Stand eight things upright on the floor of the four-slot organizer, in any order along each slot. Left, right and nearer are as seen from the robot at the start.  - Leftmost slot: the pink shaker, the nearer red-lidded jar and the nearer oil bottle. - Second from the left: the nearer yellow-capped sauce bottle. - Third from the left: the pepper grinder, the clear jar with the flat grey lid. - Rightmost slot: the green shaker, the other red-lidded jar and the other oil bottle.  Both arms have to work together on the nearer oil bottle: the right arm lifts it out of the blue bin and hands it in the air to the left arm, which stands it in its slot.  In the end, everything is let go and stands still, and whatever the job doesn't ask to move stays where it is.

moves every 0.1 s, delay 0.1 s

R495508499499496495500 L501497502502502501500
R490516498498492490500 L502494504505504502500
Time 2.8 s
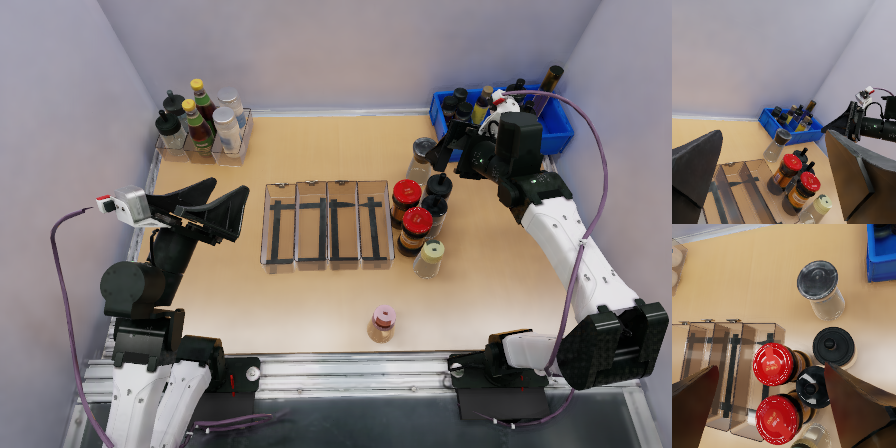C559 R559672390469547583592537514086 L457634347537465586574454450085

R482529496494482482500 L492500524504501505480
R476539495491475475500 L481506544504498508480
R475540497490469470500 L469516564499493511477
R473532499491466469500 L464523573497491513491
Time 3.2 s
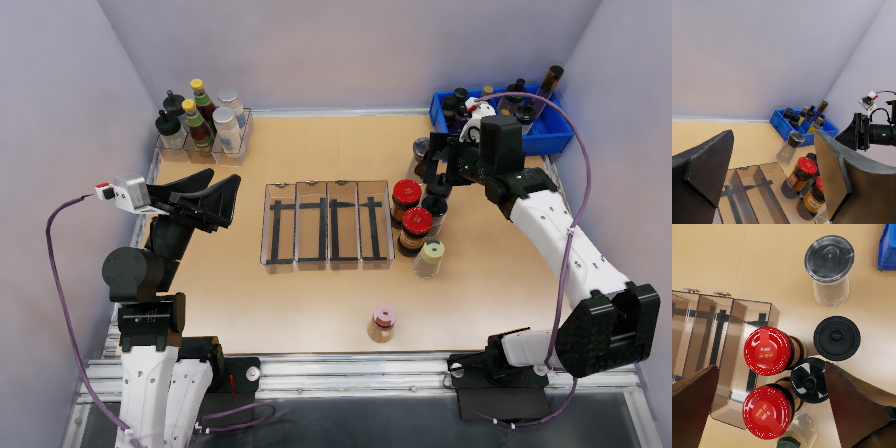C559 R553682388465559573594524526086 L452637356535468588578457454066

R473526503495466472500 L464522573496490515494
R473526506496468475500 L461516571498488518500
R482527504498478483500 L459505569500487521500
R490524504499488491500 L456497570501486523500
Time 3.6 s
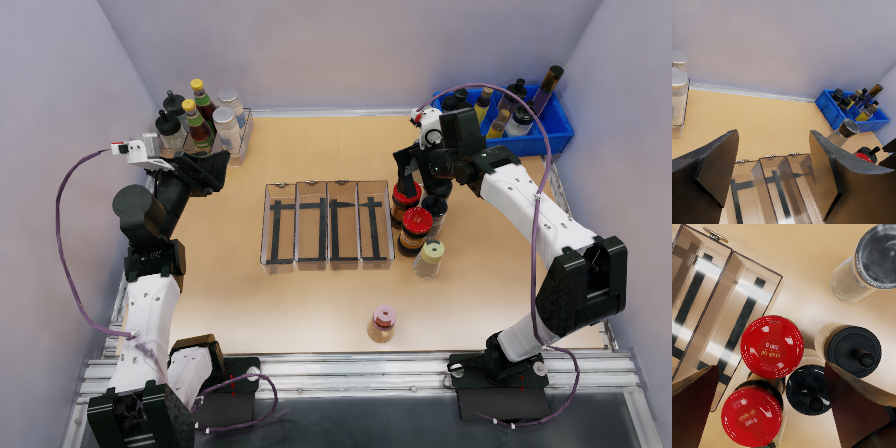C559 R544693389462574555585505553086 L441656382529491595585456470059

R498512502501495496500 L454494571502484524500
R501504501 L451498573500483523500
R501501502 L450505573498483523500
R501499504 L450509573496483522500
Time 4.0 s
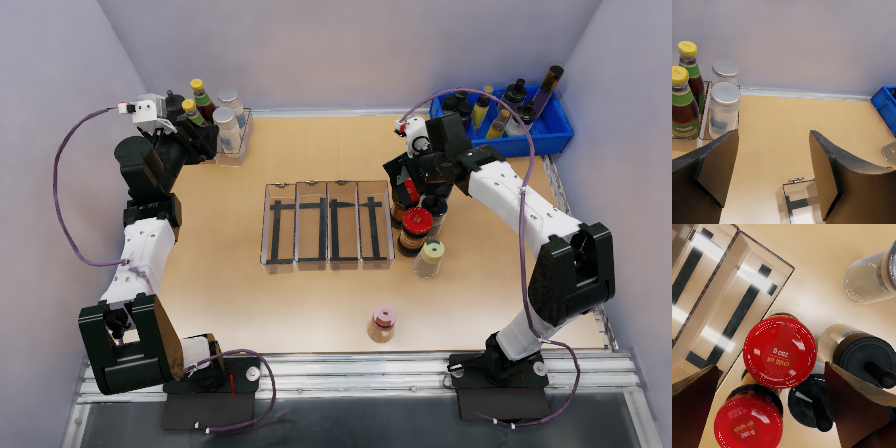C559 R542698388462578550581502559086 L431662405519502598594471482059

R500497504 L451511572495484521500
R500496505 L452513572494485519500
R500496504 L454513571496486517500
R500497504 L456514571497488516500
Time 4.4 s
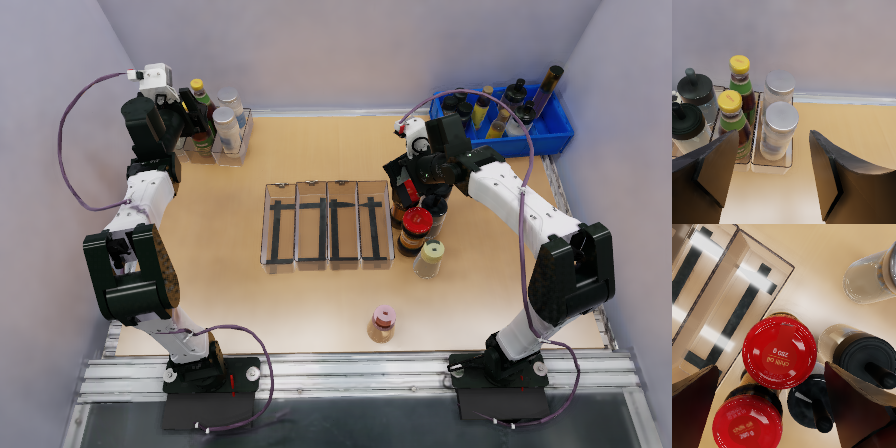C559 R542699389462578550580501559086 L419670428506513599599486496059

R500498503 L463515559499490513500
R500498501 L470514549501493510500
L480513527502495507500
L487509514503497505500
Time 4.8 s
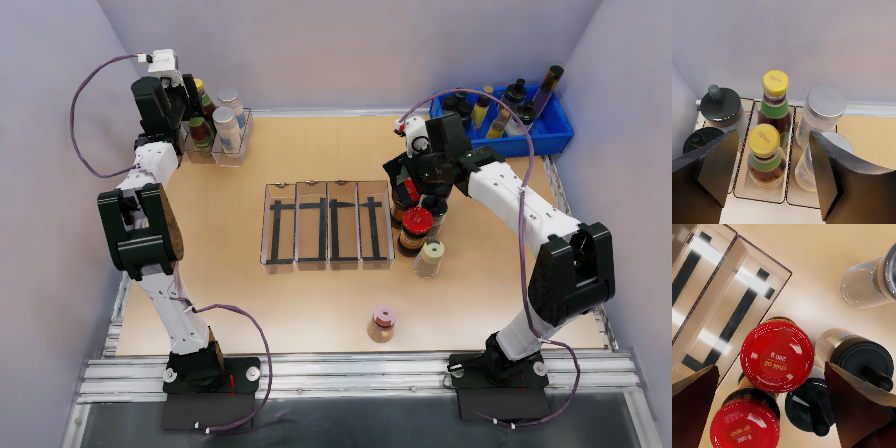C559 R542698390462577552580500560086 L410681447497519598600496504059

L490497506505497504500
L491487504506498504500
L491486503506498503500
L492488503505498503500
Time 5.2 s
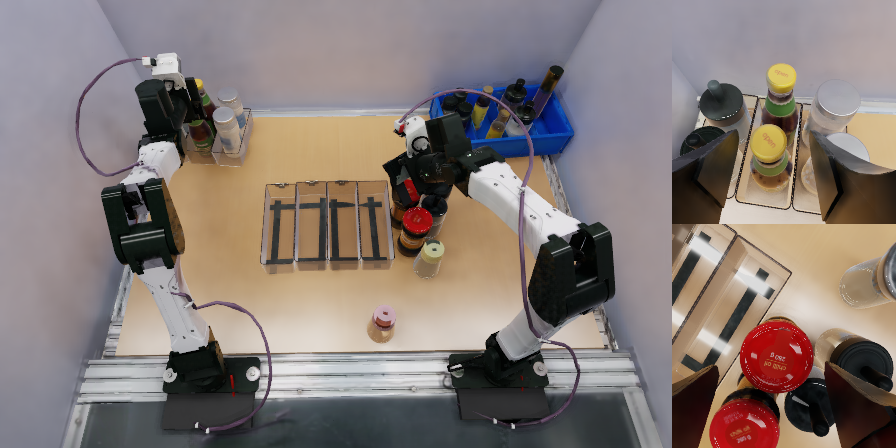C559 R542698390462577552580500560086 L409685448496521598600497504059

L492488503505498503500
L492488503505498503500
L493489503505498503500
L494491502504499502500
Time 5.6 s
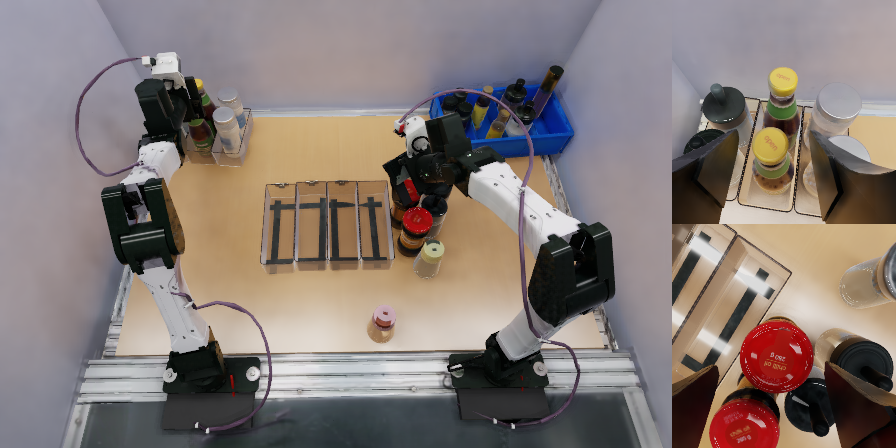C559 R542698390462577552580500560086 L409684449495519598600498505059

L495494501
L496498500
L498500500
hold
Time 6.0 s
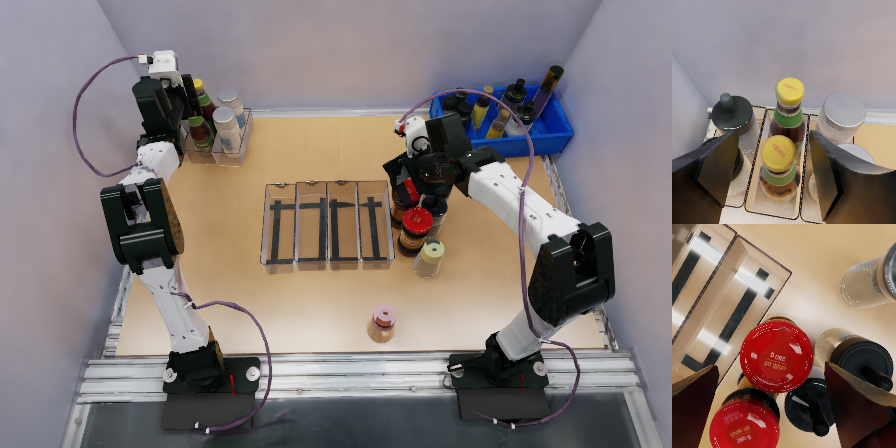C559 R542698390462577552580500560086 L407682449494515599600500506059

L502501500
L502502500
L502501500
L502501500
L502502500
L501502500
L501502500
hold
R497506508501500501500 L502505505501500500500
R493512516503500502500 L503509510
R493526515503500502500 L503518510
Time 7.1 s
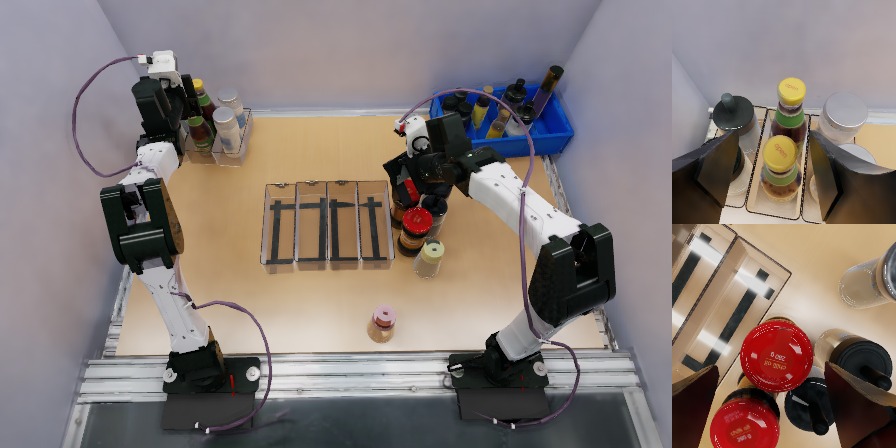C559 R542698390462576552580500560086 L407683449494515599600500506059

R494540513 L504523508
R497546505498500500500 L504518505
R498541501496500499500 L504516501502500500500
R497524504 L503510500
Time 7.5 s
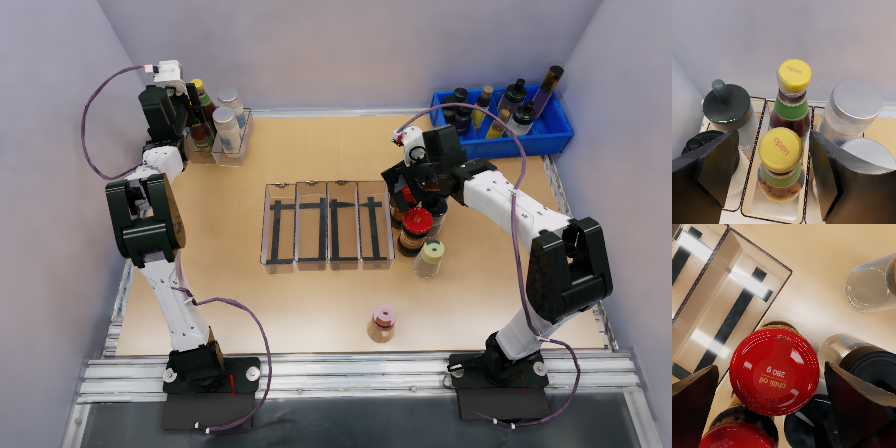C559 R542707390462576552580500560086 L407691451494517598600500506059

R497513506 L503505500
R497508507 L503501500
R497509505 L504500500
R498510504 L504500500
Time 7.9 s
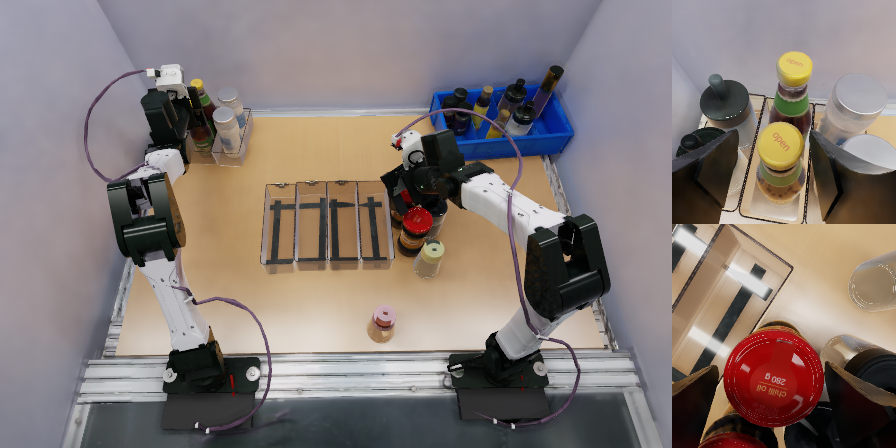C559 R542709390462576552580500560086 L407693451494517598600500506059

R498510503 L503501499
R499509503 L503501499
R498506501 L503500500
R499502501 L502498500
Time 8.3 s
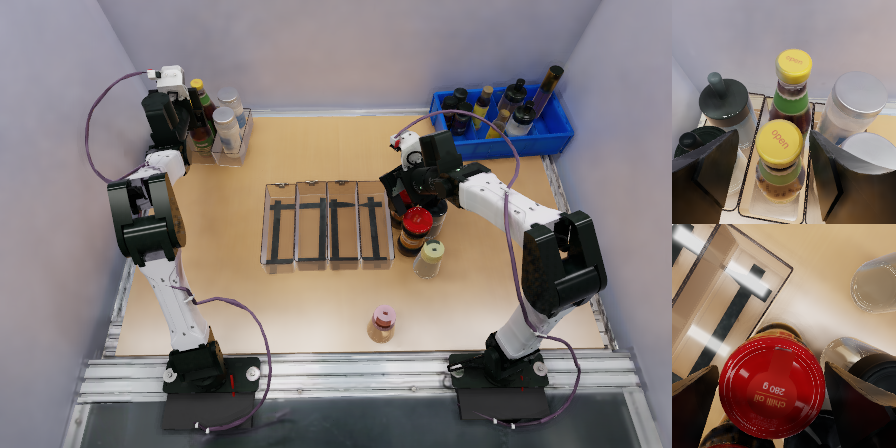C559 R541712391462577552580500560086 L407694451494517598600500506059

L501497500
L500498500
hold
hold
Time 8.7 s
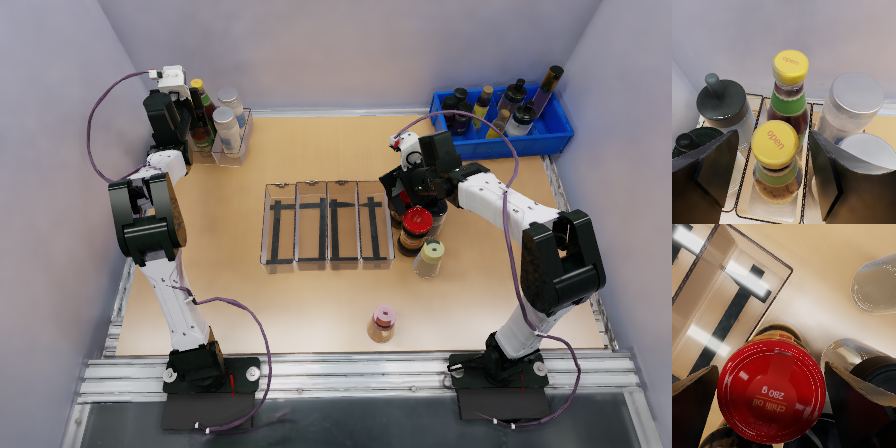C559 R541712391462577552580500560086 L408693451494516599600500506059

R499500499500500500460 L499499500500500500460
R499500499500500500460 L499498500500500500460
R500499499500500500460 L500498500500500500460
R501499500500500500460 L500498500500500500469
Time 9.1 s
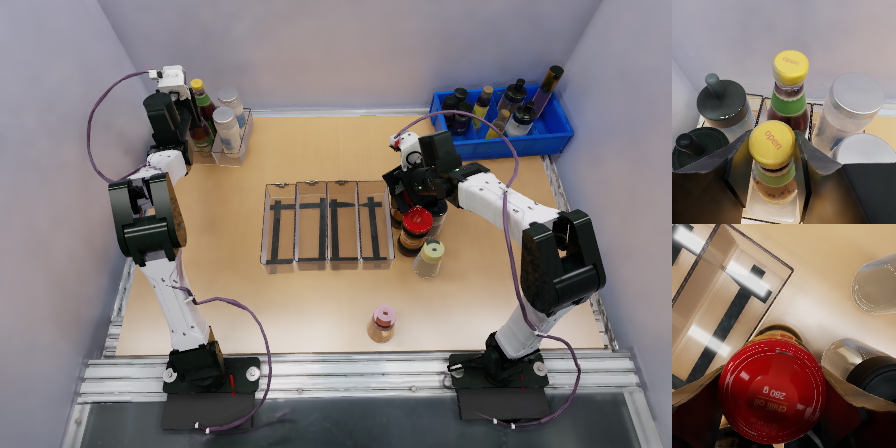C559 R541712391462577552580500560067 L408693451494516599600500506032

R501499500500500500460 L500498500500500500469
R500499500500500500460 L499498499500500500469
R498493502501500501490 L500493500
R497487504503499501490 L500488500
R497472505504499502490 L501474500501500500490
R496458506505499503490 L500460499
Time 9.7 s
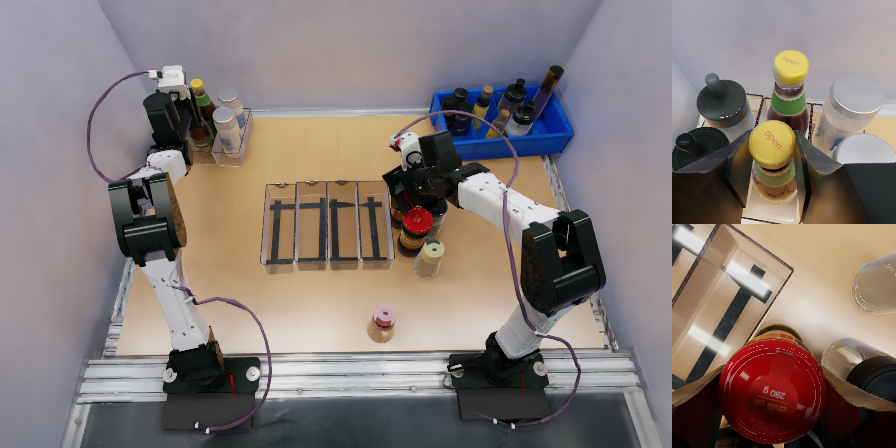C559 R541712391462577552580500560067 L408693451494516598600500506032

R497440505505499503490 L500444499
R496423507507499503490 L500428497501500500490
R494418513511499505490 L501409497504500501490
R492420516514499506490 L501390498509500502490
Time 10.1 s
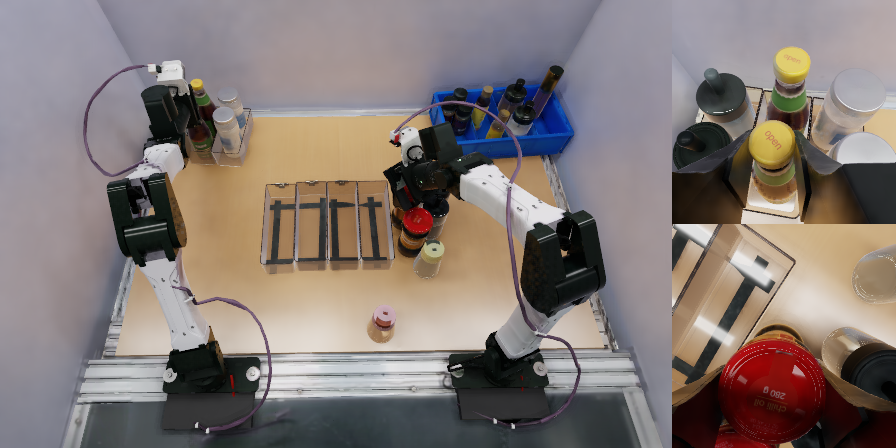C559 R542706390463580548580502560067 L407693451494525597600499507032

R494436514514499506490 L501379500516501503490
R494448511513499505490 L501376500521501504490
R495454510512499505490 L502392498522501504490
R494455510513499505490 L502407497520501503490
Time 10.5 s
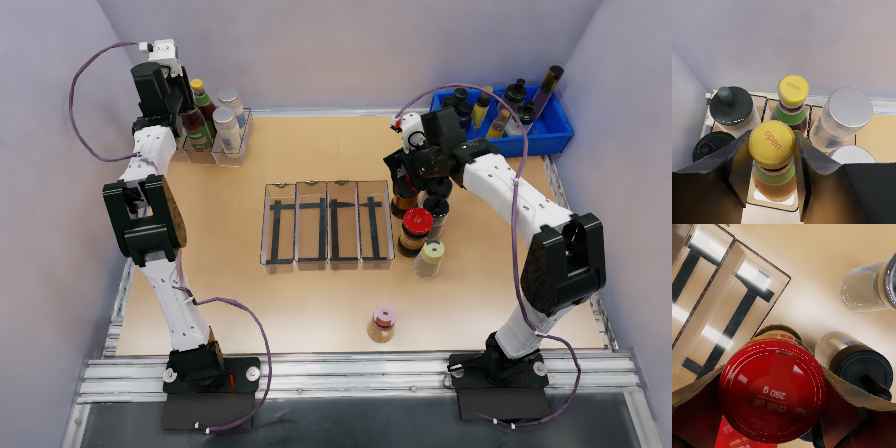C559 R541699392463579549580501560067 L406682452493528596600499507031

R494454512514499506490 L503418496519501503490
R494453514514499506490 L502421497518501503490
R494453514514500506490 L502419498520501503490
R494455513514500506490 L502417498520501503490
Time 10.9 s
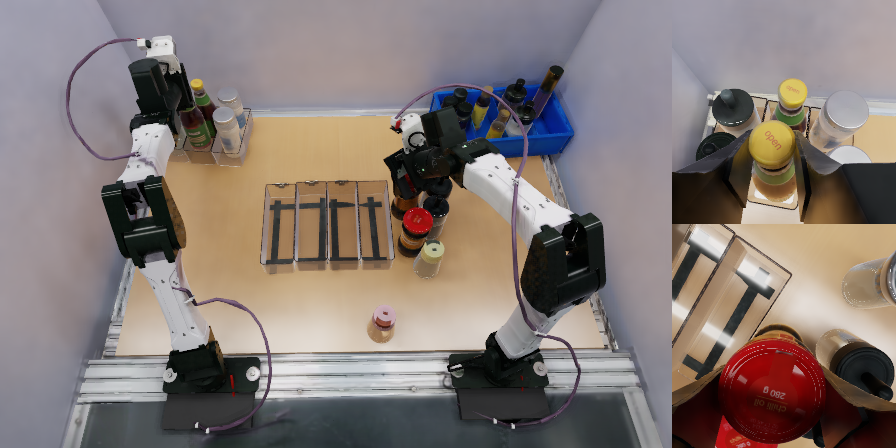C559 R541698392463579549580501560067 L407680452493529596600499507031

R495462509512499505490 L502419498520501503490
R497476507508500504490 L502426498519501503490
R497492506504500502490 L502443498515501503490
R496504505 L502468501510501502490
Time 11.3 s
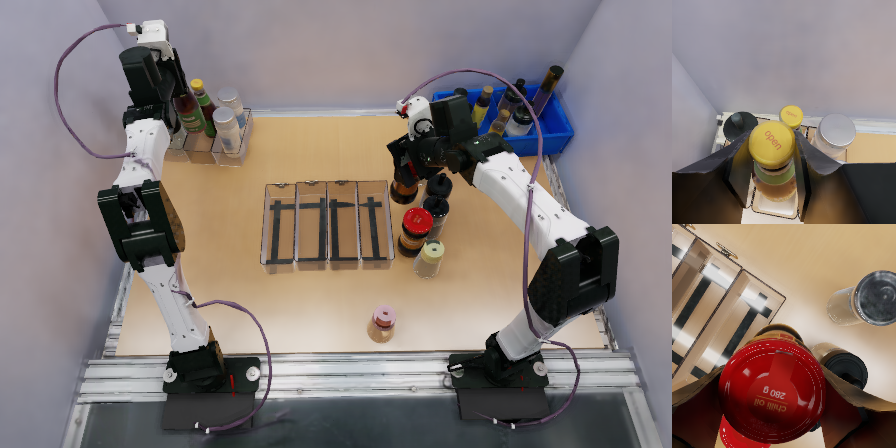C559 R540686394459571558580498559067 L407664451493517598600500508031

R497509503 L501496504503501500490
R499509502 L500518506
R499510502 L500528505494500499490
R499510502 L500528505494500499490
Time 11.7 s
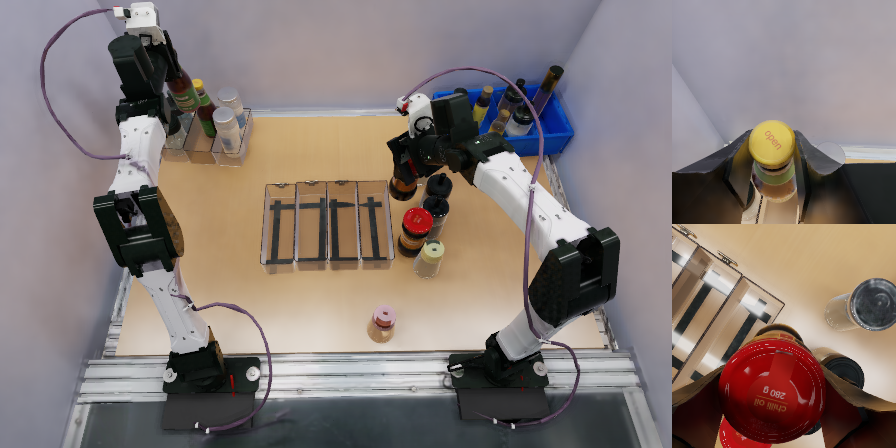C559 R540685394459570559580497559067 L407653451493506600600501507031

R499510501 L499527505494500499490
R500509500 L499527505494500499490
R500506499 L499525504495500499490
R501503498 L500520502496500499490
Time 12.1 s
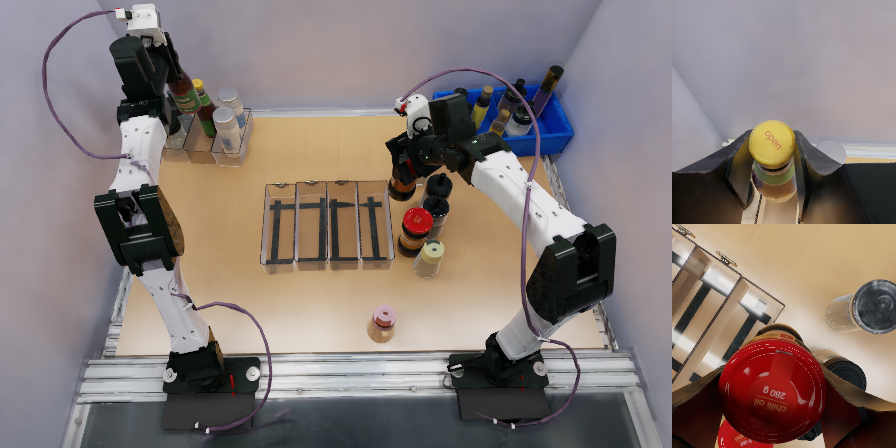C559 R540687395459570558580498559067 L407655451493508599600501507031

R501502498 L500511500
R501502498 L500503499
R500502498 L500498499
R501502498 L500497499
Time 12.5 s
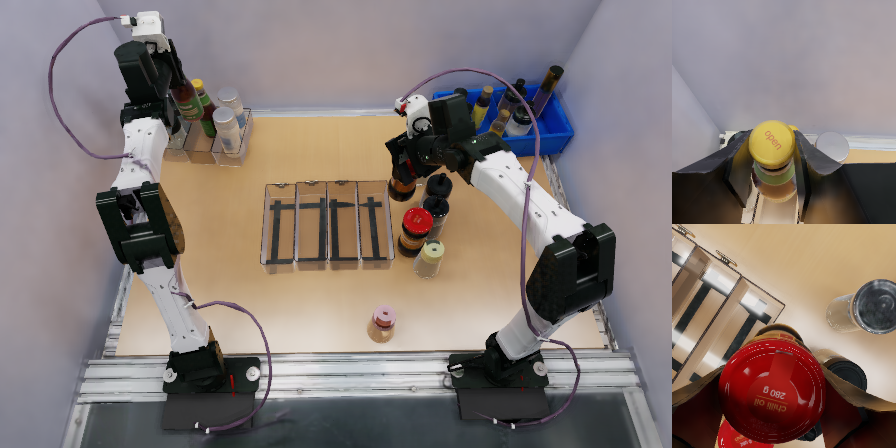C559 R540687395459570558580498559067 L407660452493511599600500507031

R501502498 L500497499
R501502498 L500497499
R501502498 L500497499
L500497499
L500497499
L500498499
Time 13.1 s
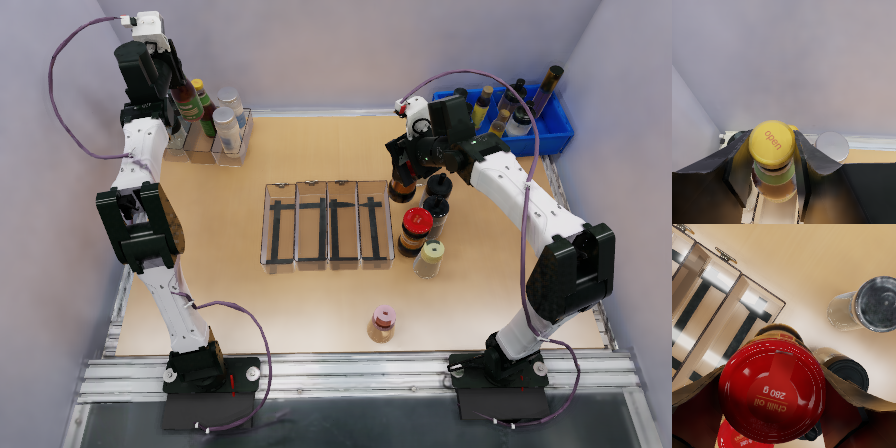C559 R540688395459571557580498559067 L407660452493511599600500507031

L500497499
L500498499
L500498499
L500498499
L500498499
L500497500
L501497500
R499499502498508499490 L500495494
R498499503496516499490 L500493489502500501490
R493499506494530498490 L502495471
R487497508493540497490 L505490455504499501490
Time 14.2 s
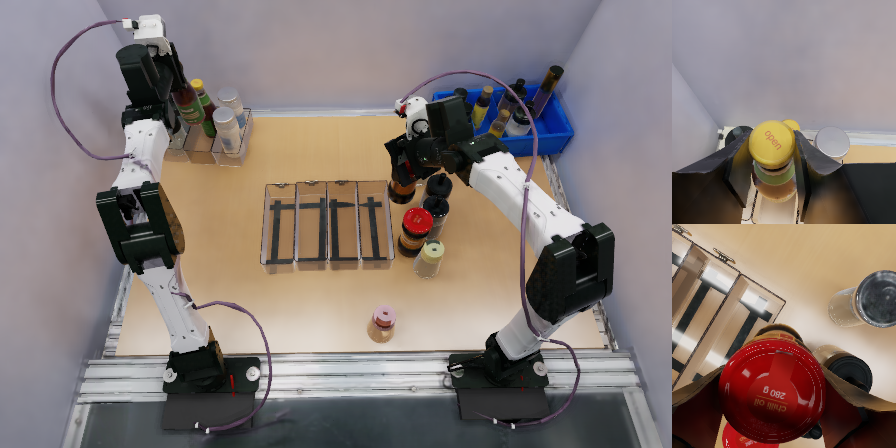C559 R539688394463572558584500554067 L407664451494514599600500506031

R479494513494545496490 L520482438505498502490
R476493515495547496490 L531472431507497502490
R479499516497541497490 L546468435508496502490
R485505516498535497490 L558474442507496502490
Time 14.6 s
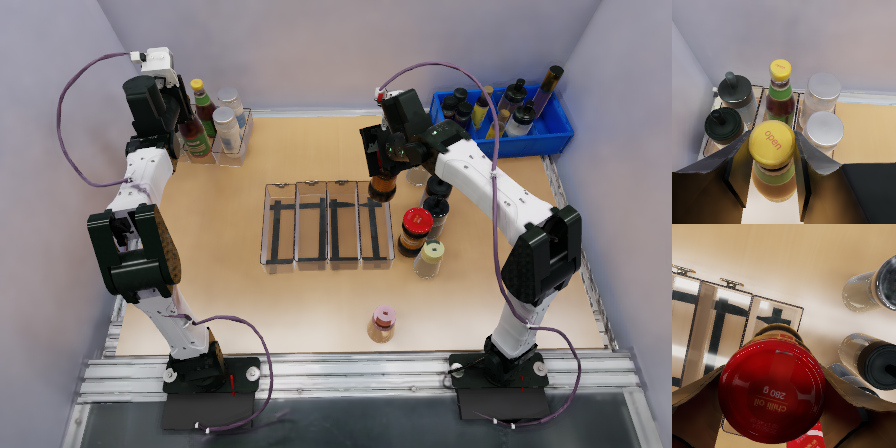C559 R526686397481576562597503526067 L413670431493521598600500507031

R498515511499524496490 L565484452505496501490
R507520507499515494490 L565497457501494500490
R514516503500510493490 L562505462499492500490
R516511502500508492490 L559507464497490500490
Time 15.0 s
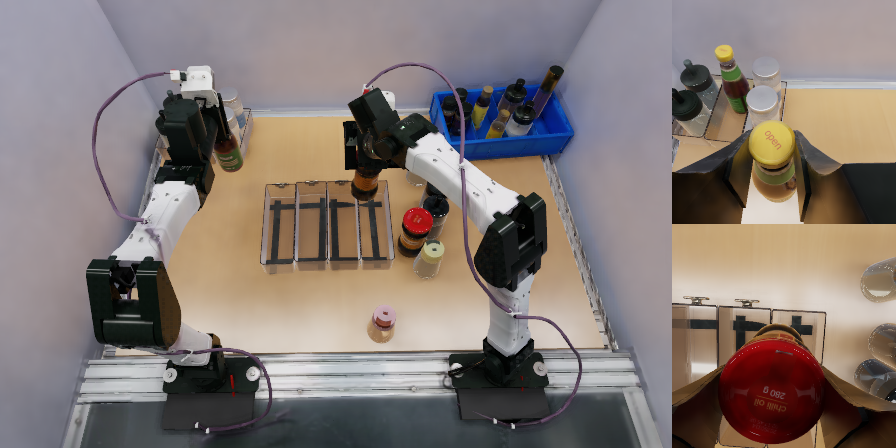C559 R519690400490577563599505509067 L439665415498517599600500502031

R515508502501506493490 L560507464497490500490
R514504503501506493490 L559507464496490500490
R514504503501506493490 L560508466497491500490
R513503503501505494490 L559510468497492501490
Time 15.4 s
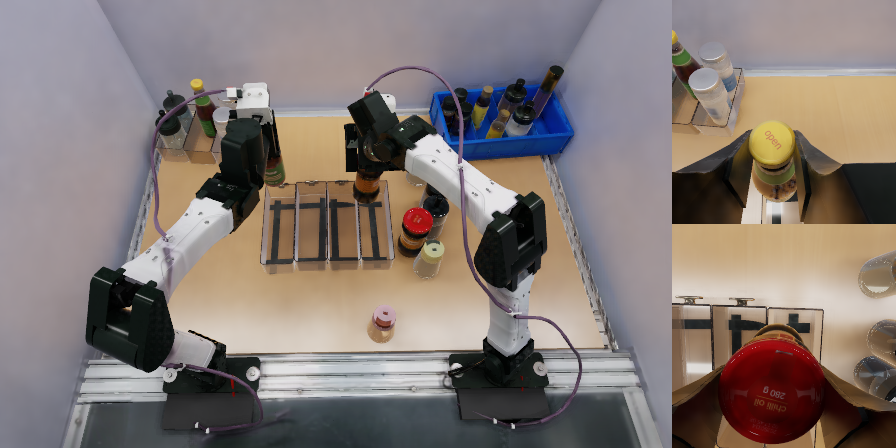C559 R520691399492578562600505508067 L466665404501517599600499499031

R513503503501505493490 L545515477498493501490
R512503503501505494490 L533521487498494501490
R511503502501504494490 L513531498497494503490
R508503501500503496490 L497537504496492505490
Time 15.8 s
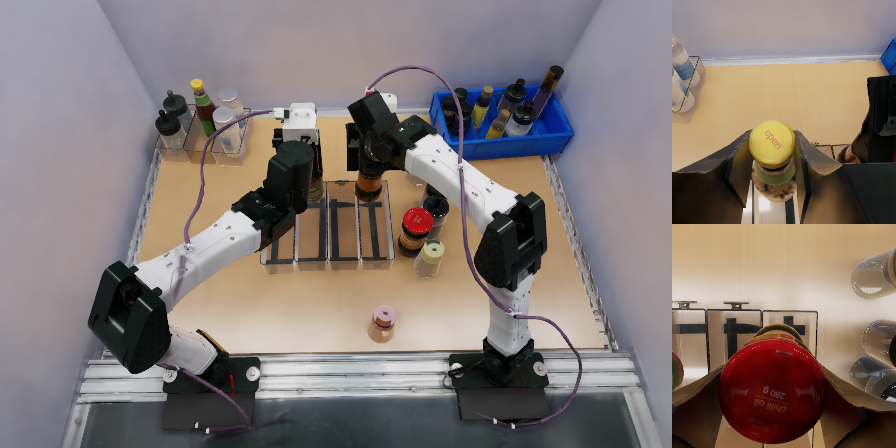C559 R522691400495577564600502505067 L486667394506517598600497494031

R505504500499502497490 L491532505497493505490
R503503499 L492524505497493505490
R501502499 L494515505498494503490
L494510506499494503490
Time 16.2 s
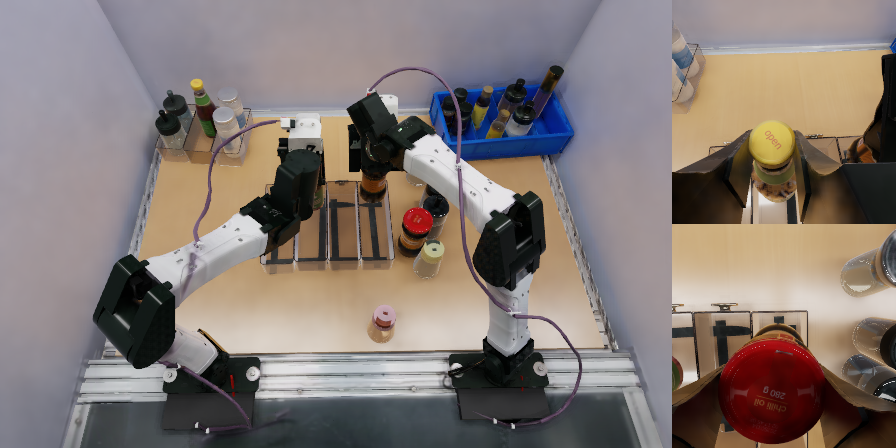C559 R523693400499578563600499503067 L486673394504519598600499496031

R499496501 L494510505499494503490
R499496501 L494510505499495503490
R499496501 L495510504499495503490
R499496501 L496508503499497503490
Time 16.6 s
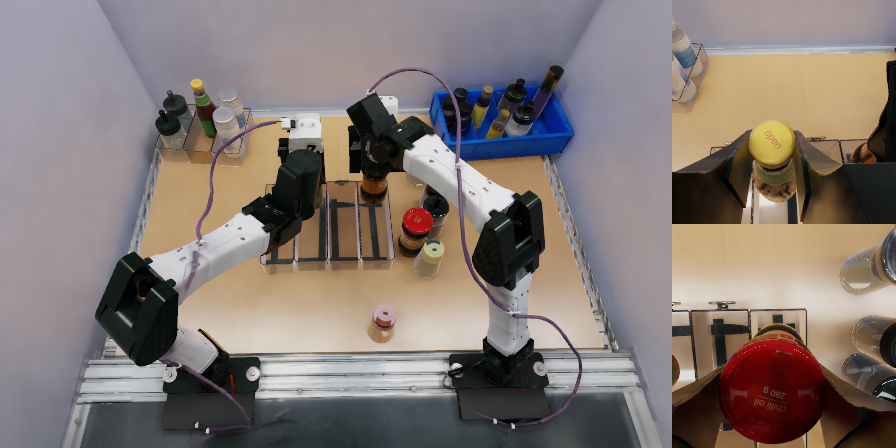C559 R524693400500578563600498503067 L485674394501519598600500499031

R499496501 L497504501
R499496501 L498500500
R499496501
R499497501
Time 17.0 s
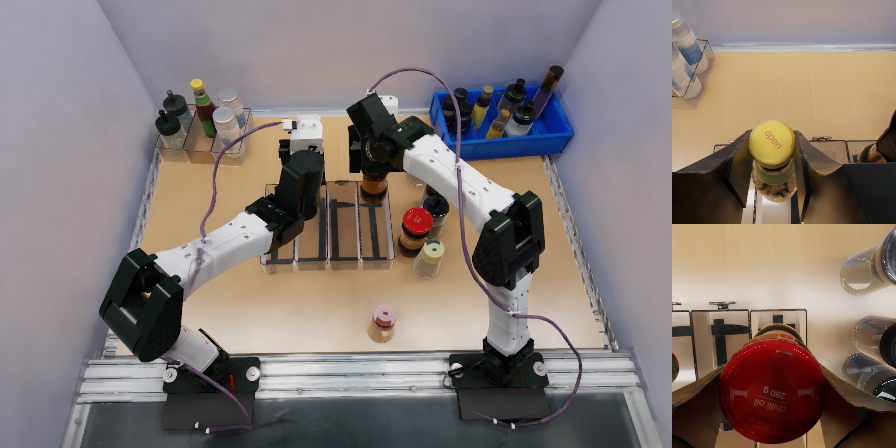C559 R523693400500578563600498503067 L484675395499520598600501501031

R499498500
hold
hold
R500500501501499501490
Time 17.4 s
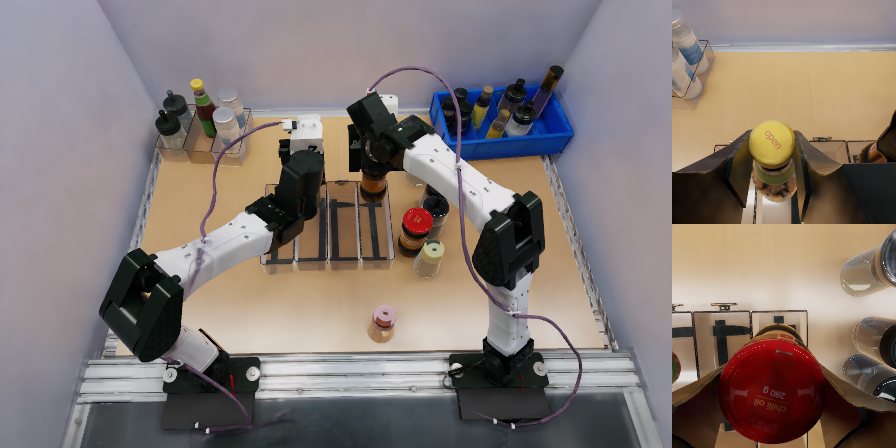C559 R523692400499578563600499503067 L484675395499519598600501501031

R501502503
R501507503
R500512503502499501490
R501518501
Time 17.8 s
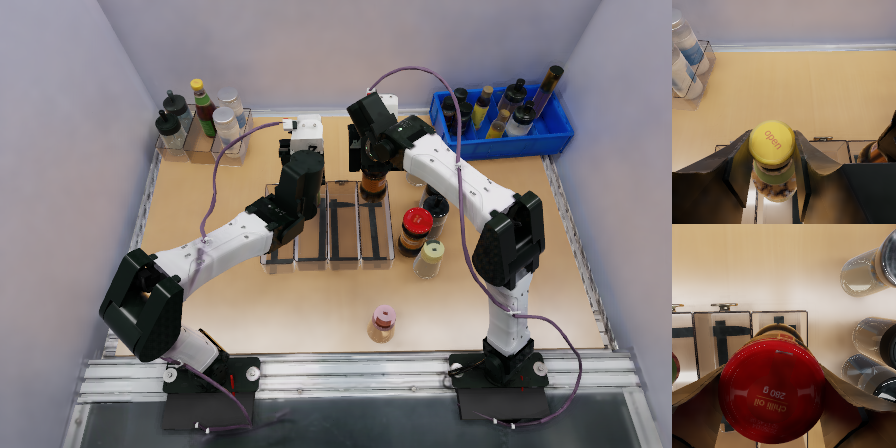C559 R523692400499577564600499502067 L484675395499519598600502501031

R503523498500499500490
R504515498
R502503500
R500496502502499502490
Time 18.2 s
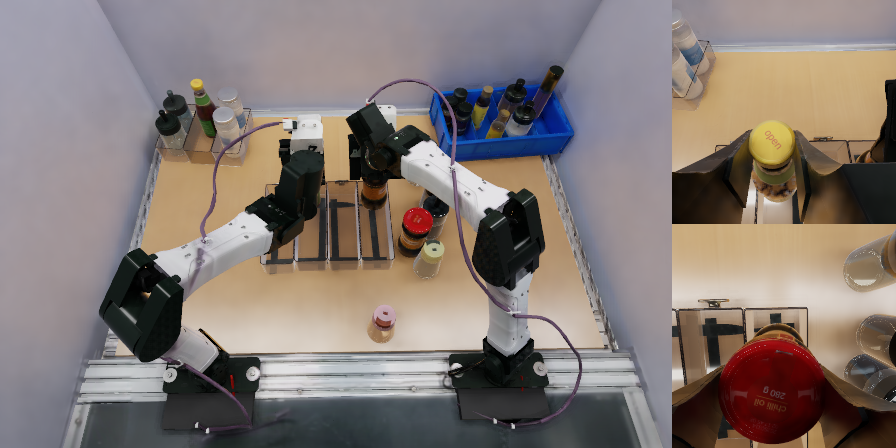C559 R524699400501579562600497502067 L484675395499519598600502501031

R501496502502499502490
R501497500
R502497500
R501497500
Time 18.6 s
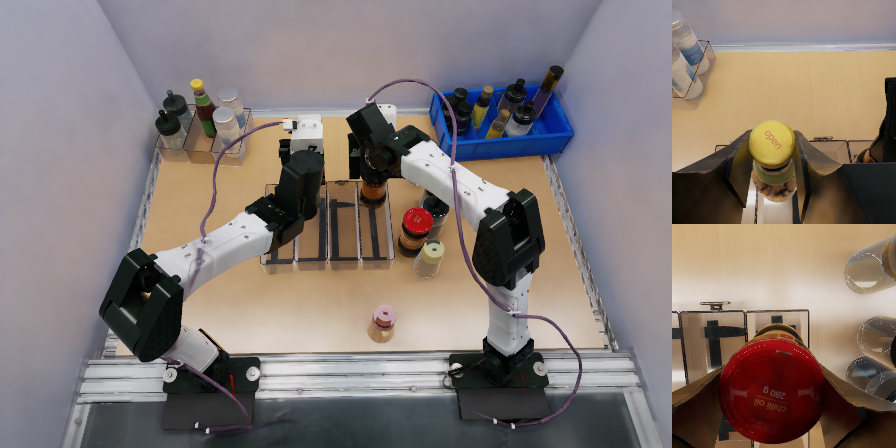C559 R524699400500578562600498502067 L484675395499519598600502501031

R501497499
R500496498
R500495498
R500495499
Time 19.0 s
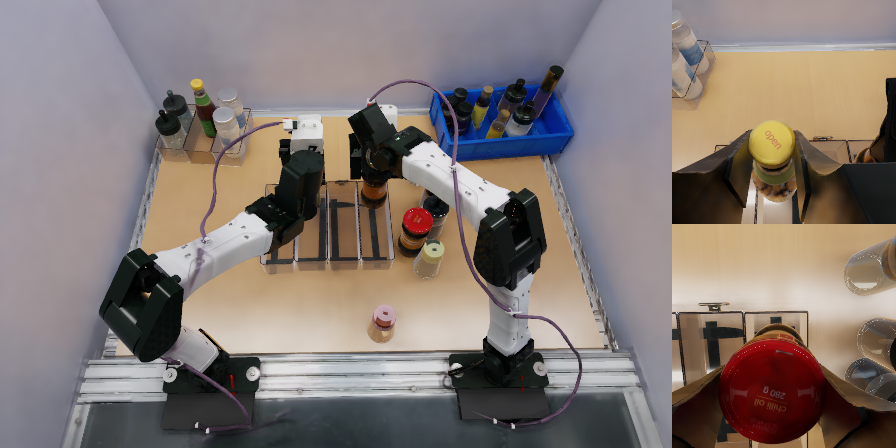C559 R524699400500578563600498503067 L484675395499520598600502501031

R500497500
hold
R500502500
R500503500
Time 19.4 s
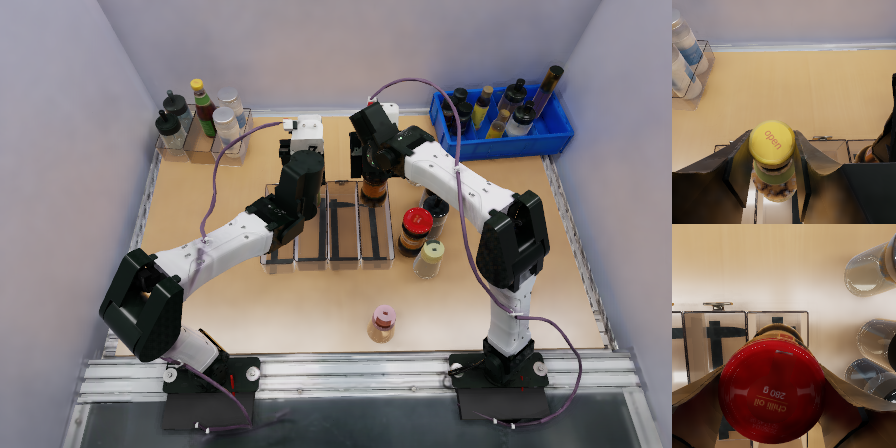C559 R524698400498577563600499503067 L484675395499520598600502501031

R500503500
R498505502501501500490 L502500501500500499490
R497507504502501501490 L504500501501499499490
R496516505503501502490 L505506502502500498490
R496524505503500502490 L505511502503500497490
R498530503502501501490 L505525503503500497490
R499529501501500500490 L506535503503500497490
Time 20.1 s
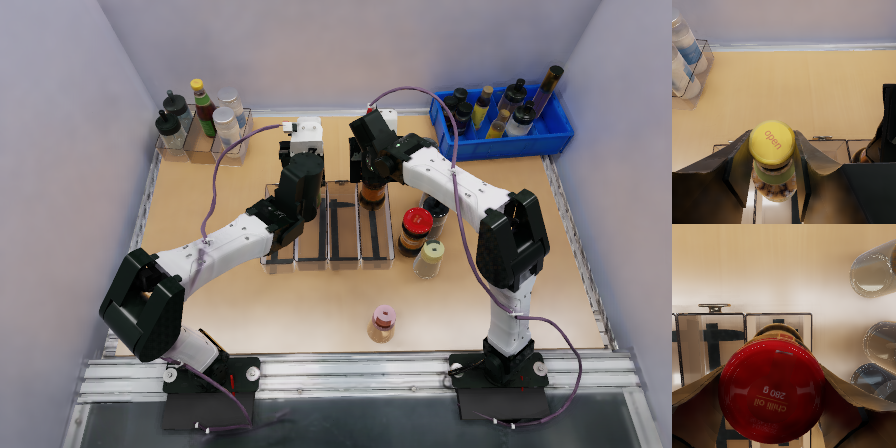C559 R524704400498577564600499503067 L484677395499519598600501501031

R499521502 L506540504502500498490
R498516502501500500490 L507543505501500499490
R499510502 L506535504500500500490
R499506502 L505525504500499499490
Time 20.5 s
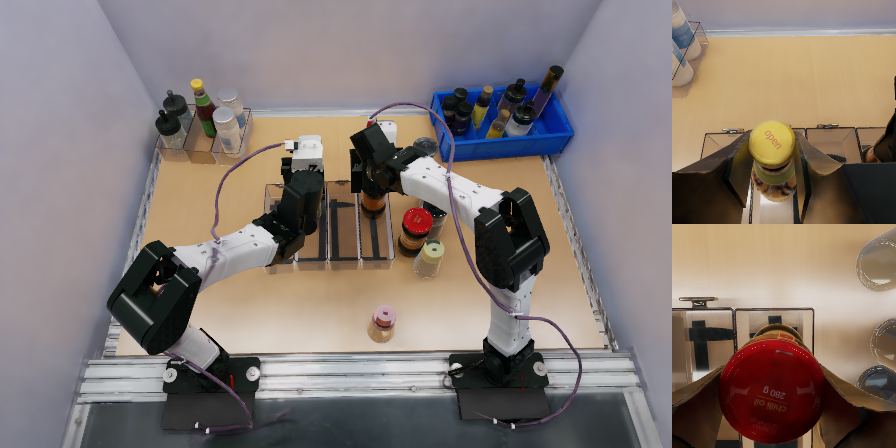C559 R525711399499577563600499503067 L484689394499520598600502501031

R499505501500501500519 L505513504
R500505500499501499519 L504508504501499499490
R501504499499501499518 L504507503500499499518
R504509494496500497500 L503509503500499500518
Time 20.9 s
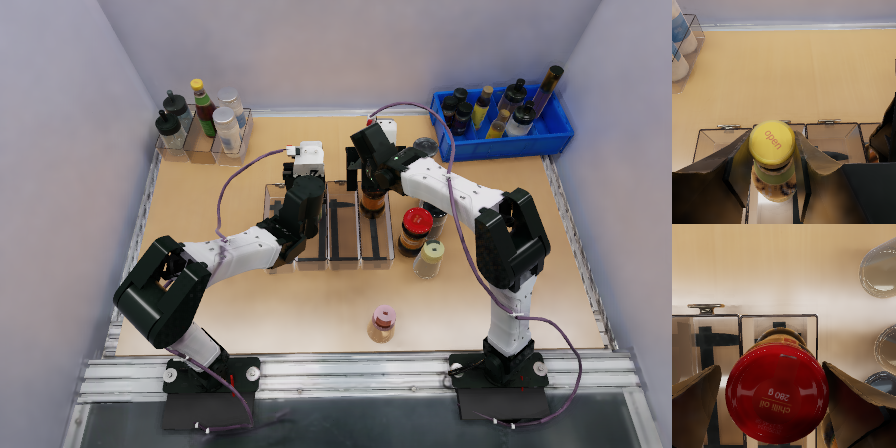C559 R523709401497575566600502503083 L484692394499519598600501500031

R508509488492500494500 L503511502499499501518
R512507484489500492500 L501518500496499503500
R512486484489500491500 L501518497492501507500
R513467485489499491500 L504514495490504508500
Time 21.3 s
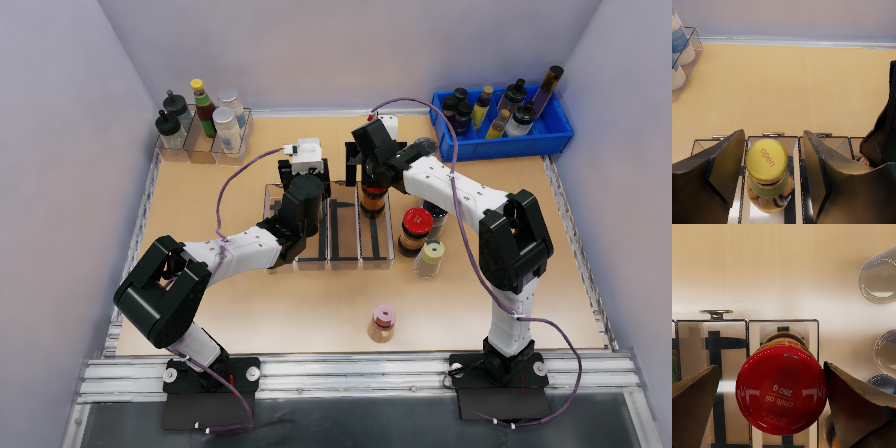C559 R523705401496574567600503503084 L485689396500514599600496501048

R518457497493497493482 L510496496492512507500
R526460507496496494482 L517478498494521505500
R546477520498495493474 L522472499498532503505
R558490532500495494487 L524473501500538502505
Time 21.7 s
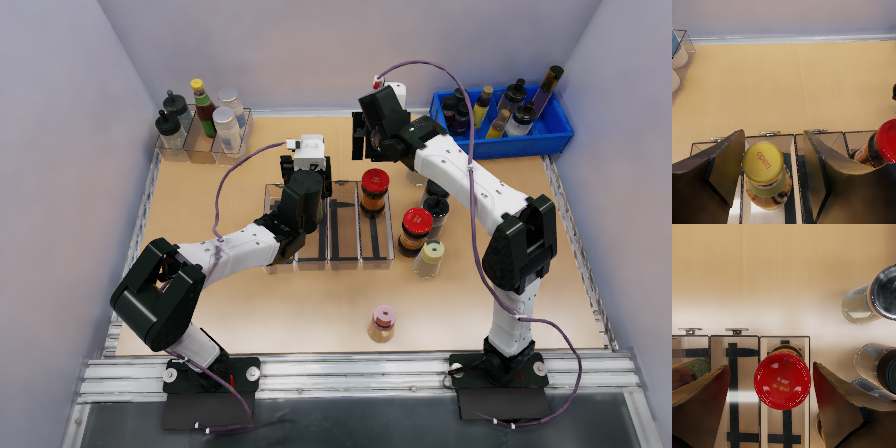C559 R526684407493568573600505504066 L487685396507516599600498493049

R568502537502494494491 L525489499500542503507
R570504542506493496500 L529502497498544505500
R569509540509492497500 L532505494498545504506
R568514537510491497500 L532502491499545503500
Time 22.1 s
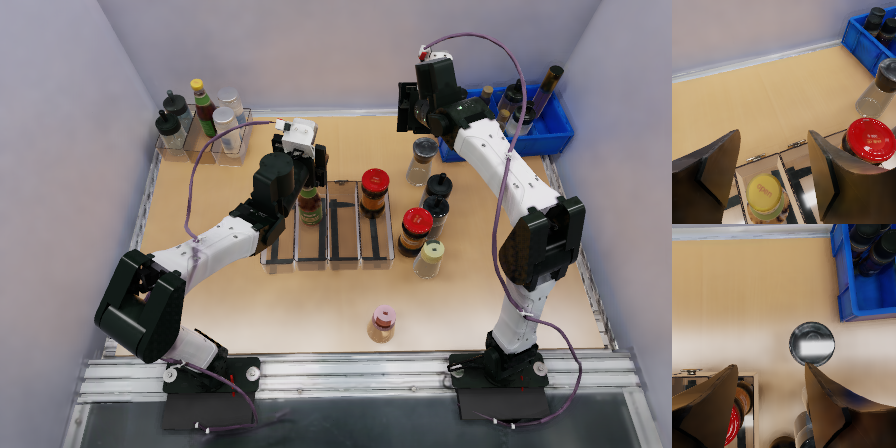C559 R550676420497560580600502503055 L490677398537512592593497463056

R567519537509491498500 L531501491500545502505
R566522538509490498500 L530504492499545502500
R565525538508490499500 L527508496498542502506
R565531539507491499500 L525508499498539502505
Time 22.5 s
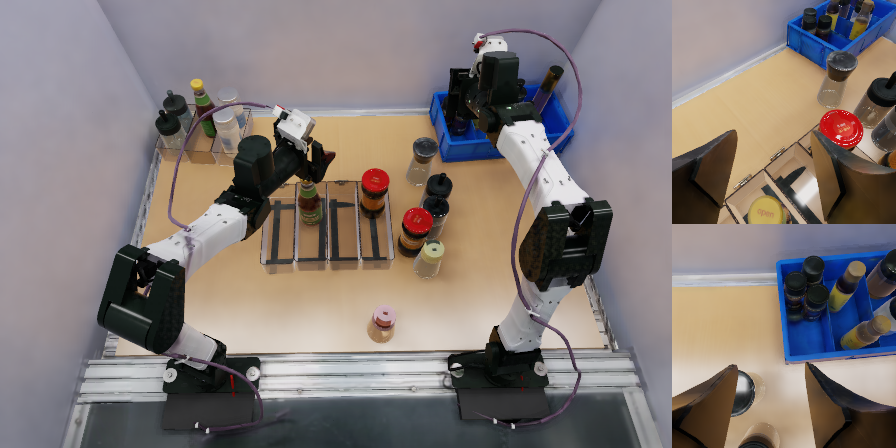C559 R577672431498546589600500502055 L494673399567508574574499433062

R564542541504492500500 L521507500497530502508
R563556544500492501500 L517507501497522502505
R551564539496493502500 L512511499495513503500
R540561534496494502500 L507515499494508503500
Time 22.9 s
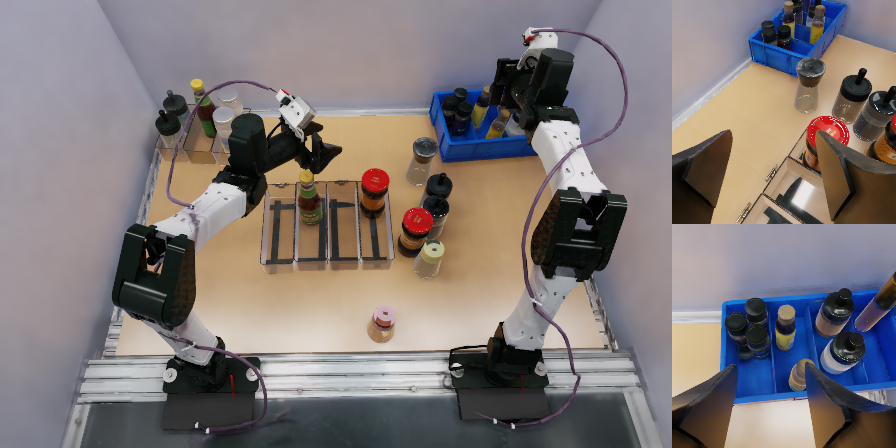C559 R603673442500534594600497501055 L499670402583504556556502417069

R516558520494495503500 L503520498492504503500
R500558512493495503500 L502522498492503503500
R491553507492495503500 L502522499491503503500
R490552505490495503500 L502522499491503503500
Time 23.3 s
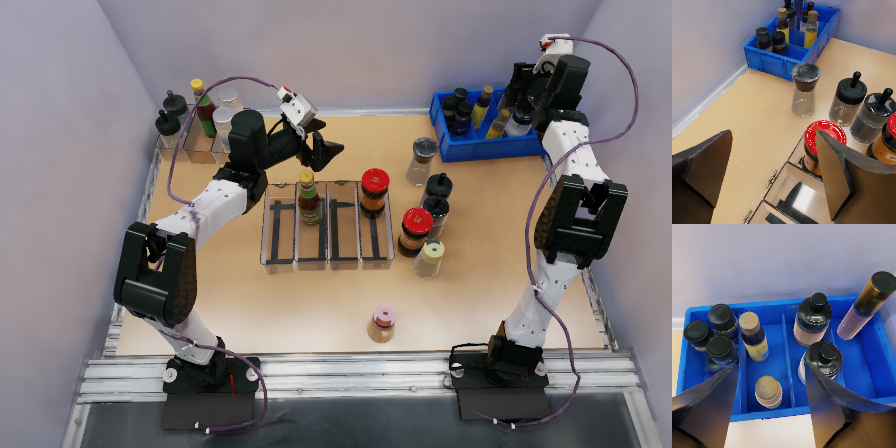C559 R613678447500531595600497501055 L500668402584503554554504416069

R490556502488495504500 L502522499491503503500
R490557502487495504500 L501521499492503503500
R490557502487495504500 L500516498493502503500
R490557501487496504500 L499509498496501502500
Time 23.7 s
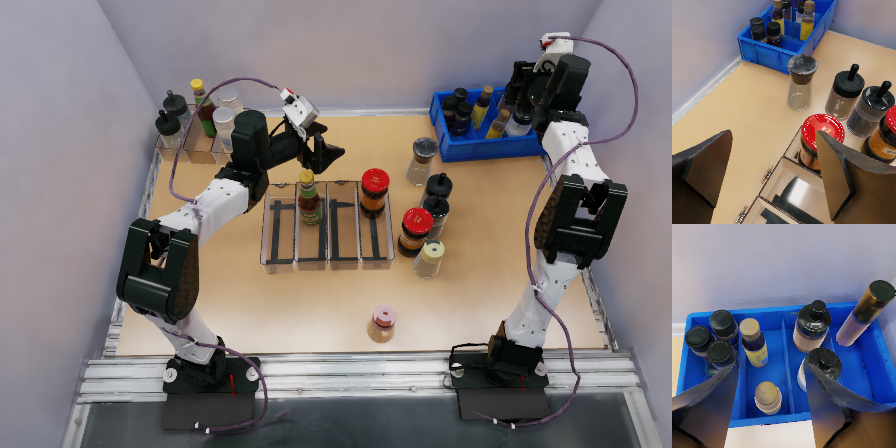C559 R612678448499529596600496502055 L500673402585507552552500415069

R491554501488497504500 L500503498
R493544499489497504500
R495528498493498503500 L500498500
R497511498496499502500 L500497500
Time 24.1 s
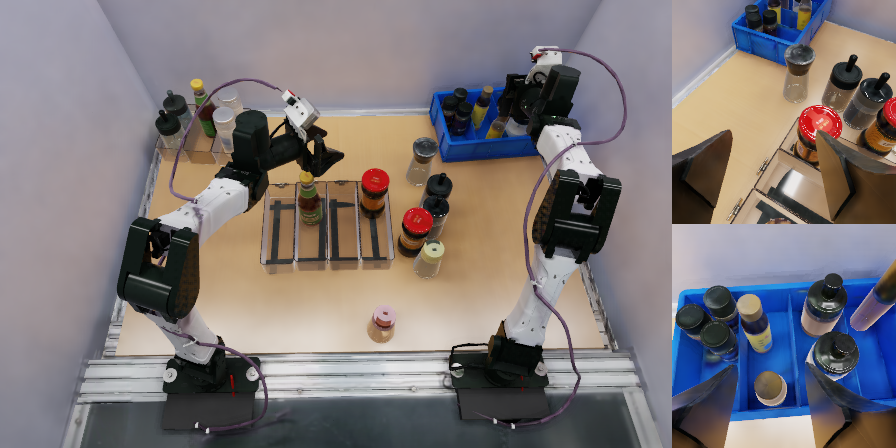C559 R611690448496538592600499505055 L500675402585511551552498414069

R498499498 L500497500
R499495499 L500497500
R500494500 L500497500
R500494500 L500497500
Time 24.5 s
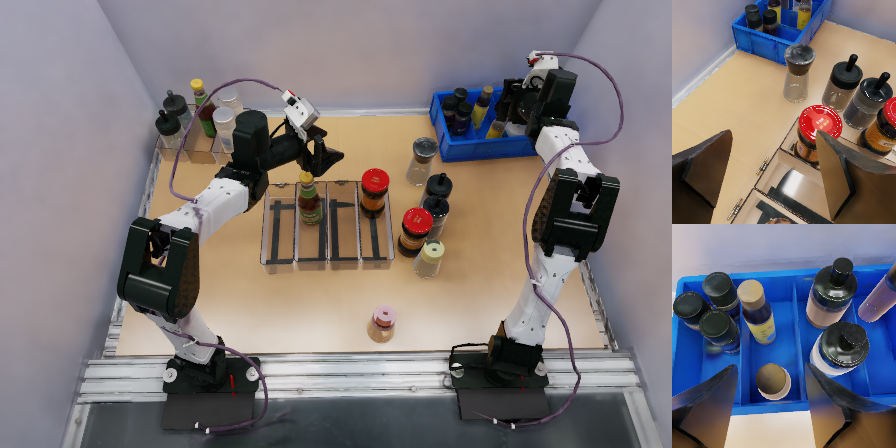C559 R611693448495541591600501506055 L500675402585511551552498414069

R500494500 L500497500
R500494500 L500498500
R500494500 L500498500
R500494500 L500497500
R500494500 L500497500
R500494500 L500498500
R499498504503501499500 L500497500
R497501509504501499500 L500498500
R497512508504501499500 L500498500
R498523507503501499500 L500498500
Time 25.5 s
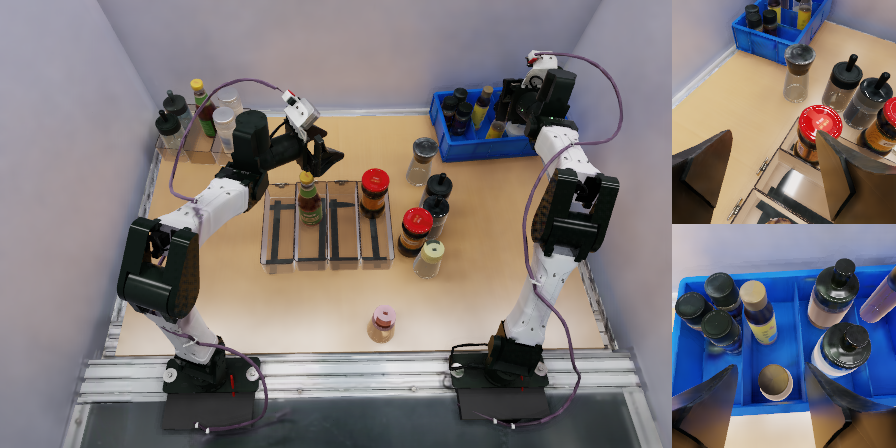C559 R610693448494540592600501506055 L500675402585511551552498414069

R501532503 L500498500
R503535501498501500500 L500498500
R504527503 L500498500
R504521504 L500498500
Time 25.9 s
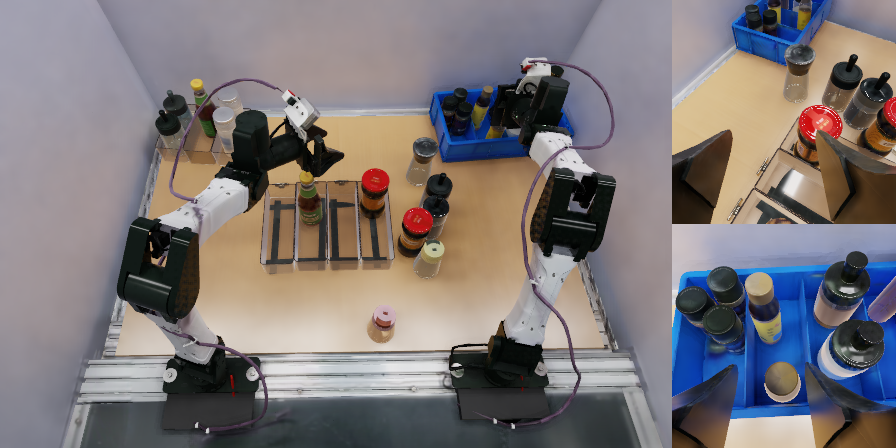C559 R608697448493539592600500507055 L500675402585510551552498414069

R504518504
R504517503
R505518503
R504518503
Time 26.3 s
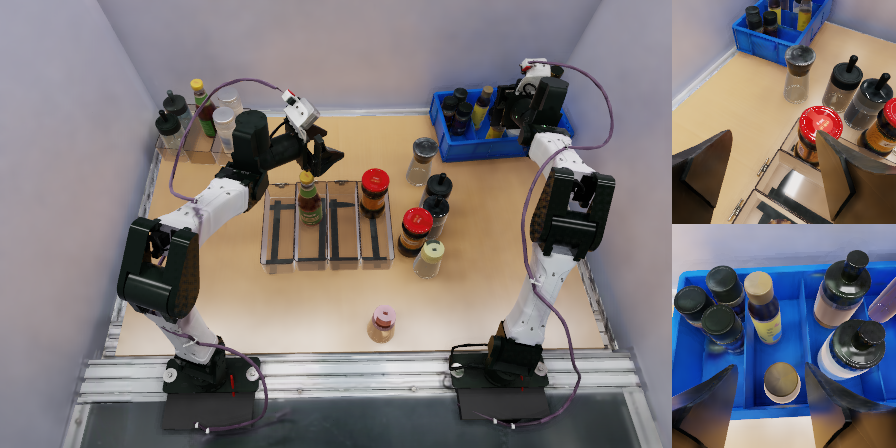C559 R608698448493539592600500507055 L500674402585510551552499414069

R504517502
R502514501
R502506500
R501498501
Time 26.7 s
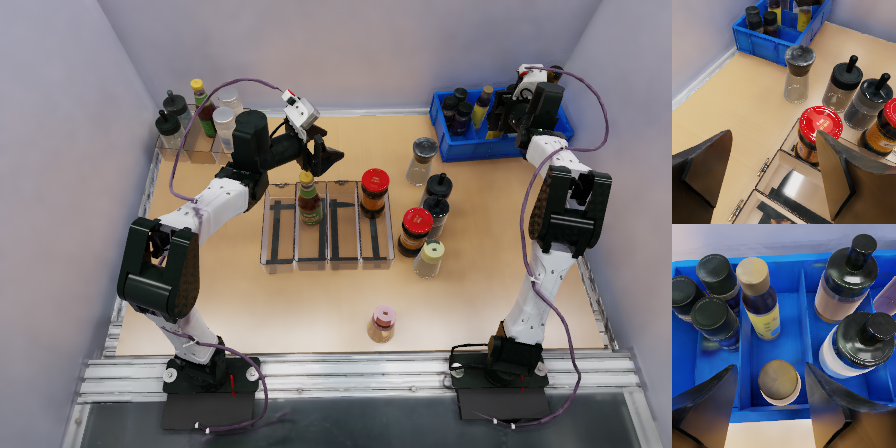C559 R609703449494541591600501506055 L500674402585510551552499414069

R501495501
R500496500
R500497500
R499497500
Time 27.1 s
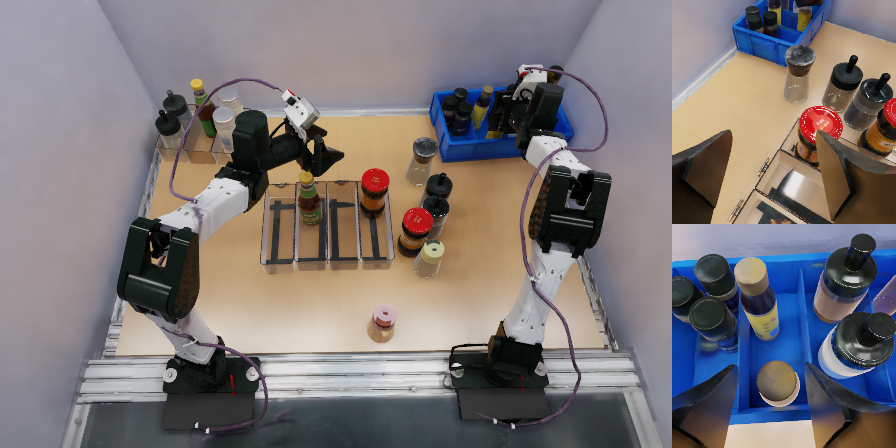C559 R609703449494540591600500506055 L500674402585510551552499414069

R500497500
R500497500
R500497500
R500497500
R500497500
R500497500
R500497500500500500460
R500497500500500500460
R500497500500500500460
R500497500500500500475
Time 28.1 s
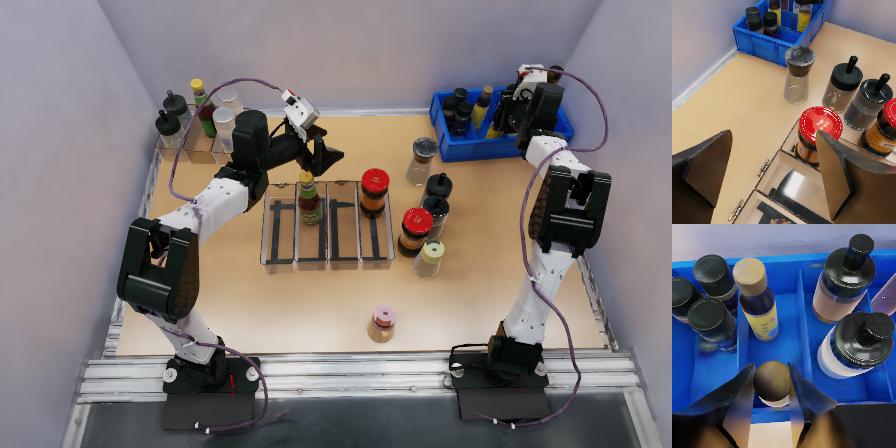C559 R609703449495540592600500506027 L500674402585510551552499414069

R499499499499500500475
R499500498499500500475
R499496496496500501490
R499492494494500501490
R498471494492500502490
R497450495492500502490
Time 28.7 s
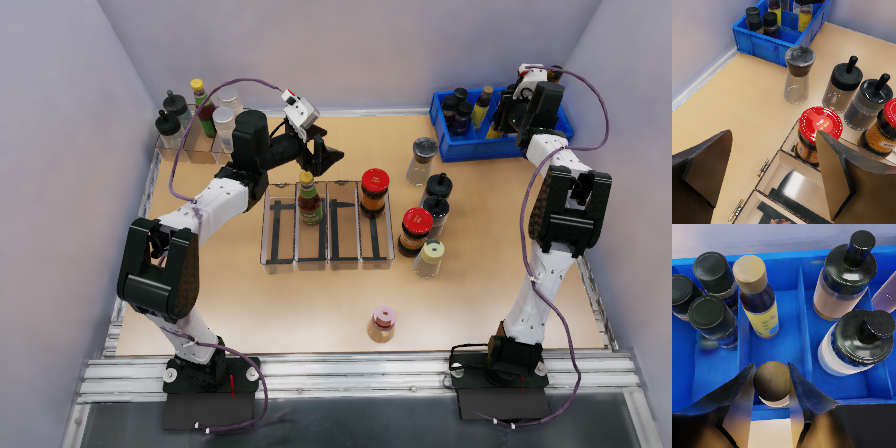C559 R609703448495543590600501506027 L500674402585510551552499414069

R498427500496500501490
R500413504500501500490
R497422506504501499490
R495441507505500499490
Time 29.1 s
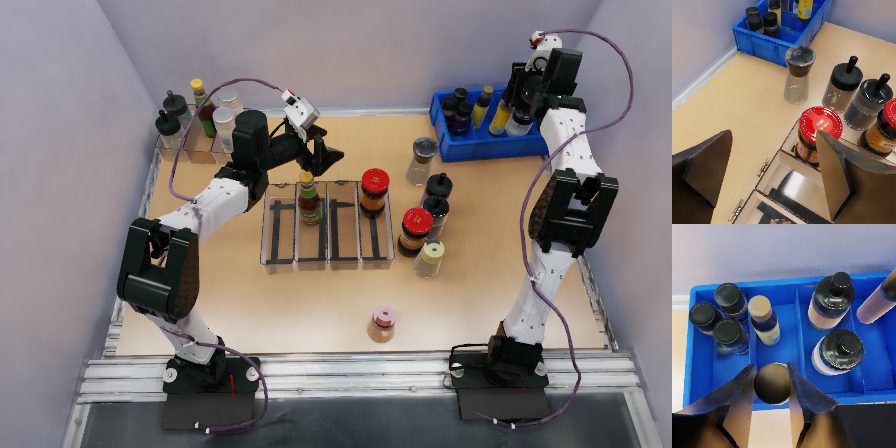C559 R610679450495543590600501505018 L500674402585510551552499414069

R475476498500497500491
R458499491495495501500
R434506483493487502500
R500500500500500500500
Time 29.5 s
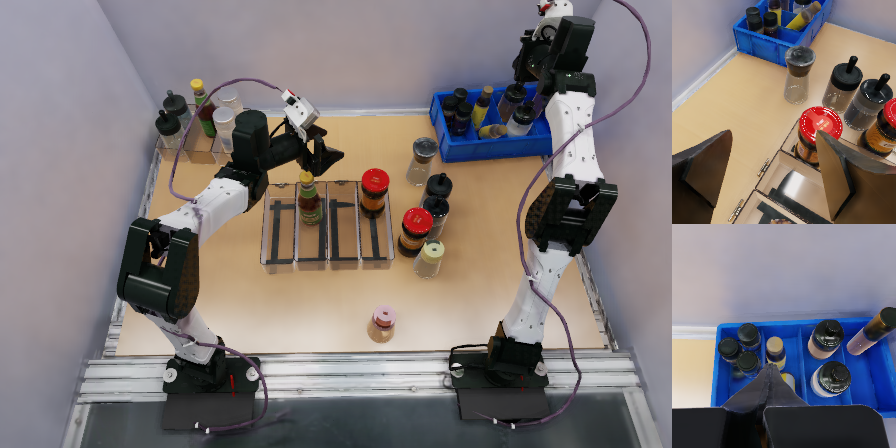C559 R603665451493537593600499508000 L500674402585510551552499414069

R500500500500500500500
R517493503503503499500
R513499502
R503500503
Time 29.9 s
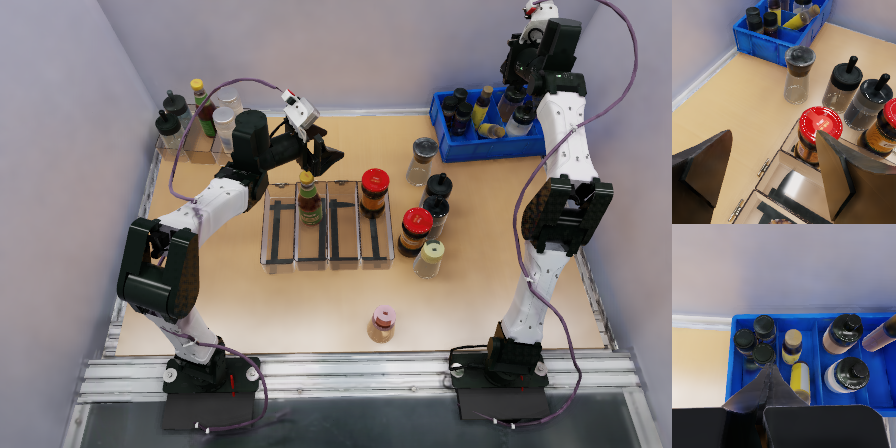C559 R599666450491539592599499510000 L500674402585510551552499414069

R501501503
R500501503
R502496505505501500540
R504491508510501499540
R507494506515503499540
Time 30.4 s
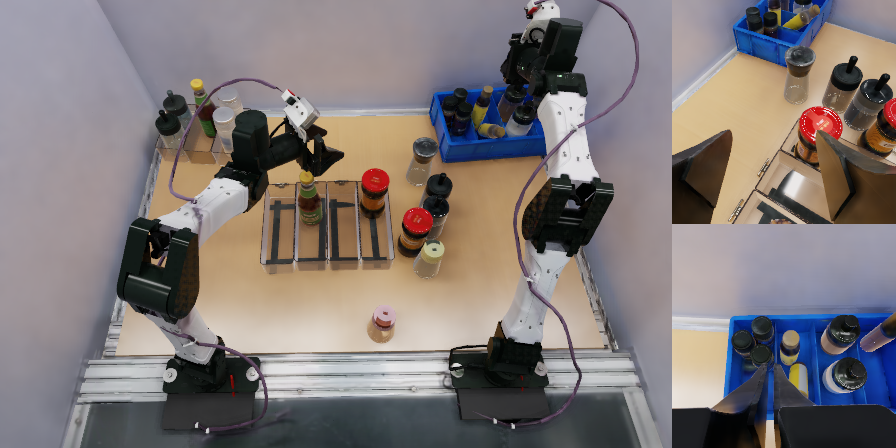C559 R600665451491538592599499510022 L500674402585510551552499414069

R509495500519504499519
R510492492523505500515
R513481489528507500508
R515476488532508500500
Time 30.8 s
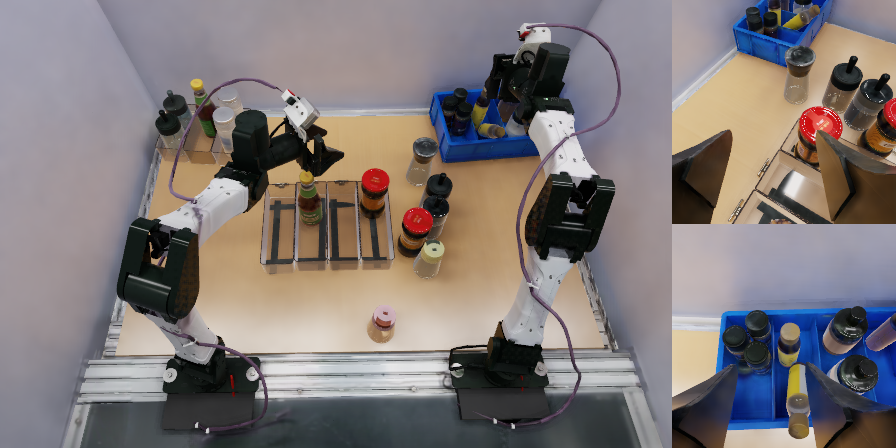C559 R600677450493532594600498508056 L500674402585510551552499414069

R518477488533510499500
R519482487532510500500
R519486486532510500500
R518489485531510500500
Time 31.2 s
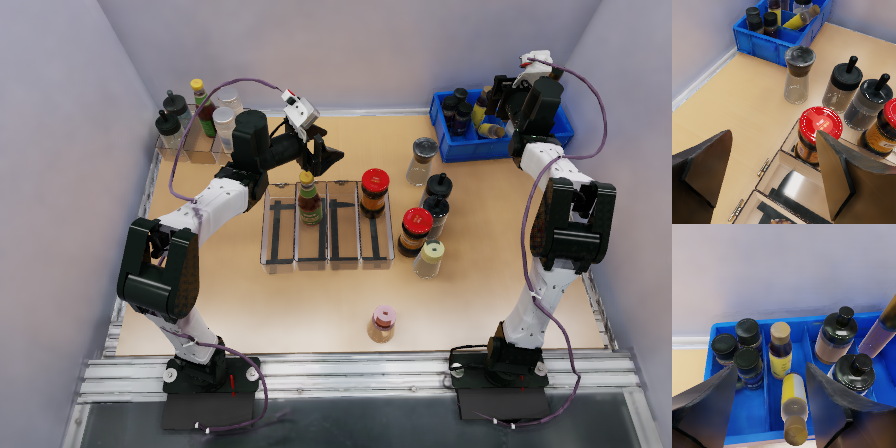C559 R603682446499513599600497501056 L500674402585510551552499414069

R518489483531510500500
R516502485527509500500
R514521488522508501500
R511542493510506502500
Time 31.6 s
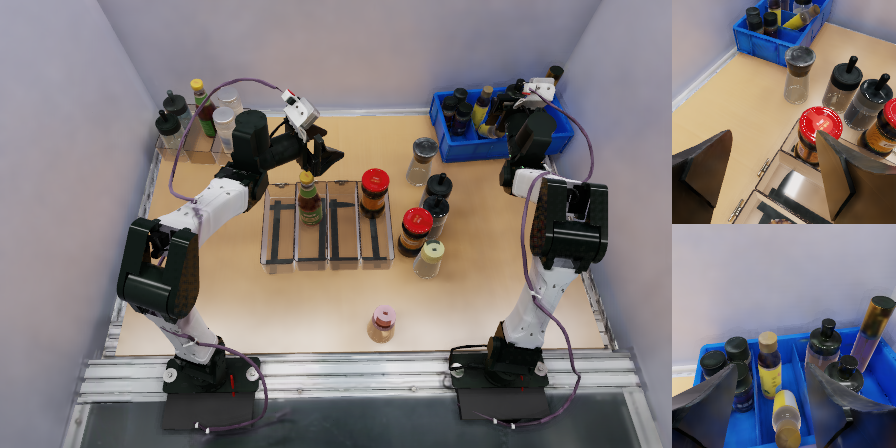C559 R605683441507489599600497493056 L500674402585510551552499414069

R509552495501504502500
R506532496499503502500
R505513496
R505504496
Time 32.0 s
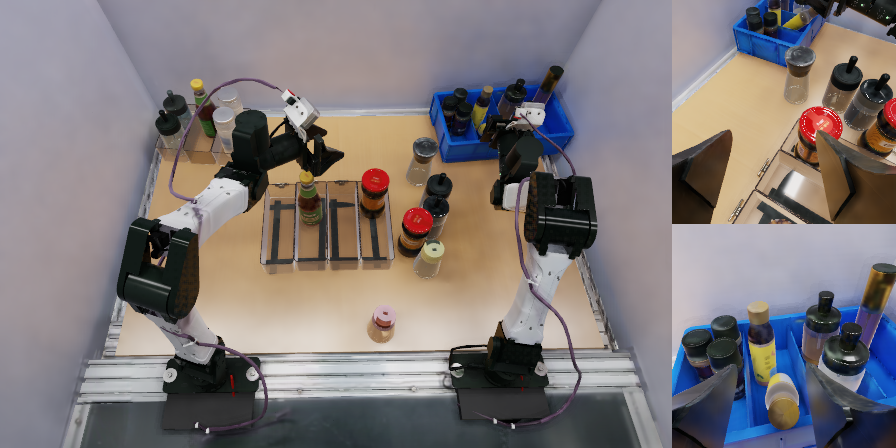C559 R606696441510487599599498490056 L500674402585510551552499414069

R505505497
R504507497
R504509497
R504509497
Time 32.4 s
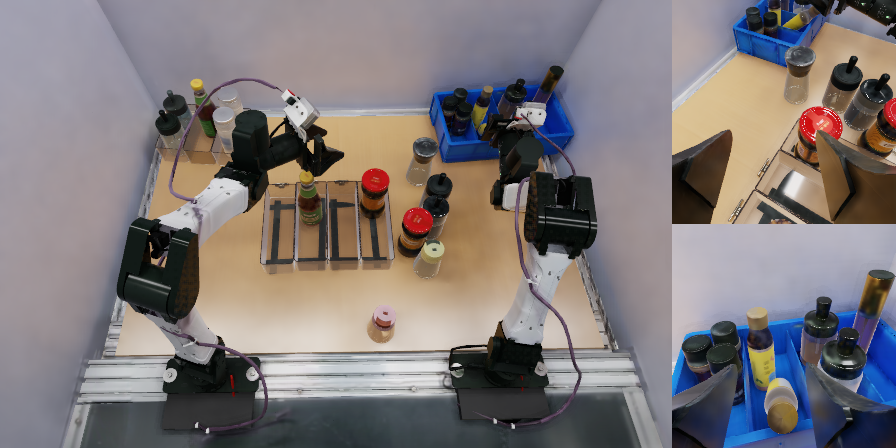C559 R607694440510485598599499489056 L500674402585510551552499414069

R503509498
R503507499
R503505499
R502503500
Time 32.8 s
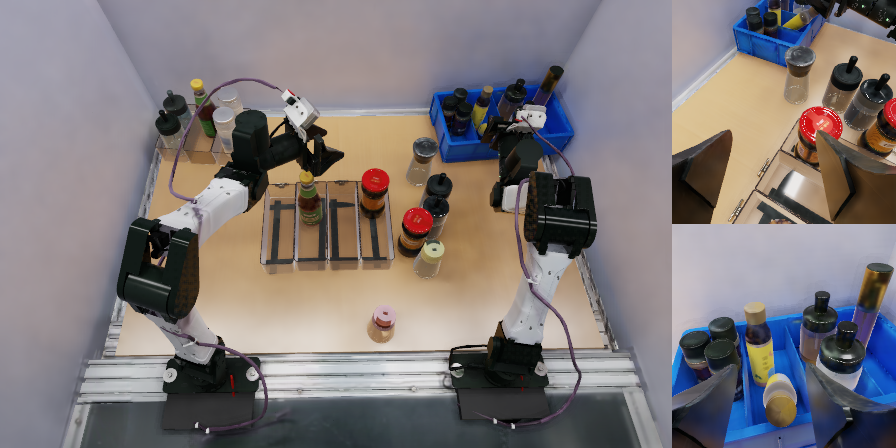C559 R607696440511485598599500489056 L500674402585510551552499414069

hold
hold
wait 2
R498501503503498499500
R497503506506495499500
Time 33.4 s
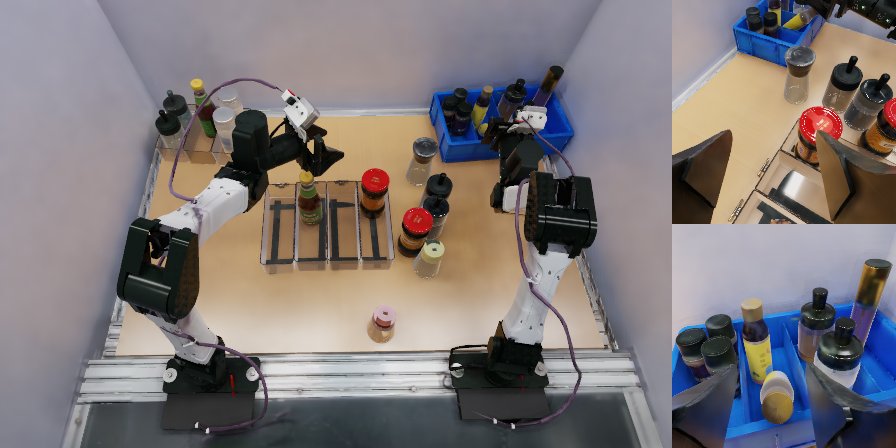C559 R608697440512486598599500488056 L500674402585510551552499414069

R498514506506495499500
R499520505505495499500
R499514505504496499500
R497506505504497499500
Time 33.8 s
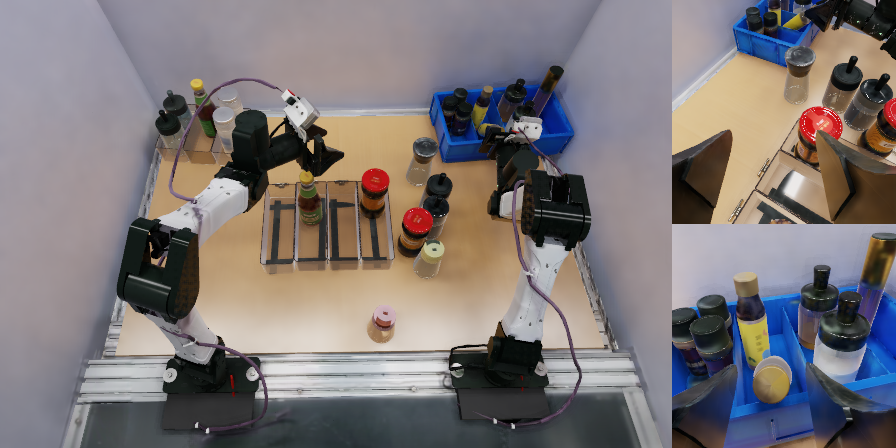C559 R609707440511487599599500489056 L500674402585510551552499414069

R496494505504497499500
R496487505505497498500
R496485505505497498500
R496485505504498498500
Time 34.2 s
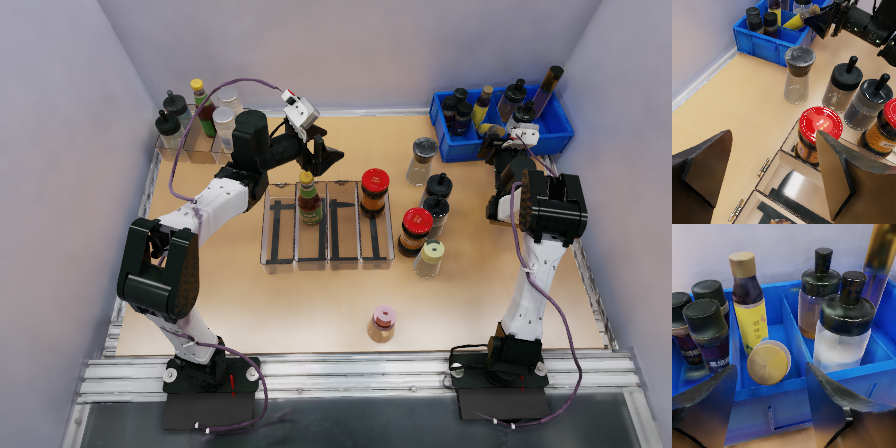C559 R609711440510487599599500490056 L500674402585510551552499414069

R497487505504498499500
R497488506503498499500
R497489505503498499500
R497492503
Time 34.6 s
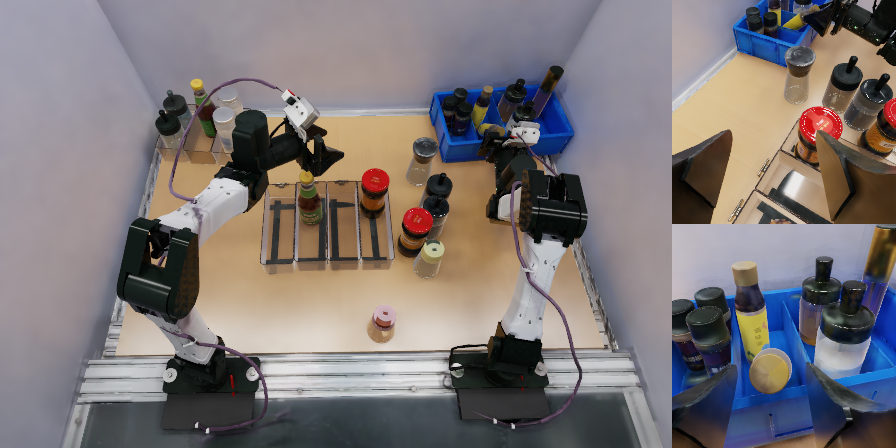C559 R609709440509485598600500490056 L500674402585510551552499414069

R498497501
R498499500
hold
hold
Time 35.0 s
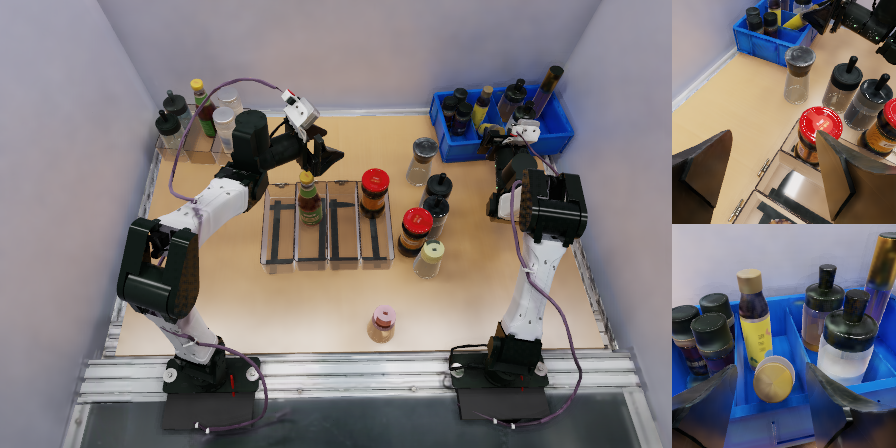C559 R608708441508483598600500492056 L500674402585510551552499414069

hold
R500499500500500500460
R500499500500500500460
R500498500500500500460
R500498500500500500473
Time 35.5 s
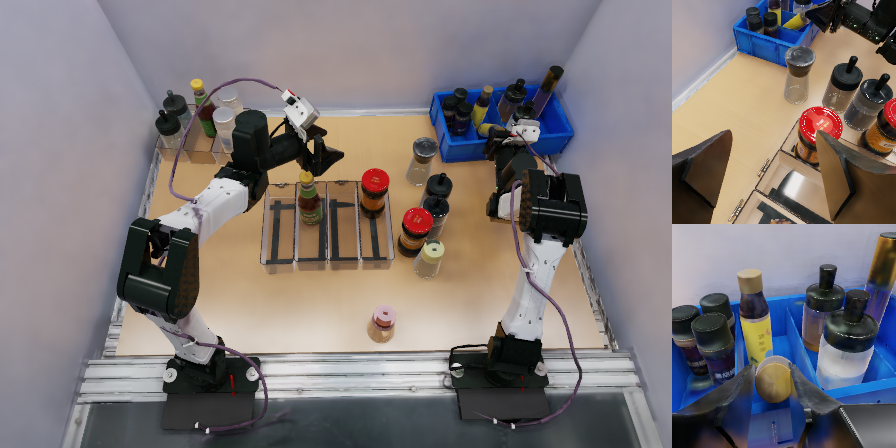C559 R608708441508483598600500492028 L500674402585510551552499414069

R500498500500500500474
R500498500500500500474
R500500500
R500502500498500500490
R500503501494500501490
R500505502490500501490
R500497502484500502490
R500489502478500503490
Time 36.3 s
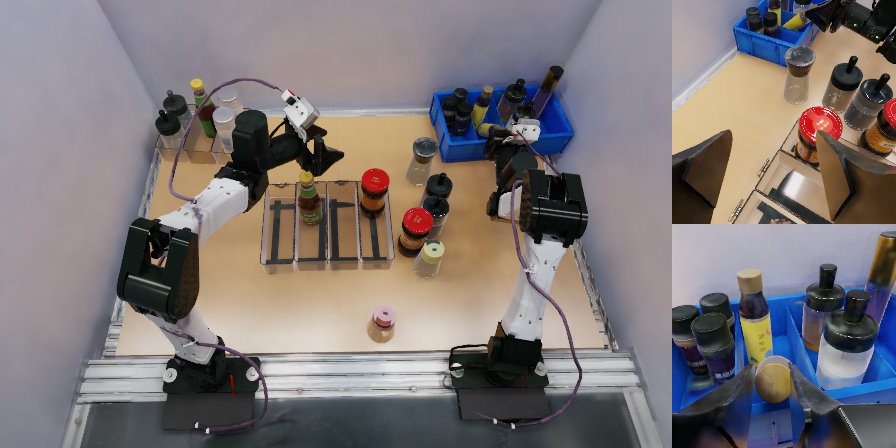C559 R608707441508485599600500492028 L500674402585510551552499414069

R499477500476500503490
R499467499476500502490
R498458496479500501490
R498451495482500500490
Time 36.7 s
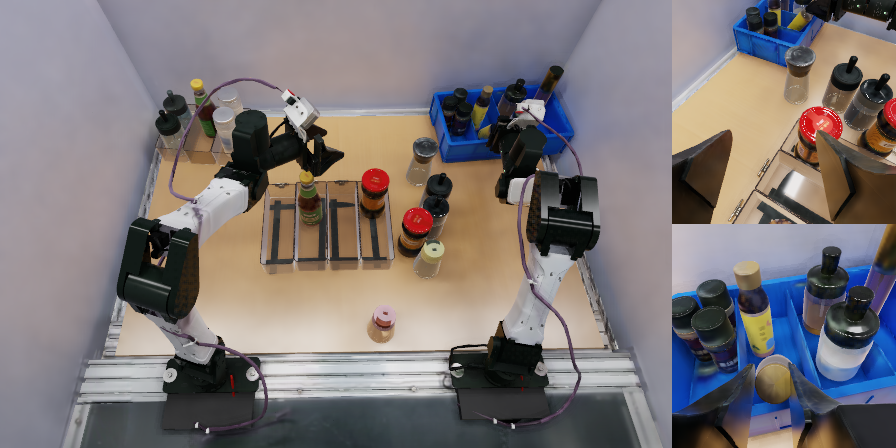C559 R608704442508509599600502492027 L500674402585510551552499414069

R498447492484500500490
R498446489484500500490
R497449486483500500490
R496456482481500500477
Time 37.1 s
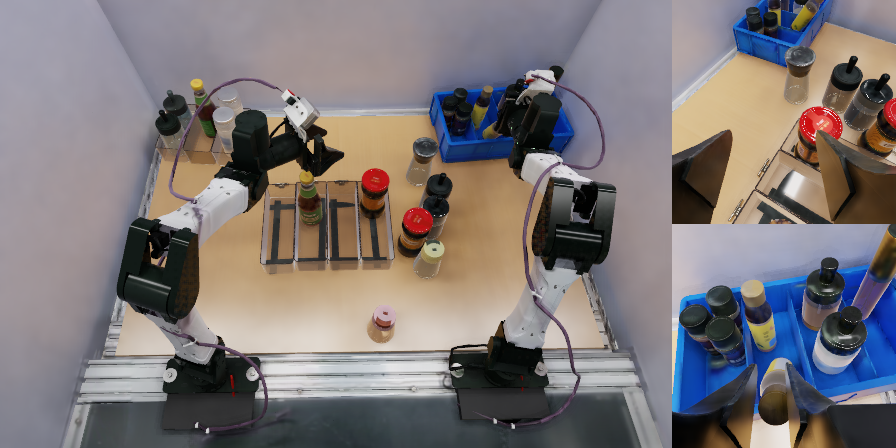C559 R608690442507524597600502492012 L500674402585510551552499414069

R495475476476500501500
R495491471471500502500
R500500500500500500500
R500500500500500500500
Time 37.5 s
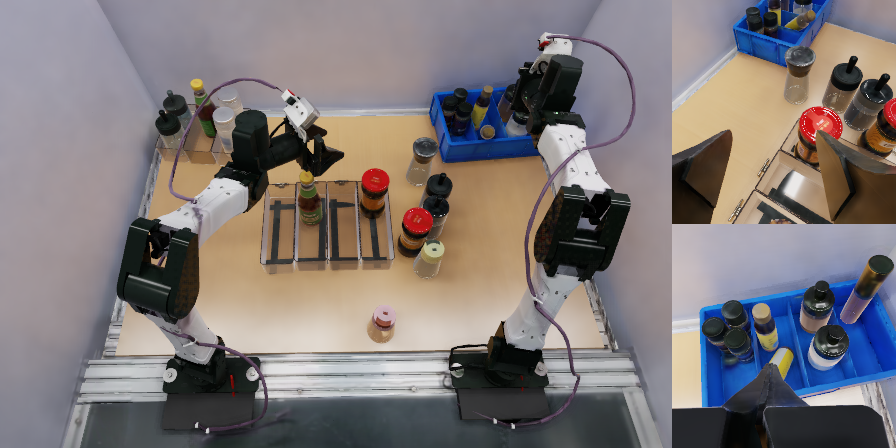C559 R608673440507534594600501492000 L500674402585510551552499414069

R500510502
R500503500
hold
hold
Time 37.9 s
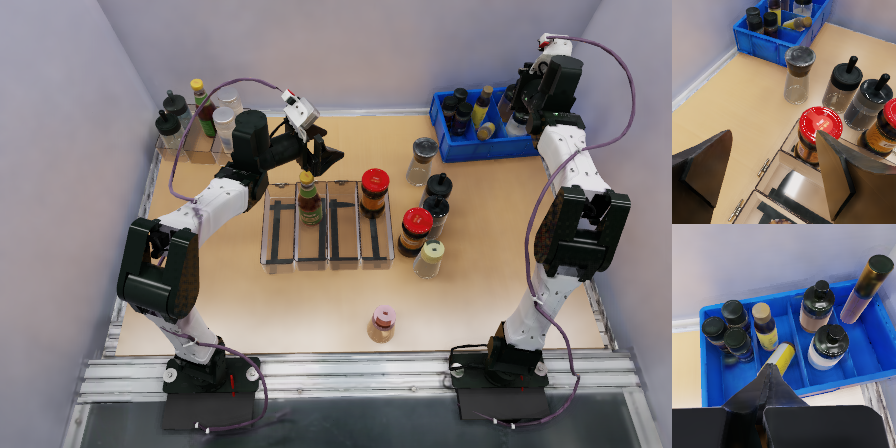C559 R608674440507533594600501492000 L500674402585510551552499414069

R500495504505502497540
R501491508510503494540
R499494509516505490540
R496502507519506486509
R493511502520507483505
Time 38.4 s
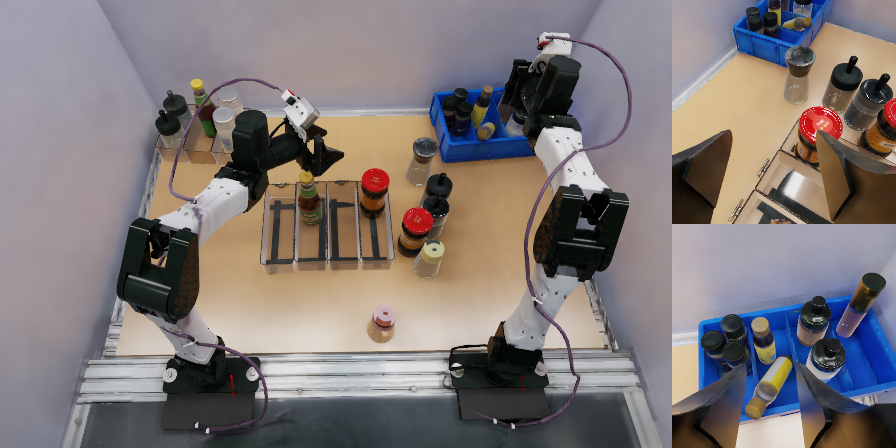C559 R607674442509525596600498491044 L500674402585510551552499414069

R492506500523508481500
R494499499526508481500
R495498498527509481500
R496506498525509481500
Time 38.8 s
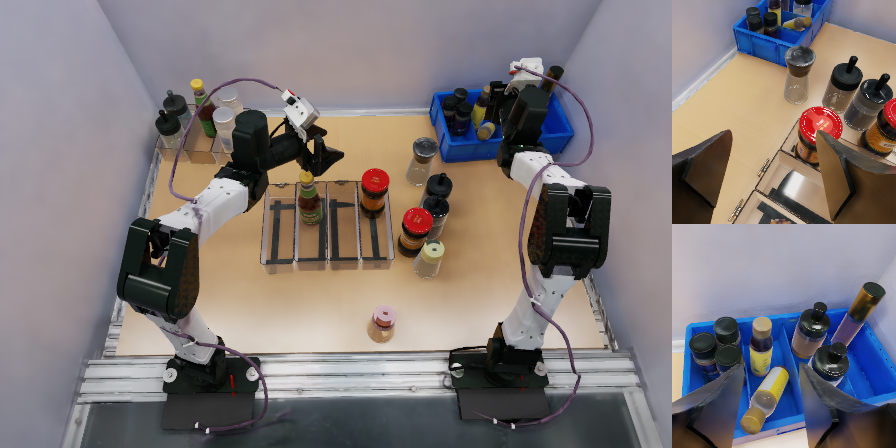C559 R602680442515507599598484487046 L500674402585510551552499414069

R495519497522509482500
R496533497517508484500
R496539495514507486500
R499542495507505491500
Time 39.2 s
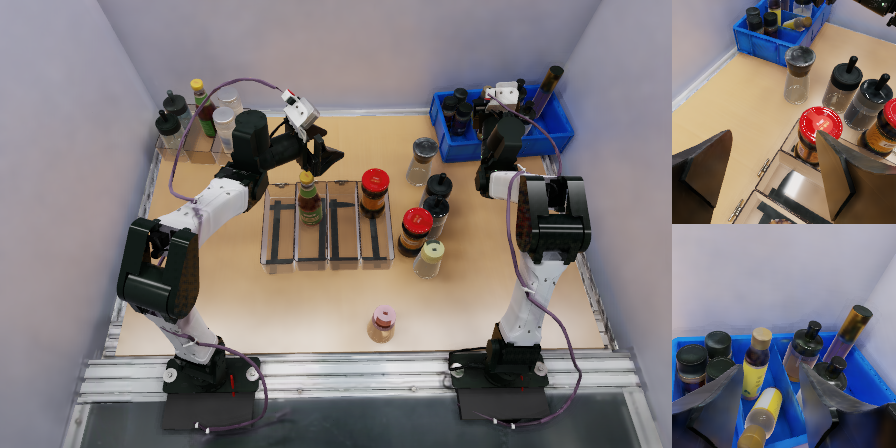C559 R599687443518487597594472479046 L500674402585510551552499414069

R501544495501503495500
R502530494499502497500
R502518495
R502513494
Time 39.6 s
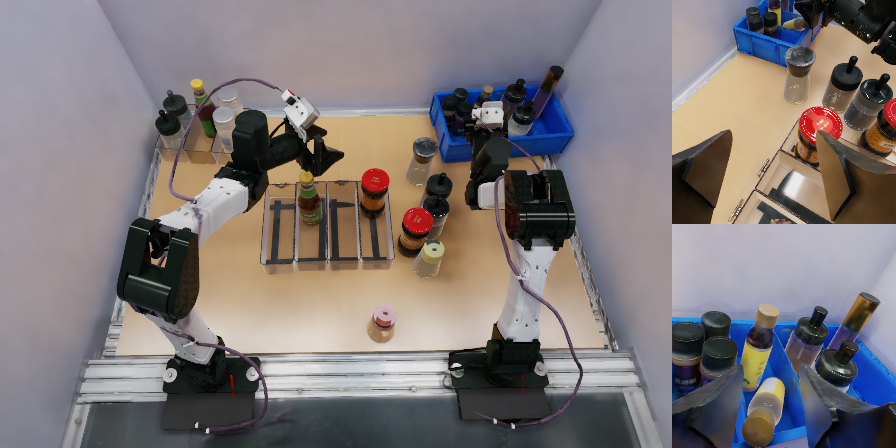C559 R598696443519482597592468476046 L500674402585510551552499414069

R502513495
R502515495497502500500
R502517495496502500500
R502516496496502500500
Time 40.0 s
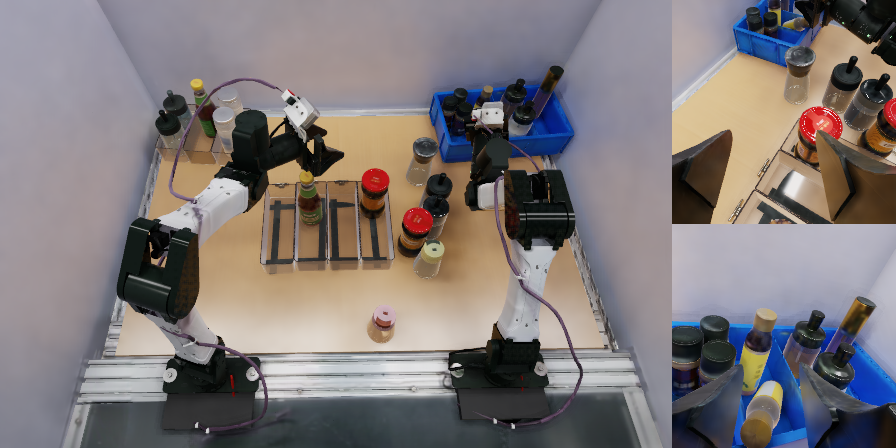C559 R599696443519481596591468475046 L500674402585510551552499414069

R501513497497501500500
R500508499
R499502499
hold
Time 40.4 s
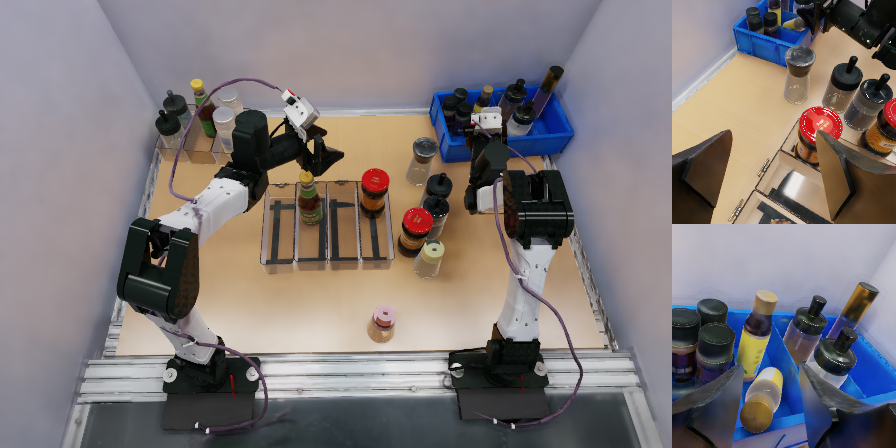C559 R599700442521484597591467475046 L500674402585510551552499414069

R499498500
R499497500
R499498500
R499498500
R499498500
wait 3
R499501501501500498500
R497504502501501496500
R497511502501501496500
R497519503500501496500
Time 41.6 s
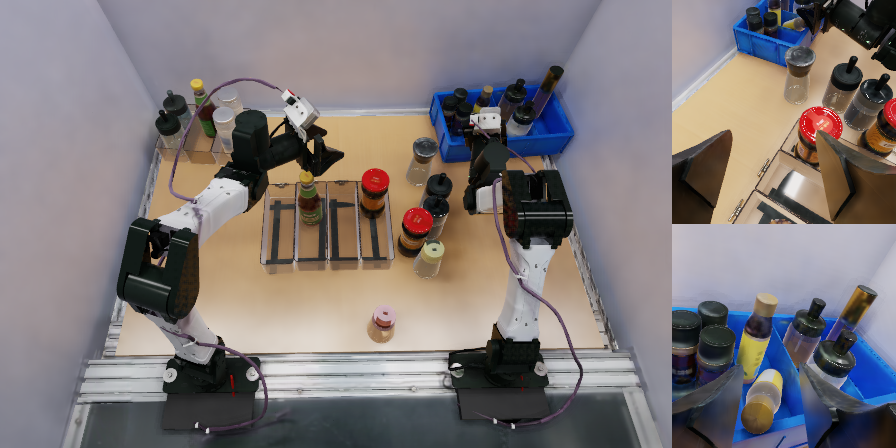C559 R599700442520482596591466475046 L500674402585510551552499414069

R500522503
R502519502500501499500
R502511502
R502505503501501500500
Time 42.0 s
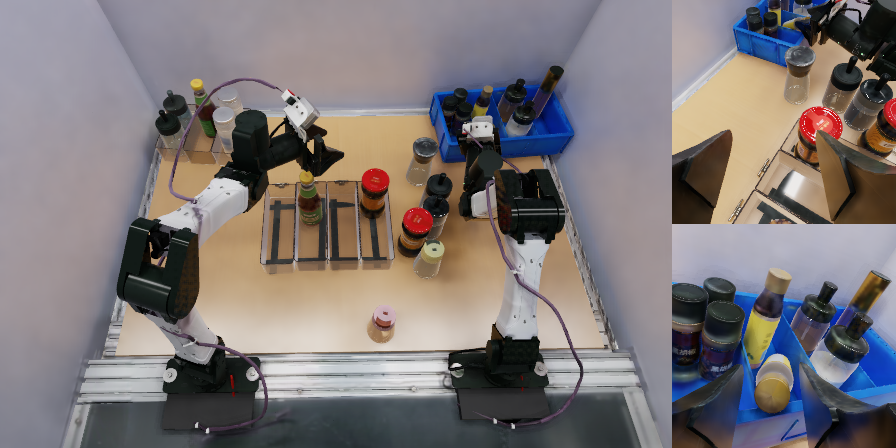C559 R598707442520484597590463476046 L500674402585510551552499414069

R502502503
R502502503
R502502503
R502502503
R502502503
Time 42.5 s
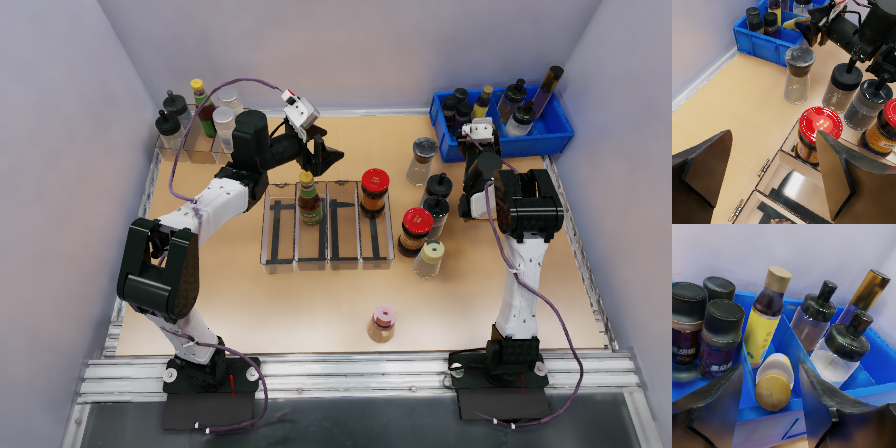C559 R598708441520483596590464475046 L500674402585510551552499414069

R502502503
R501502502
R501503501
R500503501
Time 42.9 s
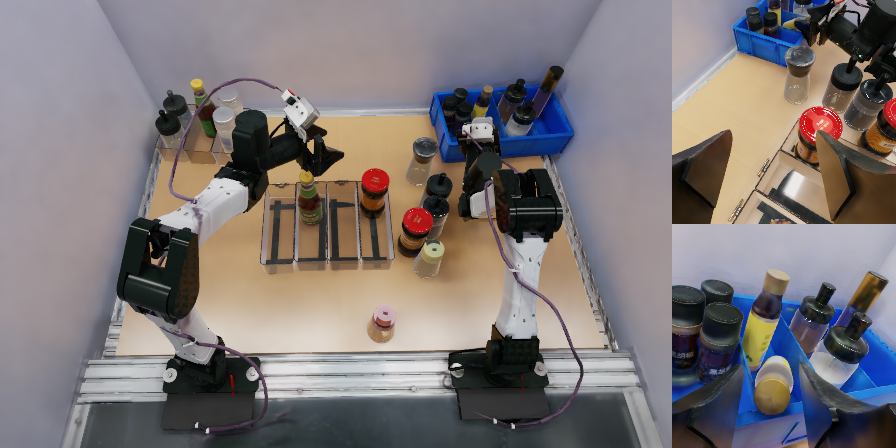C559 R598707442521482596590464474046 L500674402585510551552499414069

R500503501
R500503501
R500503500
R500503500
R499504500498499500487
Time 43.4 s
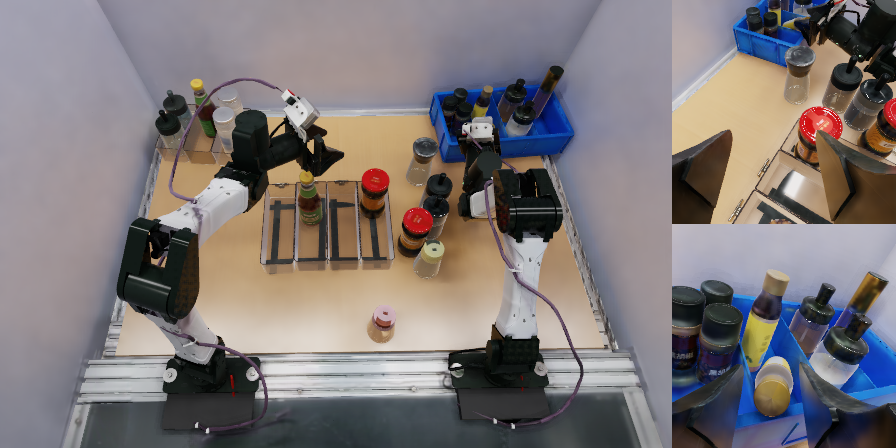C559 R598707442521482596590464474046 L500674402585510551552499414069

R499506500499499500487
R499506500499499500490
R498504500
R498504500
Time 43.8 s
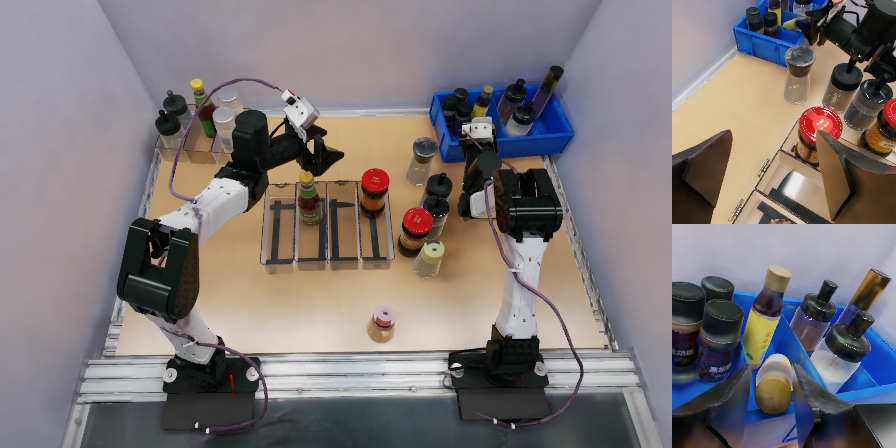C559 R598708442521483596590464474034 L500674402585510551552499414069

R499505500
R499505500500500500467
R499504500499500500467
R499502499500500500476
R500502499499500500476
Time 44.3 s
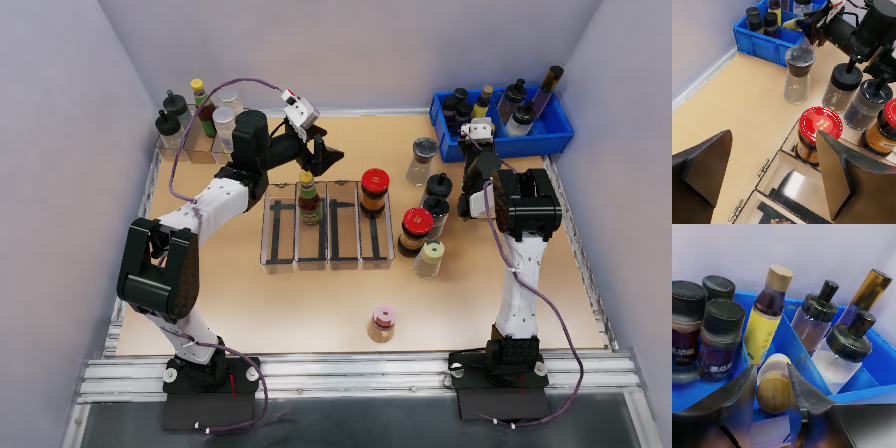C559 R598709442520483596589463475025 L500674402585510551552499414069

R500503499499500501476
R500503499
R500500499
R500496499498500500490
R500489499
R501483499
R501477499
R501471499500500500490
R500472498
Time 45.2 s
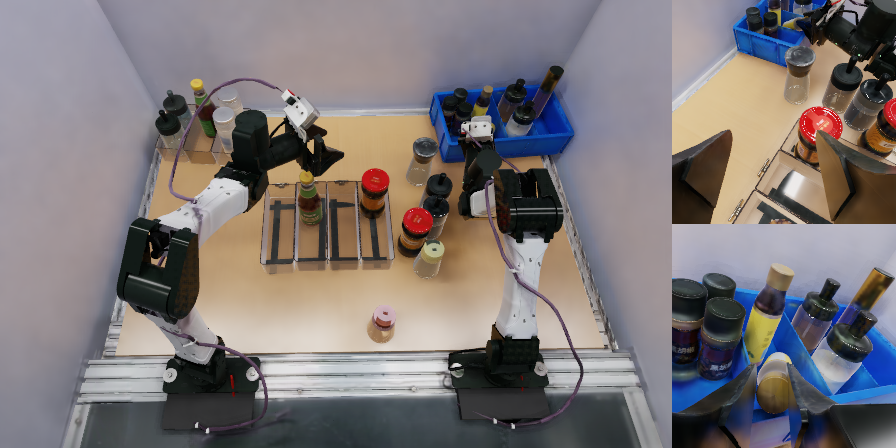C559 R598708443520486597589462476025 L500674402585510551552499414069

R500473498504500500490
R499474498505500500490
R500474498505500500490
R500474498505500500490
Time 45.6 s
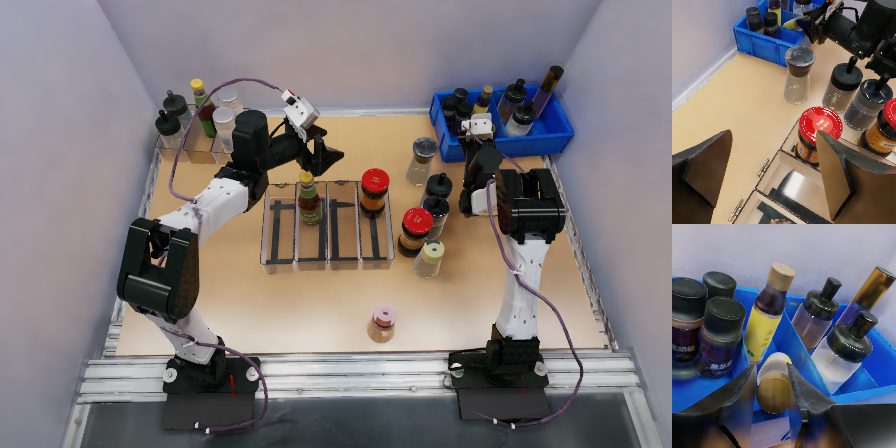C559 R598708443520488597589462477025 L500674402585510551552499414069

R501474497505500500490
R500475498505500500490
R499476498506500500490
R499478498507500500490
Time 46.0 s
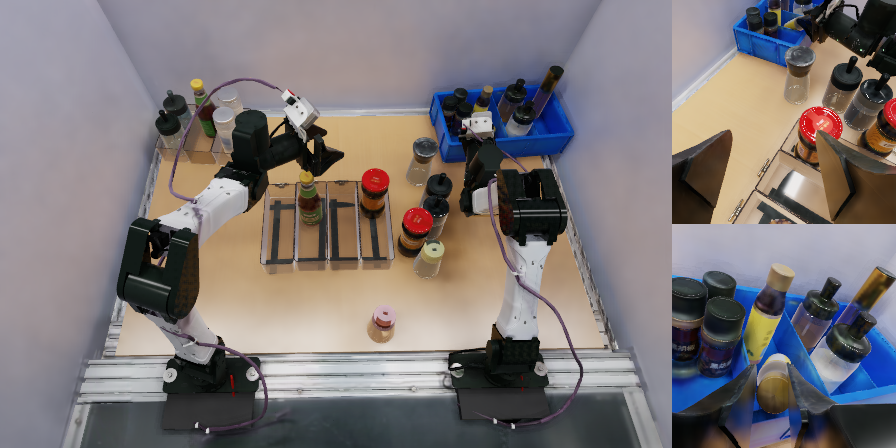C559 R598707443520490597589461477025 L500674402585510551552499414069

R500479499507500500490
R501479499507500500490
R500480500507500500490
R500483500507499500490
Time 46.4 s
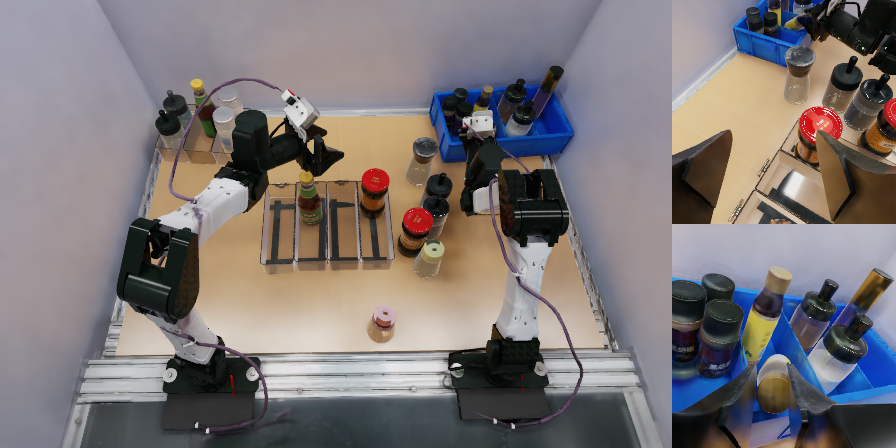C559 R598706442520489597589461477025 L500674402585510551552499414069

R499489500505499500490
R500495500503500500490
hold
hold
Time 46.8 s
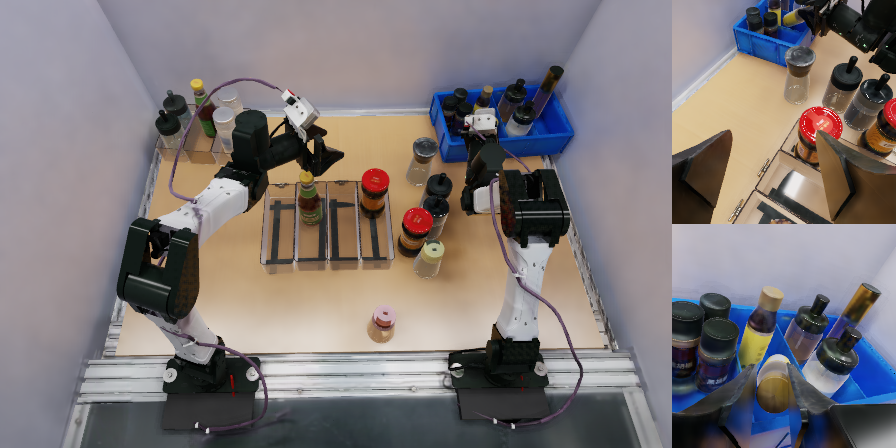C559 R598701442520484597589463475025 L500674402585510551552499414069

R500503501
R500503501
R500504501
R500503501
R500503501
R500503501
R500503501
R500503501
R499506501495499502490 L506498493500504500500
R498508501491498503490 L511496486500507499500
R498504499485496505490 L521492472501516498500
R498494496482495507490 L530489459501525496500
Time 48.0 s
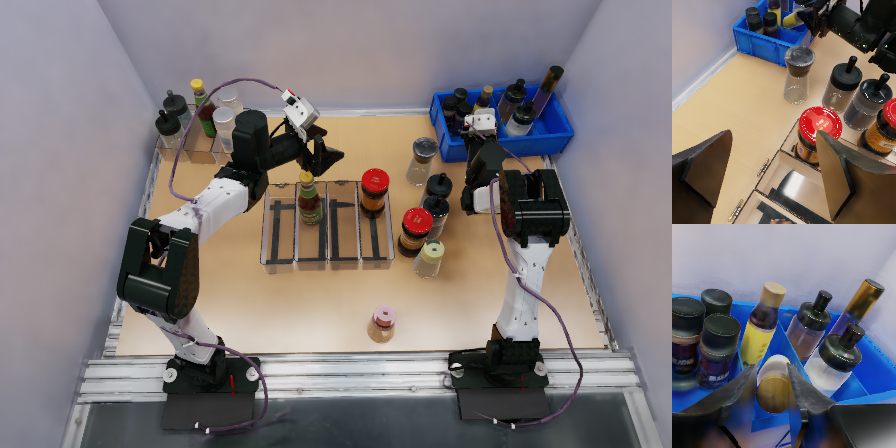C559 R598703442520488597590463476025 L500674401586510550551499414069

R497479492481494509490 L536486451502530496500
R499472489480493510490 L536483450502531495500
R502474487479494511490 L529483461502523496500
R503478488477494511490 L522483472503516496500
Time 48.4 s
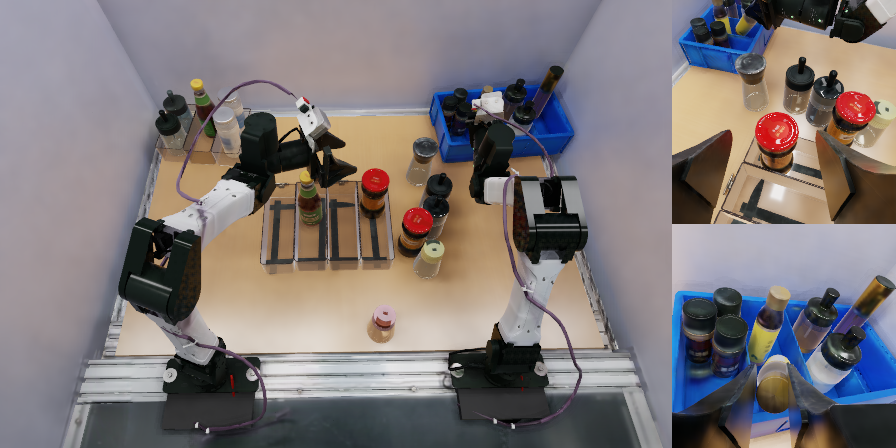C559 R596695440516503599593467486025 L509673390595508530530497405069

R502482487476494512490 L513485484503509497500
R500485485475493512490 L507485491503505497500
R499486481475493513490 L504486495503504498500
R498485478475493513490 L503487496503503498500
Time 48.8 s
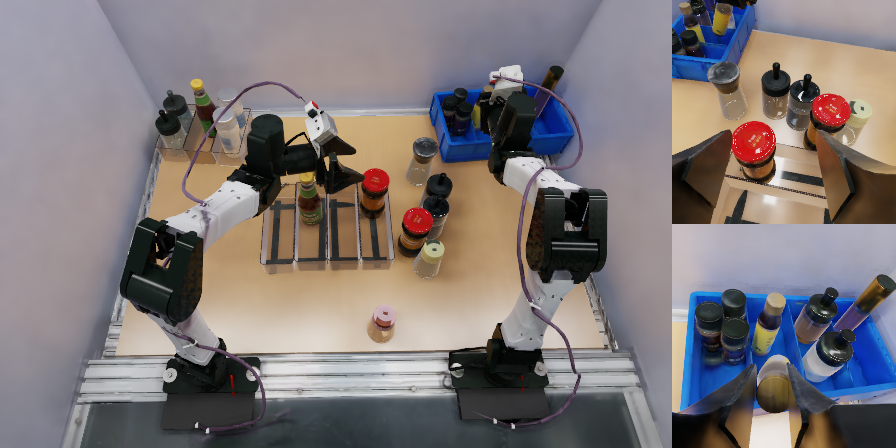C559 R598684438510520597596474495025 L513672386597507522522497403069

R496485476474493514490 L503487496503503498500
R493485473474493514490 L503487496503503498500
R489486470474493515490 L503487496503503498500
R487489467473493515490 L503488497503502498500
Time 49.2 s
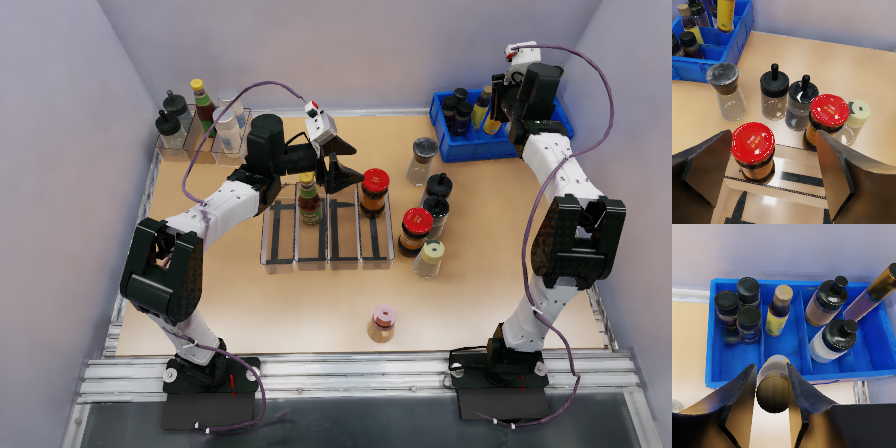C559 R597675435502538593599484504025 L513672386598506521521497402069

R486491470474493514490 L502492497
R486493474476494513490 L501496498
R473497473481493509490
R461506469485492505490 L499502501
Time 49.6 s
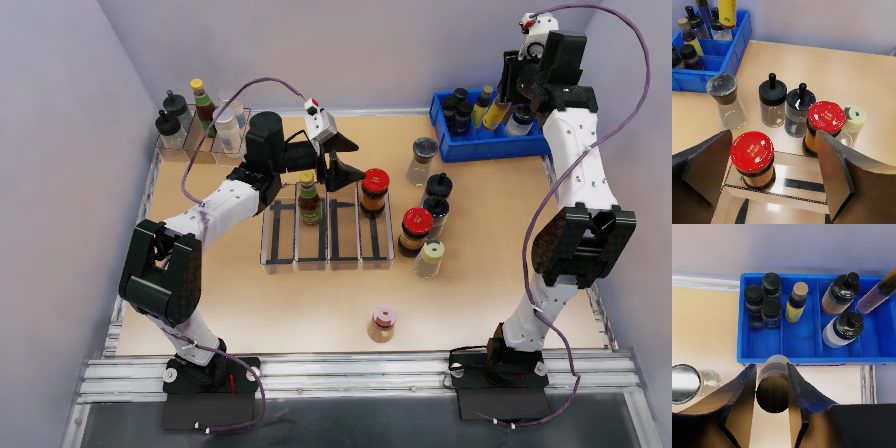C559 R594659429493547588599494511025 L514669385598504519519499402069

R443515461485487503490 L500503501
R430508455487481501490 L500503501
R425499451490476500490 L499503501
R428495451491473499490 L500503501
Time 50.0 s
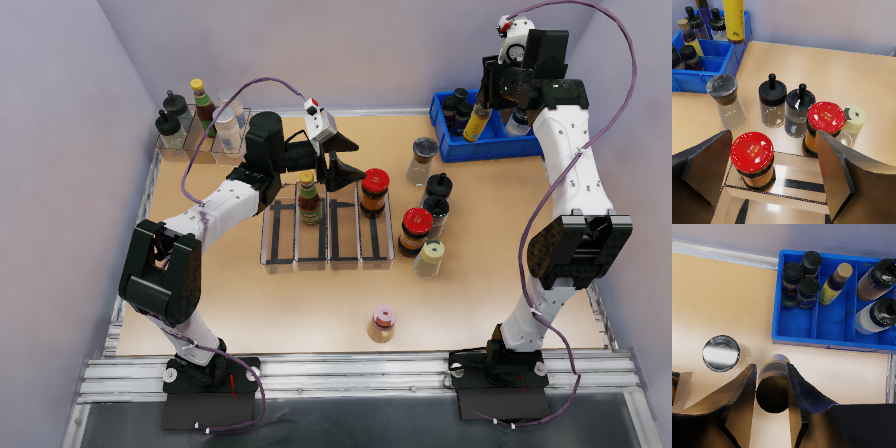C559 R578660421482555581597497524025 L514668385598504519519499402069

R431501452491470498490 L500503501
R432508454489469497490 L499502501
R431509456489468497490 L500502501
R431504456491468498490 L500502501
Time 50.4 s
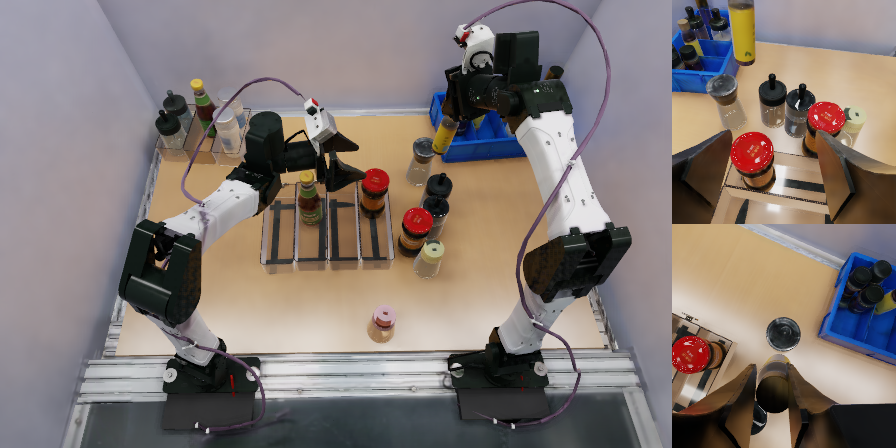C559 R557657409462559572587497549025 L514668385598504519519499402069

R432504459492469498490 L500502501
R432509462491471498490 L500502501
R433516466490475497490 L500502501
R434523469490479497490 L500502501
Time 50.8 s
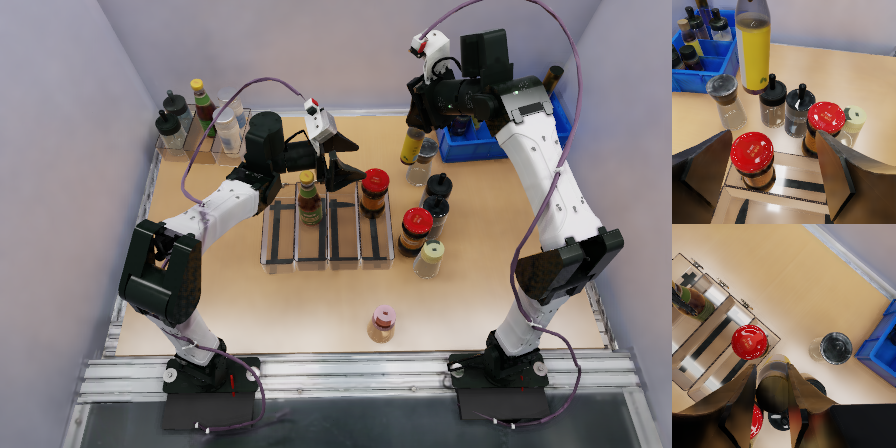C559 R536652398444559559570495571025 L514668385598504519519499402069

R447527475490484497490 L500502501
R461526479490489497490 L500502501
R480522489492494497490 L500502501
R492520496492497497490 L500502501
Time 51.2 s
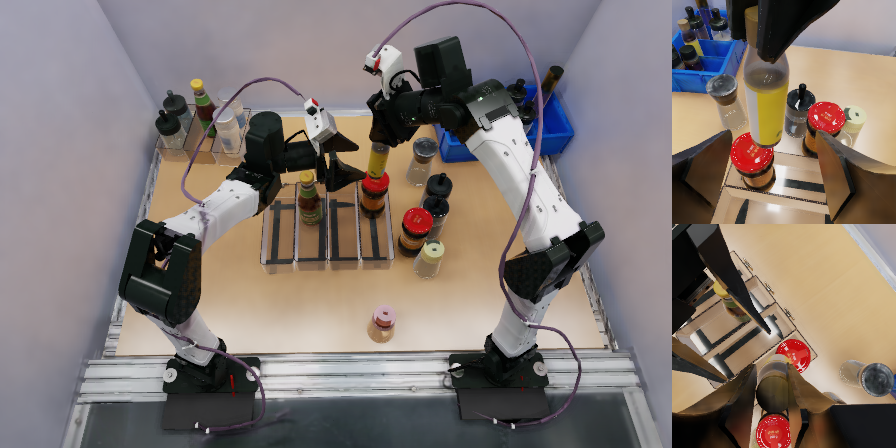C559 R519654390436560547557496582025 L514668385598504519519499402069

R498518499493499497490 L500502500
R498518499493499497490 L500502500
R498518499493499497490 L500502500
R499518499493499497490
R499517499493499498490
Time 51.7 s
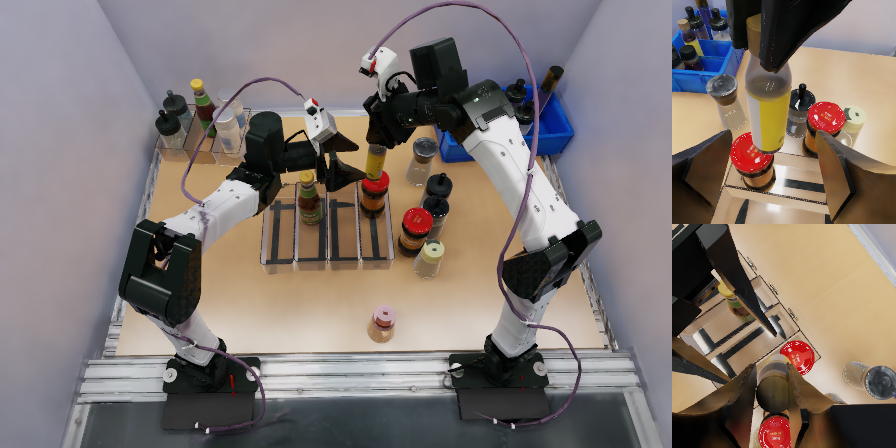C559 R518654390436561546556497583025 L514668385598504519519499402069

R499513498494499498490
R500505497497499500490
R500499497
R499496497
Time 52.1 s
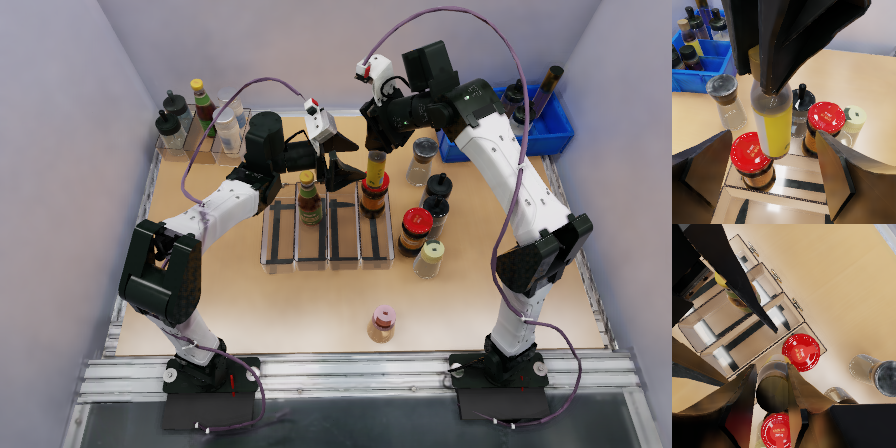C559 R518659390437566542556500583025 L514668385598504519519499402069

R500496498
R500496499
R501497499
R501497499
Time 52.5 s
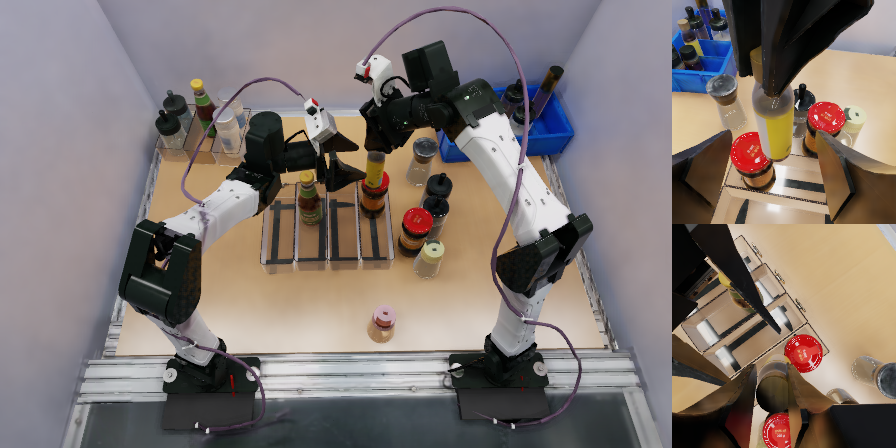C559 R517659390436565541555501584025 L514668385598504519519499402069

R501497500
R502497500
R501497500
R501497500
R501497500
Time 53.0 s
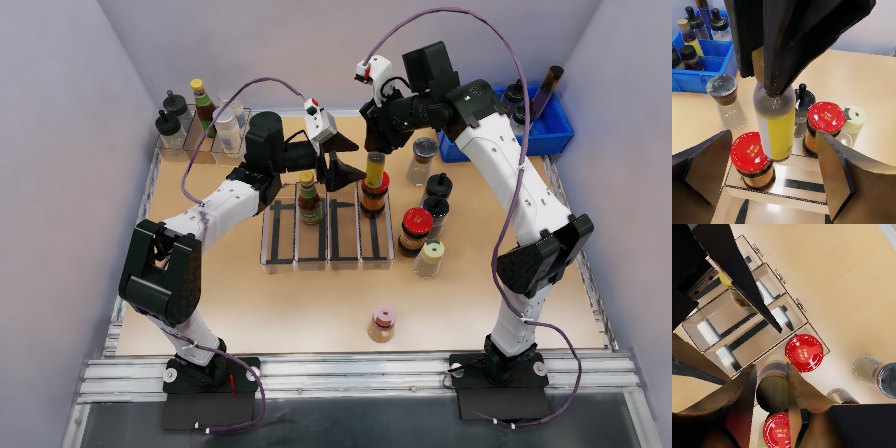C559 R517659389436565541555501584025 L514668385598504519519499402069

R501498501
hold
hold
hold
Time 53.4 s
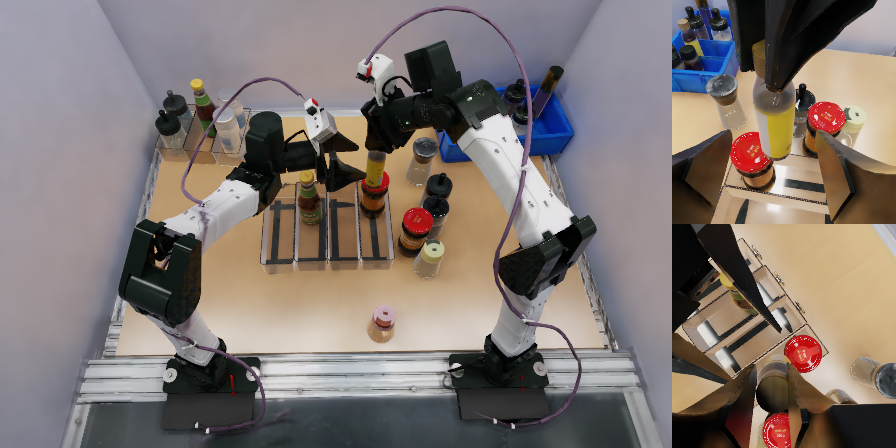C559 R517658389436564542555500584025 L514668385598504519519499402069

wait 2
L506504503500499500494
L513508506500498500494
L524509508500498500495
L533507509500499500500
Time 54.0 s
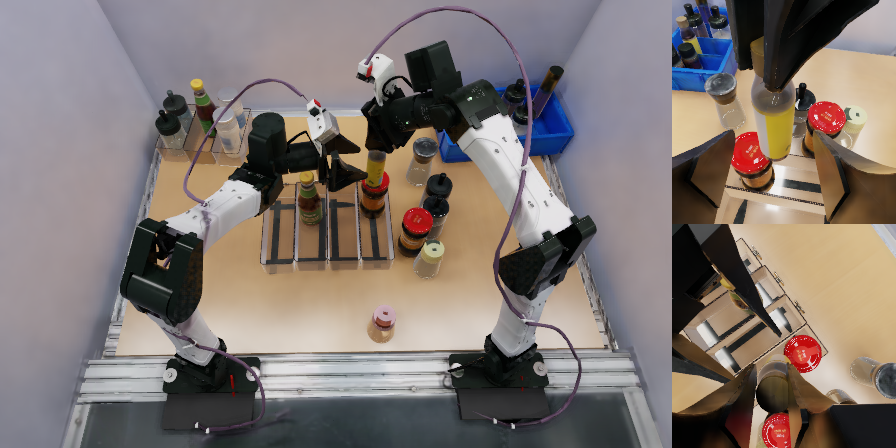C559 R518658390436564542555500584025 L516671385598505520520498402064

L528498509
L521487508504500498500
L510482507505500497500
L504483507504499497500
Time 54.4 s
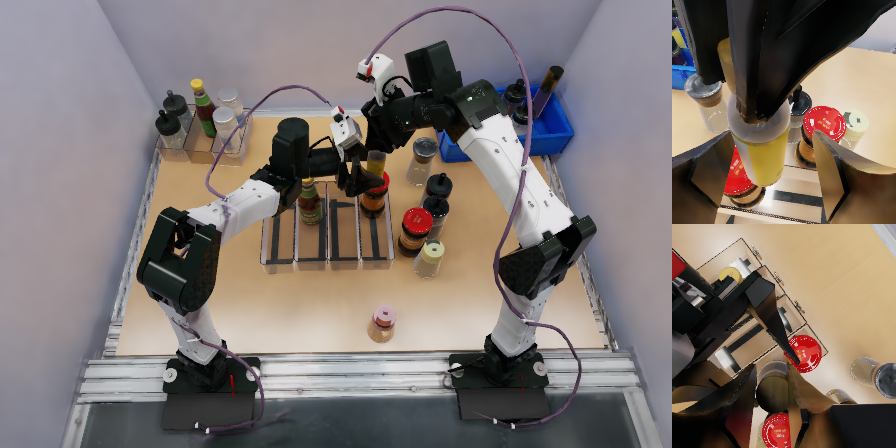C559 R518658390436564542555500584025 L524675385598507518518496402064

L502487506503499498500
L502489505503499498500
L502489505503500498500
L501489505503500498500
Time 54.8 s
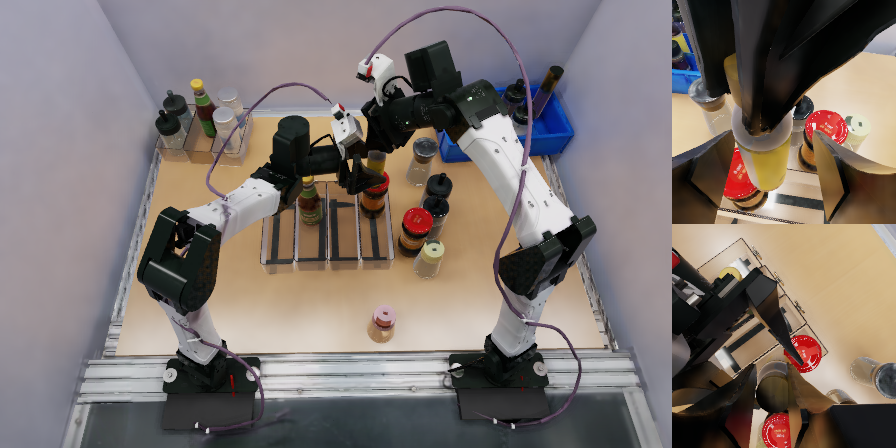C559 R518658390436564542555500584025 L525674385598507518519497402064

L501490504503500498500
L501492502
L500495501
L500496501
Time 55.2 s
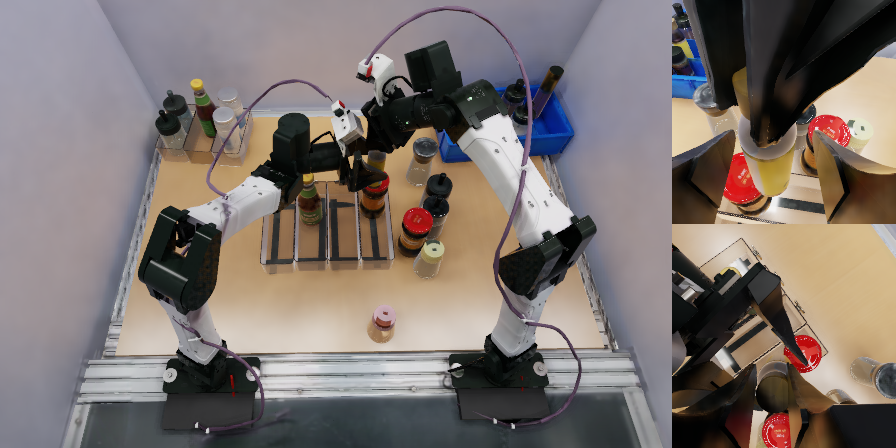C559 R518658390436564542555500584025 L525672386598505519519498402064

L500497501
L500498500
hold
hold
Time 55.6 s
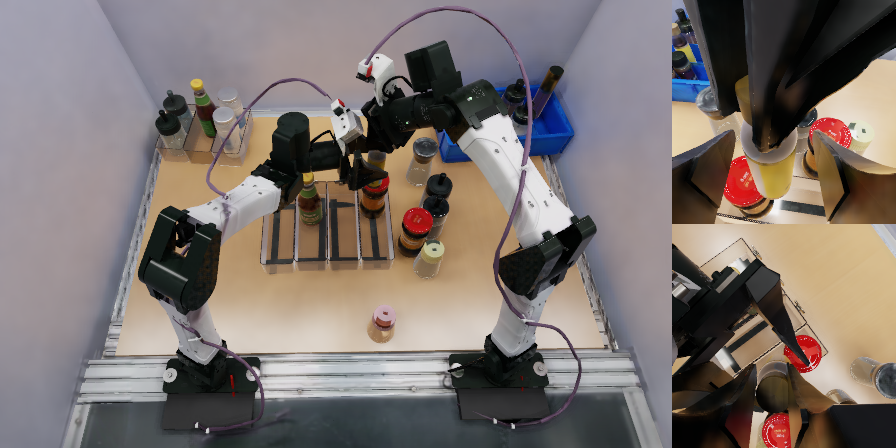C559 R518658390436564542555500584025 L525671386598504519519499402064

hold
hold
L499501500499500500460
R500500500 L499501500499500500460
L499501500499500500460
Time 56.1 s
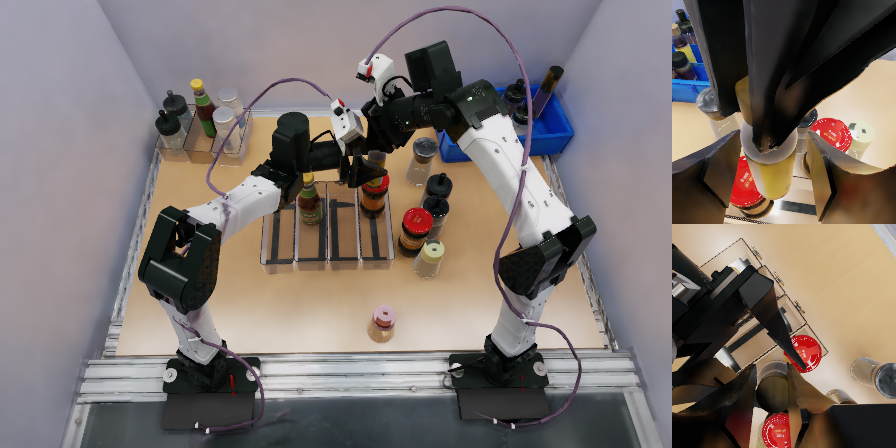C559 R518658389436564542555500584025 L525671387598504519519499402045

L500500499500500500465
L500500499499500500464
R500499500 L500500499499500500464
R500499500500500499528
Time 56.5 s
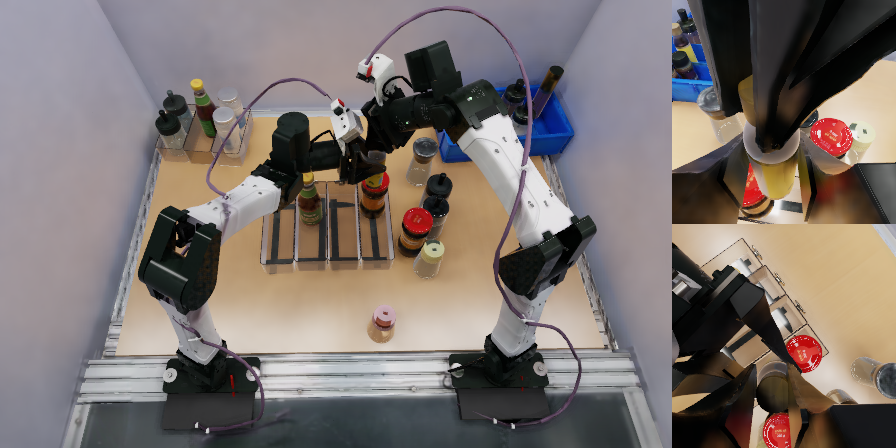C559 R518658389436564542555501583025 L525671387598504519519499402036

R500499500500500499528
R501500499499500499527 L500500499
R501503497498500498500 L500498500
R506501492495500497500 L500496499
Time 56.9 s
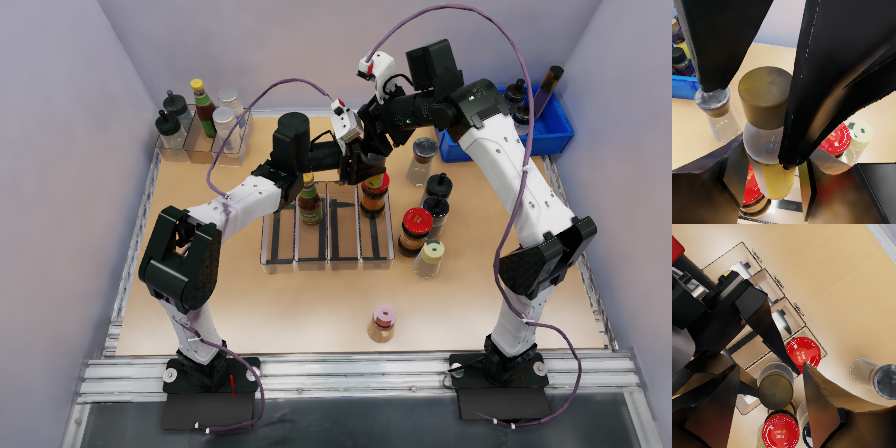C559 R517657390435563543555500583052 L525672387598505519519497402036

R511499487493500496500 L500496499502501500490
R514487486495500497500 L493496496
R516482488496499497500 L486496494502503500490
R515490492498500498500 L472495500502502500490
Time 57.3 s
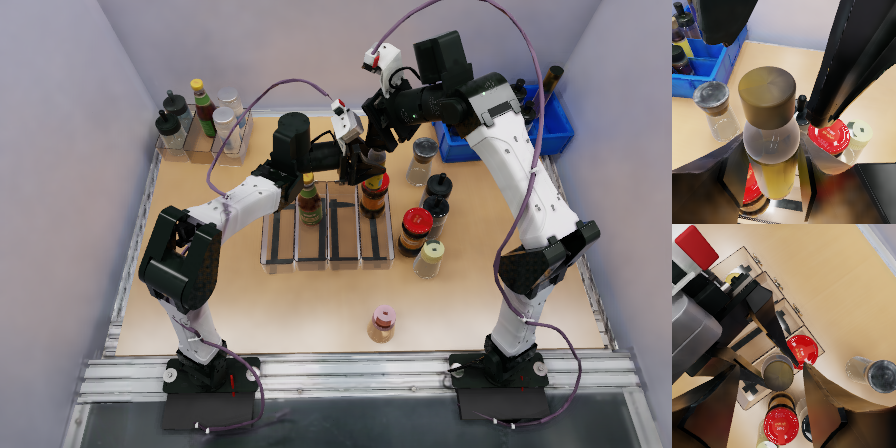C559 R519650388435562544556499583052 L525672387598506519519496402036

R513499495499500499500 L459493506
R516521489496502498511 L446487523503497499490
R519526485498504499511 L439481536505494499490
R525527479500507500521 L435481541507491499490
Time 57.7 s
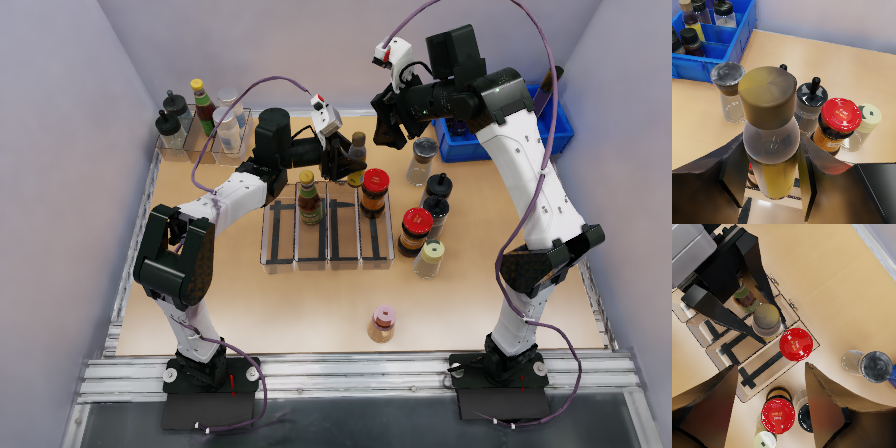C559 R524650387436563544557500582059 L513675393597507523523493403036

R528524478503511501514 L434481544509490499490
R532530477503516500516 L435492534511489499490
R535539478501521499507 L437505523511490499490
R540551475498525498505 L440522504512490500490
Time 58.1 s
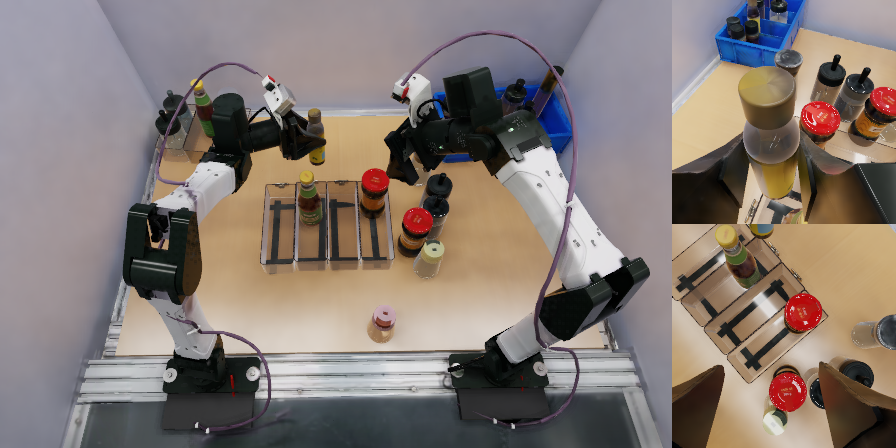C559 R532660376440564548563500578079 L491672407592505538538495408036

R544557473497529498500 L442535487511490501490
R546563470498530498500 L454544477509492501490
R546565469499530498500 L465538475510494501490
R538568474499525498500 L482519483513498501490
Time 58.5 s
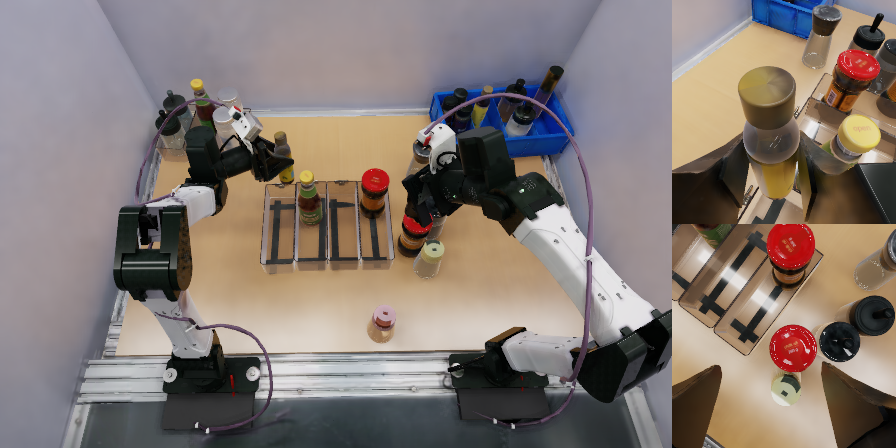C559 R545678364454568558579501562082 L472692405586508550551490415036

R530571479499520499500 L494510490512501502490
R519562487497513498500 L500501496511502502490
R511554490496508497500 L501501497507503502490
R505530497497504497500 L501502496505503501490
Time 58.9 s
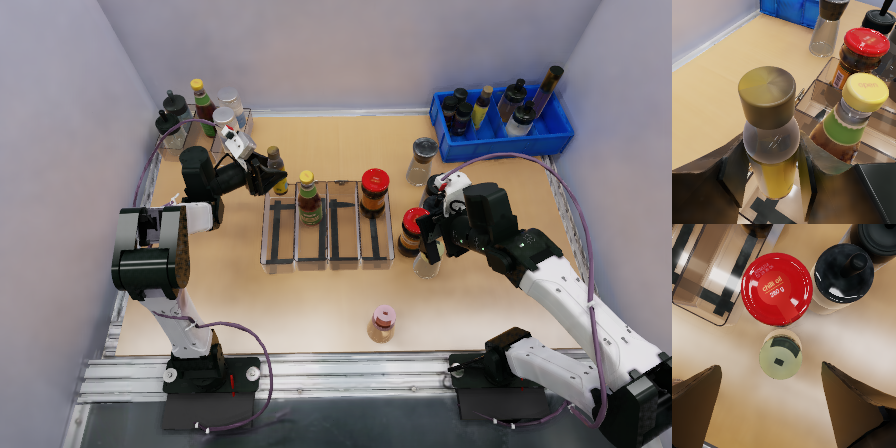C559 R554698355465570562588501548082 L469697402585505553553494416036

R502516500499503498500 L501501496505503501490
R502509501500503498500 L501500496505502501490
R502509500499502498500 L501500496504502501490
R503511498498502497500 L501500495504502501490
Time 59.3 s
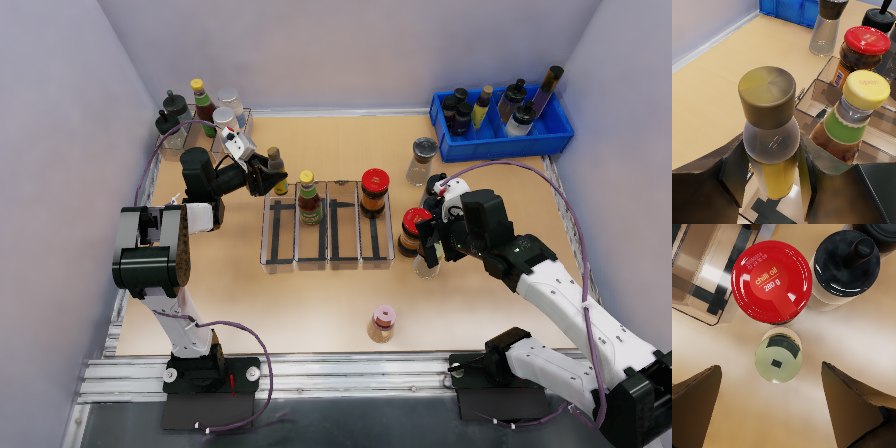C559 R554701356466570563588501547082 L469697402585505553553495415036

R504512497497502497500 L501499496503502501490
R503511496497502497500 L500499497503501501490
R503509497497502498500
R502506498
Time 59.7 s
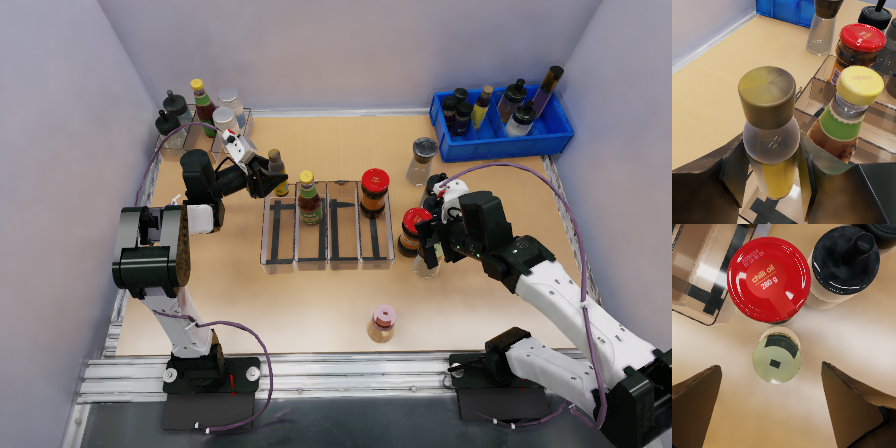C559 R555703355468571563589500546082 L469697401586504551551497414036

R502504499
R501503499 L499498501
R501502499 L499498501
hold
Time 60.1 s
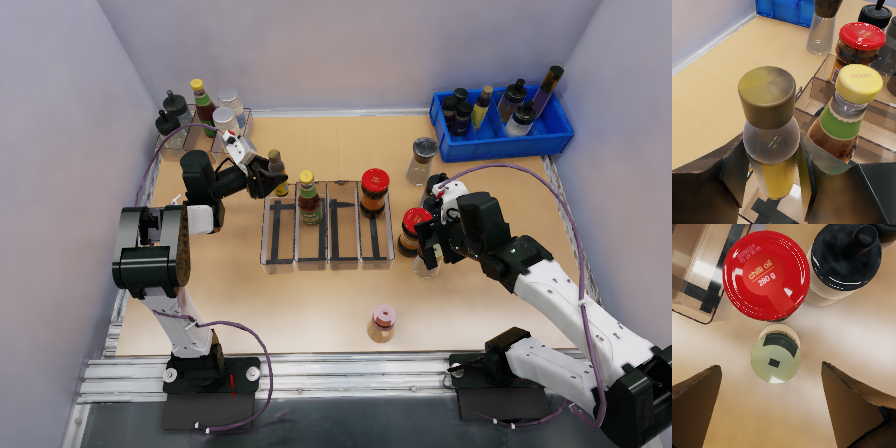C559 R555704355469572563589500545082 L469697401586504551551498414036

L499498501
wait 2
R496504508502499501500 L497499500501500500490
R492509516504499502500 L495499499
R492520515504499502500 L495506500503500500490
R494526512504499502500 L497512500504501500490
R497520507504499502500 L500527499504501500490
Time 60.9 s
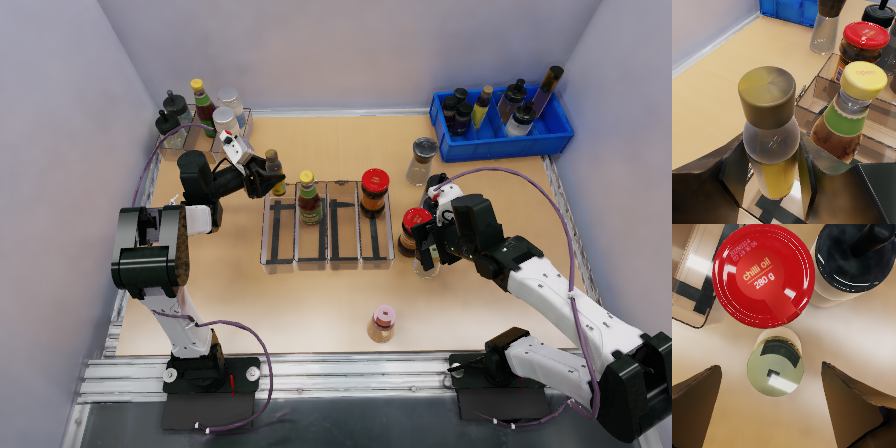C559 R555710356470573561589500545082 L468697401585503552552499415036

R497512505503499501500 L502543499
R497501506504499502500 L502551499
R497497506503499502500 L501549499499501500490
R497496505503499501460 L501534499500501501490
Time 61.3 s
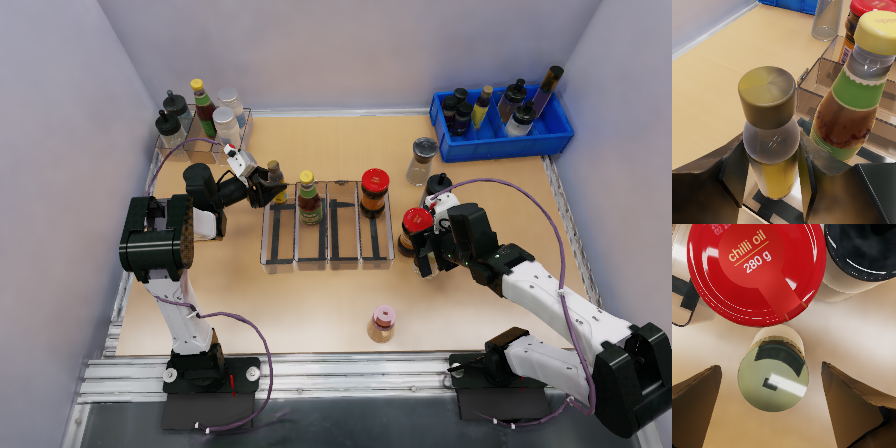C559 R555716356470574561590500545082 L468709401585504552552499414036

R497495505503499501460 L501522499501501501490
R498495505503499501460 L501512498
R498495505503499501460 L501509498500501500490
R498496503502499501460 L501509497499501500519
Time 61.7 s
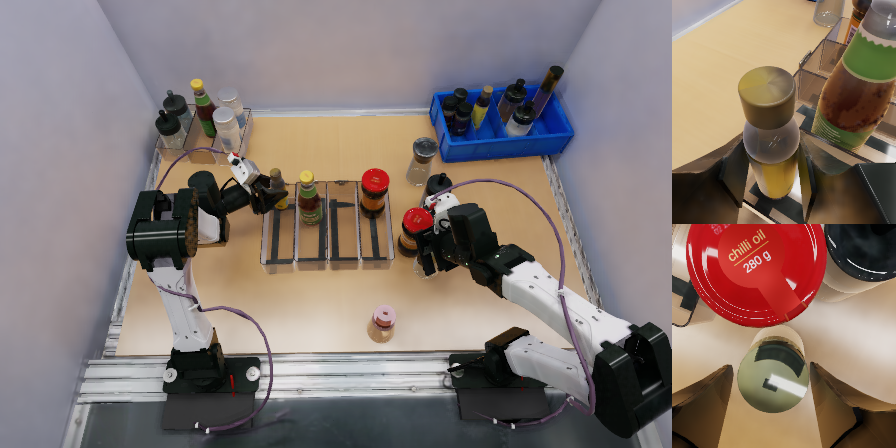C559 R555716356470574561590500545063 L468715402586504552552499414036

R499497502501499500460 L501509497498501500519
R501491499499500500490 L501509496498501500518
R502485497498500499490 L502512495496501500500
R504472496498504498490 L497510490494502499500
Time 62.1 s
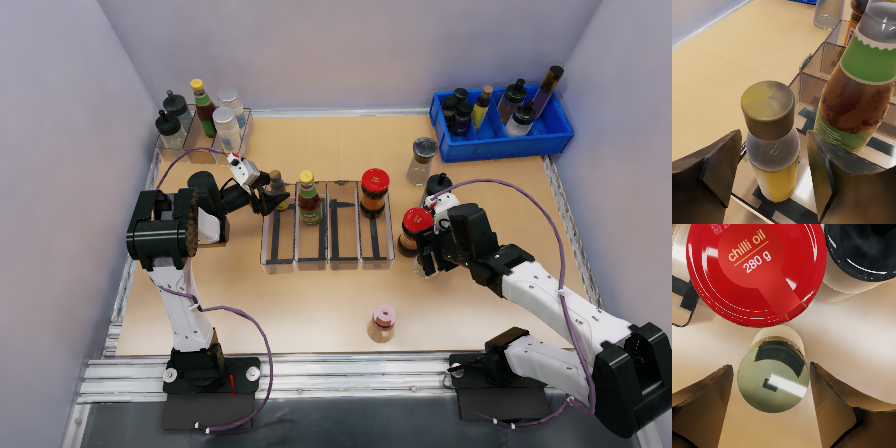C559 R555716356470574560590500545063 L468714402586502551551502414054

R506458496498508498490 L493507485492503499500
R497446494502516500490 L479495477490502499500
R488441491505522501490 L468482472490501499500
R476446489506527501490 L467472467489497501500
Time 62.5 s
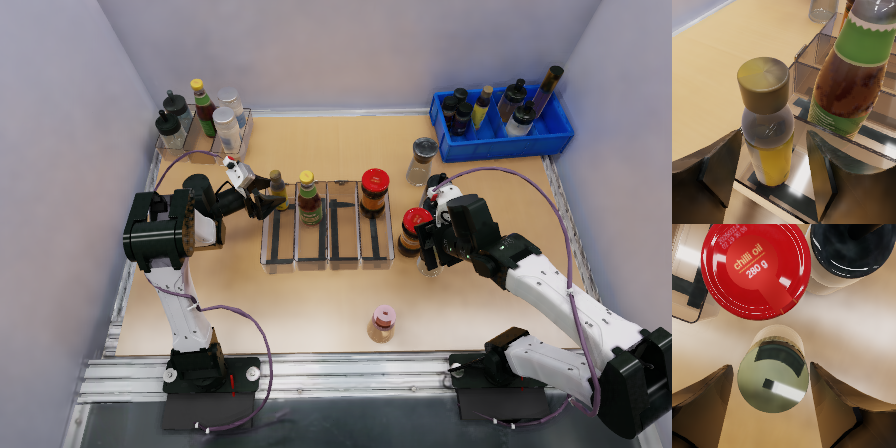C559 R554708354475576560592499539063 L464715398586504550551498414054

R471452493505532502490 L471471465489493503500
R469460509504538501490 L483483462484491505500
R468465522504542500490 L490495461480490505500
R472471537504544499490 L491504462477487506500
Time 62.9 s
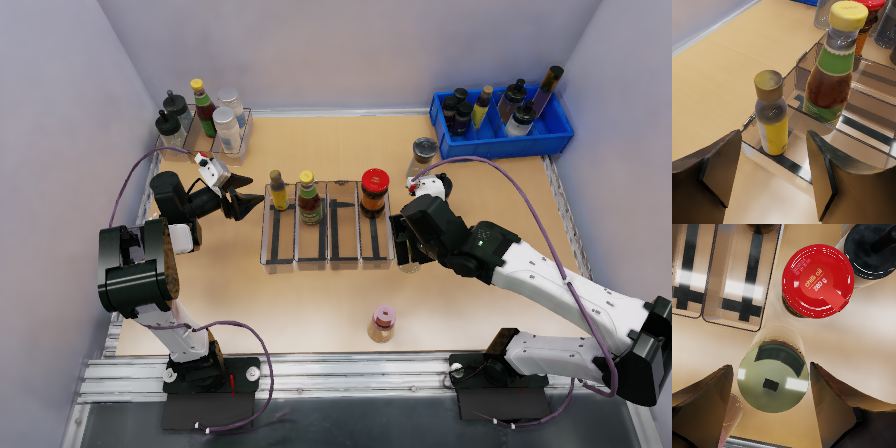C559 R539695352486574565598499521063 L454700390582507556556501417054

R476474546505543498490 L490509463475484507500
R485480556505541499490 L489512461473481508500
R491486562505538499490 L488512461472480509500
R501496558505531499490 L487513457471478510500
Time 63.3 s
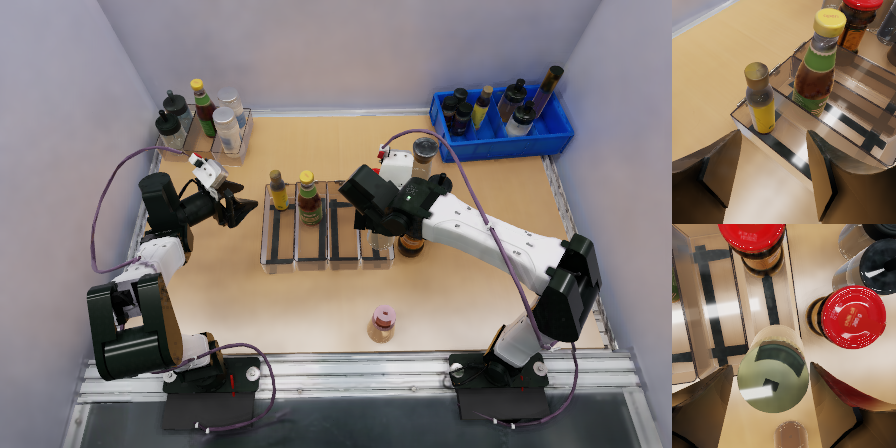C559 R525691366510575566599499486063 L451693381573519565567498426054

R508504551506524499490 L487514455470477511500
R513509528505515497490 L486509453470476512500
R513509513504509497490 L485502451471475514500
R510500506505505497490 L483494448472473515500
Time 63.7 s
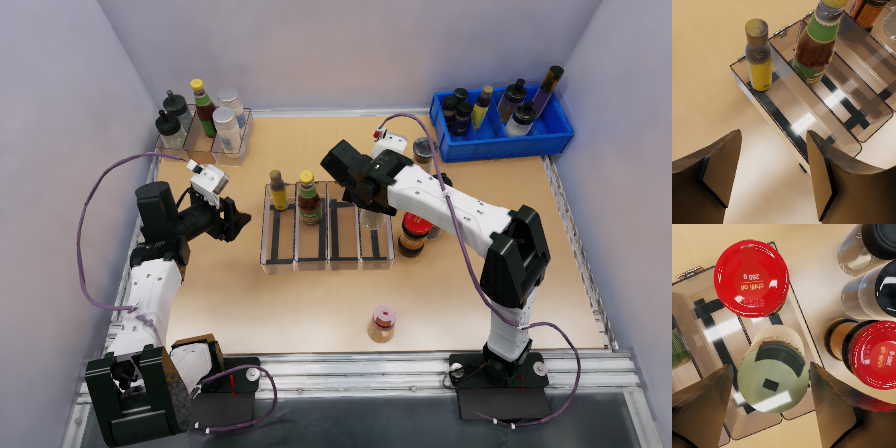C559 R523697380523575562594500466063 L448691370556538573581494441054

R511497504504504496490 L482491443472472515500
R512494503504503496490 L484487442475475513500
R512492503504503496490 L485484443478477511500
R512492503504503496490 L489485456485484507500
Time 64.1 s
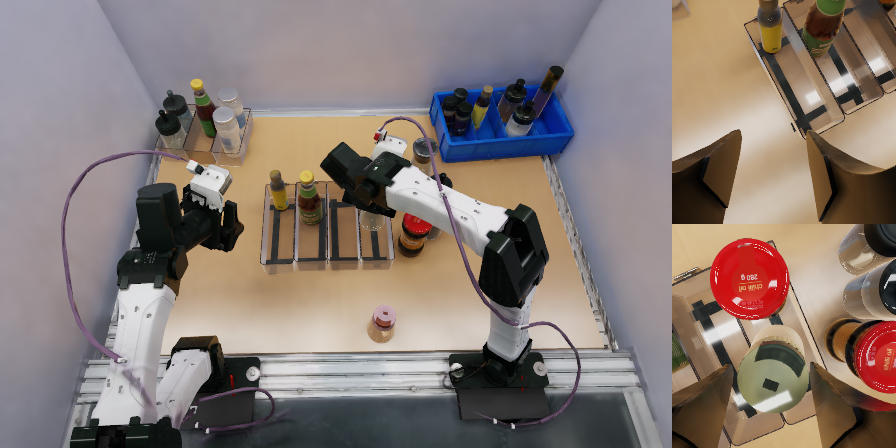C559 R523699380524575562594500465063 L447682357536554576591499458054

R512491503504503496490 L494485469491490504500
R511491503504503496490 L495495480493493502500
R511491504504503496490 L495500487494494501500
R510491503503503497490 L497502491494496501500
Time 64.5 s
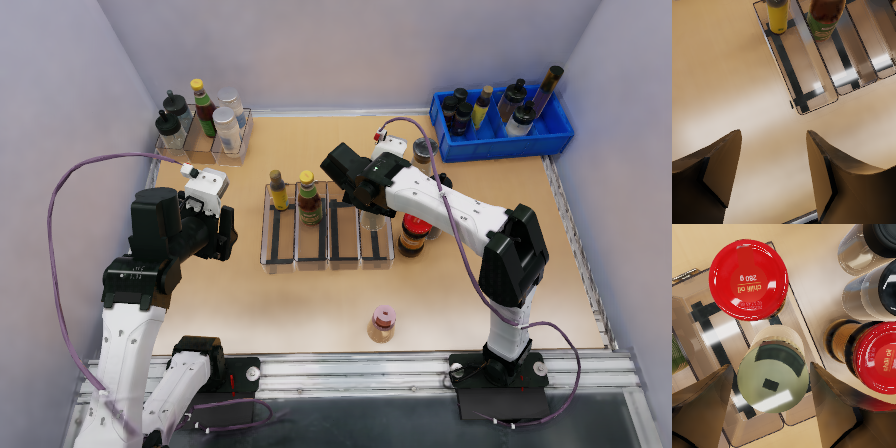C559 R524698380524574563593500464063 L446676349528558576593501464054

R509492502502502497490 L497502493495496501500
R507494500 L498501494496497500500
R505494500 L498500495497497500500
R502495500 L498499496497498500500
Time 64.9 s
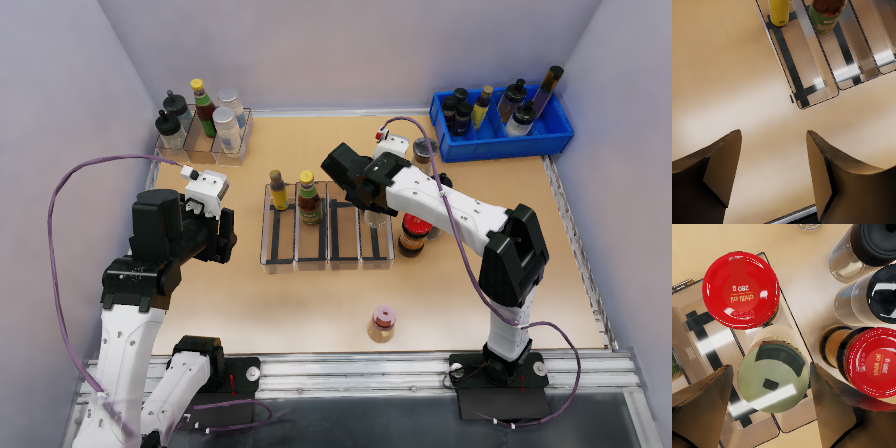C559 R526698381528572564593497463063 L445677348527560575594501466054

R500495500 L499500498
R499495500
R498495501 L500502500
R498495501
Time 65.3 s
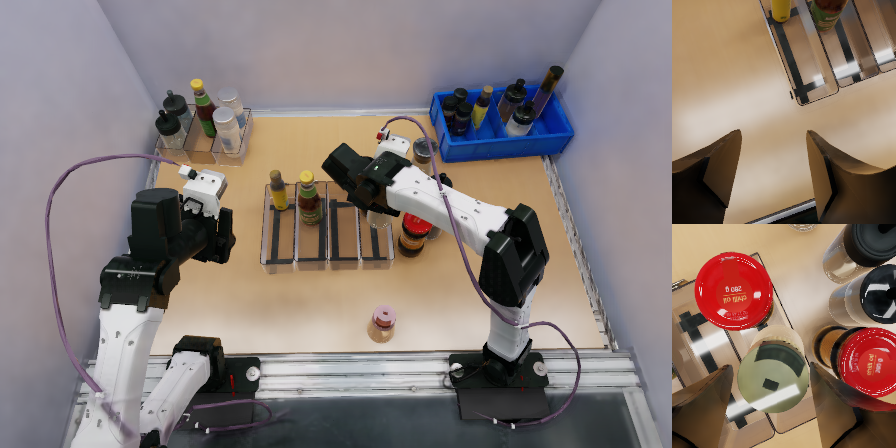C559 R527698380529572563593496462063 L445676347525562575595500468054

R498495501
R498496500
R499497500
hold
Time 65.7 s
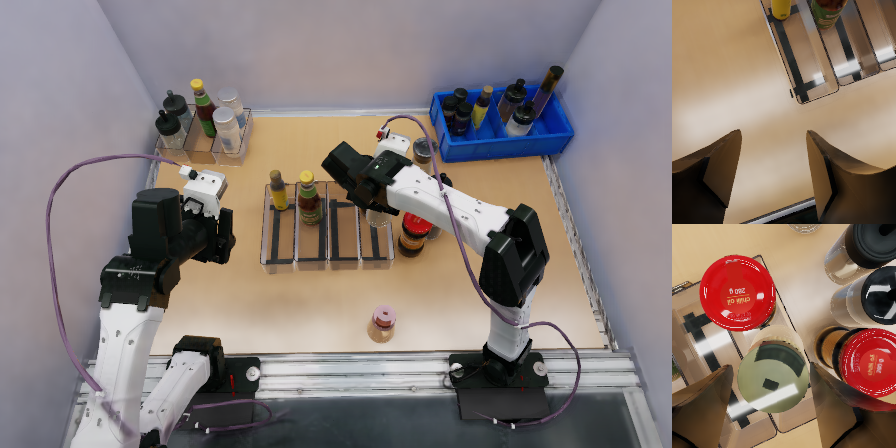C559 R526697381529572564593497462063 L445677347525562574595500468054

hold
hold
hold
hold
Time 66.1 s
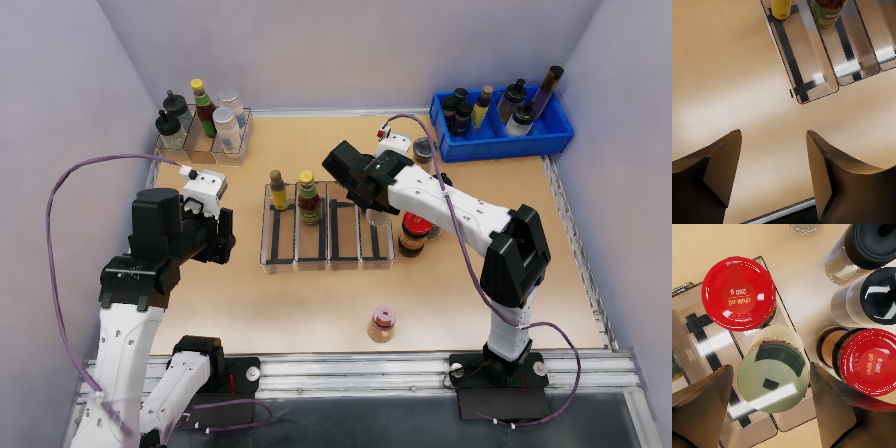C559 R526696381528571564593497462063 L445677347525562574595500468054

R499502500
R499502500
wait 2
R495502497
R492501494500501501490
R491503495
R491506496501500501490
R492514497
R493520498
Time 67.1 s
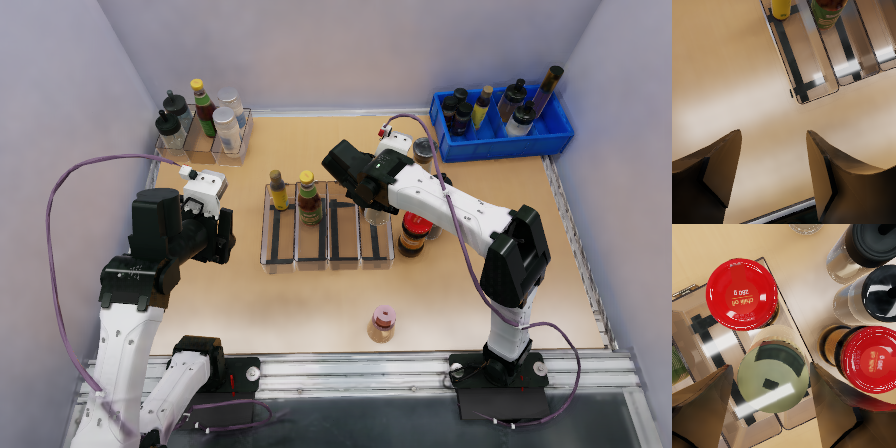C559 R526695381528571564592500461063 L445677347525562574595500468054

R495526497
R498530495498499498490
R498525495
R497517496
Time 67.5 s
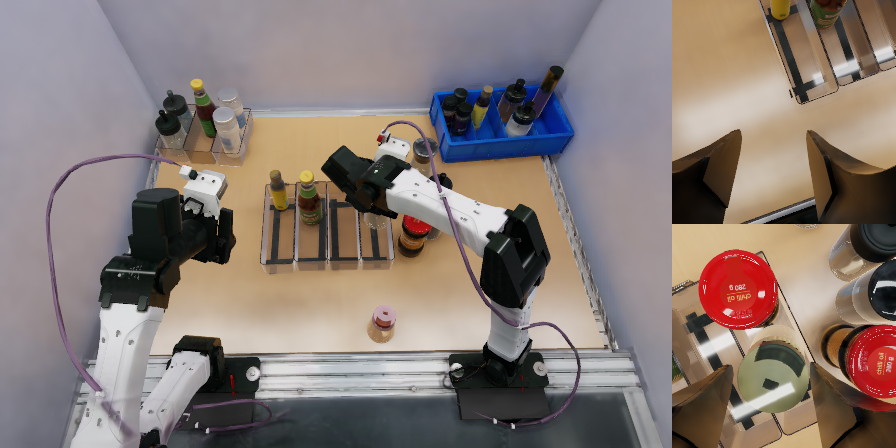C559 R526699380528572564592499461063 L445677347525562574595500468054

R495512497
R496512497
R497512496
R497512496
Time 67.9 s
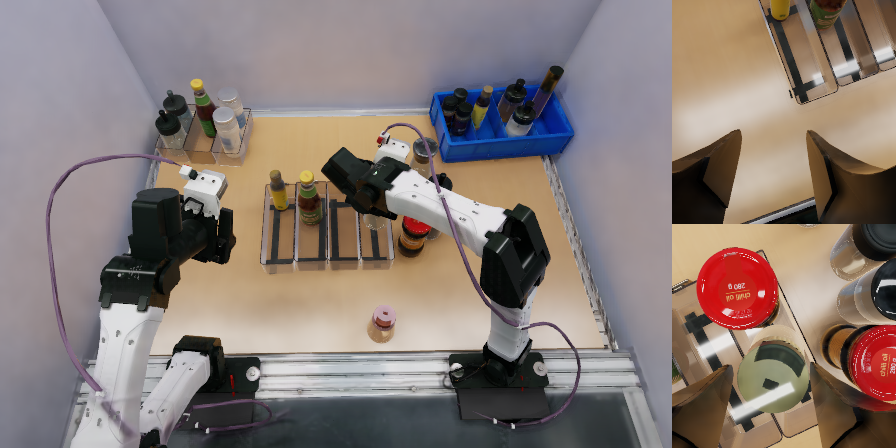C559 R525700381528571564592499461063 L445677347526562574595500467054

R497511496
R497508497
R498505499
R499505500
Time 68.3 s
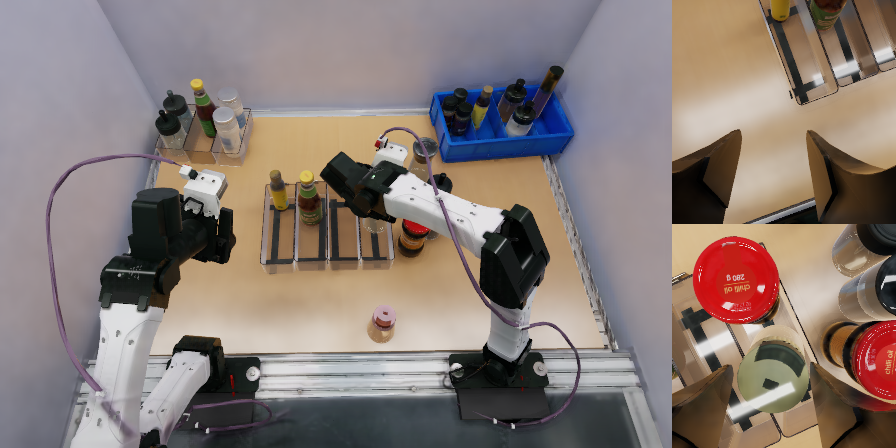C559 R525702379527572564592499462063 L445677347526562574595500467054

R500504500
R500504500
R501503500
R501503500
R501503500
R501503500
hold
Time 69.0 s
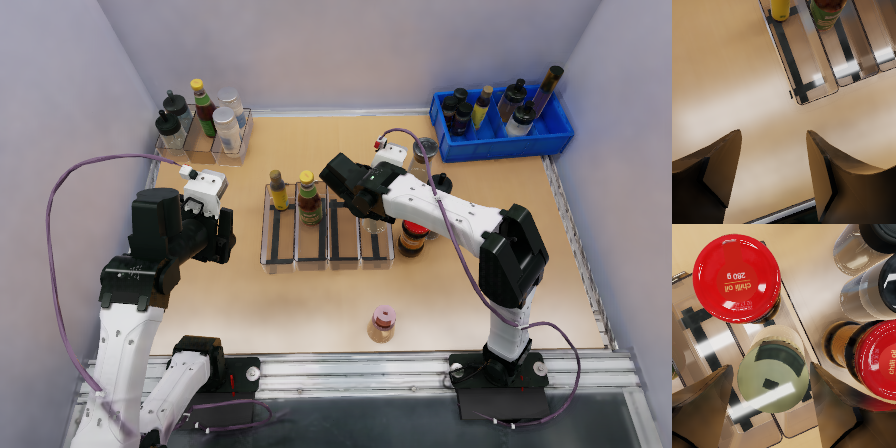C559 R525703380528572564592499462063 L445677347526562574595500467054

hold
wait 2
R499503501501500501490
R496506502502500502490
R495515502502500502490
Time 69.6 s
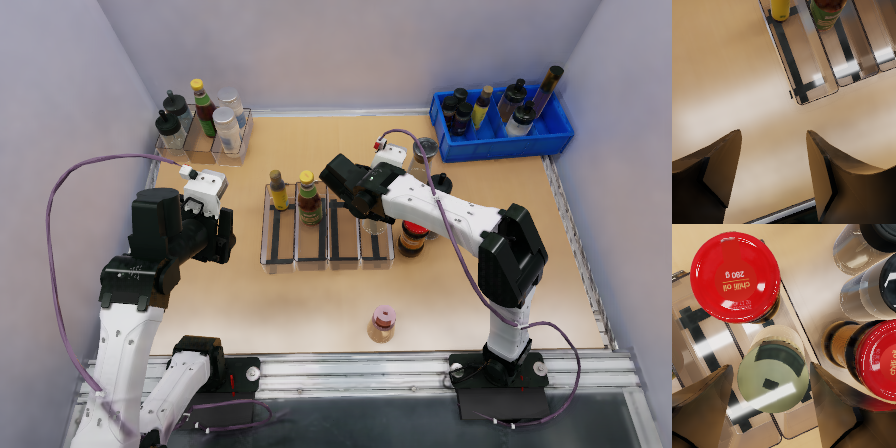C559 R525704379528572564592498462063 L445677347526562574595500467054

R494520503503501503490
R495526501502500502490
R496528500
R497522499501500501490 L499500500500498500500
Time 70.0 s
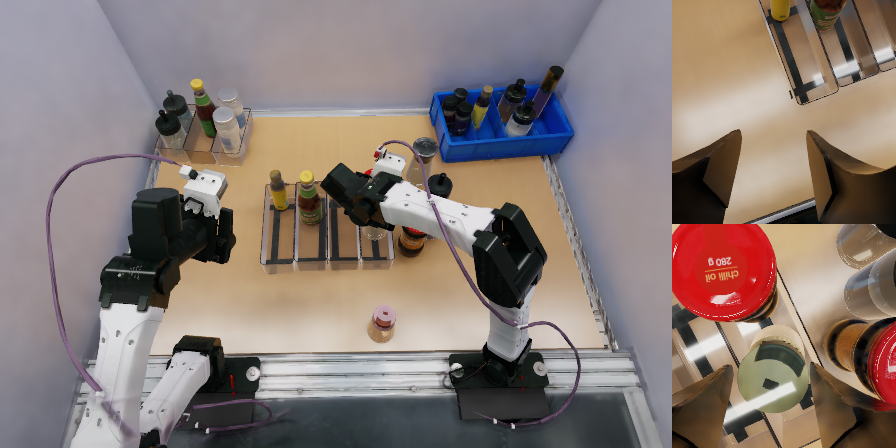C559 R525711379528572564592498461063 L445677347526562574595500467054

R497515499 L498500500
R497506500502500501490 L499501500500495500500
R498503500 L500502499500491500500
R498503500500500501518 L509505496500489500512
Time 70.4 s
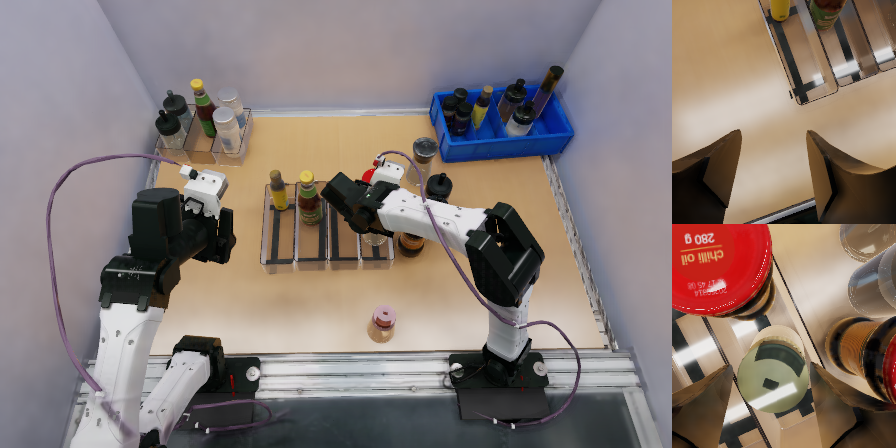C559 R525715378529571564592497462063 L446677347525562574594500467054

R498503500500500501518 L515507493500487499512
R500503499499500500517 L523510490499487499520
R501503497 L525509489500486499512
R505495494497500498500 L530510488500485498514
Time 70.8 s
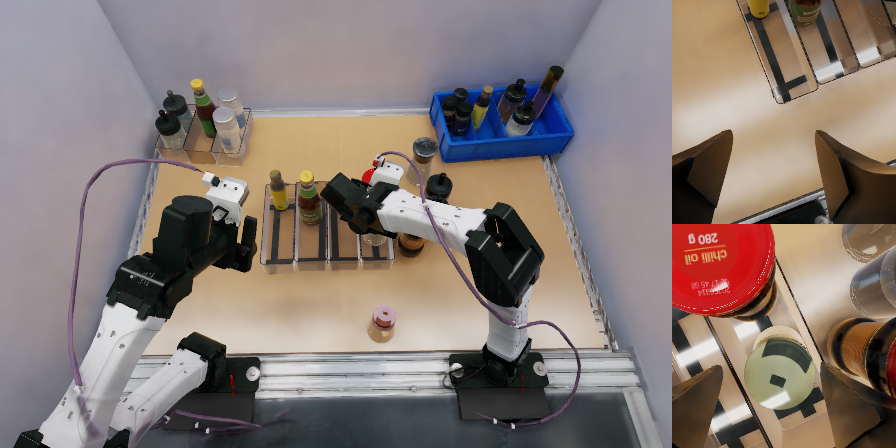C559 R525716378528571565592498462080 L456678344527562573594500465072

R507487492496500496500 L533512488500484498506
R506468495495498496500 L543517485498485499500
R503448499495495496500 L551521483497486499500
R498433523496489499505 L560522478497488500500
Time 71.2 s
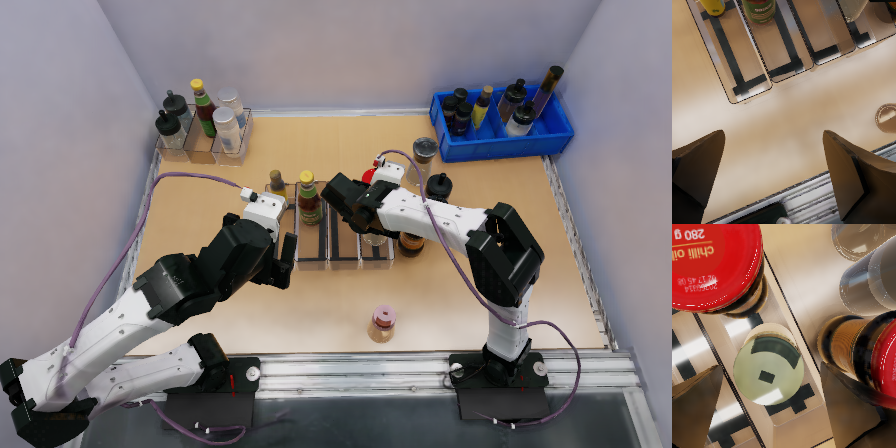C559 R526713377530572563592494462080 L473682337531564571593497462081

R498431539496484501505 L565518476498489500500
R514443557495479501506 L569511477499490499500
R528459566495475500500 L571507477500491498500
R545482565493471498500 L571507478501492498500
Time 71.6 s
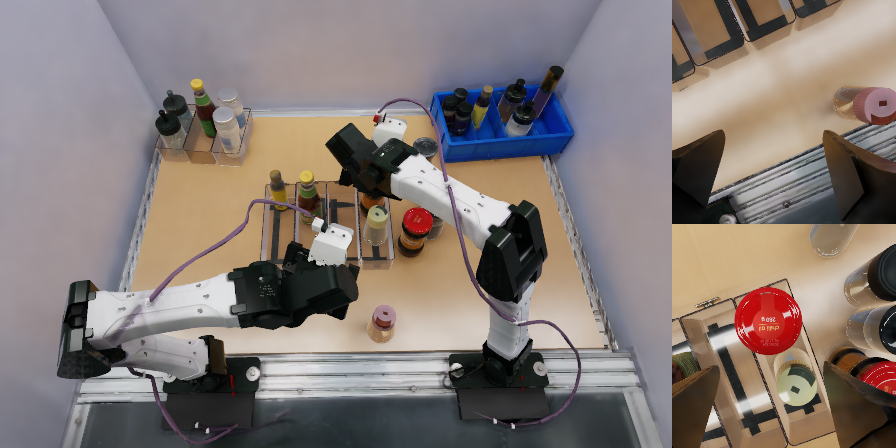C559 R526692391520572567596500471085 L498692325528571564592500460081

R550492565494468499500 L571509479501493499500
R552495565496470501500 L559512484502494499500
R552494567499473503500 L547515489503495499500
R539498560503480503500 L522515499505494499500
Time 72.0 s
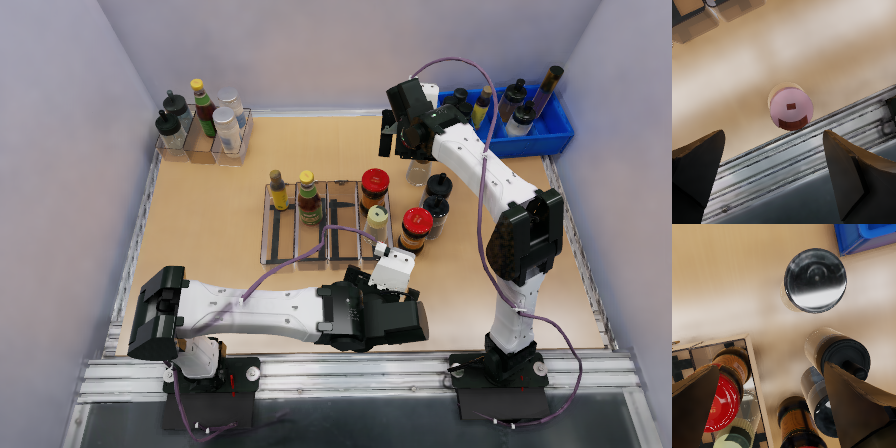C559 R547692410510577563599496488086 L522698315528574561591499459081

R529502550505485503500 L508513506506494499500
R511509529504490503500 L499505510506495499500
R499511516503493503500 L493501511506495501500
R493503510503494503500 L490501510506495502500
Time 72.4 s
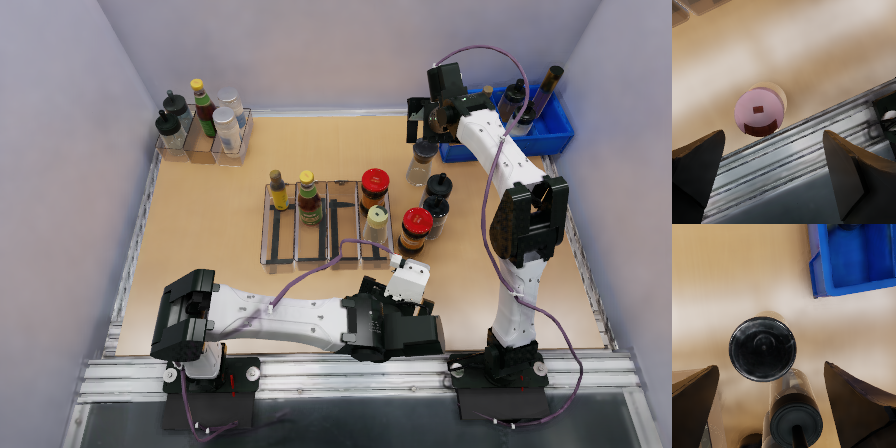C559 R560697423505578562600497496086 L527703313529574561592497460081

R493501506503495503500 L489500510506495503500
R493496506503496502500 L489500510506495503500
R493496505503496502500 L489500510506496503500
R493495505503496502500 L489501510506496503500
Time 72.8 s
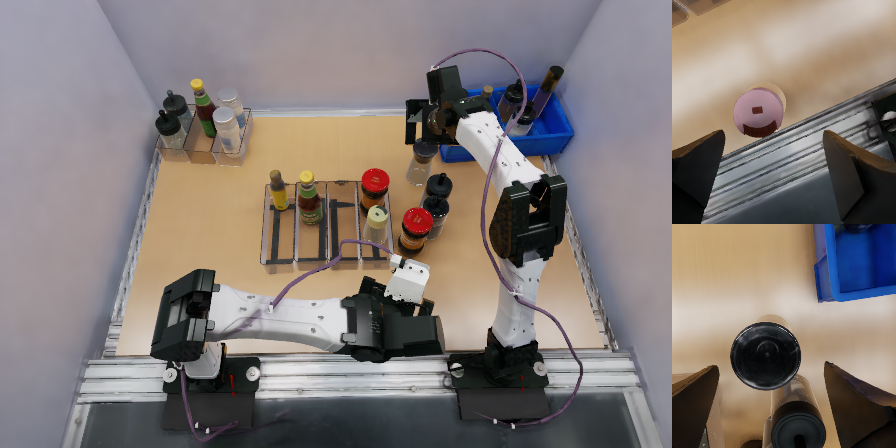C559 R559699423504578562600498497086 L528703313529574561592497460081

R494495505503496502500 L489501510506496503500
R495495504502497502500 L490500509505496503500
R496497502501498502500 L492499507504497502500
R498497501 L493499505503498502500
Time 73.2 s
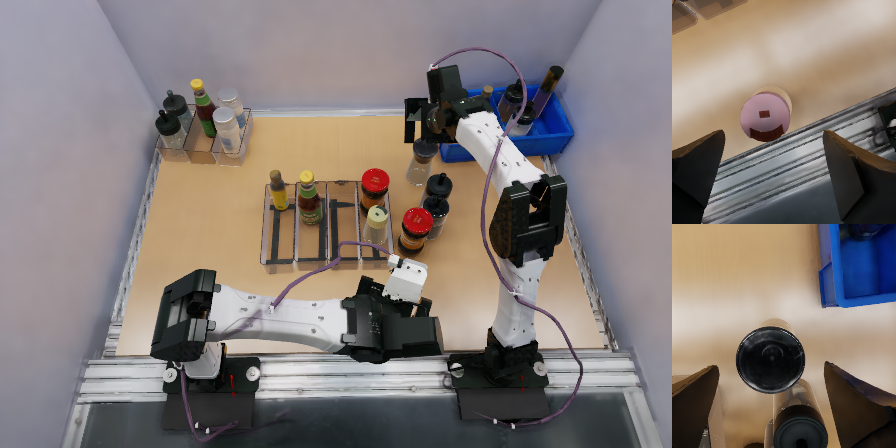C559 R558698424501577564600499500086 L526703315527572564593499462081

R499497501 L494500503
R500497501 L496500501
R500497501 L498500500
R500497501
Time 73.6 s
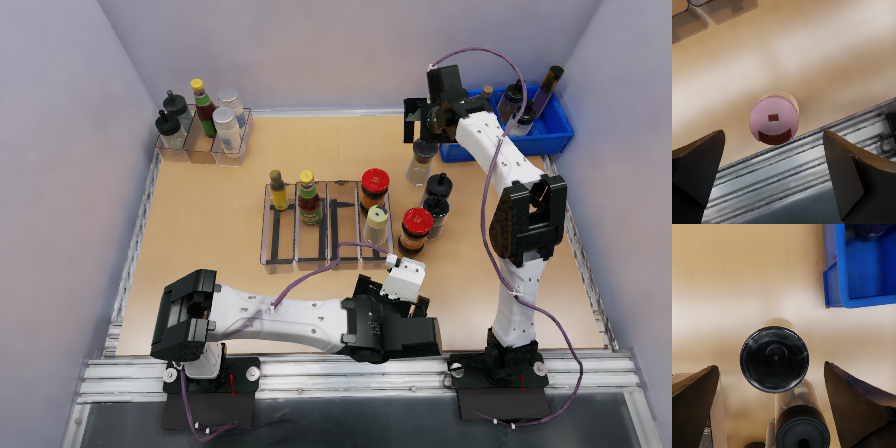C559 R558698424500577564600500501086 L525703316525571566593501464081

R500497501
R500497501
R500497501
R501497501
R500498500
hold
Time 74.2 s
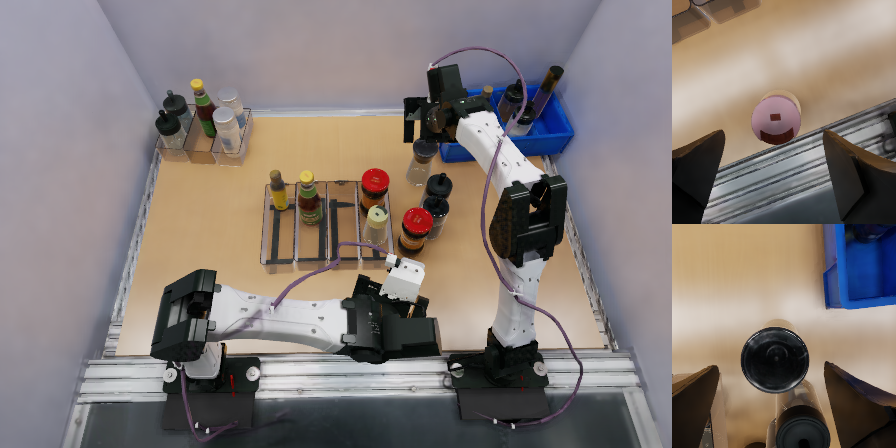C559 R558698425499577564600500501086 L525703316524571566593502464081

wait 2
R499506505502500500500 L505499504
R497511511504500500500 L510498510499501498500
R498525511504500500500 L512504511499501497500
R499541507 L515510511499501496500
R502548499498500499500 L514523505499501496500
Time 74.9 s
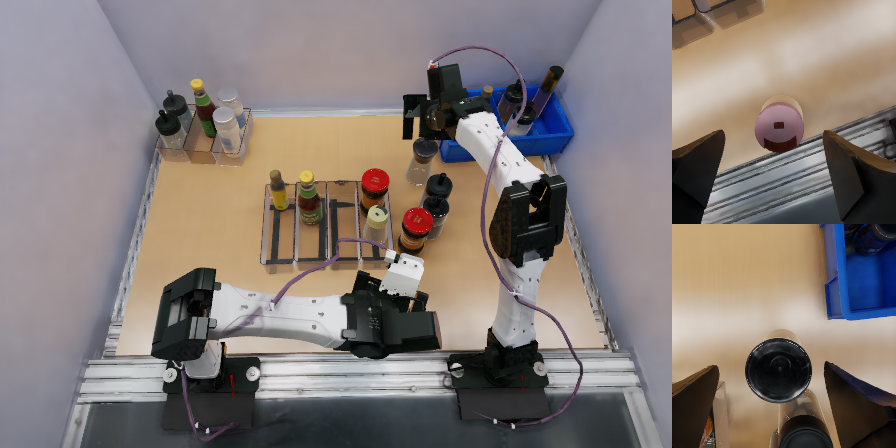C559 R557698427499574567600501501086 L525703318524570567594501465081

R502542496497500499500 L510535500
R501525499498500499500 L503538499499502502500
R500516499 L501532499498502503500
R500513499 L504518499
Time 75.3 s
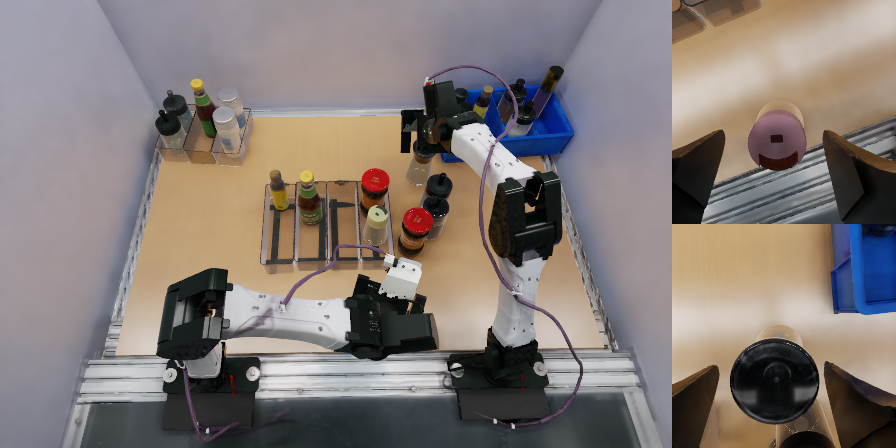C559 R557708426499576565600500501086 L525711319524570567594502465081

R501513498 L506510500
R501514497 L506507500
R501514497 L505507499
R501514496 L504507499
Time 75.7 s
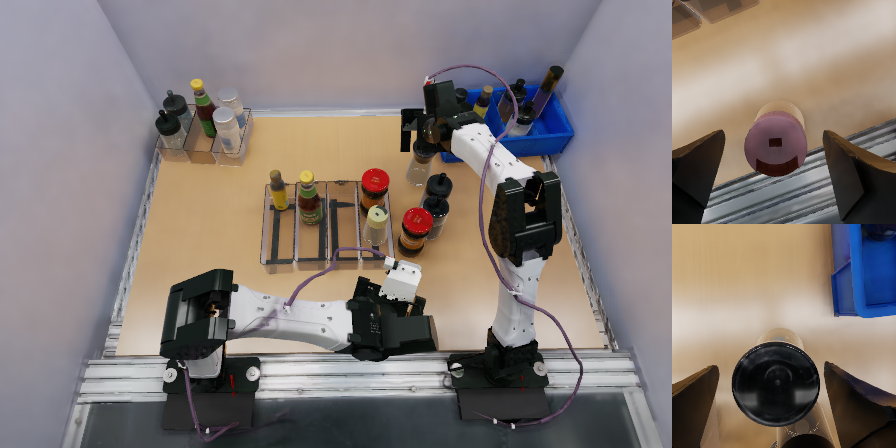C559 R557708426499575566600501501086 L526713319524570567594501465081

R502513496 L503507499
R502509498 L503507499
R501504500 L502505500
L501503500
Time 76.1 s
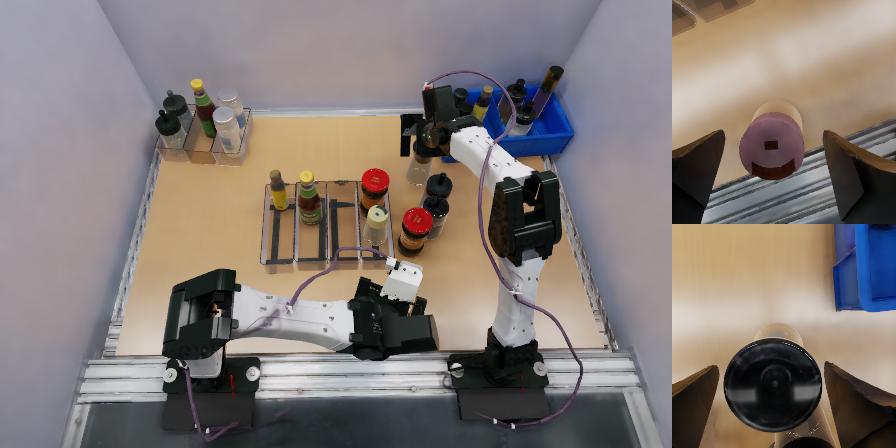C559 R557711425499577564600500501086 L526714319524571566593501464081

hold
hold
hold
hold
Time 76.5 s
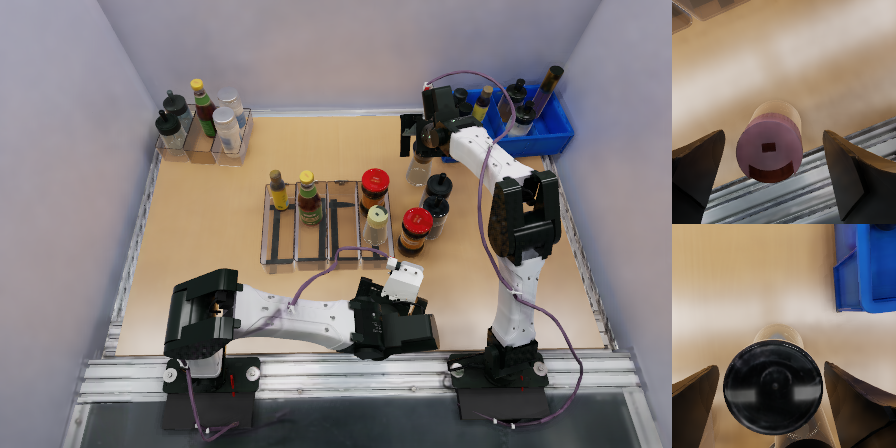C559 R557711425499577564600500501086 L527715319525572565593501463081

R500499500500500500460 L499499500501500500460
R500499500500500500460 L499499500501500500460
R500498500500500500460 L499499500501500500460
R500498500500500500460 L500498500501500500460
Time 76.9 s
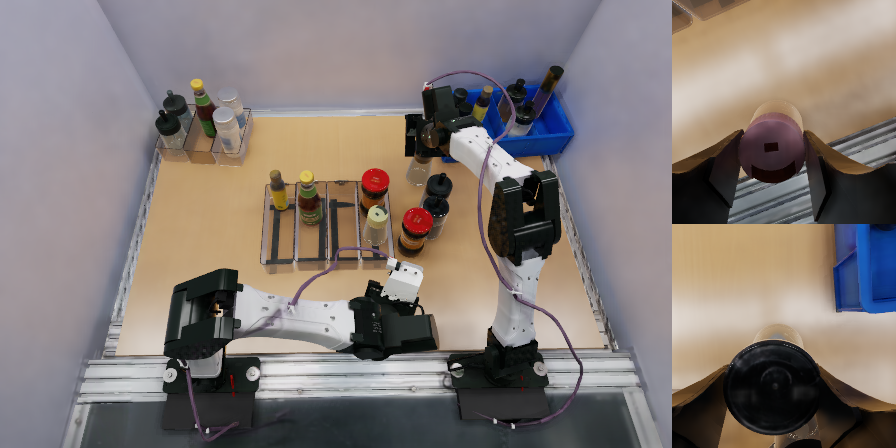C559 R557711425499577564600500501063 L527715319525572565593501463049

R501498499499500500460 L498498500501500500460
R501498499499500499460 L496499500500500501460
R501492497 L494490500500500503490
R501486496 L492482499500500504490
R502466496 L491468501500501504490
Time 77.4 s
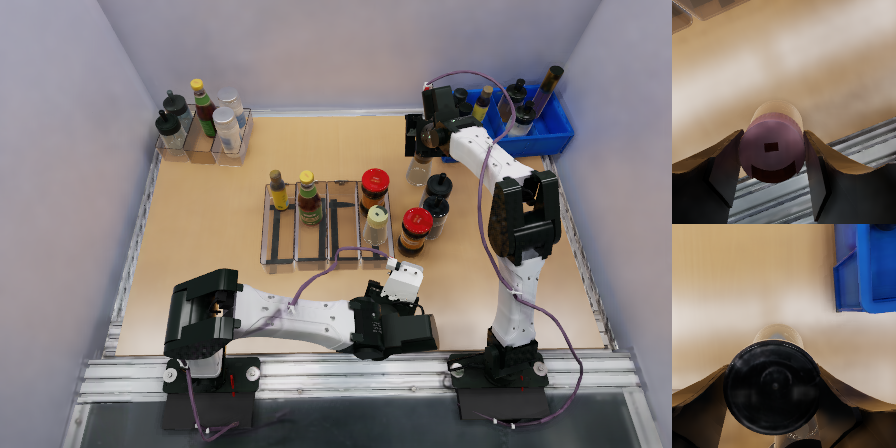C559 R557711425499577564600500501063 L526715319524572565593502463049

R503446496 L493455502500503503490
R501438502502501500490 L487446516500505499490
R499438508506501501490 L478442529500506496490
R499459506505501501490 L460444546500506495490
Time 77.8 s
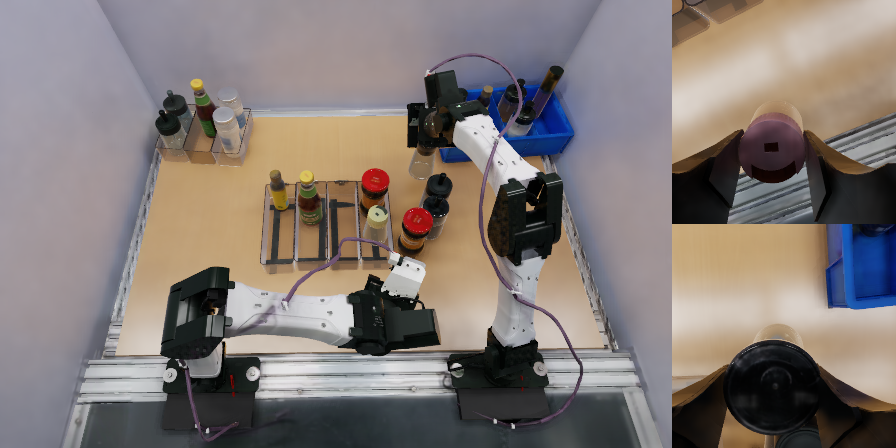C559 R558700425500577564600499501063 L524708321522573564592506461049

R500478503503501501490 L447452556500507497490
R500490501 L441465559500509499490
R500491502 L445472559500511499490
R499488503503501501490 L450477560501512497490
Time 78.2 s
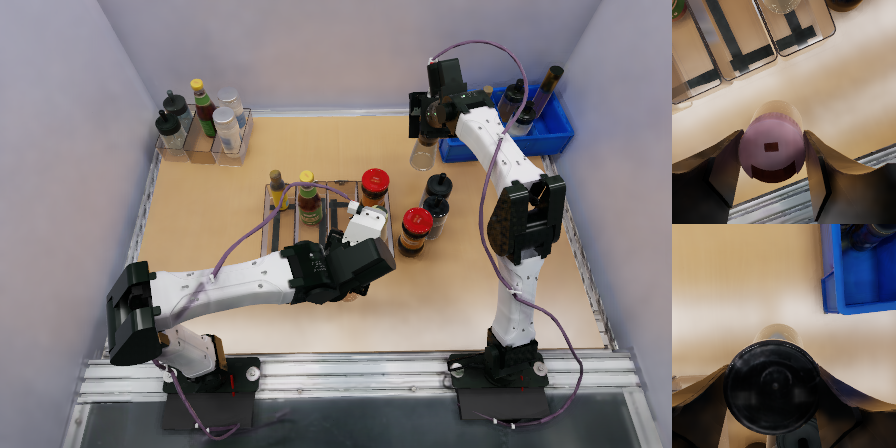C559 R558695426500577564600499501063 L505696340523574564592504462049

R499485504504501501490 L454478561502513496490
R499485504504501501490 L456479564503513495490
R500486504504500501490 L457478566504513494490
R500489503503500501490 L458479569505511494490
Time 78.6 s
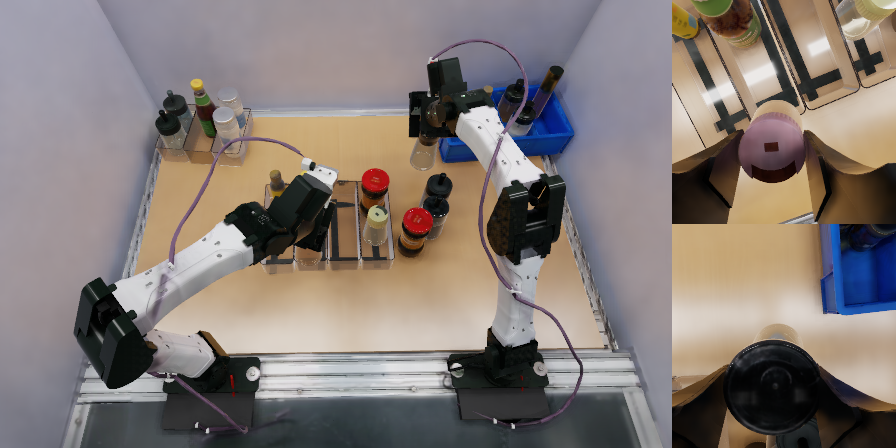C559 R558694426500576565600499501063 L484693360522576561593503462049

R500493501 L461478572507510494490
R499494501 L473482567508507494490
R499495501 L483485559510506493490
R500495500 L497493537509505494490
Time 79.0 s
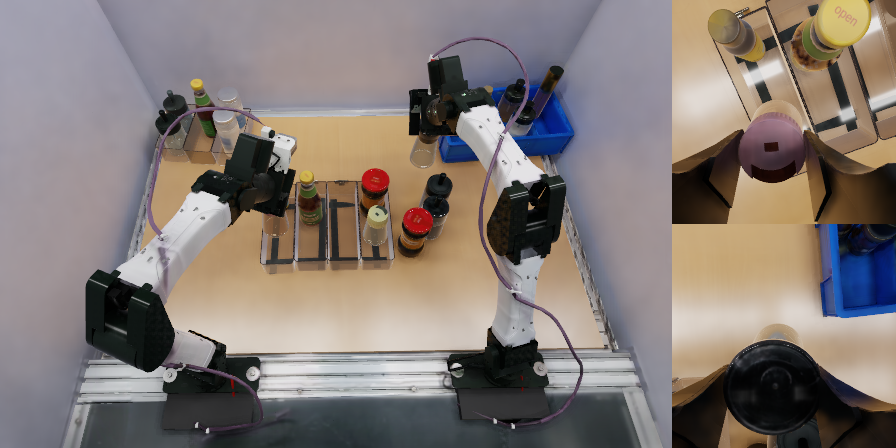C559 R557693427500576565600499501063 L466695379521577560593503464049

R500495500 L505498521507505494490
R499496500 L510494514508504495490
R499496500 L511493510506504495490
R499496500 L509491509506503495490
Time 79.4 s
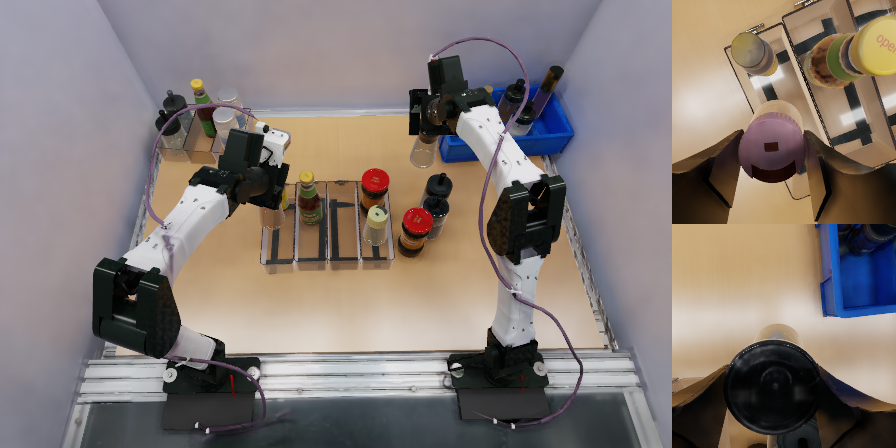C559 R557693427500576565600499501063 L463698384522576560593502463049

R500496500 L510487510506503495490
R499496500 L509487510506503495490
R499496500 L509488509505503496490
R499496500 L508489508505502496490
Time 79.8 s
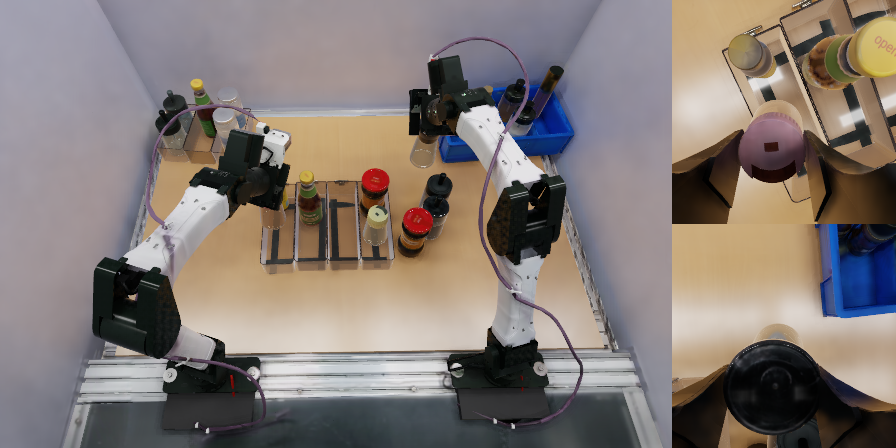C559 R557693427500576565600499501063 L464698384524575561593501462049

R500496500 L505490506504501497490
R500496500 L503492505503501498490
R499497500 L502494503
R499497500 L501495502
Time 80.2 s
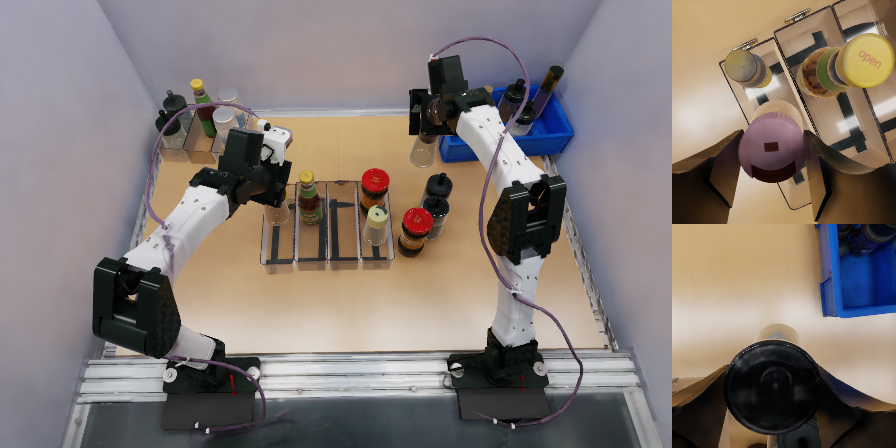C559 R558693427500575566600500501063 L466697386527573563592500460049

L500495501
L499496501
L499496501
L499496501
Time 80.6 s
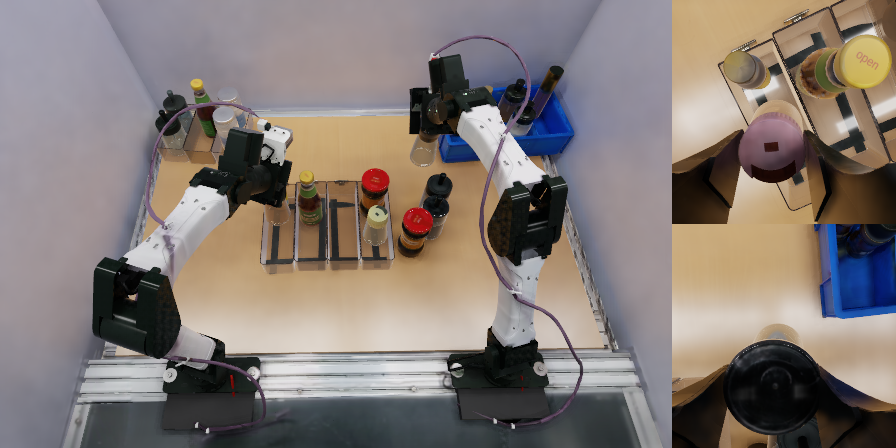C559 R558692427500575566600500501063 L466696386527573563592500460049

L499496501
L499497501
hold
hold
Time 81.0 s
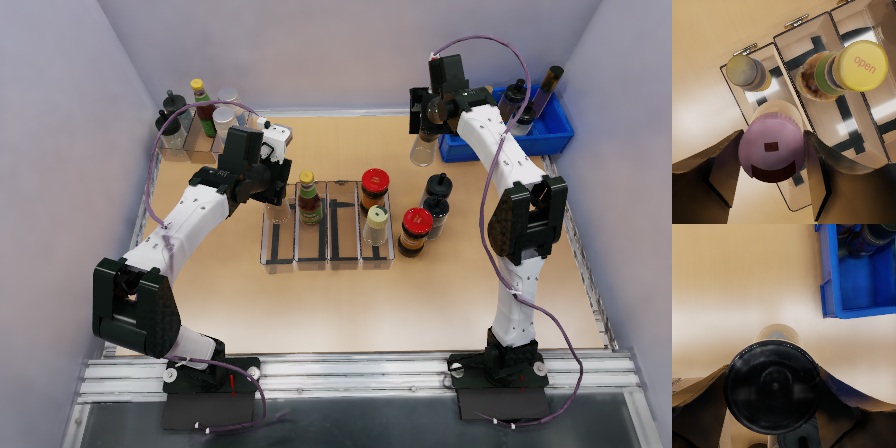C559 R557692427499575566600500501063 L466695386528572564592500460049

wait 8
R499498491497501499490 L499501498
R498494482495502499490 L499502498501500500490
R491477465493503498490 L500508500502500500490
R485459451492504497490 L501514502503500499490
R476440440495504497490 L501528503503500499490
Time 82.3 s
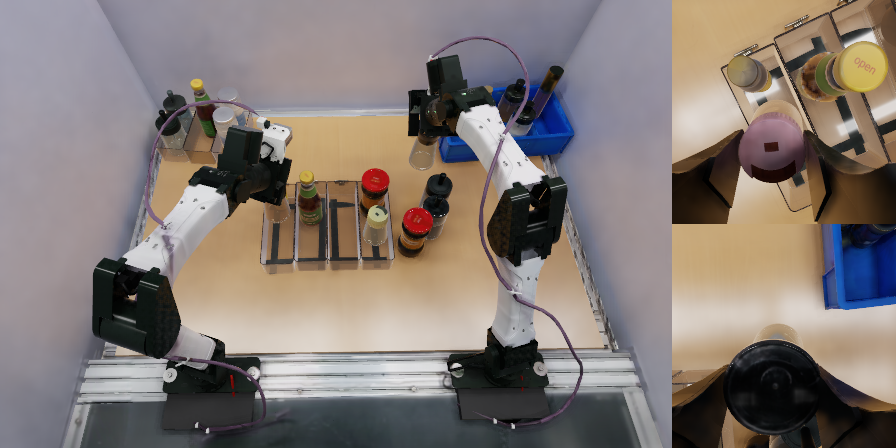C559 R556691423500577563600500500063 L466695386528572564592500460049

R471429434497505497490 L501540502503499499490
R466439431498506497490 L500545501502499500490
R462455431498507497490 L500544501501500500490
R455483431496508497490 L500536502
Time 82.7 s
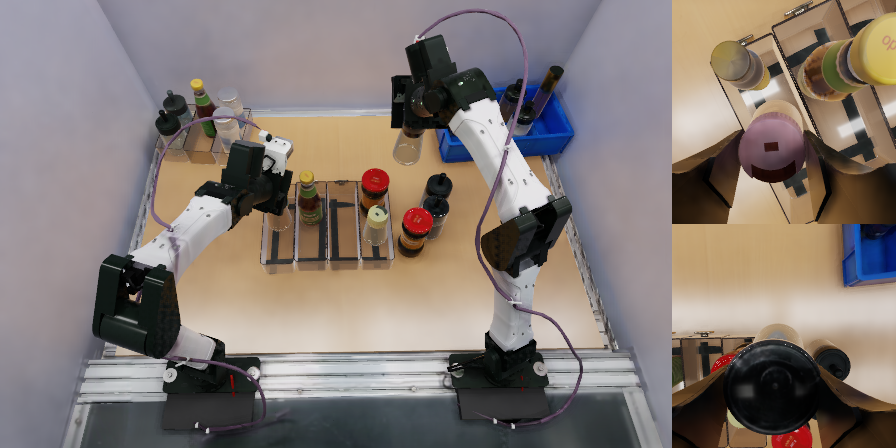C559 R541667408497574568600503502063 L466705385528571564592500460049

R449502433495508497490 L500532501499500500490
R445517438496507498490 L499524499
R444524443499507499490 L499519498
R448539450500507499490 L500516498498500501520
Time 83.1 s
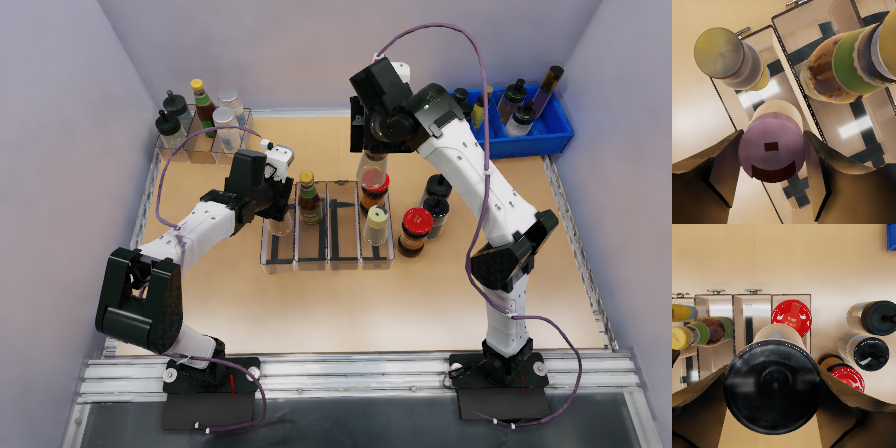C559 R519664387493575566600505504063 L466710386528571565592500460049

R451550457501506499490 L500516497498500501520
R465560472501505498490 L499516495497500501519
R478565484502505497490 L499518493496500502500
R497555495502505495490 L498513489494500502500
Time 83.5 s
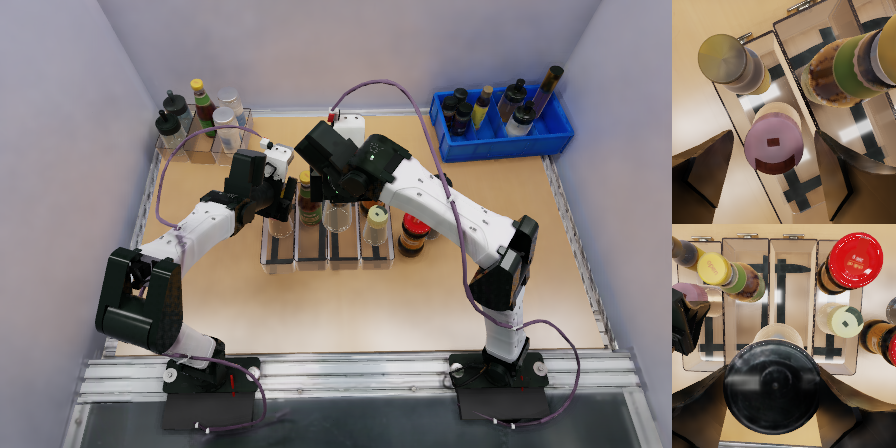C559 R501679370491577563600505507063 L466710387528570566592500460067

R510541501502505494490 L497508486492500503500
R513520504503505495490 L496494485492500503500
R514507503503504495490 L496478484492500503500
R513501503503504495490 L492464477495500502500
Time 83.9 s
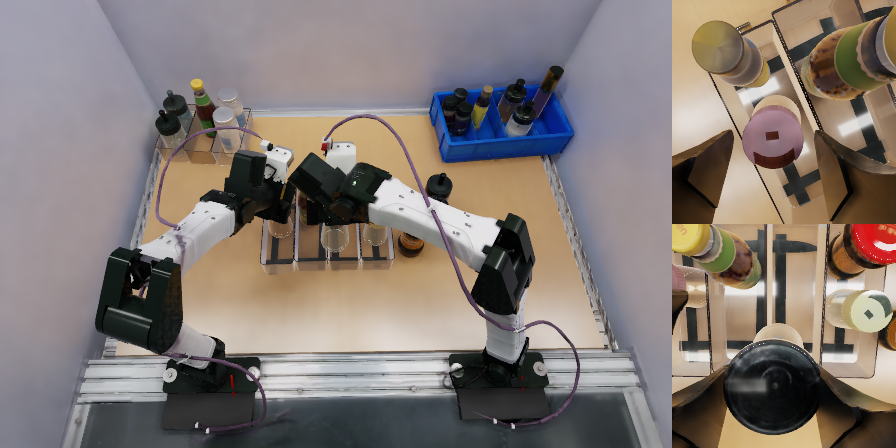C559 R500692368494579561600503506063 L465710385527573563592500460067

R514502502503504494490 L487458468498500501500
R514505502502504493490 L477461446499499500500
R514506502502504493490 L469465432499498499500
R514506502502504493490 L465471422498497499500
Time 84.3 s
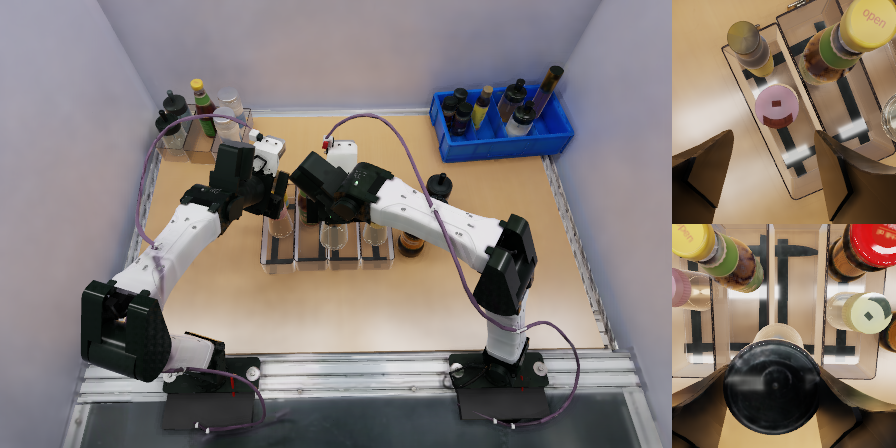C559 R500691368493578562600504506063 L462694379527569567592501462067

R514506502502503493490 L465481416496498499500
R513506501501503494490 L470488422495499499500
R511506500500502495490 L473493429494500499500
R508504499499501496490 L480500449493500500500
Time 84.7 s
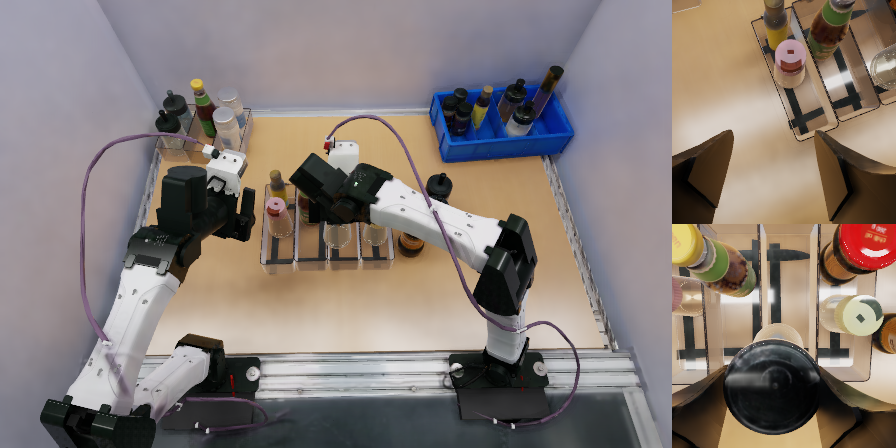C559 R502692369497577564600501504063 L450678358526559576594502467067

R506503498 L486503466494500500500
R504502498 L495506481494501500500
R503502498 L500507490494502500500
L503506493495502499500
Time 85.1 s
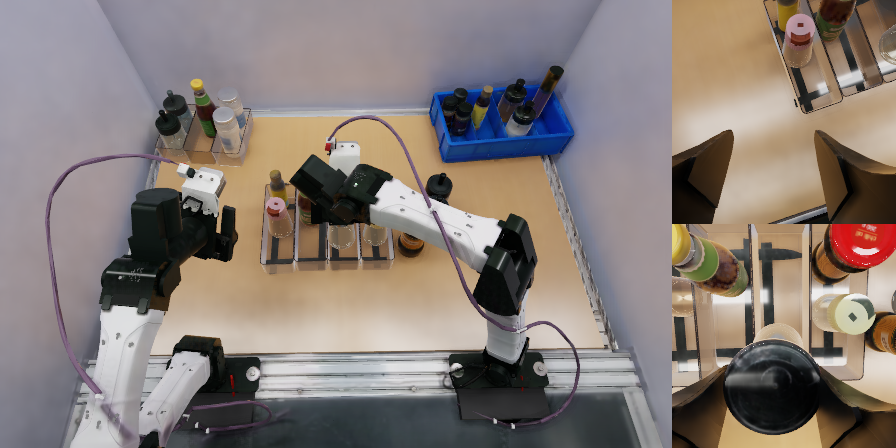C559 R503692369499577564600498503063 L445675349524559578595502469067

L503505495495502499500
L503504495496502499500
L503504496496502499500
L503504497496502500500
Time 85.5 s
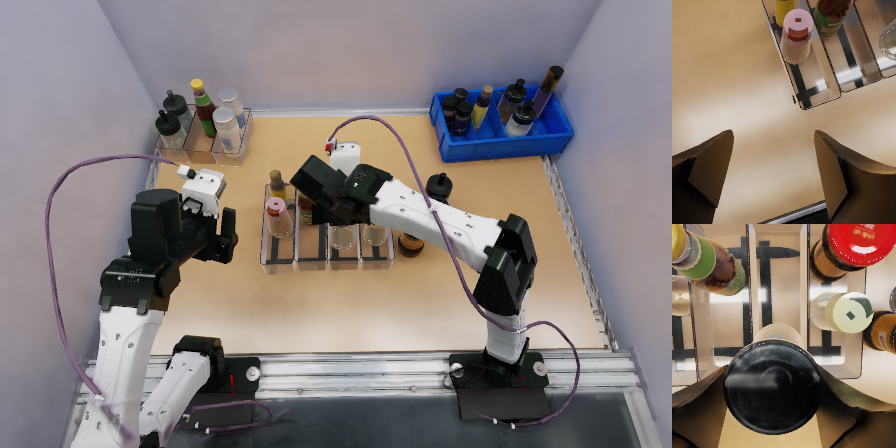C559 R504692368500577563600498503063 L445676348524560576595501469067

L502504498497501500500
L501503499
L501502499
hold
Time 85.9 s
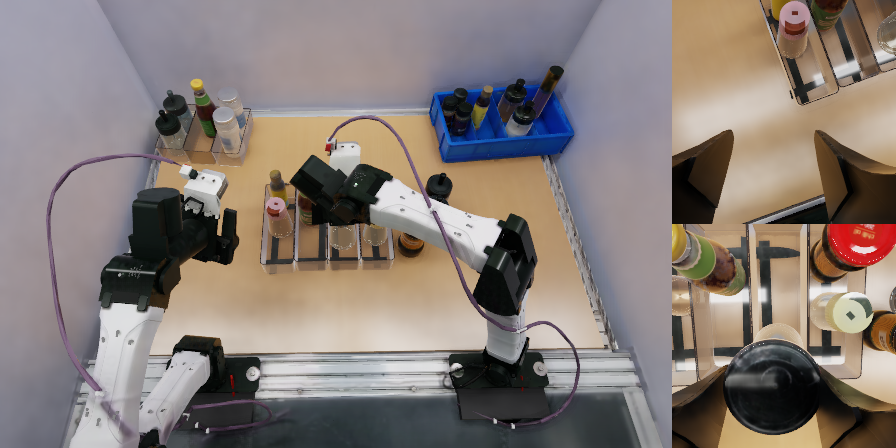C559 R504692368500577563600498503063 L445677347525562574595500468067

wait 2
R499501501500500501490
R499502502501500502490
R499507502
R497509503502500503490
R497509503502500503490
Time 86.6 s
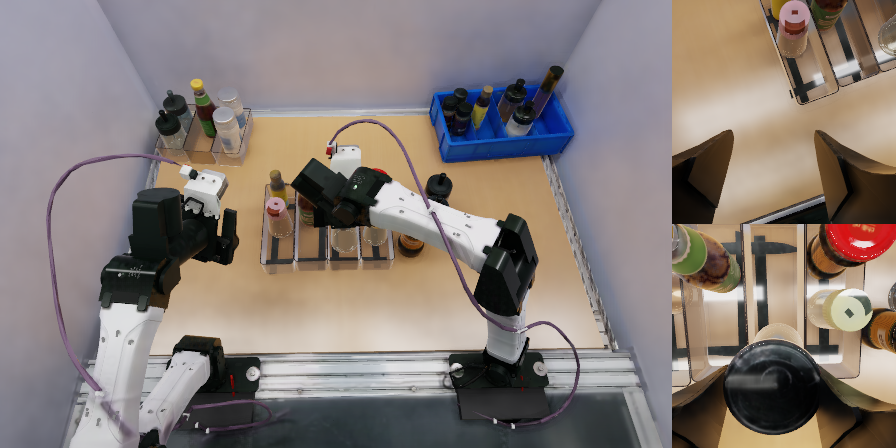C559 R505695368501578563600496503063 L445677347525562574595500468067

R496508503501500503490
R496503504502500503490
R496501503
R496499503
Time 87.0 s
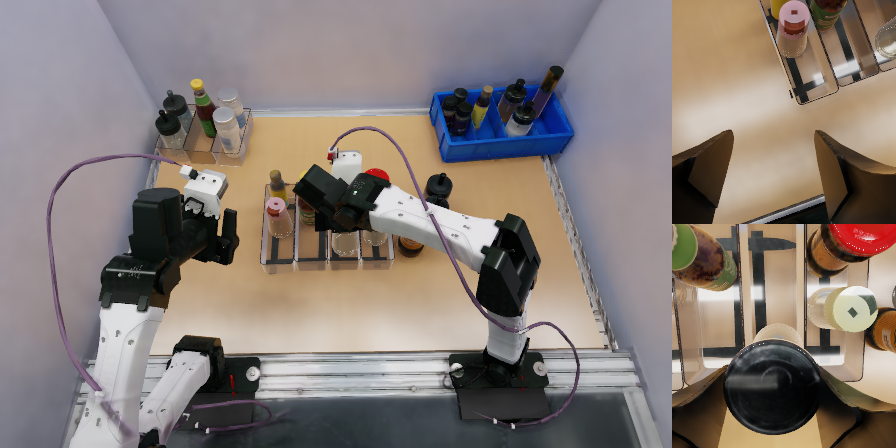C559 R505698368501578563600496503063 L445677347525562574595500468067

R496497503
R496496503
R496496503
R497496503
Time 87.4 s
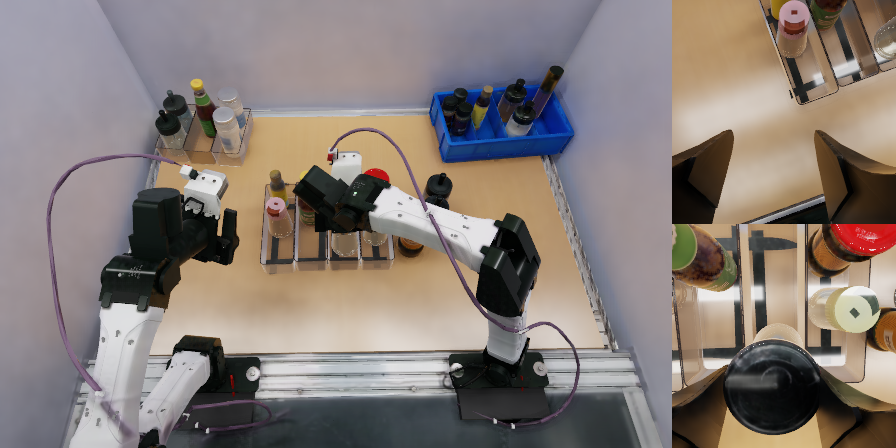C559 R505699368501578563600496503063 L445677347525562574595500468067

R498497502
R499497502
hold
hold
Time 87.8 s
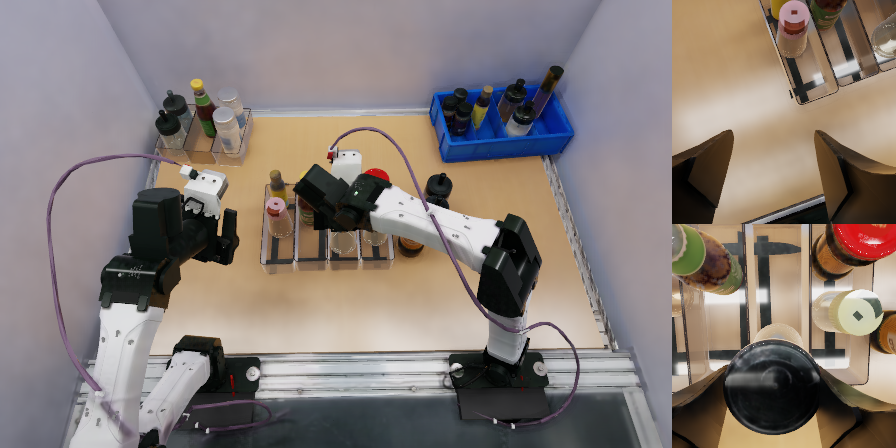C559 R504698368499577564600499503063 L445677347525562574595500468067

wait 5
R497503501500500501490
R495506502501500502490
R495516502
R495526502501500502490
R497531501
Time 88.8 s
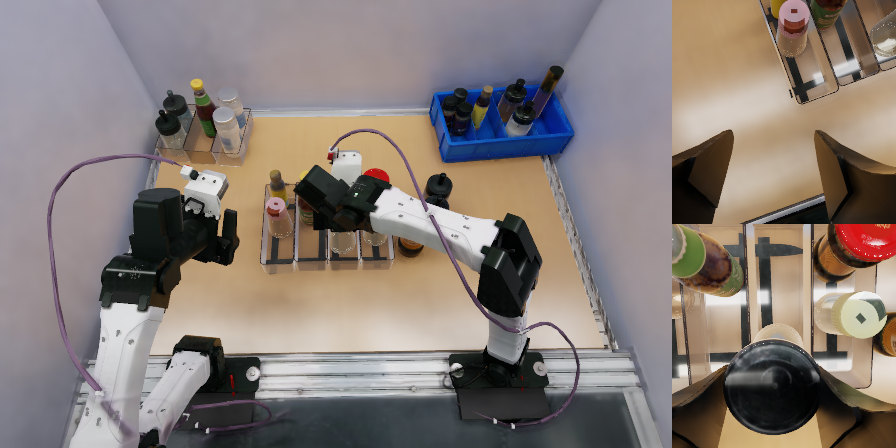C559 R504700369499577564600499503063 L445677347525562574595500468067

R497531500501500501490
R498524500500500501490
R498518500
R498511500500500501490
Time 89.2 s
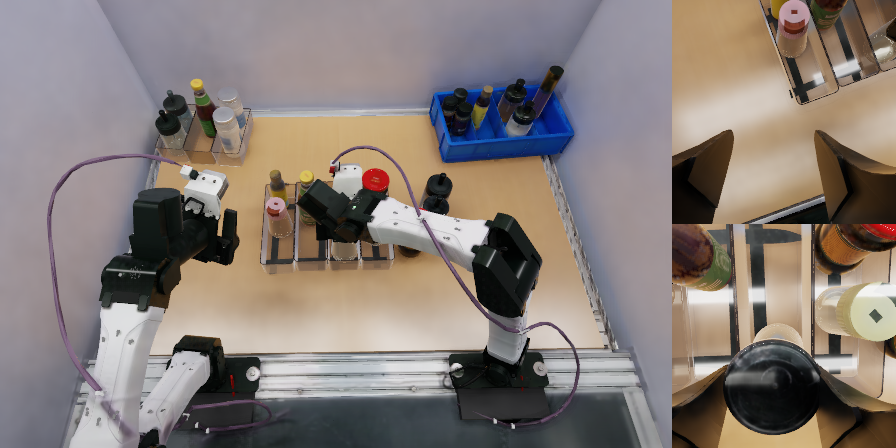C559 R505709368500577564600498503063 L445677347525562574595500468067

R499508499
R499505499499500500520
R499504499499500500520
R500504498499500499519
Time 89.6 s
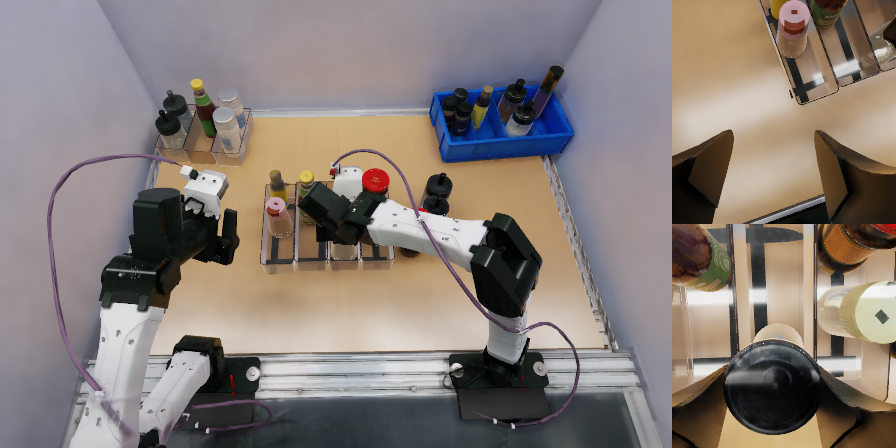C559 R505710368499577564600499503071 L445677347525562574595500468067

R503505497498500498500
R506498494497500496500
R509491492496499494500
R509473494496498494500 L499500501
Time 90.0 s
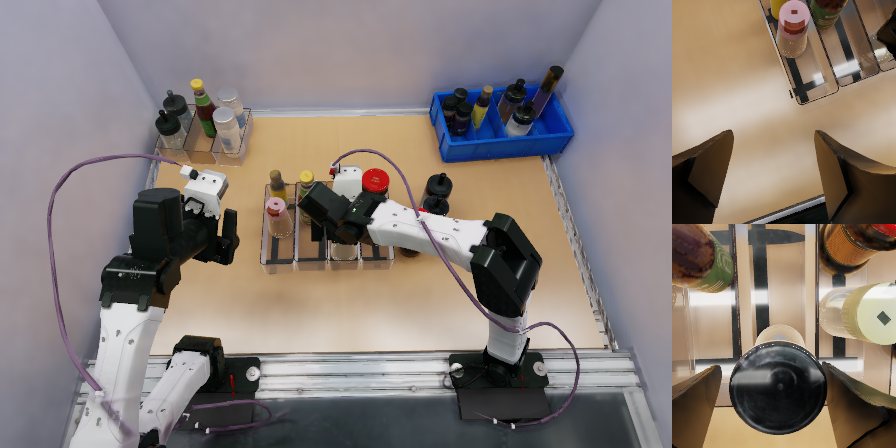C559 R505710368499577564600499503081 L445677347525562574595500468067

R507455498497498496500 L498499501500498500500
R512449513500496498485 L501499504501496500500
R520452525502496499485 L504497507502495500500
R537465542505496498477 L521497512502496499511
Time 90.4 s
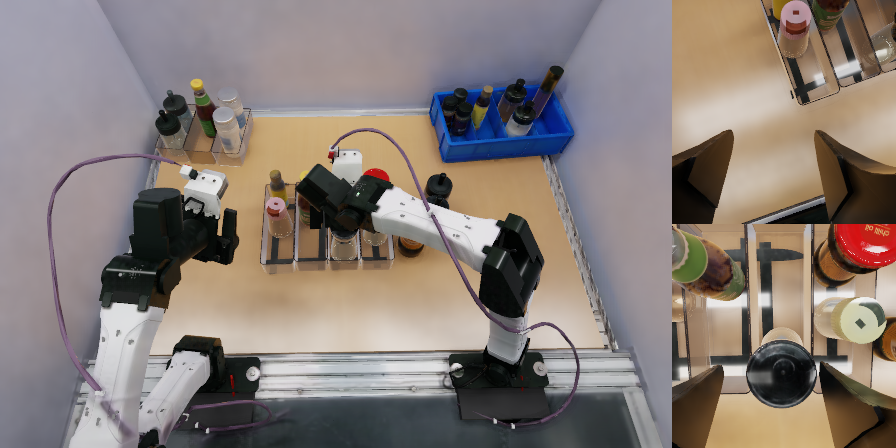C559 R505696371498575566600500503073 L445677348524562575595501468067

R546474555507496497487 L535496517503497498511
R550481563510495498490 L560499521501503498516
R551486566512495499500 L575500524501507498509
R551492565514495498500 L585500525500511499506
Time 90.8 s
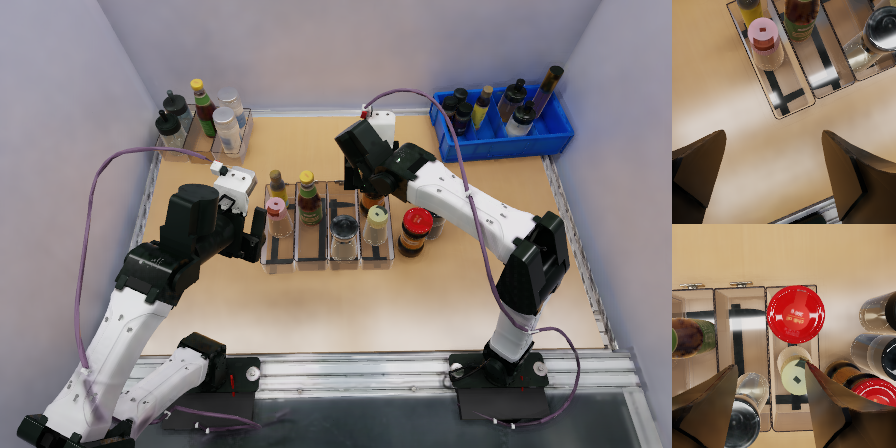C559 R522685389500568573600500500055 L460678350531562572592501460082

R549493565516495499500 L589495526501513498500
R548493565518494499500 L589488527503515497500
R548490565520494499500 L590486526504516496500
R548488566522495500500 L590488525503517496500
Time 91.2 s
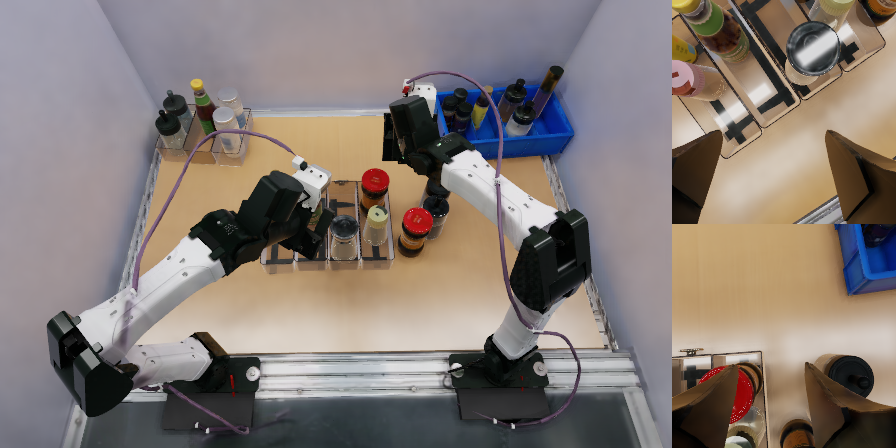C559 R543684408504557582600498496055 L488684355541569560582502443085

R548487566523495500500 L591492523502519497500
R548490566522495500500 L590497521500520498500
R549497567520495499500 L590499519500520499500
R548509569517495498500 L590500519500519499500
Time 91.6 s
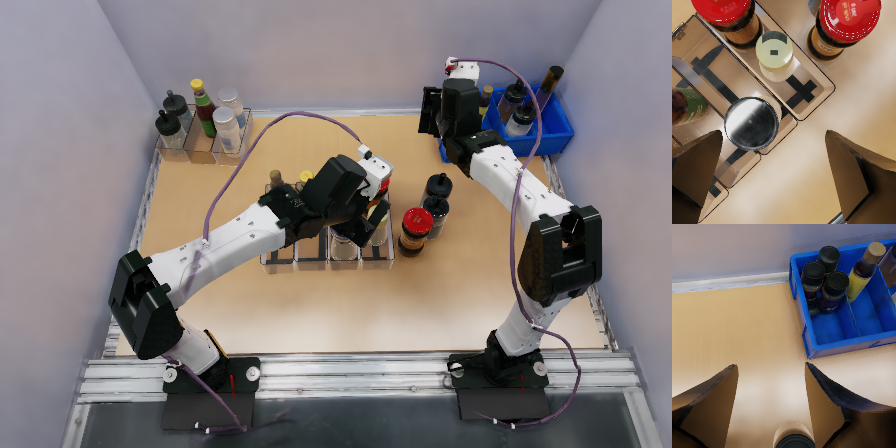C559 R564677426508538592600499492055 L515687362549570552572501430085

R547516569515495498500 L590501519501517498500
R546513571514494498500 L576505517501514497500
R545504572515494499500 L561509514502511497500
R545499573515494499500 L534513508501507498500
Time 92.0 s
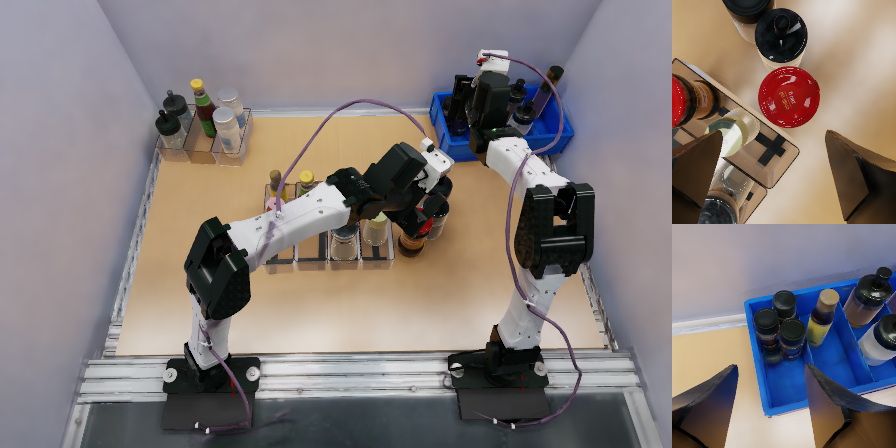C559 R584683444512527595599498488055 L542691368557570544561500421085

R545503571514495499500 L519512504502505498500
R535512559511495499500 L508504502501503498500
R526522548507495499500 L504500500501503499500
R509531529503494500500
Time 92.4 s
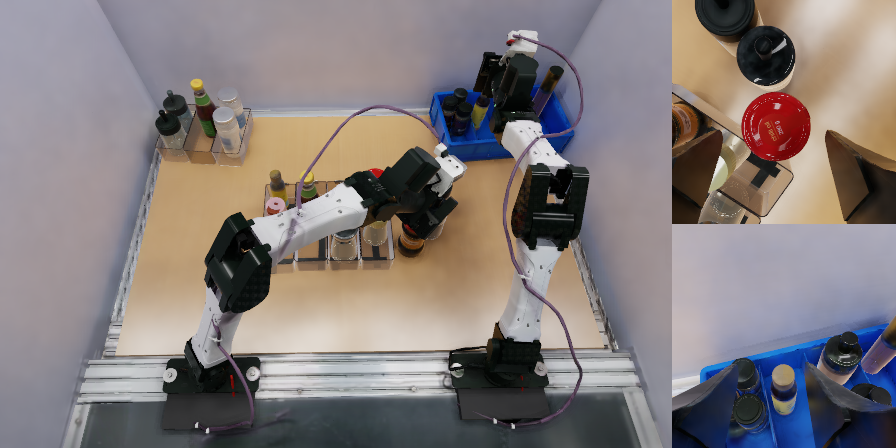C559 R602681463515514598599499485055 L547696370558570542559500419085

R497533518501494500500
R490527510500494500500
R489520508500495500500
R489522507499495500500
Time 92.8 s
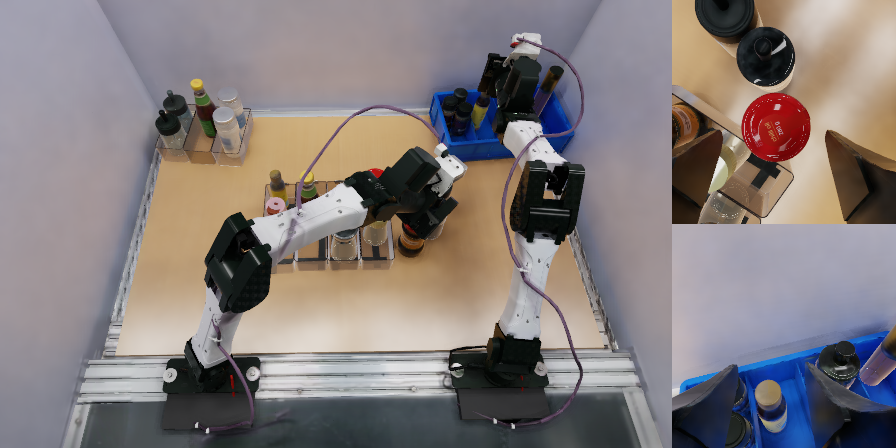C559 R606684468514512598599500486055 L547696370558569542558501419085

R490524507498495500500
R490525507498495500500
R490525507498495500500
R490524506498495500500
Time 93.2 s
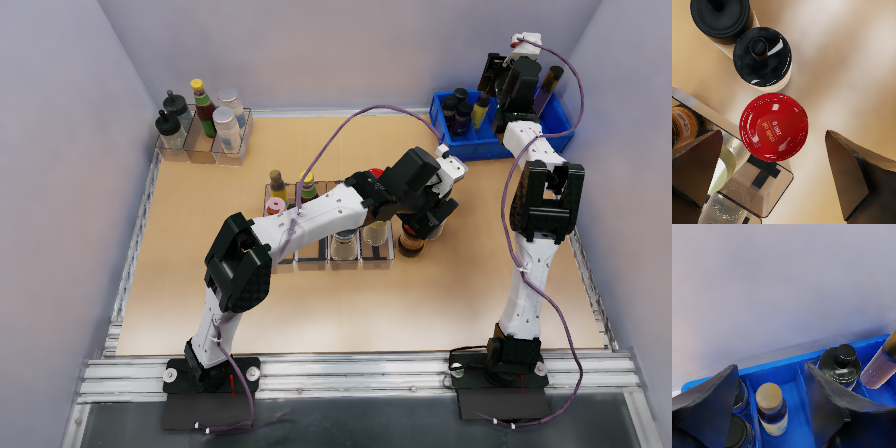C559 R606685468514511598599500486055 L548696369559569541556501417085

R492517504498496500500
R495506501
R497497500
R499495499
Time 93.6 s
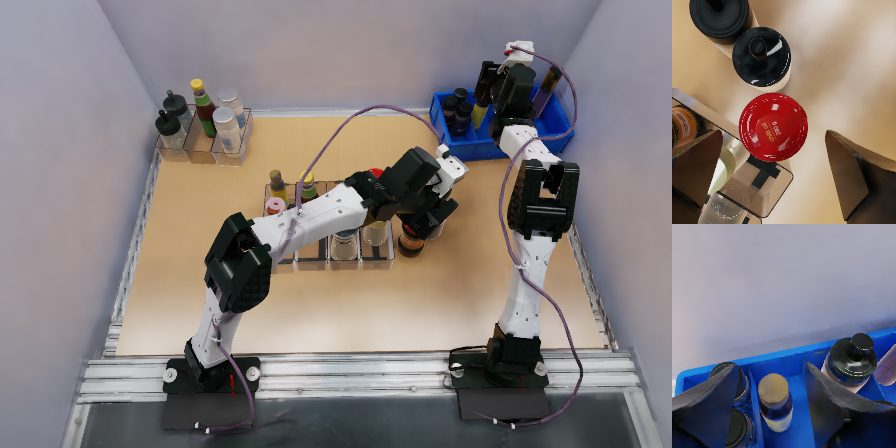C559 R604691469510513599599500490055 L548696369559569541556501417085

R500496499
R500497499
R501497499
R500498499
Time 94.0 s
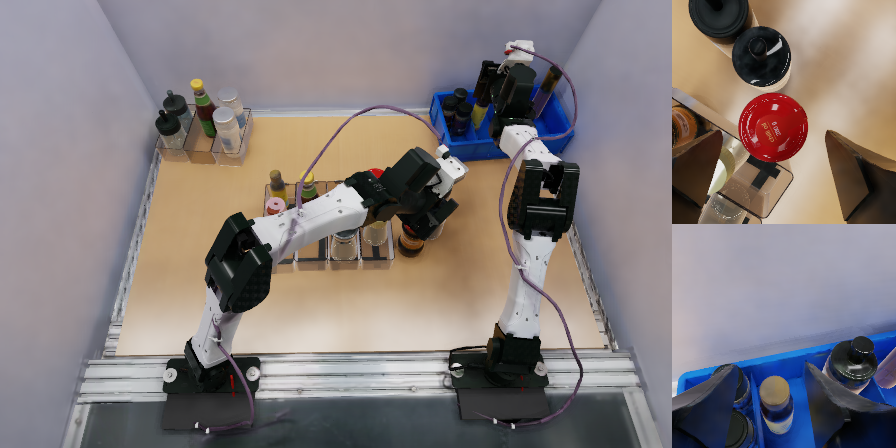C559 R604691469510513599600500490055 L548696369559570541556501417085

R500498499
R501498499
R501498499
R500498499
R500498499
R500498499
R500497499
R500496499
R500496499
R500496500
R500496500
R500496500
R499500503 L506506506501500498500
R498504507502500500500 L512511511502500496500
R498514507 L512526510502500496500
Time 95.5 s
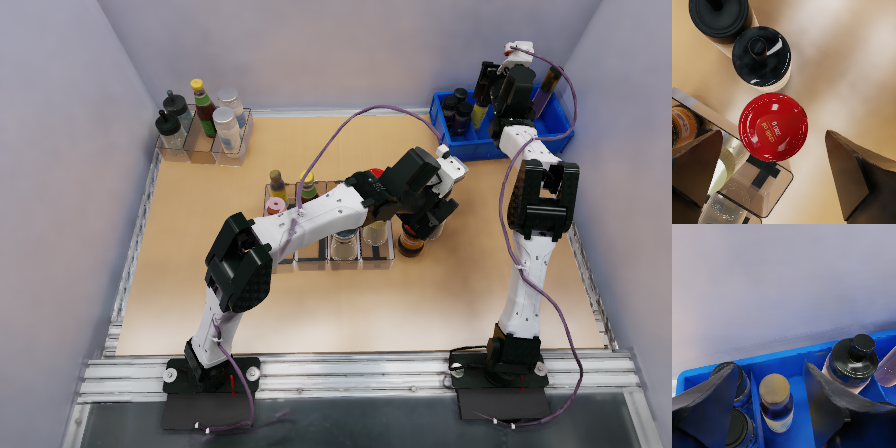C559 R604692469510513599600500490055 L548697369559570541556501417085

R498524507 L511537508502500496500
R499531506 L503539503501500498500
R500541505498500500500 L497539499499500501500
R501544504496501500500 L498526500
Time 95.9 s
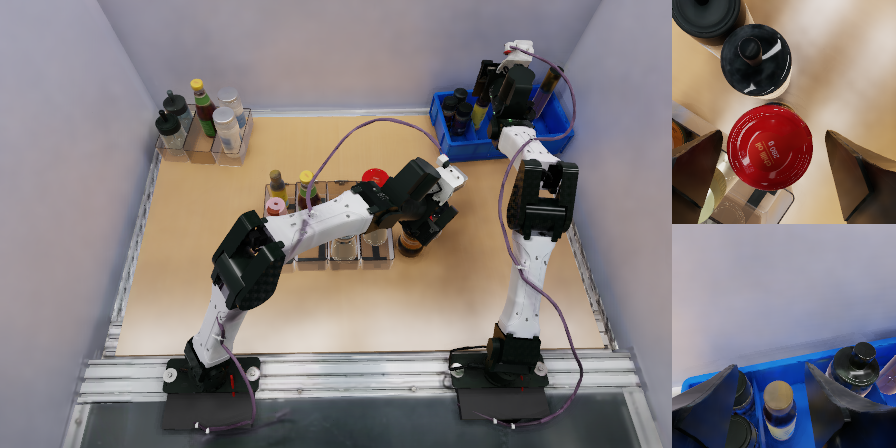C559 R603690470509509599600500491055 L550706370559570541556500417085

R501539504496501500500 L500513501
R501532503497501500500 L500506502
R501527503 L500505502
R501526503 L499506501
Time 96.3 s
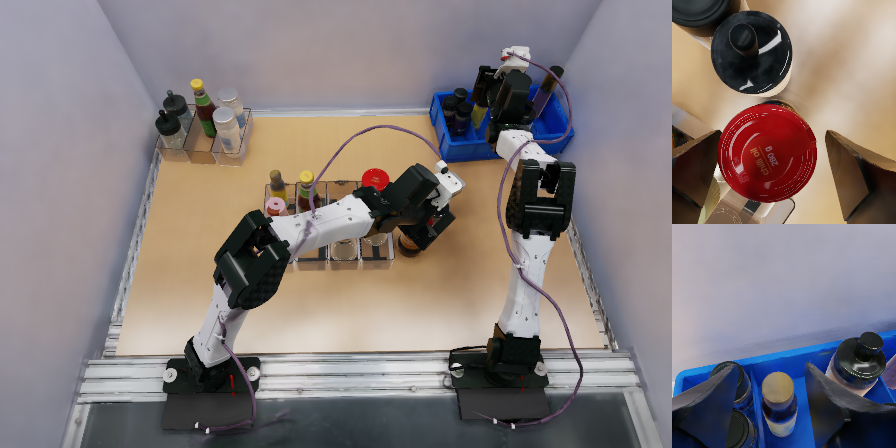C559 R603694470509510599600500491055 L550709370559570540556500417085

R501527503497501500500 L498507501
R501526503496500500500 L498506500
R501521501497500500500 L498504501
R501509500
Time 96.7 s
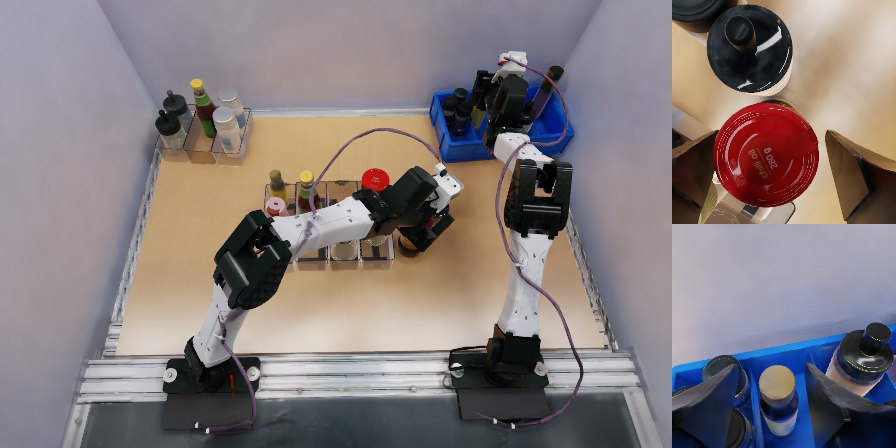C559 R603700471510512599600499490055 L549711370559570540556500417085

R501497500 L500497502
R501491501 L500498501
R501492501
R501492501
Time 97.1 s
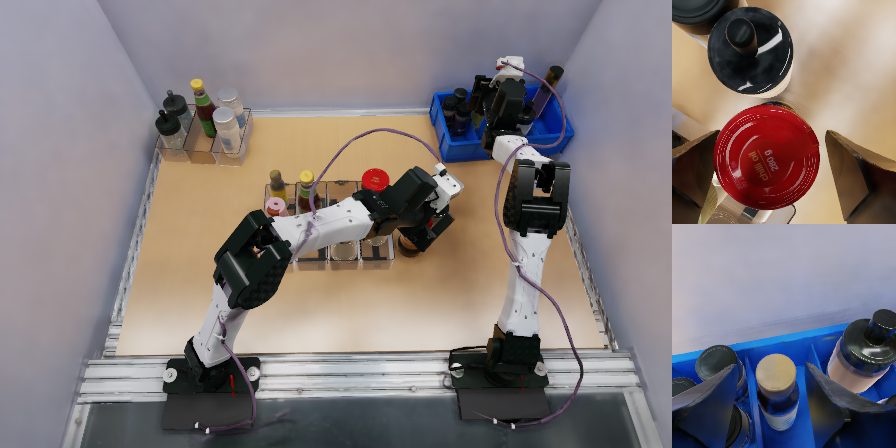C559 R603703470510514599600499490055 L550711370559570541556500417085

R501492501
R500492501
R500493501
R500493501
R500493501
R500493501
R500492501 L499499500500500500460
R501491501 L499499500500500500460
R501490501 L499499500500500500460
R501491500 L499499499500500500460
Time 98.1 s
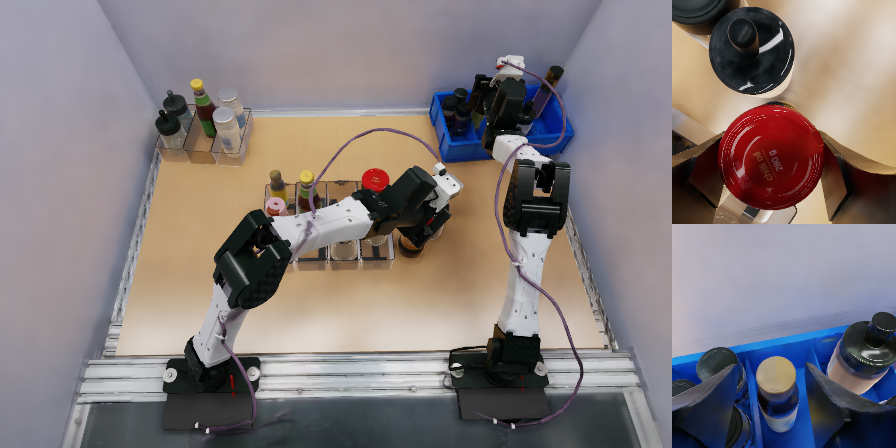C559 R603702471510513599600499490055 L550711371559570540556500417067

R500493500 L499499499500500500460
R500495499 L498499499500500501460
R500495499 L497494498
R500495499 L496490497499500502490
R500495499 L494474496498500503490
R500496499 L493458495498500503490
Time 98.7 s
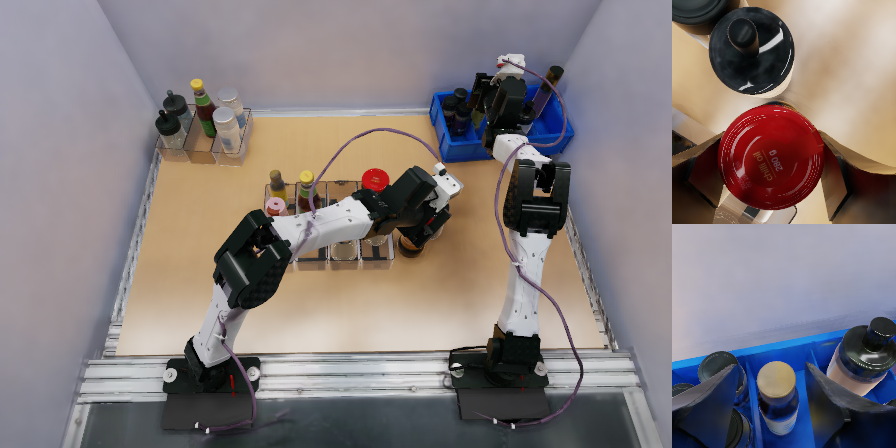C559 R603701471510512599600499490055 L549711370559570540556500417067

R500496499 L495439496
R500496499 L502421501502500497490
R500496499 L512416508506499491490
R500495499 L515424512509499489490
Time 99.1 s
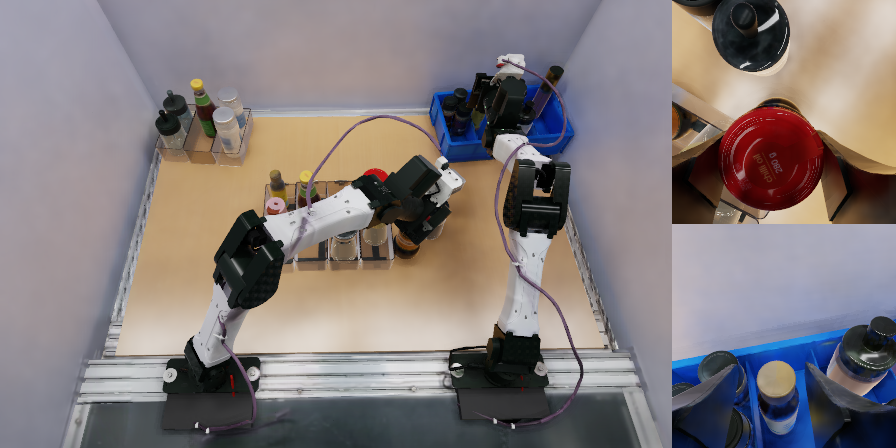C559 R603701471510513599600499490055 L547703368554576535555499417067

R500495499 L513446510508499490490
R500494500 L510461508507499492490
R500494500 L510469507506499492490
R500497500 L511468508506499492490
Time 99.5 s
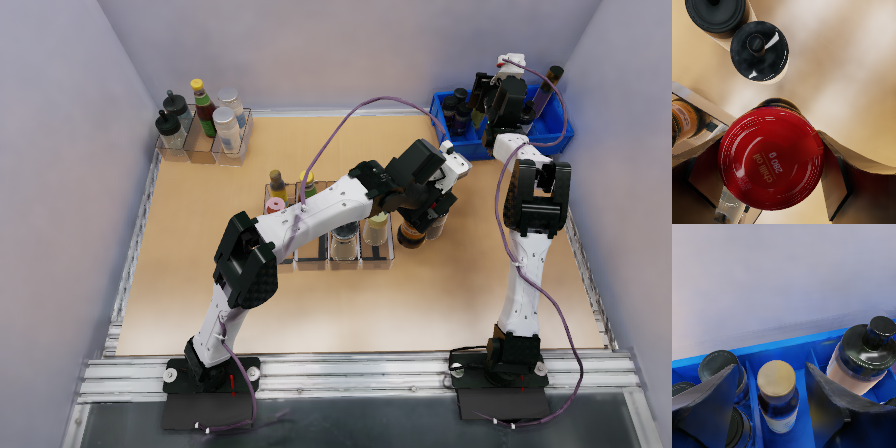C559 R603701471510513599600499490055 L547694369556575536555499417067

L513467509507499491490
L513466509507499491490
R500502500 L514467509507499491490
R500502500 L511473508507499492490
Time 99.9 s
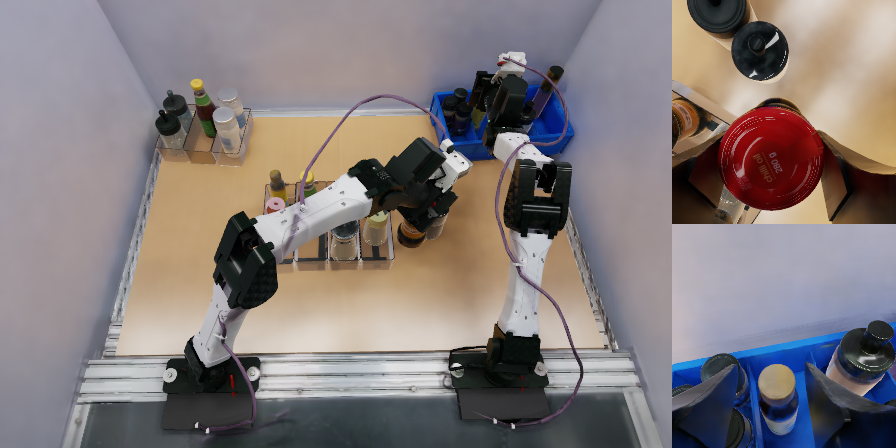C559 R603699471510512599600499490055 L548692369557574537555499417067

R500502500 L508483505505499494490
R500502500 L505492503503499496490
R500502500 L502495501
R500502500 L501497500
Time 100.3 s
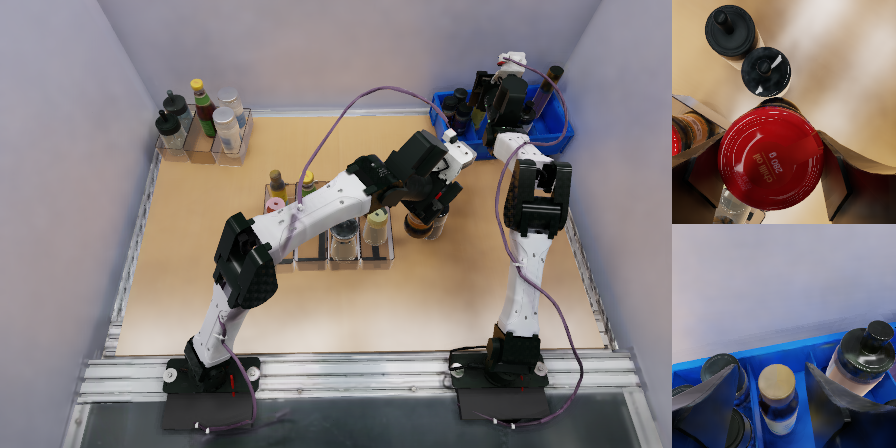C559 R603699471510512599600499490055 L550687371560569541556500417067

R500502500 L500497500
R500502500 L500498500
L500498499
R500502500 L499499499
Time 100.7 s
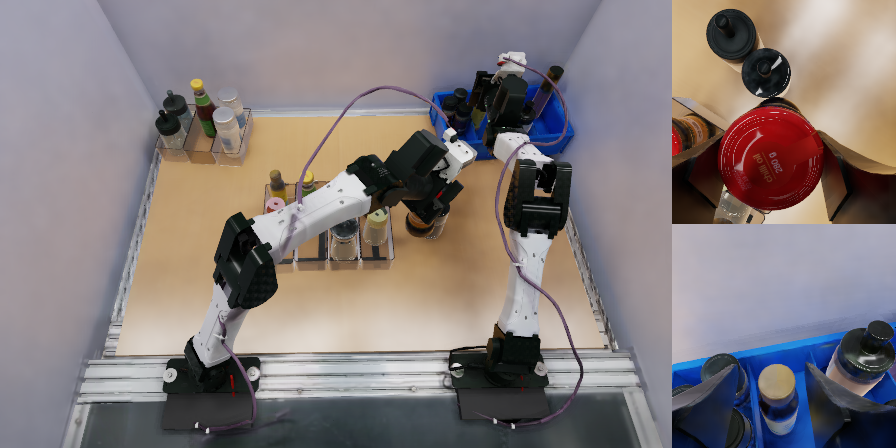C559 R603699471510512599600499490055 L550687372560568541556500417067

L499498499
R500502500 L499496499
L498495499
L498495499
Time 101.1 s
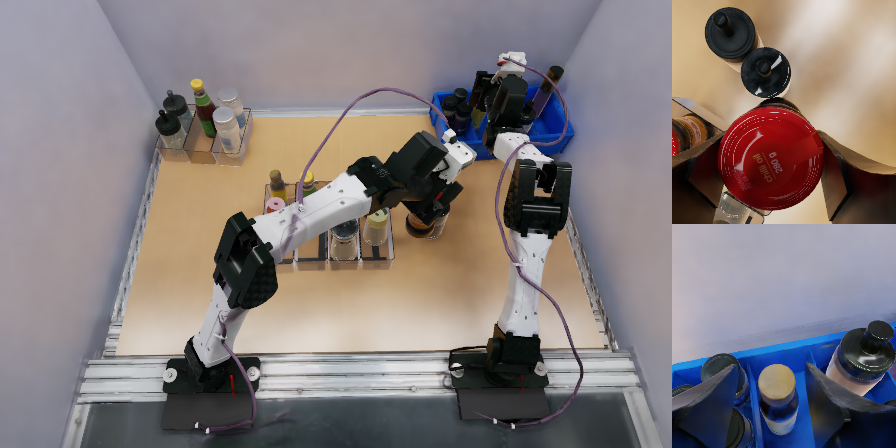C559 R603699471510512599600499490055 L550688372560568541557500418067

R500502500499500500460 L491492495500497501490
R500501500499500500460 L484489491499494502490
R500501500499500500460 L465479481498488503490
R500501500499500500476 L450472471497483504490
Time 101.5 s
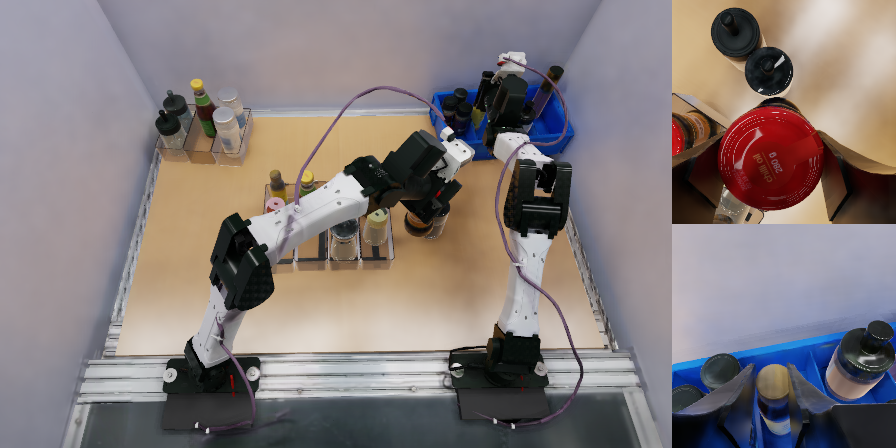C559 R603699471510512599600499490026 L549685371560567544559500419067

R500501500500500500476 L430467465496477505490
R500501500500500500476 L419464466495473506490
R500502500499500501490 L411473477495469505490
R500503499 L406487487495466506490
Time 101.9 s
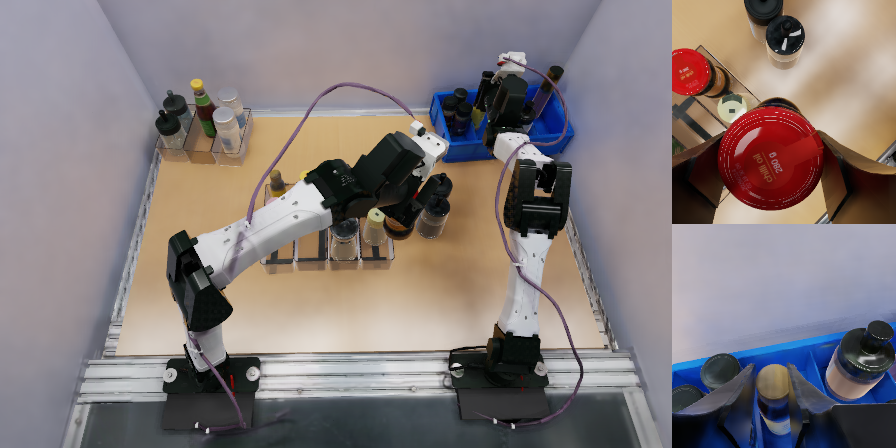C559 R603699471510512599600499490026 L532669361553565554573498431067

R500499498496500501490 L403509499494464508490
R500495497494500501490 L401524508492463510490
R500477495492500501490 L403536518492463510490
R500459494492500501490 L407541522493465509490
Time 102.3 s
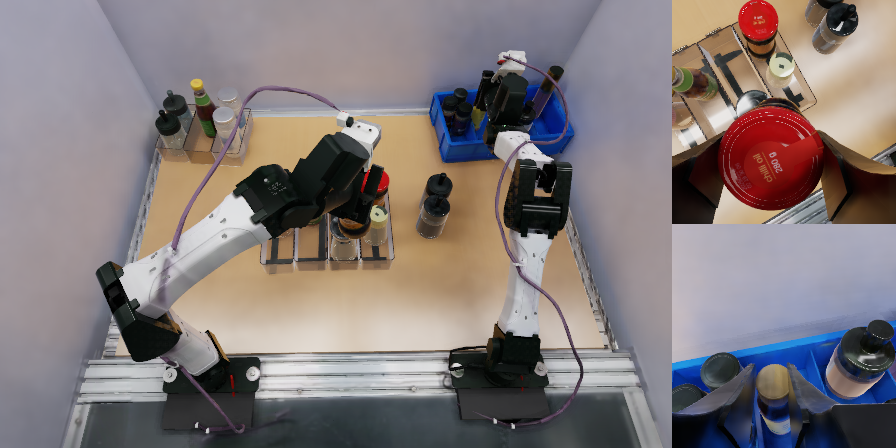C559 R603700471510516598600499490026 L505662359537565567590493456067

R500433493494500501490 L412548523494469508490
R500406495 L416551524495472507490
R499384494507501500490 L432557522496477506490
R498375493513501499490 L446559521497481505490
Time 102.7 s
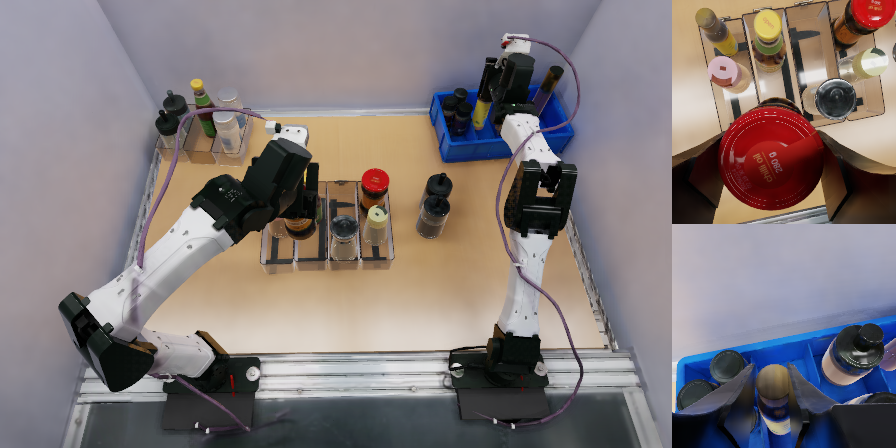C559 R603689470509527596600499491026 L477673364513568572599495487067

R491392478514501499490 L469555514496488505490
R485411464513502499490 L485549508495493505490
R478439448508502500490 L494533505495497505490
R470447440508502500490 L497521504496498505490
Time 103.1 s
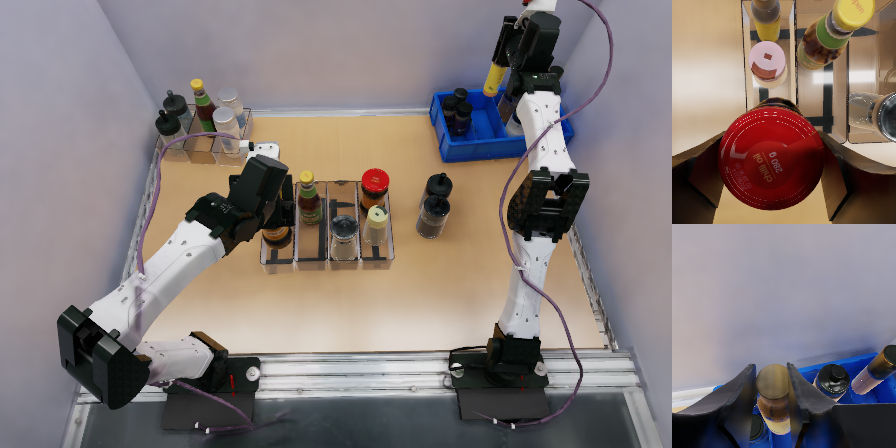C559 R602661464510519598599499490026 L466687366503570571600497499067

R464451434510502500490 L496515504496498505490
R462452431513503500490 L496514503496498505490
R462459429513504501490 L495515501495498505490
R463465429513505501490 L494516501495498506490
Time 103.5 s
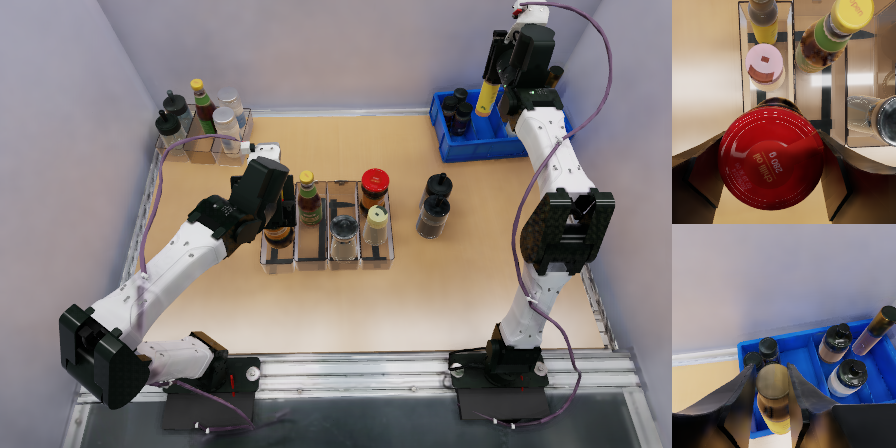C559 R590655442509523597600497491026 L467688367503569572600496499067

R463472430512506502490 L494516500494498506490
R463479432511507502490 L494516500495498506490
R462486433510508502490 L495516500495498506490
R462490435510508503490 L495513499495498505490
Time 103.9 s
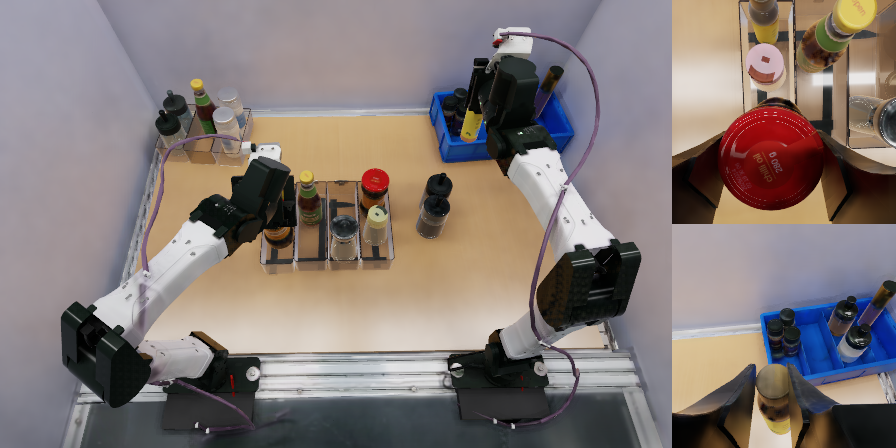C559 R575651417510520598599495491026 L467689367502570571600497499067

R462495437510509504490 L495508498497499503490
R462498438509510504490 L496504497
R460503441509511505490 L496501497
R458508443509511506490 L497500497
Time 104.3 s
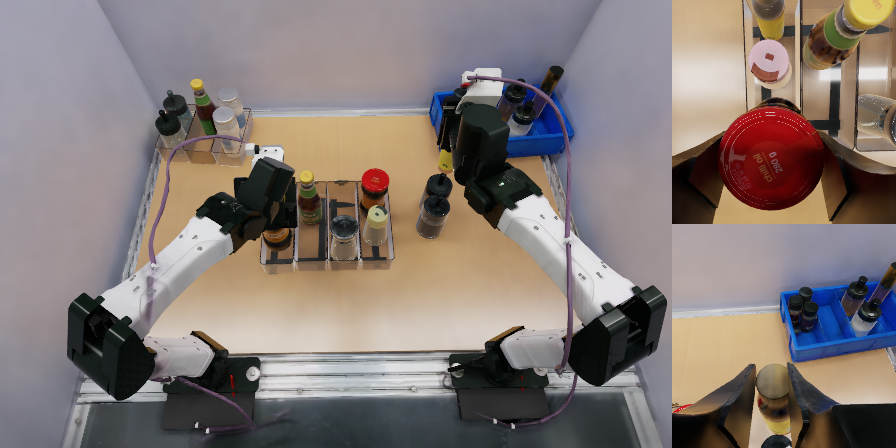C559 R558651395509516598599494492026 L466691368499572569600500500067

R455516447508510508490 L498500498
R453522450507510509490 L499499498
R452531456507508510490
R450540461506507510490 L500498499
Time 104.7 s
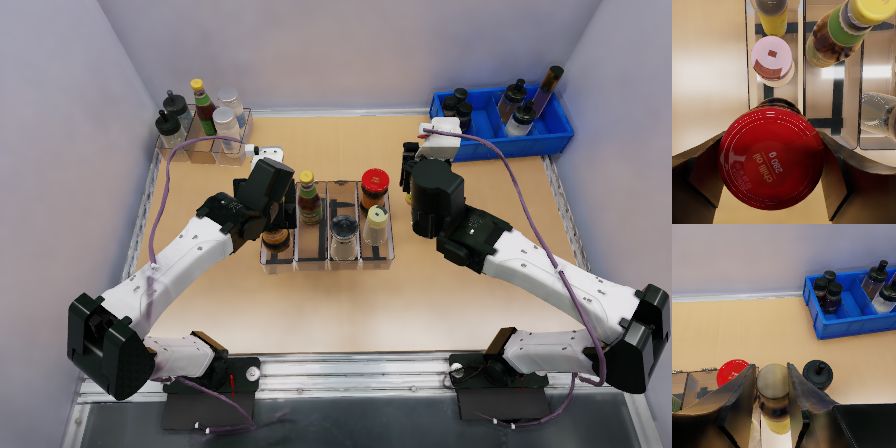C559 R539656376506512599600496494026 L466692367499573568600501501067

R459556474504506508490 L500498500
R468567484502505505490 L500498500
R486561493501505502490 L500498500
R498549499500505500490 L500498500
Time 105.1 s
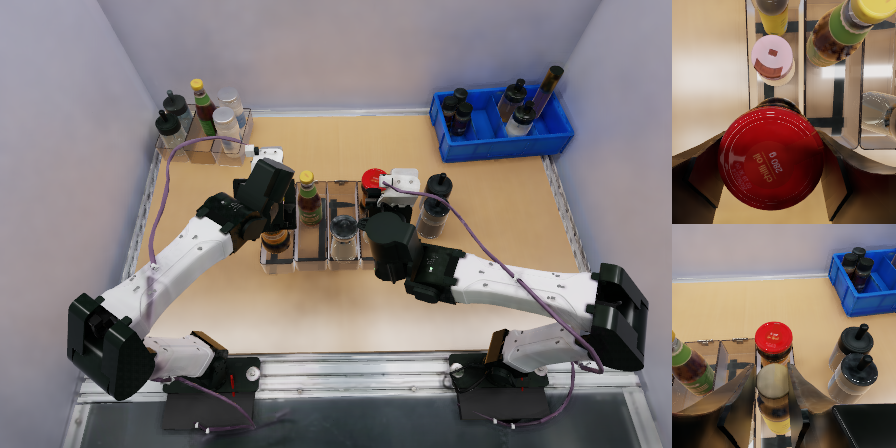C559 R525672365504511599600497497026 L466692367499573568600501501067

R502527501501505502490
R502514501502505503490
R502509501502504503490
R502510501501504502490
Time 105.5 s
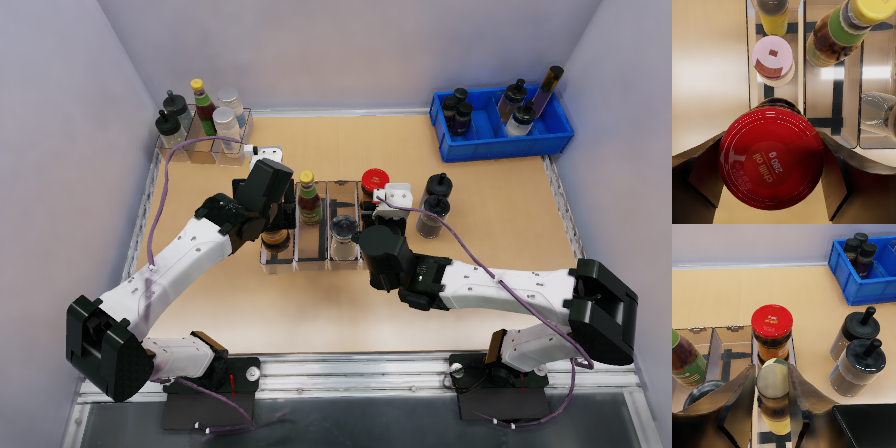C559 R525679365505511599600497496026 L466692367499573569600501501067

R503512501501504501490
R503512501501504500490
R502511501500503500490
R501507501
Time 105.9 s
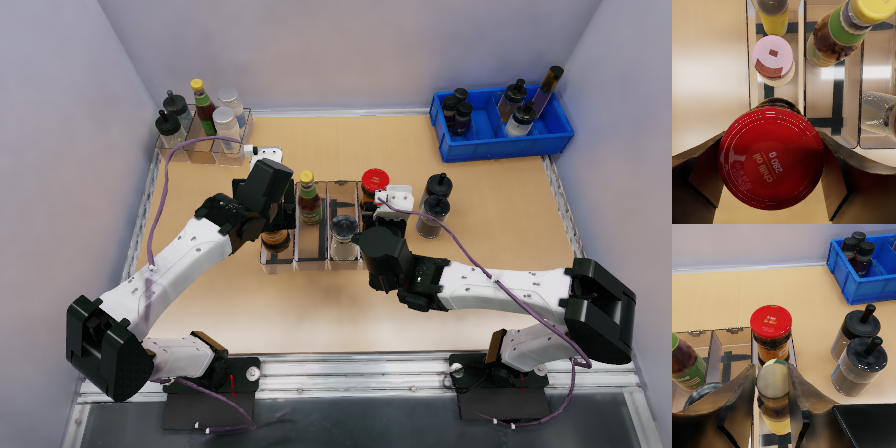C559 R525680365507511599600497493026 L466692367499573569600501501067

hold
hold
hold
hold
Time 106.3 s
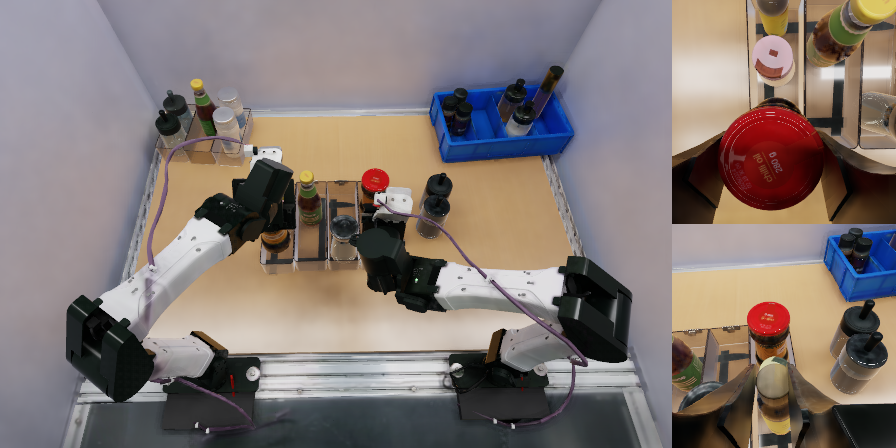C559 R525682366508511599600498492026 L466692367499573569600501501067

hold
L501501501
L501502502
L502507503501500499490
L502512503
L502516502
L501516501500500500490
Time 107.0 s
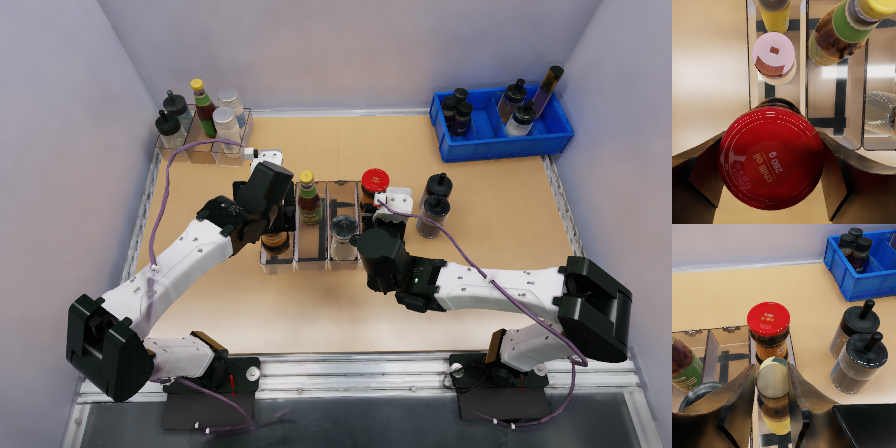C559 R525682366508511599600498492026 L465695366498573568600501501067

L502508502
L503501504
L503498504
L502498504
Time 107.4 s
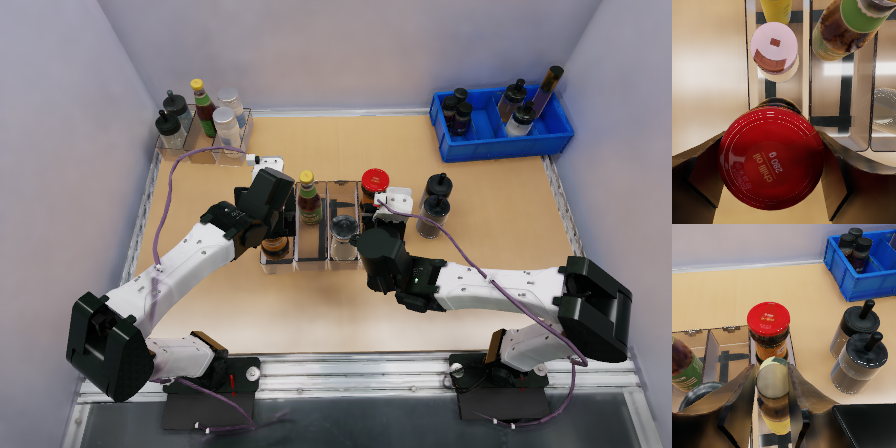C559 R525682366508511599600498492026 L465698366498574567600502501067

L502499503
L502499503
L502499503
L501500502
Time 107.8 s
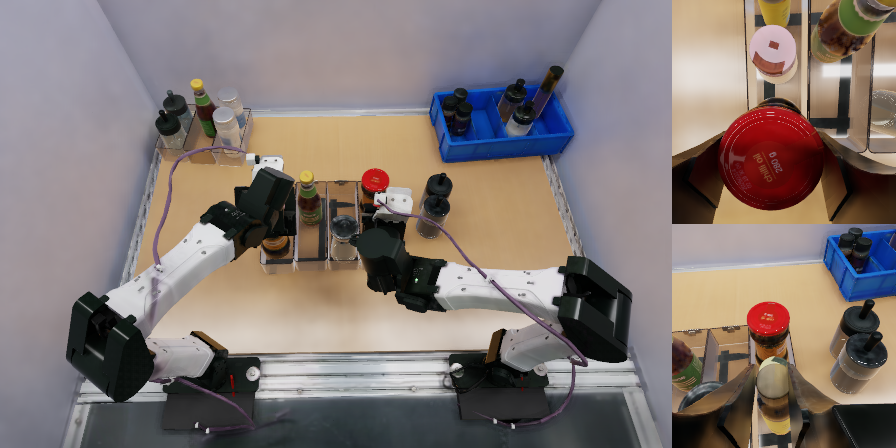C559 R525682366508511599600498492026 L465698366498573568600501501067

hold
hold
hold
hold
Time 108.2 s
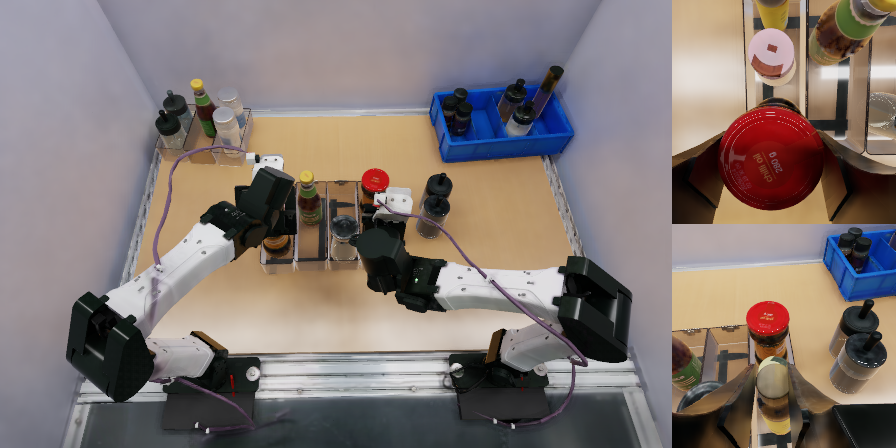C559 R525682366508511599600498492026 L466697367499573569600501501067

hold
R499500497 L501503502501500499490
R498501494501500501490 L503505504502500499490
R497507494502500503490 L503514505503500498490
R497513496502500504490 L503521506503500498490
R500527498502502504490 L502528504
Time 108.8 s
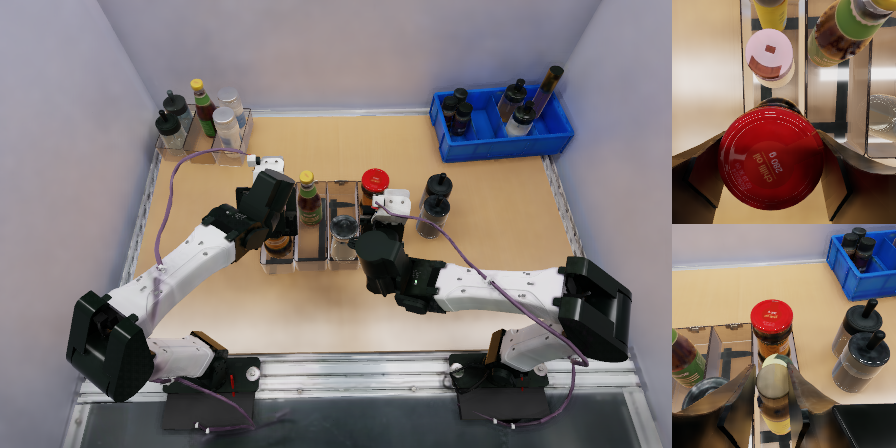C559 R524682364506510599600499494026 L466700367499572569600500501067

R503542500502502503490 L501529503501500499490
R504549499501502501490 L501523502500500500490
R505547499501502500490 L501516502
R505533499501502501490 L501508502500501500490
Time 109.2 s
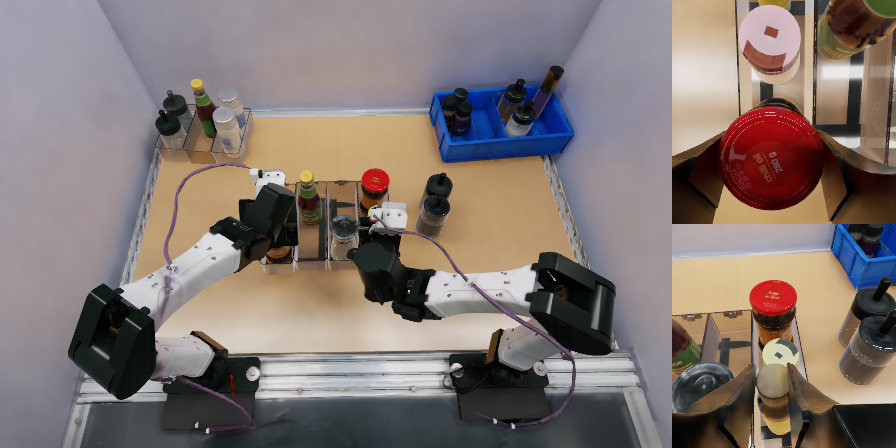C559 R524693364506511599600498494026 L465710366498573568600501501067

R505522499501502501490 L501503502
R506513498 L501502501500501500518
R507509498 L500502500499501501518
R508508498500502499521 L499503498498501501518
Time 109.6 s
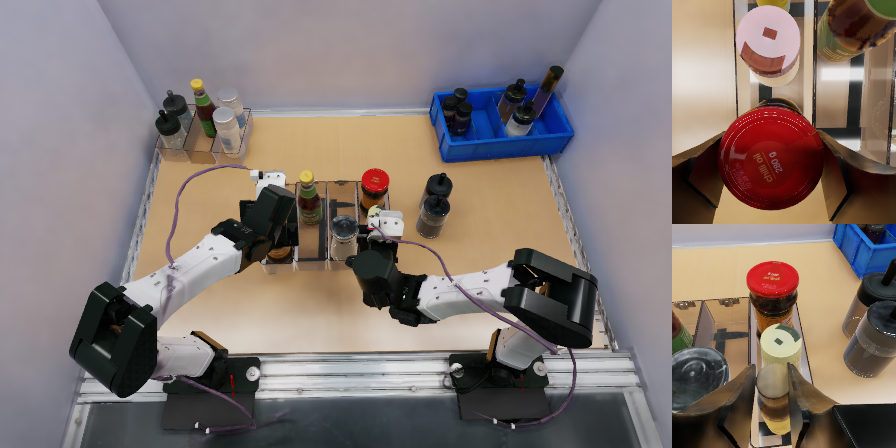C559 R523699364506510599600498494026 L466710368499571570600500502074

R508509498500502499521 L497507492495501503500
R509510498499502497520 L494504486492502505500
R509511497499502496500 L492499482490502506500
R510508496498501494500 L493482480489504506500
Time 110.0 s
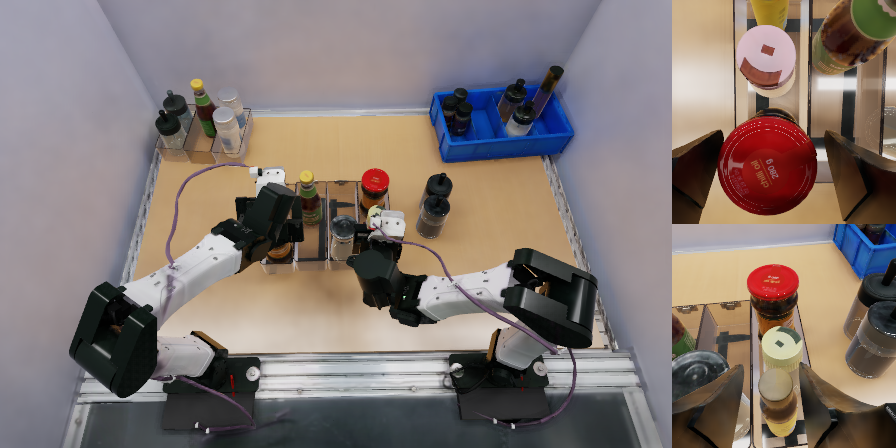C559 R523698364507510599600500493045 L466709369499569572600499503084

R509502496497501492500 L493466479489506506500
R508488496496500492500 L489458469491515505500
R508476496495499492500 L483459457492524505500
R511470493493496494509 L471468440494533504500
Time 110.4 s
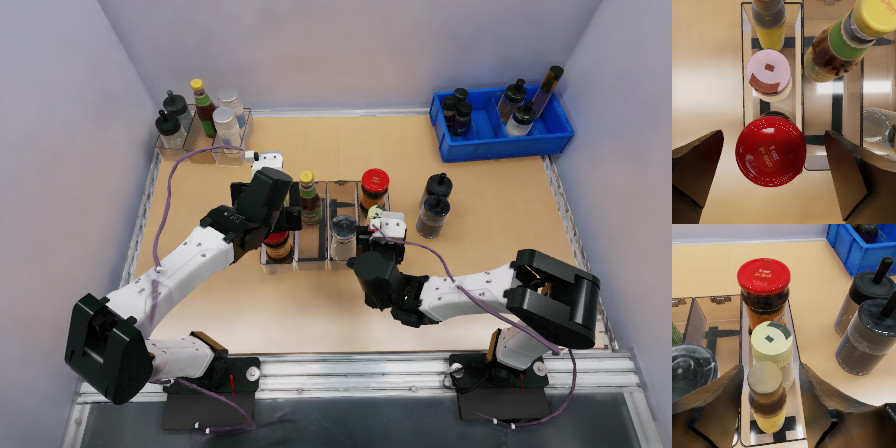C559 R525698364508511599600495492045 L465694369502566575600499499084

R516474490490493495509 L465472432496539504500
R522489485484488493518 L465479435497535503500
R525500481479484491512 L469491440495530503500
R527505480475481490521 L481507454490522503500
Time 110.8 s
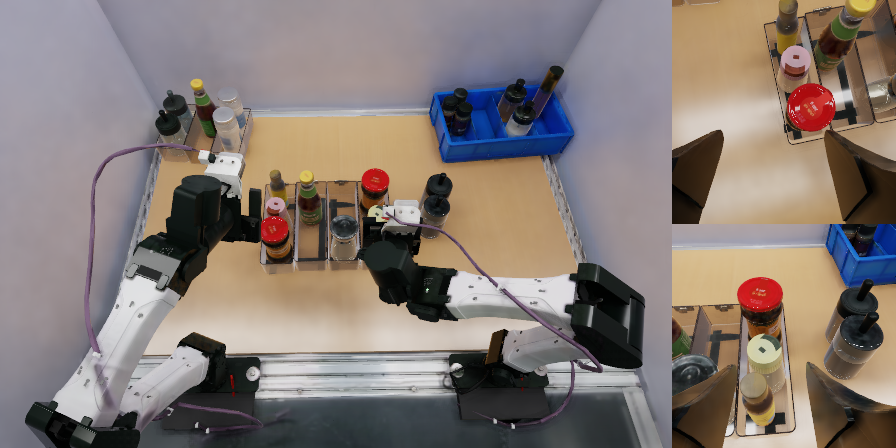C559 R530688361503517599600496498061 L450675357516555582598501480084

R528506477472479490513 L491513466487515502500
R529506474469476490518 L503514476487512500500
R529505471467474491510 L509511481489510498500
R530503470468474492507 L510512484490508498500
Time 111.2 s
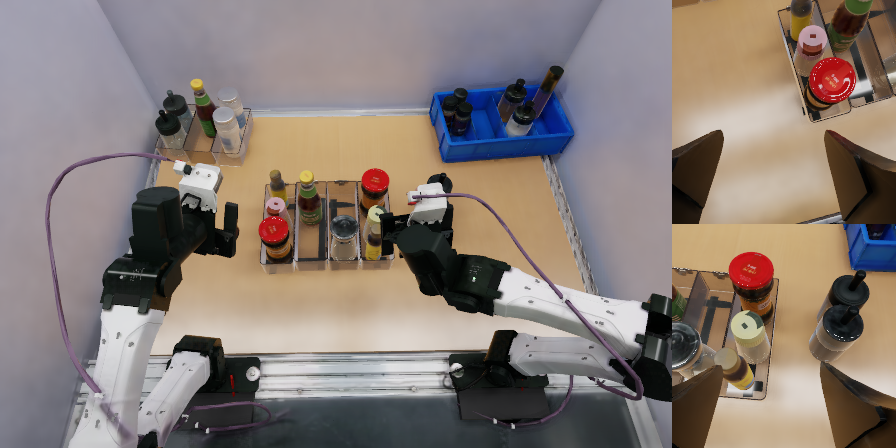C559 R539684357488536593599494514083 L443674351519556581597505474084

R529501468470474492500 L510512485490508498500
R529499471475477494500 L510512485490507498500
R529497474479480495500 L510513485490507498500
R525495481486487497500 L510512485490507497500
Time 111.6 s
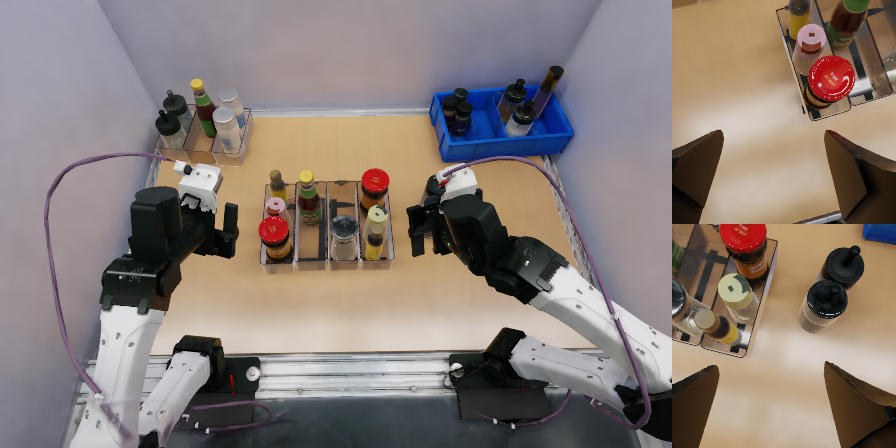C559 R550680353477555580596497530086 L443674351519556581596505474084

R519492488492492499500 L510512485490507497500
R508495491495494500500 L510511486491506498500
R502497493496494500500 L507511489492505498500
R498498494497495500500 L505510492494503499500
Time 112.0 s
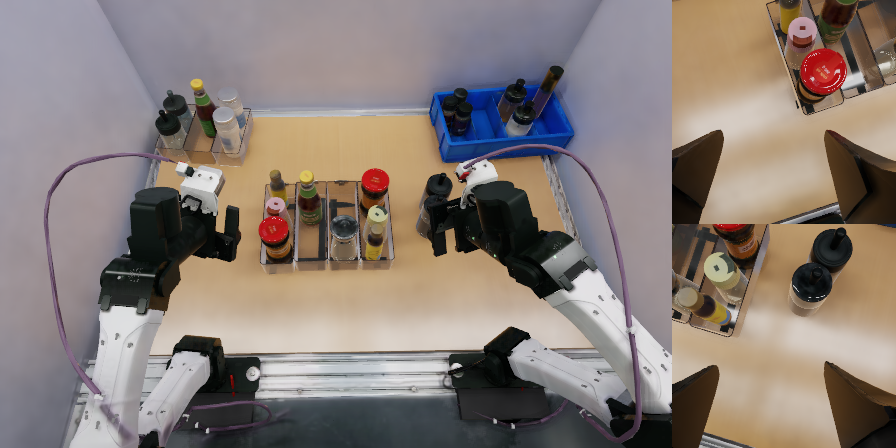C559 R557678352475561575594499533086 L444675349523558578595502470084

R498497495498496500500 L503507495496502499500
R498497496499497500500 L501504497
R498497496499497500500
R498497497
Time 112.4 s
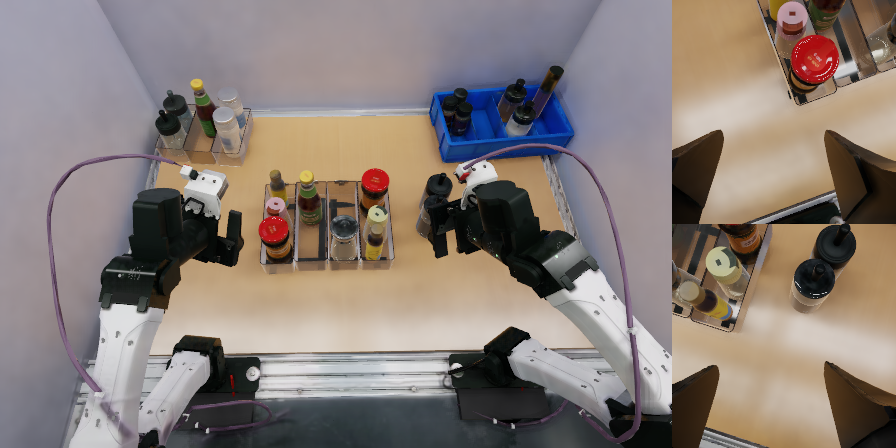C559 R556678351473562574594499535086 L446677347526562574594500467084

R499498498
hold
hold
hold
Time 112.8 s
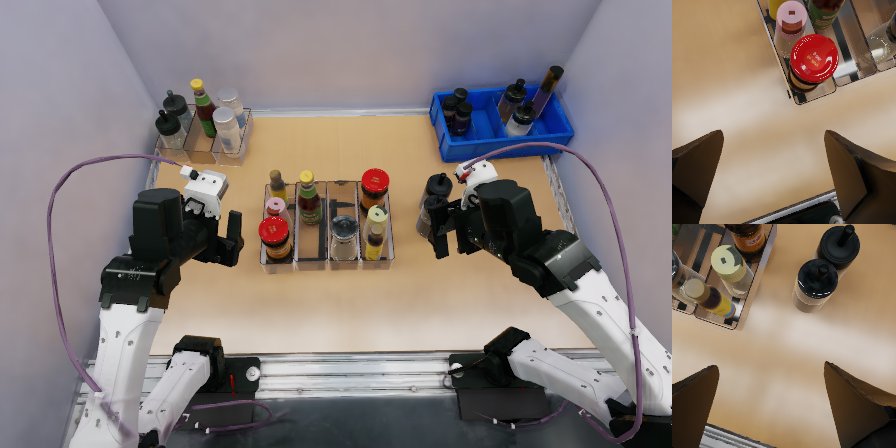C559 R556677350472563573593499537086 L446677347526562574594500467084

hold
hold
hold
L499501501
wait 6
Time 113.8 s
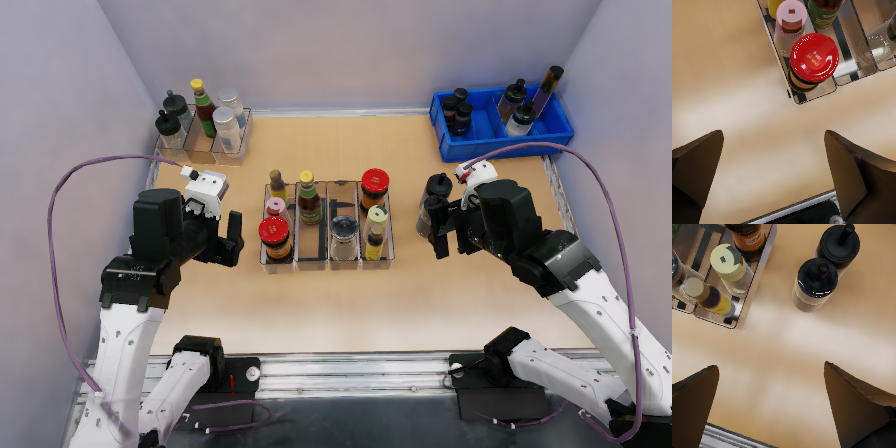C559 R556677350472563572593499537086 L446677347526562574594500467084

hold
hold
hold
hold
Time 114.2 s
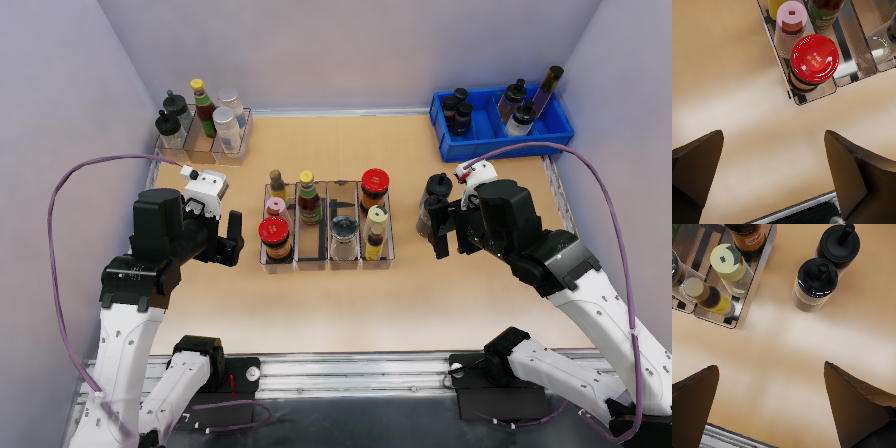C559 R556677350472563572593499537086 L446677347526562574594500467084

done
